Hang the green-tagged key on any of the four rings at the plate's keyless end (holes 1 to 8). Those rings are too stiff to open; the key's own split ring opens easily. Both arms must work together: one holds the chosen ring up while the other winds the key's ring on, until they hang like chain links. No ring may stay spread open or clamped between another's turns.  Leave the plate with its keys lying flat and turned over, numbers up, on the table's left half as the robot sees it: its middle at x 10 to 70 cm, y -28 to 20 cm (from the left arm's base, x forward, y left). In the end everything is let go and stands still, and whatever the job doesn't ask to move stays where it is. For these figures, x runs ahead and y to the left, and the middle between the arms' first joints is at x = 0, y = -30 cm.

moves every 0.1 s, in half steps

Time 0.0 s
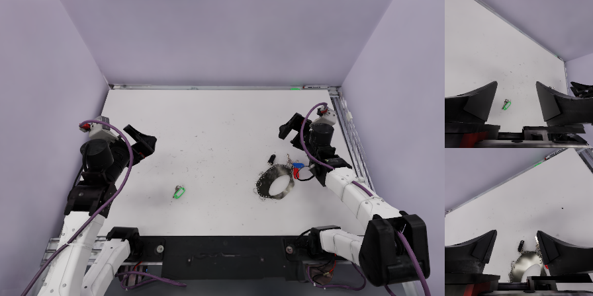C560 R564676376494539592590541488092 L435661345508537593582445515093

R487512484494490492460 L516526504488498497500
R475526469487482486460 L532554506479498495500
R470530462485478484460 L533564506473496493500
R465534452484472480461 L538576503470494497500
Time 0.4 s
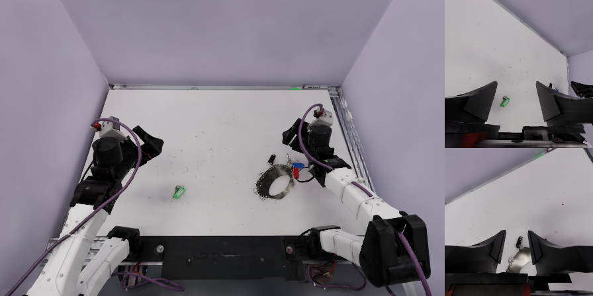C560 R563679373492545589593537490043 L440668346511546588582445519093

R460532445483468477466 L531576499469488499500
R464530448485468478480 L532570498473488501500
R465530444483468477500 L531572491472486503500
R467534440483466477500 L528574486473484508500
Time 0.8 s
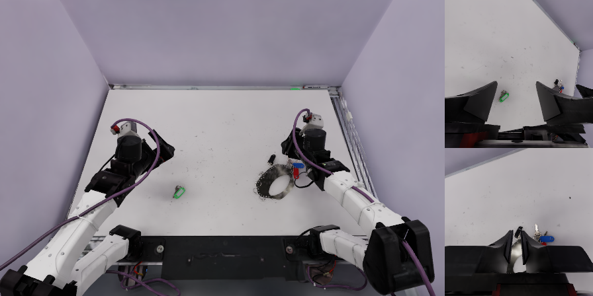C560 R557684367484552584596528501016 L447679345509559580582450527093

R471532443485468478500 L526572486475486508500
R472532439485466478500 L524574479476486513500
R474532438483464477500 L522576477479484517500
R476530440485466478500 L521570474481484520500
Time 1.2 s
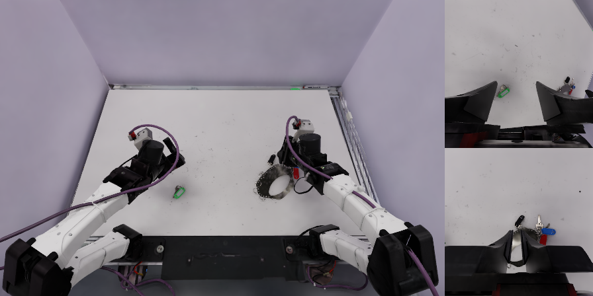C560 R553688359478561576597519513016 L454690341505570571584459534093

R477530436485464478500 L518572467484486525500
R478532433485462478500 L513570466488484530500
R481530436484464480500 L507564465493486529500
R482532430484462480500 L504564460497488536500
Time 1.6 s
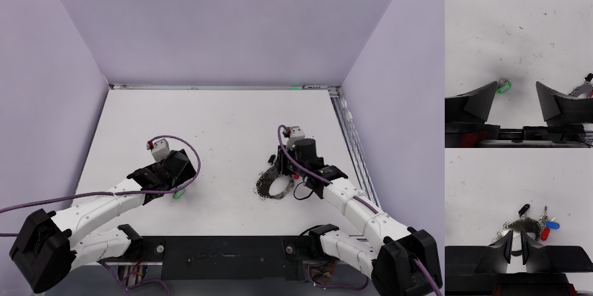C560 R550692350472568568595512527016 L460701334496576565589473537093

R484532422483458477500 L500562457502488540500
R488528433486464480500 L494546468506490534500
R489528427484460480500 L484524482506488524500
R492530424483458479500 L471502501509486515500
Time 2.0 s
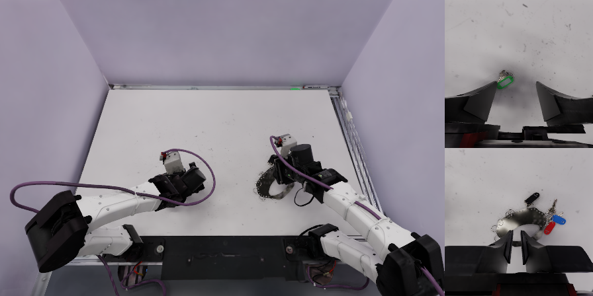C560 R548696341468575558590506542016 L462709328487576564592485537093

R496526435486464482500 L473492508508488510500
R496524433485464484500 L476494504506490510500
R499522436487466484500 L479494503506492510500
R499520436487464484500 L479496503504494509500
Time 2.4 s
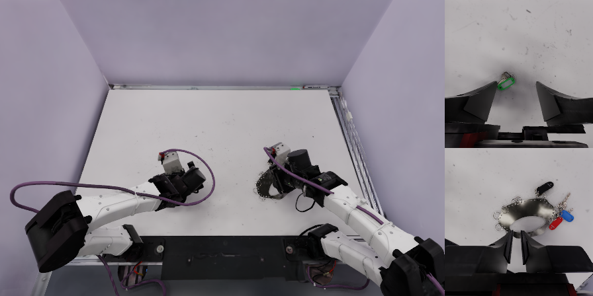C560 R548699333465580548583503555016 L461708329484574565591485539093

R498516448489472487500 L483496502504494509500
R501514455490476489500 L489496503503496505500
R502514459490478491500 L494498500
R501512461492478492500
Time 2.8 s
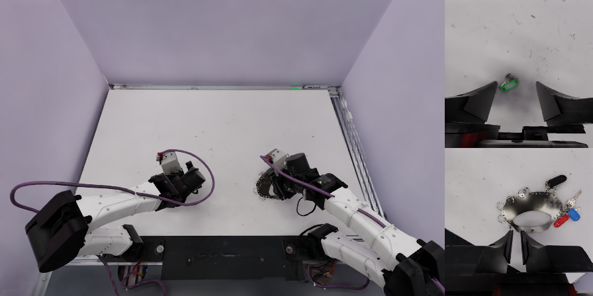C560 R548701328465584542578501563016 L459708329480573566590488541093

R501510463492480492500
R500510465493480494500
R500510465493482494500
R500510467493482494500
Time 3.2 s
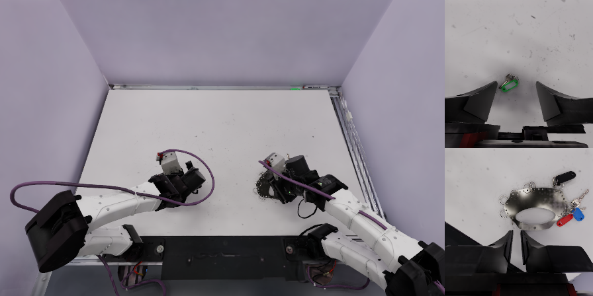C560 R548702324464586538573501568016 L459708329480572566590488541093

R499508469493484494500
R500508475493486496500
R500506482495490497500
R499504485496492499500
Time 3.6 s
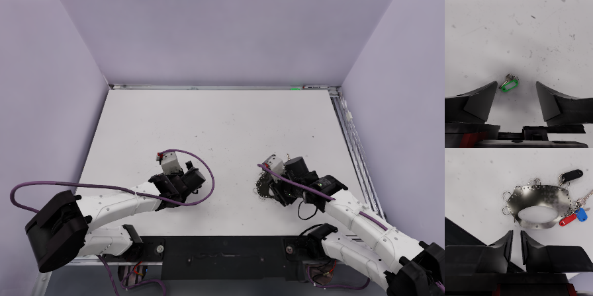C560 R548702322464587535570501571016 L459708329480572566590488541093

R499504487496494499500
R499504487496494499500
R499502487496494499500
R499502489
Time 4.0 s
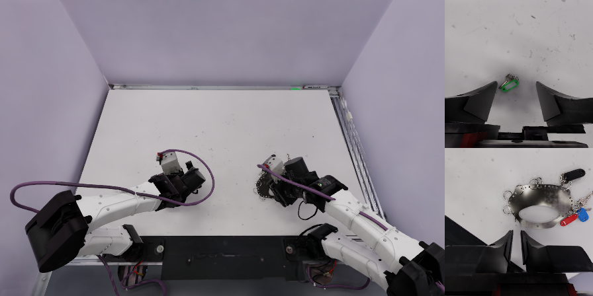C560 R548703322464587533569501572016 L459708329480572566590488541093

R500502492
R499500496
hold
hold
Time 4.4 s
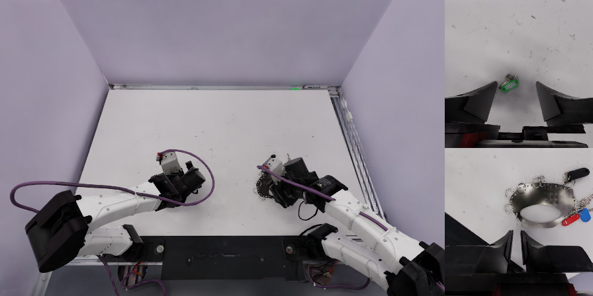C560 R548703321464588532568502573016 L459708329480572566590488541093

hold
hold
R497504503502502500493 L504502501500500500460
R495510505502504500493 L503506503500500500460
R494514509502506500495 L505510503500500500460
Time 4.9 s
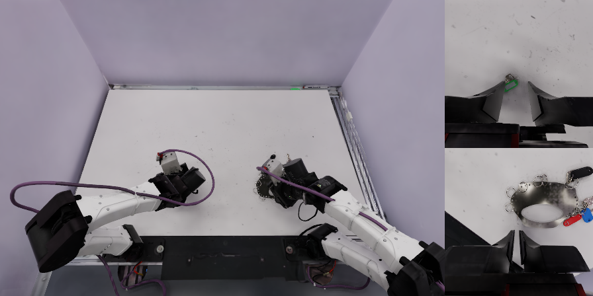C560 R548704320464588531567502574009 L459708329480572566590487541053

R492512517504508501500 L503514505498498500460
R490512522504512501500 L503518505498498501460
R488512524504512501500 L501522504498498501473
R490514524504514501500 L501522502498498501493
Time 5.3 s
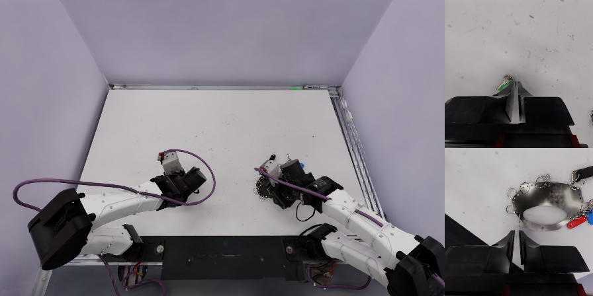C560 R547706320464588530568503573009 L460709330480572566590487541009

R490514524506514501500 L501522502
R491514527506514501500 L501520504
R489512526506514501500 L501522504
R492508525506512501500 L500518502
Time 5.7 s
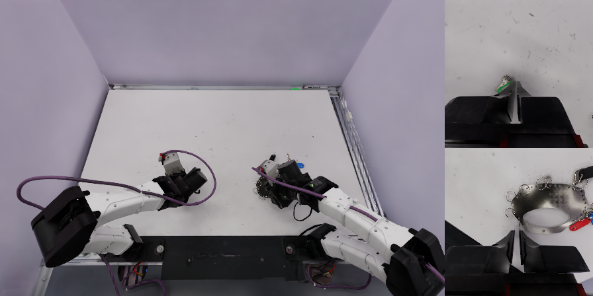C560 R545708321465588531570503572009 L460711331480572566590487541007

R495502521506512501500 L500514502
R498500518506510501500 L498510501
R500498516506510500500 L498510501
R500500516506508500500 L498510500
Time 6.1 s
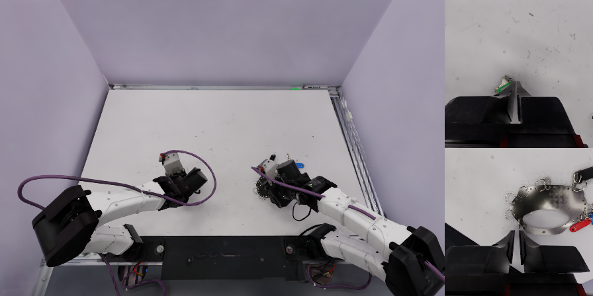C560 R545708322465588532571503571009 L460711331480572566590486541007

R500500516506508500500 L498510500
R501500515504506501500 L498508500
R500500510 L498504500
R501500504
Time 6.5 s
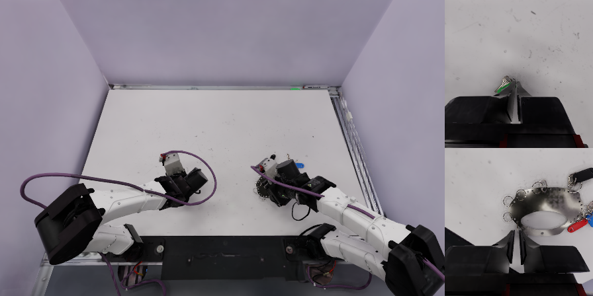C560 R545709323465587534572502569009 L460712331479573566590488542007

hold
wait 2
R501502502 L500504500
R500504502 L498506501
R497510503 L498510501
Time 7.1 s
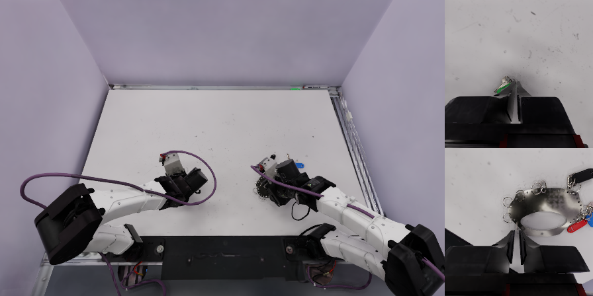C560 R545709324465587534572502569009 L460712331479572566590487542007

R495514505 L498514501
R495516505 L500516502
R492516506 L501514502
R494510507 L501510502
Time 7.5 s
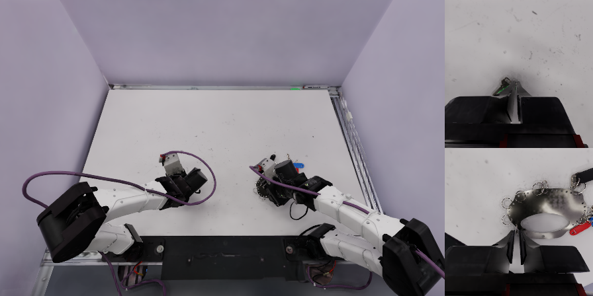C560 R544711324466588534572502569009 L460714332479572566589486543007

R497504505 L500508498
R497500503 L499508496
L497506495
L497506495
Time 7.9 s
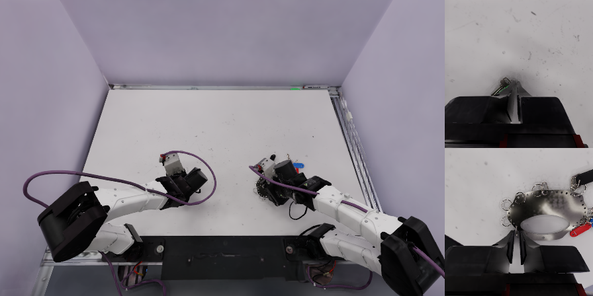C560 R544711325465587534573502569009 L460714332480572566589486543007

L497506495
L497506495
L495506495
L497506495
L495506495
L495504495
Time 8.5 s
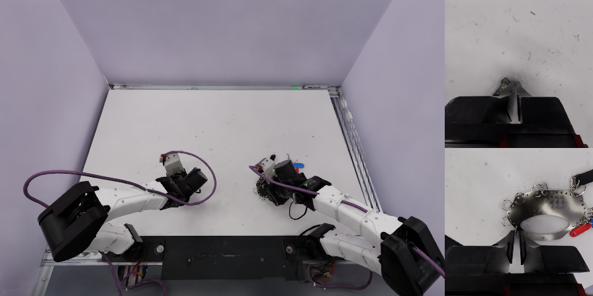C560 R544711325465587534573502569009 L460714332480572567589486542007

L495504495
L495504495
L495504495
R500500500500500500490 L495504495498500501493
R500500500500500500490 L497504495498500501493
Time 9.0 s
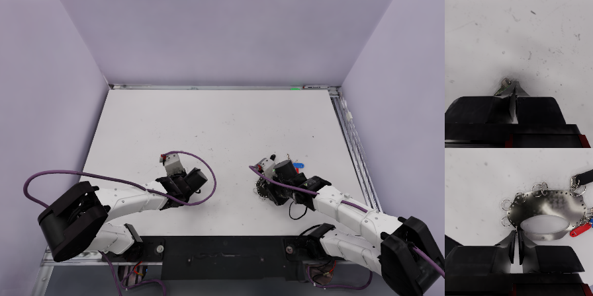C560 R544711325465587534573502569003 L460714332480572566590486542003

R500500500500500500495
hold
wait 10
R501490502504500501499 L498492500
R503480505505500503499 L498484500
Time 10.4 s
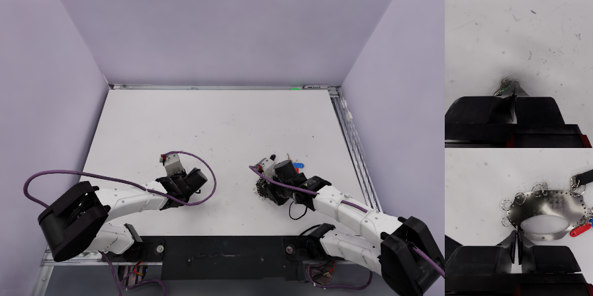C560 R544711325465587535573502569001 L460714332480572566590486542002

R503470505507500506499 L498476500
R505462505508500508499 L500468498
R503460505508498508499 L501460502
R503458505508498508499 L508452508505500497498
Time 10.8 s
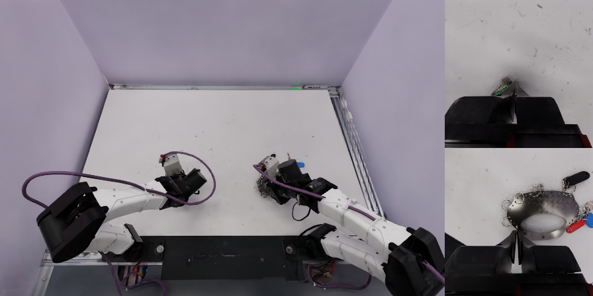C560 R545708326464585539574501567001 L458714329477575562590493542002

R500466502507496506499 L514450518510500492498
R496472501503494505499 L521450524513498489498
R493478502503494503499 L525452531518498486498
R493480504501494502499 L529452534520498486498
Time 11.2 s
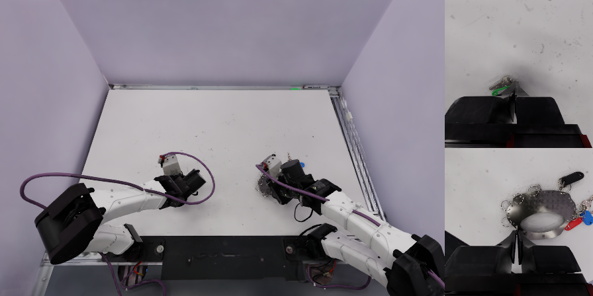C560 R546706325463584540575501567001 L456714326475577559591497542002

R491480504503494503499 L530452536520498484498
R491480504503494503499 L532452539520498484498
R491482504503494503499 L528456536520498486498
R493486504 L520470528515498489498
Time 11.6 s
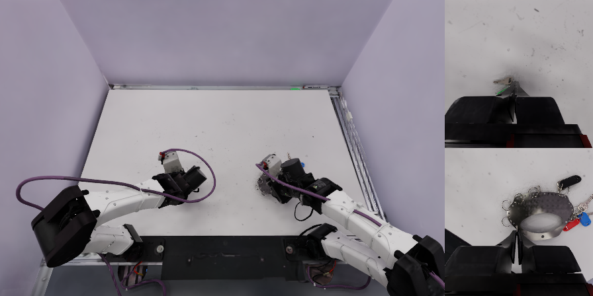C560 R545705326462583540573501568001 L459710329479575563590490542002

R496492501 L508484516511498497498
L500494510506498500498
L498496508
L499498506
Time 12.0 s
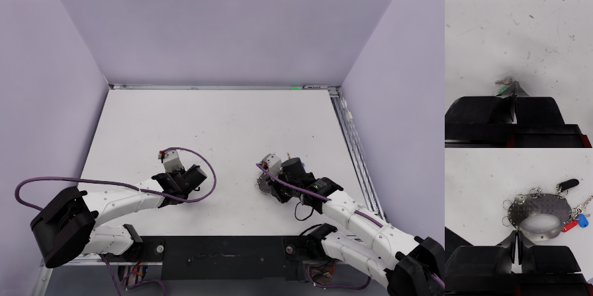C560 R544704326461583541573500569001 L460709331480573565590487542002

hold
hold
hold
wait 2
R501492502501500502499 L499476498
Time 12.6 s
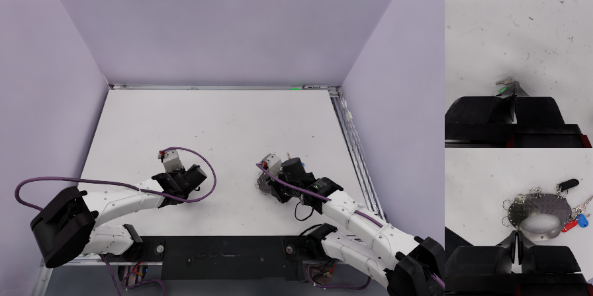C560 R544704326461583541573500569001 L460708331480573566590487542002

R503482505503500505499 L499452498
R505472505505500505499 L499430498
R504464507507500506499 L493420494
R505452512510494509499 L511422490494514500498
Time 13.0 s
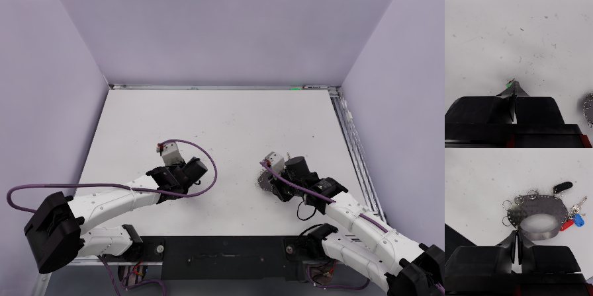C560 R545700327459580543573501568001 L463697334483571568589482541002

R508444516513488514499 L530424489490528498498
R512438517515484516499 L547420487491542494498
R510434517517480516499 L560418482490552491498
R505434514515474516499 L562414476492558490498
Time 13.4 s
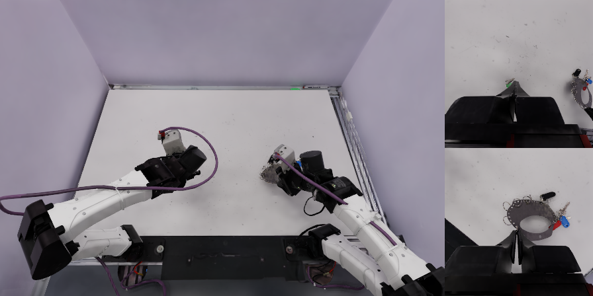C560 R548690331452573548571501570001 L469682336496570571593476528002

R501434511515472516499 L563412472494560490498
R500434510514472518499 L559412469496562491498
R498434508516470518499 L556410466500564492498
R476440506514468520499 L550412465504562493498
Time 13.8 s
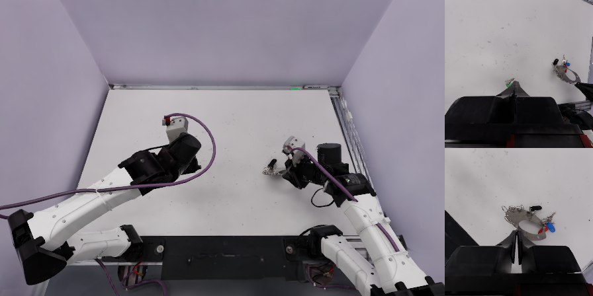C560 R551680334443565550566500575001 L476667335517567572595470505002

R453446505513466522499 L545416462506560493498
R446462501510468519499 L536436464505550495498
R440462502509468521499 L534434463507548496498
R436452507513468524499 L532432463509548496498
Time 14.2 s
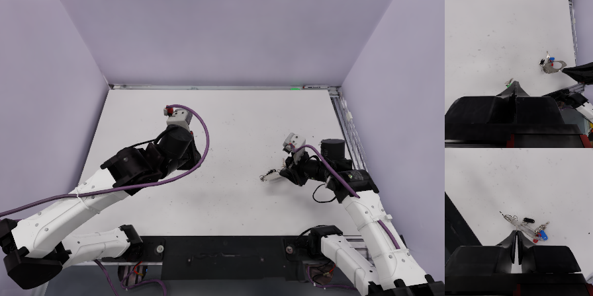C560 R546676334433559544557503582001 L480655333533562571593467485002

R441450512515472522499 L529438466509544496498
R439444512517472523499 L526428463514546493498
R436440509517470525499 L525424459516548494498
R442446508515474522499 L522434460514544495498
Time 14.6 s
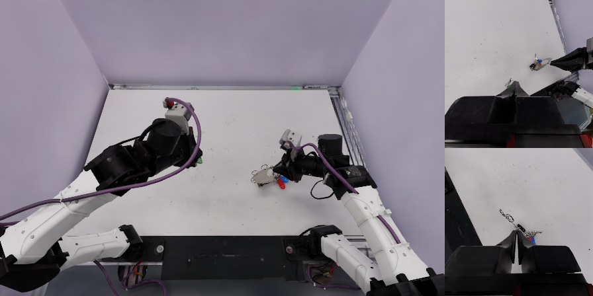C560 R539670334424552539547503588001 L482644331546556569589467468002

R438440507515472524499 L523424458518544494498
R437438505514470526499 L519424455520546495498
R442442502513472524499 L519438457517542496498
R438436499514468526499 L516458467511532497498
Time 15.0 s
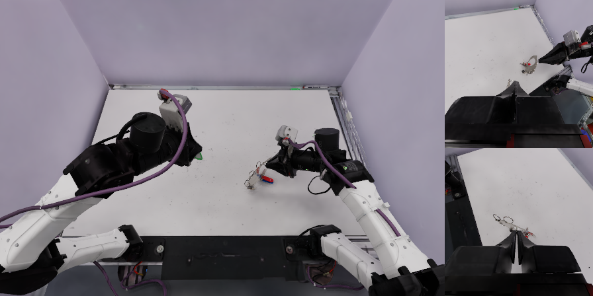C560 R532665335416544532537503593001 L483633328556547568583468454002

R434430492514466528499 L517482473505524497498
R421436495511460530499 L517498482500520500498
R414446497509456531499 L516500483500516500498
R410458498507452529499 L531502491500516500498
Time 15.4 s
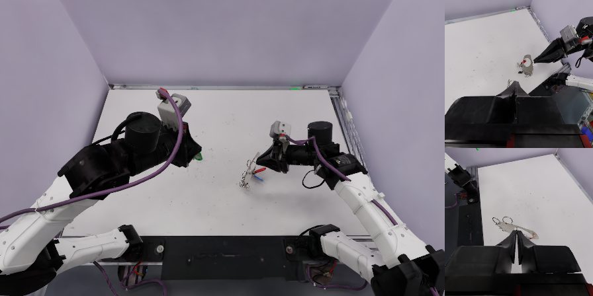C560 R523659334408534518521504598001 L483632327558547566581469450002

R410466496507450529499 L547502495499516498498
R411464492507448529499 L559504504499512498498
R413464487509448531499 L568504509499512498498
R414470481507446531499 L571496514501508494498
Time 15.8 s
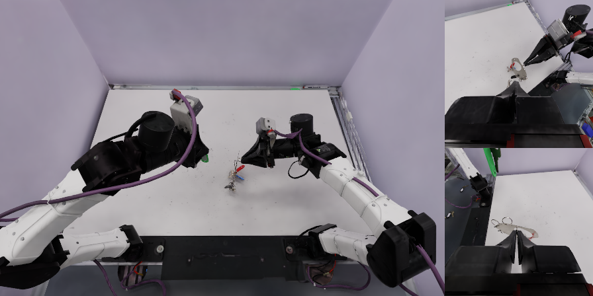C560 R511659334403525498499506600001 L489635328560550563580471448002

R418474473507448529499 L566490516504506493498
R440474477506458524499 L550484514504504491498
R449476475507462522499 L546484514505502489498
R457478475505466520499 L540484512503500488498
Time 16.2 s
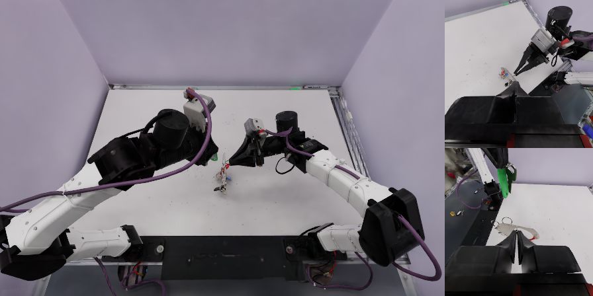C560 R503659331403516481481504598001 L494636330560550562579471446002

R457484475504466517499 L542486513502500490498
R463488476502468515499 L542486513502502490498
R476488482503476513499 L538488512502502490498
R485486486504484509499 L537488509502502490498
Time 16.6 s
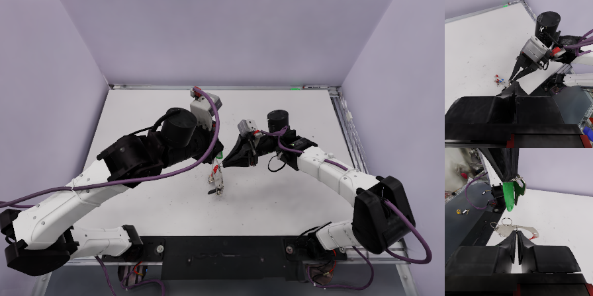C560 R499659330405512470470502595001 L497636331561550562579471446002

R491484487502488507499 L537486507502502490498
R491488487501490504499 L539488508502502490498
R493490488501492504499 L539488508500500492498
R493492488501492504499 L533488506500500492498
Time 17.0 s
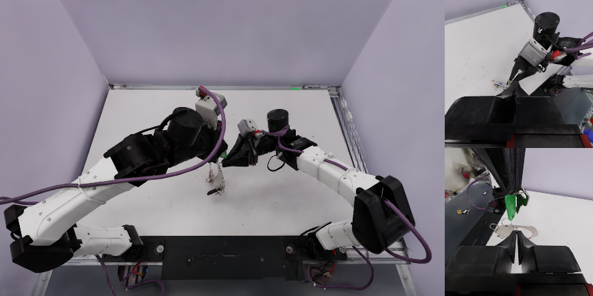C560 R498657329406511468468501595001 L500636332561549562579472446002

R494494490499494504499 L528486505500500490498
R495498495 L520490503500500492498
L518490500500502492498
R500504500 L518490500500502492498
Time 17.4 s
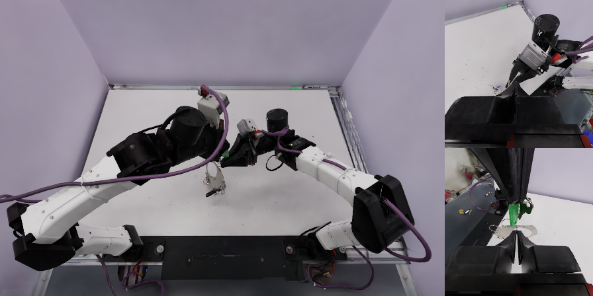C560 R498656328406509466466500594001 L501636333561549563579471446002

R500506500 L518490500500502492498
R502506500 L516492500500502492498
R502506500 L513494499500502494498
R502506500 L509496498
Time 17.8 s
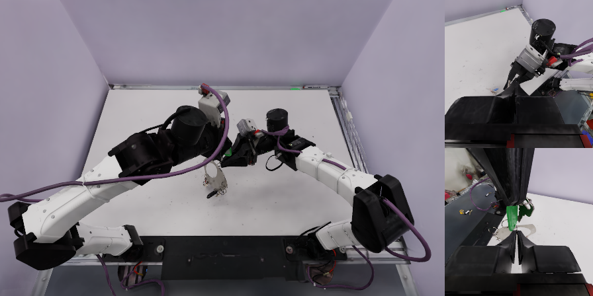C560 R497656328406509466466500594001 L503635333562547563578469446002

R502506500 L505500497
R502506499 L503502497
R502506499 L500504498
R502506499 L500504498
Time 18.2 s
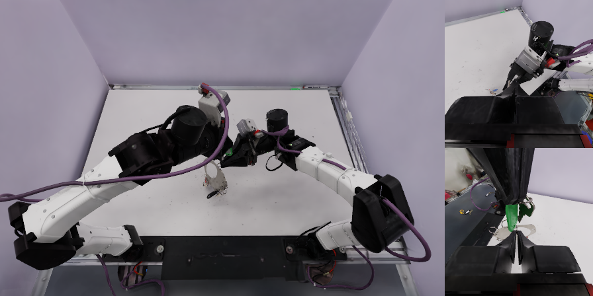C560 R498656328406509466466500594001 L504634333562546563578468446002

R502504500
hold
hold
hold
R492502525502506490499 L472496489
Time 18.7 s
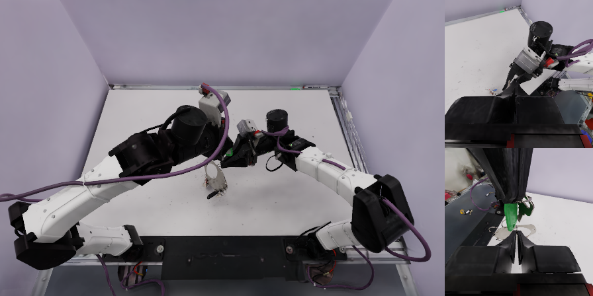C560 R498657328406509466466501594001 L504634333563546563578468446002

R484502548504512483499 L446488476
R476500570508518475499 L420484466
R473500582511522472499 L401480457
R474508578510522467499 L391488456
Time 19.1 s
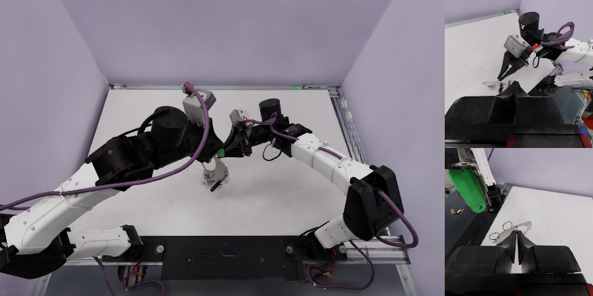C560 R494656338405518473473501596001 L496628328565542563576465445002

R475512576509522465499 L395500459498500510498
R475516551507524463499 L405518460495502513498
R476518529506526458499 L411528459494502515499
R477520511506528458499 L414532456494504515499
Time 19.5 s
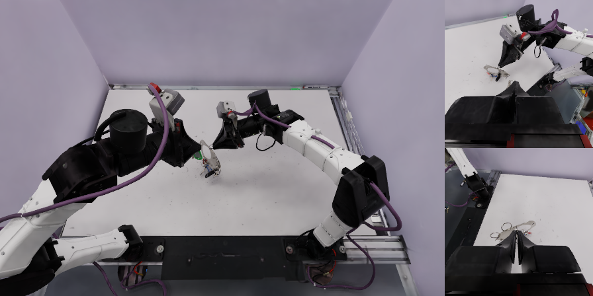C560 R490658345408535483483503599001 L482624323565541564576465446002

R473514510507528456499 L417532454494504515499
R473514516507532456499 L417530454494504515499
R477516519505534456499 L418528455495504513499
R502528517502534451499 L443530465495504513499
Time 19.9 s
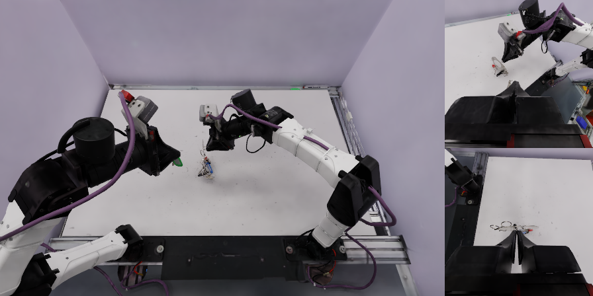C560 R484661345415553494494502600001 L470624318563541565577465447002

R526540513500534449499 L467530475495506513499
R545546511499532446499 L488530483493508511499
R554548507499530444499 L495528488493506511499
R561548505499522444499 L495526495496504509499
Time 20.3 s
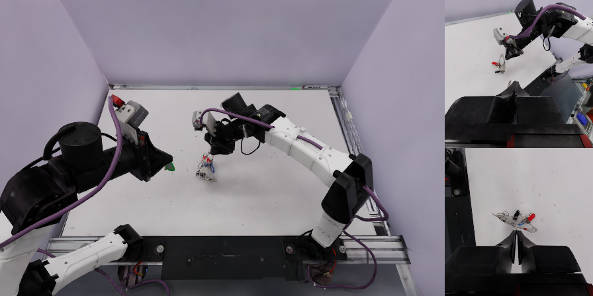C560 R488668345428570502505503600001 L468624316564542564577466446002

R570552501499514446499 L495524497496504509499
R577556498497510446499 L494520499496502507499
R581556497497504446499 L496516499497502505499
R575552498500502451499 L498512500
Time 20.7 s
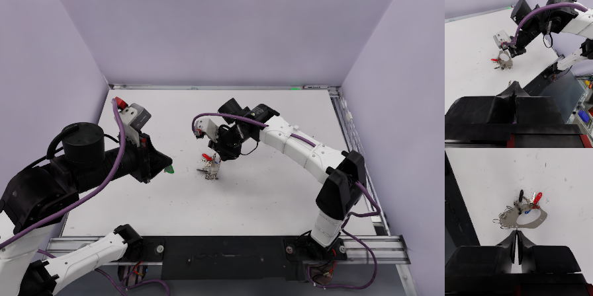C560 R499677344450587502512505599001 L467626315564545562577468445002

R568546500501500455499 L500506500
R564542499502498459499
R560546498500498459499
R561550497498498458499 L500496502
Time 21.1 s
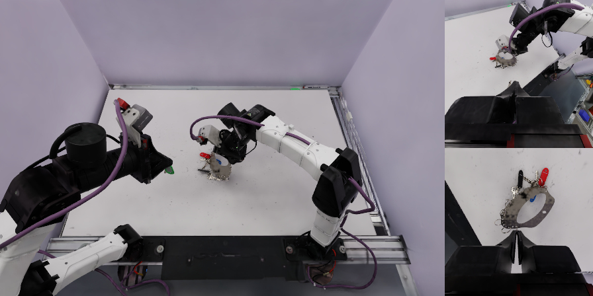C560 R506683344465594502514503599001 L467627315564546562577468445002

R564554493498498458499 L500496502
R566562492497496456499 L500496502
R566568490495496453499
R564572491496496451499
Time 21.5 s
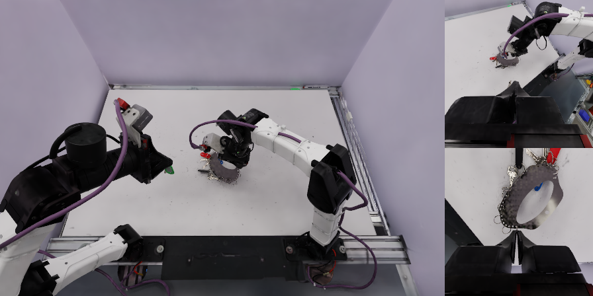C560 R513692343481598500514503599001 L467627315564546562577468445002

R560568490496496451499
R549552492498496460499
R545540493499496465499
R541532494499496469499
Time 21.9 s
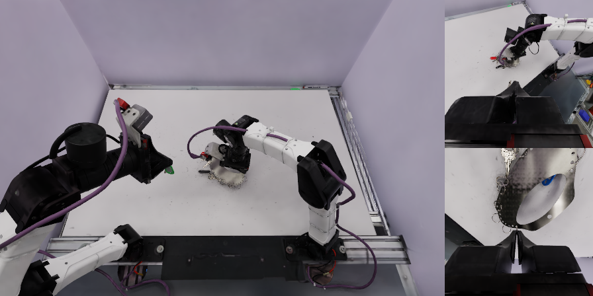C560 R518700343495600498514503599001 L467627315564546562577468445002

R539532493497498470499
R533524492498498475499
R533522492498498477499
R532518489498498477499
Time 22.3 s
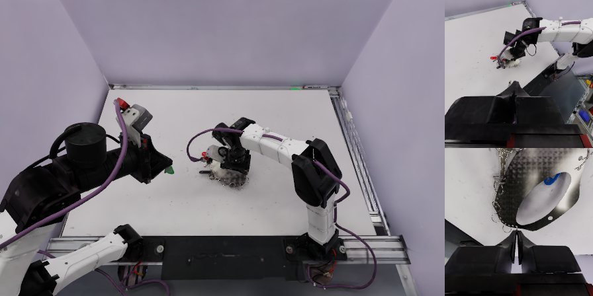C560 R519703343500600498514502599001 L467627315564546562577468445002

R535522490496498474499
R536528488496498474499
R538532487495498472499
R538530487495498472499
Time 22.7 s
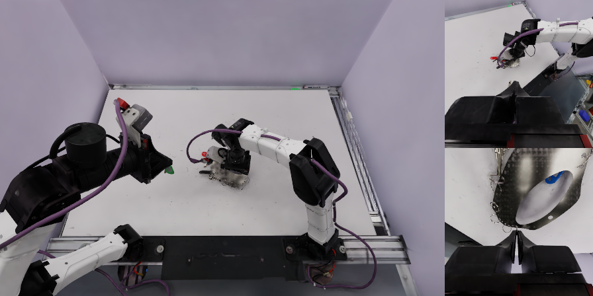C560 R520705343503600498513501599001 L467627315564546562577468445002

R535526484494498474499
R533520483496498476499
R531516483495498480499
R529512484494498482499
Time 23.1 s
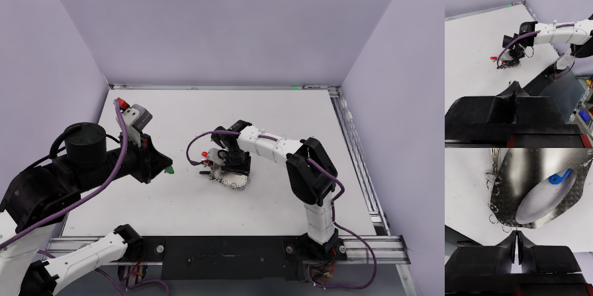C560 R521706343506600498513501599001 L467627315564546562577468445002

R528510486496500483499
R526510486496500483499
R526508486496500484499
R522506487495500486499
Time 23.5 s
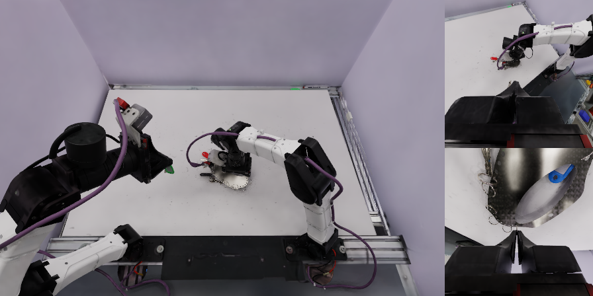C560 R523708343511599498513501599001 L467627315564546562577468445002

R517502488494500490499
R510498492497500495499
R500496498
R498496500
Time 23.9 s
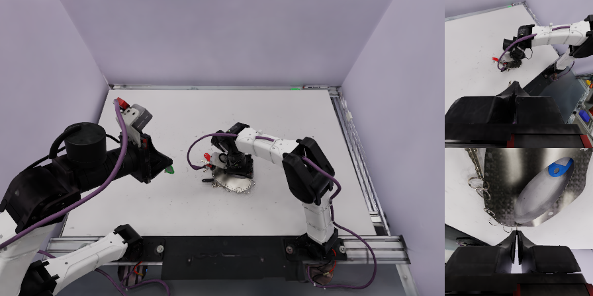C560 R525708341515599495513503599001 L467627315564546562577468445002

R498496501
R497496503
R497496503
R497496503
R497496503
R497496503
R497496503
R497496503
R500504502500500498499
R501510502
R504516501500500494499
R506518501500500494499
R506522501500500492499
R508526500499500489499
R508530500499500489499
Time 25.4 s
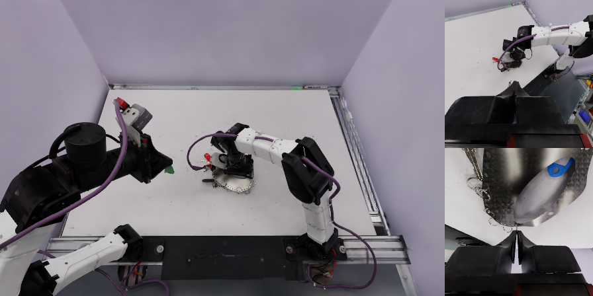C560 R526709341516599496513502599001 L467627315564546562577468445002

R510530500499500489499
R508528500499500489499
R506524500498500491499
R504522499500500494499
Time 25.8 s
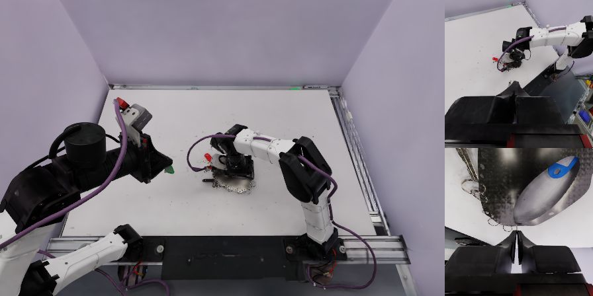C560 R527710341519598495513502599001 L467627315564545562577468445002

R502518500
R502518500
R502516500
R502516500
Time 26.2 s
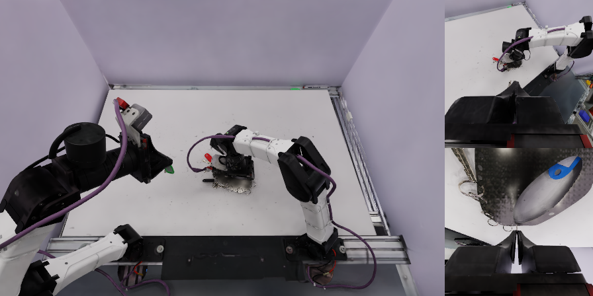C560 R527711341520598495513502599001 L467627315564545562577468445002

R500512500
R500508500
R498504500
hold
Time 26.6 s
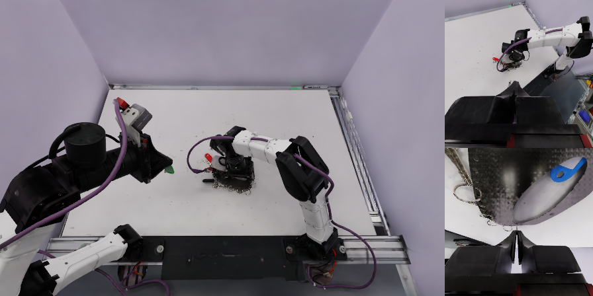C560 R527712341521598495513502599001 L467627315564545562577468445002

hold
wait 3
R498500500500500502514
R498500500500500502507
R498500501500500502506
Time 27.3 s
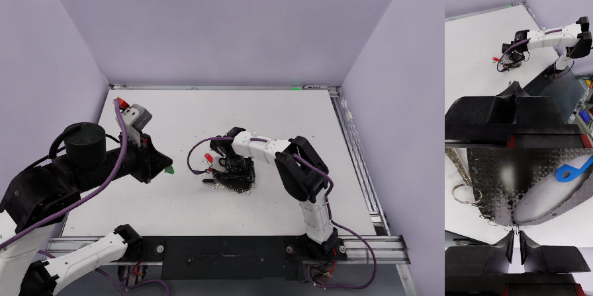C560 R528713340522597495513502599008 L467627315564545562577468445002

R495496505
R493494504
R495494505
R495494505
R495494505
R495494505
R495492505
R497492505
R497494505
R497494503
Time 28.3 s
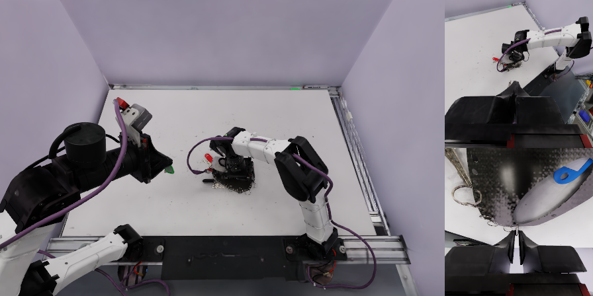C560 R527713341522597495513502599007 L467627315564545562577468445002

R497494503
R497494503
R500496502
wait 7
R502498499501500515500
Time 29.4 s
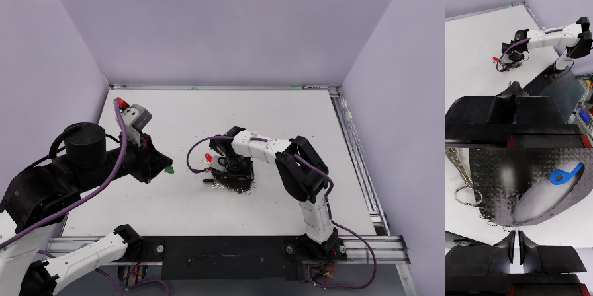C560 R527713341520598496513502599007 L467627315564545562577468445002

R502496499502498532500
R502496499505498545500
R497496505509498554500
R487500511510498558500
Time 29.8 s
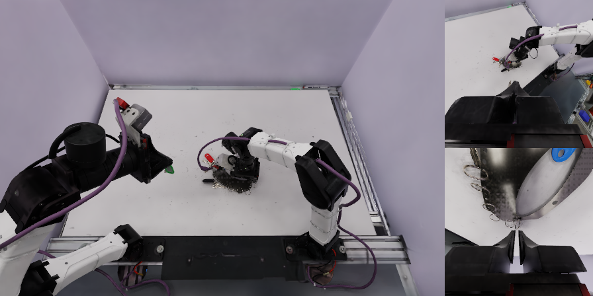C560 R530710339502600498514502599007 L467627315564545562577468445002

R481508510508496560500
R477510511507494562500
R474508512509494562500
R472504514511494565500
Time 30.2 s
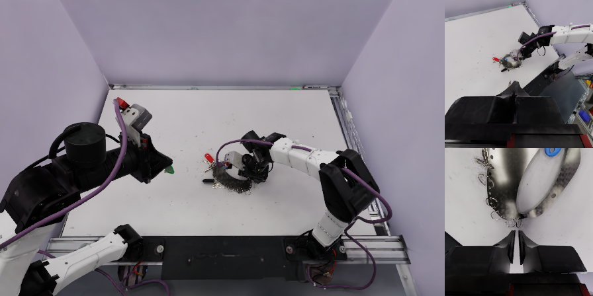C560 R531711339476597501515503599007 L467627315564545562577468445002

R472502514511492565500
R471500516513492565500
R469498515513492565500
R468498513510492550500
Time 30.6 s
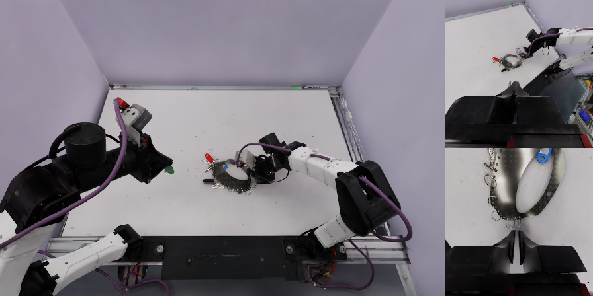C560 R532711339452588505516503599007 L467627315564545562577468445002

R466494514510490535500
R468494515507490522500
R473498508505492514500
R483502504502494509500
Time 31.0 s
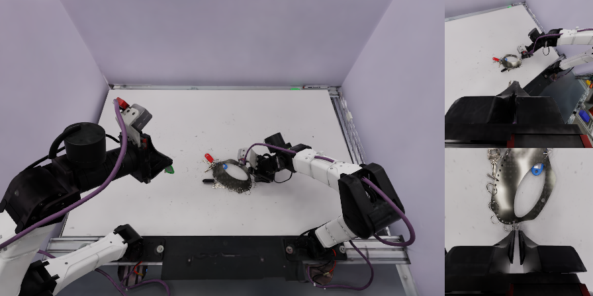C560 R529710340444582507514502599007 L467627315564545562577468445002

R485504502500496506500
R487504501500496506500
R492506498
R497508497
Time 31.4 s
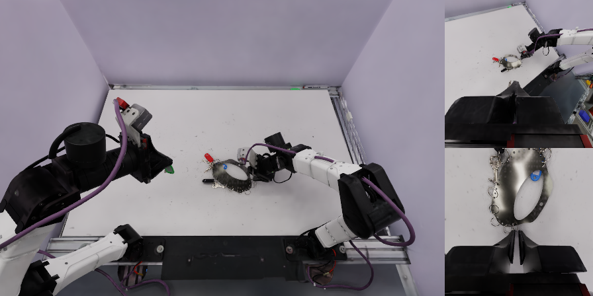C560 R528709341441580507513501599007 L467627315564545562577468445002

R500508498
R500508498
R502506499
R502504499
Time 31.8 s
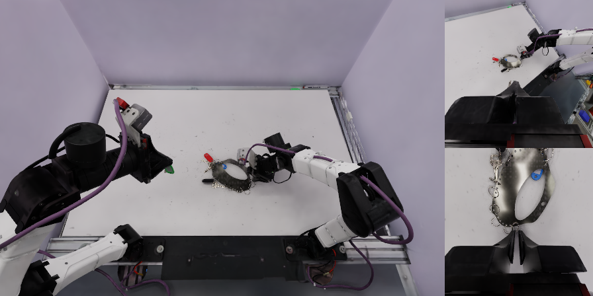C560 R527710341440580506512501599007 L467627315564545562577468445002

hold
hold
hold
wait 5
R506492500499500498516
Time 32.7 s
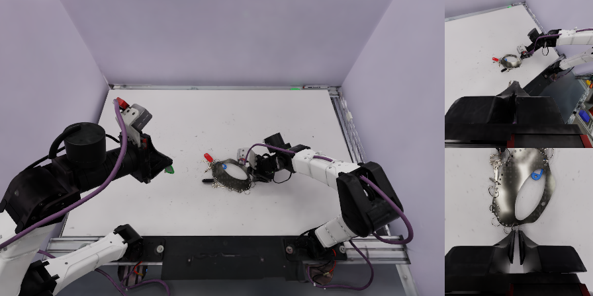C560 R528710341441580506512501599008 L467627315564545562577468445002

R511484499499500498516
R506486493499500498512
R500484492
R495484495
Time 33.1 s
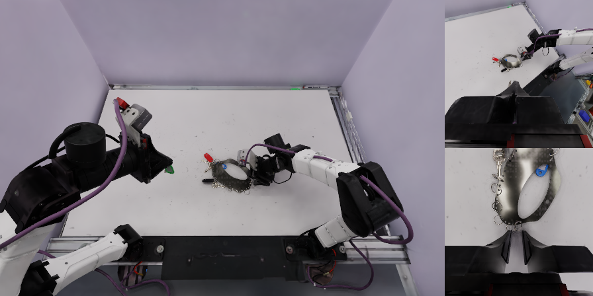C560 R528710339442581504512504599022 L467627315564545562577468445002

R496482499
R496484499
R498486500
R498486500
R498486500
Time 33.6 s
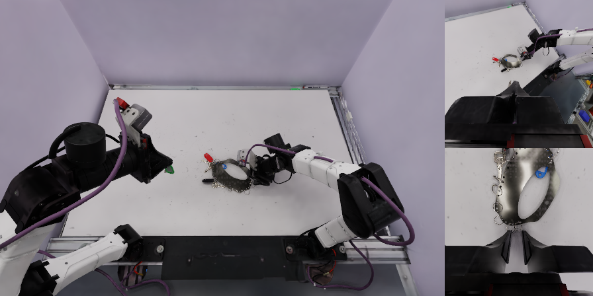C560 R528710339441581504511503599022 L467627315564545562577468445002

R498488500
R500494500
hold
hold
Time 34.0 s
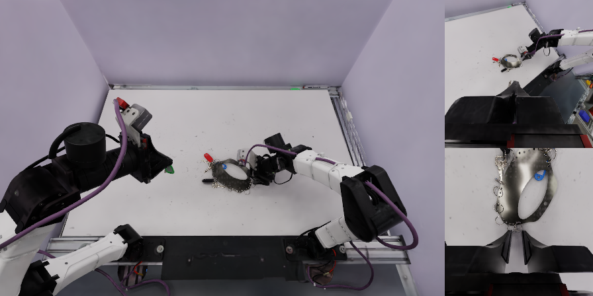C560 R528708339441581506512502599022 L467627315564545562577468445002

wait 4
R498504501
R493510502
R491514504
R488520505
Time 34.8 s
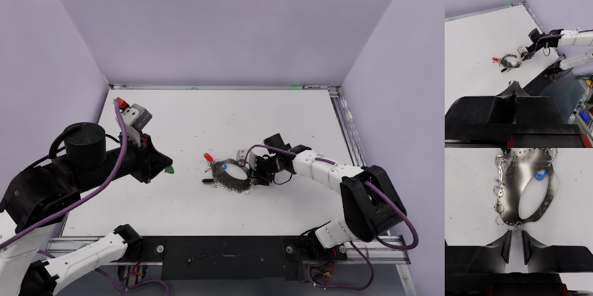C560 R527709339441581505512502599022 L467627315564545562577468445002

R490520508501500502494
R493518511501500502494
R495514511501500502489
R497512512502500500493
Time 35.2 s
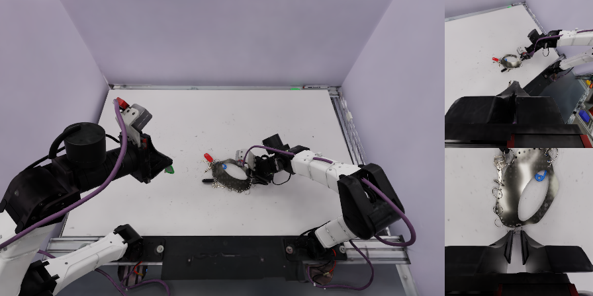C560 R527710339441581505512502599013 L467627315564545562577468445002

R497512512500500500495
R497510512
R497508512
R497506512
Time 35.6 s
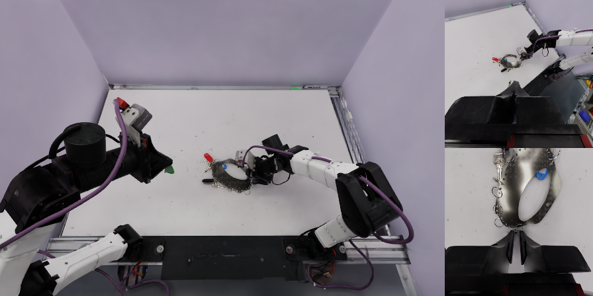C560 R527711339442581505512503599010 L467627315564545562577468445002

R497504514
R497504512
R497500512
R498498510
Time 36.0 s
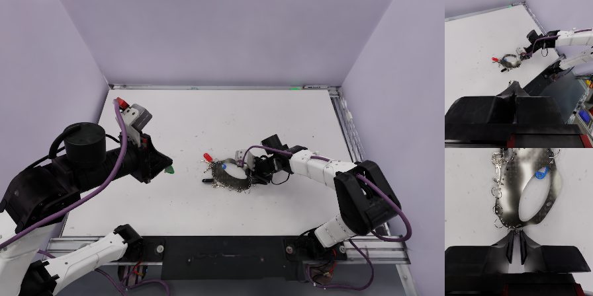C560 R526711340442581505512503599010 L467627315564545562577468445002

R498498508
R499498506
R499498504
hold
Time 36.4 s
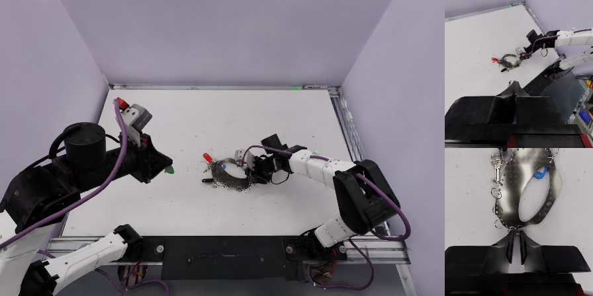C560 R526711340441581505512502599010 L467627315564545562577468445002

hold
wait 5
R497500503500500500511
R494500507500500500511
R496500509500500500505
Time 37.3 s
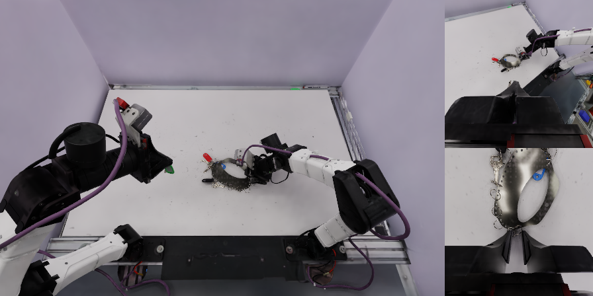C560 R526711341441581506512502599021 L467627315564545562577468445002

R498500508
R501498504500500500495
R501494502
R501494502500500500495
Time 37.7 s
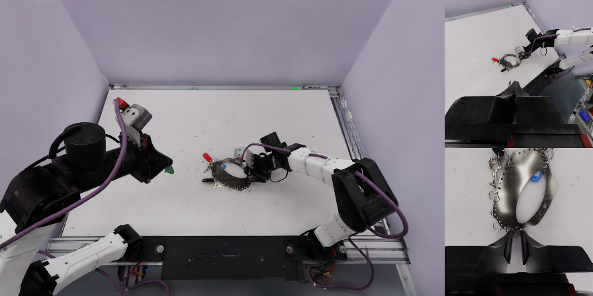C560 R525711342441581506511501599016 L467627315564545562577468445002

R501492502
R504494499496500499494
R504494499
R505498495
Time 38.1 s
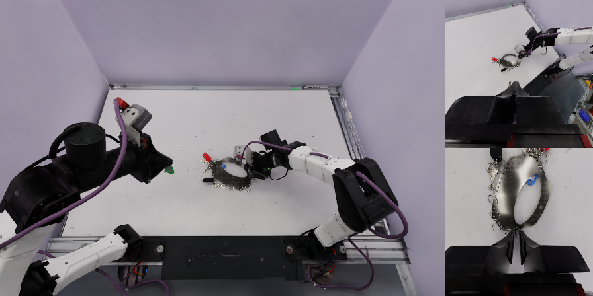C560 R525709344440580508511499599010 L467627315564545562577468445002

R507504489494500499500
R508508485492500498500
R508508485492500498500
R508508485492500498500
R506506485494500499500
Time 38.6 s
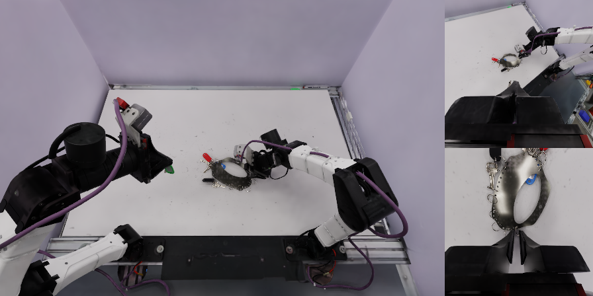C560 R525709344441580507511500599010 L467627315564545562577468445002

R503506488
R502504490
R502504492
R502504492
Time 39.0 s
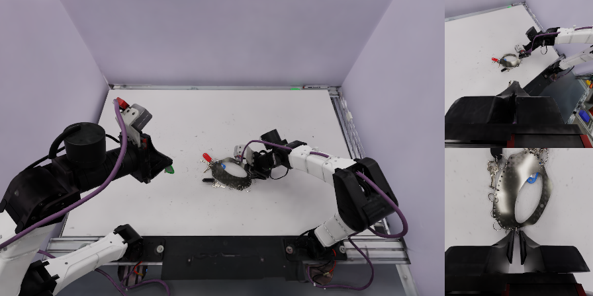C560 R525709344441581506511501599010 L467627315564545562577468445002

R501504494
R501502494
hold
hold
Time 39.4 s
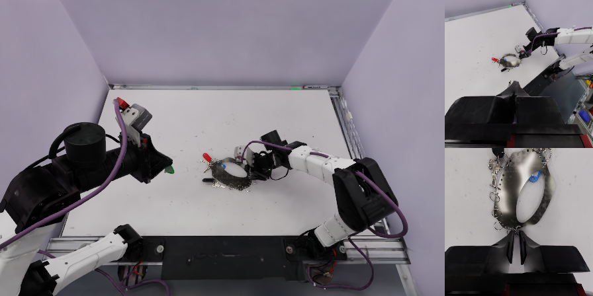C560 R526710343441581505511502599010 L467627315564545562577468445002

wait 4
R501498504500500500508
R502498509500500500508
R502502509500500500506
R502508509
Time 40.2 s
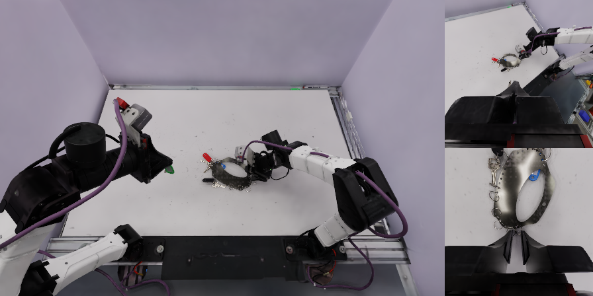C560 R526710343441581505512502599017 L467627315564545562577468445002

R500506510
R500506510
R500504510500500500493
R499500512502500500493
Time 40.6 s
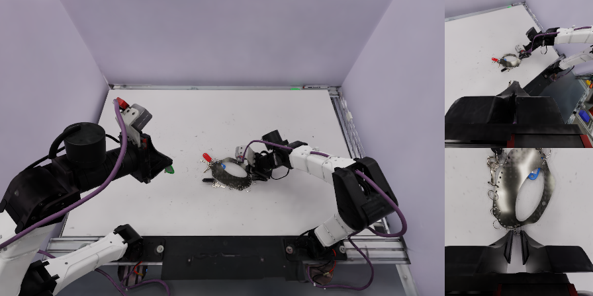C560 R527710343441581505512502599013 L467627315564545562577468445002

R499500514502500500493
R499500514
R499500514
R499500514
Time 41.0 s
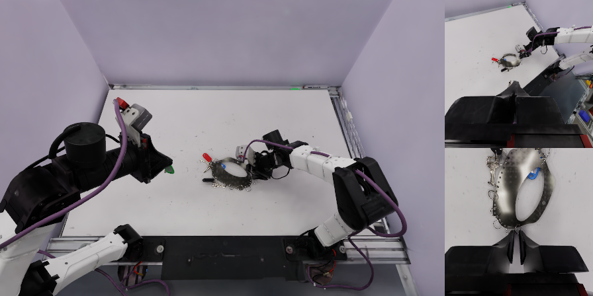C560 R527710343441580505512502599008 L467627315564545562577468445002

R497500512
R497500512
R497500512
R497500512
R497498512
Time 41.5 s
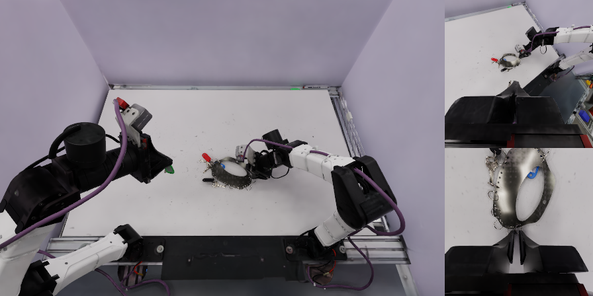C560 R527710344441581505511502599008 L467627315564545562577468445002

R498498508
R500498506
R501498504
hold
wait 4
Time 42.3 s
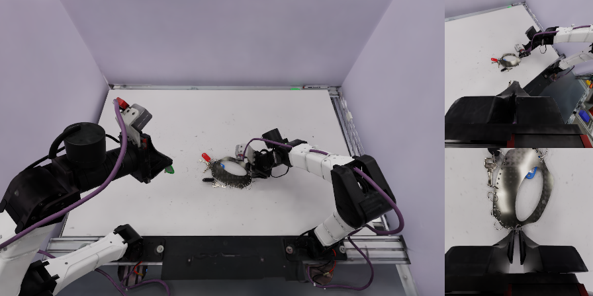C560 R526710345441580505511502599008 L467627315564545562577468445002

R499500504500500500510
R496500507500500500510
R496506507500500500508
R497512503
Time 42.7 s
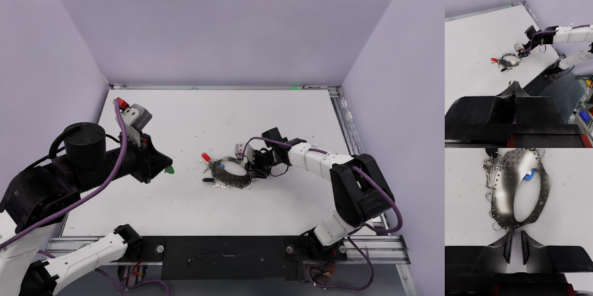C560 R526710346441580505511502599017 L467627315564545562577468445002

R498512500500500500493
R498508501500500500493
R498504500500500500495
R498504500
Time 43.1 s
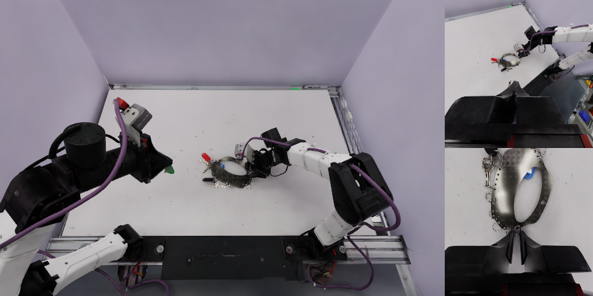C560 R526711346441581505511502599011 L467627315564545562577468445002

hold
hold
hold
R500502500
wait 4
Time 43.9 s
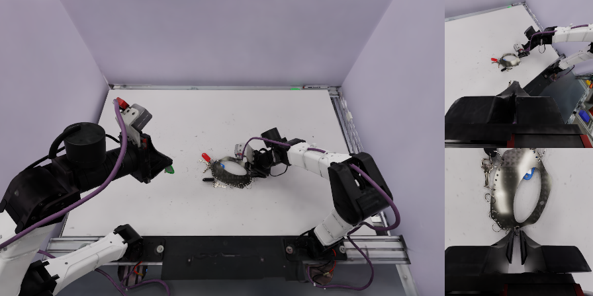C560 R526711346441580505511502599011 L467627315564545562577468445002

hold
R503502497
R503502497
hold
R501502496
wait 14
R500500500515500498500
R502500499530500495500
R502498500545502495500
R499494506553502493500
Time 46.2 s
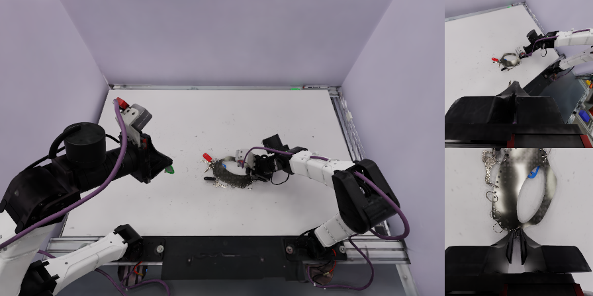C560 R527713344443581514511490599011 L467627315564545562577468445002

R495492513557502494500
R493492519557502496500
R496492517557504496500
R496492517557504496500
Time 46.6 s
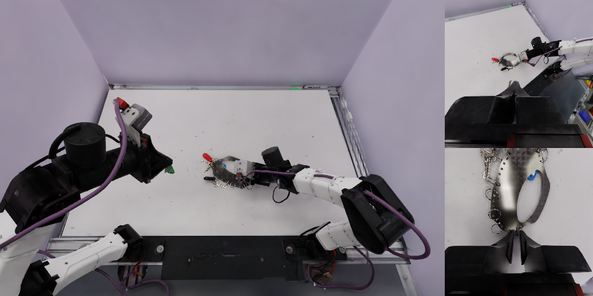C560 R527713344444576534510465593011 L467627315564545562577468445002

R496492516542504496500
R498494518528502497500
R498494516515502498500
R497496512509502498500
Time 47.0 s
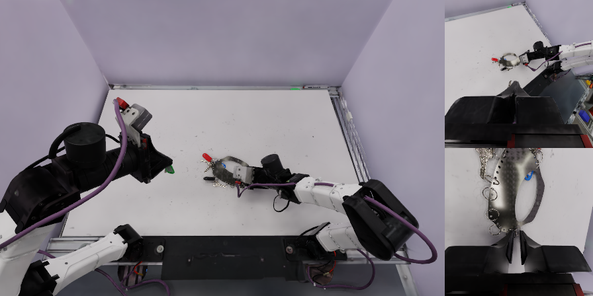C560 R527712345446572544510454588011 L467627315564545562577468445002

R496496509507500498500
R494496509506500500500
R492496506
R493496504
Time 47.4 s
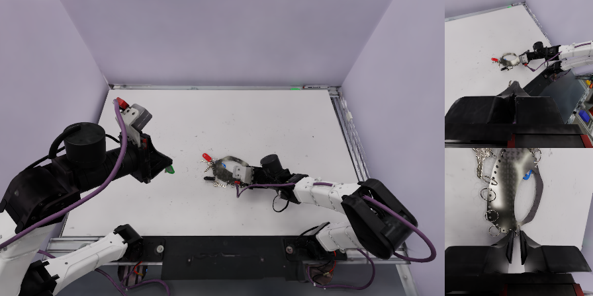C560 R527712346447572545510452587011 L467627315564545562577468445002

R495496503
R496496501
R498496501
R498496501
R498496501
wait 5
R498494500
R499492498
R500492498500500500489
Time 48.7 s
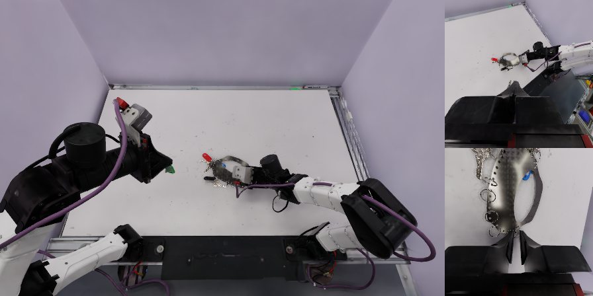C560 R527712346447571546510452587009 L467627315564545562577468445001

R500492498500500500489
R500492498500500500494
R500494498
R500494498
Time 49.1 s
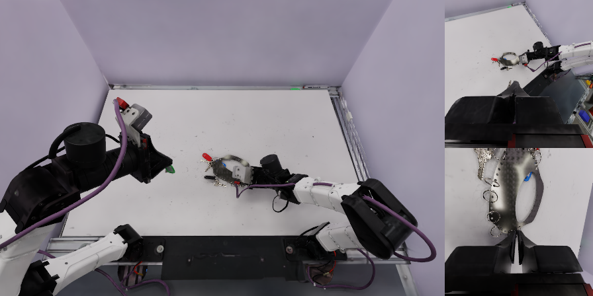C560 R527712346447571546510451587003 L467627315564545562577468445001

R500494498
R499494498
R498496500
hold
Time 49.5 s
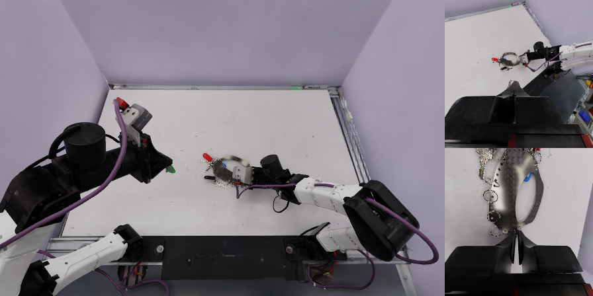C560 R527712345447571546509452587003 L467627315564545562577468445001

R497498503
R497496503
R497496503
R497496503
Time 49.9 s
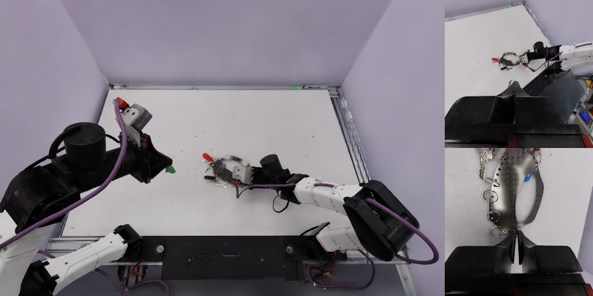C560 R527712345447572545509452587003 L467627315564545562577468445001

R499498504
hold
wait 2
R499498504487500503498
R500494506472500505498
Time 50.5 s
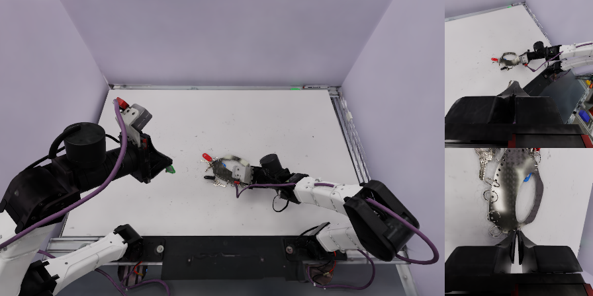C560 R526710346446572545509452587003 L467627315564545562577468445001

R500494506457500508498
R506504500445500507498
R510520484435498504498
R510528469431494503498
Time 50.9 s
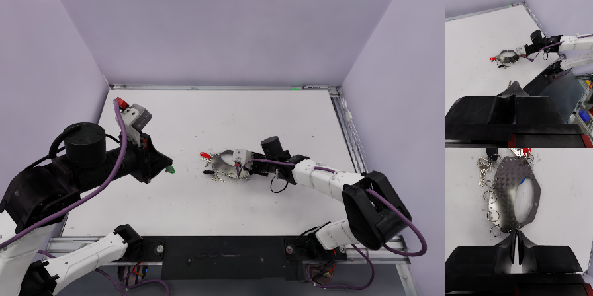C560 R525706352444576533513468594003 L467627315564545562577468445001

R509526465429494505498
R509524463430494507498
R509520463430494507498
R510520461428494509498
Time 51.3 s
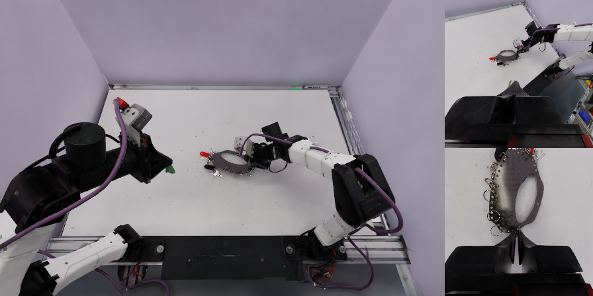C560 R525706354441580514514493599003 L467627315564545562577468445001

R509522455441494506498
R511522449456494503498
R512520443469494501498
R511518449475496500498
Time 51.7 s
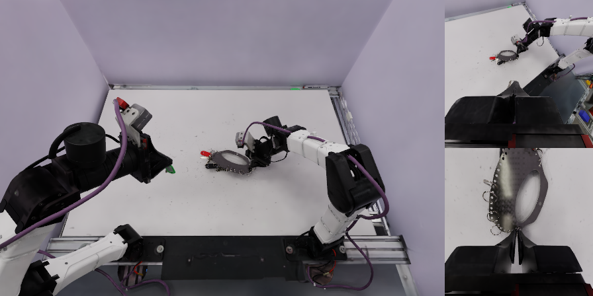C560 R526707354440580503514506599002 L467627315564545562577468445001

R509516457479496501498
R507514463481496501498
R506514468483496502498
R504512476489496501498
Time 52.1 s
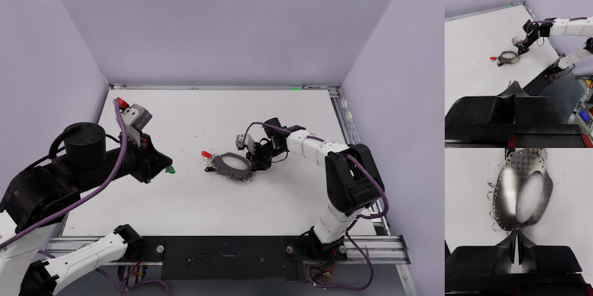C560 R526707349440580496512514598002 L467627315564545562577468445001

R503510486494498500498
R503506495
R502504500
R501502502
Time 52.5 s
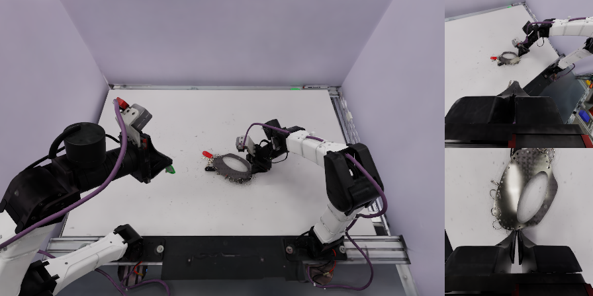C560 R526708348440579494511516598002 L467627315564545562577468445001

R501502502
R501502504
R500500506
R500500506
R500500506
R499500506
R499500506
R499500504
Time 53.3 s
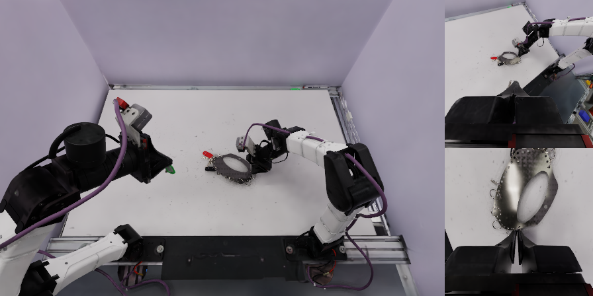C560 R527709347440579494511516598002 L467627315564545562577468445001

R499500504
hold
hold
hold
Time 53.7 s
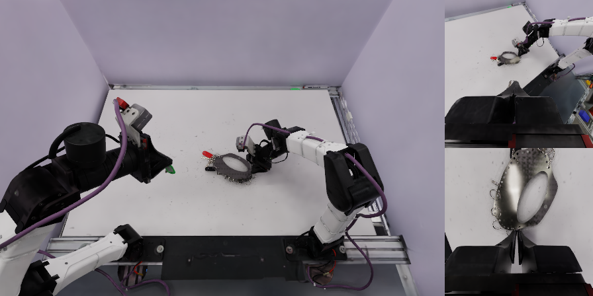C560 R526709348439579494511516598002 L467627315564545562577468445001

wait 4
R502502500
R502506500
R502506500500500500514
R502506499500500500508
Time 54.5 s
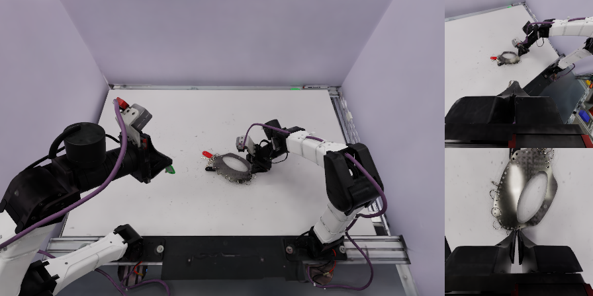C560 R526709348439579495512515598007 L467627315564545562577468445001

R502504499500500500506
R500504498
hold
hold
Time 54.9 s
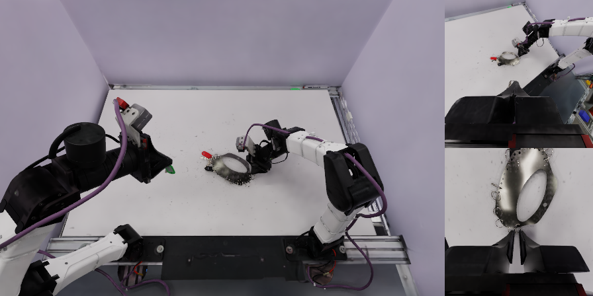C560 R526709348439579495512515598009 L467627315564545562577468445001

hold
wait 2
R502504499506500500500
R504506499513500497500
R506508500521500497500
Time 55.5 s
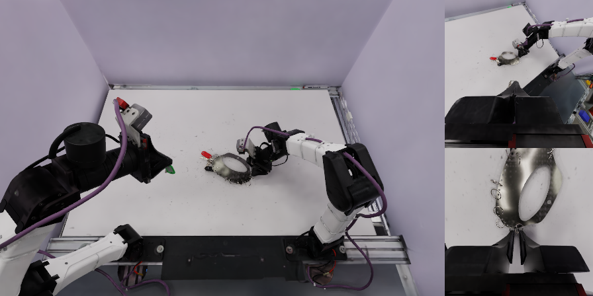C560 R527712347440580495512515598009 L467627315564545562577468445001

R507498506528500497500
R503488513533500500500
R501488513533500498500
R497488512527498499500
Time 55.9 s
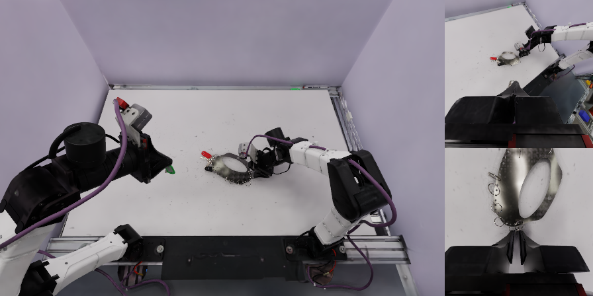C560 R529713347441580504512504599009 L467627315564545562577468445001

R497488512519498497500
R497490514513500497500
R497490512511500499500
R496490507509500498500
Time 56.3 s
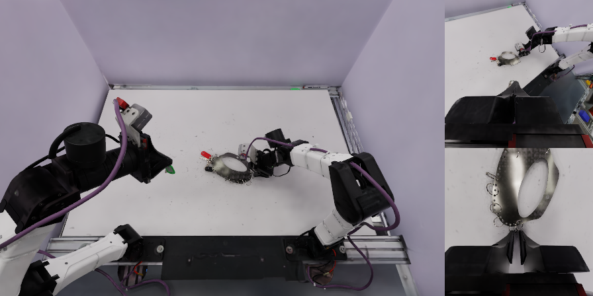C560 R529713348441580508513499599009 L467627315564545562577468445001

R497490505507498498500
R497490503506498500500
R497490503
R498490501
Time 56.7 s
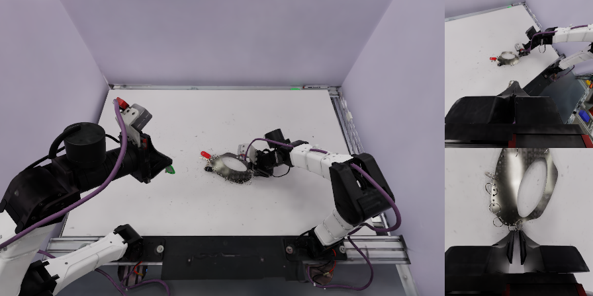C560 R529712348442581510513497599009 L467627315564545562577468445001

R496492501
R496496499
R496498499
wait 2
R500488498511500499500
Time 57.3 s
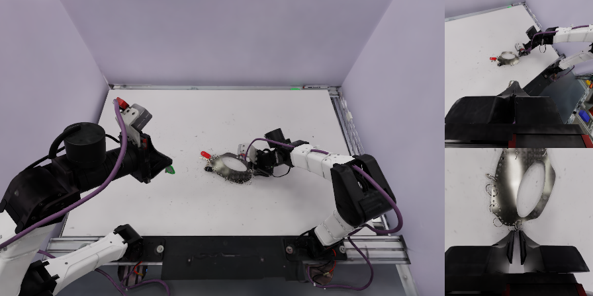C560 R529712348442581511512496599009 L467627315564545562577468445001

R502476500523500498500
R500478500535504490500
R497484505541508483500
R495496511545514476500
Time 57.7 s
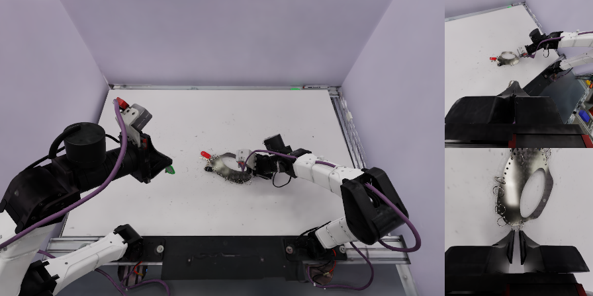C560 R528709345445580521509480598009 L467627315564545562577468445001

R499504514546520474500
R503504519548526475500
R506498526549530475500
R505492530553530476500
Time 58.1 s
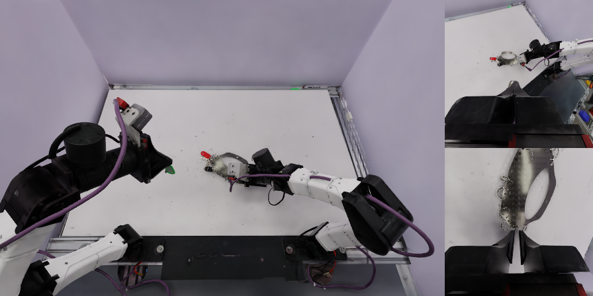C560 R526711343456581539507460592009 L467627315564545562577468445001

R505488530553532478500
R505488528555532479500
R508490527555532479500
R511494530541528485500
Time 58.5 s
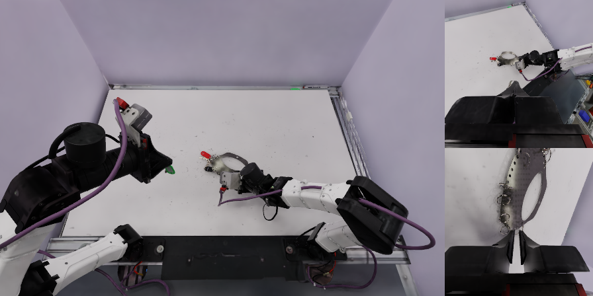C560 R524711344467574559505440580009 L467627315564545562577468445001

R516498529527526490500
R517496531517522498500
R512498526512518501500
R509502521508514502500
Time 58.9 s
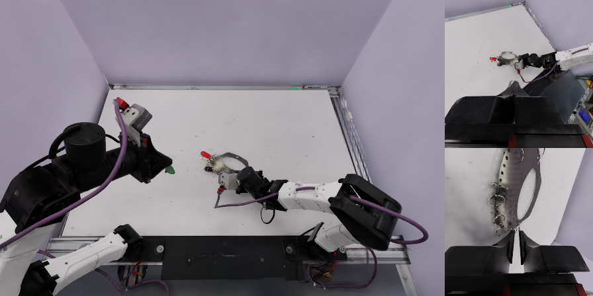C560 R525710346472570566508433574009 L467627315564545562577468445001

R510504517504512501500
R511504513504512499500
R512506511502512499500
R514506512502512499500
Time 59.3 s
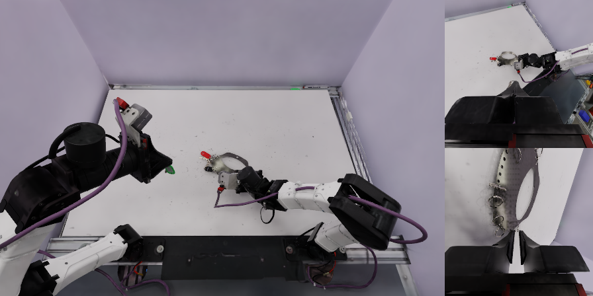C560 R525710347472569567508433574009 L467627315564545562577468445001

R512506511502512499500
R510506511502510500500
R506500510502508500500
R502496509
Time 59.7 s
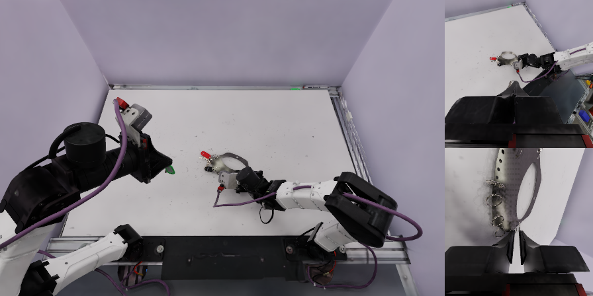C560 R526712347475569568510432573009 L467627315564545562577468445001

R499496506
R497496503
R497496503
R497496503
R497496503
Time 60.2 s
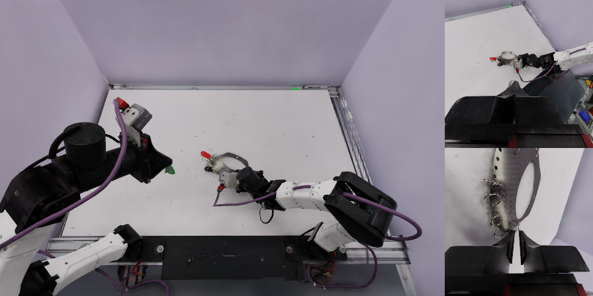C560 R526712347476569568511432573009 L467627315564545562577468445001

R495496503
R494496500
R496498499
hold
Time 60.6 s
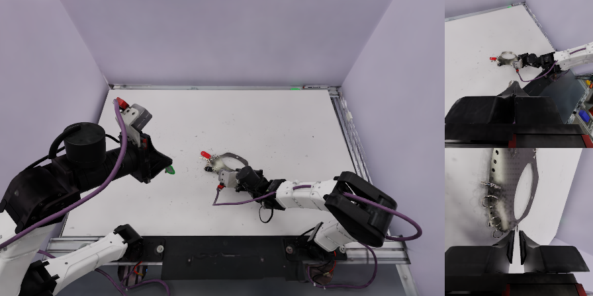C560 R526711348476569569511432572009 L467627315564545562577468445001

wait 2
R499502504
R496502507
R495506511
R493510513
R496508509
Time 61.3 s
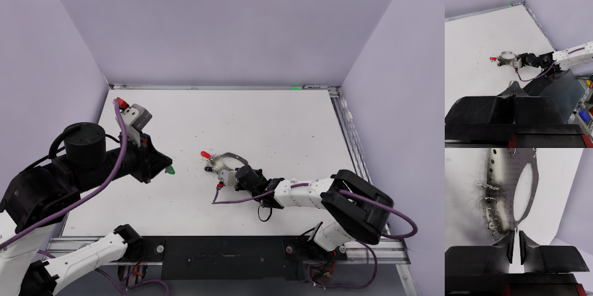C560 R526712349477569568512432572009 L467627315564545562577468445001

R495504505
R493500502
R493498502
R493500502
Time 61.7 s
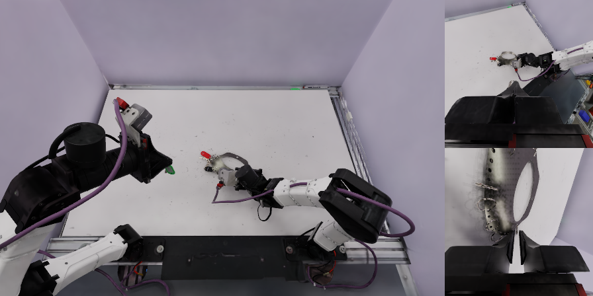C560 R526712349477569569512432572009 L467627315564545562577468445001

R494500500
R494500500
R496500501
hold
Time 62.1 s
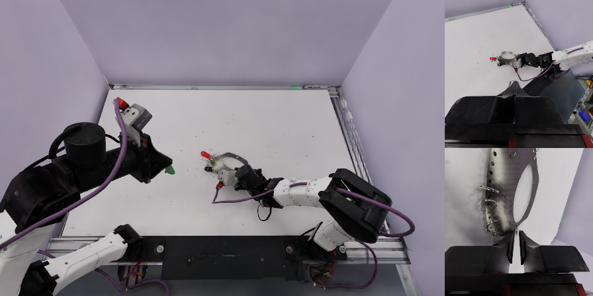C560 R525712350476569568511432572009 L467627315564545562577468445001

hold
hold
hold
hold
R500500500500500500490
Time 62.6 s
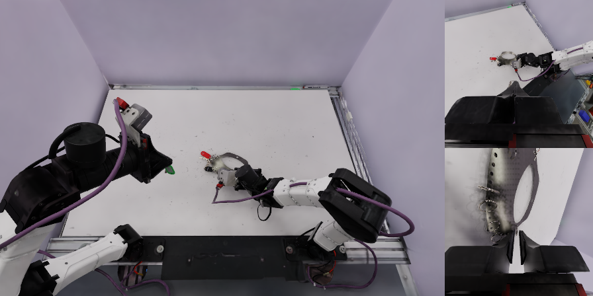C560 R525712350475569568511432573007 L467627315564545562577468445001

R500500500500500500490
hold
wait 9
L498526516495500511500
L496552532488500522500
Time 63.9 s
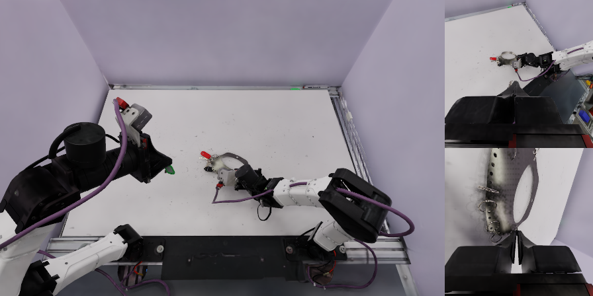C560 R525712350475569568511432573001 L467627316563546563578468446001

L496566540485502527500
L493588544480506532500
L488598538475510533500
L485592527478512530500
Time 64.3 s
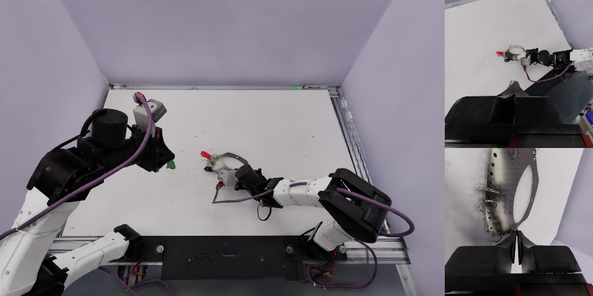C560 R525712350475569568511432573001 L465638325554560559583474451001

L482590522475514527500
L479590519473516524500
L477586517474514522500
L472592514470516521500
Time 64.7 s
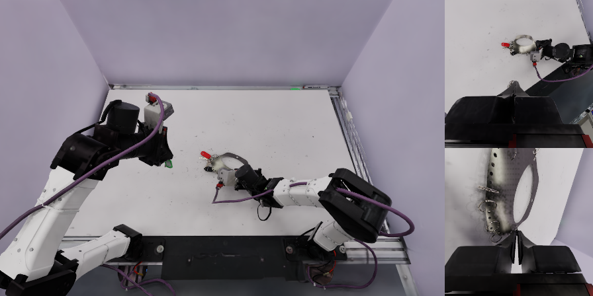C560 R525712350475569568511432573001 L461649330548571551585478452001

L471592509467518518500
L470584505468516515500
L467590500464516512500
L465592493463518507500
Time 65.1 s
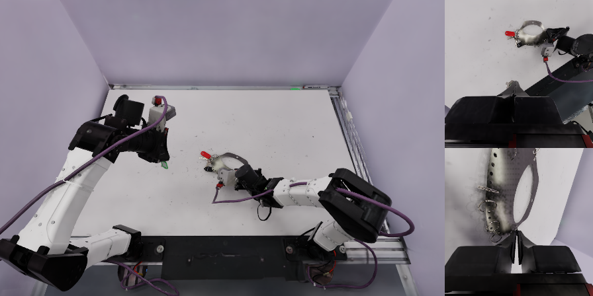C560 R525712350475569568511432573001 L455660334543581540585478453001

L466582489464516503500
L463584485461516499500
L464584481460516494500
L467578475461516490500
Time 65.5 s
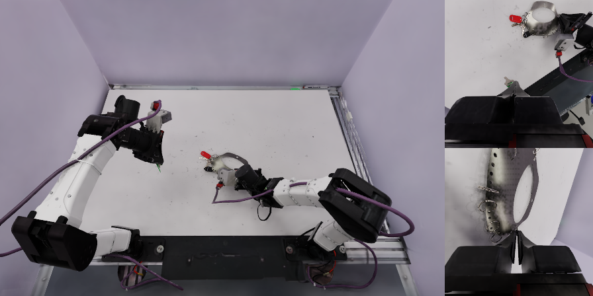C560 R525712350475569568511432573001 L447671336542587526585472456001

L465578469459514484500
L464576462458514477500
L471566460463512476500
L470564455461510468500
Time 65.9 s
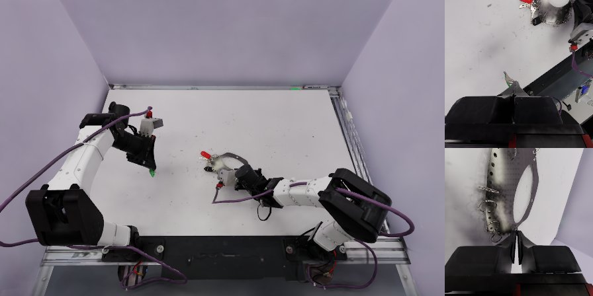C560 R525712350475569568511432573001 L439683335547587512583460461001

L473562450463508460500
L487544453470506464500
L488540450471500458500
L494532449475498451500
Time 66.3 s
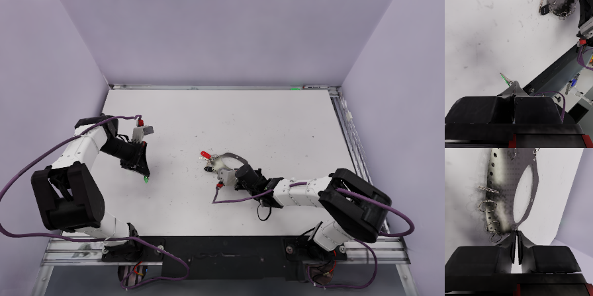C560 R525712350475569568511432573001 L432692332558582504578447468001

L509538457478500455500
L519546464482500467500
L542544473489506477500
L547542485496506483500
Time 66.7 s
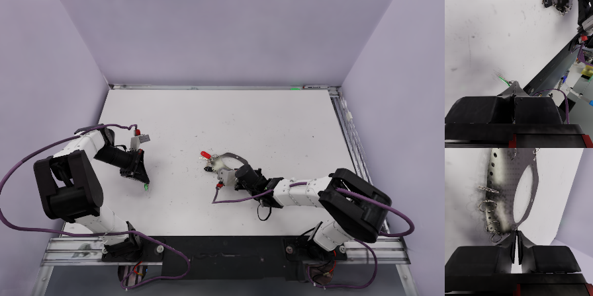C560 R525712350475569568511432573001 L432701329566575500572437473001

L549540494496504484500
L549540496493500486500
L550538498495500488500
L548542499494498490500
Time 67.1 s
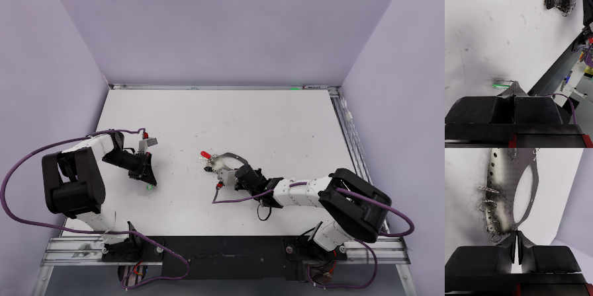C560 R525712350475569568511432573001 L437707330567574500571436470001

L541526494490498489500
L539518491490496489500
L537514491489496487500
L535508484487496486500
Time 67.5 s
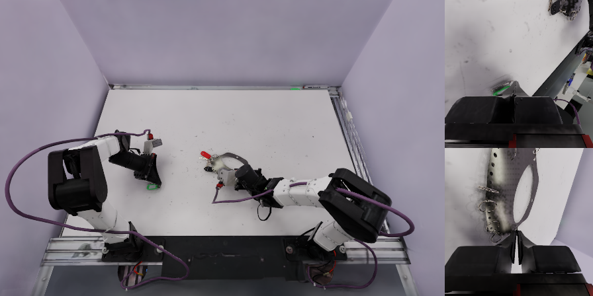C560 R525712350475569568511432573001 L439712333566575501571437469001

L535508482487498486500
L536508480486498488500
L536508478486498488500
L534506478484498488500
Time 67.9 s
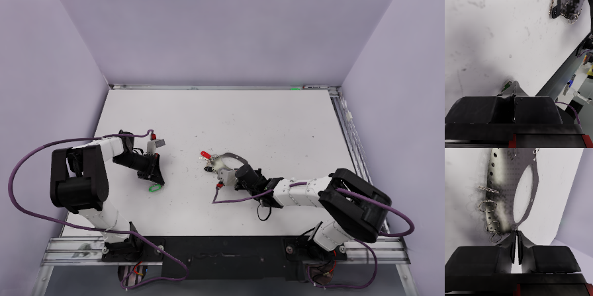C560 R525712350475569568511432573001 L442713334566575502571437469001

L532506477484498488500
L532506477484498488500
L533506475487498486500
L529504474486500488500
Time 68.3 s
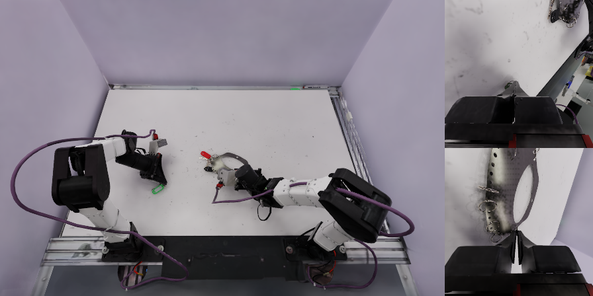C560 R525712350475569568511432573001 L444714334568574502571436470001

L523504473486500490500
L519504472485502492500
L517504471485502492500
L515504471485502492500
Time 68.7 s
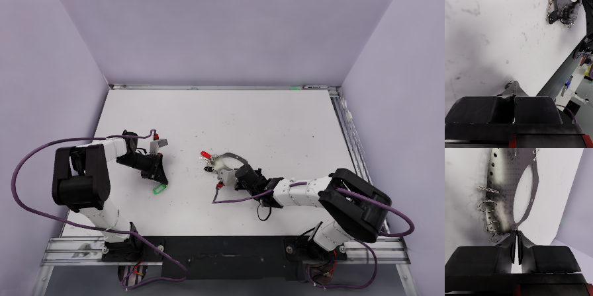C560 R525712350475569568511432573001 L445714334568573502570435470001

L515504471485502492500
L513504472487502495500
L508504475488502497500
L503504480492500500500
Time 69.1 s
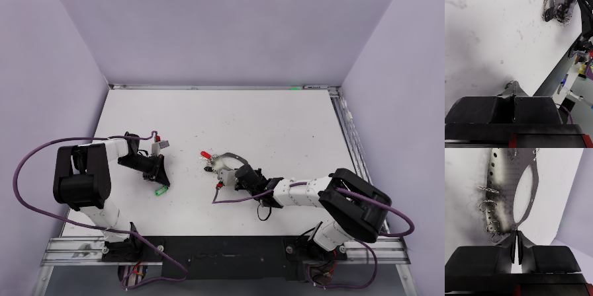C560 R525712350475569568511432573001 L447714332571570499567431473001

L497504489
L495504495
L494504500
L494504500
L494504500
L494504500
L494504500
L496504501
L496502501
L496502501
L495502503
L496502501
L496502501
L496502501
L496502501
L498502501
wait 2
L496504501
L496504501
L496504501501502502514
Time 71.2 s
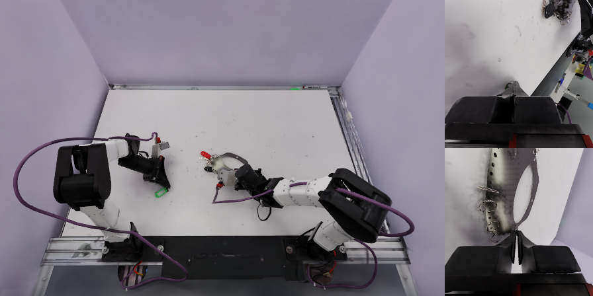C560 R525712350475569568511432573001 L447714331572570497567430474001

L498504501501502502508
L498504501502502500506
L507496506503500495500
L507494506502500492500
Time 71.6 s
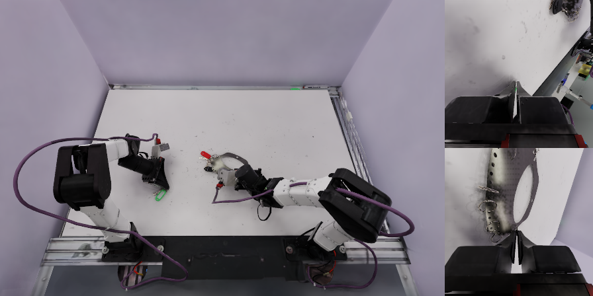C560 R525712350475569568511432573001 L446716330569573497570433474006

L509494506502500492500
L507494506502500492500
L509494506501500494500
L507494506501500494500
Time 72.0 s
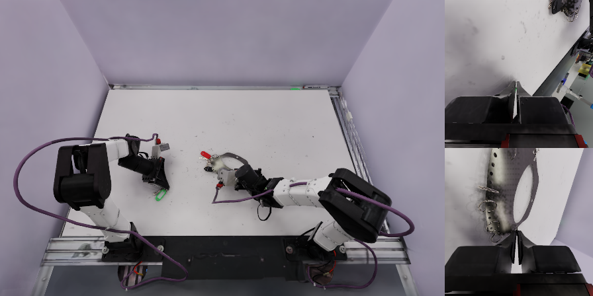C560 R525712350475569568511432573001 L446716330569572496569432474006

L503484511
L498472518
L497464520503500497540
L495456521500498498540
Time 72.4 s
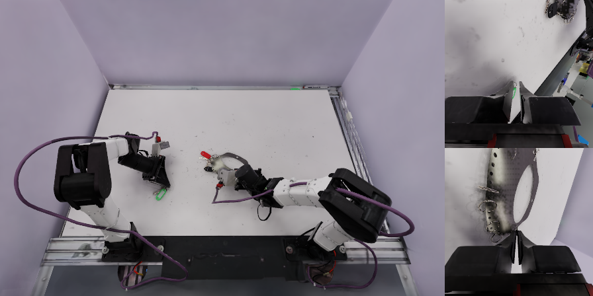C560 R525712350475569568511432573001 L447713332571571497567431473030

L495454513499498498540
L486462515499498504522
L489468510499498504516
L490474506499498504507
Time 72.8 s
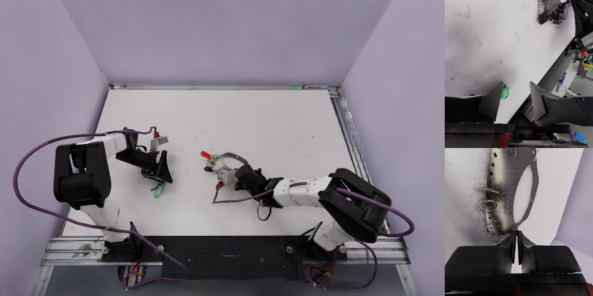C560 R525712350475569568511432573001 L446710334571570498567431472064

L494480499
L495482497
L496482499
L496482499
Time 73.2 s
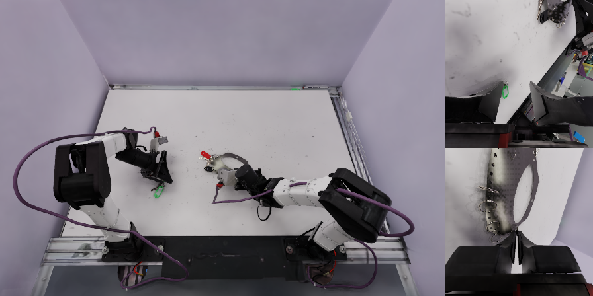C560 R525712350475569568511432573001 L446710334571570497567431473064

L496482499
L498484501
L500488502
L500492502
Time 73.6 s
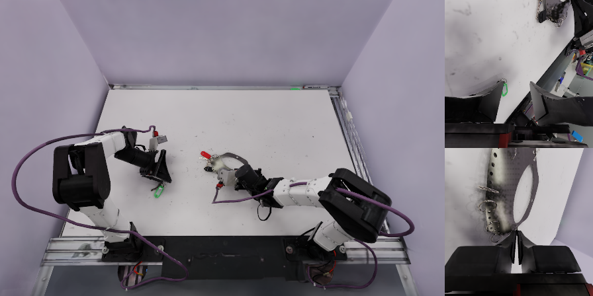C560 R525712350475569568511432573001 L445708334571571497568431473064

L501496502
hold
hold
hold
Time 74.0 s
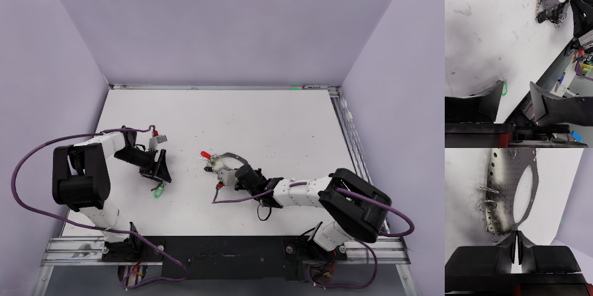C560 R525712350475569568511432573001 L445708334570571497568431474064

L500482500
L500464500
L495466503500502500526
L489476501500502500526
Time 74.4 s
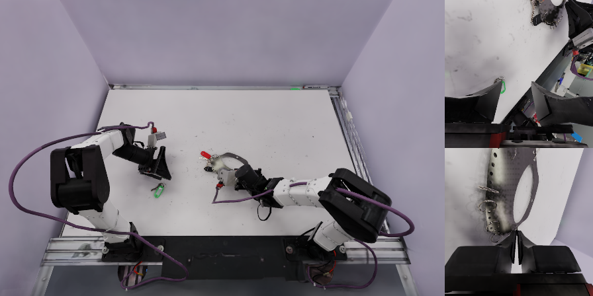C560 R525712350475569568511432573001 L445703335570571499568432473080

L484492498496502499518
L481502495
L480504497
L486508499
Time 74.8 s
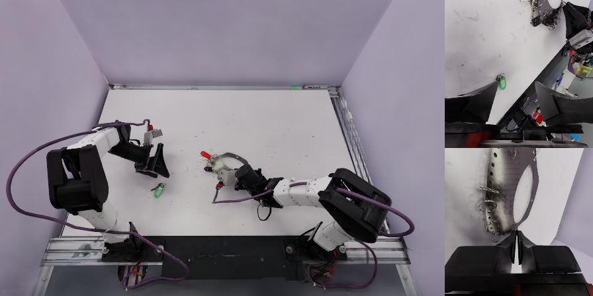C560 R525712350475569568511432573001 L442701336570571500569432474090

L491512496497504497500
L497516495497504497500
L500516494497504497500
L500516494496504499500
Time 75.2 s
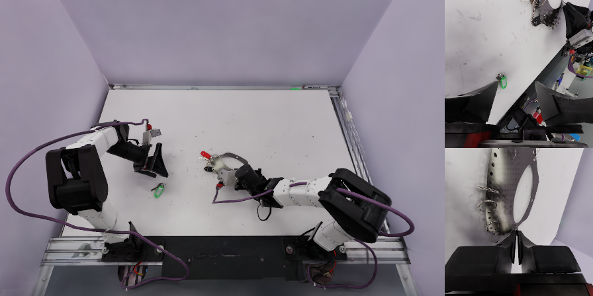C560 R525712350475569568511432573001 L441701336570571500569432474090

L500516494496504499500
L500514494
L501510496
L501506496
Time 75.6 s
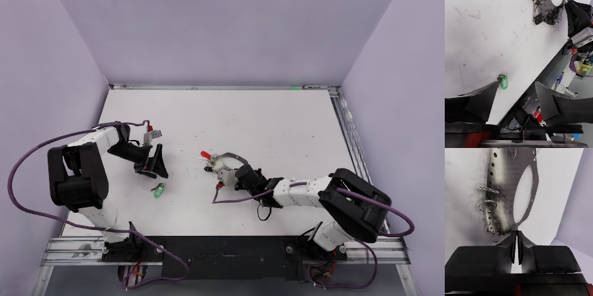C560 R525712350475569568511432573001 L441703336570571498568432473090

L501502496
hold
hold
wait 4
L502508482505504514465
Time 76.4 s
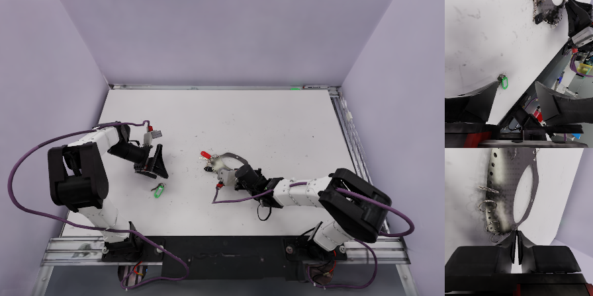C560 R525712350475569568511432573001 L441703335570571497568432473085

L504512468512508528465
L501514461521508540475
L499508473532506547500
L489508487539500549500
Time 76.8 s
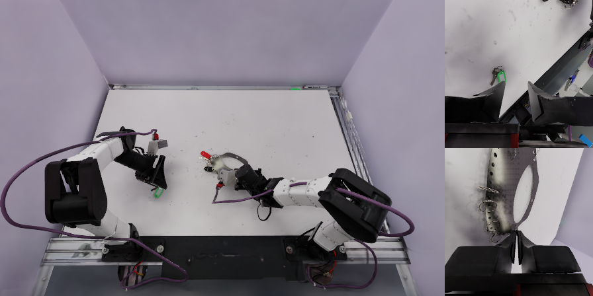C560 R525712350475569568511432573001 L442705327558582498576445465055

L483516494539496549500
L484514506530492536500
L482512514533490533500
L483510520534486529500
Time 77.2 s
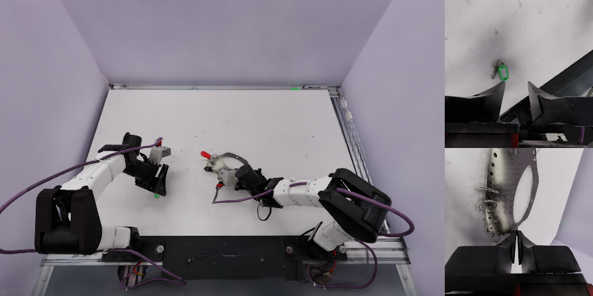C560 R525712350475569568511432573001 L440707323542590508584465459055

L485508517533488527500
L486502521539486526500
L485500527543484525500
L485502527538484522500
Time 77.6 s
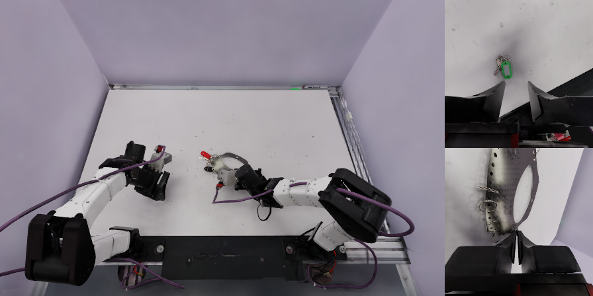C560 R525712350475569568511432573001 L438709320530593521588481457055

L486498532543480519500
L484496539549478518500
L487496534542480515500
L493488537533484508500
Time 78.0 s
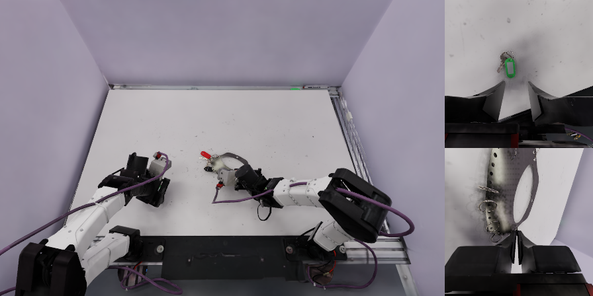C560 R525712350475569568511432573001 L436710320520591536591496459055

L496482542522486503500
L499486537516490500500
L502488532513492499500
L503488530513494497500
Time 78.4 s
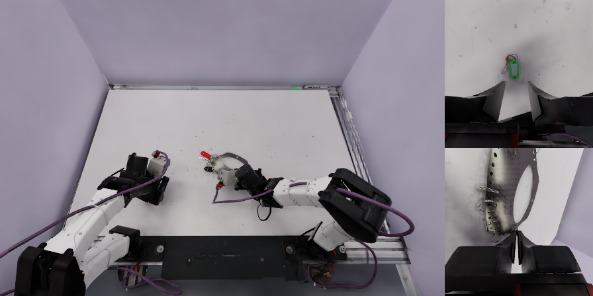C560 R525712350475569568511432573001 L435710322517590540592499462055

L504488526511494499500
L503490519509496498500
L503494513506498500500
L502496507
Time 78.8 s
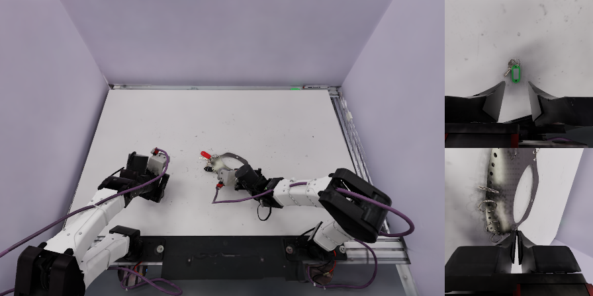C560 R525712350475569568511432573001 L435709325517588544593500464055

L501496502
hold
hold
hold
L500502500505502497476
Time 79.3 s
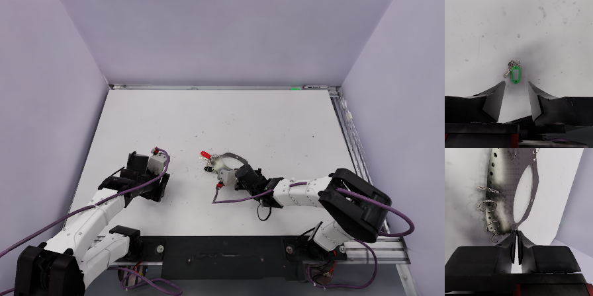C560 R525712350475569568511432573001 L436709325517588544593500464052

L498506501509500496476
L498510501514500495482
L498516501514500493500
L498516501514502493500
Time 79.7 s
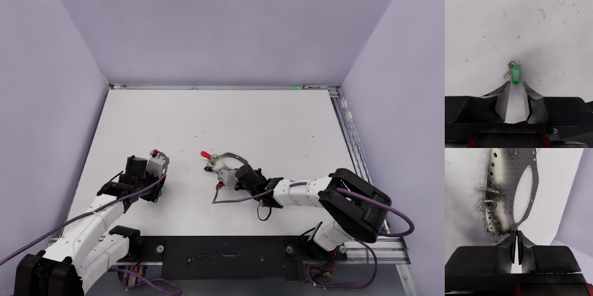C560 R525712350475569568511432573001 L435710325518585549593501464032

L499516506516502492500
L500514506517502490500
L502512507519504490500
L504510507514506493500
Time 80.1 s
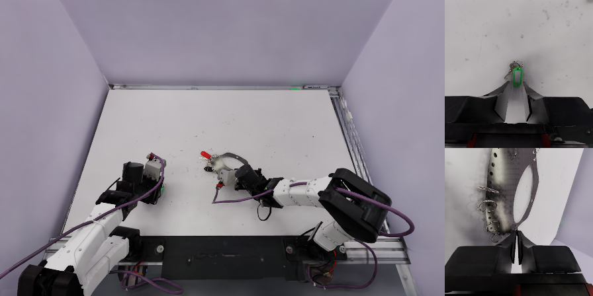C560 R525712350475569568511432573001 L435712325520581556594500467032

L505510505510506494500
L505510505505506497500
L503514503503506497500
L504516501502506499500
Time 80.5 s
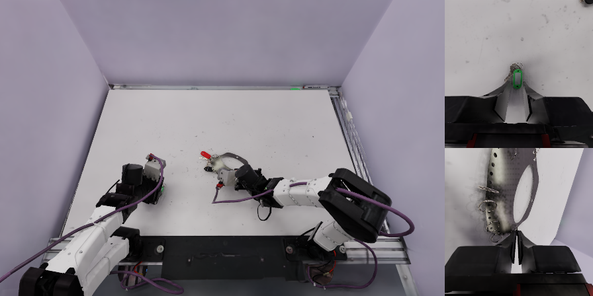C560 R525712350475569568511432573001 L435713326521579558594500466032

L504518499500506498500
L503514497500506498468
L502510499500506498468
L503508497500506500480
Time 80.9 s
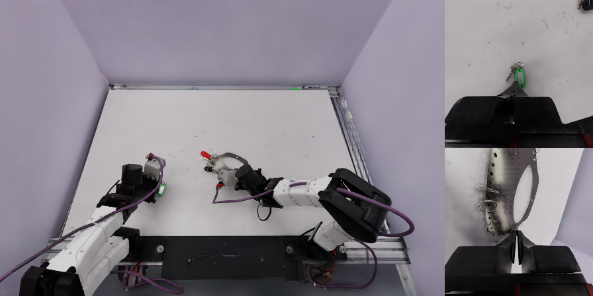C560 R525712350475569568511432573001 L435713328521577561594501466000

L499514485494506500500
L499514485494506500500
L499514485494506500500
L500500500500500500500
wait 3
L498494500
L498488500
L500490500487494503532
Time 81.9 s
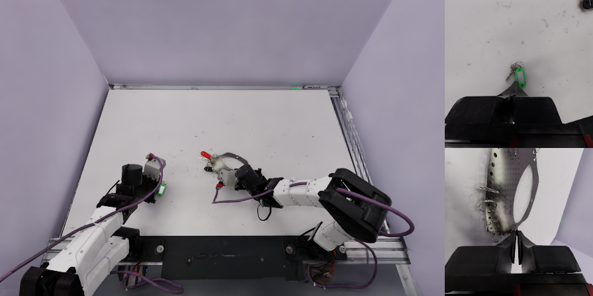C560 R525712350475569568511432573001 L435713327521577560594501466002

L503494503473490508532
L505496505463484509527
L506504501456482512500
L501506494453480513500
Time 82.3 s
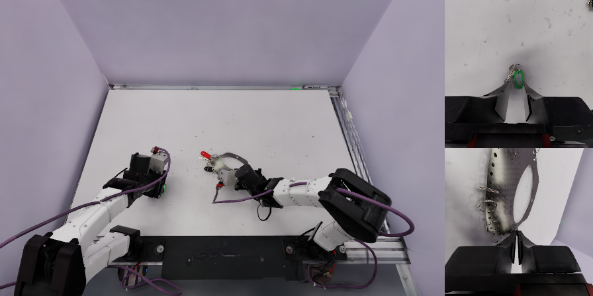C560 R525712350475569568511432573001 L437712328515587547596499471031

L502502492453478513500
L502502492453478513500
L501506486451478515500
L499508481462484511500
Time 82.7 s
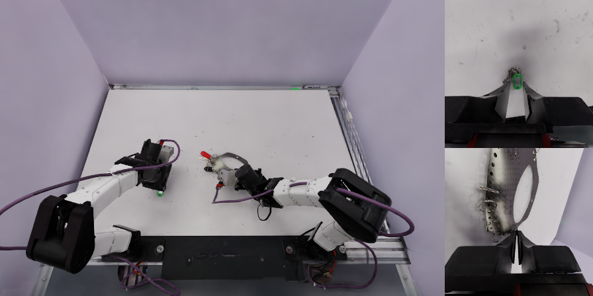C560 R525712350475569568511432573001 L438712329507596529598499480031

L495510480475490508500
L493510478486494505500
L494510482491496504500
L496514484493498504500
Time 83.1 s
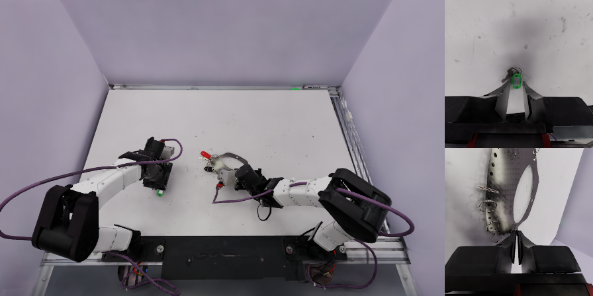C560 R525712350475569568511432573001 L438713328505597524599499483031

L495518486493498504500
L495518486493500504500
L495516486493500502500
L496512484495500503500
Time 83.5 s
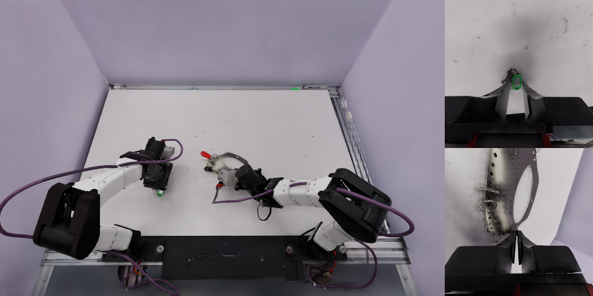C560 R525712350475569568511432573001 L438714329504597523599500483031

L496512484495500503500
L496512484493500502500
L496510484495500503500
L495508486
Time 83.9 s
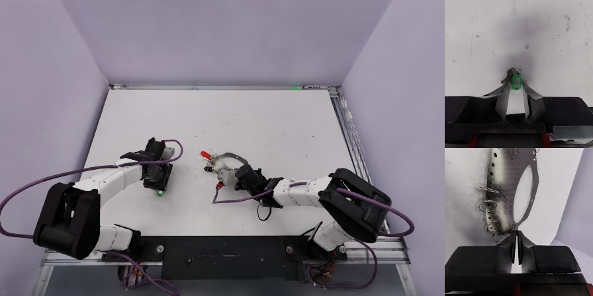C560 R525712350475569568511432573001 L438715328504597522599500483031

L497508489
L498502493
L498504493
L498504493
L498502493
L498504493
L498504493
L498504493
L498502493
L498502493
L498504493
L499502496498500501494
L499500498498500501494
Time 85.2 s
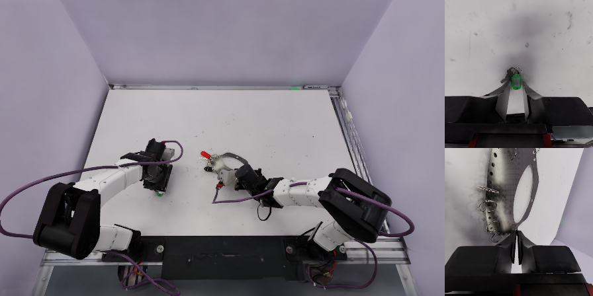C560 R525712350475569568511432573001 L438715327504597522599500483028

L499500498498500501490
L497500497498500501494
L497500497
L497500497
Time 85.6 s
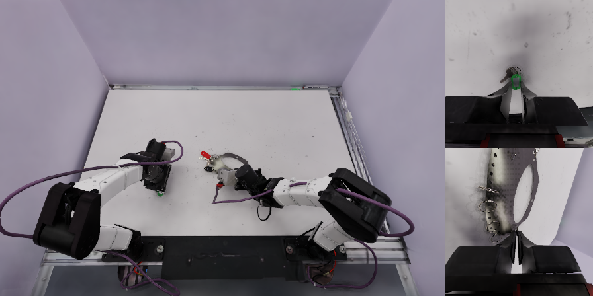C560 R525712350475569568511432573001 L438715327504597522599500484021

L497500497
L496500499
L496500499498500501495
L496500499498500501495
L497500497498500501495
L496500499498500501506
hold
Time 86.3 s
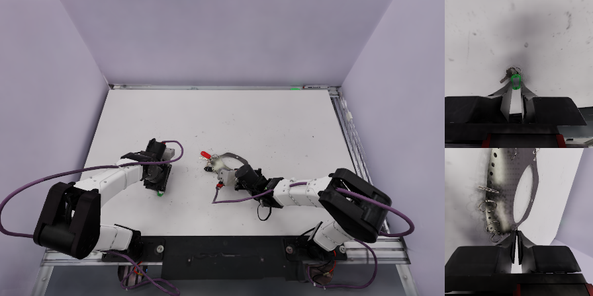C560 R525712350475569568511432573001 L438715327504598522599500484020

hold
hold
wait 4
L500492500500502500504
L500484500
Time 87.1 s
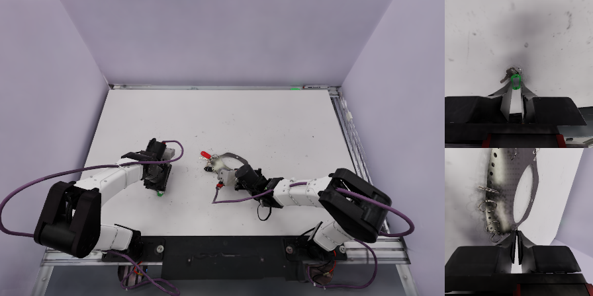C560 R525712350475569568511432573001 L438715327504598521599500483020

L500476500
L503470503
L510460511509504496500
L514450518516506494500
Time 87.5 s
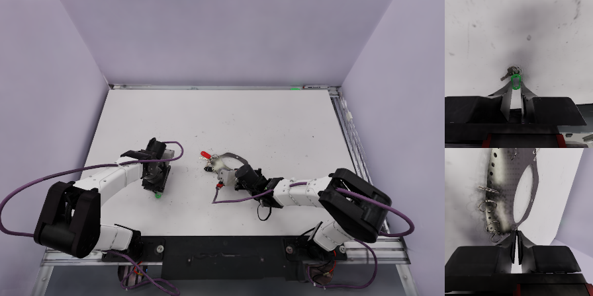C560 R525712350475569568511432573001 L437713325501598517598502483020

L518444519520508493500
L519440521523510491500
L522440520523512491500
L522442518521514491500
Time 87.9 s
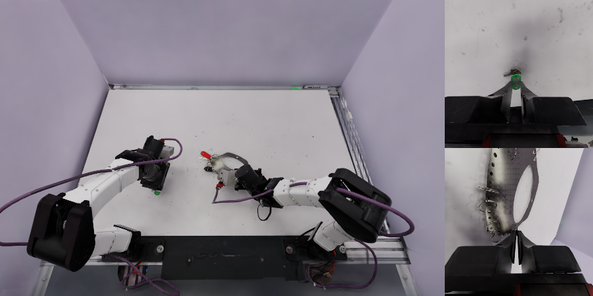C560 R525712350475569568511432573001 L437707326503597524598502480020

L531436518524518487500
L541430518526524486500
L551424519529528484500
L557422520529532483500
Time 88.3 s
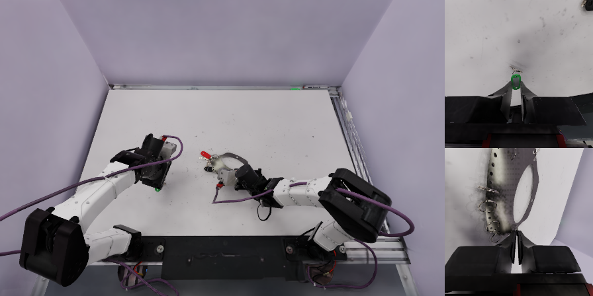C560 R525712350475569568511432573001 L440700328507595532595503470020

L557422518529532483500
L558424516528532480500
L549440512521524483500
L539454510516516483500
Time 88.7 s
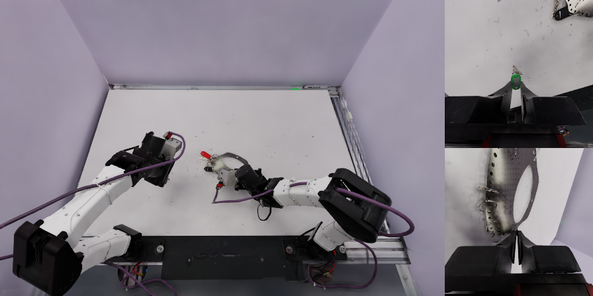C560 R525712350475569568511432573001 L444694330513591539591504460020

L529468509512510486500
L527474507510508486500
L527474509510508486500
L527474509510508486500
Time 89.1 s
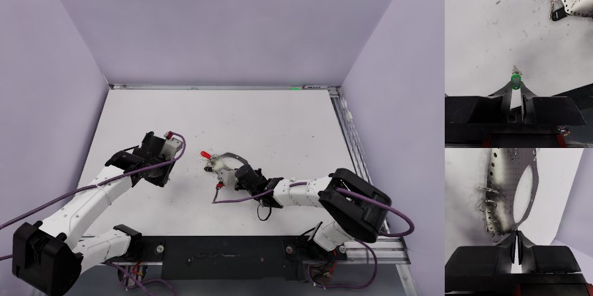C560 R525712350475569568511432573001 L445693330515591539591503458020

L524474510509506488500
L518480511509504490500
L512488509506502493500
L505496505
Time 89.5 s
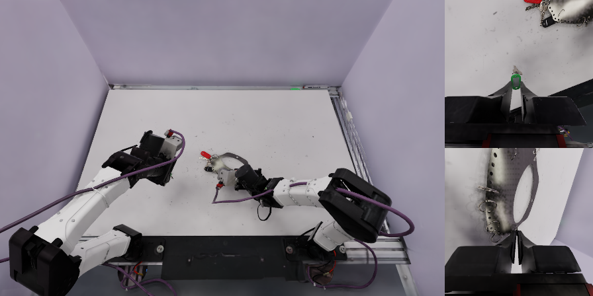C560 R525712350475569568511432573001 L448690331520589542590500456020

L503500505
L499500504
L497502503
hold
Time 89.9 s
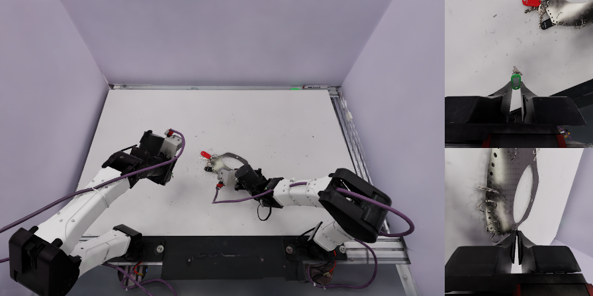C560 R525712350475569568511432573001 L448690331521588543590500456020

hold
L498502500
L496502499
L496502499
L496504499
hold
R500500500500500500514
R500500500500500500509
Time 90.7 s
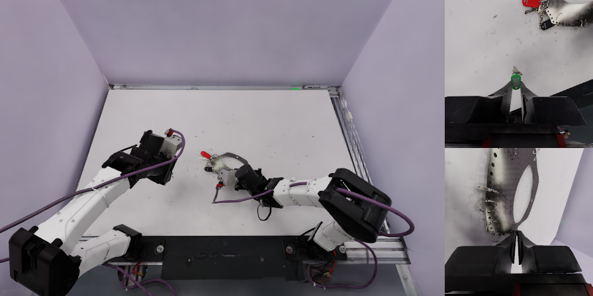C560 R525712350475569568511432573007 L448690332521588543590500456020

R500500500500500500507
hold
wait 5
R505490489
R509480480
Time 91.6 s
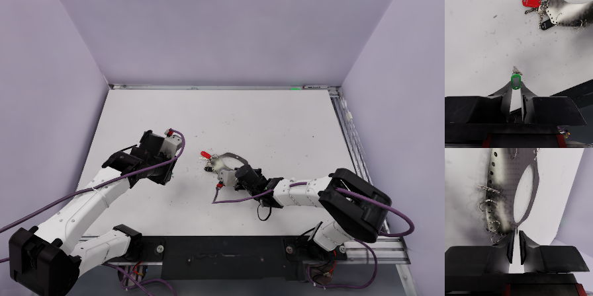C560 R525712349476569568510432573009 L448690332521588543590500456020

R514470470
R512458468
R504466474
R504480483
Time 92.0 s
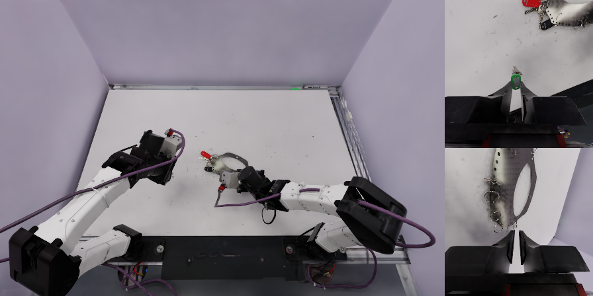C560 R526708346474569568510432573009 L448690332521588543590500456020

R506494491
R506496493
R503494497
R501492496
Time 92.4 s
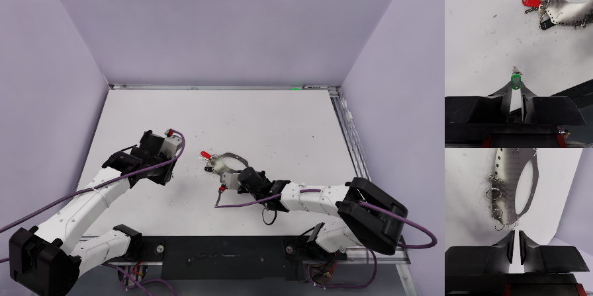C560 R527708345476570567510433574009 L448690331521588543590500456020

R500492498
R500490500
R500492502
R500496502
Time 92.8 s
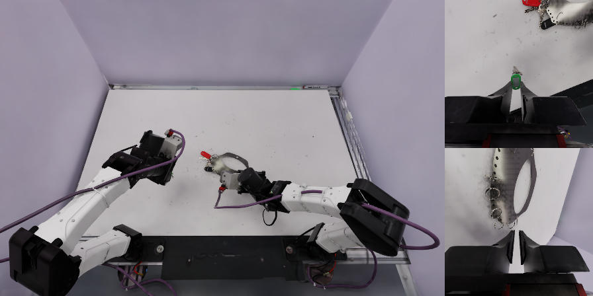C560 R527707345476569568511432572009 L448690331521588543590500456020

hold
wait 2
R496472493500500500507 L512492501
R491442485500500500507 L522484503502502499500
R490422481500500500505 L528478505
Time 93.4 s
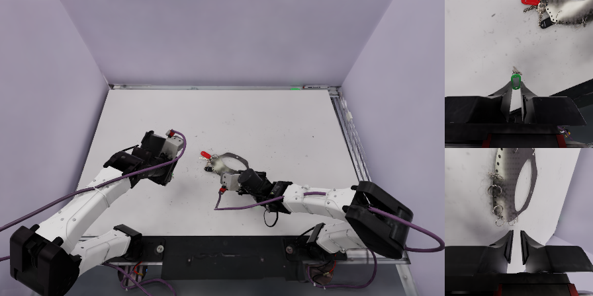C560 R527704343476569568510432573015 L449691331521588541589500454020

R476426490498496518500 L539464508505502495500
R473452493491494529500 L546452514508498494500
R471482491483488537500 L550444514508498494500
R461492490477484542500 L550444513508496494500
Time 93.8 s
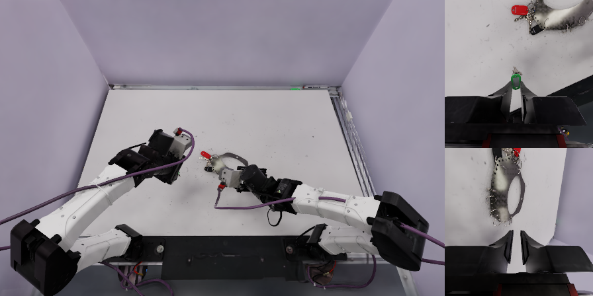C560 R524695341466567566517435574016 L456687332524587543587500451020

R457494489476482548500 L549446510506496493500
R449492489479480552500 L547448510506494493500
R443486488480478557500 L549448510506494493500
R438480491481478559500 L549448510507494496500
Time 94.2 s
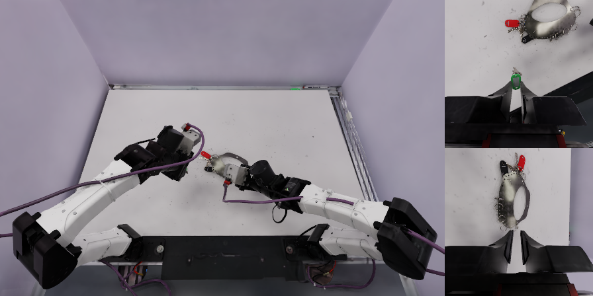C560 R520696340450565557524447581016 L463682333526586544586500449020

R434472492483476560500 L549446510507496496500
R434468492483476562500 L547446510508496494500
R435466490485474562500 L547446510506494493500
R435462490485476562500 L547448510506494493500
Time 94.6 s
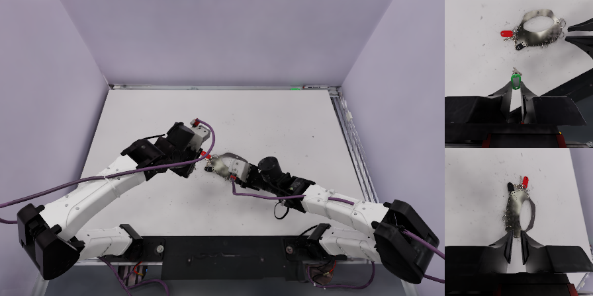C560 R515695339432556548530462587016 L470676335528584546585501447020

R435460490486474563500 L549446508506494493500
R435458490486474563500 L548448508508496494500
R438462491486474563500 L546446507508496494500
R441462489485474562500 L547446510508496494500
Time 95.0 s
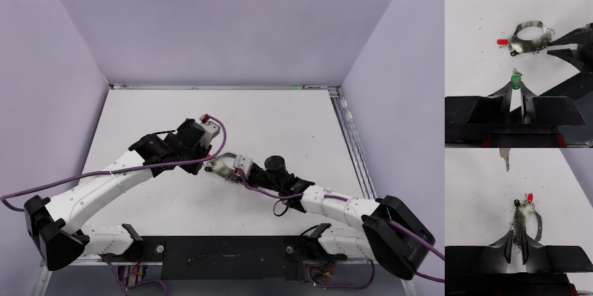C560 R509693337417541538532478592016 L478671336530582548584501446020

R441456489486474563500 L533456508505494495500
R441448489488474563500 L519468507503494495500
R445444490492474564500 L503478503503492497500
R447442489492474564500 L501480502503492497500
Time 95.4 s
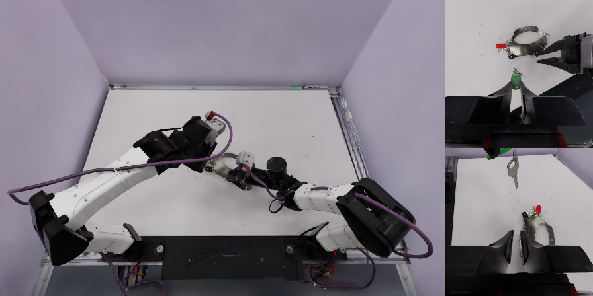C560 R502692336407523529529496596016 L481669336531582549584501446020

R439448497498480549500 L501480502503494497500
R427452504505484536500 L503480503503494497500
R440452508510490525500 L504480501503496497500
R435454515514492520500 L504484501
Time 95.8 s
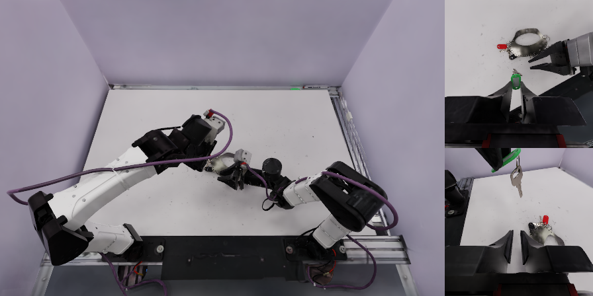C560 R494690336403511523524503597016 L481667337530581550585501448020

R444466519511496515500 L502492500
R443476523510498511500
R458484518508498508500
R463484518509498506500
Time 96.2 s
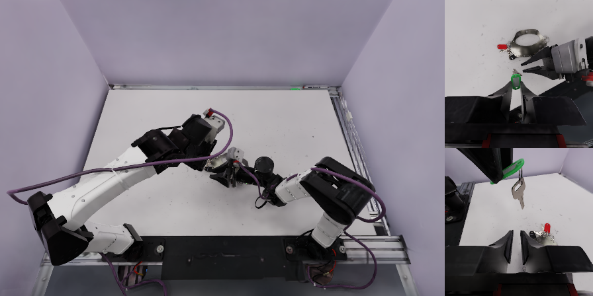C560 R488689337403509522523503597016 L481667336530581550585501448020

R467484517509498506500
R465484516509498506500
R466488514507498506500
R470490513507498506500
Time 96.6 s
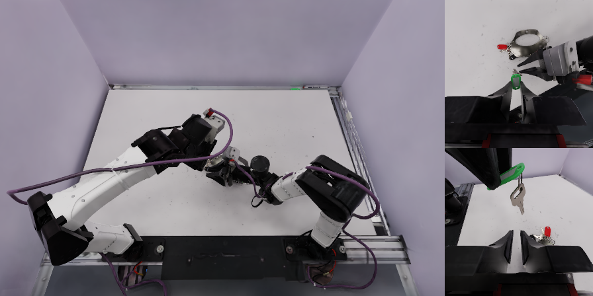C560 R484689338403508522523502597016 L481667336530581550585501448020

R470490513507498506500
R470488513507498506500
R474486512507498506500
R479484511507498506500
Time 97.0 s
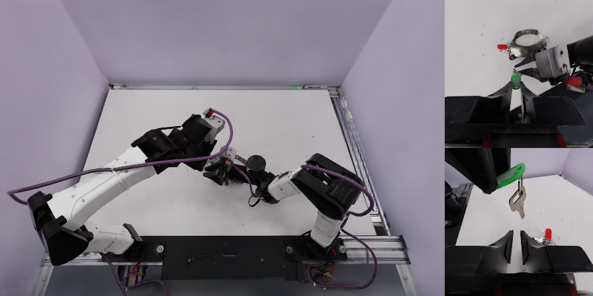C560 R482689339403508523523502597016 L481667336530581550585501448020

R485486511507498506500
R486488507505498505500
R488490507505498505500
R488488507505498505500
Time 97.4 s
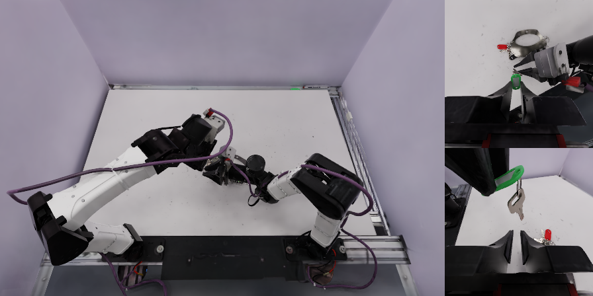C560 R481689339403508523523502597016 L481667336530581550585501448020

R488488505505498505500
R493488502505498503500
R496490501
R498496500
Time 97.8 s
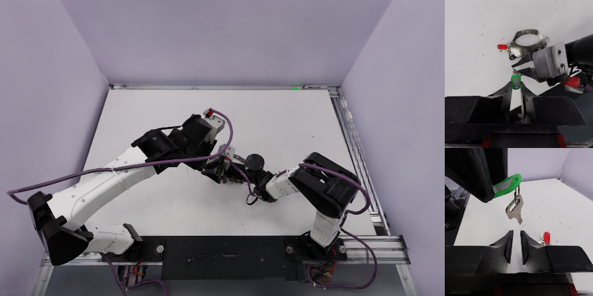C560 R480688340403506523523501597016 L481667336530581550585501448020

hold
hold
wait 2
R516496494500500500494 L502500499490500491500
R530492489502502500494 L502500499481500485500
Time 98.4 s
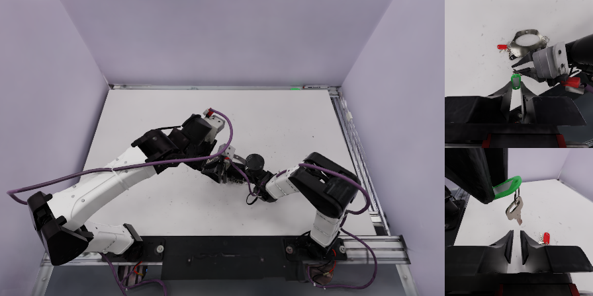C560 R480688340403505523523500597012 L481666337531581550585499448020

R545488486501504502495 L503498497472502481500
R558484483501506502500 L501502494467502477500
R559474486503508505500 L503504486463506476500
R561470488503510505500 L505506479459506475500
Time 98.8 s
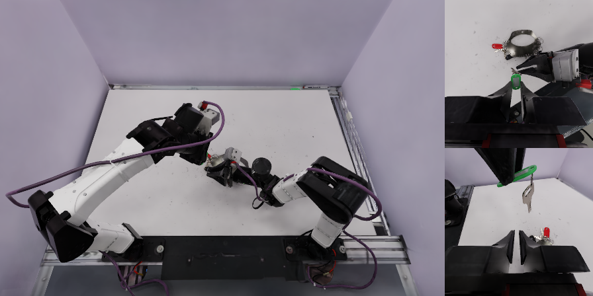C560 R486687337403505524524500597009 L481666338539583541585485450020

R549458492503510505500 L508504477459508473500
R541446494501512504500 L510502476459508473500
R532440498499512504500 L510502476457508473500
R532450496494514499500 L510500476457508473500
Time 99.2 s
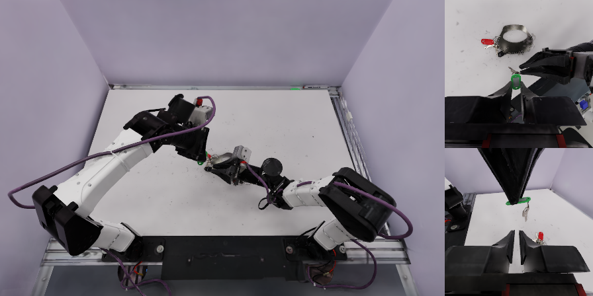C560 R490674335404497526526496596009 L481666338548583528582468453020

R527466500489516495500 L510498476458508471500
R521476507485518492500 L509498473458508471500
R514492510486514490500 L509496473467508477500
R506490508485512492500 L511494474470508478500
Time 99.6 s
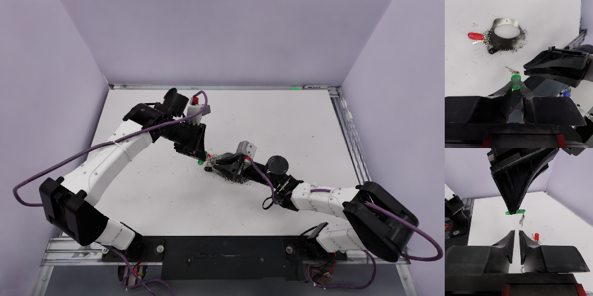C560 R492668336405498531532496595009 L482667337556581515578454458020

R504488507487510493500 L508492475472508481500
R505484505489510493500 L508492477474506481500
R505482505493510496500 L505494481475506484500
R503486505493508496500 L505496479474506481500
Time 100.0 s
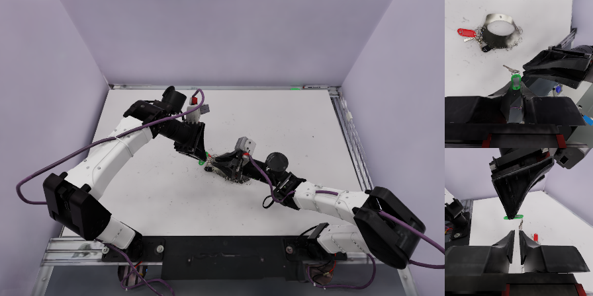C560 R492664336406499534534497594009 L482667337561579508575446462020

R500494506493508496500 L505494479470508478500
R499496506493506496500 L503492480470506478500
R499490506494506499500 L505492481478506482500
R498488508494506499500 L505492479483506485500
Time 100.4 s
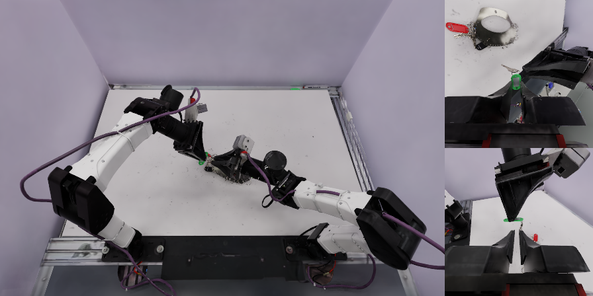C560 R491663337406501534534498594009 L482667336566575502571438467020

R499488506494504499500 L505490479488508489500
R500492506494504499500 L503492480490506491500
R503498503494504499500 L502494482491506494500
R504504501494504499500 L502494482491506494500
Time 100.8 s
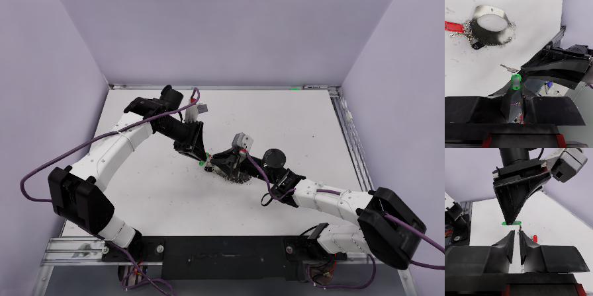C560 R490662337406500535535498594009 L483666335567574499570436467020

R504502501494504499500 L501496486491504494500
R504502501494504499500 L500496490495504495500
R506502501494504499500 L501498496
R506500501496504499500
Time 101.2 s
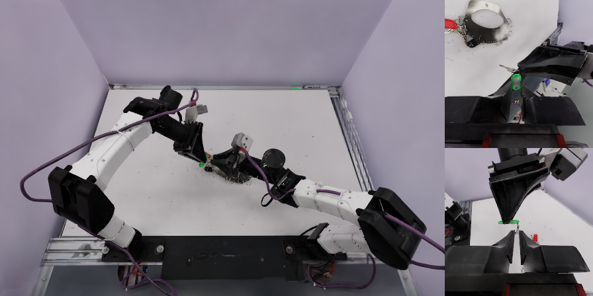C560 R490663337406502535535499594009 L483666334569572496567433468020

R504496501
R502494500
hold
hold
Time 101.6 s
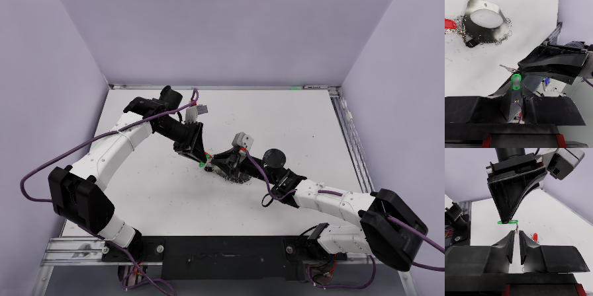C560 R491662338407502537537500593009 L483665334569572496567433468020

hold
R500496500506490500500
R501494502511482497500
R501492502517474496500
R503496503520470493500
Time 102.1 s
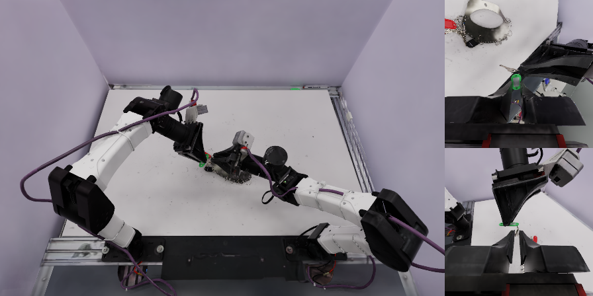C560 R491659338405500531531496595009 L483666334569572496567433468020

R498508500516476492500
R493516496510480492500
R490522498506486493500
R491522502504492493500
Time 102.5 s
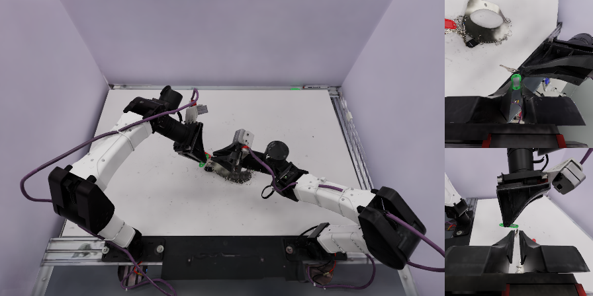C560 R490659337403500524524492597009 L483666334569572496567433468020

R491520504503494495500
R490516506503496495500
R493516504503496497500
R493518502
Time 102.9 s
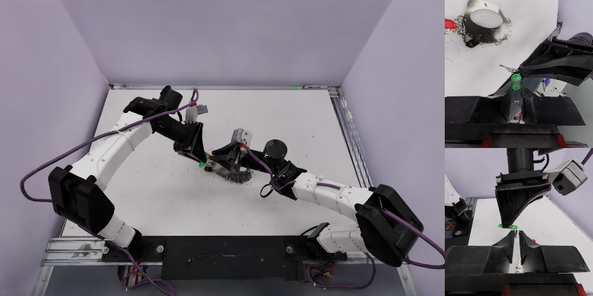C560 R489659338403500524524491597009 L483666334569572496567433468020

R496518501
R496518501
R496516499
R496514499
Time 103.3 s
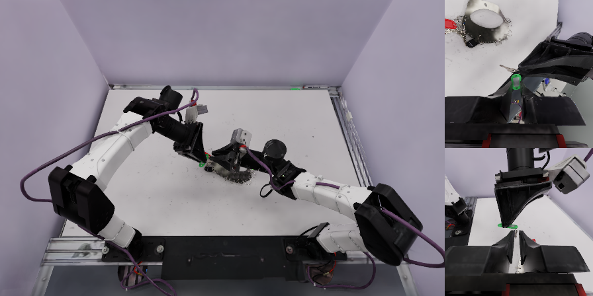C560 R489660338403501524524491597009 L483666334569572496567433468020

R498512500
R498506500
hold
hold
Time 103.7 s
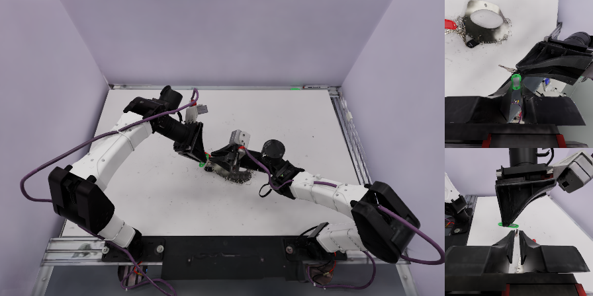C560 R488661338402501522522490597009 L483666334569572496567433468020

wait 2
R504504501
R504504501
R502504500
R502504500
R504504501
R504504501
R502504500
R502504499
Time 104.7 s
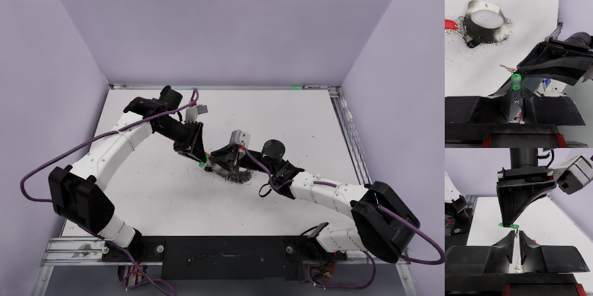C560 R488660338402501522522489597009 L483666334569572496567434468020

R502504499499502498490
R502504500499502498490
R502504500499500498496
hold
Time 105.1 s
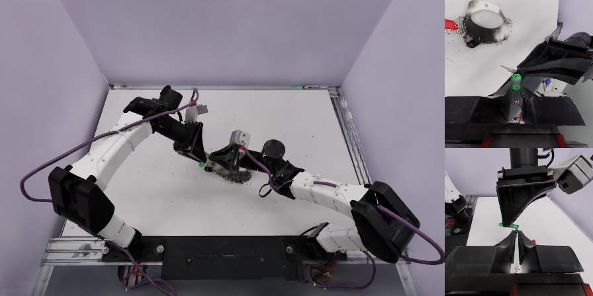C560 R488660338402501522522489597004 L483666334569572496567434468020

hold
hold
hold
hold
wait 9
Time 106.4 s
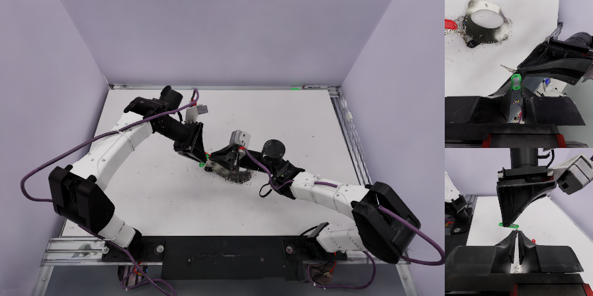C560 R489660338402501522522489597004 L483666334569572496567434468020

hold
hold
hold
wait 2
R499502498500500500514
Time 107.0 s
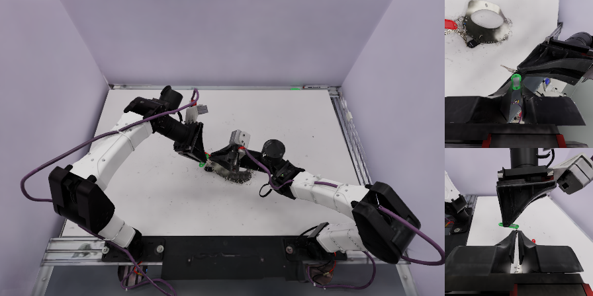C560 R489661338402502522522489597004 L483666334569572496567434468020

R499502498500500500506
R500502500500500500505
R500490502
R499484504505502505500
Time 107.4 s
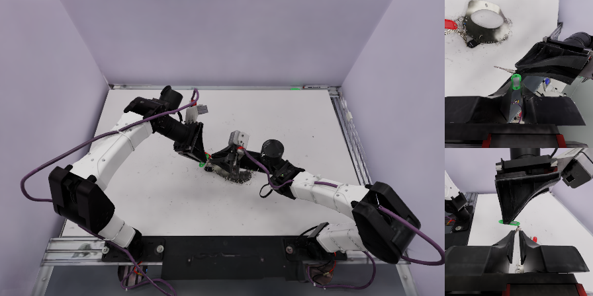C560 R489663338403505522521491597009 L483666334569572496567434468020

R498484501505502505500
R499484504505502505500
R499484504505502505500
R500486502505500505500
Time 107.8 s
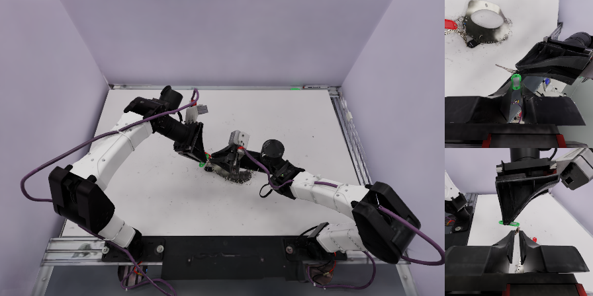C560 R489662338402504522521490597009 L483666334569572496567434468020

R502490500 L498500500497500489500
R502494500 L498502500493502478500
R504498499 L499502498490504467500
R507502498 L500500494489506460500
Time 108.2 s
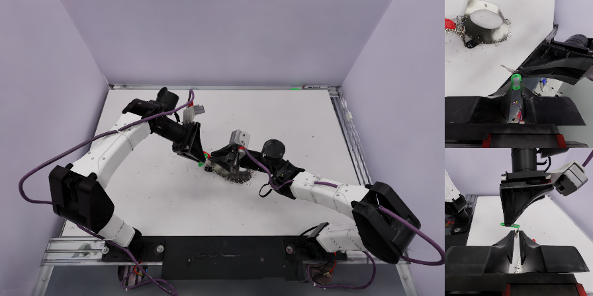C560 R489661338402502522522489597009 L482667335574567495564428472020

R505502497495502486500 L506494493493508455500
R503500497492504473500 L508490492496510451500
R499498498489504462500 L508486492496512450500
R496494501491506454500 L508484492496512450500
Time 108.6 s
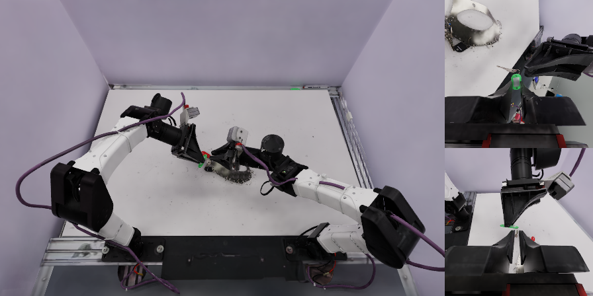C560 R488658339403509523522489597009 L483669335585553492549417475020

R497510497488506448500 L508484492497512448500
R502528492483506442500 L506488491494512449500
R508536494482508440500 L506492493494510449500
R510540494481508437500 L505492495494510449500
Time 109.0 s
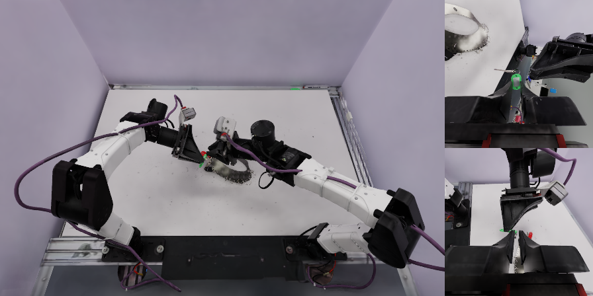C560 R486654339407528525522488597009 L484668334593535489531408476020

R510550494482506448500 L505494495494508459500
R513554491485504461500 L503490497495508472500
R515552489490502473500 L502488499497506481500
R508538492494500482500 L501492496495504486500
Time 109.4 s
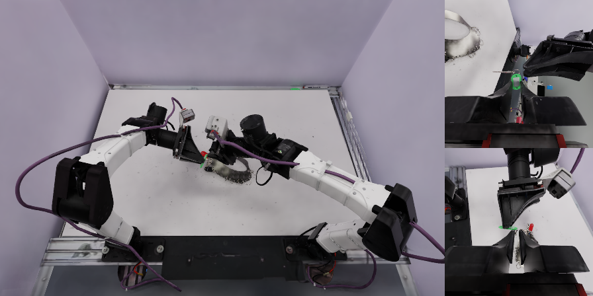C560 R487658339413542525523490597009 L485668334596525487521405476020

R502524492497498489500 L499492496497504489500
R498520491496498491500 L499494496494504490500
R498516491496498491500 L498498493493502494500
R498516491496498491500 L500502494493502496500
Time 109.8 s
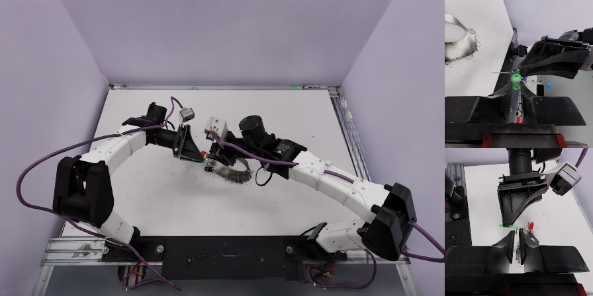C560 R487660339414545525523490597009 L485667334597521486517404476020

R500514494498498493500 L500502494
L499502496
R500494500 L499504498
R498492501 L499504498
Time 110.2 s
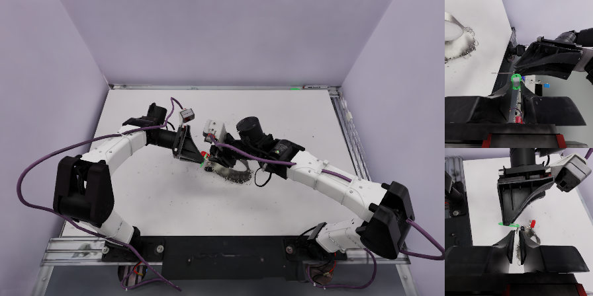C560 R487662338415548524522491597009 L485667334597519485516404478020

R498492501
R498494501
hold
hold
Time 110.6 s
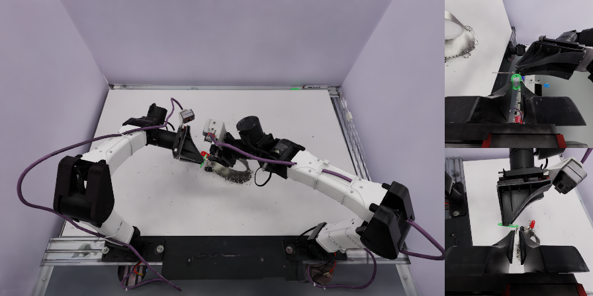C560 R487661338415547524522490597009 L485667333597519484516404478020

hold
hold
R500498500495504503500
R500498500491508504500
R500498498484512504500
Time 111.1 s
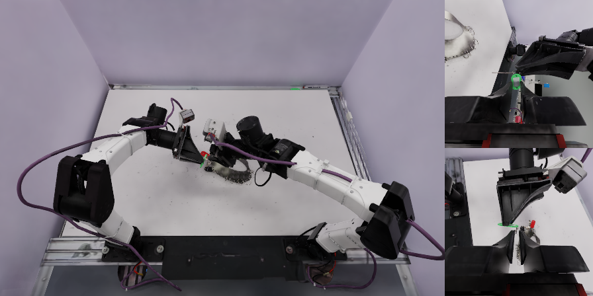C560 R487661339415547525523491597009 L485667333597519484516404478020

R500500498482514508500
R500500498484512506500
R500498498488508505500
R500498500493506504500
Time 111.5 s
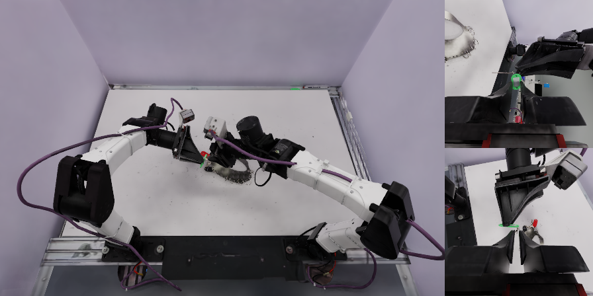C560 R487661338416547525527497596009 L485667333597519484516404478020

R502498500495504503500
R502498500495504503500
R502500500495504503500
hold
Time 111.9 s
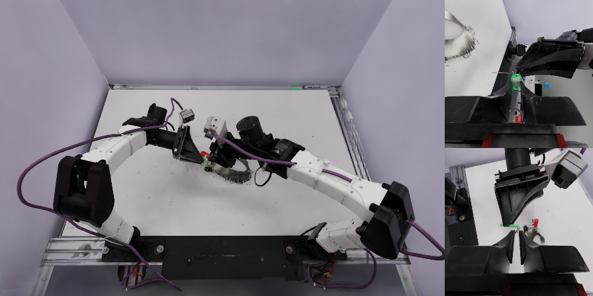C560 R487661338416547525528499596009 L485667333597519484516404478020

R501498502498502501491
R501500502500502500491
R501498502502502500495
hold
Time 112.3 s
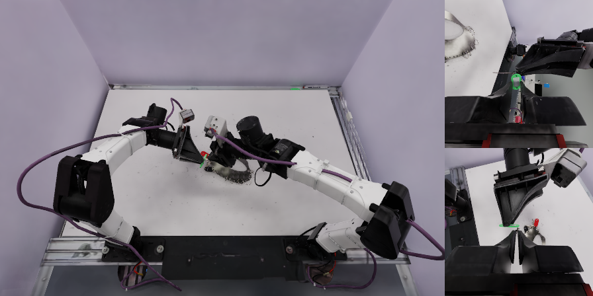C560 R487661338416547526529500596003 L485667334597519485516404478020

hold
hold
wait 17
R498502500495498488497
R498502501491498479497
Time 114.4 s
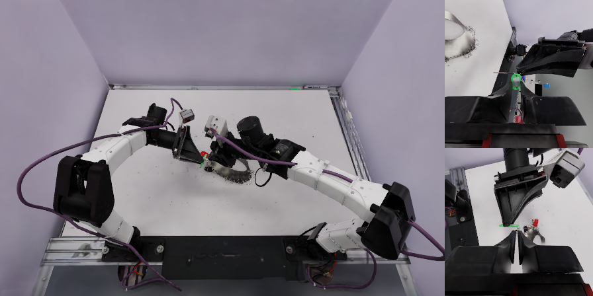C560 R487660338416547526529499596003 L485668334597520485516404478020

R496502501487498470497
R496510501483500461497
R505520497480500456497
R510522494481500454497
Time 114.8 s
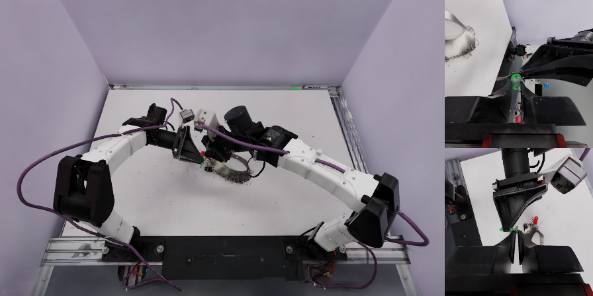C560 R484658340423559523529500596003 L485668334597520485516404478020

R512522493481500454497
R512522493481500454497
R514522493479498453497
R514522493479498453497
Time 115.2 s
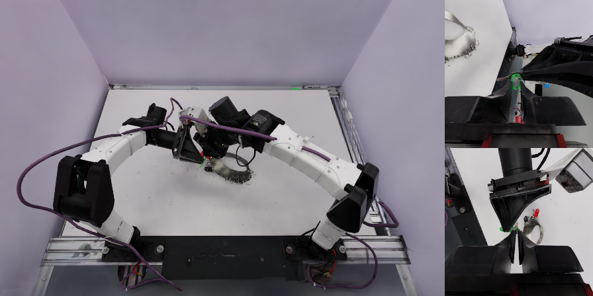C560 R484659340435573519530502595003 L484668334597520485516404478020

R515522491479498453497
R515524489481498454497
R517524490481498454497
R517524490479498453497
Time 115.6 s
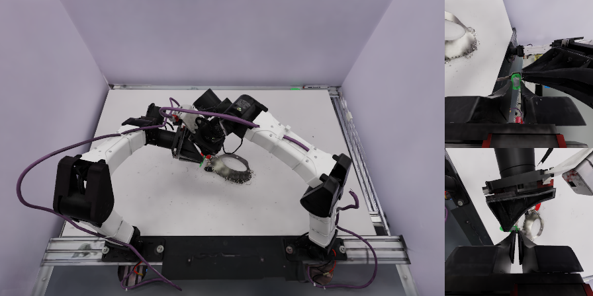C560 R483659340449585513530503595003 L484668334597520486516404478020

R517522488482500463497
R519522488488500474497
R520520486492498484497 L503498497
R520518486491498487497 L503496497
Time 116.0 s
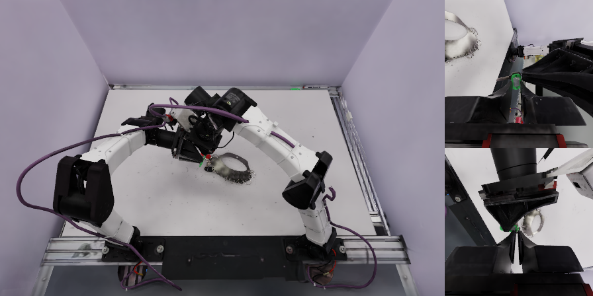C560 R483660341456589511531503595003 L484668335597521486517404478020

R520518486491498487497 L503496497
R520518486491498487497 L503496497
R517516488491498487497 L500496498
R515516489492498490497
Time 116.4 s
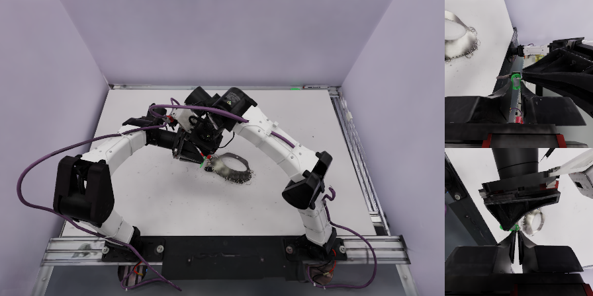C560 R484660340458590510530504595003 L485668334597521485517404478020

R513516491492500490497 L498496500
R508516494494500492497 L498496500
R502512499 L498496500
R496502501
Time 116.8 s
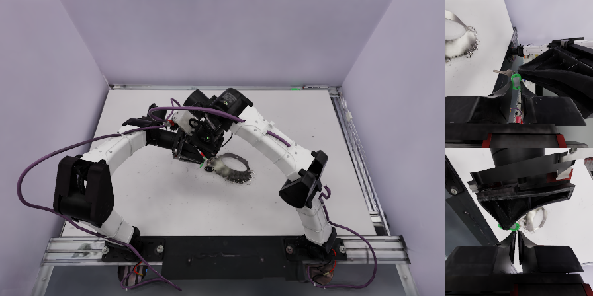C560 R486663339463593507530505595003 L485668334597521485517404478020

R496494501 L500496502
R496494501 L500496502
R496494501 L500496500
R496494501
R496494501
R496494501
R496494501
R496494501
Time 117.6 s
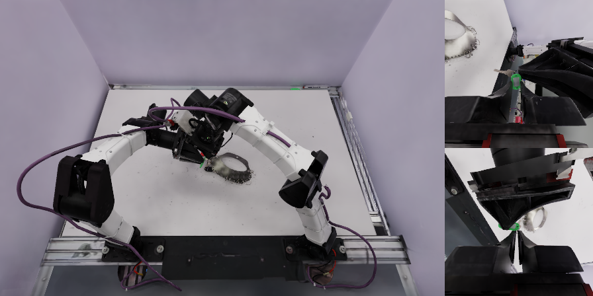C560 R486663339463593507530505595003 L485668334597520485517404478020

R496494501
R496496501
R495498503
R495498503
R495498503
R496498501
R496498501
R498498501
R498498501
R498498501
R498498501
R498500501501500502514
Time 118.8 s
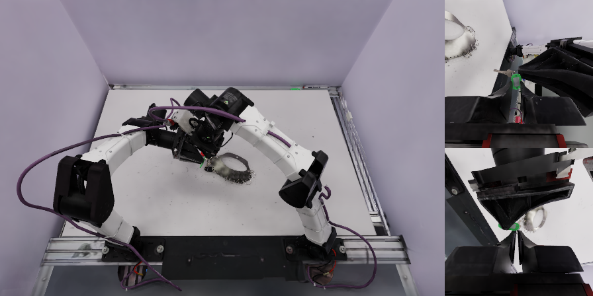C560 R486662339462592507530505595004 L485668334597520485516404478020

R498500501501500502507
R498500501501500502505
hold
R500496502
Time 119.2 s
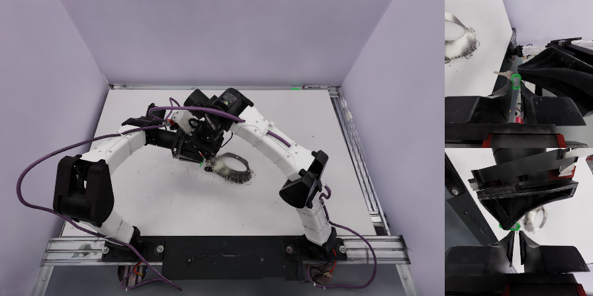C560 R486663339462592507530505595009 L484668334597519486516404478020

R500496502
R500496502
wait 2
R502496500505500514500
R502494500510500525500
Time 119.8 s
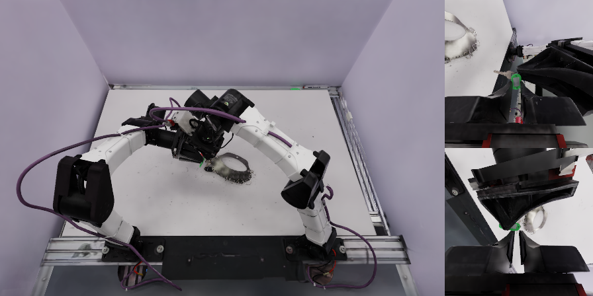C560 R486664339460592507530505595009 L484668334597520486516404478020

R502492500514500536500
R497480503516500543500
R493480504516500545500
R494484507516500545500 L497500503
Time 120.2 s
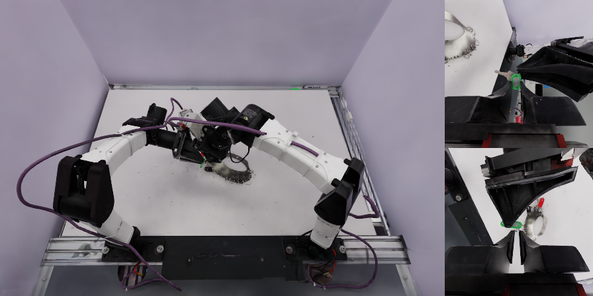C560 R487663337444582514528503596009 L485668334597520485516404478020

R494488509516500545500 L497500503
R494488509514500545500
R492484508516502545500
R492482508515502547500
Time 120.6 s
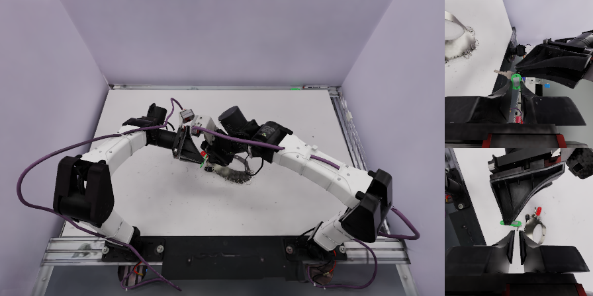C560 R488663337429567520528501596009 L485668334597520485516404478020

R492484506514500545500
R492484508514500545500
R492482508514500545500
R494486507514500545500
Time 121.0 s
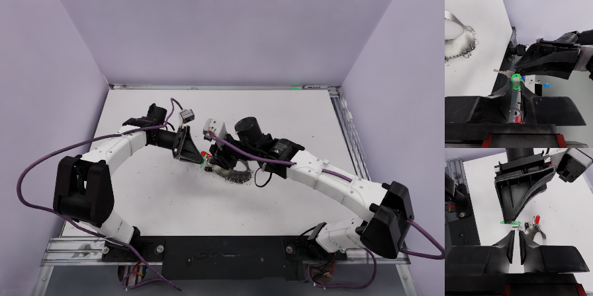C560 R488663337417549524528500596009 L485667333597520485516404478020

R494484507513500547500
R494482507515500547500
R492480508510500535500
R492478508507500522500
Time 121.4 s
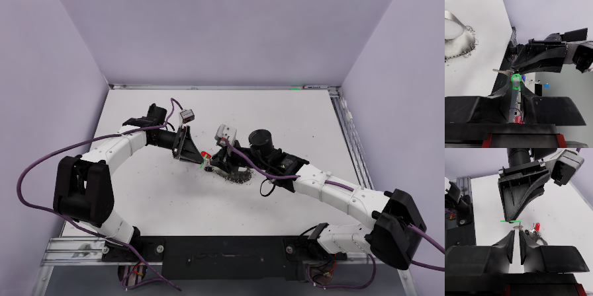C560 R489663336409532527528499596009 L485667334597520485516404478020

R491476510503500513500
R494482507502500507500
R497492505
hold
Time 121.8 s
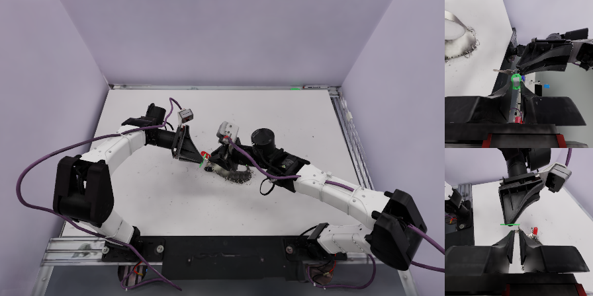C560 R488660338408527528529498596009 L484667334597520486516404478020

R499504504
R500504502
R500504502
R500504502
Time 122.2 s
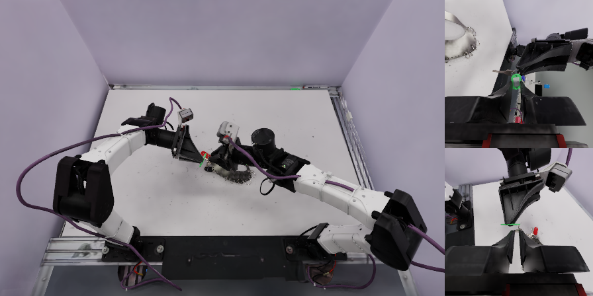C560 R488660338408526528528498596009 L484667334597520486516404478020

R498504501
R498504500
R498504501
R500504502
R500504502
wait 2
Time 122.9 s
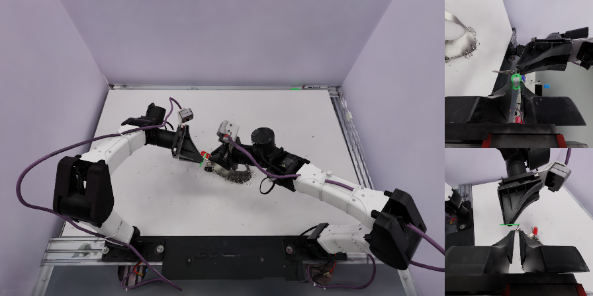C560 R488660338408527528529499596009 L484667334597520486516404478020

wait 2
R504502499
R507500498
R508500500494488500500
R509498504487476501500
R509496506483464502500
R505496505483458504500
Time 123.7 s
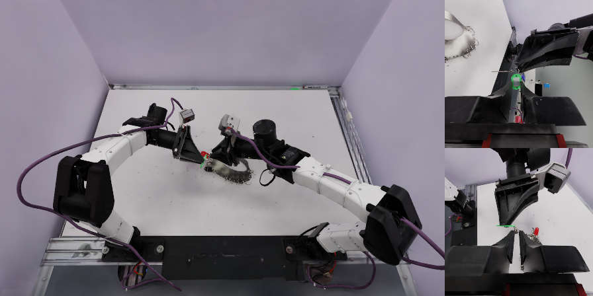C560 R489659341406527520522505598009 L485667333597520484516404478020

R504500491487464503500 L497502503
R503504478492474500500 L495502505
R500504475498482500500 L495502505
R497502481500488500500 L495502503
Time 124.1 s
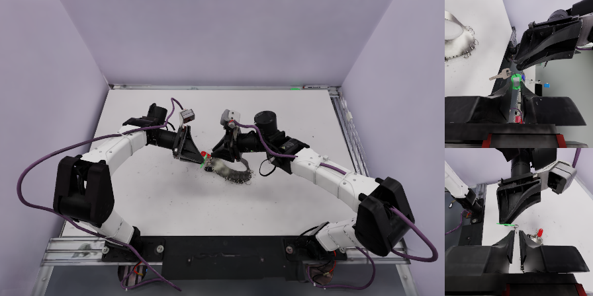C560 R489660341404527509512510599009 L485667333597520484516404478020

R495502488502492500500
R492504492502494499500
R490504491
R488502491
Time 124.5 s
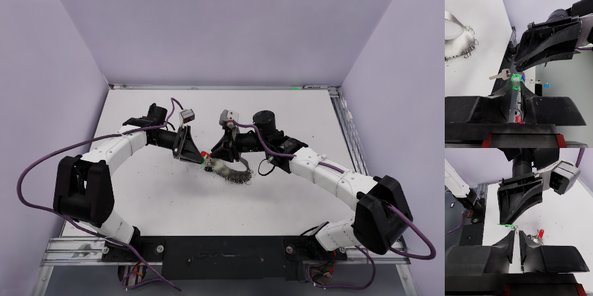C560 R488660341404527507510511599009 L485667333597520484516404478020

R492500492
R495500495
R499500496
R499500496
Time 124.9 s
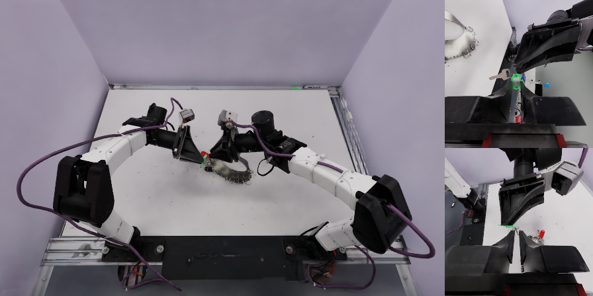C560 R488660340404527506510511599009 L485667334597520485516404478020

R499502496
R499500496
R499500496
hold
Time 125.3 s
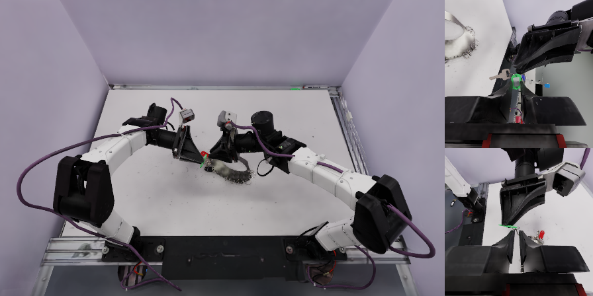C560 R487660340404527506509510599009 L485667334597520485516404478020

hold
hold
hold
R515500498
R527500499
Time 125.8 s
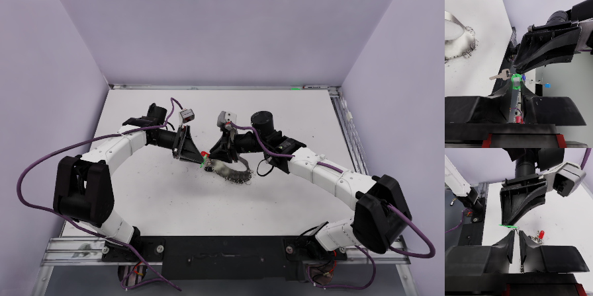C560 R487660340404527506508509599009 L485667334597520485516404478020

R538500497
R549500496
R547522493503498511500 L500502500508494510500
R541546492508494518500 L500500500516488518500
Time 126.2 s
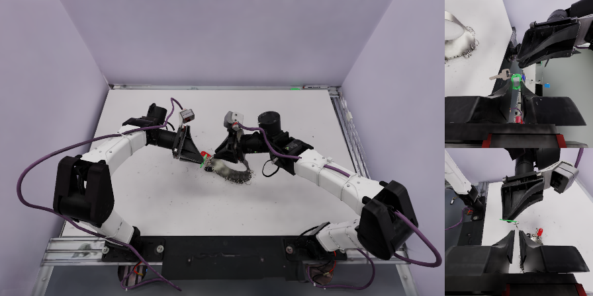C560 R493661339404526506509508599009 L485668334597521485517404477020

R533562492514490528500 L502500500524482527500
R525552498520488536500 L501494502531478532500
R501538504521490538500 L502492507534476535500
R481534503516492535500 L504498509532474537500
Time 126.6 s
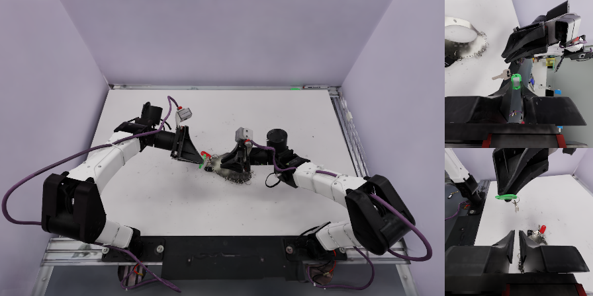C560 R496674338401516504505505600009 L484667333594533496530411467020

R467532500513492532500 L504506509530474538500
R462530497511494532500 L501508513530472538500
R461534490509492531500 L499506514532470539500
R464536489509494531500 L498504516532470539500
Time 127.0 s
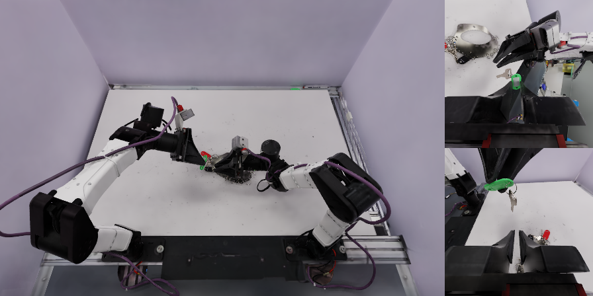C560 R491684339400505501501504600009 L484667333587548509547422459020

R461516492508496527500 L496502517530472538500
R454496495507498522500 L495500519524474535500
R451478500508500518500 L493500521520474534500
R450474510506504516500 L491492520517476531500
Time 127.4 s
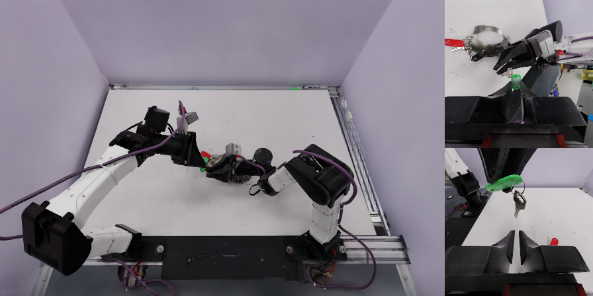C560 R483687336400498496496501600009 L483670333577560519562435456020

R459484515503506511500 L493480521518480525500
R470496513498506508500 L493472521519482521500
R476498513497506505500 L493472519518484517500
R478500513497506505500 L494472515517484515500
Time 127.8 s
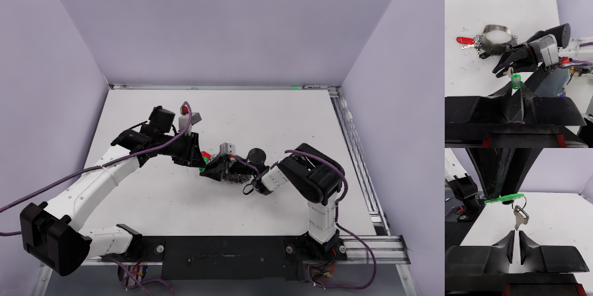C560 R478686337400495495495499600009 L482671333570568524570443457020

R481500512497506505500 L496470516516486512500
R481500512497506505500 L498468516516486510500
R483500510497506503500 L498466516517488508500
R489498510497506503500 L498466516519486513500
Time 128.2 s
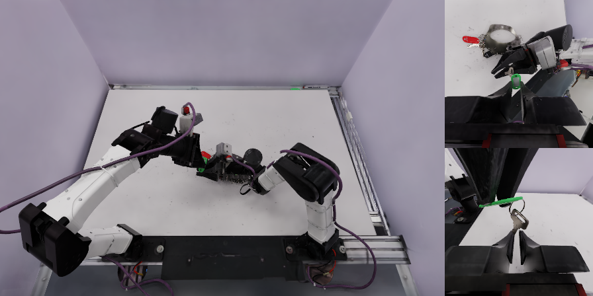C560 R475687337400494495495499600009 L482671333565571527574449457020

R494496509497506503500 L498466516522484520500
R498500510495506503500 L498464516525482525500
R500500510495506503500 L496464517526478527500
R500500510495504503500 L491470520522478520500
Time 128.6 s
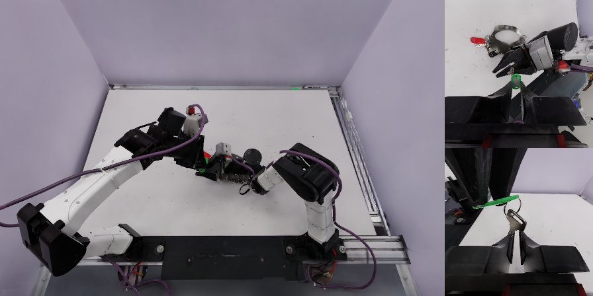C560 R475687337400494496496499600009 L482669333556576532580461454020

R500498510497504503500 L490472522517480513500
R500498508 L490474524513482505500
R500496506 L495470521512486501500
R501496504 L499468520513488499500
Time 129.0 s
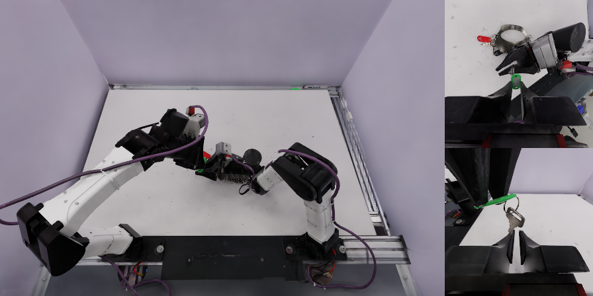C560 R475687338400493497497500600009 L481669333551578536583465457020

L501468519513490499500
L502470517511492497500
L501480511507494498500
L501490504505496497500
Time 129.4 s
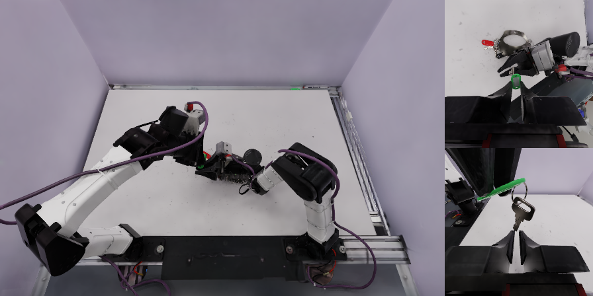C560 R475686338400492498498500600009 L481667335550577540585467459020

L501492502
L504494501
L504496501
L503500503
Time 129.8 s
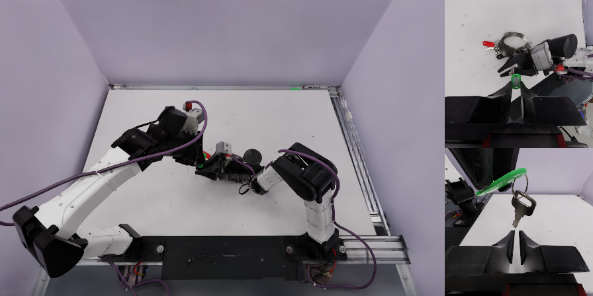C560 R475686338400492498498500600009 L481665335550576542585467459020

hold
hold
L500504500
L500506500
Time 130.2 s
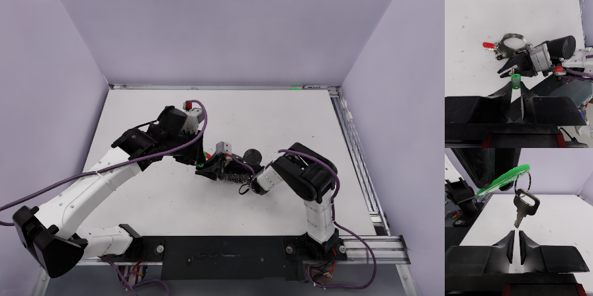C560 R475686338400492498498500600009 L481665336550575543585467459020

L498506500
L498506500
R520498495500504498500 L502498492500498510500
R539492491 L507492487501494519500
R557488485499508498500 L510484484504490526500
R568472484502510500500 L508478483503486530500
R568460484505508503500 L499486487502480533500
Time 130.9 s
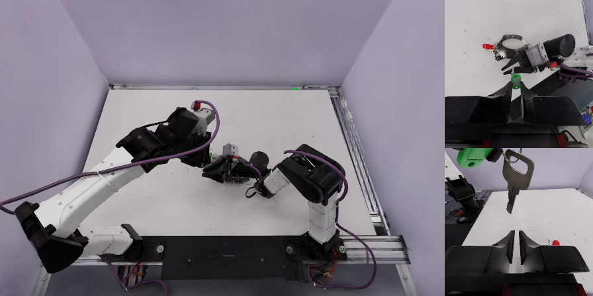C560 R482687337400495502502503600009 L485660333545577546587475457020

R564460481507508506500 L491490487501478537500
R561454472506506508500 L489494487499478537500
R556448458506506510500 L485494486500478535500
R552438449508506510500 L483492487500478533500
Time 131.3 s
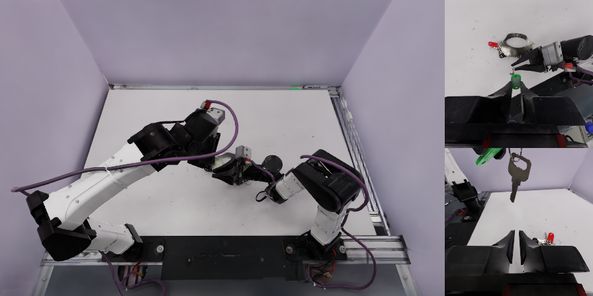C560 R491683333400494506506502600009 L488657331533580550591487461020

R550432449507506512500 L483492485500480533500
R551436453505510512500 L485490486502480533500
R550444457501510511500 L485492486502482533500
R552452457498512510500 L483492485501482535500
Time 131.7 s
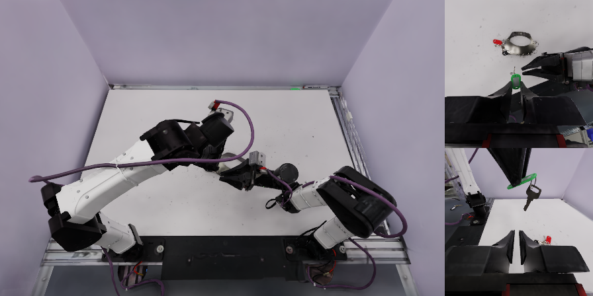C560 R498672326401486509509496599009 L490653328522582552594497466020

R551460459494512507500 L479490486501482535500
R553468460490512506500 L481486485495486528500
R551472461489512503500 L480484481489490520500
R537476476488512505500 L481482477482494514500
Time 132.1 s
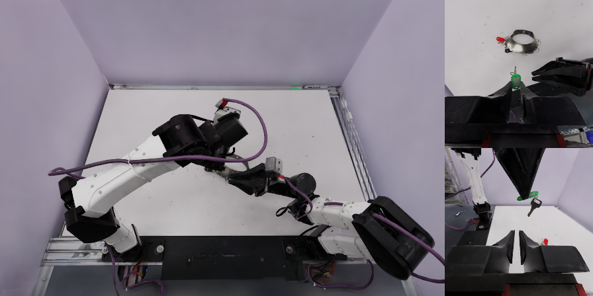C560 R505661319403479512514493599009 L492649327515584552595502469020

R521480489486514507500 L484480473479498511500
R508486502485514509500 L488488472474502504500
R504486507485514509500 L488498472472504497500
R501474502489512512500 L486506474469506490500
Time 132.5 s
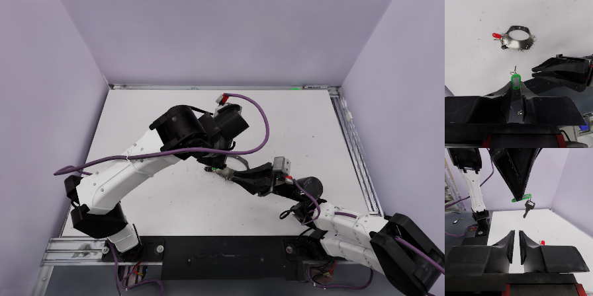C560 R507656320405474518520495598009 L493645324518587545595497468020

R502462499494512515500 L487502478471508485500
R502454499496512517500 L491494477472510481500
R501450502498512518500 L494490476473512477500
R497454505498510518500 L498486475475514475500
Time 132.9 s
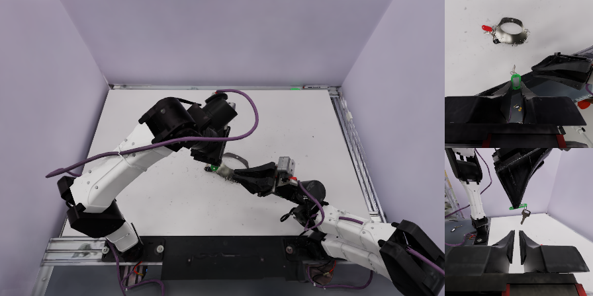C560 R508650319409467523525496597009 L492644323528590535593483468020

R494460507498510516500 L502488476476516473500
R491464504499508514500 L504490476476516473500
R491464504501508515500 L506488475474516473500
R491460504502508517500 L506486477474516471500
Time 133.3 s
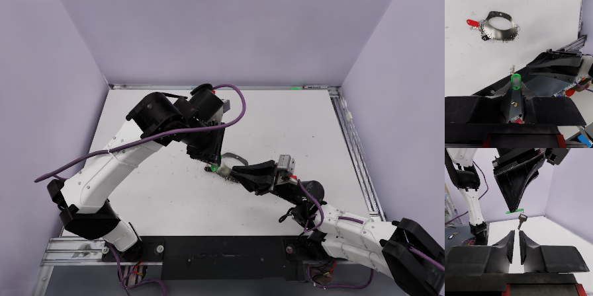C560 R506646320411463526529499596009 L493643321541588524589468467020

R491460504504508517500 L508486475476518471500
R491460502506506518500 L506490477481516479500
R493458502506506516500 L503492478487514484500
R496460501508506516500 L502496482492510492500
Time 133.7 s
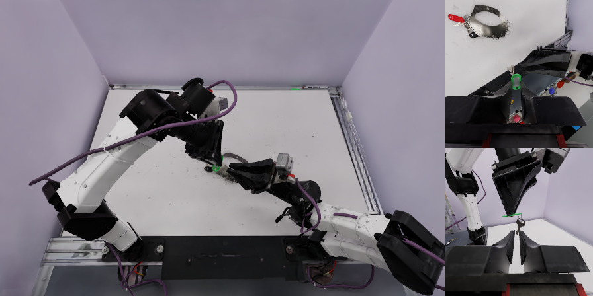C560 R504643321414458528531500595009 L494642320550585516584457467020

R500466498507506512500 L499498485495508495500
R501474496506504510500 L497498489497506497500
R503480497506502508500 L494500490
R503480497507502506500 L494500492
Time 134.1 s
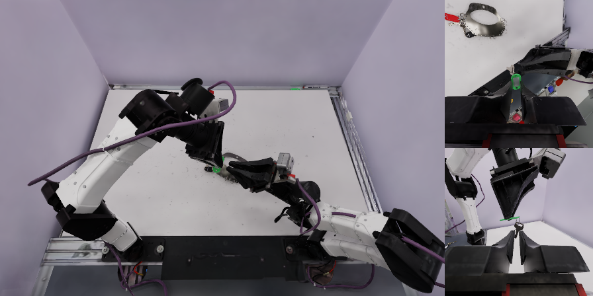C560 R504642321415456529532500595009 L495642319552584514582455466020

R501482494505500505500 L493502494
R501484494505500505500 L497502497
R501486494505500505500 L499502498
R501488496
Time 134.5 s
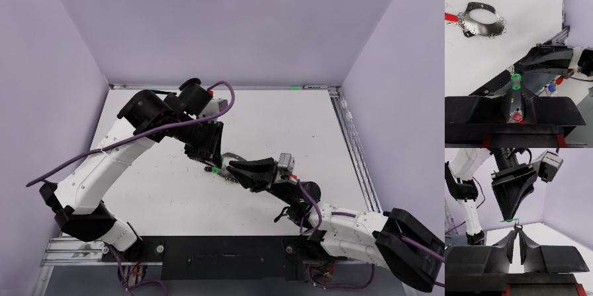C560 R504640321416454528532499595009 L494641318553584513582454465020

R500492498
hold
hold
R498504500
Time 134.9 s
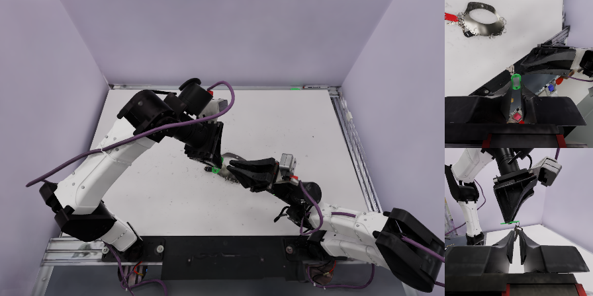C560 R504639320417452528533499595009 L494641318553584513582454465020

R498504501
R500504502
R500504502
hold
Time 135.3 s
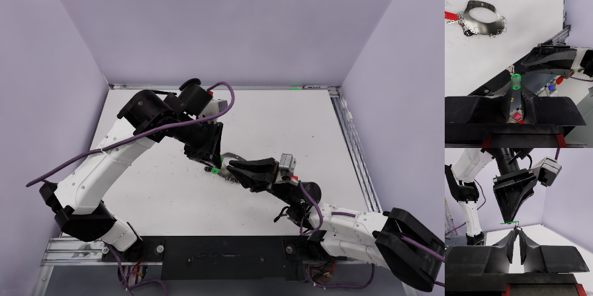C560 R504639320417452528533499595009 L494642318552584513582455465020

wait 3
R498504500506510493500
R497504497516522487500
R493506494523530483500
R497504497528538480500
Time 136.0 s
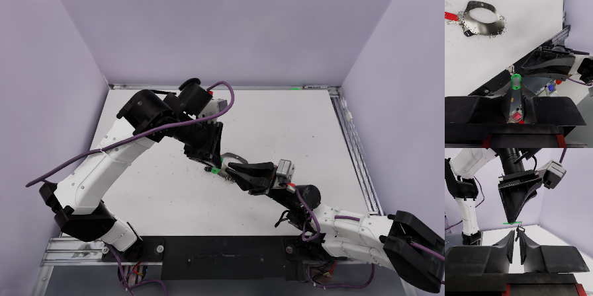C560 R503639318417453529538491592009 L494641318552584513582454465020

R499510506528542478500
R499514512529546476500
R499510512531548477500
R501508513532548477500
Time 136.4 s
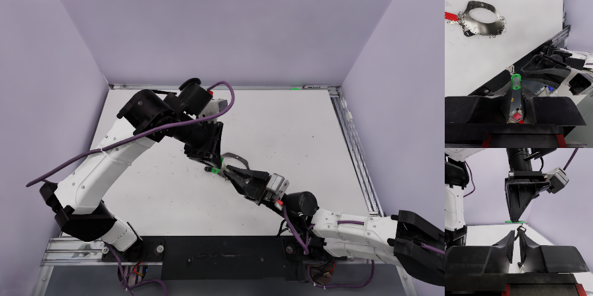C560 R501640316418456537551474582009 L494641318552584513582454465020

R501506511532548477500
R503508513532548477500
R502500515525536483500
R506488516516526492500
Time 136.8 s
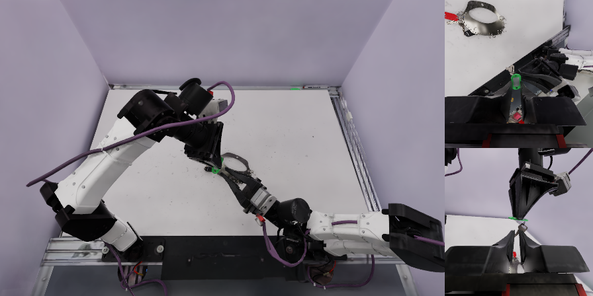C560 R500643317420460545560458568009 L494641318552584513582455465020

R506478518510516500500
R501478511505508503500
R499486506
R500490502
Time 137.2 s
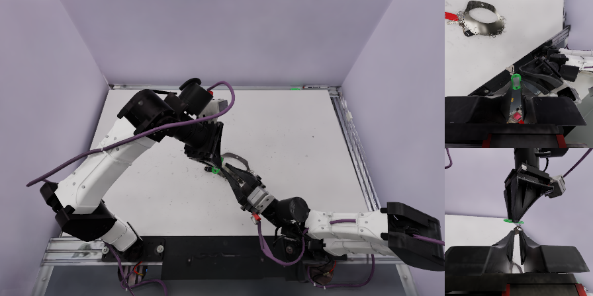C560 R500641319422459548563456564009 L494641318552584513582455465020

R502492500
R502492500
R502492500
R502492500
R502492500
R502492500
R502496500
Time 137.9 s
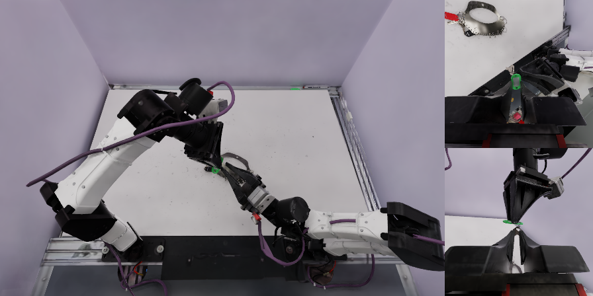C560 R500640319423458548564456563009 L494642318552584513582455465020

hold
hold
hold
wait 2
R500502500500500500505
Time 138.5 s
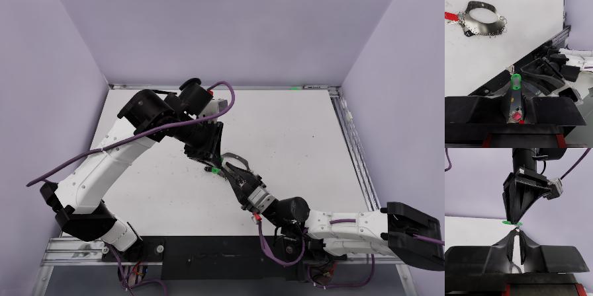C560 R500640319423458548564456563010 L494642318552584513582455465020

R501500502500500500505
R503500503500500500505
R503500503
R499500504
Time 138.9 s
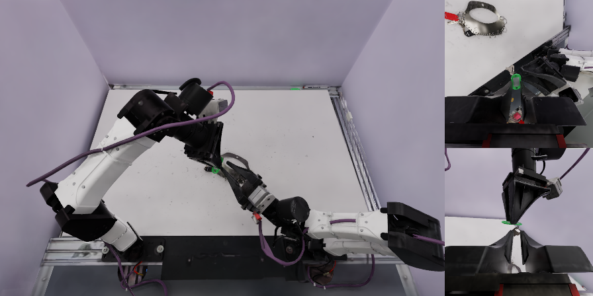C560 R500639319424457548564456563014 L494642318552584513582455465020

R497498503
R493496502
R491494504
R487496503
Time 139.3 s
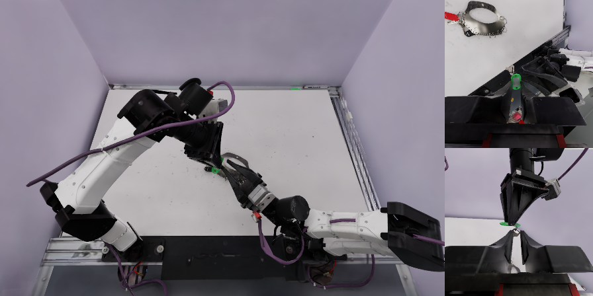C560 R500638320424457549565457562014 L494642318552584513582455465020

R487498503
R487502501
R492502500
R494504499
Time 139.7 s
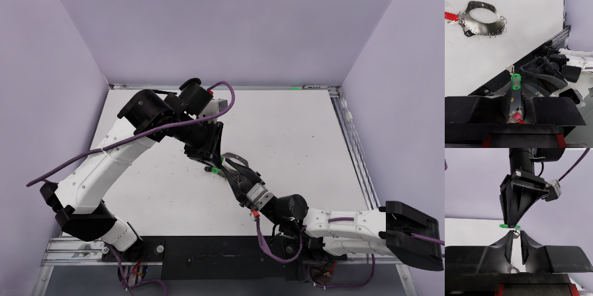C560 R499638321424457549565456562014 L494642318552584513582455465020

R494504499
R494504499
R494504499
R494504499
R496504499
R496506499
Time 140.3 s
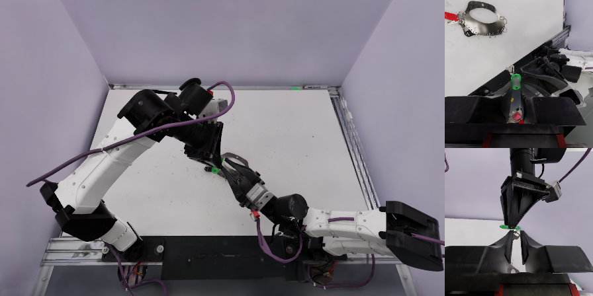C560 R499638320424457548564456563014 L494642318552584513582455465020

R498506501
R498504500
hold
hold
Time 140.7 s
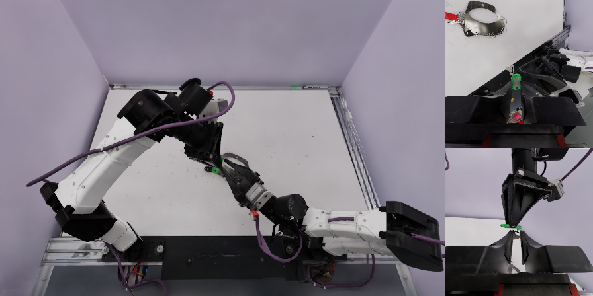C560 R498638320423458548564456563014 L494642318552584513582455465020

hold
hold
R501498502500500500494
R503498503500500500494
R503496503
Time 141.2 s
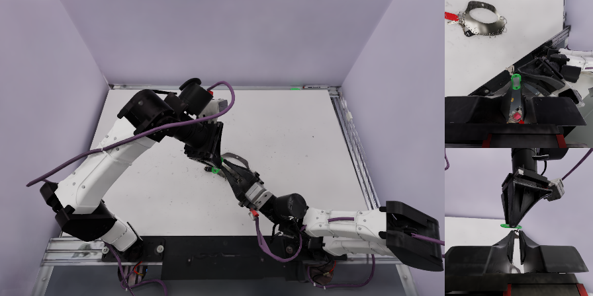C560 R498639321423458548563456563008 L494641318552584513582455465020

R504496501
R506492501
R506490500
R508488500
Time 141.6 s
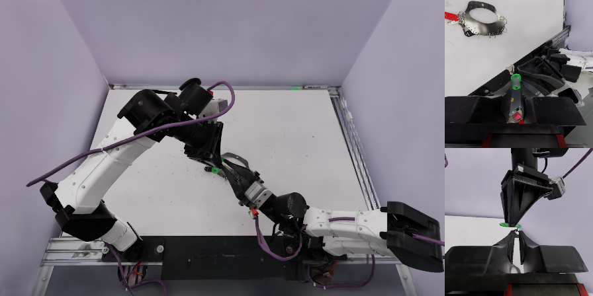C560 R498639321423459548563456564008 L494641318552584513582455465020

R506488500
R506490500
R504490499
R505490497
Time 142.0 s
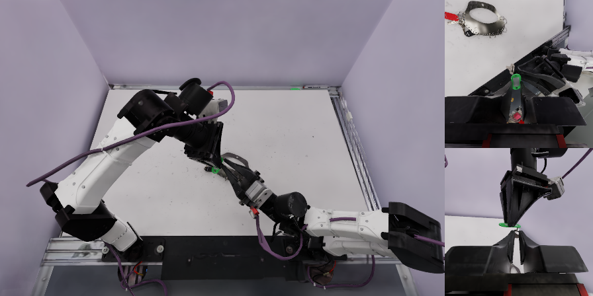C560 R499639321422459548563456564008 L494641318552584513582455465020

R505490497
R505490497
R504490499
R502494499
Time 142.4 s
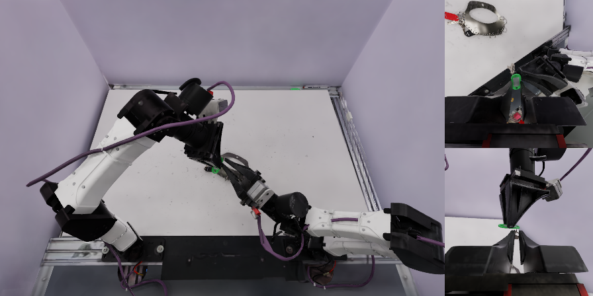C560 R499638321423458548563456564008 L494641318552584513582455465020

hold
hold
hold
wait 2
R500500500500500500492
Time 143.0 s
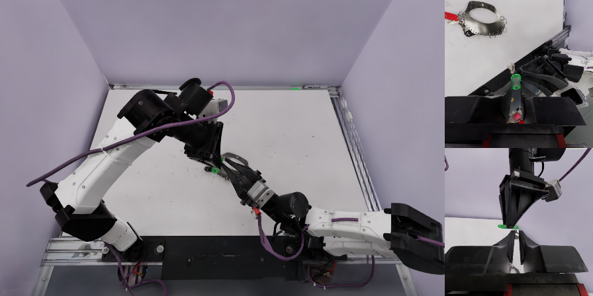C560 R499637321423458548563456564006 L494641318552584513582455465020

R500500500500500500492
hold
hold
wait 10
R500500502500502500514
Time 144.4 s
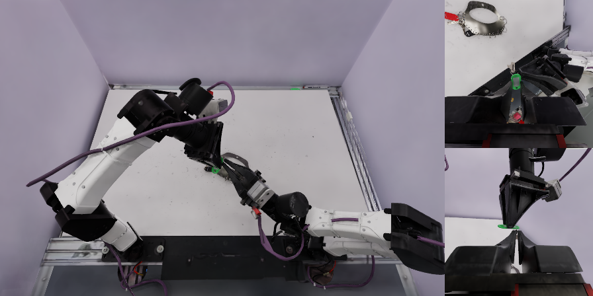C560 R499637321423458548563456564003 L494641318552584513582455465020

R500500500500502500507
R500500502500502500505
hold
hold
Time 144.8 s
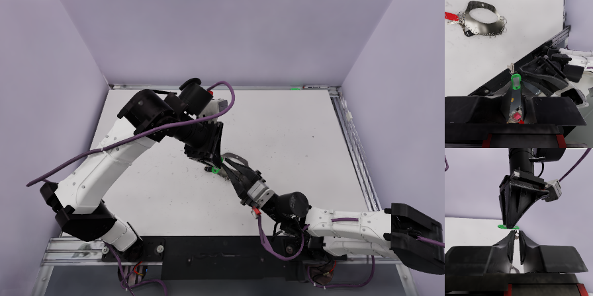C560 R499637321423458548563456564008 L494641318552584513582455465020

hold
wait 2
R499502504
R499502504
R497500503
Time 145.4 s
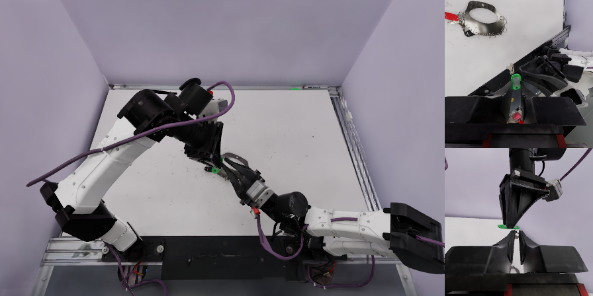C560 R499638321423458548563456564008 L494641318552584513582455465020

hold
hold
R502498500501500502492
R502498500502500500492
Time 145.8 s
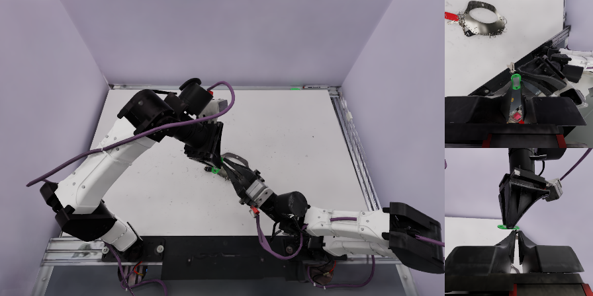C560 R499638322423458548564456563004 L494642318552584513582455465020

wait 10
L498500500
L499498498
L497496497
L497494497
L497494497
L497496497
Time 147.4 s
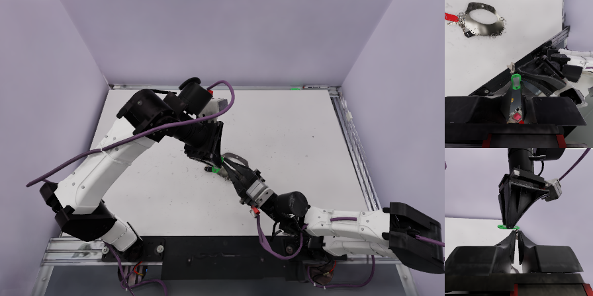C560 R499637322423457548564456563003 L494641319553584513582454465020

L497498497
R498504500 L495498497
R498504500 L495498497
R498504500 L497500497
R498506501
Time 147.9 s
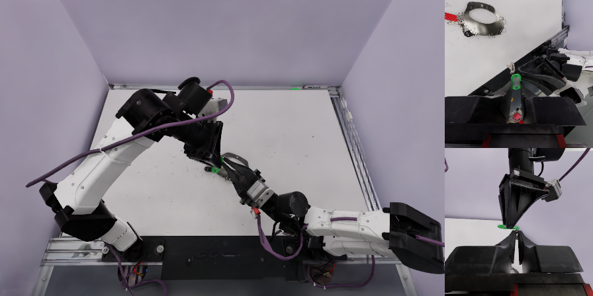C560 R499637321423457547564456563003 L494641318553584513582454465020

R500506502
R500506502
R500506502
R500506502
R499506504
R499506504
R500506502
R500506502
R500504502495498495497 L500504500493500494500
R499504504492498492497 L500506502486502488500
R498504501488496489497 L500506502480502481500
R497504503485496486497 L499506504477502476500
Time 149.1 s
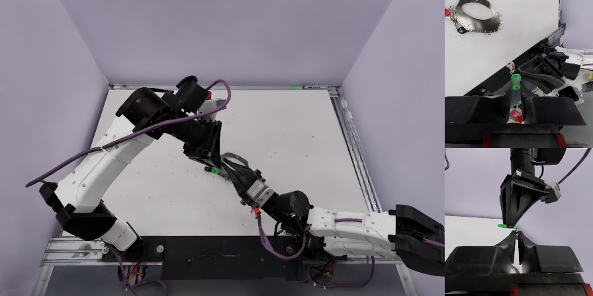C560 R499638321421461547561454565003 L494641318556582506579448469020

R497500505485494486497 L499502504480502474500
R497492503484494488497 L500494502483504471500
R498488501486492490497 L499488498485504469500
R497486497486492490497 L497488497485504468500
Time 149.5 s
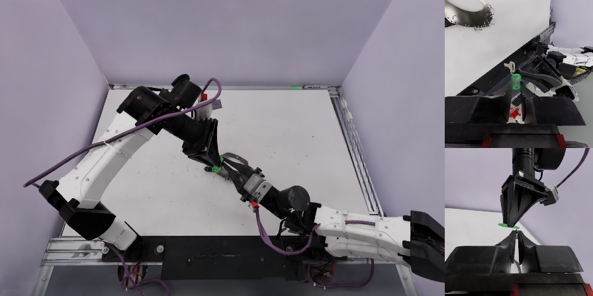C560 R499639322418471549557454568003 L494643319565576497574437477020

R497486497486492490497 L497488495485506468500
R497484497486492490497 L499488496486506466500
R499484498486492490497 L499486498488506466500
R499484498486492490497 L499486496488506464500
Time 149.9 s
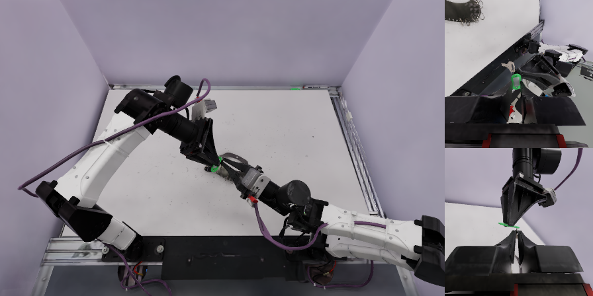C560 R498639323415479548552454572003 L494643319573567490566426484020

R499484498486492490497 L499486496488506464500
R499484496488492491497 L499486496489506462500
R501482496488492491497 L501484496489506462500
R501482494488492491497 L501484494489506460500
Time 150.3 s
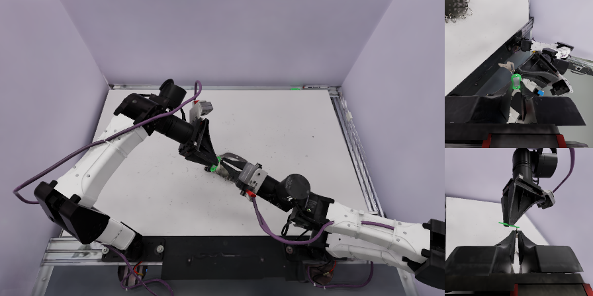C560 R498640323412488547547454576003 L494643319581556485556417491020

R501480494491494496497 L501482494494506468500
R501480494494496500497 L502480492498506475500
R501478494495498505497 L502480492502506482514
R501480494497498505497 L502482492504504484514
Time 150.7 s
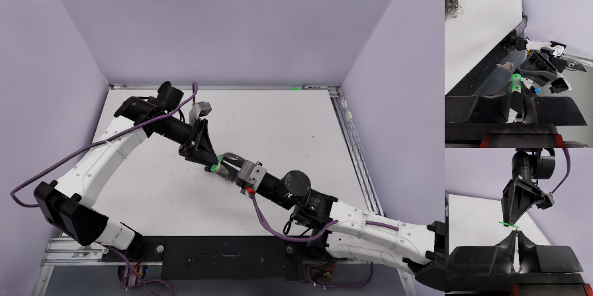C560 R498640323412492546545455577003 L494643319585551483550414493027

R501482494497498505497 L500482492503504486512
R501476496499498506497 L500484490501504486500
R501476496500498506497 L501486488501504488500
R499484498 L500490490500504492500
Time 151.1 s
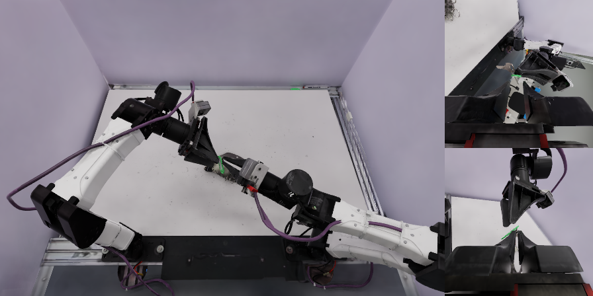C560 R498637322412491546545457578003 L494642319587547483546412491033

R499494498 L501494494
hold
hold
L491498502
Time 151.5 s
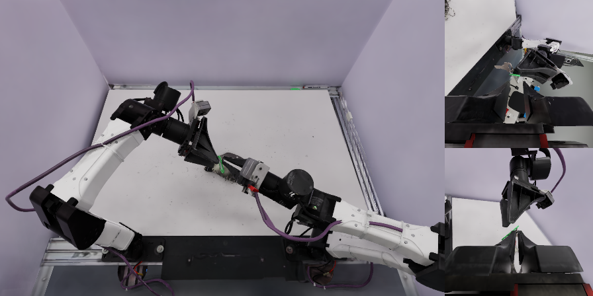C560 R498637322412491546545457578003 L494641318587545482544411491033

L483494504
L476492506
L474488504
L479486501
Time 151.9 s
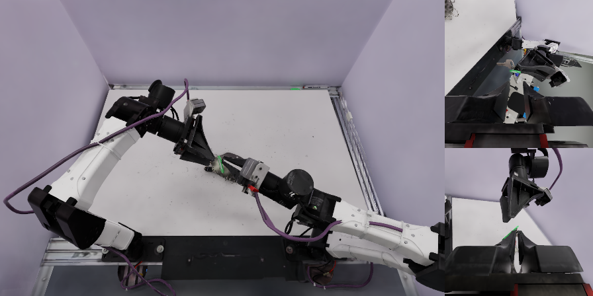C560 R498637322412491546545457578003 L491640319588545484544411492033

L482490500
L483494502
L483496504
L486496505
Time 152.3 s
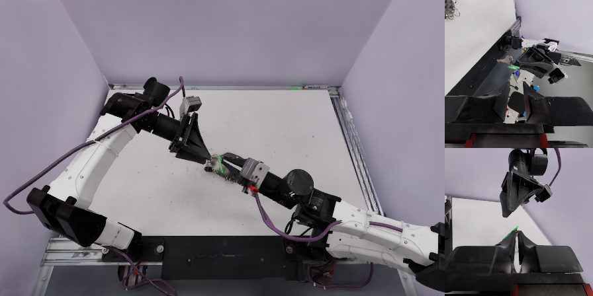C560 R498637322412491546545457578003 L489638319588545484544411491033

L491498502
L496500499
hold
hold
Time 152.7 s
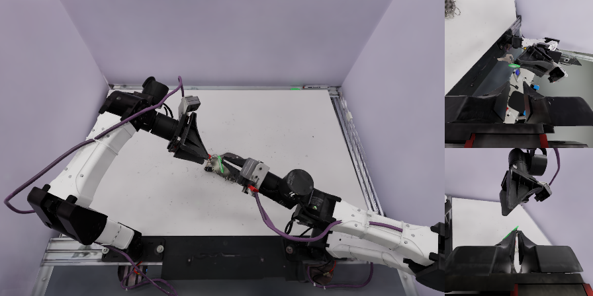C560 R498637322412491546545457578003 L488638319588545483544411491033

hold
hold
hold
hold
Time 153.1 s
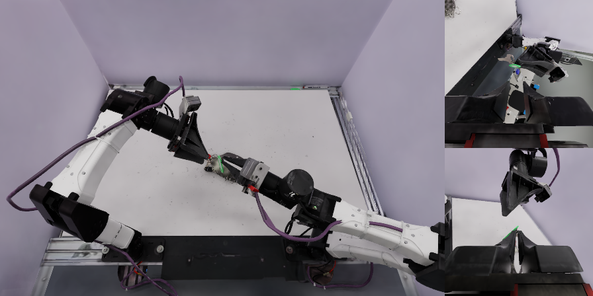C560 R498637322412491546545457578003 L488638319587546482545411491033

hold
hold
R500512510507500489497 L476514513500500500494
R501520519513498481497 L452526525500500500494
R500528525521498472497 L460536529515494499488
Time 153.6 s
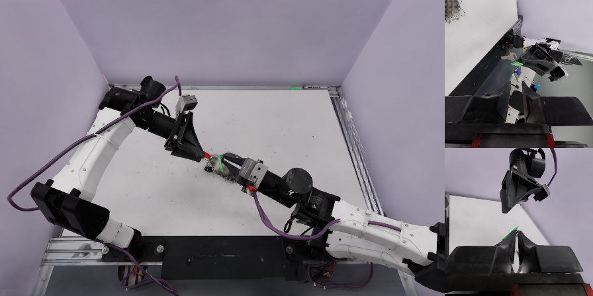C560 R498638324411492546544453576003 L484640322587546484545411491027

R502532525525496467497 L480540522529492501492
R499534520526494463497 L505538505543492500494
R499534520524494463497 L513534505553490501500
R499532522526494463497 L516532518559484502500
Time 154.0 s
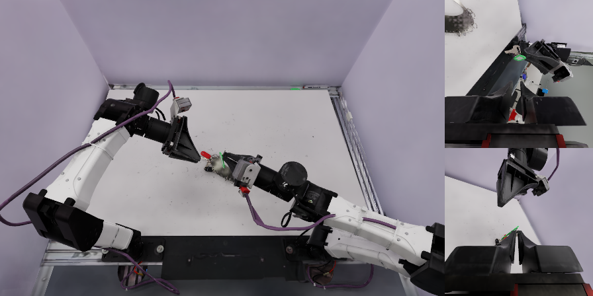C560 R499643328411500545535438570003 L483645323589546493544413479020

R499532522526494463497 L517534531559478504500
R501532523526494461497 L518540542558476506500
R501530523526496461497 L518540546559474504500
R503528521526496461497 L517536548561472503500
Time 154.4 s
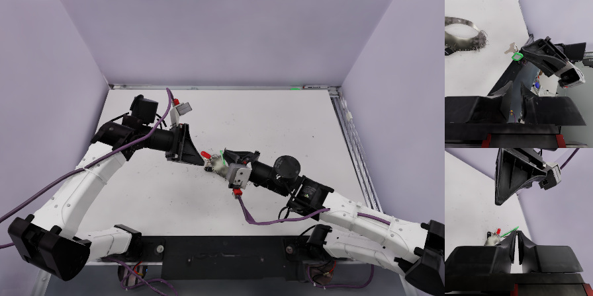C560 R499647332411509544523426562003 L485652325588547509547421461021

R502530523526496461497 L517532549561470503500
R504532524526496461497 L517526549562470501500
R504532526526496461497 L516522553562470499500
R504532524526494463497 L513522555562468499500
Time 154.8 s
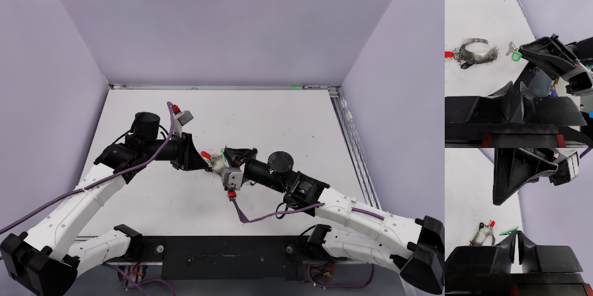C560 R499652337413518545510416553003 L487659327586544527551433446020

R504530526526494463497 L513520555563468497500
R504528526526494463497 L514516553565468496500
R502528525526496463497 L511510554567468494500
R502518515517496471497 L511506554569468495500
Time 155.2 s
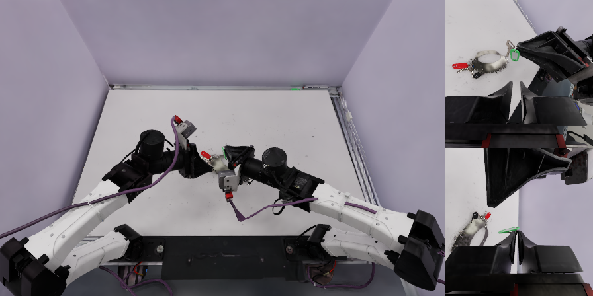C560 R499657341415527546495409542003 L490666331583537542556447436020

R502510509511498480497 L509500556572468493500
R505502503505498489497 L509510556571470495500
R503498503501500494497 L509520556571470497500
R504500501 L509526556572470499500
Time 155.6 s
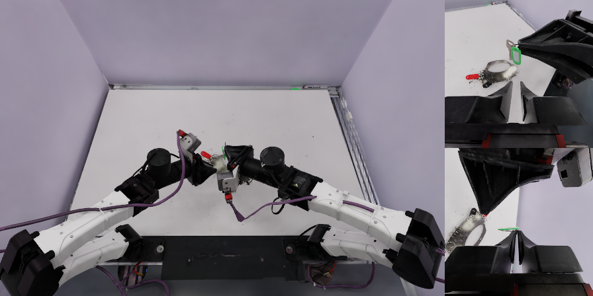C560 R499658341416529546490408539003 L492674334579527554561467428020

R504500501 L511530556572472501500
L507530555572472499500
L505520555573472497500
L512494559560476490500
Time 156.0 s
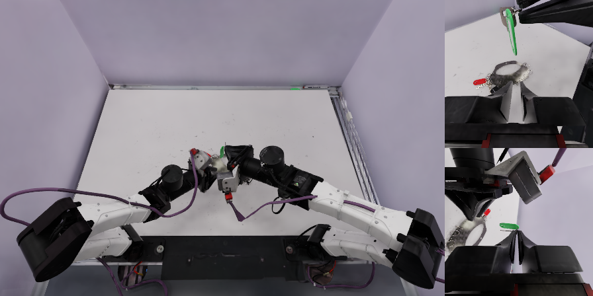C560 R500658341417530546488409539003 L495689340575522562565490425020

L522466561547478485500
L527442564536482478500
L529436559531484477500
L529440550524486477500
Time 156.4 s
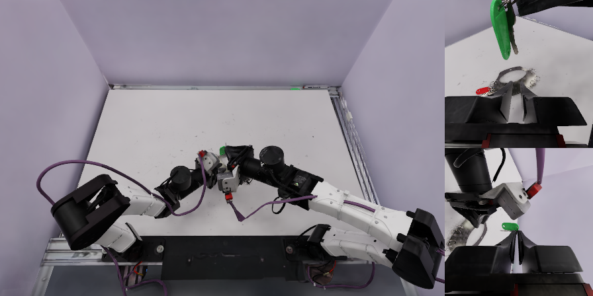C560 R500658341417531546488409540003 L500691347573514566567498426020

L516448537519488480500
L511456530515488483500
L508458527514488485500
L510462527512488486500
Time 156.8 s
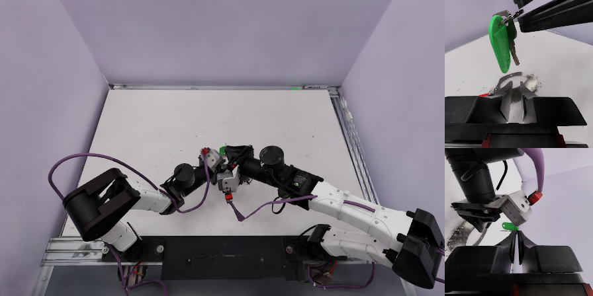C560 R500658341417531546488409540003 L503690350573511567568499426020

L508468527512488486500
L508470527511488488500
L508470527511488488500
L506468524509488488500
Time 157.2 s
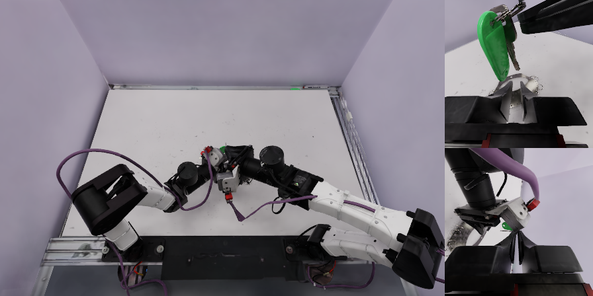C560 R500658341417531546488409540003 L505691352573511567568499426020

L501464519510488486500
L498464516510488486500
L497466514509488488500
L495466513509490488500
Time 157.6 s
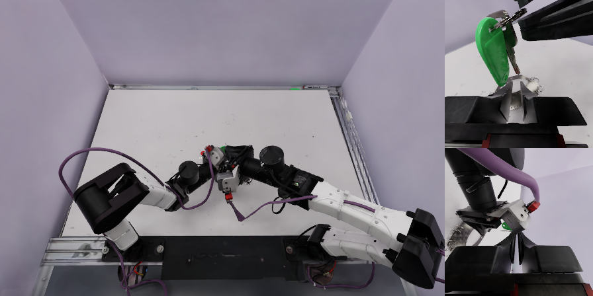C560 R500658341417531546488409540003 L505691353573510568568499427020

L495466513509490488500
L495468511509490488500
L498474510507492489500
L499484504504494493500
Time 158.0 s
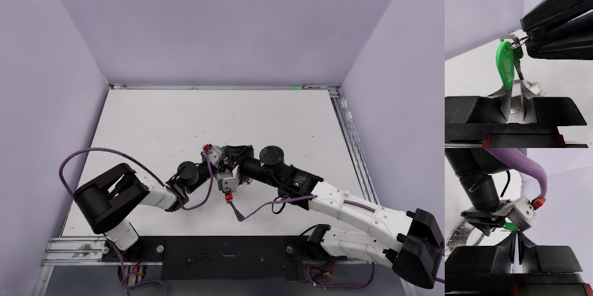C560 R500658341417531546488409540003 L505687354571504571571499429020

L500494502
hold
L500506498
L500508498
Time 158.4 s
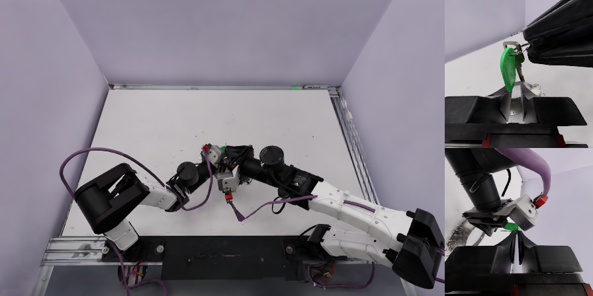C560 R500658341417531546488409540003 L505686355570502572572499430020

L500508498
L500506498
L500504498
L500504498
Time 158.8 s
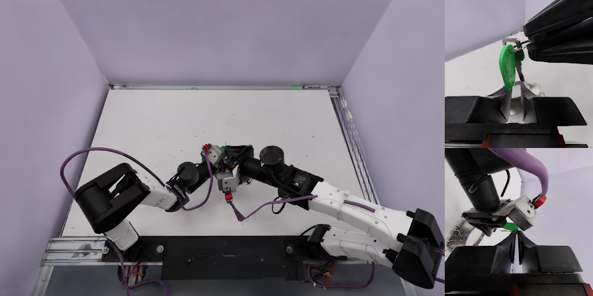C560 R500658341417531546488409539003 L505686355570503572572499430020

L500504498
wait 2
R511492507488502499497 L487504486500502502494
R519482513474504498497 L473504475500502502494
R529476515460506496497 L462504462500500502491
R531488508448504495497 L454498453500500500494
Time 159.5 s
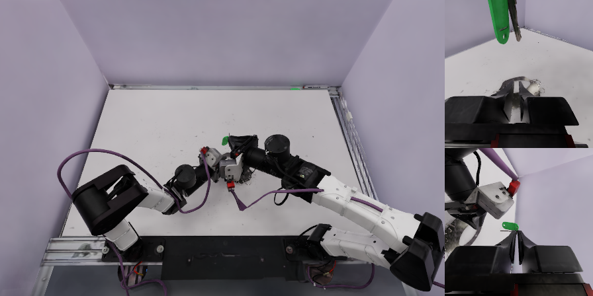C560 R503648346418529549494410543003 L501688352570505572572499430012

R526520496439504497497 L473490467504504509500
R517548488433506498497 L495496478507506522500
R510564486430508501497 L509508488508508535500
R508560485429510505497 L516518492507510545500
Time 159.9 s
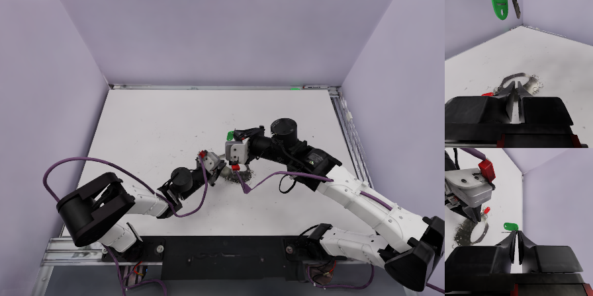C560 R506646348419536546500421561003 L500687348571509570570504429009

R509548490432512510497 L517516496509508548500
R511538490435514513497 L517514498511508548500
R509534490435514513497 L515516498512508550500
R507534489435514513497 L511518499512508550500
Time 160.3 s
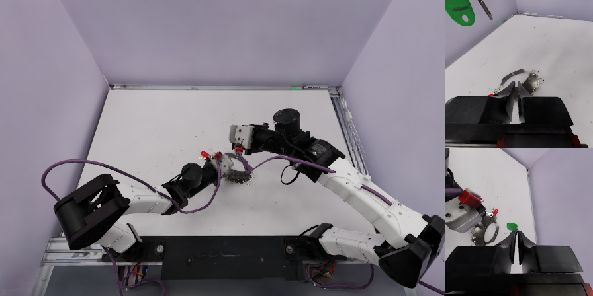C560 R508646350420540545512437577003 L505689348572521566563520425009

R507534489435514515497 L508516500512506552500
R507534489435514515497 L508514500512506550500
R507534489433514514497 L508514500512508550500
R505530489433514514497 L506518501512508552500
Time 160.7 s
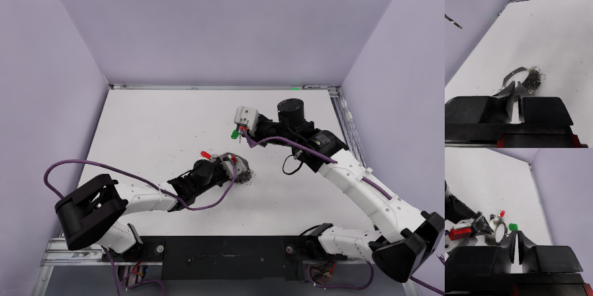C560 R510644352420542543524457587003 L508689348570532564554535423009

R503530486435514515497 L503524503511506554500
R506530485434514517497 L504528501509506554500
R506530485434514517497 L504534501509506556500
R505528487434514517497 L502532500509506556500
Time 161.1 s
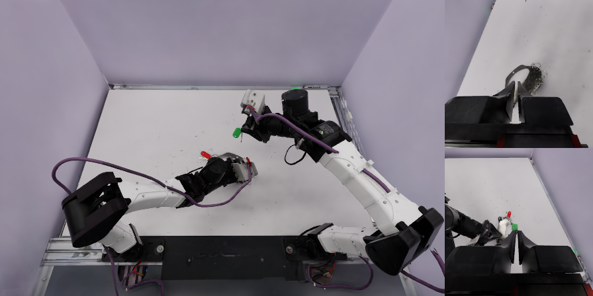C560 R512643354420544541536480591003 L511690348565544563542547423009

R509528488434512519497 L504534501509506554500
R513530489433512522497 L506540501510506552500
R517532490432512526497 L506544500510506552500
R515530489431512528497 L506546501510506550500
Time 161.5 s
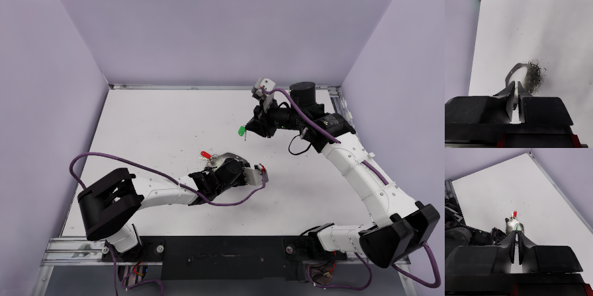C560 R516643357419544539546505589003 L515694348557554561528557423009

R511526488431510528497 L508540502510508550500
R511524488433510531497 L510534502511508548500
R511522490433510531497 L509534504511508548500
R513520491433510531497 L508534502511506548500
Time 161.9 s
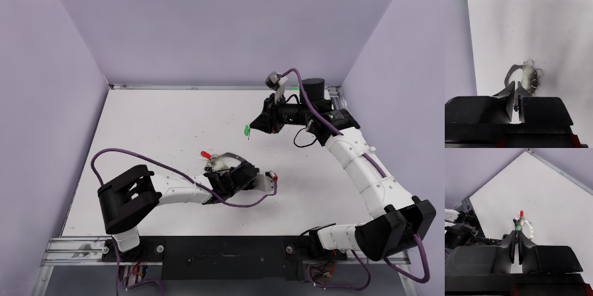C560 R520644359417541537551532580003 L520699348549562561514564424009

R511520490434510533497 L506536501511506548500
R510518492434510533497 L506536501511506548500
R510514494436510534497 L506536501511508548500
R509516496436510534497 L504534501510508550500
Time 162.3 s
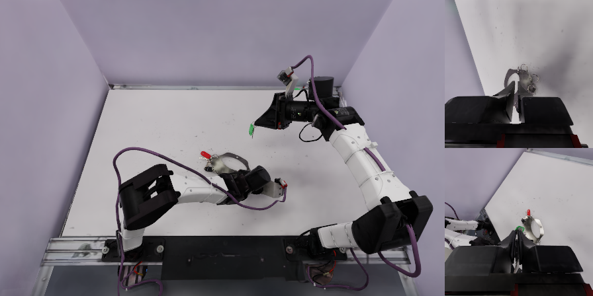C560 R524643361414537536552556565003 L524704348539568562499567426009

R511518497438506534497 L495524503509506539500
R513518497442502535497 L485512502507502529500
R514518495446498536497 L479504503505500520500
R512520495446496536497 L481498503505500514500
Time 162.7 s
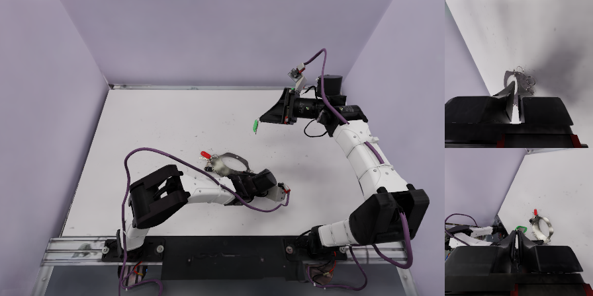C560 R528642364412531535546574549003 L525706347533571562491568427009

R510522492448494536497 L486496505505500512500
R507520489451492533497 L489496503503500511500
R507520489455492530497 L491496504504500509500
R505518489458492527497 L493498502502500507500
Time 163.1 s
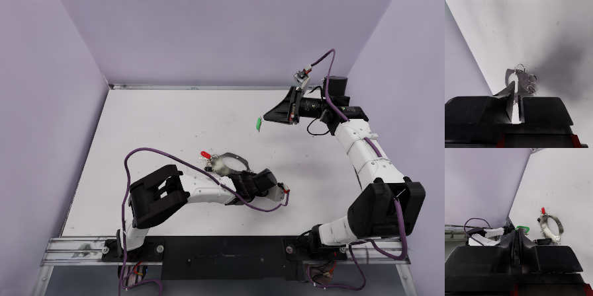C560 R531642366408524532535586537003 L524705348531571563489569428009

R507520489459492525497 L496502499
R506522491459494525497 L496502499
R504524491464492522497 L500502498
R499524487469492517497
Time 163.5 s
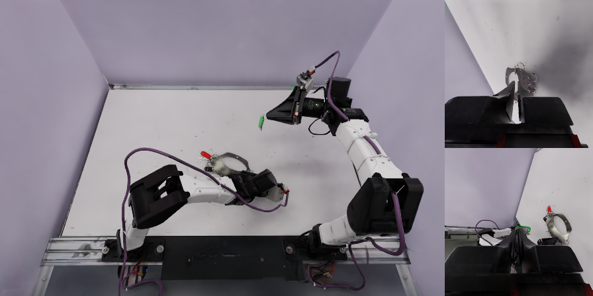C560 R533641367407519530528592528003 L523705348529571563487569429009

R497524487477492511497
R496524484480492507497
R496528484480492507497
R496528484480492505497
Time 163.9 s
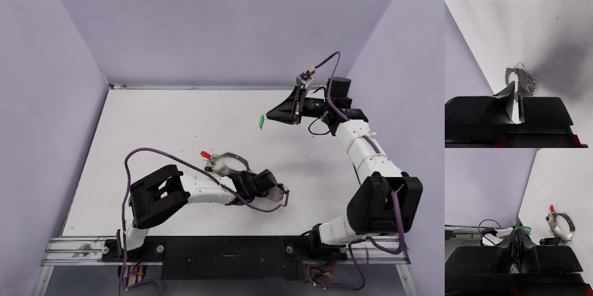C560 R533641367406518528525593526003 L523706348529572563487569428009

R497528487482494506497
R498518491487496503497
R498510491491498502497
hold
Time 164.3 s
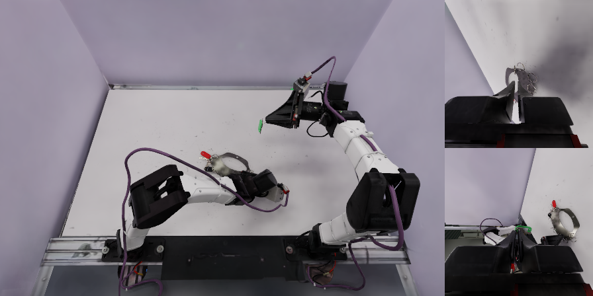C560 R532644365405517525523595521003 L523706348529572563487569429009

hold
hold
hold
hold
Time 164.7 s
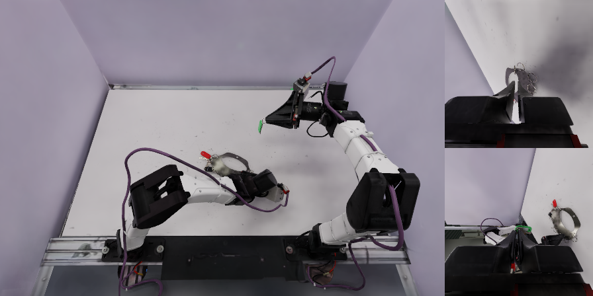C560 R532644365405517525523595520003 L523706348529572563487569429009

hold
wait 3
L505504505501500496500
L508506510
L509508513501498494500
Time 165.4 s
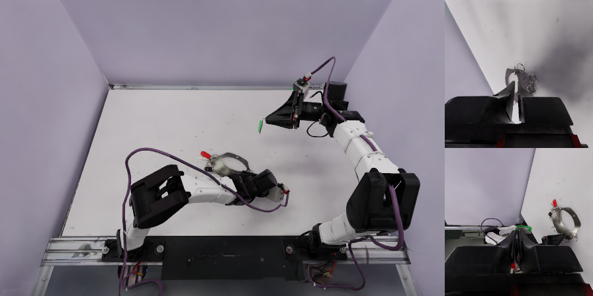C560 R532644365405517525523595519003 L524706348530571564487569429009

L510510517503496495500
L509504515503496495500
L510502519504496493500
L507500520504494493500
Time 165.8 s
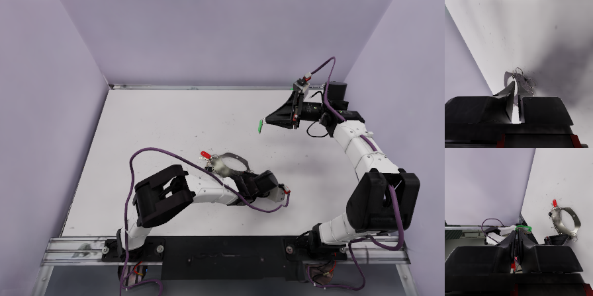C560 R532644365405517525523595519003 L525708349530571564488569429009

L505498520504494493500
L504498516503496495500
L499496512503496495500
L499494512503496495500
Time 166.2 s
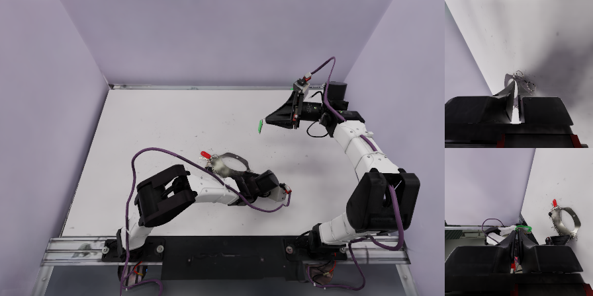C560 R532644365405517525523595519003 L527709349531570564489570429009

L497496512503496497500
L495496511
L494498509
L494498509
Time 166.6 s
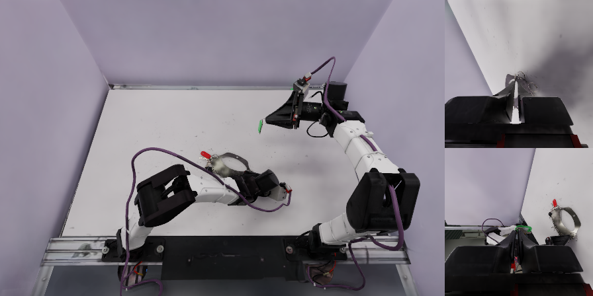C560 R532644365405517525523595519003 L527708350532569565490571430009

L494500507
L495500503
hold
hold
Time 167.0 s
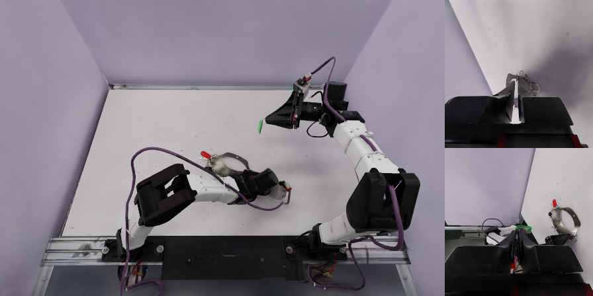C560 R533644365405518525523595519003 L526708351531568566491571430009

hold
L499502498
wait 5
L500504500
L503508503
L505510505
L506512508
L508510508500500500490
L508502508500500498490
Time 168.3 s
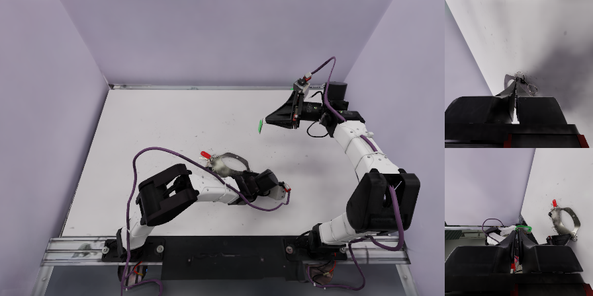C560 R533644365405518525523595519003 L526710351530569566491571430003

L508496508
L509498506
L509498504
L509498504
L509498504
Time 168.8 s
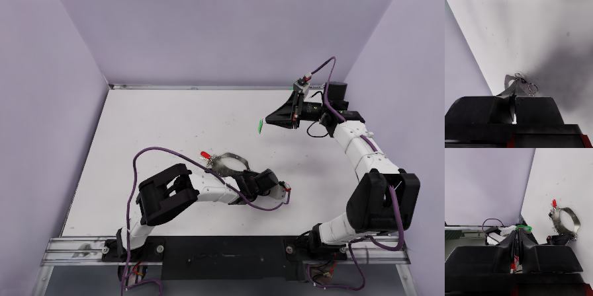C560 R533644365405518525523595519003 L526709351530569566491571430002

L507498504
L506498501
L504498499
L504498499
L504498499
L504500499
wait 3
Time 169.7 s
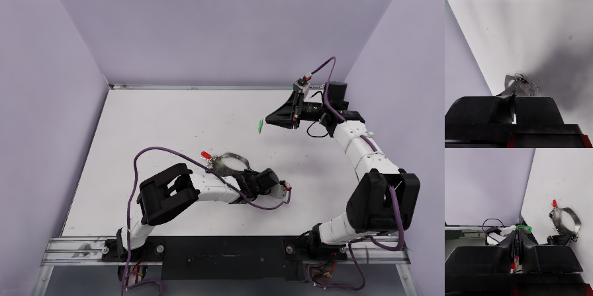C560 R533644365405518525523595519003 L527709352531568566492571430002

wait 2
R518492492500506500497 L500498500489500501499
R535482484500512500498 L500496502479500503499
R551474478500516500497 L499496504468500504499
R556470473500518500497 L489500501463500507499
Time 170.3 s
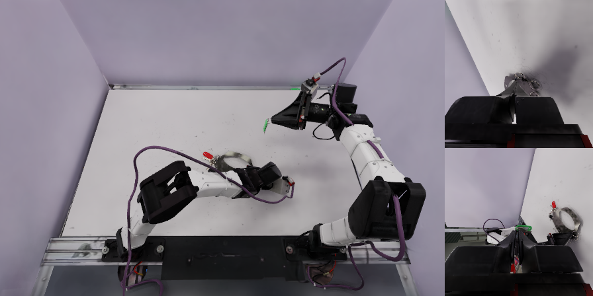C560 R538641364407517532524595520003 L530707354533572561493566425002

R555474470498516500497 L481512493458500512499
R551482467494516500497 L477520486455502516499
R551484467494514500497 L476522482454502518499
R552484466494514500497 L476520480452502517499
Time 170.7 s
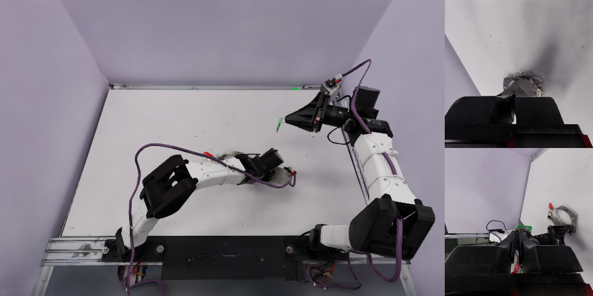C560 R547636360411518543527595517003 L530707357532582548492553416002

R548484466495510503497 L474518479455500516499
R539484468497508503497 L475518477459500515499
R530482472499504504497 L473518475464500514499
R516484477 L472518472472500514499
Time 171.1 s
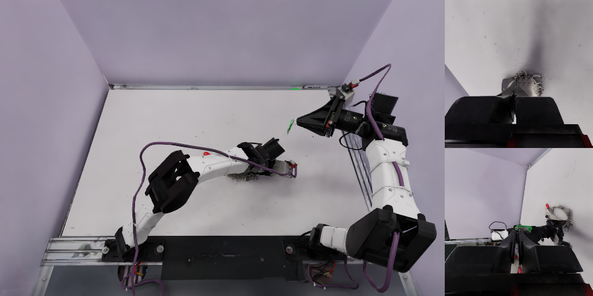C560 R554635357415519550528595513003 L531707357531588535491540409002

R511484480500498502498 L473516475474500512499
R511484482 L474512479476500513499
R513480483503498503497 L478510482479500511499
R514476485 L477510484481500510499
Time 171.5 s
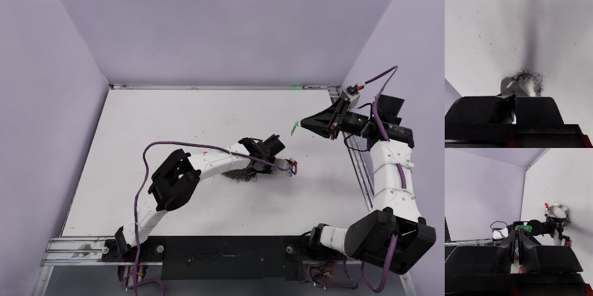C560 R557634356417520552529595510003 L530708357529591529490533406002

R512478484503498503497 L476510482481500510499
R510478484503498503497 L478508482481500510499
R508478485 L479508484481500510499
R503478488505496503497 L479508484485500509499
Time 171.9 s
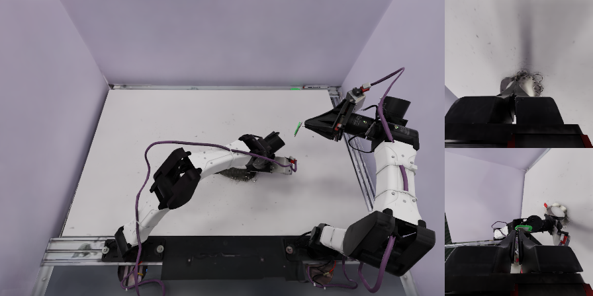C560 R559634355418520553529595509003 L530708357529593524490528405001

R499480489505494503497 L478510482487500509499
R498480491506494501497 L478508480489500510499
R498480493506494501497 L480508483492500508499
R498480493506494501497 L483506485492500508499
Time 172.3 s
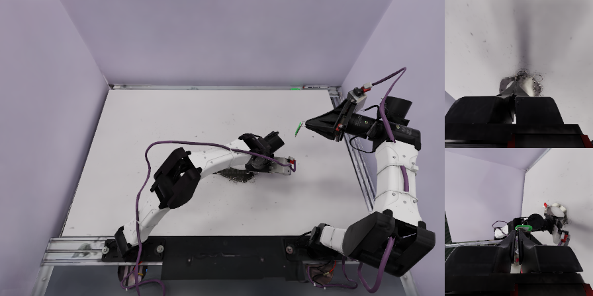C560 R559633354418520553529595510003 L529709356527594521489525404001

R497484495505494503497 L488504491495500505499
R499494498 L493502494
hold
hold
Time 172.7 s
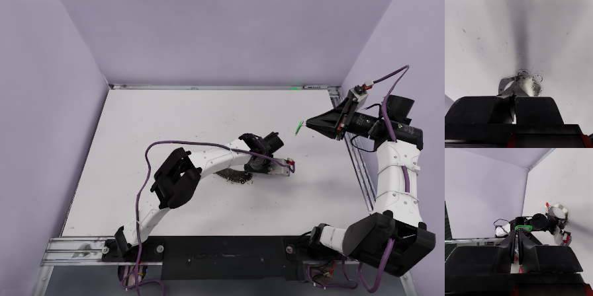C560 R559631353416517552528595513003 L527709354525595519488522403001

R501504504
R501504504
R501504504
R501504504
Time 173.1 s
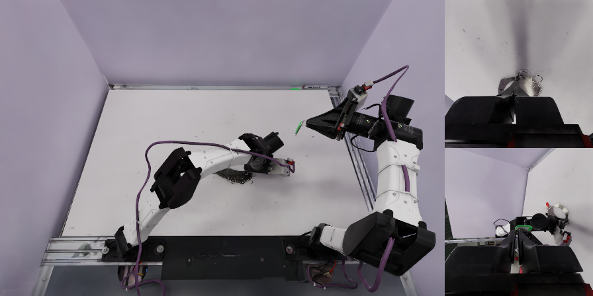C560 R559631353416517552527595513003 L527709354525595519489522403001

hold
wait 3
L501500502502500499514
L501500502500500498508
L501500502500500500506
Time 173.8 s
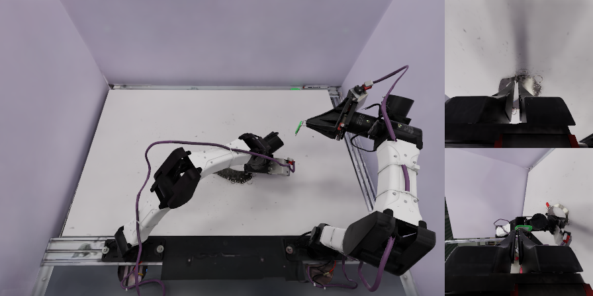C560 R559631353416517552527595513003 L527709354525595519489522403010

hold
hold
hold
hold
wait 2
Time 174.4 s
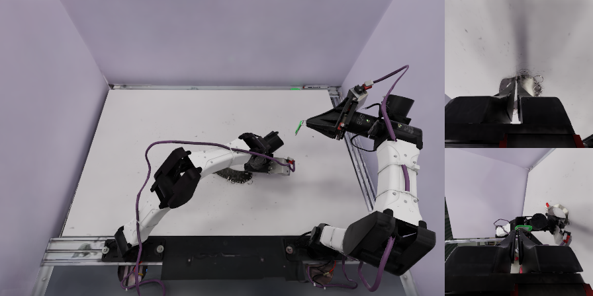C560 R559631353416517552527595513003 L527709355525595519489523403008

hold
L502502499
L504504499
L504504499
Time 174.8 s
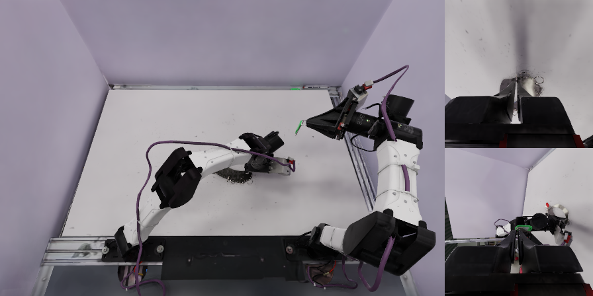C560 R559631353416517552527595513003 L528710355525595519489523403008

L502504499
hold
hold
L499498496
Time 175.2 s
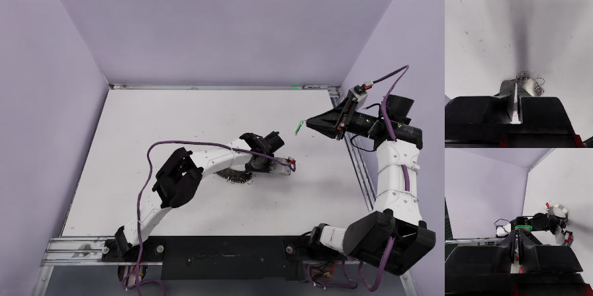C560 R559631353416517552527595513003 L528710355525595519489523403008

L499500496
L499500496
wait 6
L502502500
L502502500502500499492
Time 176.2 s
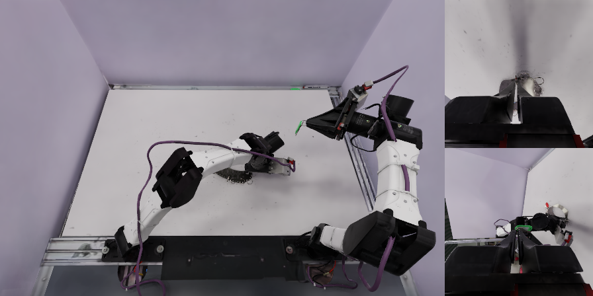C560 R559631354416517552527595512003 L528710355525595519489522403005

L502502500502500499492
hold
hold
hold
hold
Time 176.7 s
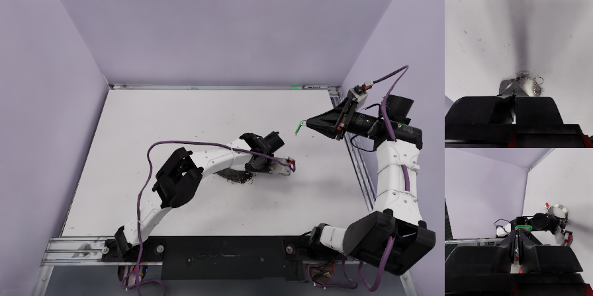C560 R559631354416517552527595512003 L528710355525595519489522403001

hold
hold
hold
L494502499
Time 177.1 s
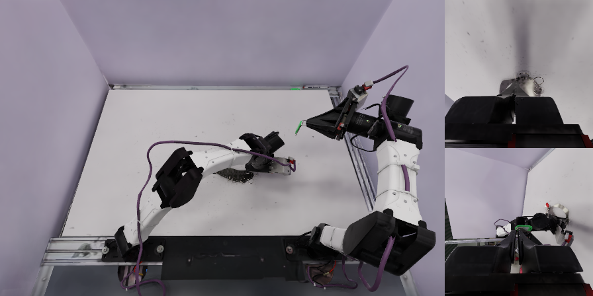C560 R559631354416517552527595512003 L529710356526594520490524403001

L495502497
L495502497
L495502497
L495502497
L495500497
L495500497
L495500497
L494500499
L494500499
L495500497
L497502497
L497502497
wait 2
L498492500497500497499
L496482499496500493499
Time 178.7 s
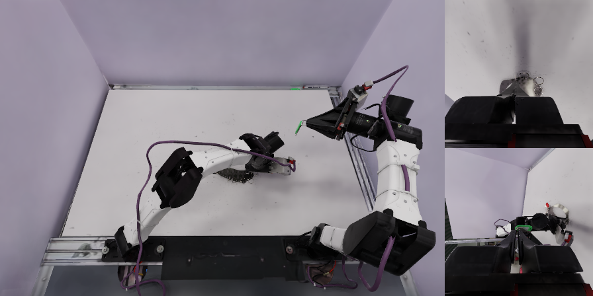C560 R559631354416517552527595512003 L529710356526594520490524403001

L494468500493502486499
L495454497489504479499
L495434503487504470499
L498416510487506462499
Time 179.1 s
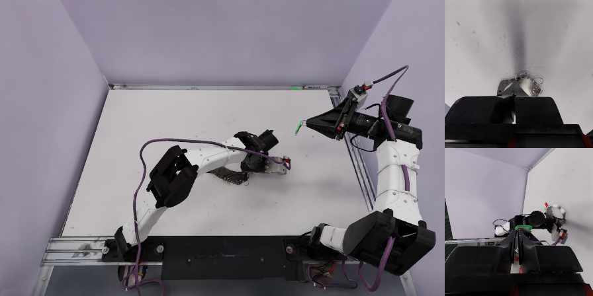C560 R559631354416517552527595512003 L524710354528595514491517402001

L501396513489508454499
L503386513490510448499
L503384513491512444499
L501388513492514442499
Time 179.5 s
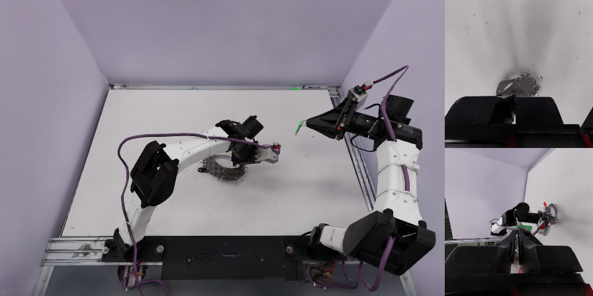C560 R559631354416517552527595512003 L518700355542591506496509400001

L496394516492514440499
L494396515494516441499
L492398517495516439499
L490398516497518439499
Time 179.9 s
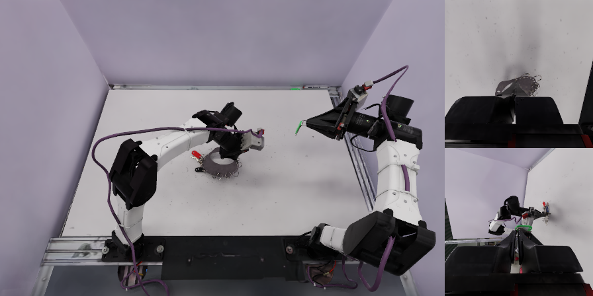C560 R559631354416517552527595512003 L511692356558581499498500400001

L505416514500518449499
L518432509506516460499
L532446504510516469499
L534456502512516476499
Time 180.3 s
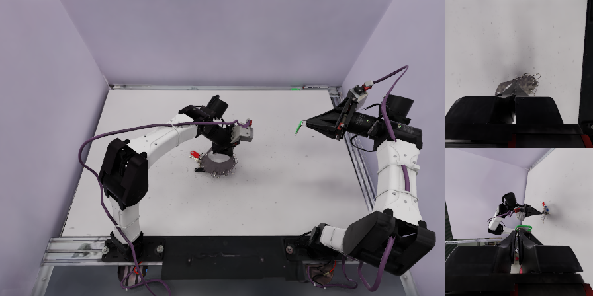C560 R559631354416517552527595512003 L508688357566575495497496400001

L534454504514514477499
L533454506514512477499
L531456508513510481499
L523464506510508484499
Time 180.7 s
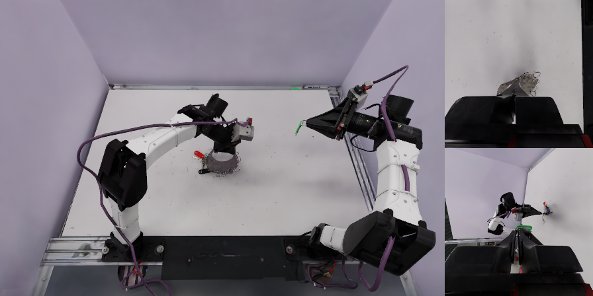C560 R559631354416517552527595512003 L511685358571570495493500400001

L516478504506506491499
L509488504503502495499
L505494503
L503494505
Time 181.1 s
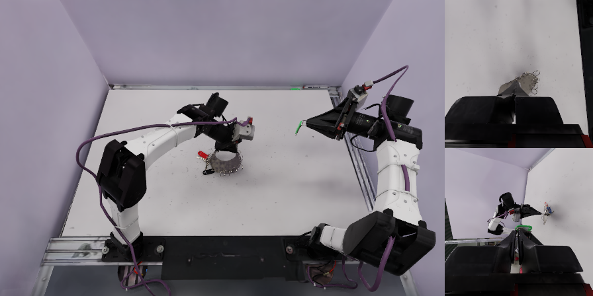C560 R559631354416517552527595512003 L513683358573568495491503400001

L501496504
L500498502
L500498502
hold
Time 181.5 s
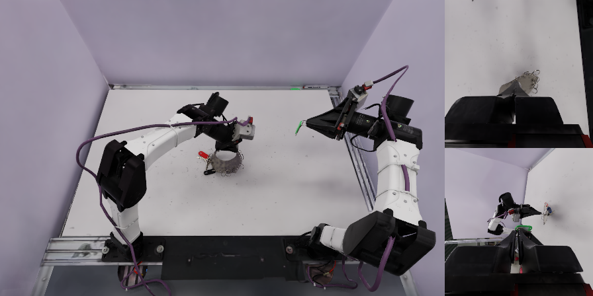C560 R559631354416517552527595512003 L513682358574567495491503400001

hold
L478486505494500490499
L457474508490502481499
L434464508485504469499
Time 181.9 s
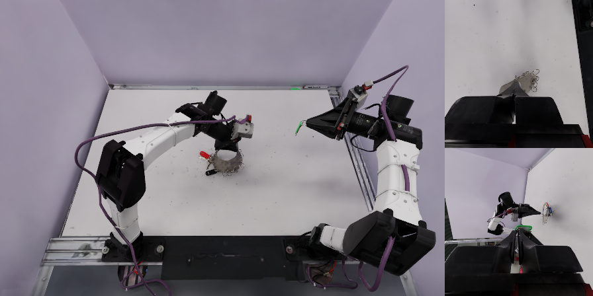C560 R559631354416517552527595512003 L512680359577564494491502400001

L418462508481504462499
L410474498477508459499
L414488489473514458499
L435472471476514465499
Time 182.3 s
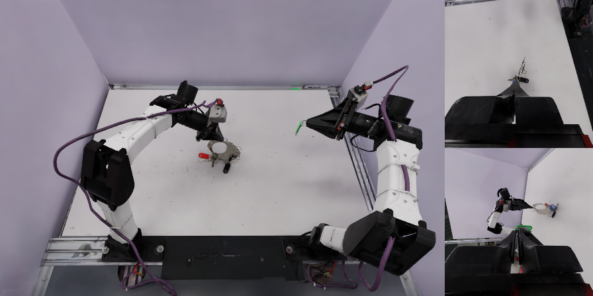C560 R559631354416517552527595512003 L498673364587548493492499400001

L452452459478514472499
L476456455480512481499
R474502498501490502497 L484438447484512482499
R448506495501478502498 L481424446486508480499
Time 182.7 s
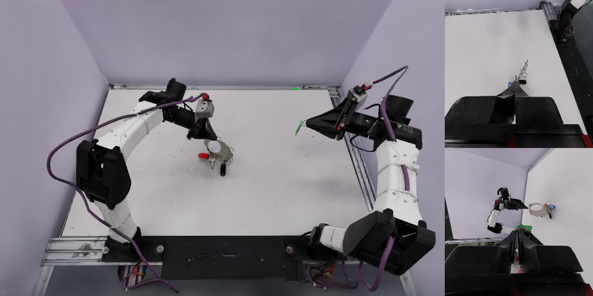C560 R558632353416517551527596512003 L495667361591540487488494401001

R426508490503470505497 L477420436486506480499
R413504487507464506497 L476420432486506480499
R417506486506464508497 L479430427484506480499
R418502482508462508497 L482444423482506481499
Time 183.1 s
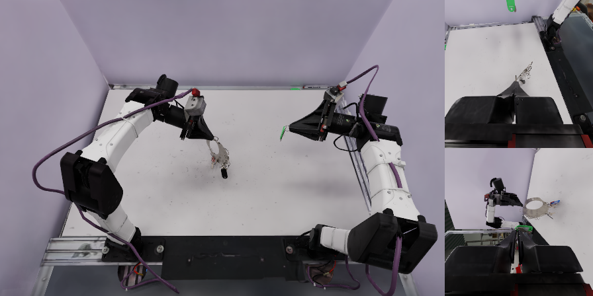C560 R546634351408516536522596515003 L493655353593533485486496401001

R418498475510462509498 L487458419481504485499
R419500470508460510497 L486472414480502489499
R420502464506460510497 L491484413479502495499
R421498460506460510497 L496486419483500496499
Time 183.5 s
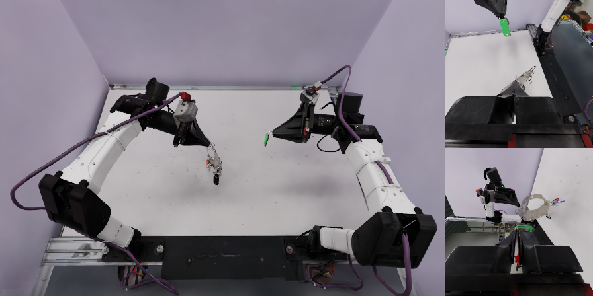C560 R533636346402512518516597519003 L491648342595529485485496401001

R423500454506460510498 L500494424483502496499
R426502449506460510498 L502504424482502498499
R429502445506460510497 L503508431482502500499
R432502444506460510498 L503512437484500500499
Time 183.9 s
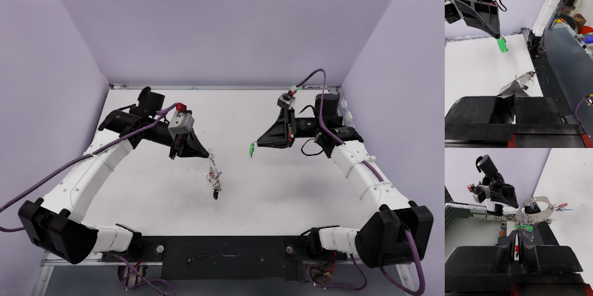C560 R521637338400509499509597522003 L491644330595527483484496401001

R435502438506460510497 L504518443483500502499
R438502435504460509498 L504520450485498502499
R441502430504460509497 L504524458484496504499
R446502429504462509498 L504528466486496505499
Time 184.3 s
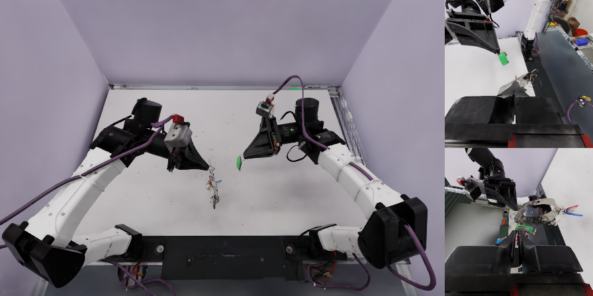C560 R512639327402506480502598522003 L492642319595524481482495402001

R464502448504472507497 L504530484486494507499
R470500453504474507497 L502532500488494507499
R477498459505478505498 L503534513487494509499
R474502456503476505497 L502538515487494509499
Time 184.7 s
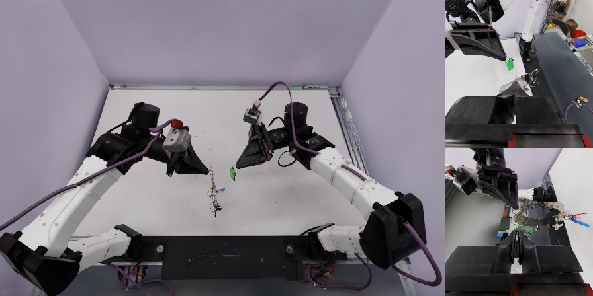C560 R507639320405504469497597522003 L492642317595523481482495402001

R477504459503480505497 L501538515487494509499
R478506474503486503497 L501538513487494509499
R479506486503492503497 L501536513490496508499
R477502494503494503497 L501526511492496506499
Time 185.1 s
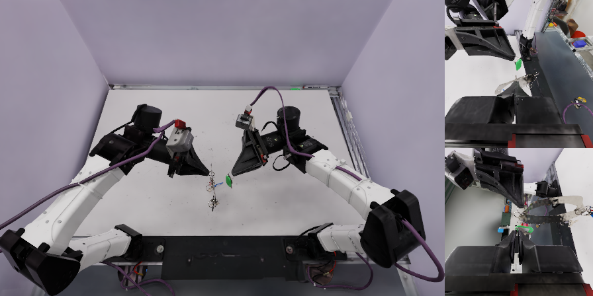C560 R504640316407503462495598521003 L492645318595526482484490402001

R474502498 L500514506
R473504500
R473506500
R475506502
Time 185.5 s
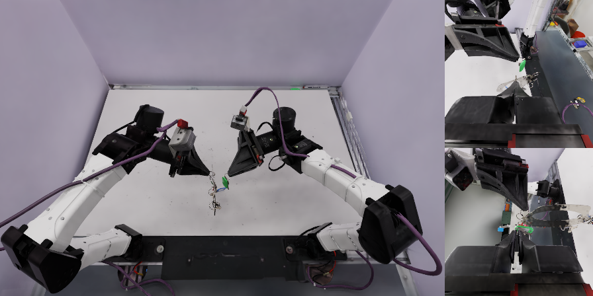C560 R502641315408503460494598521003 L492647318595527482485489402001

R481504503
R485502502
R489502503
R489502501
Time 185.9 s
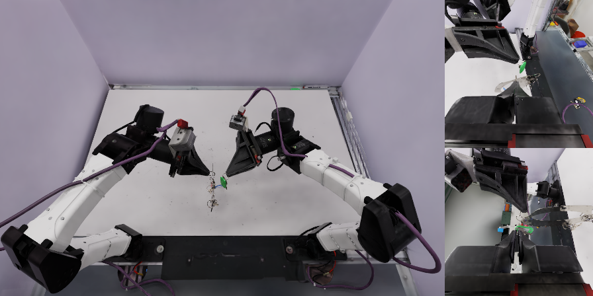C560 R501641315408503460494597521003 L492647318595527482485489402001

R489502501
R489502501
R491502502
R495502503
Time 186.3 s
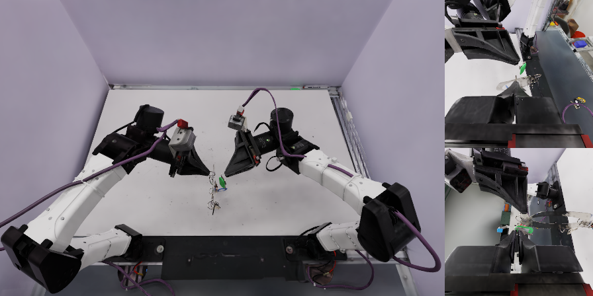C560 R500641315408503461493597523003 L492647318595527482485489402001

hold
hold
hold
hold
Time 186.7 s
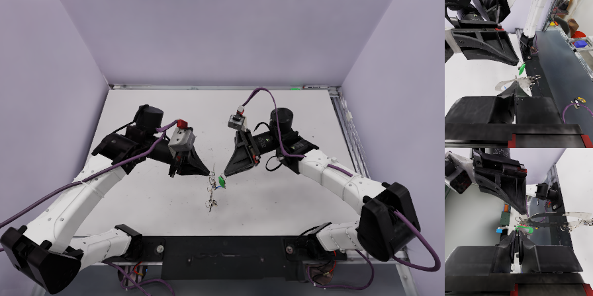C560 R500641315408503461493597523003 L492647318595527482485489402001

hold
hold
hold
hold
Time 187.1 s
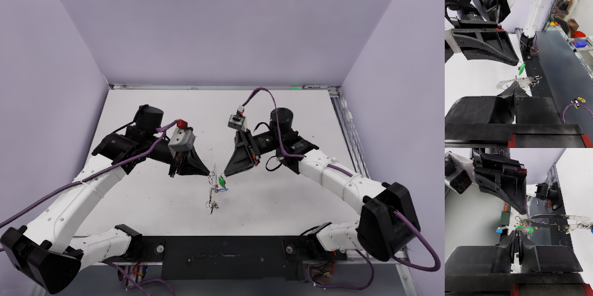C560 R500641315408503461493597523003 L492647318595527482485489402001

hold
hold
hold
hold
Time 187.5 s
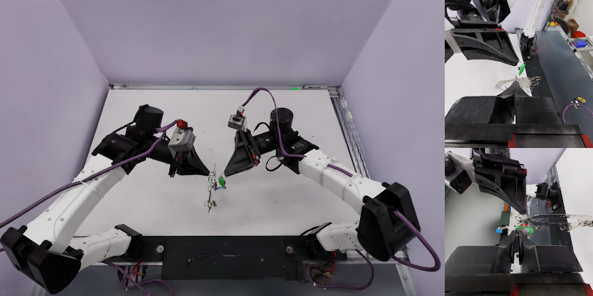C560 R500641315408503461493597523003 L492647318595527482485489402001

hold
hold
hold
hold
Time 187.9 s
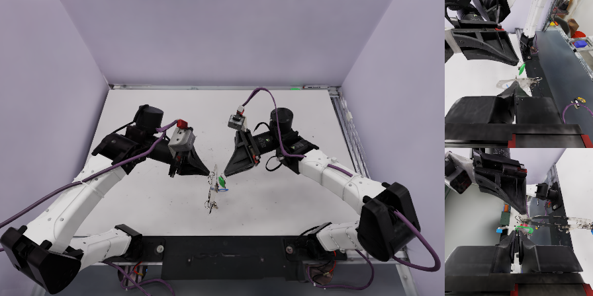C560 R500641315408503461493597523003 L492647318595527482485489402001

hold
hold
hold
hold
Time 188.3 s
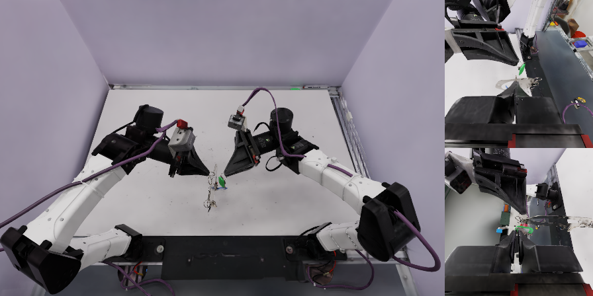C560 R500641315408503461493597523003 L492647318595527482485489402001

hold
hold
hold
hold
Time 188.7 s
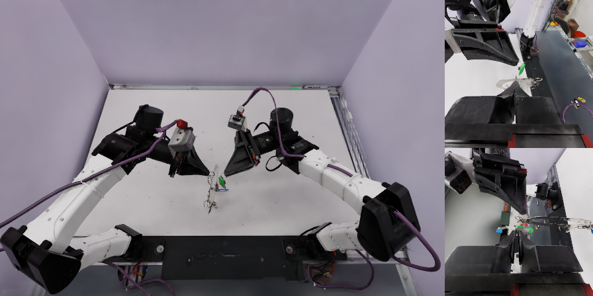C560 R500641315408503461493597523003 L492647318595527482485489402001

hold
hold
hold
hold
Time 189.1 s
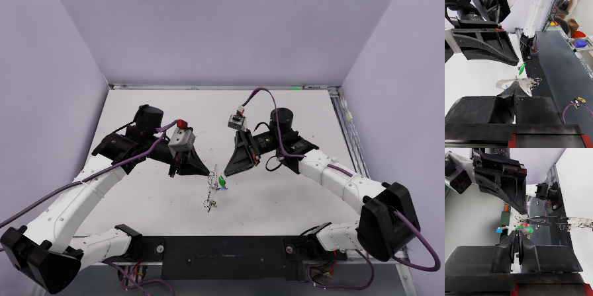C560 R500641315408503461493597523003 L492647318595527482485489402001

hold
hold
hold
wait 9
L496492501501494486499
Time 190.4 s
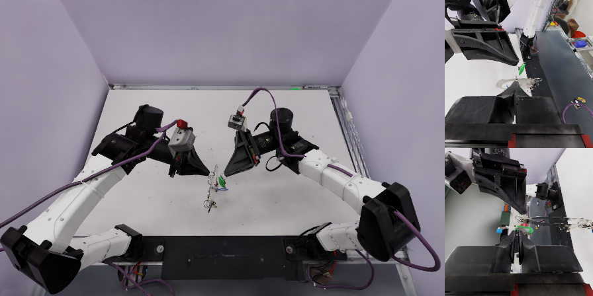C560 R500641315408503461493597523003 L492647318595526482485489402001

L492484500502488474499
L487474501505482462499
L490450508512478453499
L492434515514476450499
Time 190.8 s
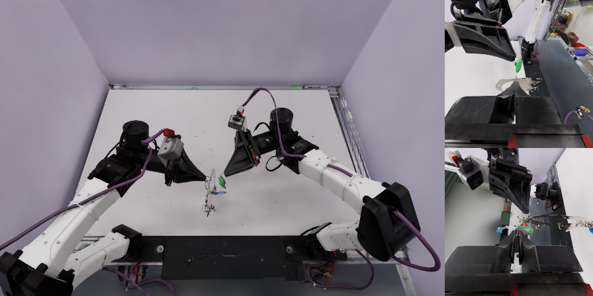C560 R500641315408503461493597523003 L489649316599513489491489401001

L494430517515476448499
L491430518515472446499
L489428518516470444499
L485422517517466440499
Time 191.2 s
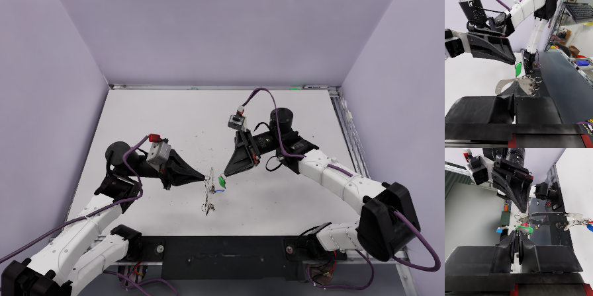C560 R500641315408503461493597523003 L489647315600496495495492400001

L483416520515462438499
L480410522516458436499
L477408525514458434499
L475410525513456433499
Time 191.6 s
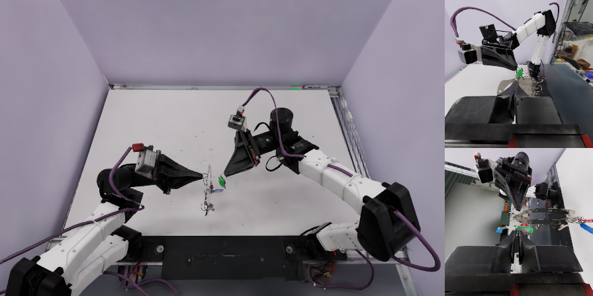C560 R500641315408503461493597523003 L487642315597476506505498400001

L473414526511456431499
L477424525506464444499
L477432527505470456499
L478442530502476467499
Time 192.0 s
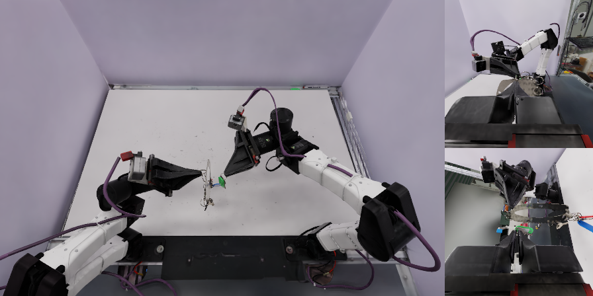C560 R500641315408503461493597523003 L486638315591461513514500401001

L481452528499480473499
L487466526497486487499
L491476527495492497499
L496484526494498509499
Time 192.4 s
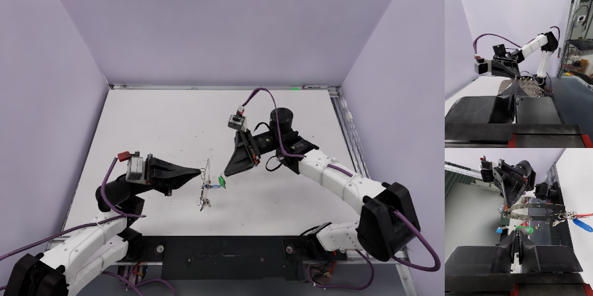C560 R500641315408503461493597523003 L486637316591460513514500401001

L501486523492504517499
L508488518493508521499
L510496517492510525499
R498500500 L512504517489510528499
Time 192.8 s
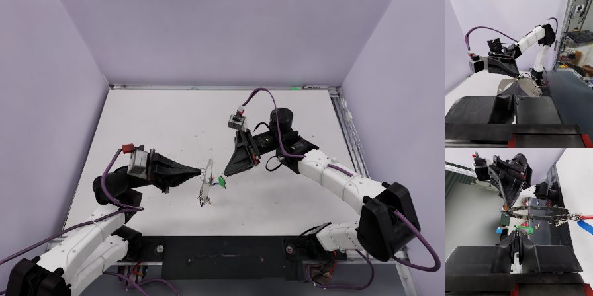C560 R500641315408503461493597523003 L487637315595471507507500400001

R496500499501500504497 L509506521491508529499
R492500498 L509508521493506529499
R490500498502500507497 L511510521493506529499
R490494500506498510497 L511512523492506531499
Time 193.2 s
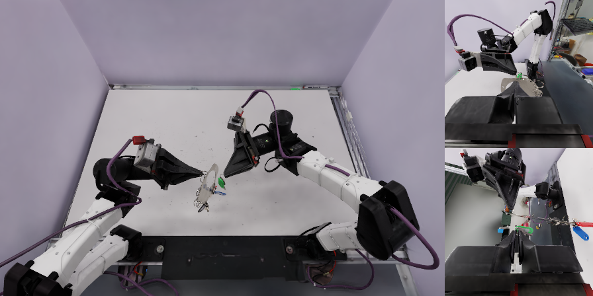C560 R499642315408502461493598521003 L488639315599486499499498400001

R490492500508500510497 L511514521494506532499
R490492500508500510497 L511518521494508533499
R490490498508500510497 L512524519491508535499
R488492499507500512497 L512530517491508535499
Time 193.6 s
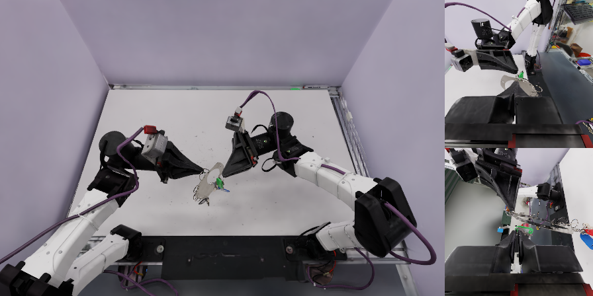C560 R498641315408499460490597522003 L489639317600500493493496400001

R488492499507500512497 L512534511491510537499
R488494499507500512498 L509538504493510537499
R488490499507502512497 L506538500495512538499
R492488498508502510497 L501534494497508530499
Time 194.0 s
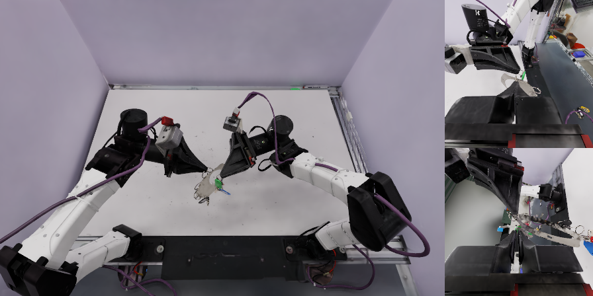C560 R497642315409497458487597522003 L491642319598515486487491401001

R494490499506502508497 L497528495499504520499
R496490501507504506498 L495522497501500513499
R495494503505504505497 L496508499504498509499
R495494503505504505497 L499500504505498505499
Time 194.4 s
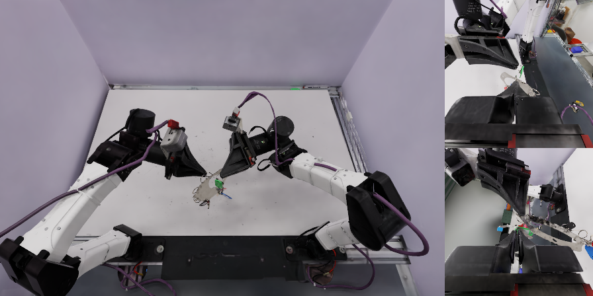C560 R497641314409496458485596523003 L490645317597520484486488402001

R495494503505504505497 L500496506505498503499
R495496503 L502496507
R495498503 L503498505
R497500503 L501500504
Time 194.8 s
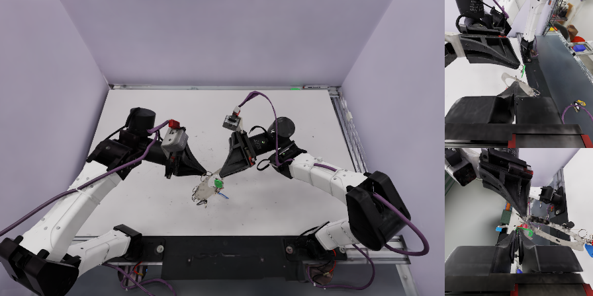C560 R497640314409495459483595526003 L490645318596522485487489401001

hold
hold
hold
hold
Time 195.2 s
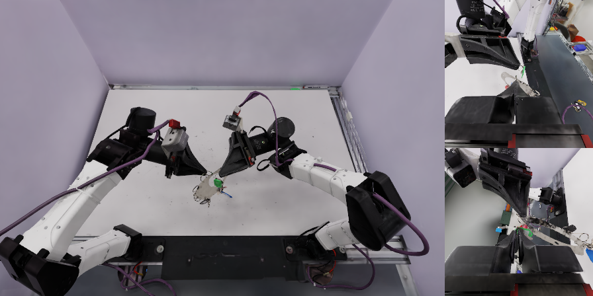C560 R496640315409495459483595526003 L490645318596522485487490401001

hold
hold
hold
hold
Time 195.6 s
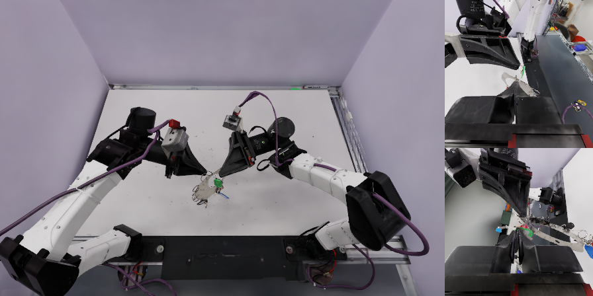C560 R496640315409495460483595526003 L490645318596522485487490401001

hold
hold
hold
hold
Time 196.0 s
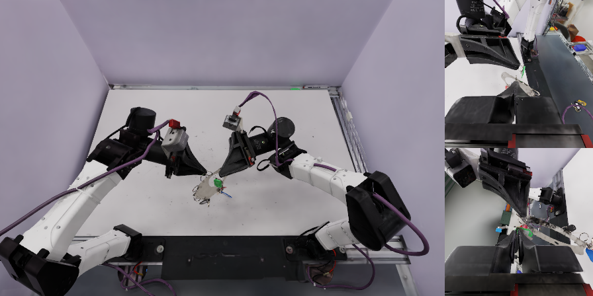C560 R496640315409495460483595526003 L490645318596522485487490401001

hold
hold
hold
hold
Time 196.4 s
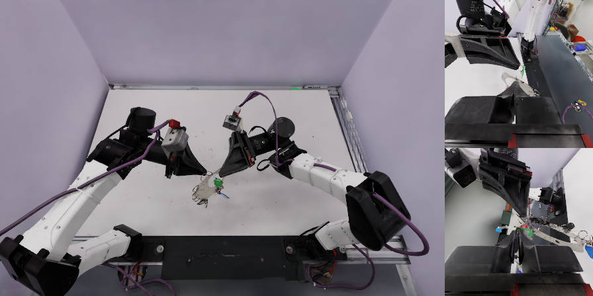C560 R496640315409495460483595526003 L490645318596522485487490401001

hold
hold
hold
hold
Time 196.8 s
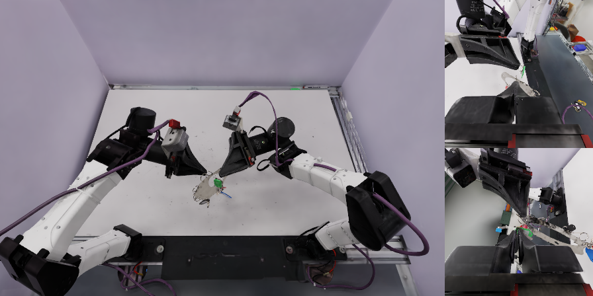C560 R496640315409495460483595526003 L490645318596522485487490401001

hold
hold
hold
hold
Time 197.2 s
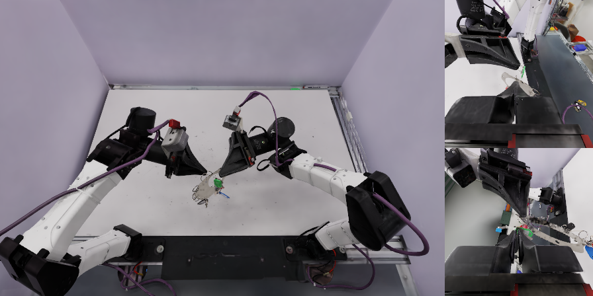C560 R496640315409495460483595526003 L490645318596522485487490401001

hold
hold
hold
hold
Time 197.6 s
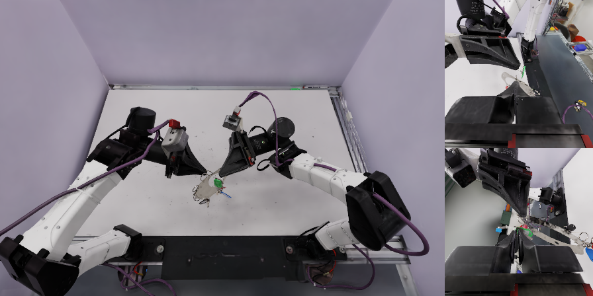C560 R496640315409495460483595526003 L490645318596522485487490401001

hold
hold
hold
hold
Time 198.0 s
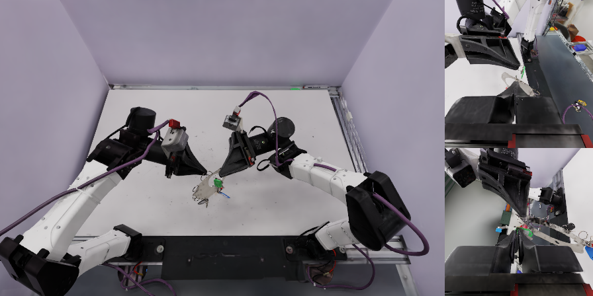C560 R496640315409495460484595526003 L490645318596522485486490401001

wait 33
R496498501
R491498502
R487496503
R481494503
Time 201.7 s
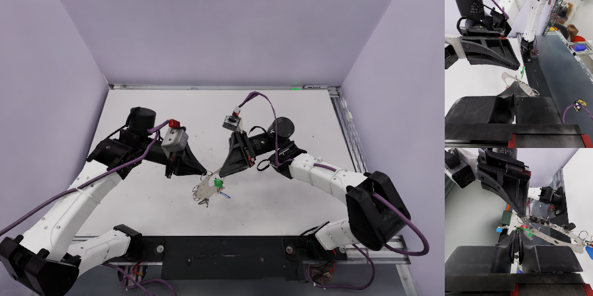C560 R496641314409495459484596524003 L490645318596522484486490401001

R476492504
R473490508
R477490511
R480494514
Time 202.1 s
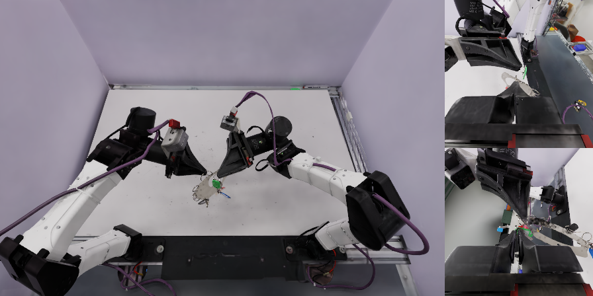C560 R495640314409496458484596523003 L490645318596522484486490401001

R483496512
R483496512
R483496512
R485498511
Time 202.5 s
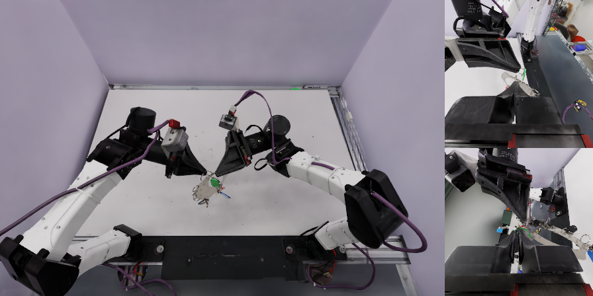C560 R494640315409495459484596524003 L490645318596522484486490401001

R492498506
R498498501
hold
hold
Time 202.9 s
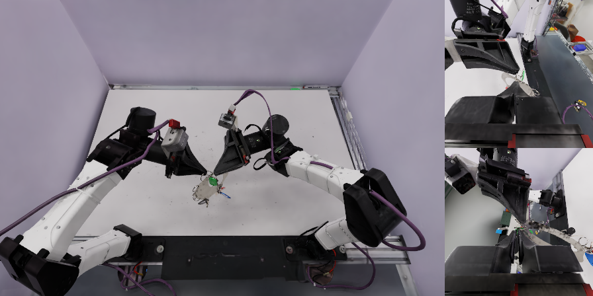C560 R493640315409495460484595525003 L490645318596522484486490401001

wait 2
R500498498
R499500496
R499500496
R499500496
R500502498
R500504498
R500504498
R500506498
R500508500
R500510500
R500510500
R500510500
R500510500
R500510500
R500510498
R500510498
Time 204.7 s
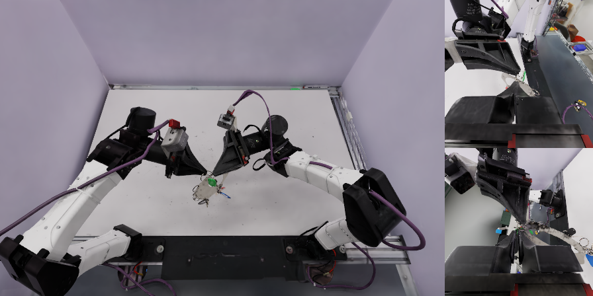C560 R492640315409495459484595525003 L490645318596522484486490401001

R500508498
R500506498
hold
hold
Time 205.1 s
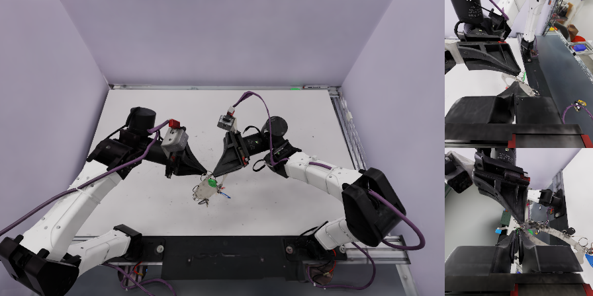C560 R492641315409495459484595525003 L490645318596522484486490401001

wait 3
R500502502
R501504502
R501504502
R503506505
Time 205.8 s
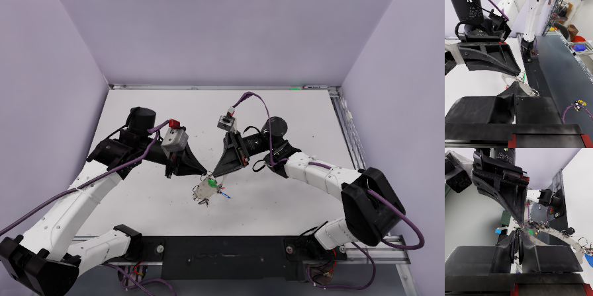C560 R492641315409495459484595525003 L490645318596522484486490401001

R503504505
R502504507
R504504507
R504504509
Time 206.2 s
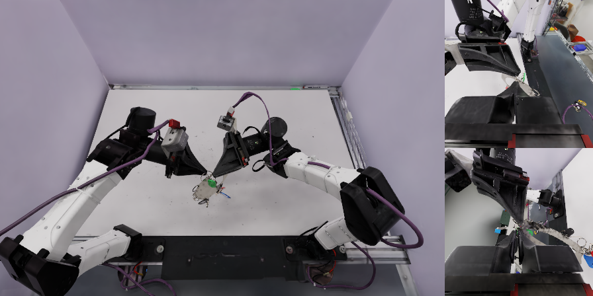C560 R492642315409495459483595526003 L490645318596522484486490401001

R503504511
R505504512
R505502512
R505500512
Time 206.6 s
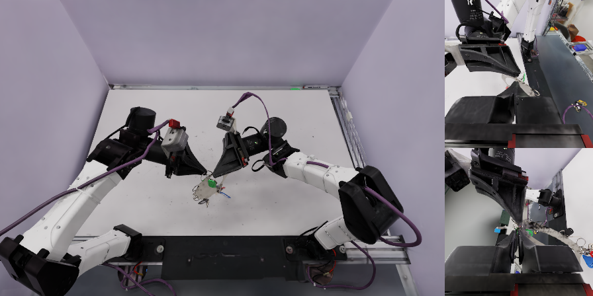C560 R492642315409495458483595526003 L490645318596522485486490401001

R504500509
R504500509
R504500509
R502500507
R502498507
R502496507
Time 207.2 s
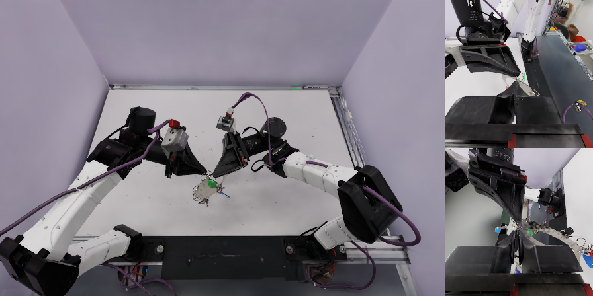C560 R492643315409495458483595525003 L490645318596522485486490401001

R502496507
R500496506
R499496504
R498496501
R498496501
R498496501
R498496501
R498496501
R498496501
R500498502
R500498502
hold
R500496502
R499496504
R501494504
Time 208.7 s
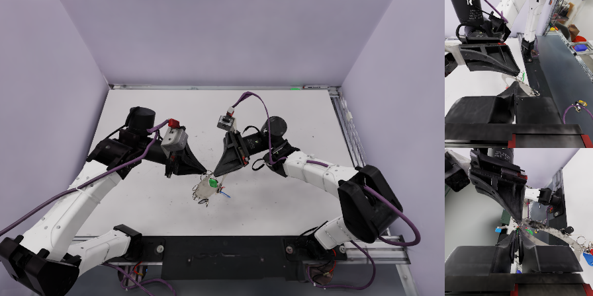C560 R493642315409495458483595525003 L490645318597522485487490401001

R501492504
R500492506
R502492507
R502494507
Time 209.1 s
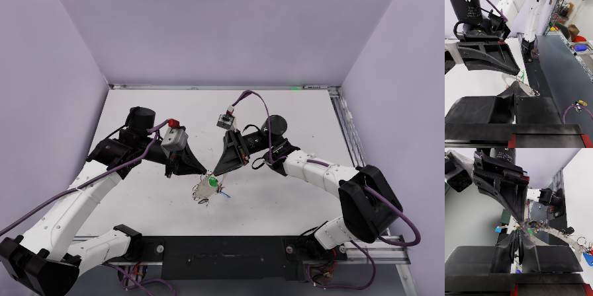C560 R493641316410495458483595526003 L490645318596522485487490401001

R503498505
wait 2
R501502502
R501500502
hold
R500500502
R500498502
hold
R497496503
R497496503
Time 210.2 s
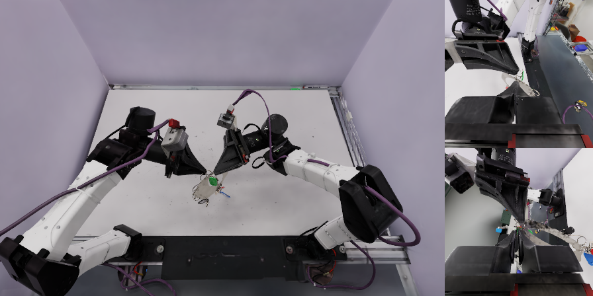C560 R493641316409495458483595525003 L490645318596522485487490401001

R497494503
R497494503
R497494505
R495492505
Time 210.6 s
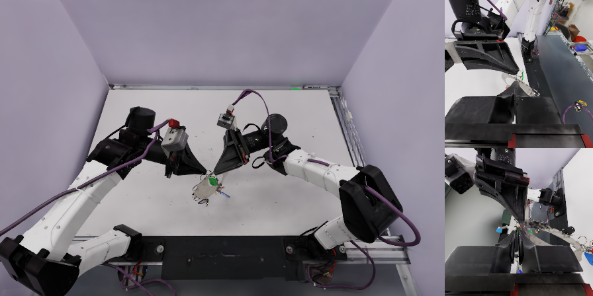C560 R493641316409495458484596524003 L490645318596522485487490401001

R495492505
R495492505
R495492505
R495492505
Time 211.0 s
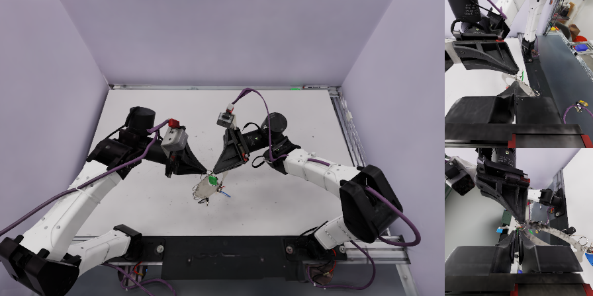C560 R492640317409496458484596524003 L490645319597522485487491401001

R495492503
R495494503
R495494503
R494496500
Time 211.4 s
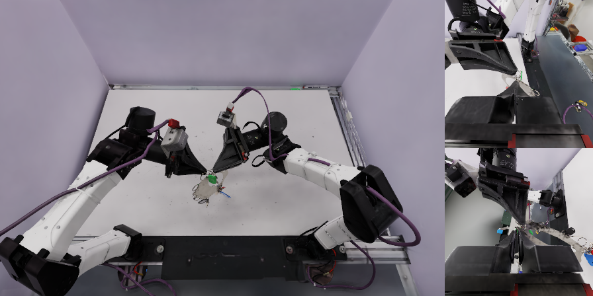C560 R492639317409495459485596523003 L490645318596521485487490401001

R494494500
R494494500
R494494500
R494494500
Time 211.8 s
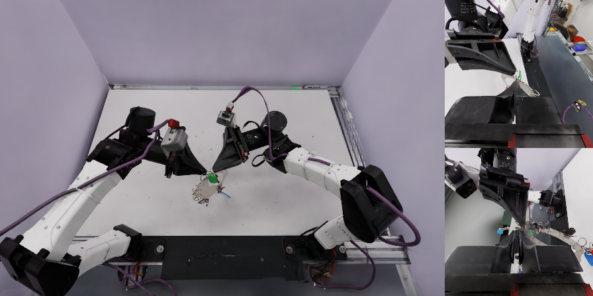C560 R492639318409495460485596524003 L490645318596521484486489402001

R494496499
R498502491502494500498 L500502508
R500502492 L500502508
R500502494 L500502508
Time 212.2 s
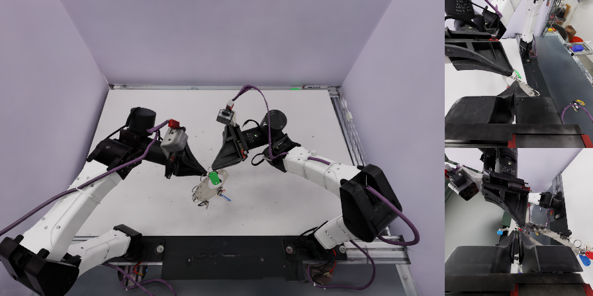C560 R491638319408495460485596524003 L490645317596521483485489402001

R501502496 L500502506
R501502496 L500502506
R501500496 L500500506
R501500494 L500500506
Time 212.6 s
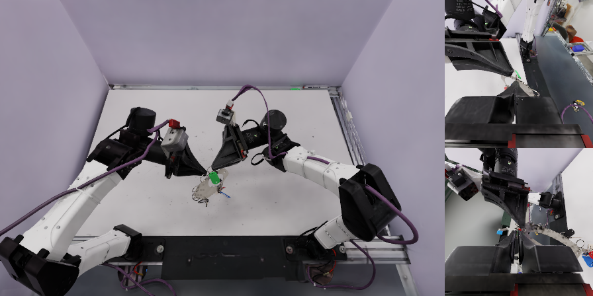C560 R491639319409495460484596524003 L490645317596521484486489402001

R503500495 L501500504
R503500495 L501500504
R503500495 L501500504
R503500495 L499500504
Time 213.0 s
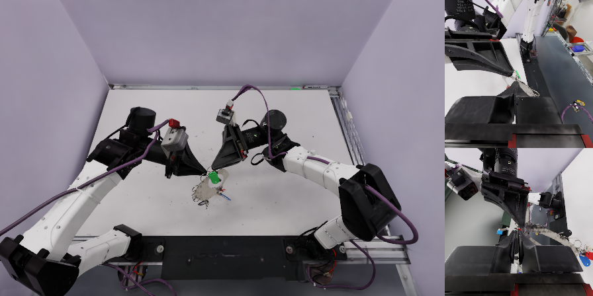C560 R491639319409495460484596524003 L490645318596521484486489402001

R503500497
R503500497
hold
hold
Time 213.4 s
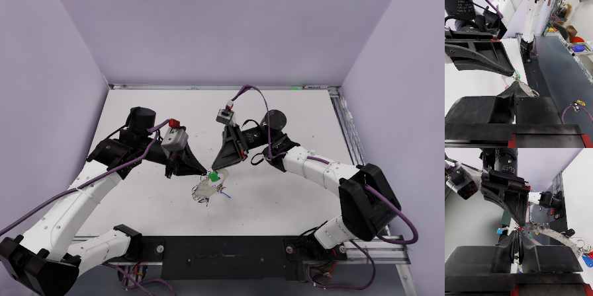C560 R491639318409495459484596525003 L490645318596521484486489402001

hold
hold
hold
hold
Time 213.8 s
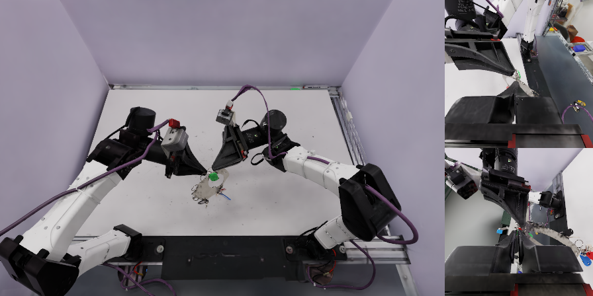C560 R492639318409495459484596525003 L490645318596521484486489401001

hold
hold
hold
hold
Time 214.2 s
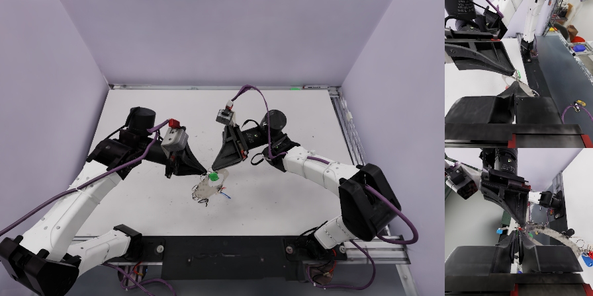C560 R492639318409495459484596525003 L490645318596521484486489401001

hold
hold
hold
hold
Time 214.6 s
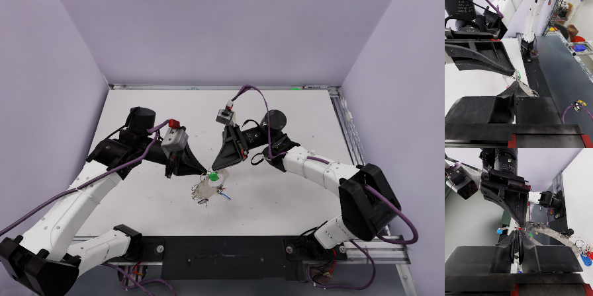C560 R492639318409495459484596524003 L490645318596521484486490401001

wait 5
R500498502496508501498 L500498502500498500499
R499496506490514500498 L497496505503496497499
R498494508485522501497 L494494509505494495499
R497490512483526502498 L493490511505494495499
R497486514483528502497 L493486513505492495499
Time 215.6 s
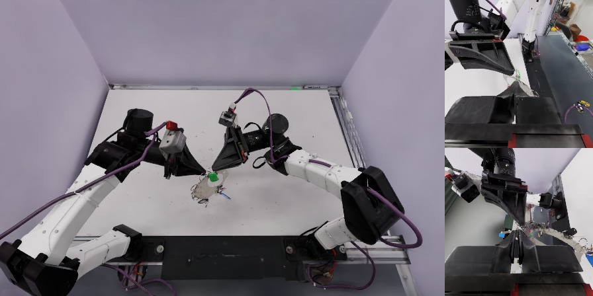C560 R492639319406494465486597519003 L489645318597521487488493401001

R496486517483528502497 L494486515505492495499
R496488517485528502497 L494488515503490495499
R496490517484528504497 L494490515503490497499
R493492519484528504498 L494492517500488498499
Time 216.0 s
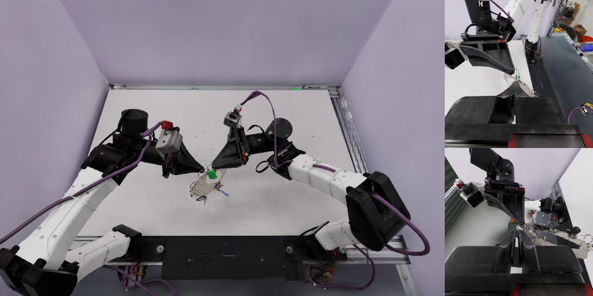C560 R491638320403492476488598514003 L488643320598519491491496400001

R493490519484528504497 L493492519500486498499
R491490518485526502498 L494492517500486498499
R491490518487526503498 L494492517500484498499
R492490517487526503497 L494492517498484500499
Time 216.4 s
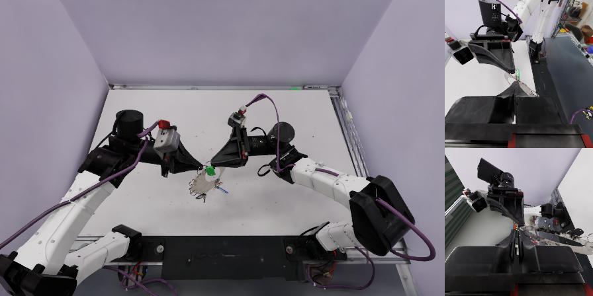C560 R491637323401489487488599509003 L487642321598519497497499400001

R491494518487526501497 L493494519498484500499
R492498515489520501497 L496496516496486499499
R493498511492514500497 L497498514496490499499
R496500507494510500498 L500500510496494501499
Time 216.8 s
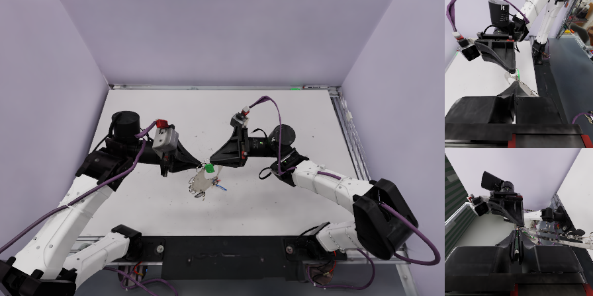C560 R490637324401489494488599507003 L486642322598519501502499400001

R497500505496508501497 L500500508496496501499
R497498503496506501497 L500500506
R497498503498506501498 L500498506
R498498501 L501498504
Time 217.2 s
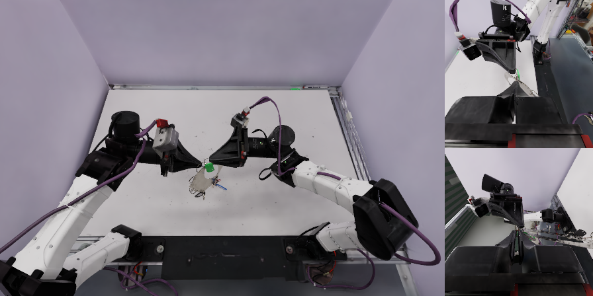C560 R490637325401489496488599505003 L486642323598519502503499400001

L501498504
L501498504
L501496504
L500496502
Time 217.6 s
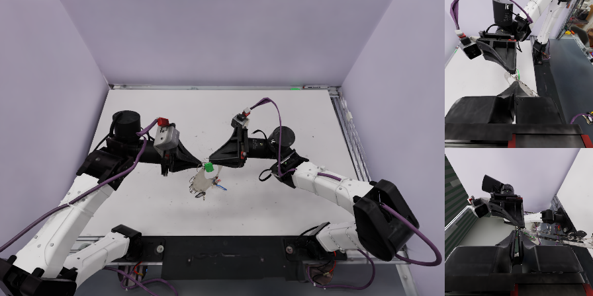C560 R490637325401488498488599505003 L486642323598519502503496400001

L500494502
L500494502
R500496498 L500494500
L500494500
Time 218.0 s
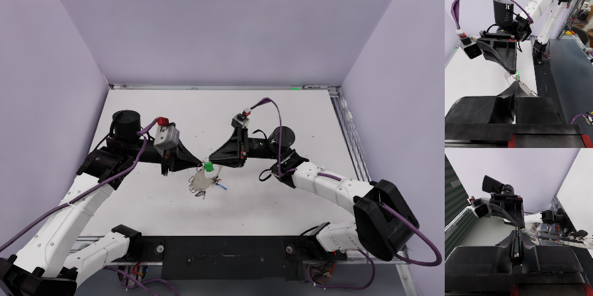C560 R490637325401488498488599505003 L486642323598519503503496400001

L500496500
hold
hold
hold
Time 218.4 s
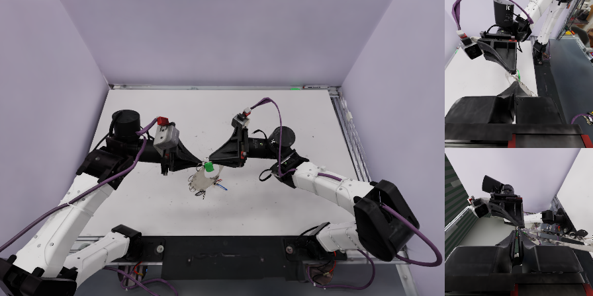C560 R490637325401488498488599505003 L486642323598519503503497400001

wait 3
R500498502500504500498 L498498501500496500499
R499496506498510500497 L497498505500492500499
R498496510496514499498 L496498509500486500499
R497498514494520499498 L493498513502484500499
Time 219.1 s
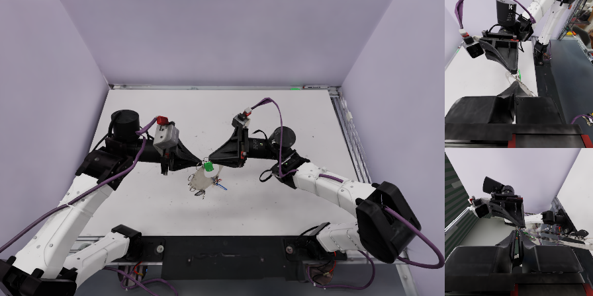C560 R490636325401488500488599505003 L486641324598519505506497400001

R496500517494522499498 L492500515502480500499
R495506521494524499497 L492506515500480502499
R494510523492526498498 L494510517498480501499
R496512526492526498498 L494516517498480501499
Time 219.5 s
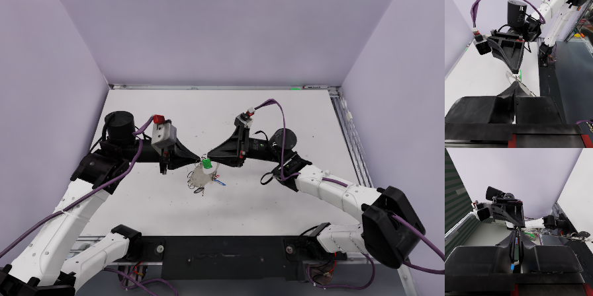C560 R489634326401487509487599504003 L485639325597519513514499401001

R496514526493526496497 L494518517496480501499
R496516526493524496498 L494518517498480501499
R496514524493526496498 L494518517498480501499
R496516524493526496497 L496518517498480501499
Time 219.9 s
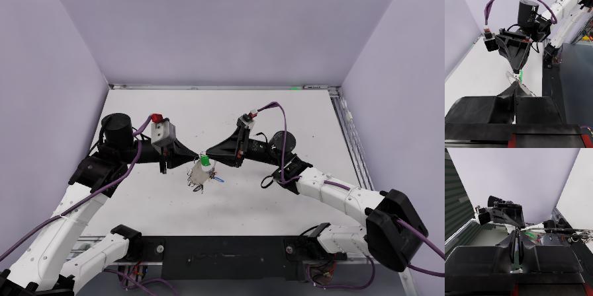C560 R488634329402488518488599502003 L483639328596519521522499402001

R499516520495520497498 L497518514498484501499
R500514516497514497497 L500518510498490501499
R501514513499510498498 L500518506498494501499
R502514509499508496498 L503518503
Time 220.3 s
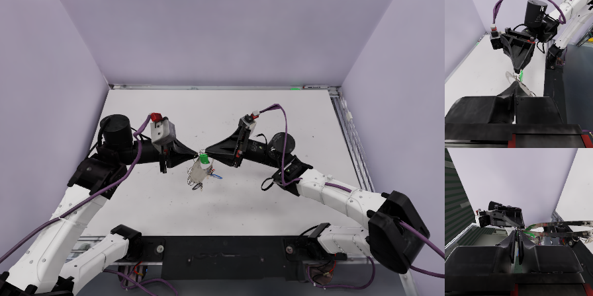C560 R488635330403488523488599502003 L482639329594520526527499404001

R502514507499506496497 L504518501
R502514507499506496498 L504518501
R501512504 L502516499
R501506504 L500510498
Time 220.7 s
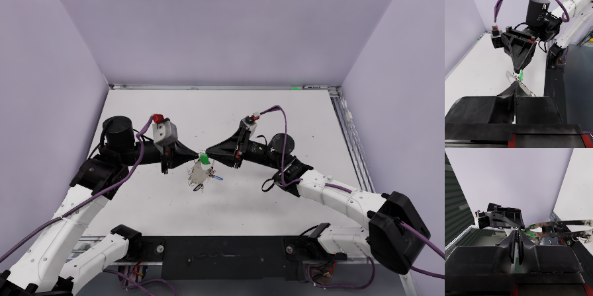C560 R488637331404490525490600500003 L482641329594521527528498404001

hold
R501496502
R500496500
R500496500
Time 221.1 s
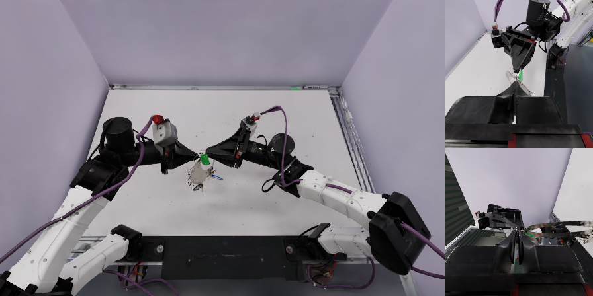C560 R488637331404491526490600501003 L482641329594521527528498404001

hold
hold
hold
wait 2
R500498502500504502497 L500500502498496500499
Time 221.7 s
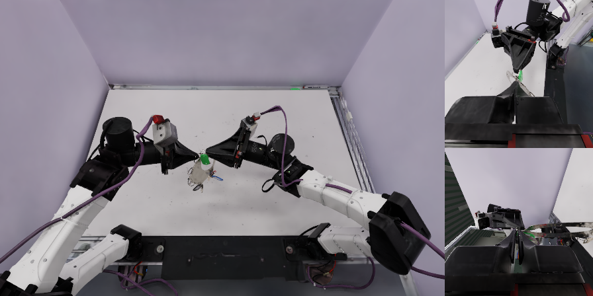C560 R488637331404491526490600501003 L482641329594521527528498404001

R499498506500508502497 L499500506500494500499
R498498510498512501498 L498500510500490500499
R497498512496514501497 L497500512500486500499
R499500514496516499497 L495502513500484500499
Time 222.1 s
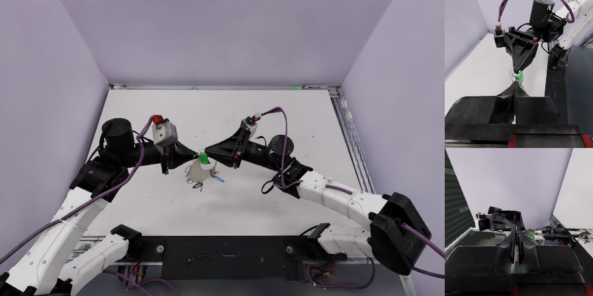C560 R488636331405490530490599501003 L482641330593520530531499405001

R498502516494518499497 L494504515498484501499
R498502518494520499497 L494504515498484501499
R500504518494520499498 L494504517498484501499
R500504518494520499498 L494504517498484501499
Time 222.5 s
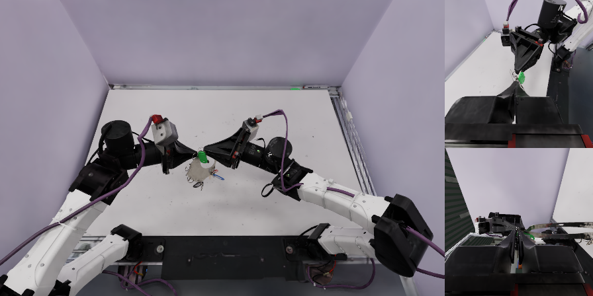C560 R487636333408492537491600500003 L481641331591521536537499407001

R500502518494520499498 L494504515498484500499
R500502518494520499497 L496504516498484500499
R500502518494520499498 L496504516500484500499
R500500516496514499498 L497500512500488500499
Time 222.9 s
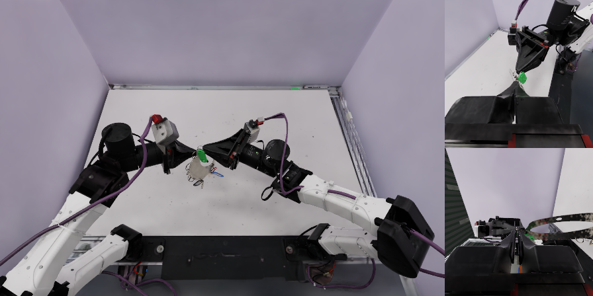C560 R487637334410493543492600498003 L480642332588521542543498410001

R501498513498510500498 L498500510500492500499
R501498511500506500497 L499498506
R502496509 L499498504
R502496509 L499498504
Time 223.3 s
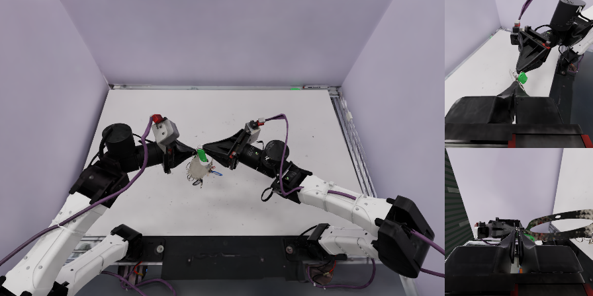C560 R487638335412494546492600498003 L480642333587521544545498411001

R500496506
R501496504
R499496504
R500494502
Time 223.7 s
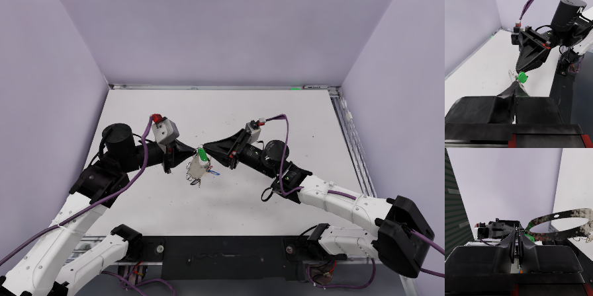C560 R487638335412494547492600498003 L480642333587521545546498411001

R500494502
R500496500
R500494500
R500496502
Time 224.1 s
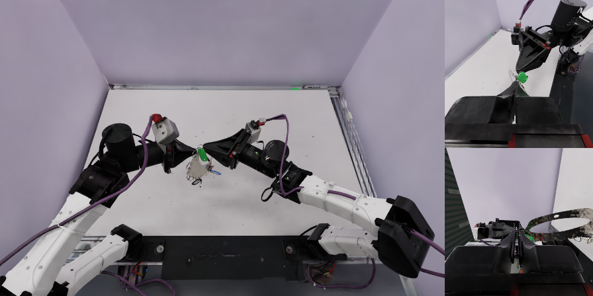C560 R487638335412494547492600498003 L480642333587521545546498411001

R500496500
R500496500
hold
hold
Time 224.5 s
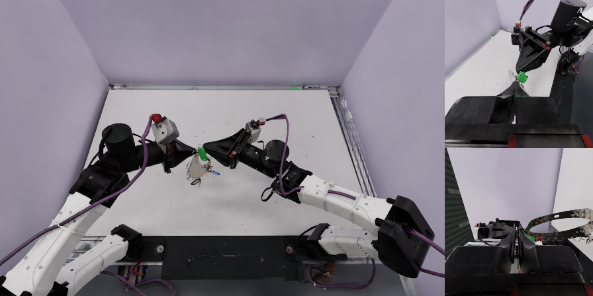C560 R487637335412494547492600498003 L480642333587521545546498411001

hold
hold
hold
hold
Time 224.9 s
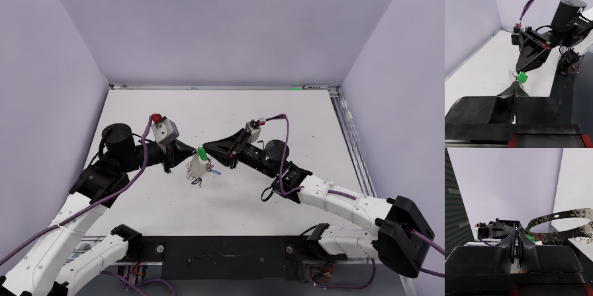C560 R487637335412494547492600498003 L480642333587521545546499411001

hold
hold
hold
hold
hold
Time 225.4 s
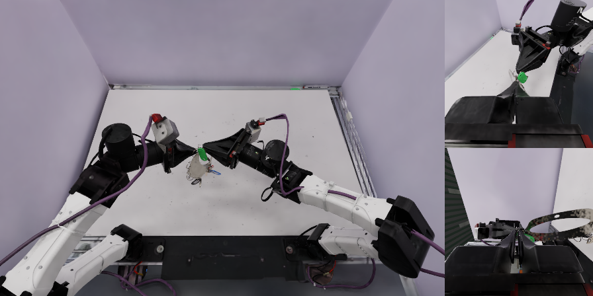C560 R487637335412494547492600498003 L480642333587521545546499411001

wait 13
R499500504498504500497 L500502502500496502499
R497500505498510500497 L499502506500492502499
R498500510496514499498 L498502510500488500499
R497500514496518499497 L495500511498486500499
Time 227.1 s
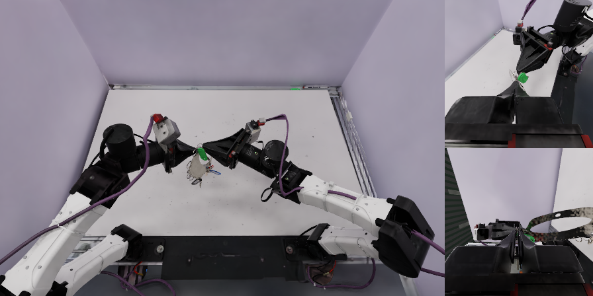C560 R487637336413495549493600498003 L480642334586521547549499413001

R496500516494520499498 L495500511498486500499
R498500516494522499498 L495500511498486500499
R499500514494522499498 L495500511500486500499
R499500514496522499498 L496500509500486498499
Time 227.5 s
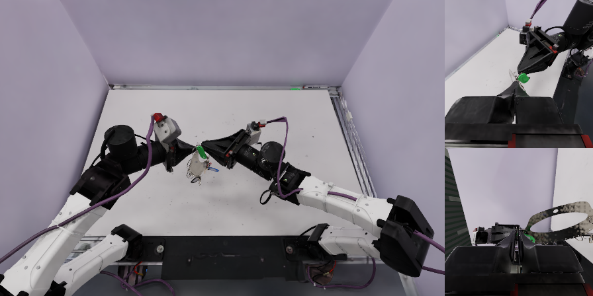C560 R486638337417497556494600497003 L479642336582522553554500416001

R499500514496522499498 L496500509500486498499
R499500514496522501498 L498500510499486498499
R500498516496522501498 L497498512499486498499
R500498516496522501498 L499498512500486498499
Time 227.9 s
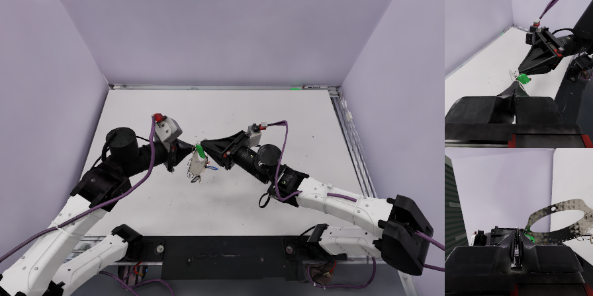C560 R486638338422499562495600496003 L478643336578523558559500420001

R499496514496518501498 L500496510501490496499
R499496512496514501498 L500496506501494496499
R500498510498510501498 L499498504
R500498508498506501497 L500498502
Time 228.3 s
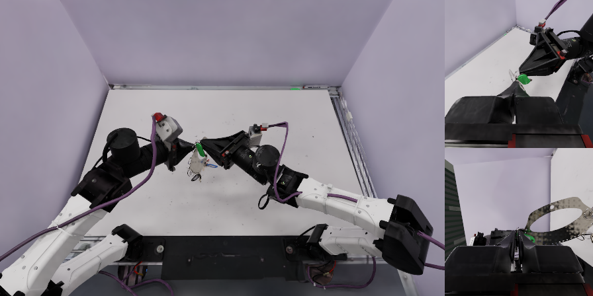C560 R486638339424500565496600496003 L478643337577522560562500421001

R500498506497506503498
R499498506497506503497
R499498506499506504498
R499498506
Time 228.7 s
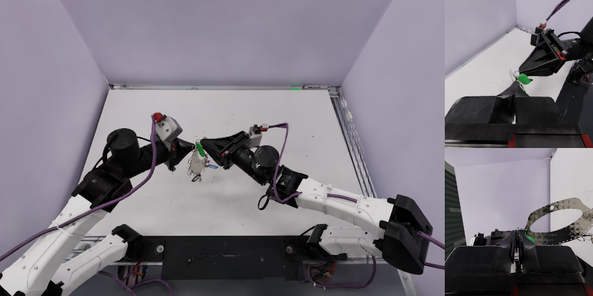C560 R486638340426500567496600495003 L478643337577521561562499422001

R499498504
R500496502
R500496500 L502496499
R500494500 L503498497
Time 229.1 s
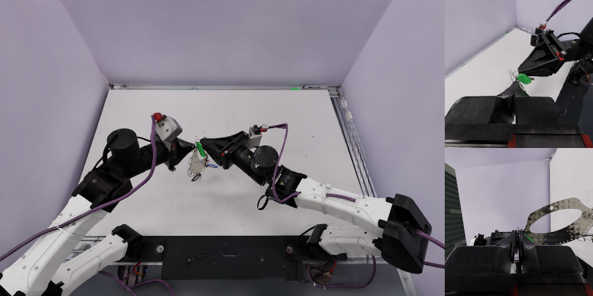C560 R486638340426500568495600495003 L478643338576521561562499422001

R500496500 L503498497
hold
hold
hold
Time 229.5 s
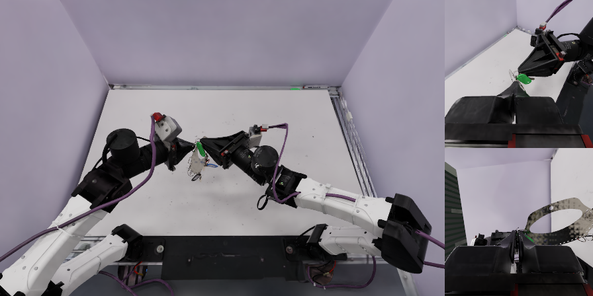C560 R486638340426499568494600495003 L478642338576521561562499422001

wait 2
R500500502498502500497 L500502500498498501499
R499500504499508498497 L499502504498494501499
R500500508497512497498 L499502506498492501499
R500500510497514497498 L498504510500488502499
R499498512497514497498 L497504512500486502499
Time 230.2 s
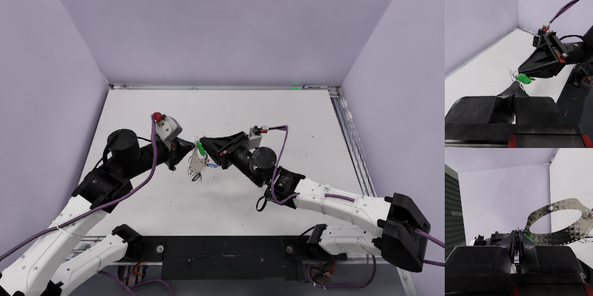C560 R486638341429500571495600495003 L478642338575521563565499424001

R499498514495516495498 L497504512500486500499
R499498514495516495498 L497504512500486500499
R499500514495518495498 L497506512498486500499
R500502510495512495497 L498508510498490501499
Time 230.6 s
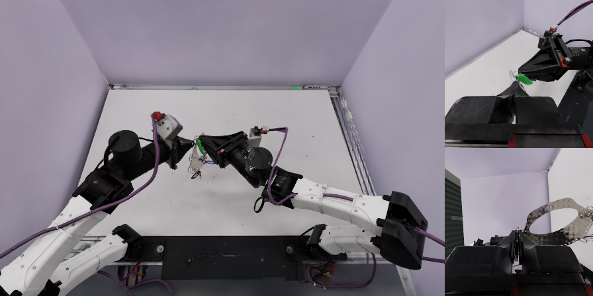C560 R485637342435501576495600495003 L477642339571520568569500428001

R500504506495508497498 L500510506498494501499
R503504505497504497498 L501510504
R503504503 L501512502
R503506503 L501512502
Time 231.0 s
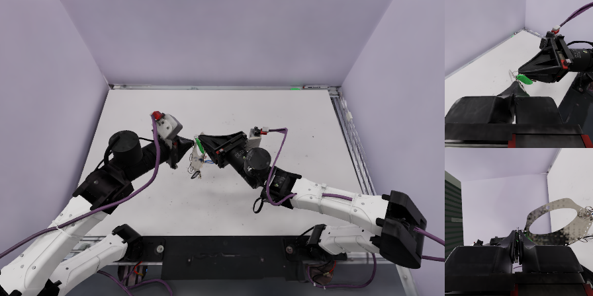C560 R485637342436501577495600494003 L477642340570520568570500428001

R503504503 L501512502
R503504503 L501510502
R501502502 L501508502
L501506502
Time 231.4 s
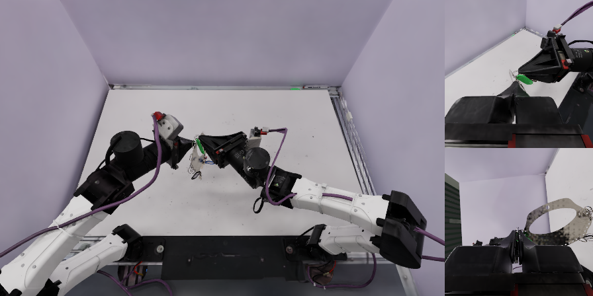C560 R485638343436503577497600493003 L477642340570520569570500429001

L502504500
hold
hold
hold
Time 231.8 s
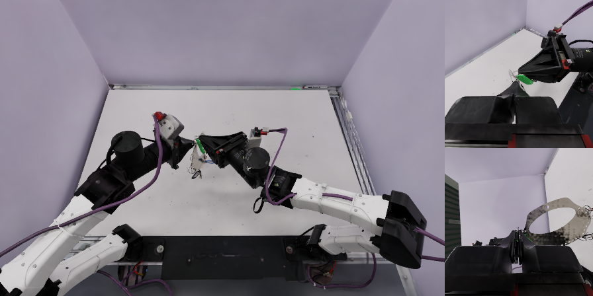C560 R485638343437504577497600493003 L477643340569521569571500429001

hold
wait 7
R500496500
R500496502
R499496504500500500514
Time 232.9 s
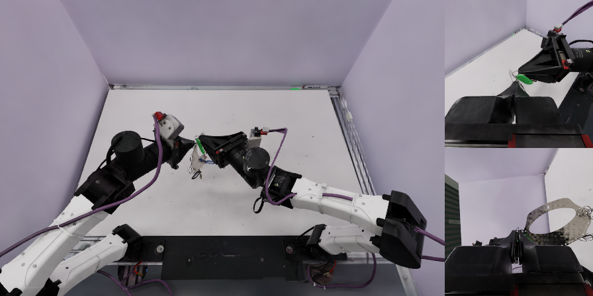C560 R485638343437504577497600493003 L477643340569521569571500429001

R499496504500500500506
R499496504
R498518501 L497492503
R498518500497498495500 L495496503
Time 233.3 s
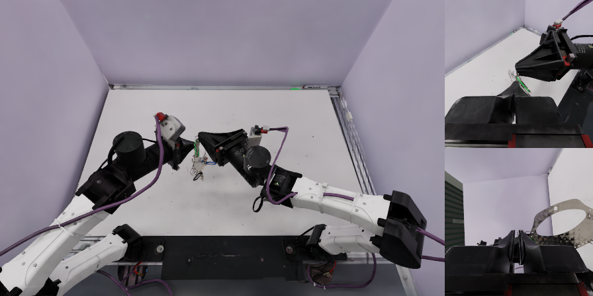C560 R485635343437501578494600494008 L478644339570522568570499428001

R498518500 L495496503
R498518500 L495496503
R496518499 L495496503
R497518497497498495500 L495496503
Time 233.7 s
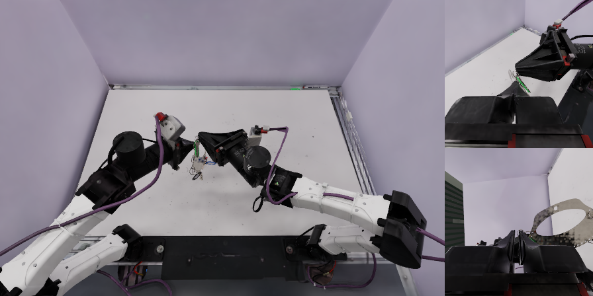C560 R485636343437501578495600494008 L478644339570522568570499428001

R497516497 L496496501
R497516497 L498496501
R498514500 L498494501
R498514500 L498494501
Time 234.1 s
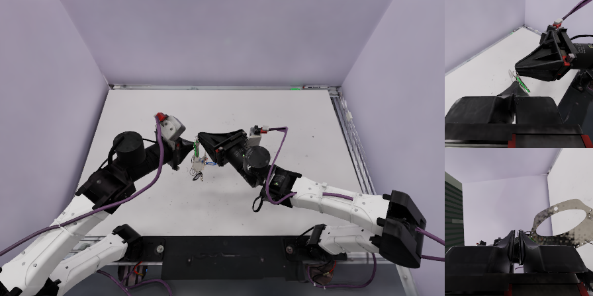C560 R485636343437502578495600494008 L478644339570522568570499428001

R500512498 L498494501
R499512498 L500492502
R500510498 L500492500
R500510498 L500492502
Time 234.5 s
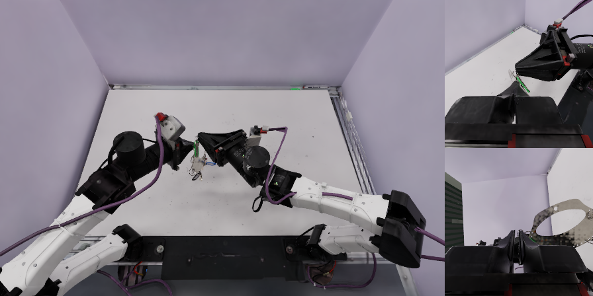C560 R485636343437502577495600493007 L477644339570522568570499428001

R500510500 L500492502
R500510498 L500492500
R500510500 L500492500
R500508500 L502492500
R502508500 L502492500
R500508500 L502492500
R500508500 L502492500
R500506500 L502492500
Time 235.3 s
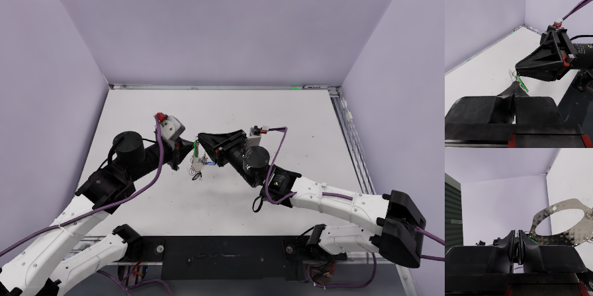C560 R485637343437503577496600493007 L477644339570523568570499429001

R502506500 L500492502
R500504500 L500494502
R500504498 L500494502
L502494500
L500494502
L500494502
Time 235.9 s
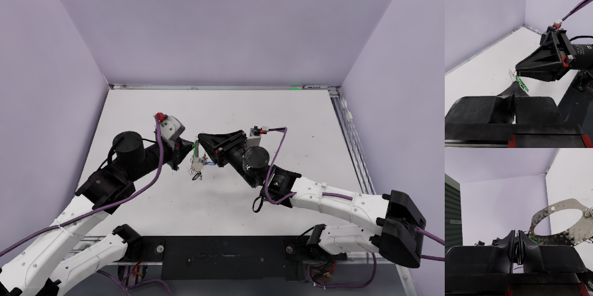C560 R485637343437503577496600493007 L477644339570522568570499429001

L500494502
L502494500
L500494502
L500494502
L500494502
L502494500
L502494500
L500496500
L500496502
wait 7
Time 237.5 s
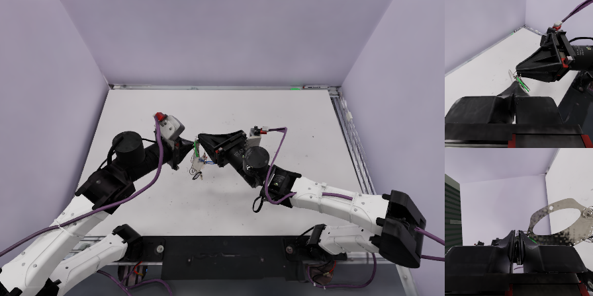C560 R485637343437503577496600493007 L477643340570522568570499429001

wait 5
R500500498502494500500 L501500496500504500499
R501500494503488503500 L502498492500508500499
R502500490503482503500 L503498488498512500499
R501494486505480505500 L504498484498516501499
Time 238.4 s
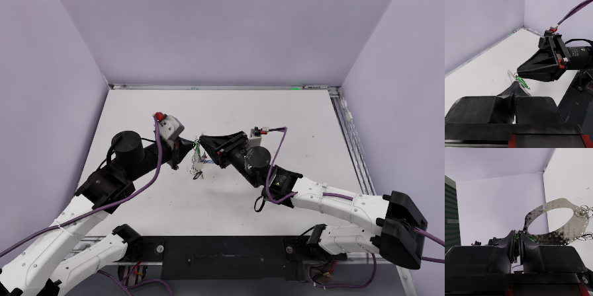C560 R486640343434505575498600491007 L477643339571521567569499427001

R498482483508478508500 L505498481498518501499
R499478481510476511500 L507498479498520501499
R499476481512476511500 L508500477498522501499
R499476481512476511500 L506500475498522501499
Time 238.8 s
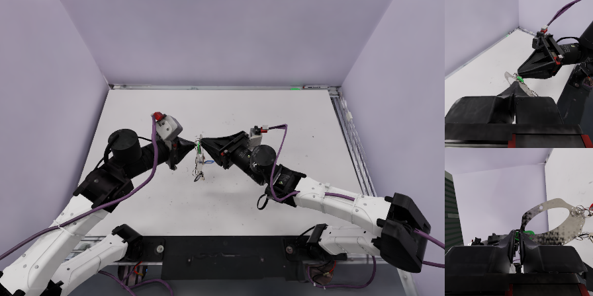C560 R486641341427504569497600491007 L478642338576520562564499423001

R497474479512476509500 L506502475497520503499
R497472479512476509500 L506502475497520503499
R497472479514474510500 L506502475495520503499
R499474479514474510500 L506504475495522503499
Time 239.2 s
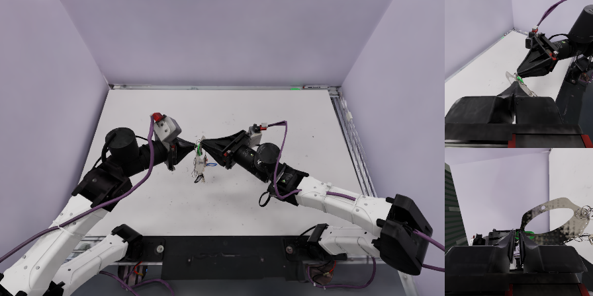C560 R487640340421501561495600492007 L479641337580519557558500419001

R499476477515474508500 L506506475493522502499
R499478477515476508500 L506508475493522502499
R499478477515476508500 L506508475493522502499
R501478480515478508500 L508510475493522504499
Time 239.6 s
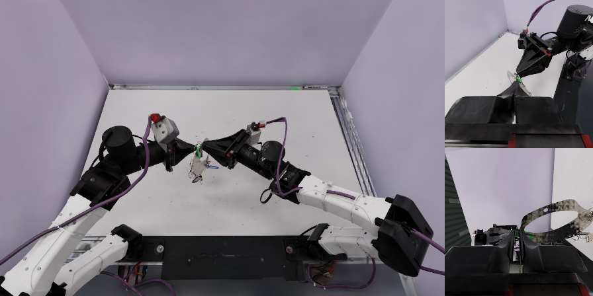C560 R487640338415498553494600493007 L480641335584518551551500414001

R500478482513482505500 L507510479493518504499
R497480487513488505500 L506512483491512504499
R497482489511492505500 L503514486491510504499
R496482491511494505500 L503514488491508504499
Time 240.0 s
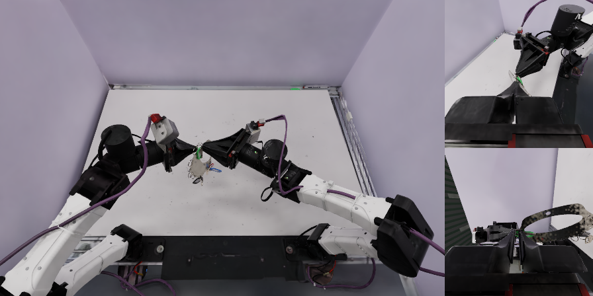C560 R487639337413497549493600494007 L480640334586518547548501412001

R497484495511496505500 L501514488491506504499
R499486496509498504500 L502516490489506503499
R498488500507500504500 L502516490489504503499
R500492502 L502518492491504504499
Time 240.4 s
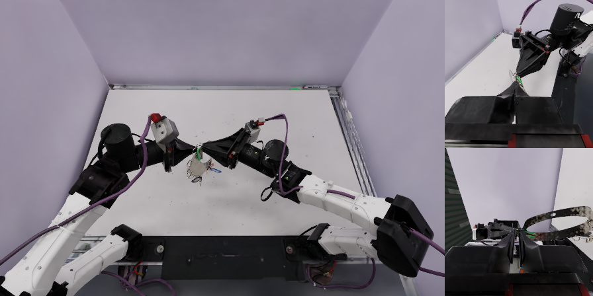C560 R487637335412494547492600498007 L480640334587519546547500412001

R499496504 L500516494493502502499
R501498504 L500510494
R499500504 L501506496
R499502504 L500504498
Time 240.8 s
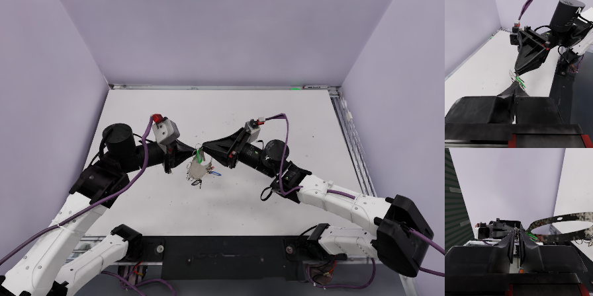C560 R487637335412492547491600499007 L480642333587521544546498411001

R499502504
R499504504
R499502504
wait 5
R511502497
R521504491
R527508482504488491500 L499508496500508500499
R533510475510476484500 L500514490500518500499
R525510473514464477500 L504520484500526502499
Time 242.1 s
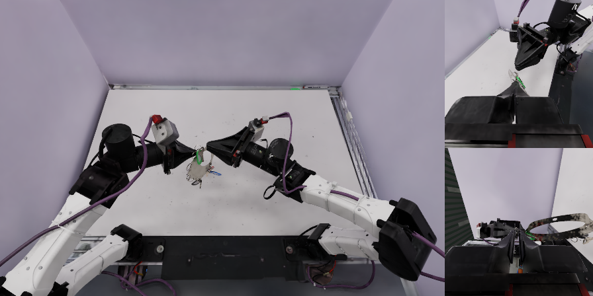C560 R490638337411495546494600500007 L480642332588521542544498410001

R511512466517454471500 L507522479500534502499
R498508458520448470500 L511524474500538502499
R494504457520444470500 L511528472500540502499
R494516457518444467500 L510530469498540501499
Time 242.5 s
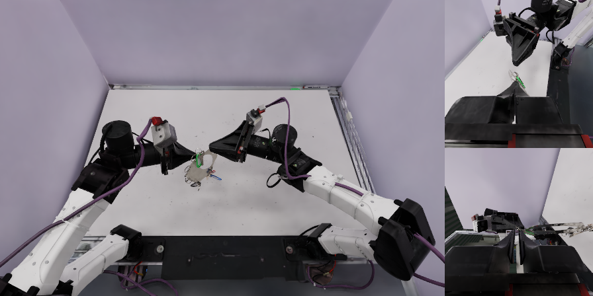C560 R491637335404502529505599509007 L481644331593520531531499405001

R496524458515444465500 L510532467497540503499
R498524456513446464500 L508534467495540503499
R501524455511446464500 L508534467495540503499
R503526453509446463500 L506530467496542501499
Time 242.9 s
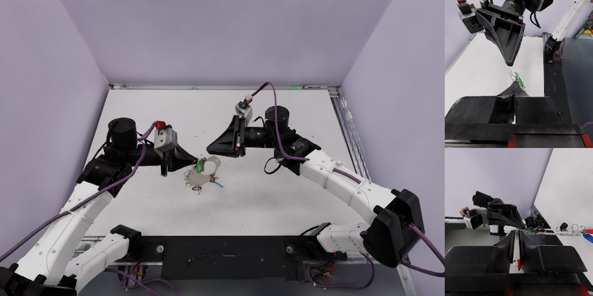C560 R488638333402516509517597519007 L482648328596522516516499401001

R505530454507446463500 L507526465496542501499
R508532452505446462500 L505520462496542499499
R511534449501446463500 L505512462498542500499
R514532446499448463500 L503504462499542498499
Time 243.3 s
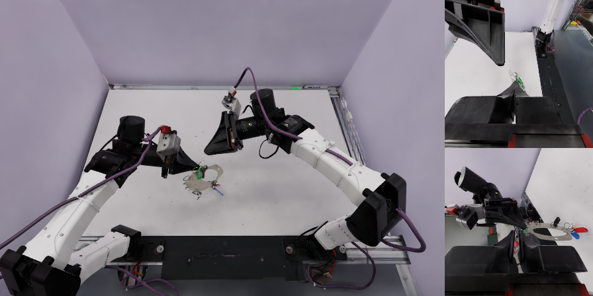C560 R486641332406532491529591529007 L484653326597524501501499400001

R514530442497448462500 L504506460499542496499
R514528435494448466500 L502508457495540495499
R515522432492450467500 L503508455493536494499
R519520433490456473500 L502500457492532492499
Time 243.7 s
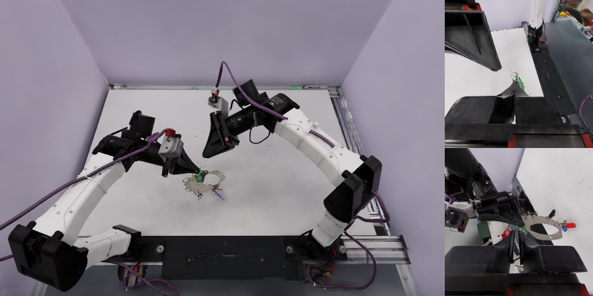C560 R485645330415547476537585538007 L484657324595527487486501401001

R520514435488458474500 L503494455492530492499
R520510437488460474500 L502492457490530491499
R516508442490464475500 L504490458488528489499
R517506447488472481500 L506486460486522488499
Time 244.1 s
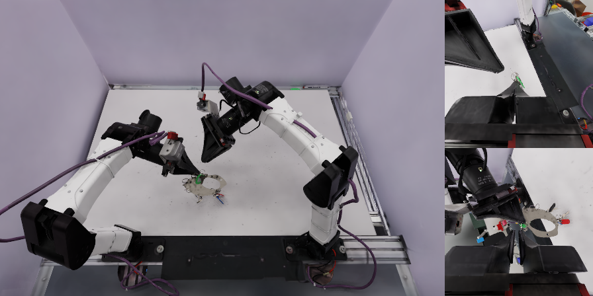C560 R484647327424555465538582543007 L484659324593529479477503403001

R523504450489482485500 L506480460486516488499
R523496458490488491500 L506472467486510488499
R517490465491492496500 L509468473484506488499
R514488468492492498500 L508470477484504488499
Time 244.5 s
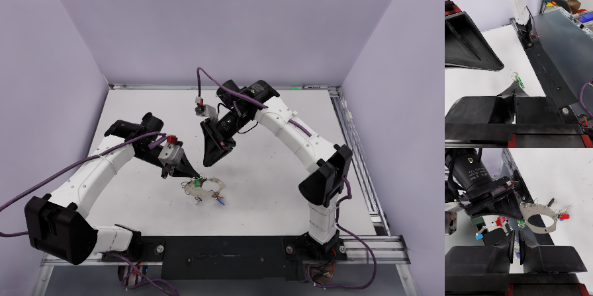C560 R486649325429558460541580544007 L484660321592529474472504404001

R512486470492494498500 L510472478483504487499
R509486473492494500500 L507474479484504490499
R505486479494496500500 L506478483483502492499
R503484486 L503486486487502495499
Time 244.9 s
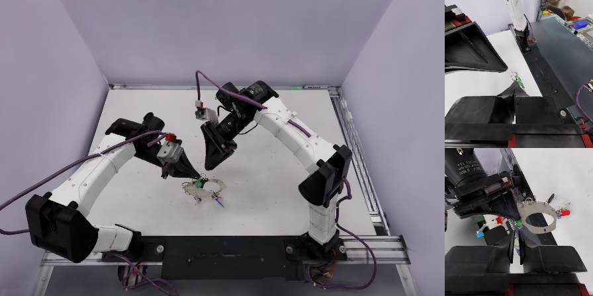C560 R487649322432559457542580543007 L485657320593524471470501405001

R500484492 L500492490490500498499
R499486496 L500498494
R499490498
R499494498
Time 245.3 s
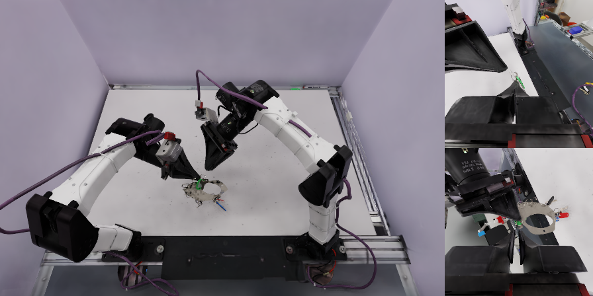C560 R487648321431558456541581542007 L486656318593522470470498405001

R500496500
hold
hold
hold
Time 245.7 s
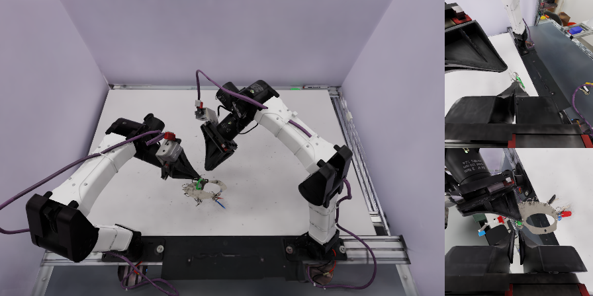C560 R487648321431557455541581542007 L486656318593522470470498405001

hold
hold
hold
hold
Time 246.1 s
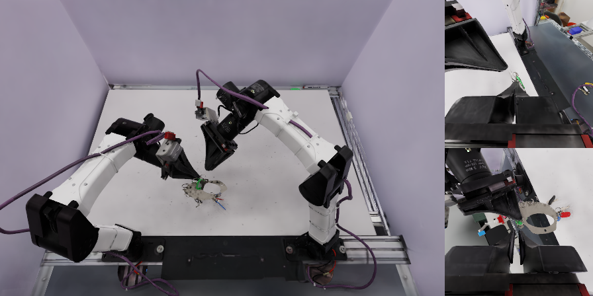C560 R487647321431557456541581542007 L486656318593522470470498405001

hold
hold
hold
hold
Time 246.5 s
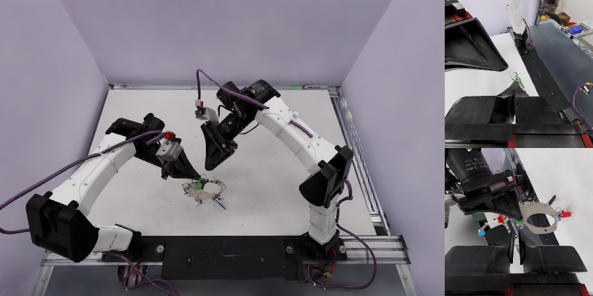C560 R487647321431557456540581542007 L486656319593522471470498405001

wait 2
R498506500500500500506
R497508497498500500506
R495512495
R494514492
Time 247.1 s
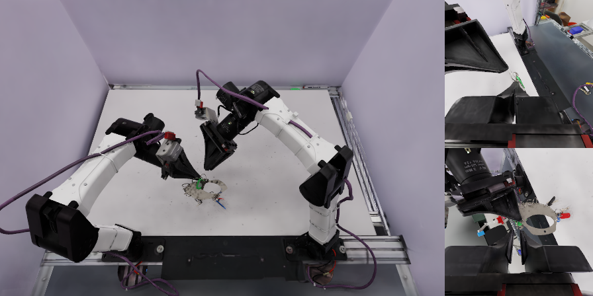C560 R487648321431557456540581543012 L486656319593522471470499405001

R492512490
R490510489
R490508489
R490510491
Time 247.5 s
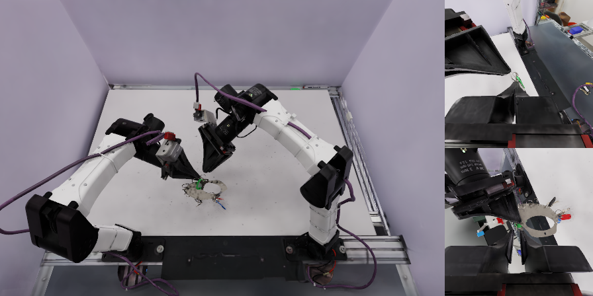C560 R486649320431557456539581543012 L486656318593522471470498405001

R492508492
R495506495
R497504495
R499504496
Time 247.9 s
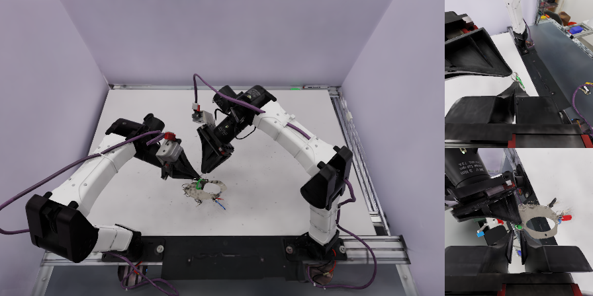C560 R485650320430557456539582543012 L485656318593522471470498405001

R499504496
R501504496
R501504496
R501504496
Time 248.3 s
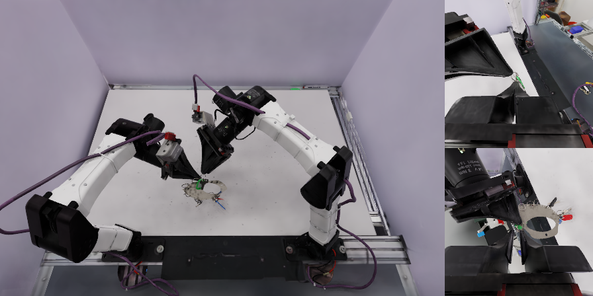C560 R485650320431557455540582542012 L485656318593523471470498405001

hold
hold
hold
hold
hold
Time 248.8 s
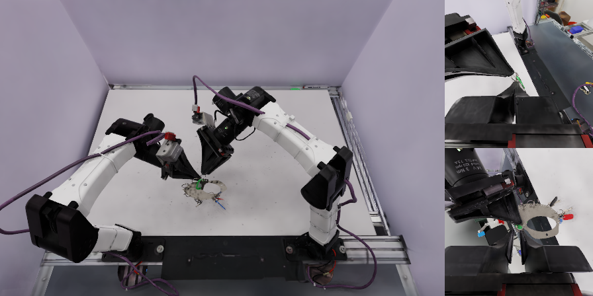C560 R485650319431557455540582541012 L485656318593523471470498405001

R500500502500500500487
R500500502500500500487
R500500502500500498493
hold
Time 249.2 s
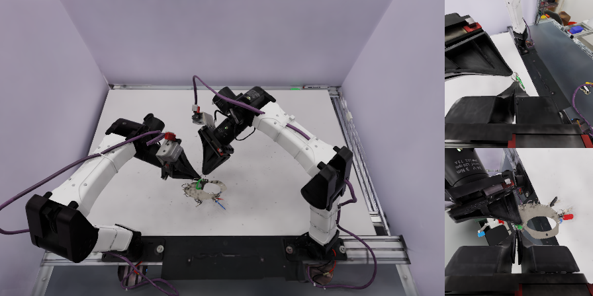C560 R485650319431557455540582541000 L485656318593523471470498405001

hold
hold
hold
hold
R500506500
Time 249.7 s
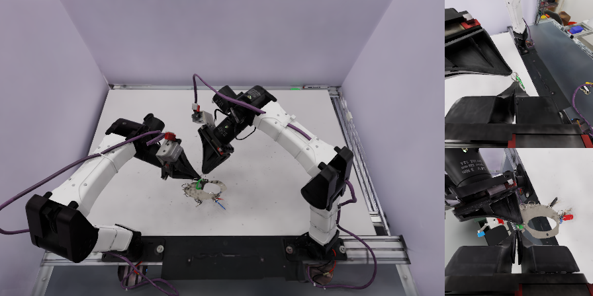C560 R485649319431557456540582542000 L485656318593523471470498405001

R500508500
R500508500
R500508502
R500506502
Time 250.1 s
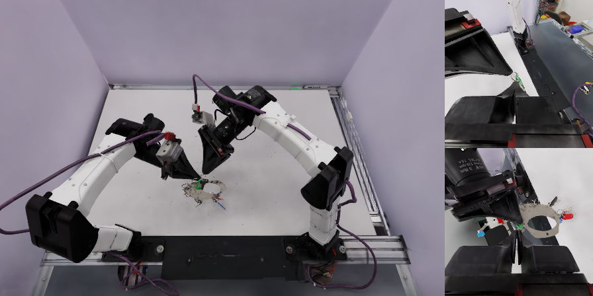C560 R485650319431557456540581542000 L485656318593523471470498405001

R498506501
R498506501
R498506501
R498504501
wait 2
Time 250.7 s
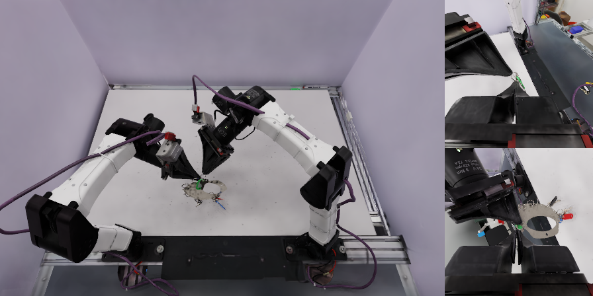C560 R485650319431557455541581542000 L485656318593523471470498405001

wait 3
R500500500501500502514
R500500500501500502510
R500500500501500502509
hold
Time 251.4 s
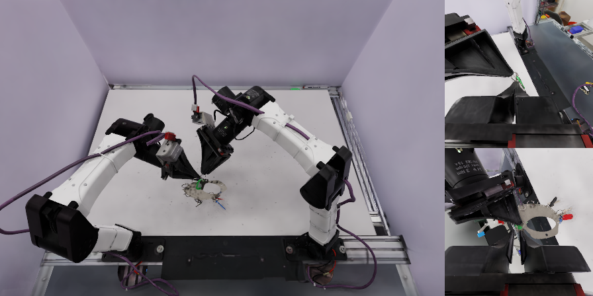C560 R485650319431557455541581542010 L485656318593523471470498405001

hold
hold
R500496498
R499496496
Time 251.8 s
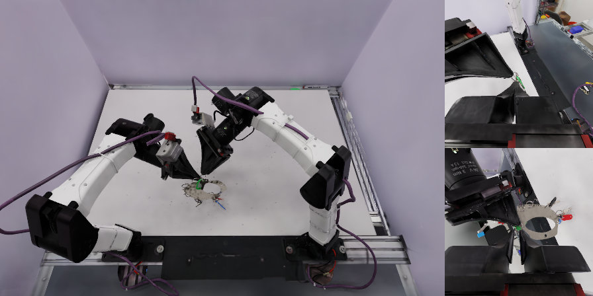C560 R484651319431557455541581542010 L485656318593523471470498405001

R499496496
R498496493
R498492493
R499490496
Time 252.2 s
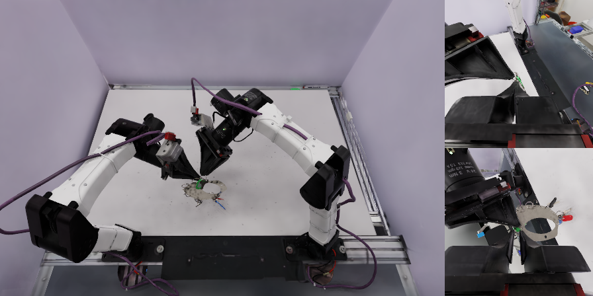C560 R484652319431557455541581541010 L485656318593523471470498405001

R501490496
R503490497
R503490497
R503490497
R503492497
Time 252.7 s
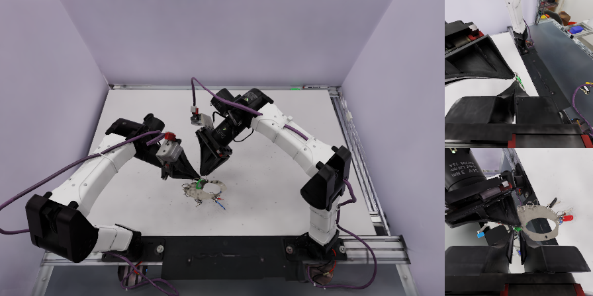C560 R484651319431557455540581542010 L485656318593523471470498405001

R502494499
hold
hold
hold
hold
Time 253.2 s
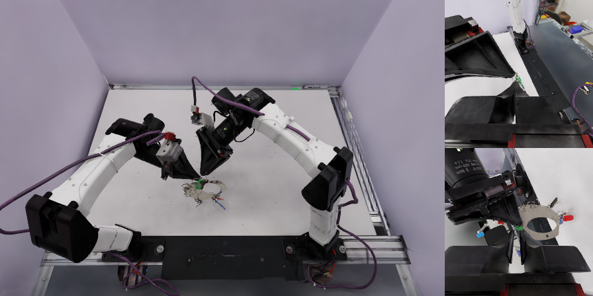C560 R484651319431557456540581542010 L485656318593523471470498405001

R500502500499500498489
R500502500499500498489
R500502500498500500495
hold
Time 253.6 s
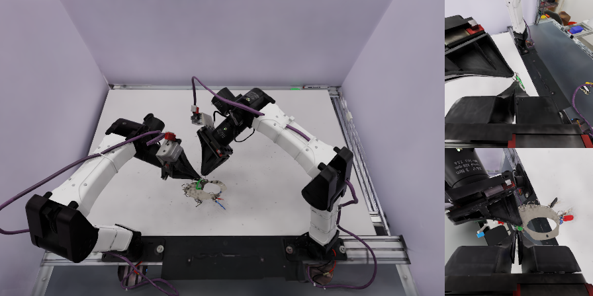C560 R484651319431557456540581542001 L485657318593523471470498405001

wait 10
R500502500503508503499
R502500500506516508499
R504498501512524511499
R502490509523528516499 L502494500
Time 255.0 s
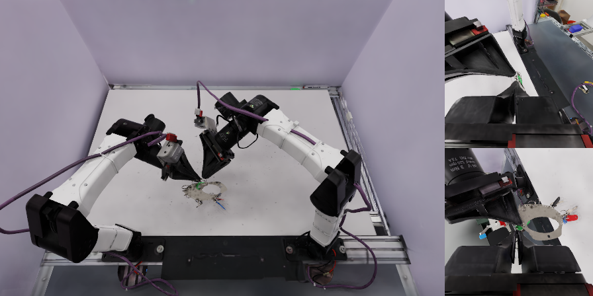C560 R485652317427555459540583539001 L485657318592524470469498405001

R501488513525532516499 L501494504
R498488516525532516499 L500494506
R496488516523534516499 L501494504
R496488516521534516499 L501494504
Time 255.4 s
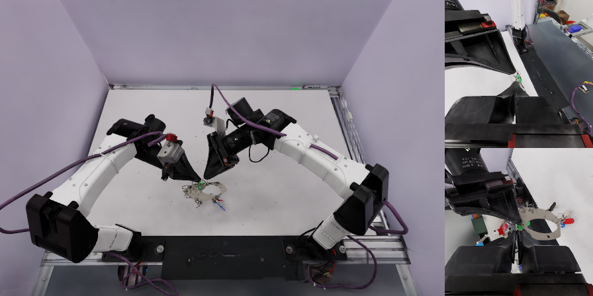C560 R486651317419552474540582540001 L486657317592524469469497405001

R494490515523534516499 L501494504
R494490515523534516499 L501494504
R494490515523534516499 L501494504
R496488516522536518499 L501494504
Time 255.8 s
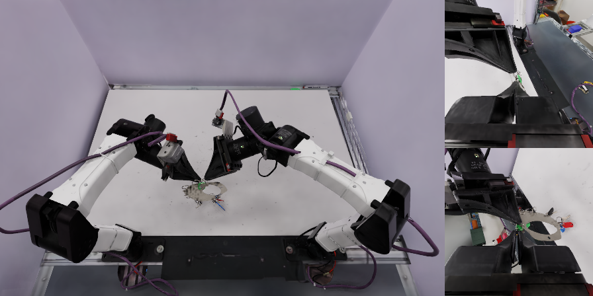C560 R487651317413548489540582541001 L486657317592524469469497405001

R496488516520536517499 L501494504
R496488516520536517499 L501494504
R494490515520536517499 L501496504
R494490515520536517499 L501496504
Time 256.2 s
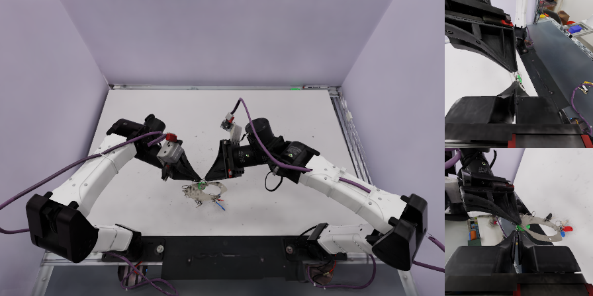C560 R487651317410542505540581542001 L486657318592523470469497405001

R496490516520536517499 L501496502
R496490516520536517499 L501496502
R496490516520536519499 L501496502
R498490516520536519499
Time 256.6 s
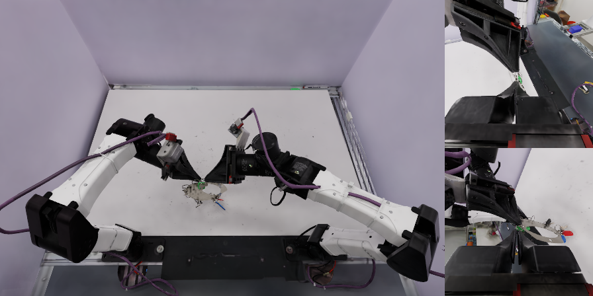C560 R488650316409535521541581543001 L486657318592523470470498405001

R498490516515528514499
R496492516510520509499
R496492516505514505499
R497494514505510505499
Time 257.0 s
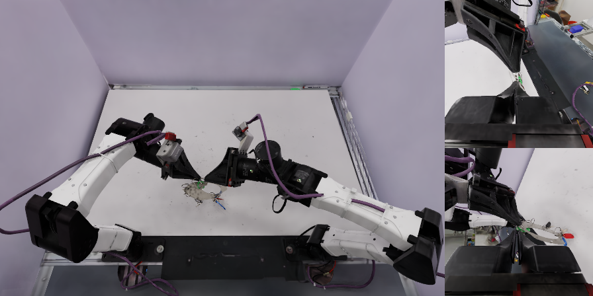C560 R488650317409532528541581542001 L485656318593523470470499405001

R497494512505508505499
R497494512505508505499
R497494512505508503499
R500494510505506503499 L501502496
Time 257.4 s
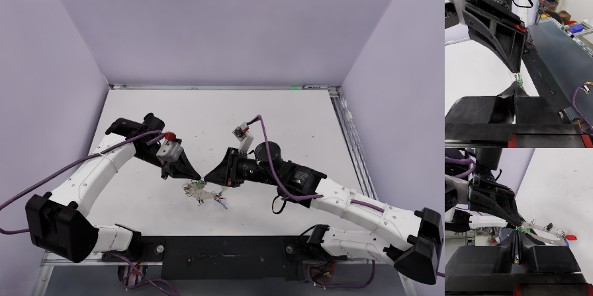C560 R487650317409530529541581542001 L486656319593523471470499405001

R500494510503506503499 L501502496
R500494508 L501502496
R500494508 L499502496
R500494506 L499502496
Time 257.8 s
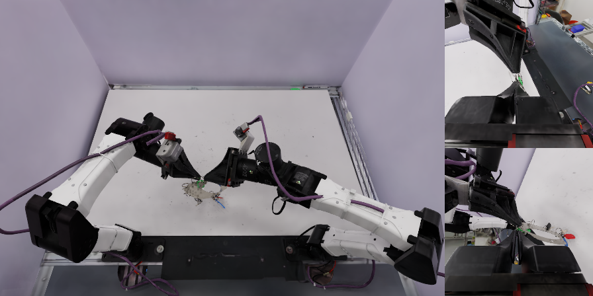C560 R487650317410530531541581542001 L485656319593523471470500405001

R500494506 L499502496
R501496504 L499502496
R499496504 L499502496
R499496504 L499502496
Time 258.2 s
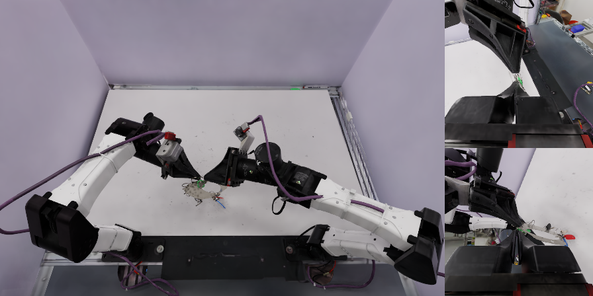C560 R487650318410530531541581542001 L485656319593523471470500405001

R499496504 L499502496
R500496502 L499502496
R500496502 L499502496
R500496502 L499502496
R500496502
hold
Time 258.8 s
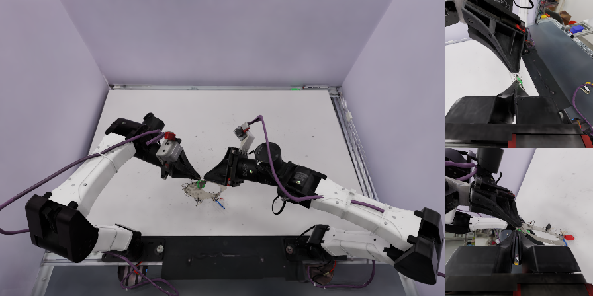C560 R487650318410529531541581542001 L485656319593523471470499405001

hold
hold
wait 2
R500498500500498500514
R500498500500498500509
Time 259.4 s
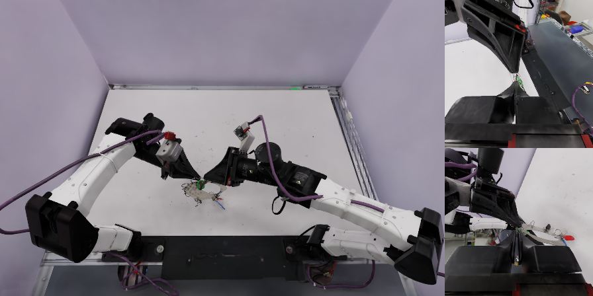C560 R487650318410529532541581542007 L485656318593522471470498405001

R500498500500498500508
R499498496 L500504502
R498498493 L499506504
R498498493 L499506504
R498498493 L499506504
R498498493 L499506504
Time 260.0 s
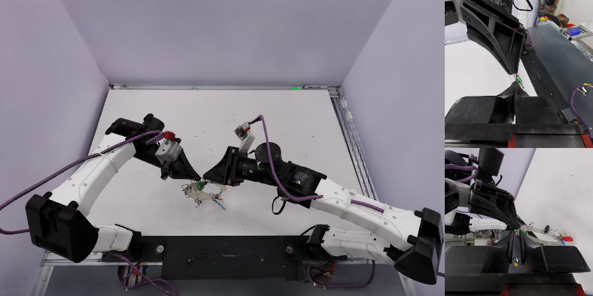C560 R487650318410529532541581542010 L485656318593521470470497405001

R497498495 L499504504
R497500497495488495500 L499504504
R496502499490478489500 L499504504
R498506501486470482500 L499504504
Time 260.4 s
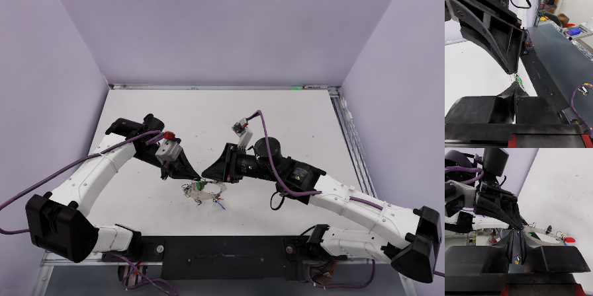C560 R486647319408529528539581543010 L485656318593521470470497405001

R501516496483464477500 L499504504
R502526484480460474500 L499504504
R503530478478458474500 L499504504
R506532475476458473500 L500504502
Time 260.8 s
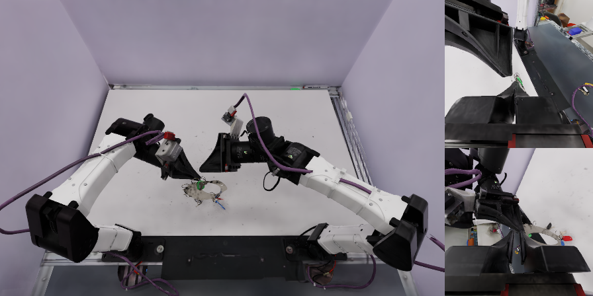C560 R484646322408538511539581544010 L486656318593521470470498405001

R508530475476458473500
R513528474479468478500
R515526471483478484500
R518526469487486486500
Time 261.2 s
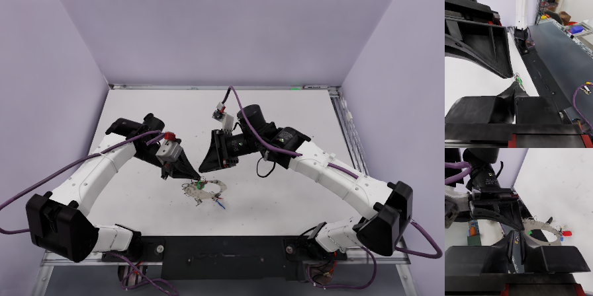C560 R484648321410544497539581544010 L485656319593522471470499405001

R516518475490492489500
R513514483494494492500
R510512486493496494500
R507510489495496495500
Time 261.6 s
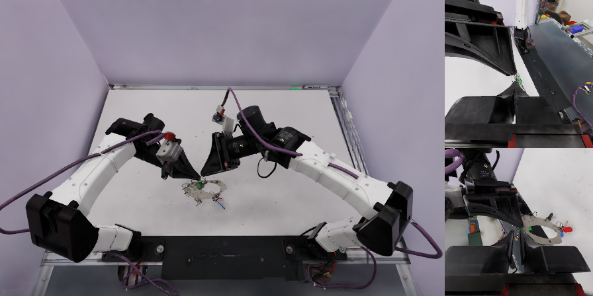C560 R485649319412547494540581543010 L485656319593523471470499405001

R506508493
R503506497
hold
hold
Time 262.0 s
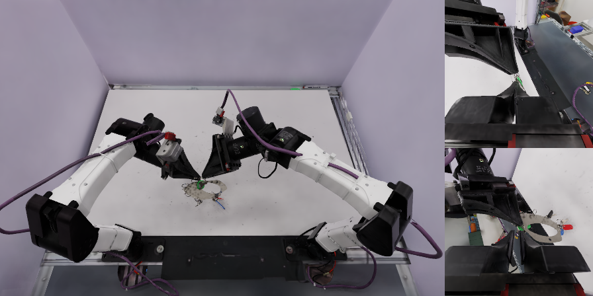C560 R486650318413548492540581542010 L485656319593523471470499405001

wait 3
R496502501
R496502501
R495502503
R495502503
R495502505
R495500503
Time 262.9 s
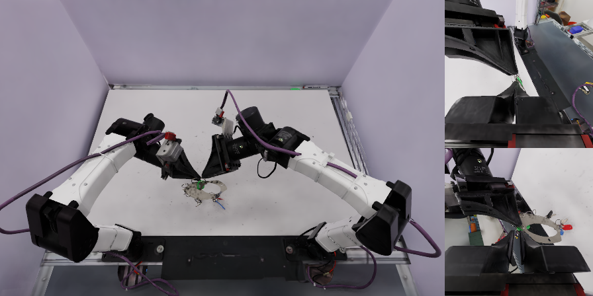C560 R485651318413548492541581542010 L485657319593523471470498405001

R495500505
R495498505
R497498505
R497498505
R497498503
R497498503
hold
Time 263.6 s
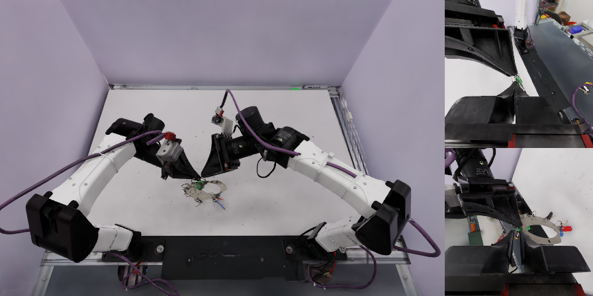C560 R485650319412547492540581543010 L485657319593523471470498405001

hold
hold
hold
R500504498
hold
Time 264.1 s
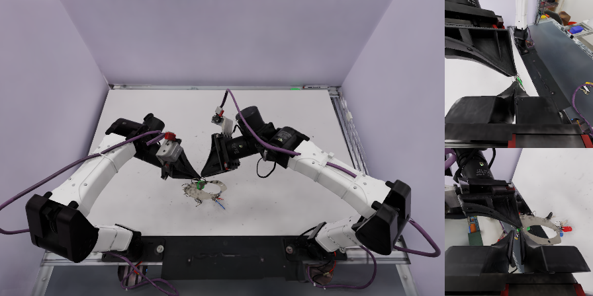C560 R485650319412547493540581543010 L485656318593523471470498405001

R501504496
R501504494
R501504494
R501504494
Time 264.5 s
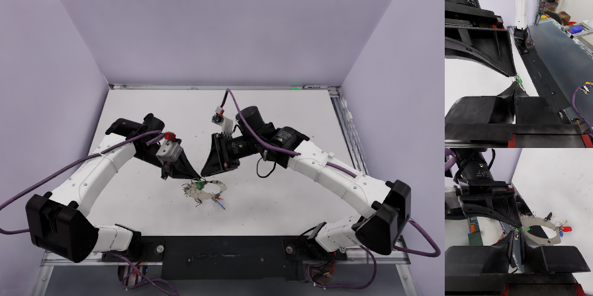C560 R485650319412547493541581542010 L485656318593523471470498405001

R501504494500500500490
R502504492500500500490
R502502492500500500494
R501498494
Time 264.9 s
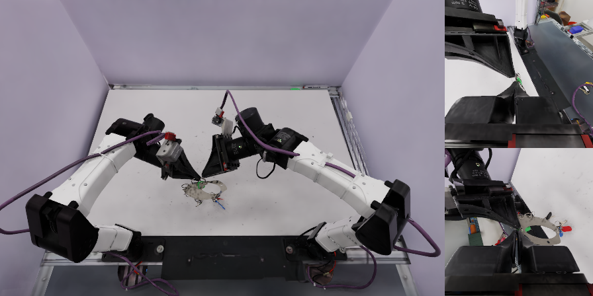C560 R485651319413548493541581542000 L485657318593523471470498405001

R503494495
R503494495
R503494495
R501496496
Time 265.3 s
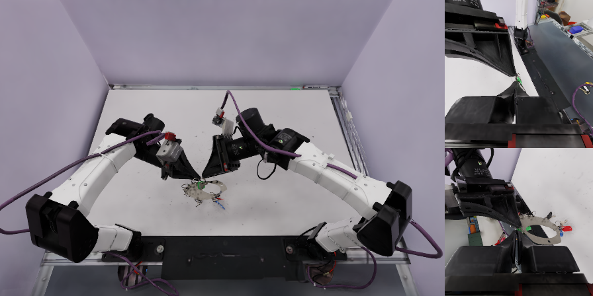C560 R485651318412548494541581542000 L485657318593523471470498405001

hold
hold
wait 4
R500500502498500500514
R500500502498500500511
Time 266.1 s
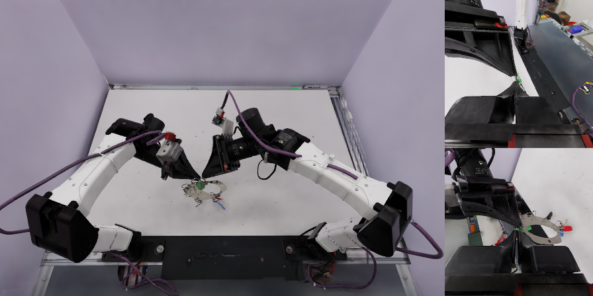C560 R485651318412547494541581543000 L485657318593523471470498405001

R500500500498500500510
R500500500
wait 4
R500502500
hold
R499504498
R499504498
R499506496
R499506496
R499506496
R499506496
R499508496
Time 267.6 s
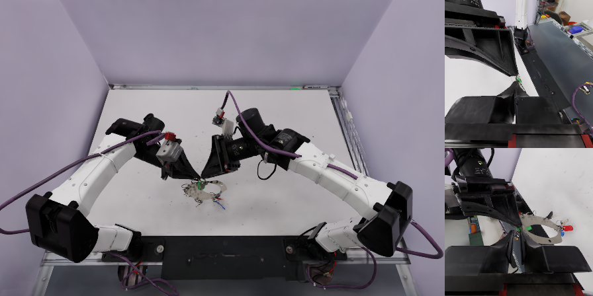C560 R485651318412548493541581541011 L485657318593523471470498405001

R499506496
R497502497
R498496500
R498496501
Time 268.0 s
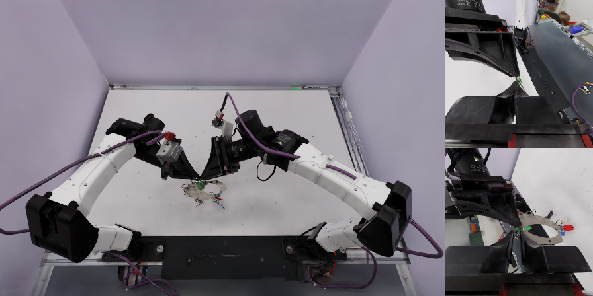C560 R485652317413548493541581541011 L485657318593523471470498405001

R500496502
hold
hold
hold
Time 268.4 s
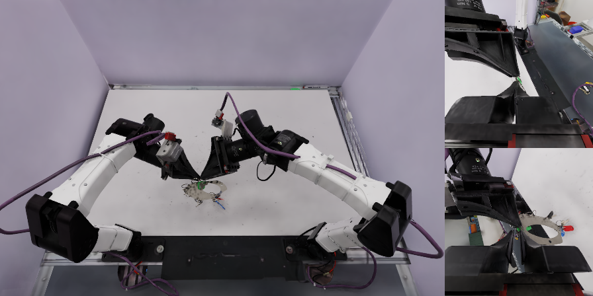C560 R485652317412548493541581542011 L485657318593523471470498405001

R500498502502500500488
R500498502502500500488
R500498500502500500494
hold
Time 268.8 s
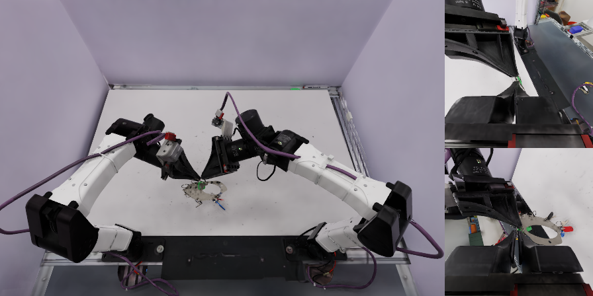C560 R485651318412547493540581542003 L485657318593523471470498405001

hold
R500500500
hold
hold
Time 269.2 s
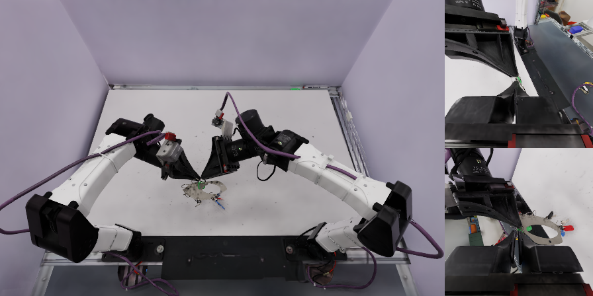C560 R485651318412547493540581542003 L485657318593523471470498405001

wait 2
R502502500495502503505
R504500501492504506500
R504502501487506511500
R504502501483508512500
R506502501478508513500
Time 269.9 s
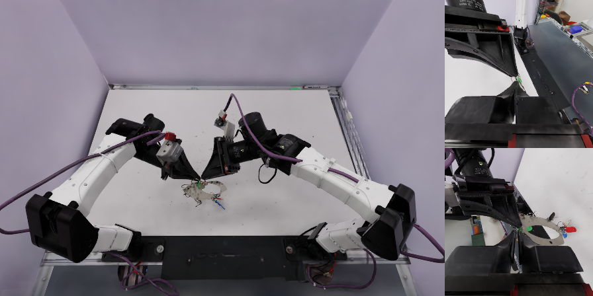C560 R485651318410543495538584539003 L485657318593523470470498405001

R506500501478508513500
R506500501476506515500
R506502501476506515500
R506500501476506515500
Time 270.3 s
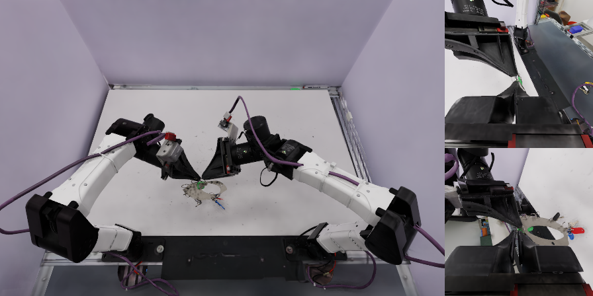C560 R485652318407537496534589531003 L485657318593523470470498405001

R506500500476506515500
R506502501476506515500
R508502502476504515500
R506502501476504515500
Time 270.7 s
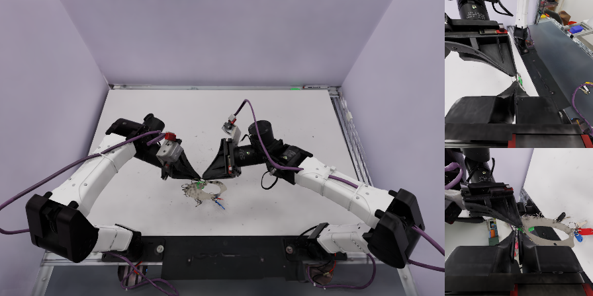C560 R486652318405530497528593522003 L485657318593523471470498405001

R506502501476504515500
R506502501481502510500
R506500501486500507500
R506500501491500502500
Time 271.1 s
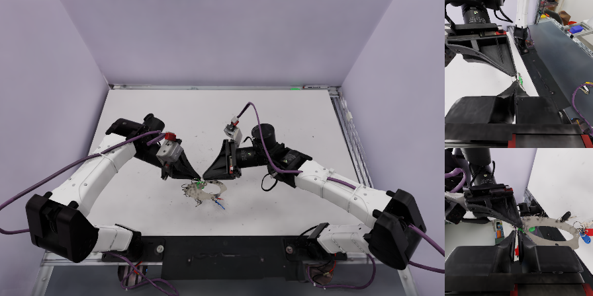C560 R486652318403525497525596516003 L485657318593523471470498405001

R506500501493498502500
R506500501494498500500
R505500503
hold
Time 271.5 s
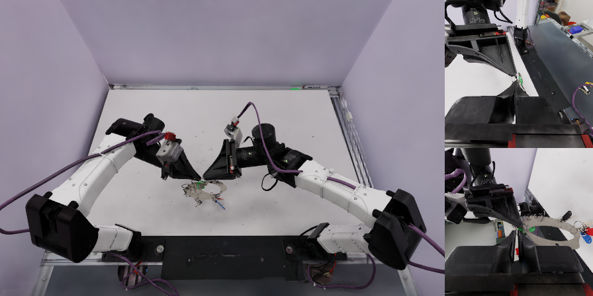C560 R486651318403525497524596515003 L485656318593522470470498405001

hold
hold
R500504500
R500504500
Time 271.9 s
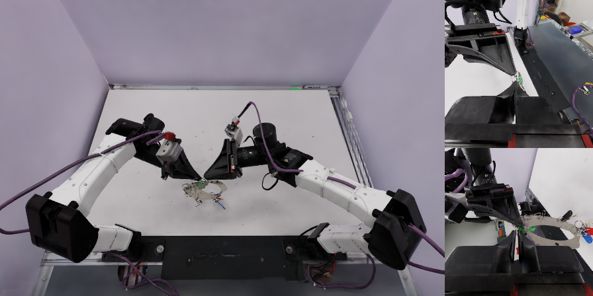C560 R486651318403524496524596514003 L486656318593522470470498405001

R498504500
R498504500
R500504502500500500490
R500504502
R500504502
R498504500
R500504502
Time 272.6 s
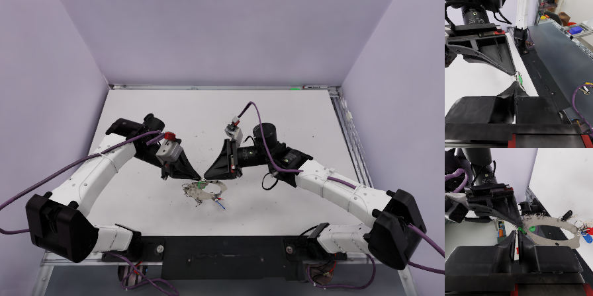C560 R486651318403524496523596514003 L486656318593522470470498405001

R500504502
R500504502
R500504502
R500504502
R500504502
R500504502
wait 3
R501500504500506502498 L499500504500496500499
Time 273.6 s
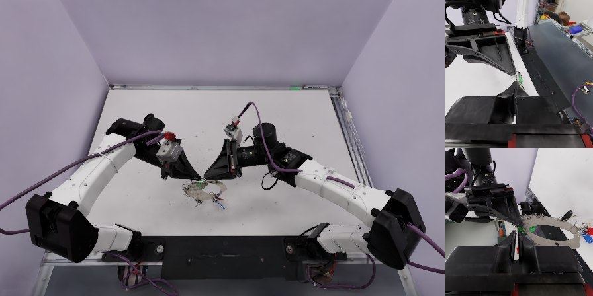C560 R486651318403524495523596514003 L485656318593523471470498405001

R502500507501510504498 L499498506500492500499
R502498509502512507498 L498498508500488498499
R503496511502514507498 L501496504499488496499
R505494512502516507498 L501496504497486495499
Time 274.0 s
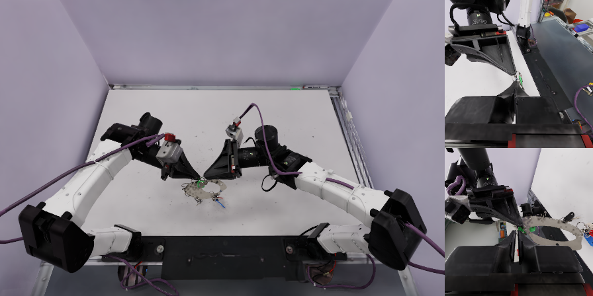C560 R486651319402520498519597513003 L485656319594524475474500403001

R505496514502518507498 L500496508495486497499
R504496516502520507498 L500498508493486496499
R504496516502520507498 L500498510493484496499
R504498517503520505498 L498500510493484496499
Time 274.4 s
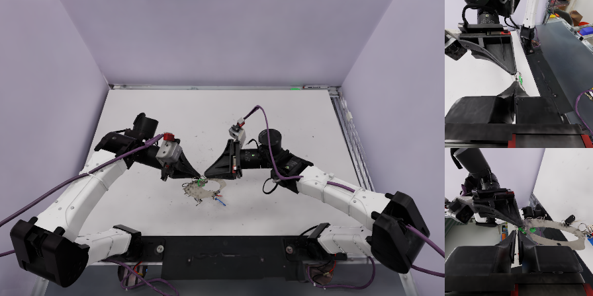C560 R487651320401516503516598513003 L485656320595524481480500402001

R502496517502522507498 L498498510493484496499
R502496517502522507498 L499496512495484497499
R504498517500522506498 L499498512495486497499
R503498519501522504498 L499498512497486497499
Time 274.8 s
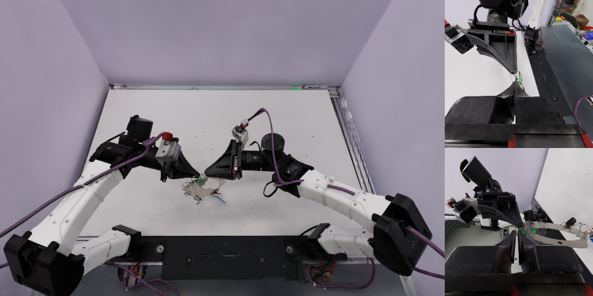C560 R487650321401511509512598512003 L484655321596523488488498401001

R503496519501522504498 L499498512497486495499
R501498519499522504498 L499498512499486496499
R501498519499522506498 L499498512499484496499
R501498519499520504498 L501498513500488498499
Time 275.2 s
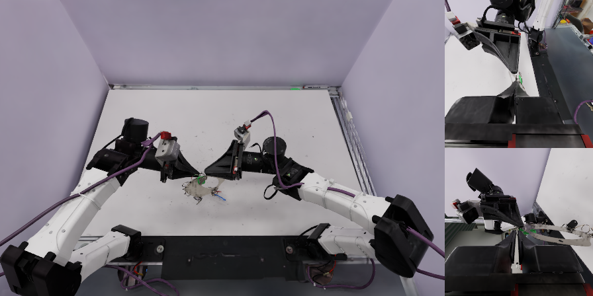C560 R487649322401508514510599511003 L484655321597523494494497400001

R504498517500518502498 L501500511500492498499
R504498517500514500498 L501500511
R502500515500512498498 L502502507
R503500513502512499498 L502502507
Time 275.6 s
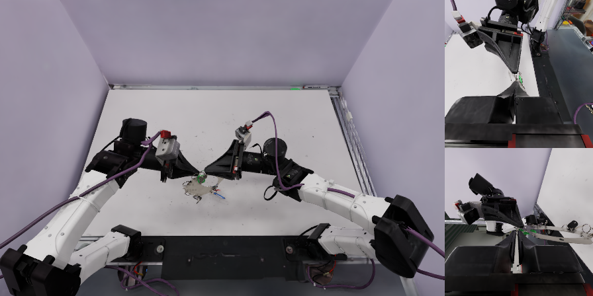C560 R487649323402507516509599510003 L484655322597523496497497400001

R503502513502512499498 L501502504
R503502511500510498498
R502500507500506498498
R501502504
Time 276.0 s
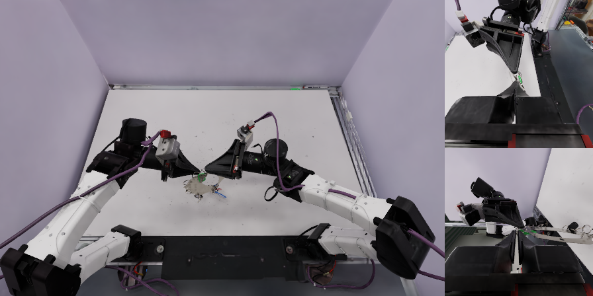C560 R487649324402507520510599510003 L484655323597522497497498400001

hold
hold
hold
hold
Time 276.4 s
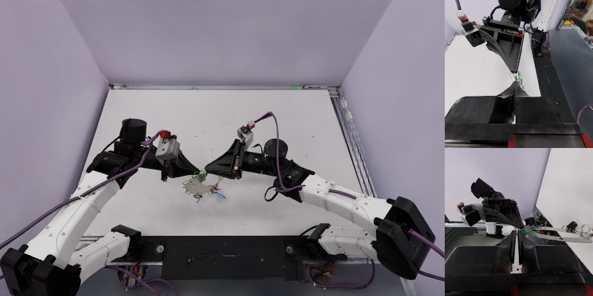C560 R487649324402508521510599510003 L484655323597522497497498400001

hold
hold
hold
hold
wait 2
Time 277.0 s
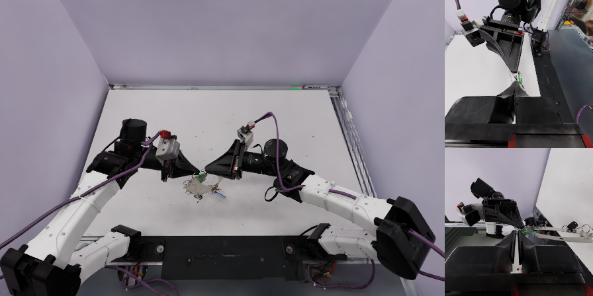C560 R487649324402508520510599510003 L484655323597522497497498400001

hold
hold
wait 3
R499498504501504502498 L501498504500496498499
R499496506501510504498 L500496506500492498499
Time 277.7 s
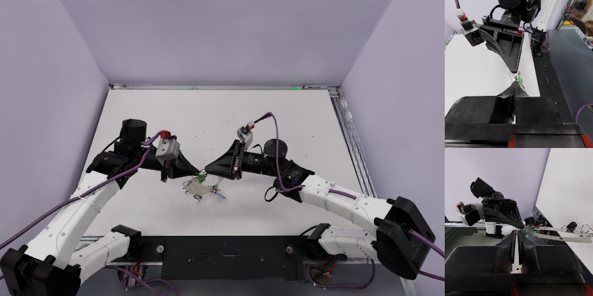C560 R487649324402508520510599510003 L484655323597522497498497400001

R500496510501514504498 L500496510500488498499
R502496517500520506498 L499494514500484498499
R503496519498522508498 L500494518500482498499
R505498522498522510498 L501494521500480500499
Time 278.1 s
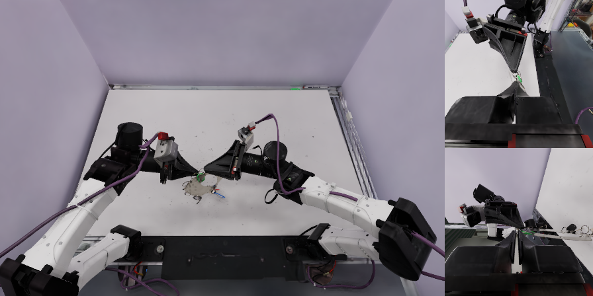C560 R487649324403507525510599511003 L483655323598522502503497400001

R504496524496524509498 L501492523500480500499
R504494524495524511498 L501492527502480500499
R505494522495524511498 L502492525502480499499
R506496524495524511498 L502492525502480499499
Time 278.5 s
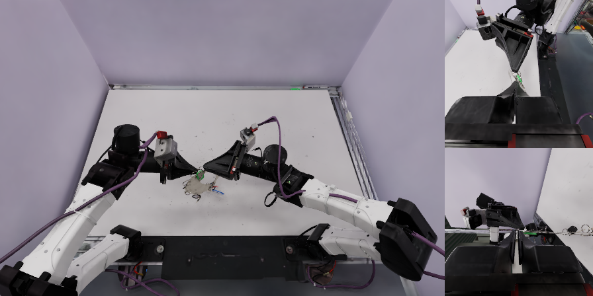C560 R487649326405505532509599510003 L482655324597522510511496401001

R506494524495524511498 L504492526504478499499
R506492524495526511498 L504488526504478499499
R507492522495526511498 L506488526504478499499
R508492525495526511498 L504488526505478497499
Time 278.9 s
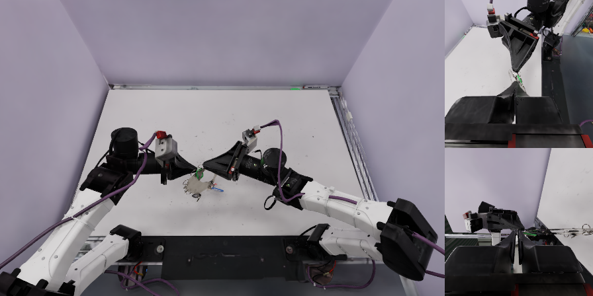C560 R487648327408504539507599508003 L481655325596523518519496402001

R508492525495526511498 L504488526505480497499
R508492527495526511498 L503488528505480497499
R509490523495522511498 L506486524505484497499
R509490521496518509498 L507488522505488497499
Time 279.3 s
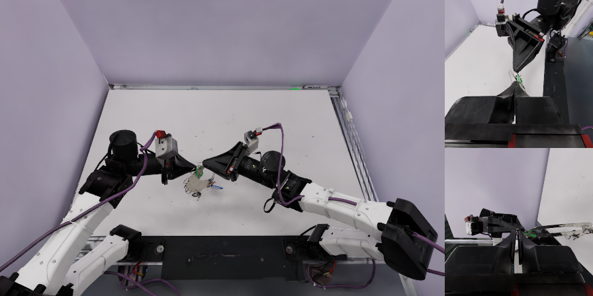C560 R487648329411503545507600507003 L480655327594523524526496403001

R508492516498512510498 L508488518507492498499
R509492515498510508498 L506488516507494498499
R508492510498508508498 L507488514507494498499
R506492508498508508498 L507488514507494498499
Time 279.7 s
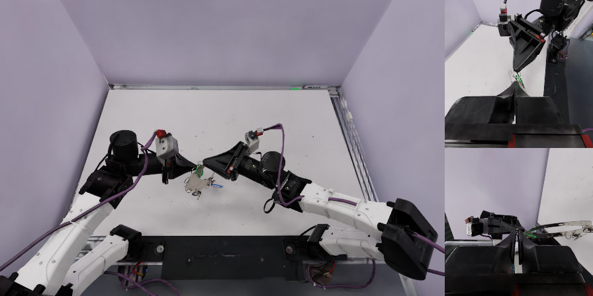C560 R487648329412503547506600506003 L481654327594523526527496404001

R505492505498506508498 L507488512507496498499
R503492505499504506498 L503490511505498497499
R503496505 L502492507
L501496504
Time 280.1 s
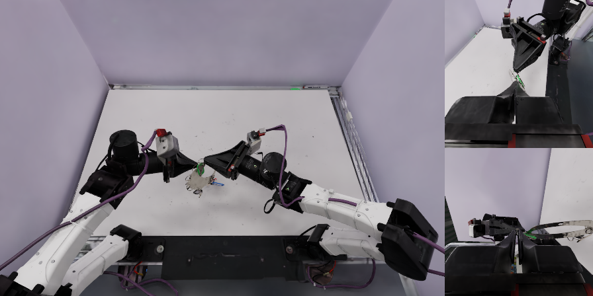C560 R488647331413500550503600505003 L481653328594521528529498404001

hold
R497504495
R497504495
R499504496
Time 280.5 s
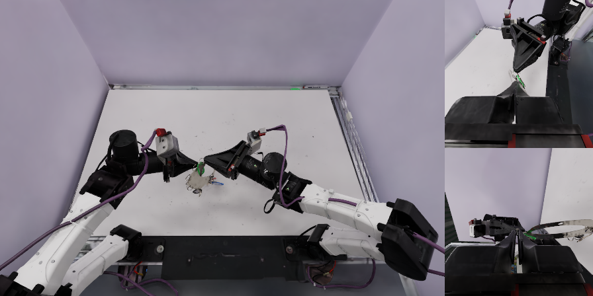C560 R488647331414500550503600505003 L481653328594521528529498404001

R499504498
R499504496
R497504495
R497504495
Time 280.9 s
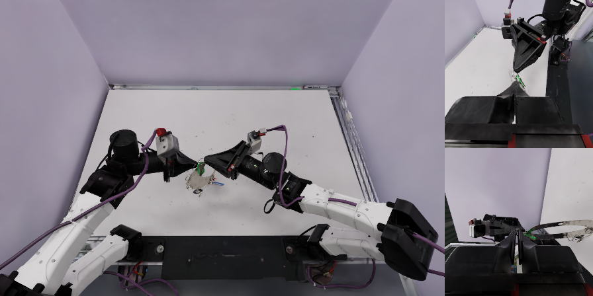C560 R488647331414500551503600505003 L481653329594521528529498404001

R497502495
R499502496
R499502496
R499502496
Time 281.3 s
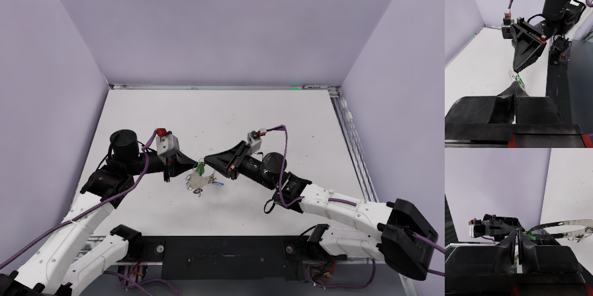C560 R488647331414500551503600505003 L481653329594521527529497404001

R497502495
R497502495
R499502496
hold
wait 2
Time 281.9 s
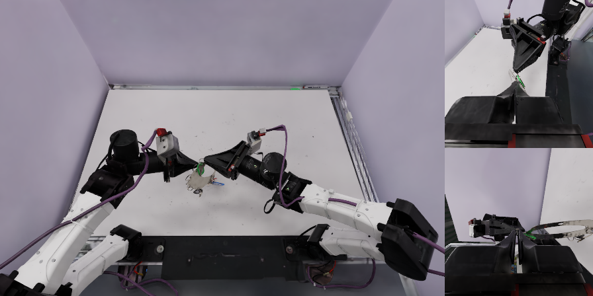C560 R488647331413500550503600505002 L481653328594521527528497404001

hold
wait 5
R499500504500504500498 L499498504502494500499
R499498506500510502498 L498498508502490500499
R500498510500514502498 L497496512502484500499
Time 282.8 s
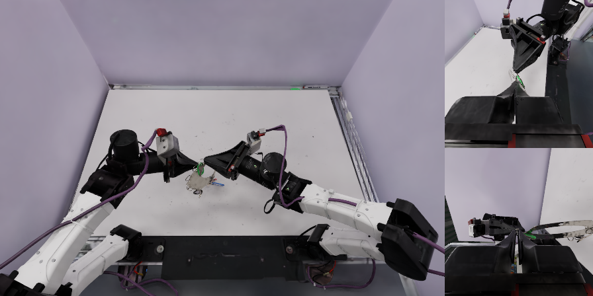C560 R488647330413501550503600505002 L481653328594521527528497404001

R501496515500518502498 L497496514502480500499
R501496515499520504498 L496496516502478499499
R500494516497522503498 L496494516500478498499
R501494519497522503498 L498494518500478498499
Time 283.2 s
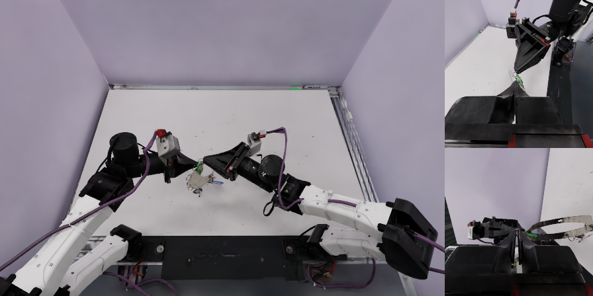C560 R487647331416501554504600505002 L481653329592522533534498406001

R503492521497524503498 L497492520500476498499
R502490523497524505498 L497490520501476496499
R502488523497524505498 L498488518503476497499
R502486525496524507498 L498486518503476497499
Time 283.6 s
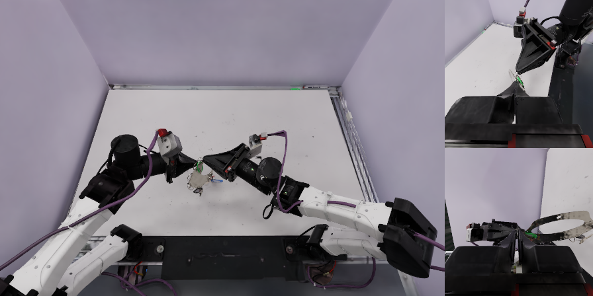C560 R487648332420501559505600504002 L481654330589523539541497409001

R502484525496526507498 L497486520503476497499
R501484527496526507498 L495484519503476495499
R499484529496528507498 L495484519503476495499
R500482527496522507498 L496484517505480495499
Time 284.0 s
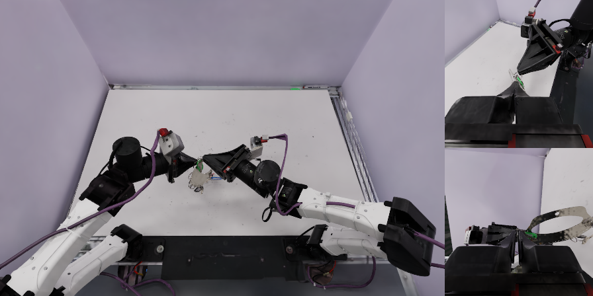C560 R487648333424502565505600503002 L480654331586524546548497412001

R500482525496520507498 L496482516506484493499
R501480521496514507498 L499482512506488493499
R501480519498514508498 L498482510506490493499
R501480519498512508498 L498482508506492493499
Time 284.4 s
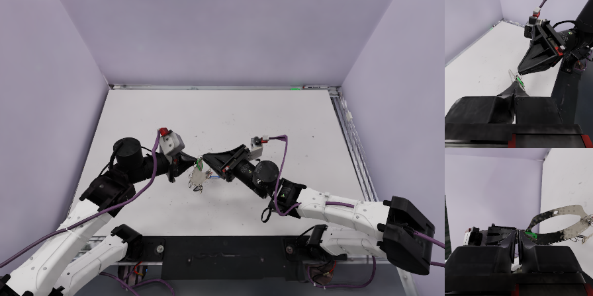C560 R487648334426502567505600502002 L480654332584524548550497414001

R502480517498512508498 L498482508506492493499
R502482517498510508498 L499482506505494495499
R503486513499508506498 L501488502503496497499
R504492509500506502498 L502494500
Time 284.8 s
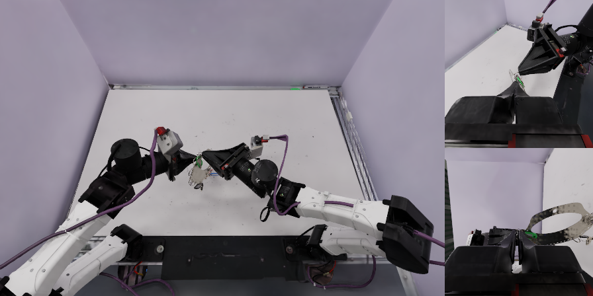C560 R487646335428501569503600501002 L479652333583521552554498416001

R502496507
R503498505 L503500497
R503500505 L503502495
R501500502 L501502494
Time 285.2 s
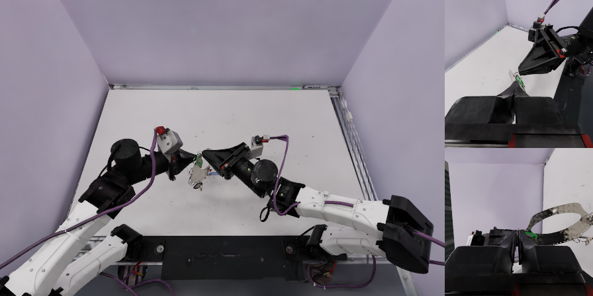C560 R487646335428501570502600501002 L479652334582521553554498416001

L501502494
L501502494
L501502496
L501502496
L501502496
R500500502500502500498 L501502496500500500499
R499498504502506500498 L500500498500498500499
R499498506502508500498 L500500500500494500499
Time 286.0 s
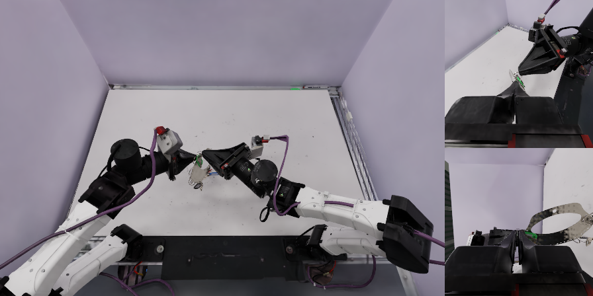C560 R487646335429501570502600501002 L479651334582520553555499416001

R500498510502510500498 L501500502500492500499
R501498513502512500498 L501500504498490500499
R501496513502512500498 L501498504498490500499
R499496512502512500498 L501498504499492498499
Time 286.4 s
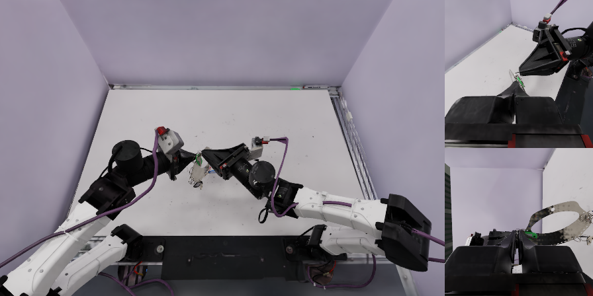C560 R487646336432501573503600501002 L479652335579521557559500419001

R501494515502512500498 L503496503499492498499
R499494512502512500498 L503496503499492498499
R499494512502512500498 L503494503499492498499
R498492510502510500498 L504494501499492496499
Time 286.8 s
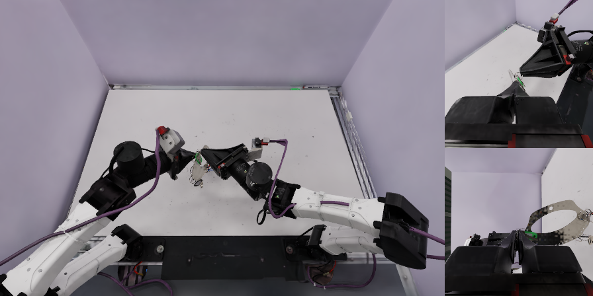C560 R486646337436502576503600501002 L478652336576522561563500422001

R499492512501510502498 L504492501499492496499
R498492510503510503498 L506492501499492496499
R499492512503512503498 L506492501499492496499
R500492510503510503498 L506492500499494496499
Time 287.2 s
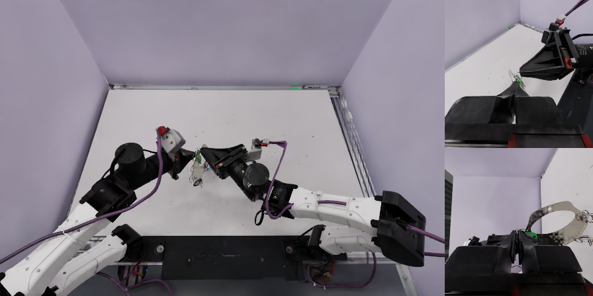C560 R486647338440502580505600501002 L478652336574522564566500425001

R500492508503506503498 L506492500
R498482500503498505498 L501494504
R495478497504496507498 L501494504
R495478495504496507498 L501494504
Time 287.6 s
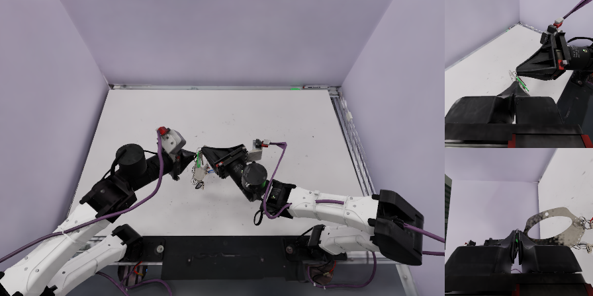C560 R487648339442503582506600500002 L478652335573522564566499425001

R493478494504496507498 L501494504
R495478495504496507498 L501494504
R495480497502496507498 L501494504
R495482497502496507498 L501496504
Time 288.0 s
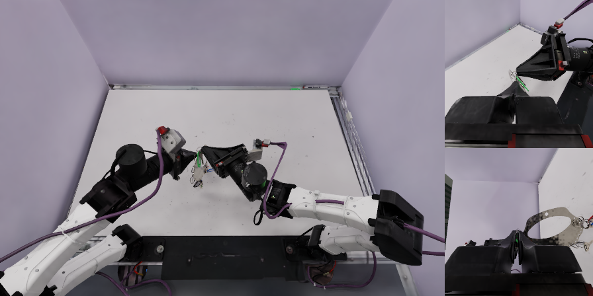C560 R487647340443503582506600501002 L478651335573521565567499426001

R495482495502496507498 L501496502
R493484494503494505499
R494488492501494504499
R495488495501496504499
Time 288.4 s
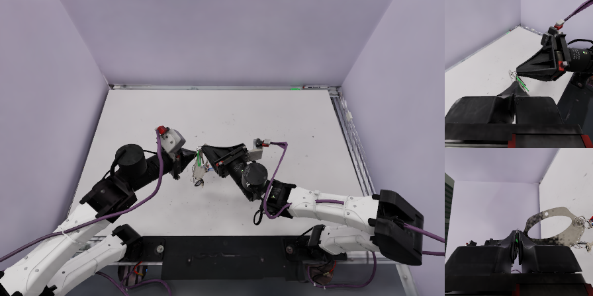C560 R487647340443502582505600501002 L479650336573520565567499426001

R494490492501494504499
R495490495501496504499
R497490495
R495492495 L500504500
R497494497 L500506500
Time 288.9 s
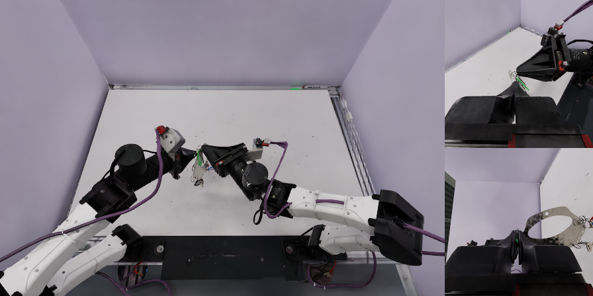C560 R487646340443501582504600502002 L479650336573519566567499426001

R499496498 L500506500
R499496498 L500506500
R499496498 L500506500
R499496498 L500506500
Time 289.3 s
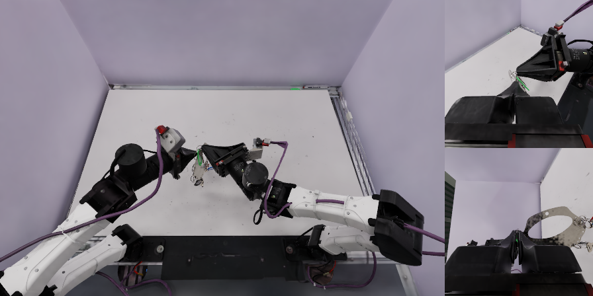C560 R487646340442501582504600502002 L479650336573519566567499426001

R499496498 L500506498
R499496498 L500506498
L500506498
L500506498
L500506498
L500506498
R500500498 L500506498
R500502500 L500506498
L500504498
R502504500 L500504498
R502506500 L500504498
R502508500 L500504498
R504510501 L500504498
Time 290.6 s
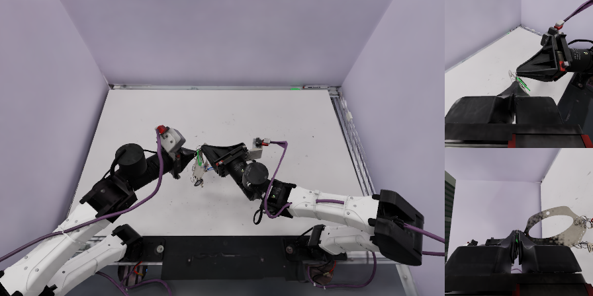C560 R487646340442500581504600502002 L479650336573519566567499426001

R505510503 L500504498
R507512504 L500504498
R511512505 L500504498
R513514507 L500504498
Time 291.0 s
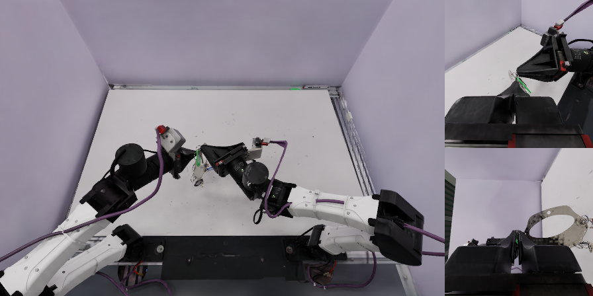C560 R487645340441500581503600502002 L478650336573520566567499426001

R515516508 L500504498
R515516506 L500504498
R513516505 L500504498
R514516503
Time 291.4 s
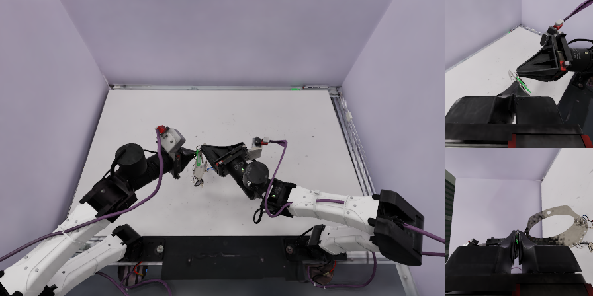C560 R486646340440500580503600502002 L478650336573520566567499426001

R513514505
R513514505
R513512505
R511512505
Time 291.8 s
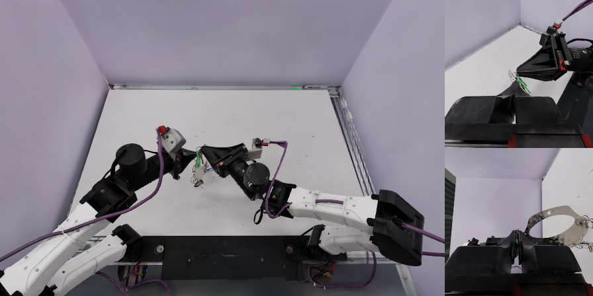C560 R487646339440499580502600503002 L479651336573521565567499426001

R509508504
R509508506 L499498504
R507508506 L497496503
R507508506 L497496503
R507508506 L497496503
R505508505 L497496503
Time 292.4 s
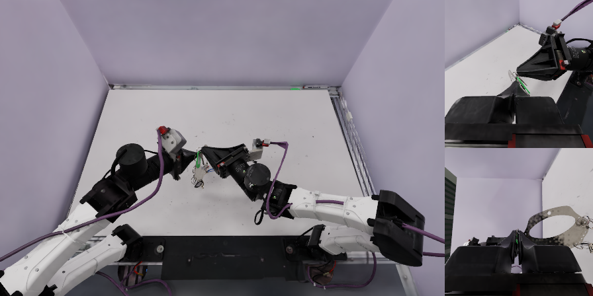C560 R487646339440499580502600503002 L479651335574521564566498425001

R505506505 L497496503
R503506505 L497498505
R503506505 L497498505
R503506505 L497498505
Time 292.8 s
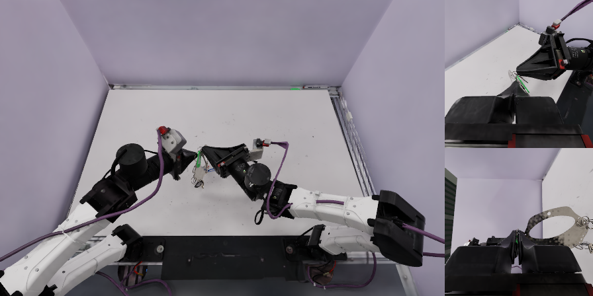C560 R487646339440499580502600503002 L479651335574521564566498425001

R501506502 L497498503
R501506502 L497498503
R501506502 L497498505
L497498503
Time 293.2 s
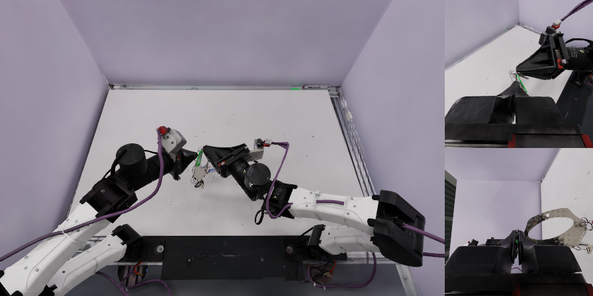C560 R488647340441500581503600502002 L479651335574521564566498425001

L497498503
R497502497 L497498503
R497502497 L497498503
L497498503
L497498503
L497498503
L497498503
L497498503
L497498503
R497500497 L498498501
R495500495 L500498502
R495500495
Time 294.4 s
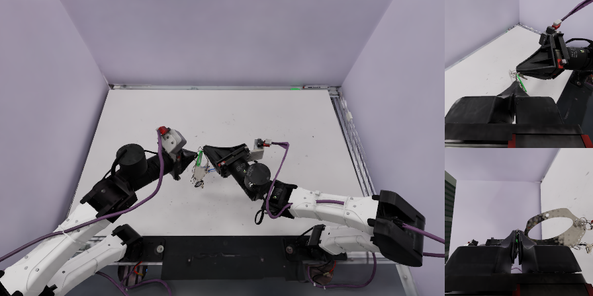C560 R488647340441500581503600502002 L479651335574521564566498425001

R495500495
R497498497500500500514
R495498497500498500513
R495498495500498500511
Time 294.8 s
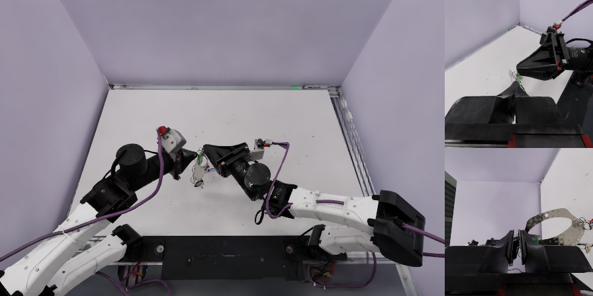C560 R488647340442500581503600502013 L479651335573521565566499425001

R495498495
R495500495
R495498495
R495498497
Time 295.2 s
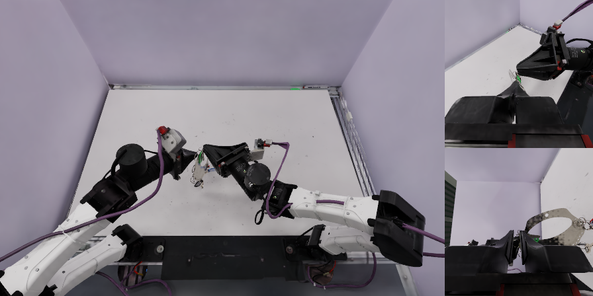C560 R488647340442500581503600502014 L479651335573521565566499425001

R495498497
R500498494
R502498490
R505498487
R510498484
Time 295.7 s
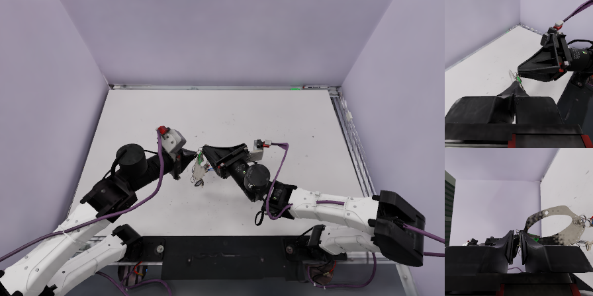C560 R488647339441500581503600502014 L479651336573520565567499425001

R520498476
R527500474
R530508472
R525518483497504495500
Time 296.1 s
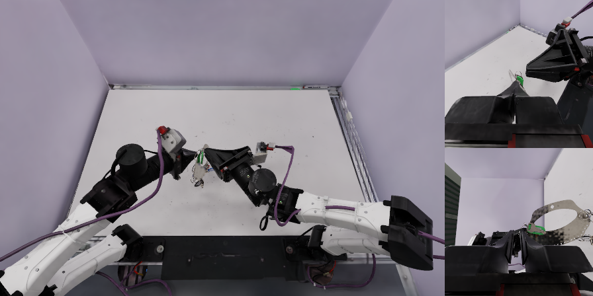C560 R489643335440497580500600503014 L479651336573520565567499425001

R521526489498504493500
R521528491498504493500
R521528489498504493500
R522524485497502495500
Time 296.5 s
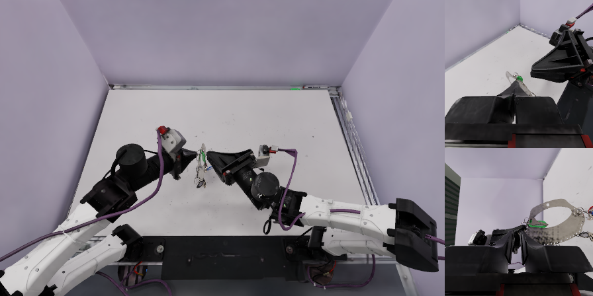C560 R491644332440498580501600503014 L479651336573520565567499425001

R522520487
R519524488497502495500
R516526494498504493500
R511528497498504493500
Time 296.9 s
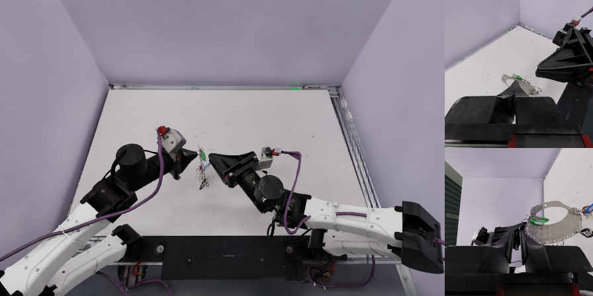C560 R493643330440498580500600503014 L479651336573520565567499425001

R510528500498504493500
R510526502497502495500
R510526502497502495500
R510526502497502495500
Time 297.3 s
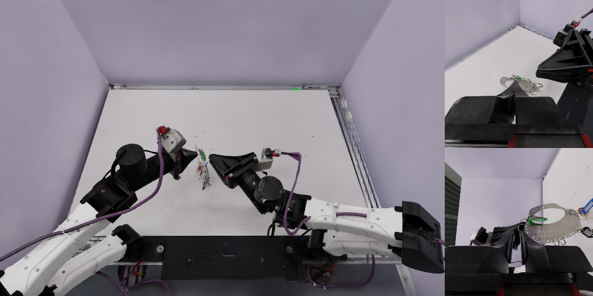C560 R493644330441499580502600503014 L479651336573520565567499425001

R508522502
R505510503
R503502503
R503498503
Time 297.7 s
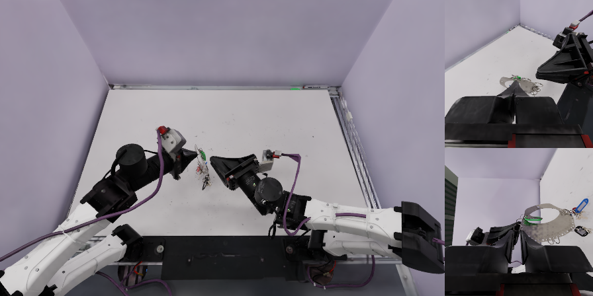C560 R494646330441500581503600502014 L479651336573520565567499425001

R503498503
hold
hold
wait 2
R519500497 L503500513
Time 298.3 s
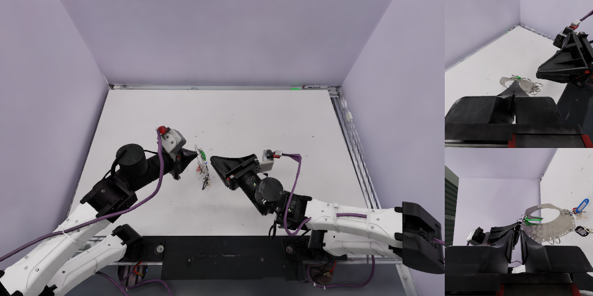C560 R494646330441500581503600502014 L479651336573520565567499425001

R539498491 L505502528498502501499
R557496487 L507500539497502503499
R563492487 L508492543
R543508494504500483500 L510476544504502499499
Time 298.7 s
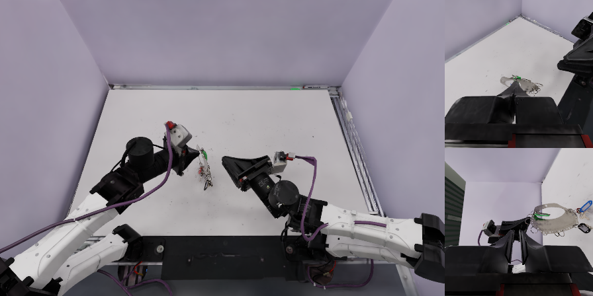C560 R504643329443497582500600503014 L480657340572528564567496426001

R524526502509502463500 L512460542509504496499
R509540506513502448500 L514460551511504497499
R508540510515502438500 L512468559509506498499
R512524509519502439500 L511476565508506500499
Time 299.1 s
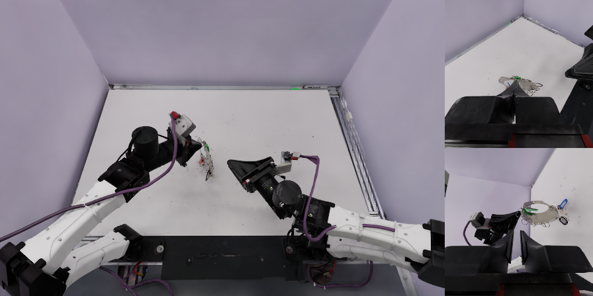C560 R507650329444506583521598506014 L481657348571529564568496427001

R518508511521502441500 L510478566508506500499
R524504510523502442500 L513476565509506498499
R528506513521504439500 L513476565511506499499
R532506514521504439500 L499482562511506499499
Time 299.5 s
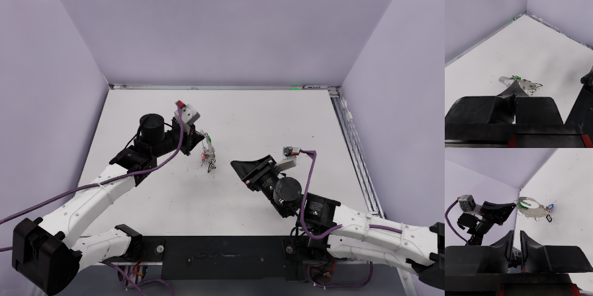C560 R510652330448513584545588514014 L482660358570532563568495427001

R534506513522502437500 L486492556508506500499
R540506512520502437500 L475500551508506500499
R542504513520500437500 L473504549506508501499
R545500511519500439500 L474506529506510501499
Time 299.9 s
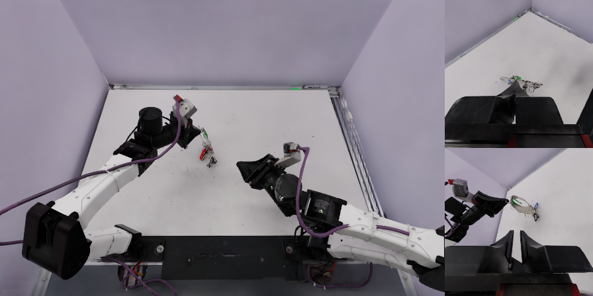C560 R515654331452520586567571520014 L478664366569534564569495428001

R547500510519500439500 L475506510506510501499
R549500508518498436500 L473504493508510502499
R551498509518498436500 L471512485506512501499
R556494508516498436500 L467526477501510502499
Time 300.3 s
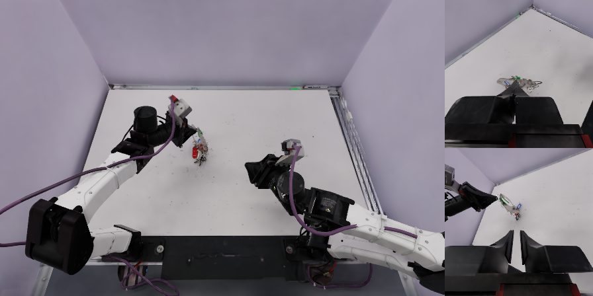C560 R521656332458527587583549526014 L473667367570534563568497427001

R556494506516498436500 L465526475501510502499
R559492504515496438500 L462524470501510502499
R561492505514496437500 L458522469501512502499
R563490505514496437500 L455526466501512504499
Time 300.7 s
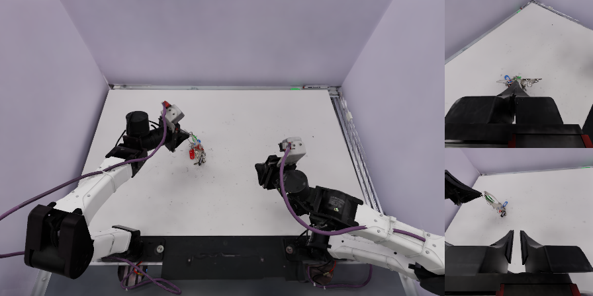C560 R529657332464532587593523530014 L466671365570535563568498426001

R563486503514494435500 L453532464497512505499
R547486503510496451500 L454538460495512505499
R532488504508498467500 L455542456493512504499
R517488504504500483500 L456548454490512506499
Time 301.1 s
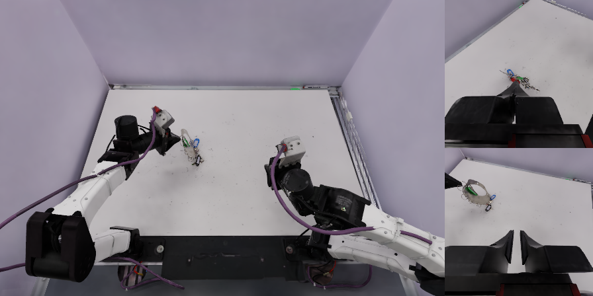C560 R535657332469537588594502533014 L458674364569536563567500426001

R509486504504500491500 L456550452488512505499
R505482505505502495500 L459556451488514505499
R503480505 L457560448486512505499
R501482504 L459560449484514504499
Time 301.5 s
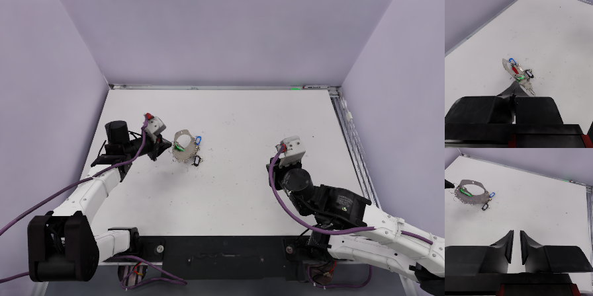C560 R536656332470536588595499532014 L450680361568539562567502426001

R501486504 L460558447487514503499
R499496504 L466556448485514501499
L470564447484514500499
L476564449484514500499
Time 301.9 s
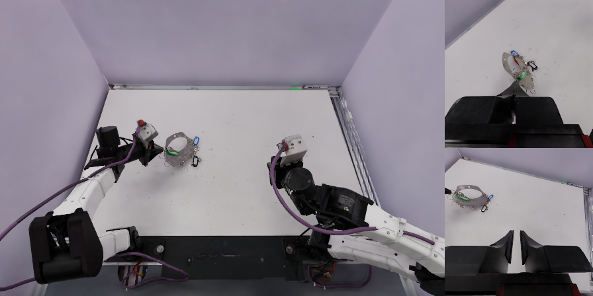C560 R536655332471535589595499532014 L442685358567542561566504425001

L476566449482514500499
L476566449482514498499
L476566449483514496499
L480564448483514496499
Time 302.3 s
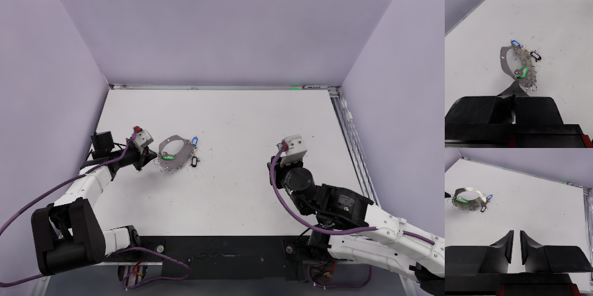C560 R536655332471535589595499532014 L435693356566547559565505424001

L486560447483514494499
L490556448485512492499
L490556448483512492499
L488558448483510492499
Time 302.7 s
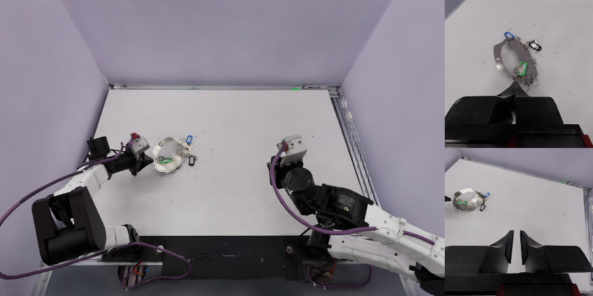C560 R536655332471535589595499532014 L430699354566550557563506422001

L488554450484510490499
L499538454486510488499
L507530456487508486499
L511526457489508485499
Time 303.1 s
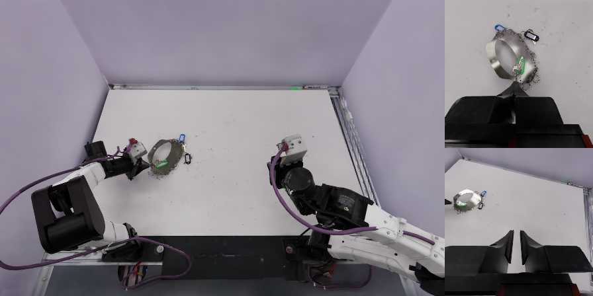C560 R536655332471535589595499532014 L426705352565553555561507421001

L510526459487506484499
L511528457485506484499
L515526458486506482499
L515526456483504484499
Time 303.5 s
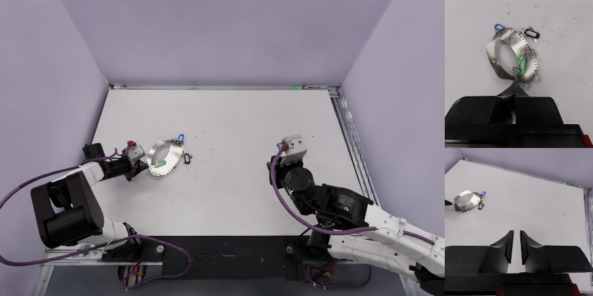C560 R536654333470535589595499532014 L424707352566551555560508420001

L511530455483502485499
L509534455481502487499
L511532455478502488499
L514532454478502488499
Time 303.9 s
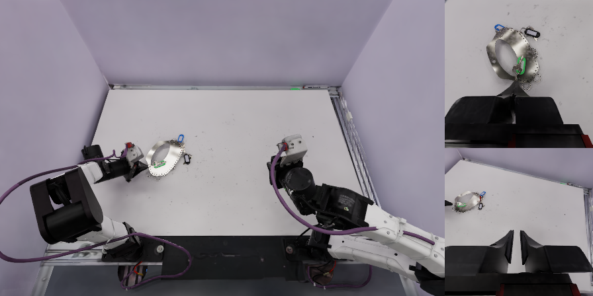C560 R536654333470535589595499532014 L424708352567549555559509420001

L515526456478500490499
L515524456478500488499
L515524456476498488499
L515524456478498488499
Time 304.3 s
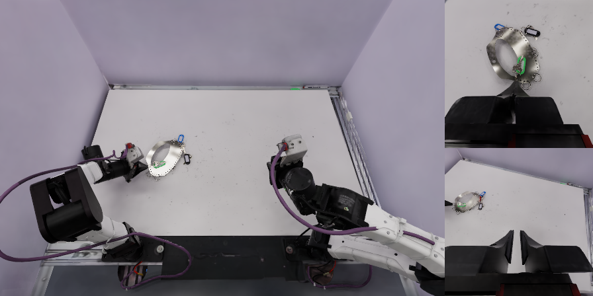C560 R536654333470535589595499532014 L423708352567549555559509420001

L515524456478498488499
L516520461478500490499
L515516467480500491499
L513512474483500494499
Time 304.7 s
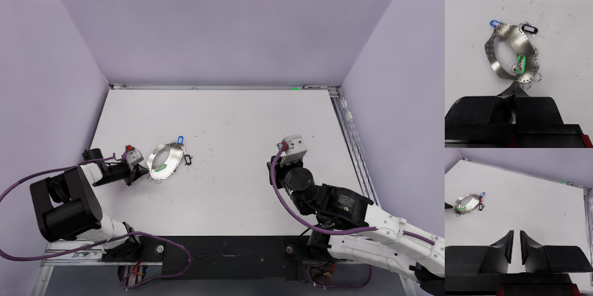C560 R536654333470535589595499532014 L425710348569550552559502420001

L508506483489500495499
L504502491
hold
hold
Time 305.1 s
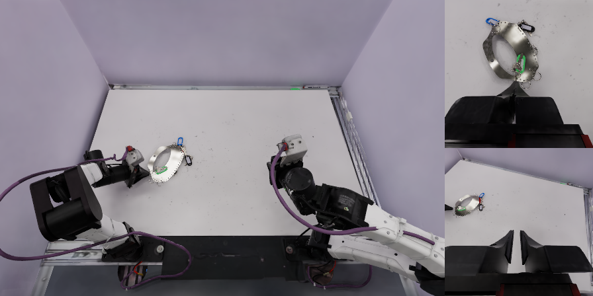C560 R536654333470535589595499532014 L426711346570551550559498420001

hold
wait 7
L484500498
L471500493501498504499
L458498487
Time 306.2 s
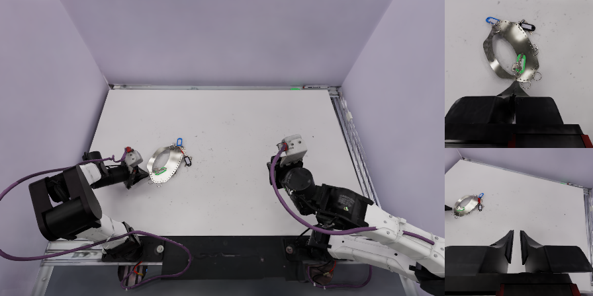C560 R536655333470535589595499532014 L424712345569551550560497420001

L451496488499498504499
L446494486500498506499
L442494486500498506499
L442490486505500505499
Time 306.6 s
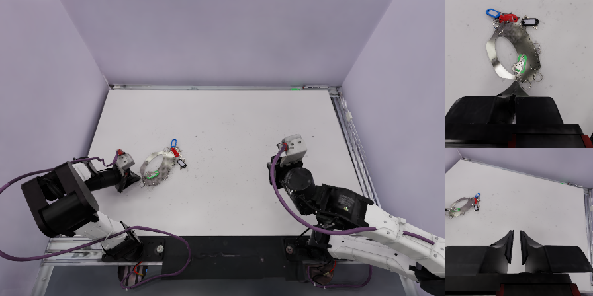C560 R536655333470535589595499532014 L416713341567554551563496422001

L437490486505500505499
L456490493505502505499
L460490494505502505499
L464490495505502505499
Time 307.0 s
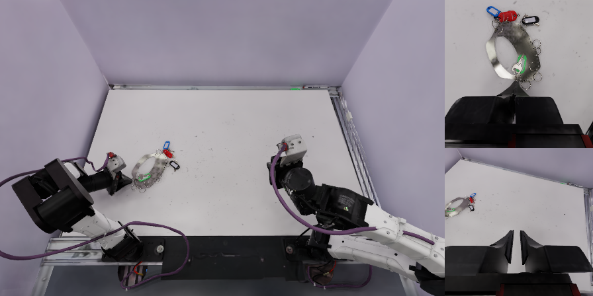C560 R536655333470535589595499532014 L409713338565556551564496423001

L460490496
L465490500
L470490503505500505499
L474490504505500505499
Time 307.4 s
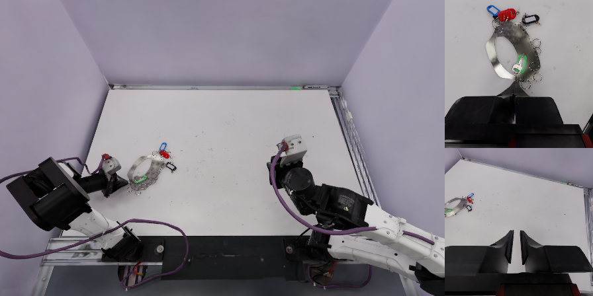C560 R536655333470535589595499532014 L406713337565556551564496423001

L470490503505500505499
L468490504505498503499
L468492506505498503499
L469492507505498503499
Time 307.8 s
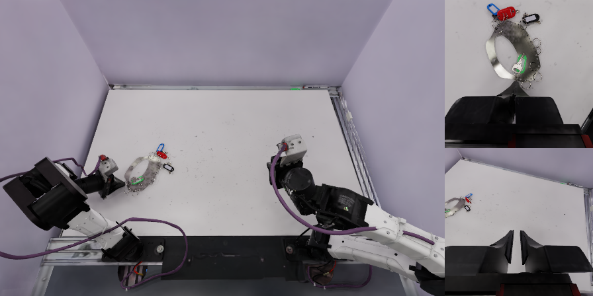C560 R536655333470535589595499532014 L403713335564557551564495424001

L473492508505498505499
L477492509505498505499
L481492512507500506499
L483492512507500504499
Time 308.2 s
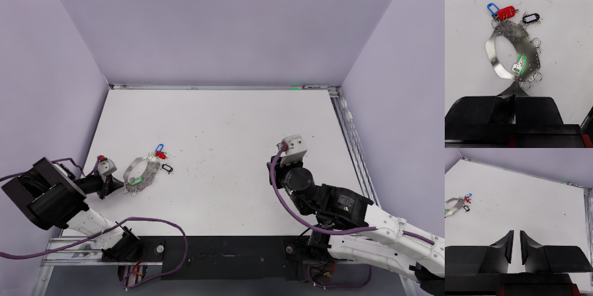C560 R536655333470535589595499532014 L402713335564557551564496424001

L483492512505500503499
L483492512505498503499
L484492513505498503499
L491492510506498501499
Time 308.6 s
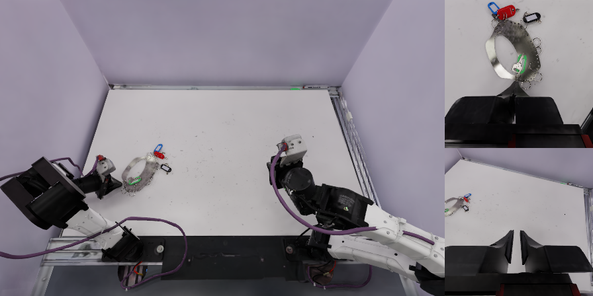C560 R536655333470535589595499532014 L400713335563558551564497424001

L495492511
L496492509
L498494508
L500494506
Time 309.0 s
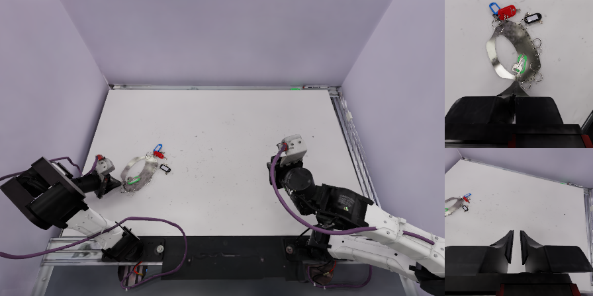C560 R536655333470535589595499532014 L400712335563558551565498424001

L500496506
L503496505
L503496505
L503496505
L503496503
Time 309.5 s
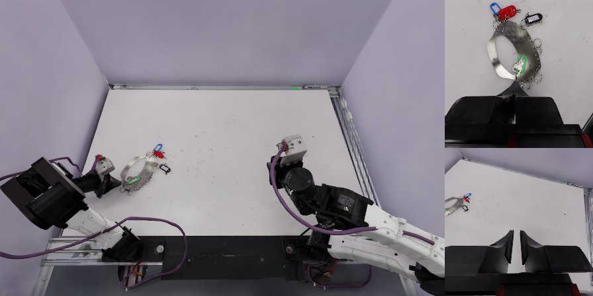C560 R536655333470535589595499532014 L399712336563558552565499424001

L503496503
L504498501
hold
hold
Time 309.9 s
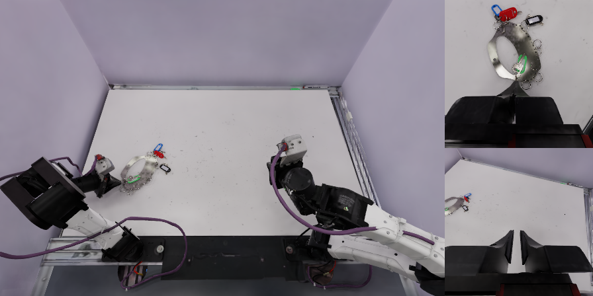C560 R536655333470535589595499532014 L400712336563557553565499424001

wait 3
L502502499
L502504499
L502508499
L502510499
L502510499498500500515
L503510497498500500515
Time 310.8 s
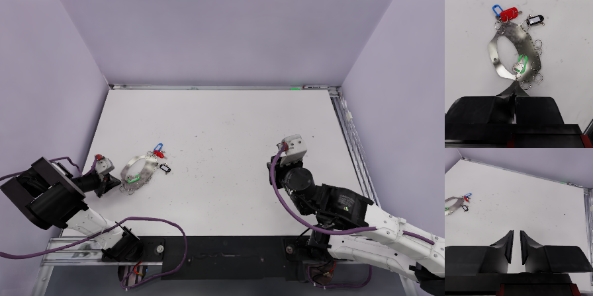C560 R536655333470535589595499532014 L399712337562557554565500424008

L505510495496500499514
L505510495
L506510493
L504508493
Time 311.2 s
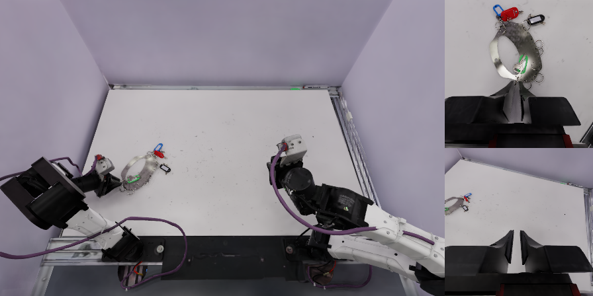C560 R536655333470535589595499532014 L399712337562557554565501424015

L504508493
L503506495
L503504495
L494494492
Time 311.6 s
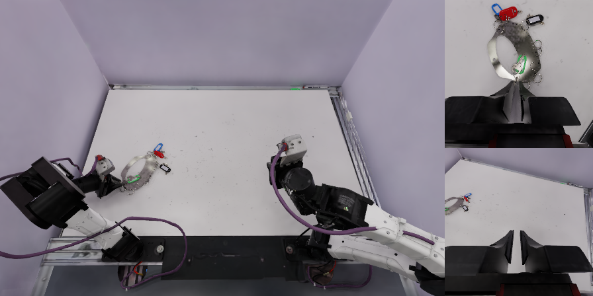C560 R536655333470535589595499532014 L400713337563557553565499424015

L486484488
L483476484
L478468482
L477454486499502506500
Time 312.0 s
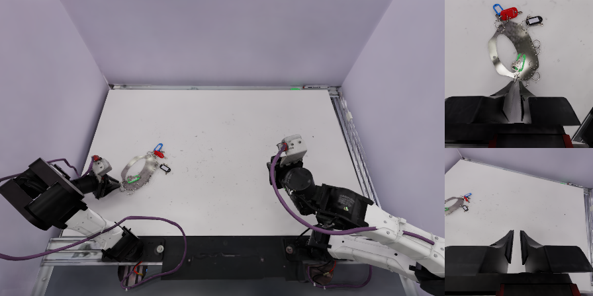C560 R536655332470535589595499532014 L398711335563556554567497426015

L480442489495500511500
L486434488492498515500
L486426488491496518500
L484418498485492519500
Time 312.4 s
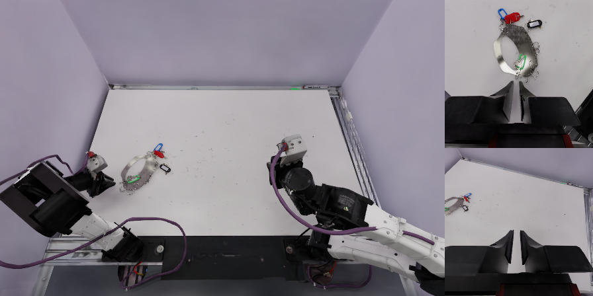C560 R536655332470535589595499532014 L396703334559559555569499427015

L482416506479486519500
L485414511475482518500
L491412512475478518500
L496412509477474517500
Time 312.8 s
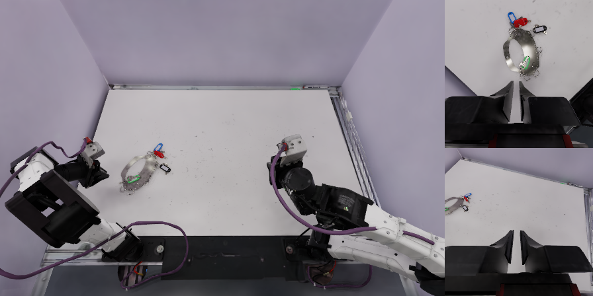C560 R536655332470535589595499532014 L394691336550568554574499432015

L496412507479472517500
L496436501484478515500
L493458496489484512500
L492478492492490508500
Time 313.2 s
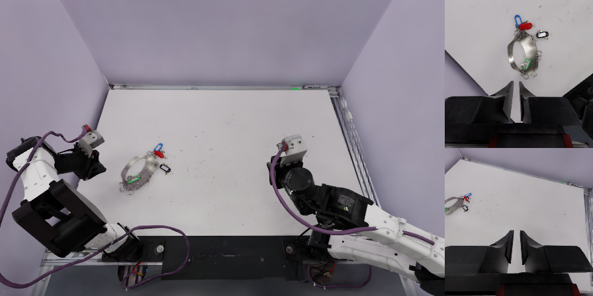C560 R536655332470535589595499532014 L395684337543573553580497439015

L491484494494494507500
L490484498498498510500
L490482500500498510500
L491484502501500511500
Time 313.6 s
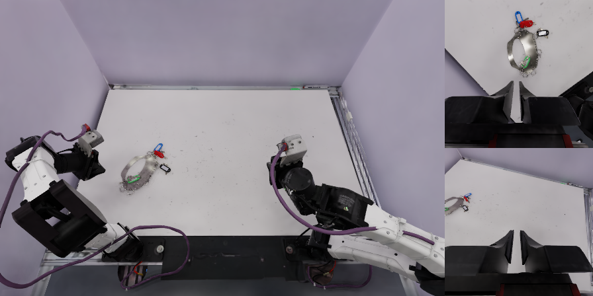C560 R536655332470535589595499532014 L394683336541575552581496441015

L496486501502500507500
L498490501
L500496500
hold
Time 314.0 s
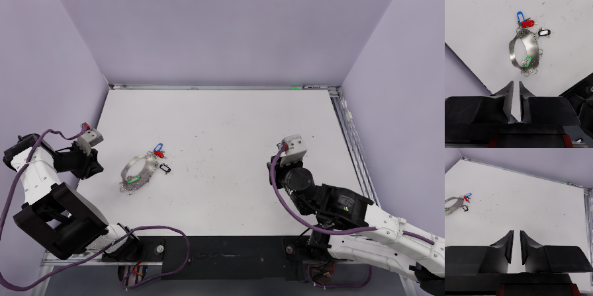C560 R536655332470535589595499532014 L393682336539575553581499441015

hold
hold
hold
hold
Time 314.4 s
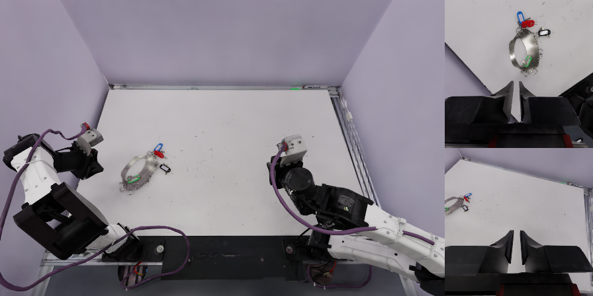C560 R536655332470535589595499532014 L393682336539575553581499441015

hold
hold
hold
hold
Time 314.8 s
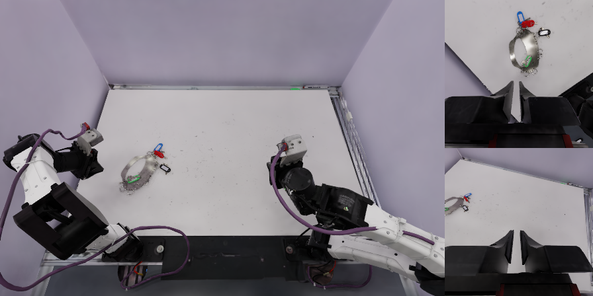C560 R536655332470535589595499532014 L393682336539575553581499441015

hold
hold
hold
hold
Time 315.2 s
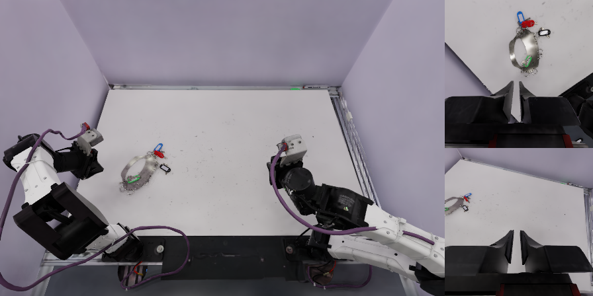C560 R536655332470535589595499532014 L393682336539575553581499441015

done
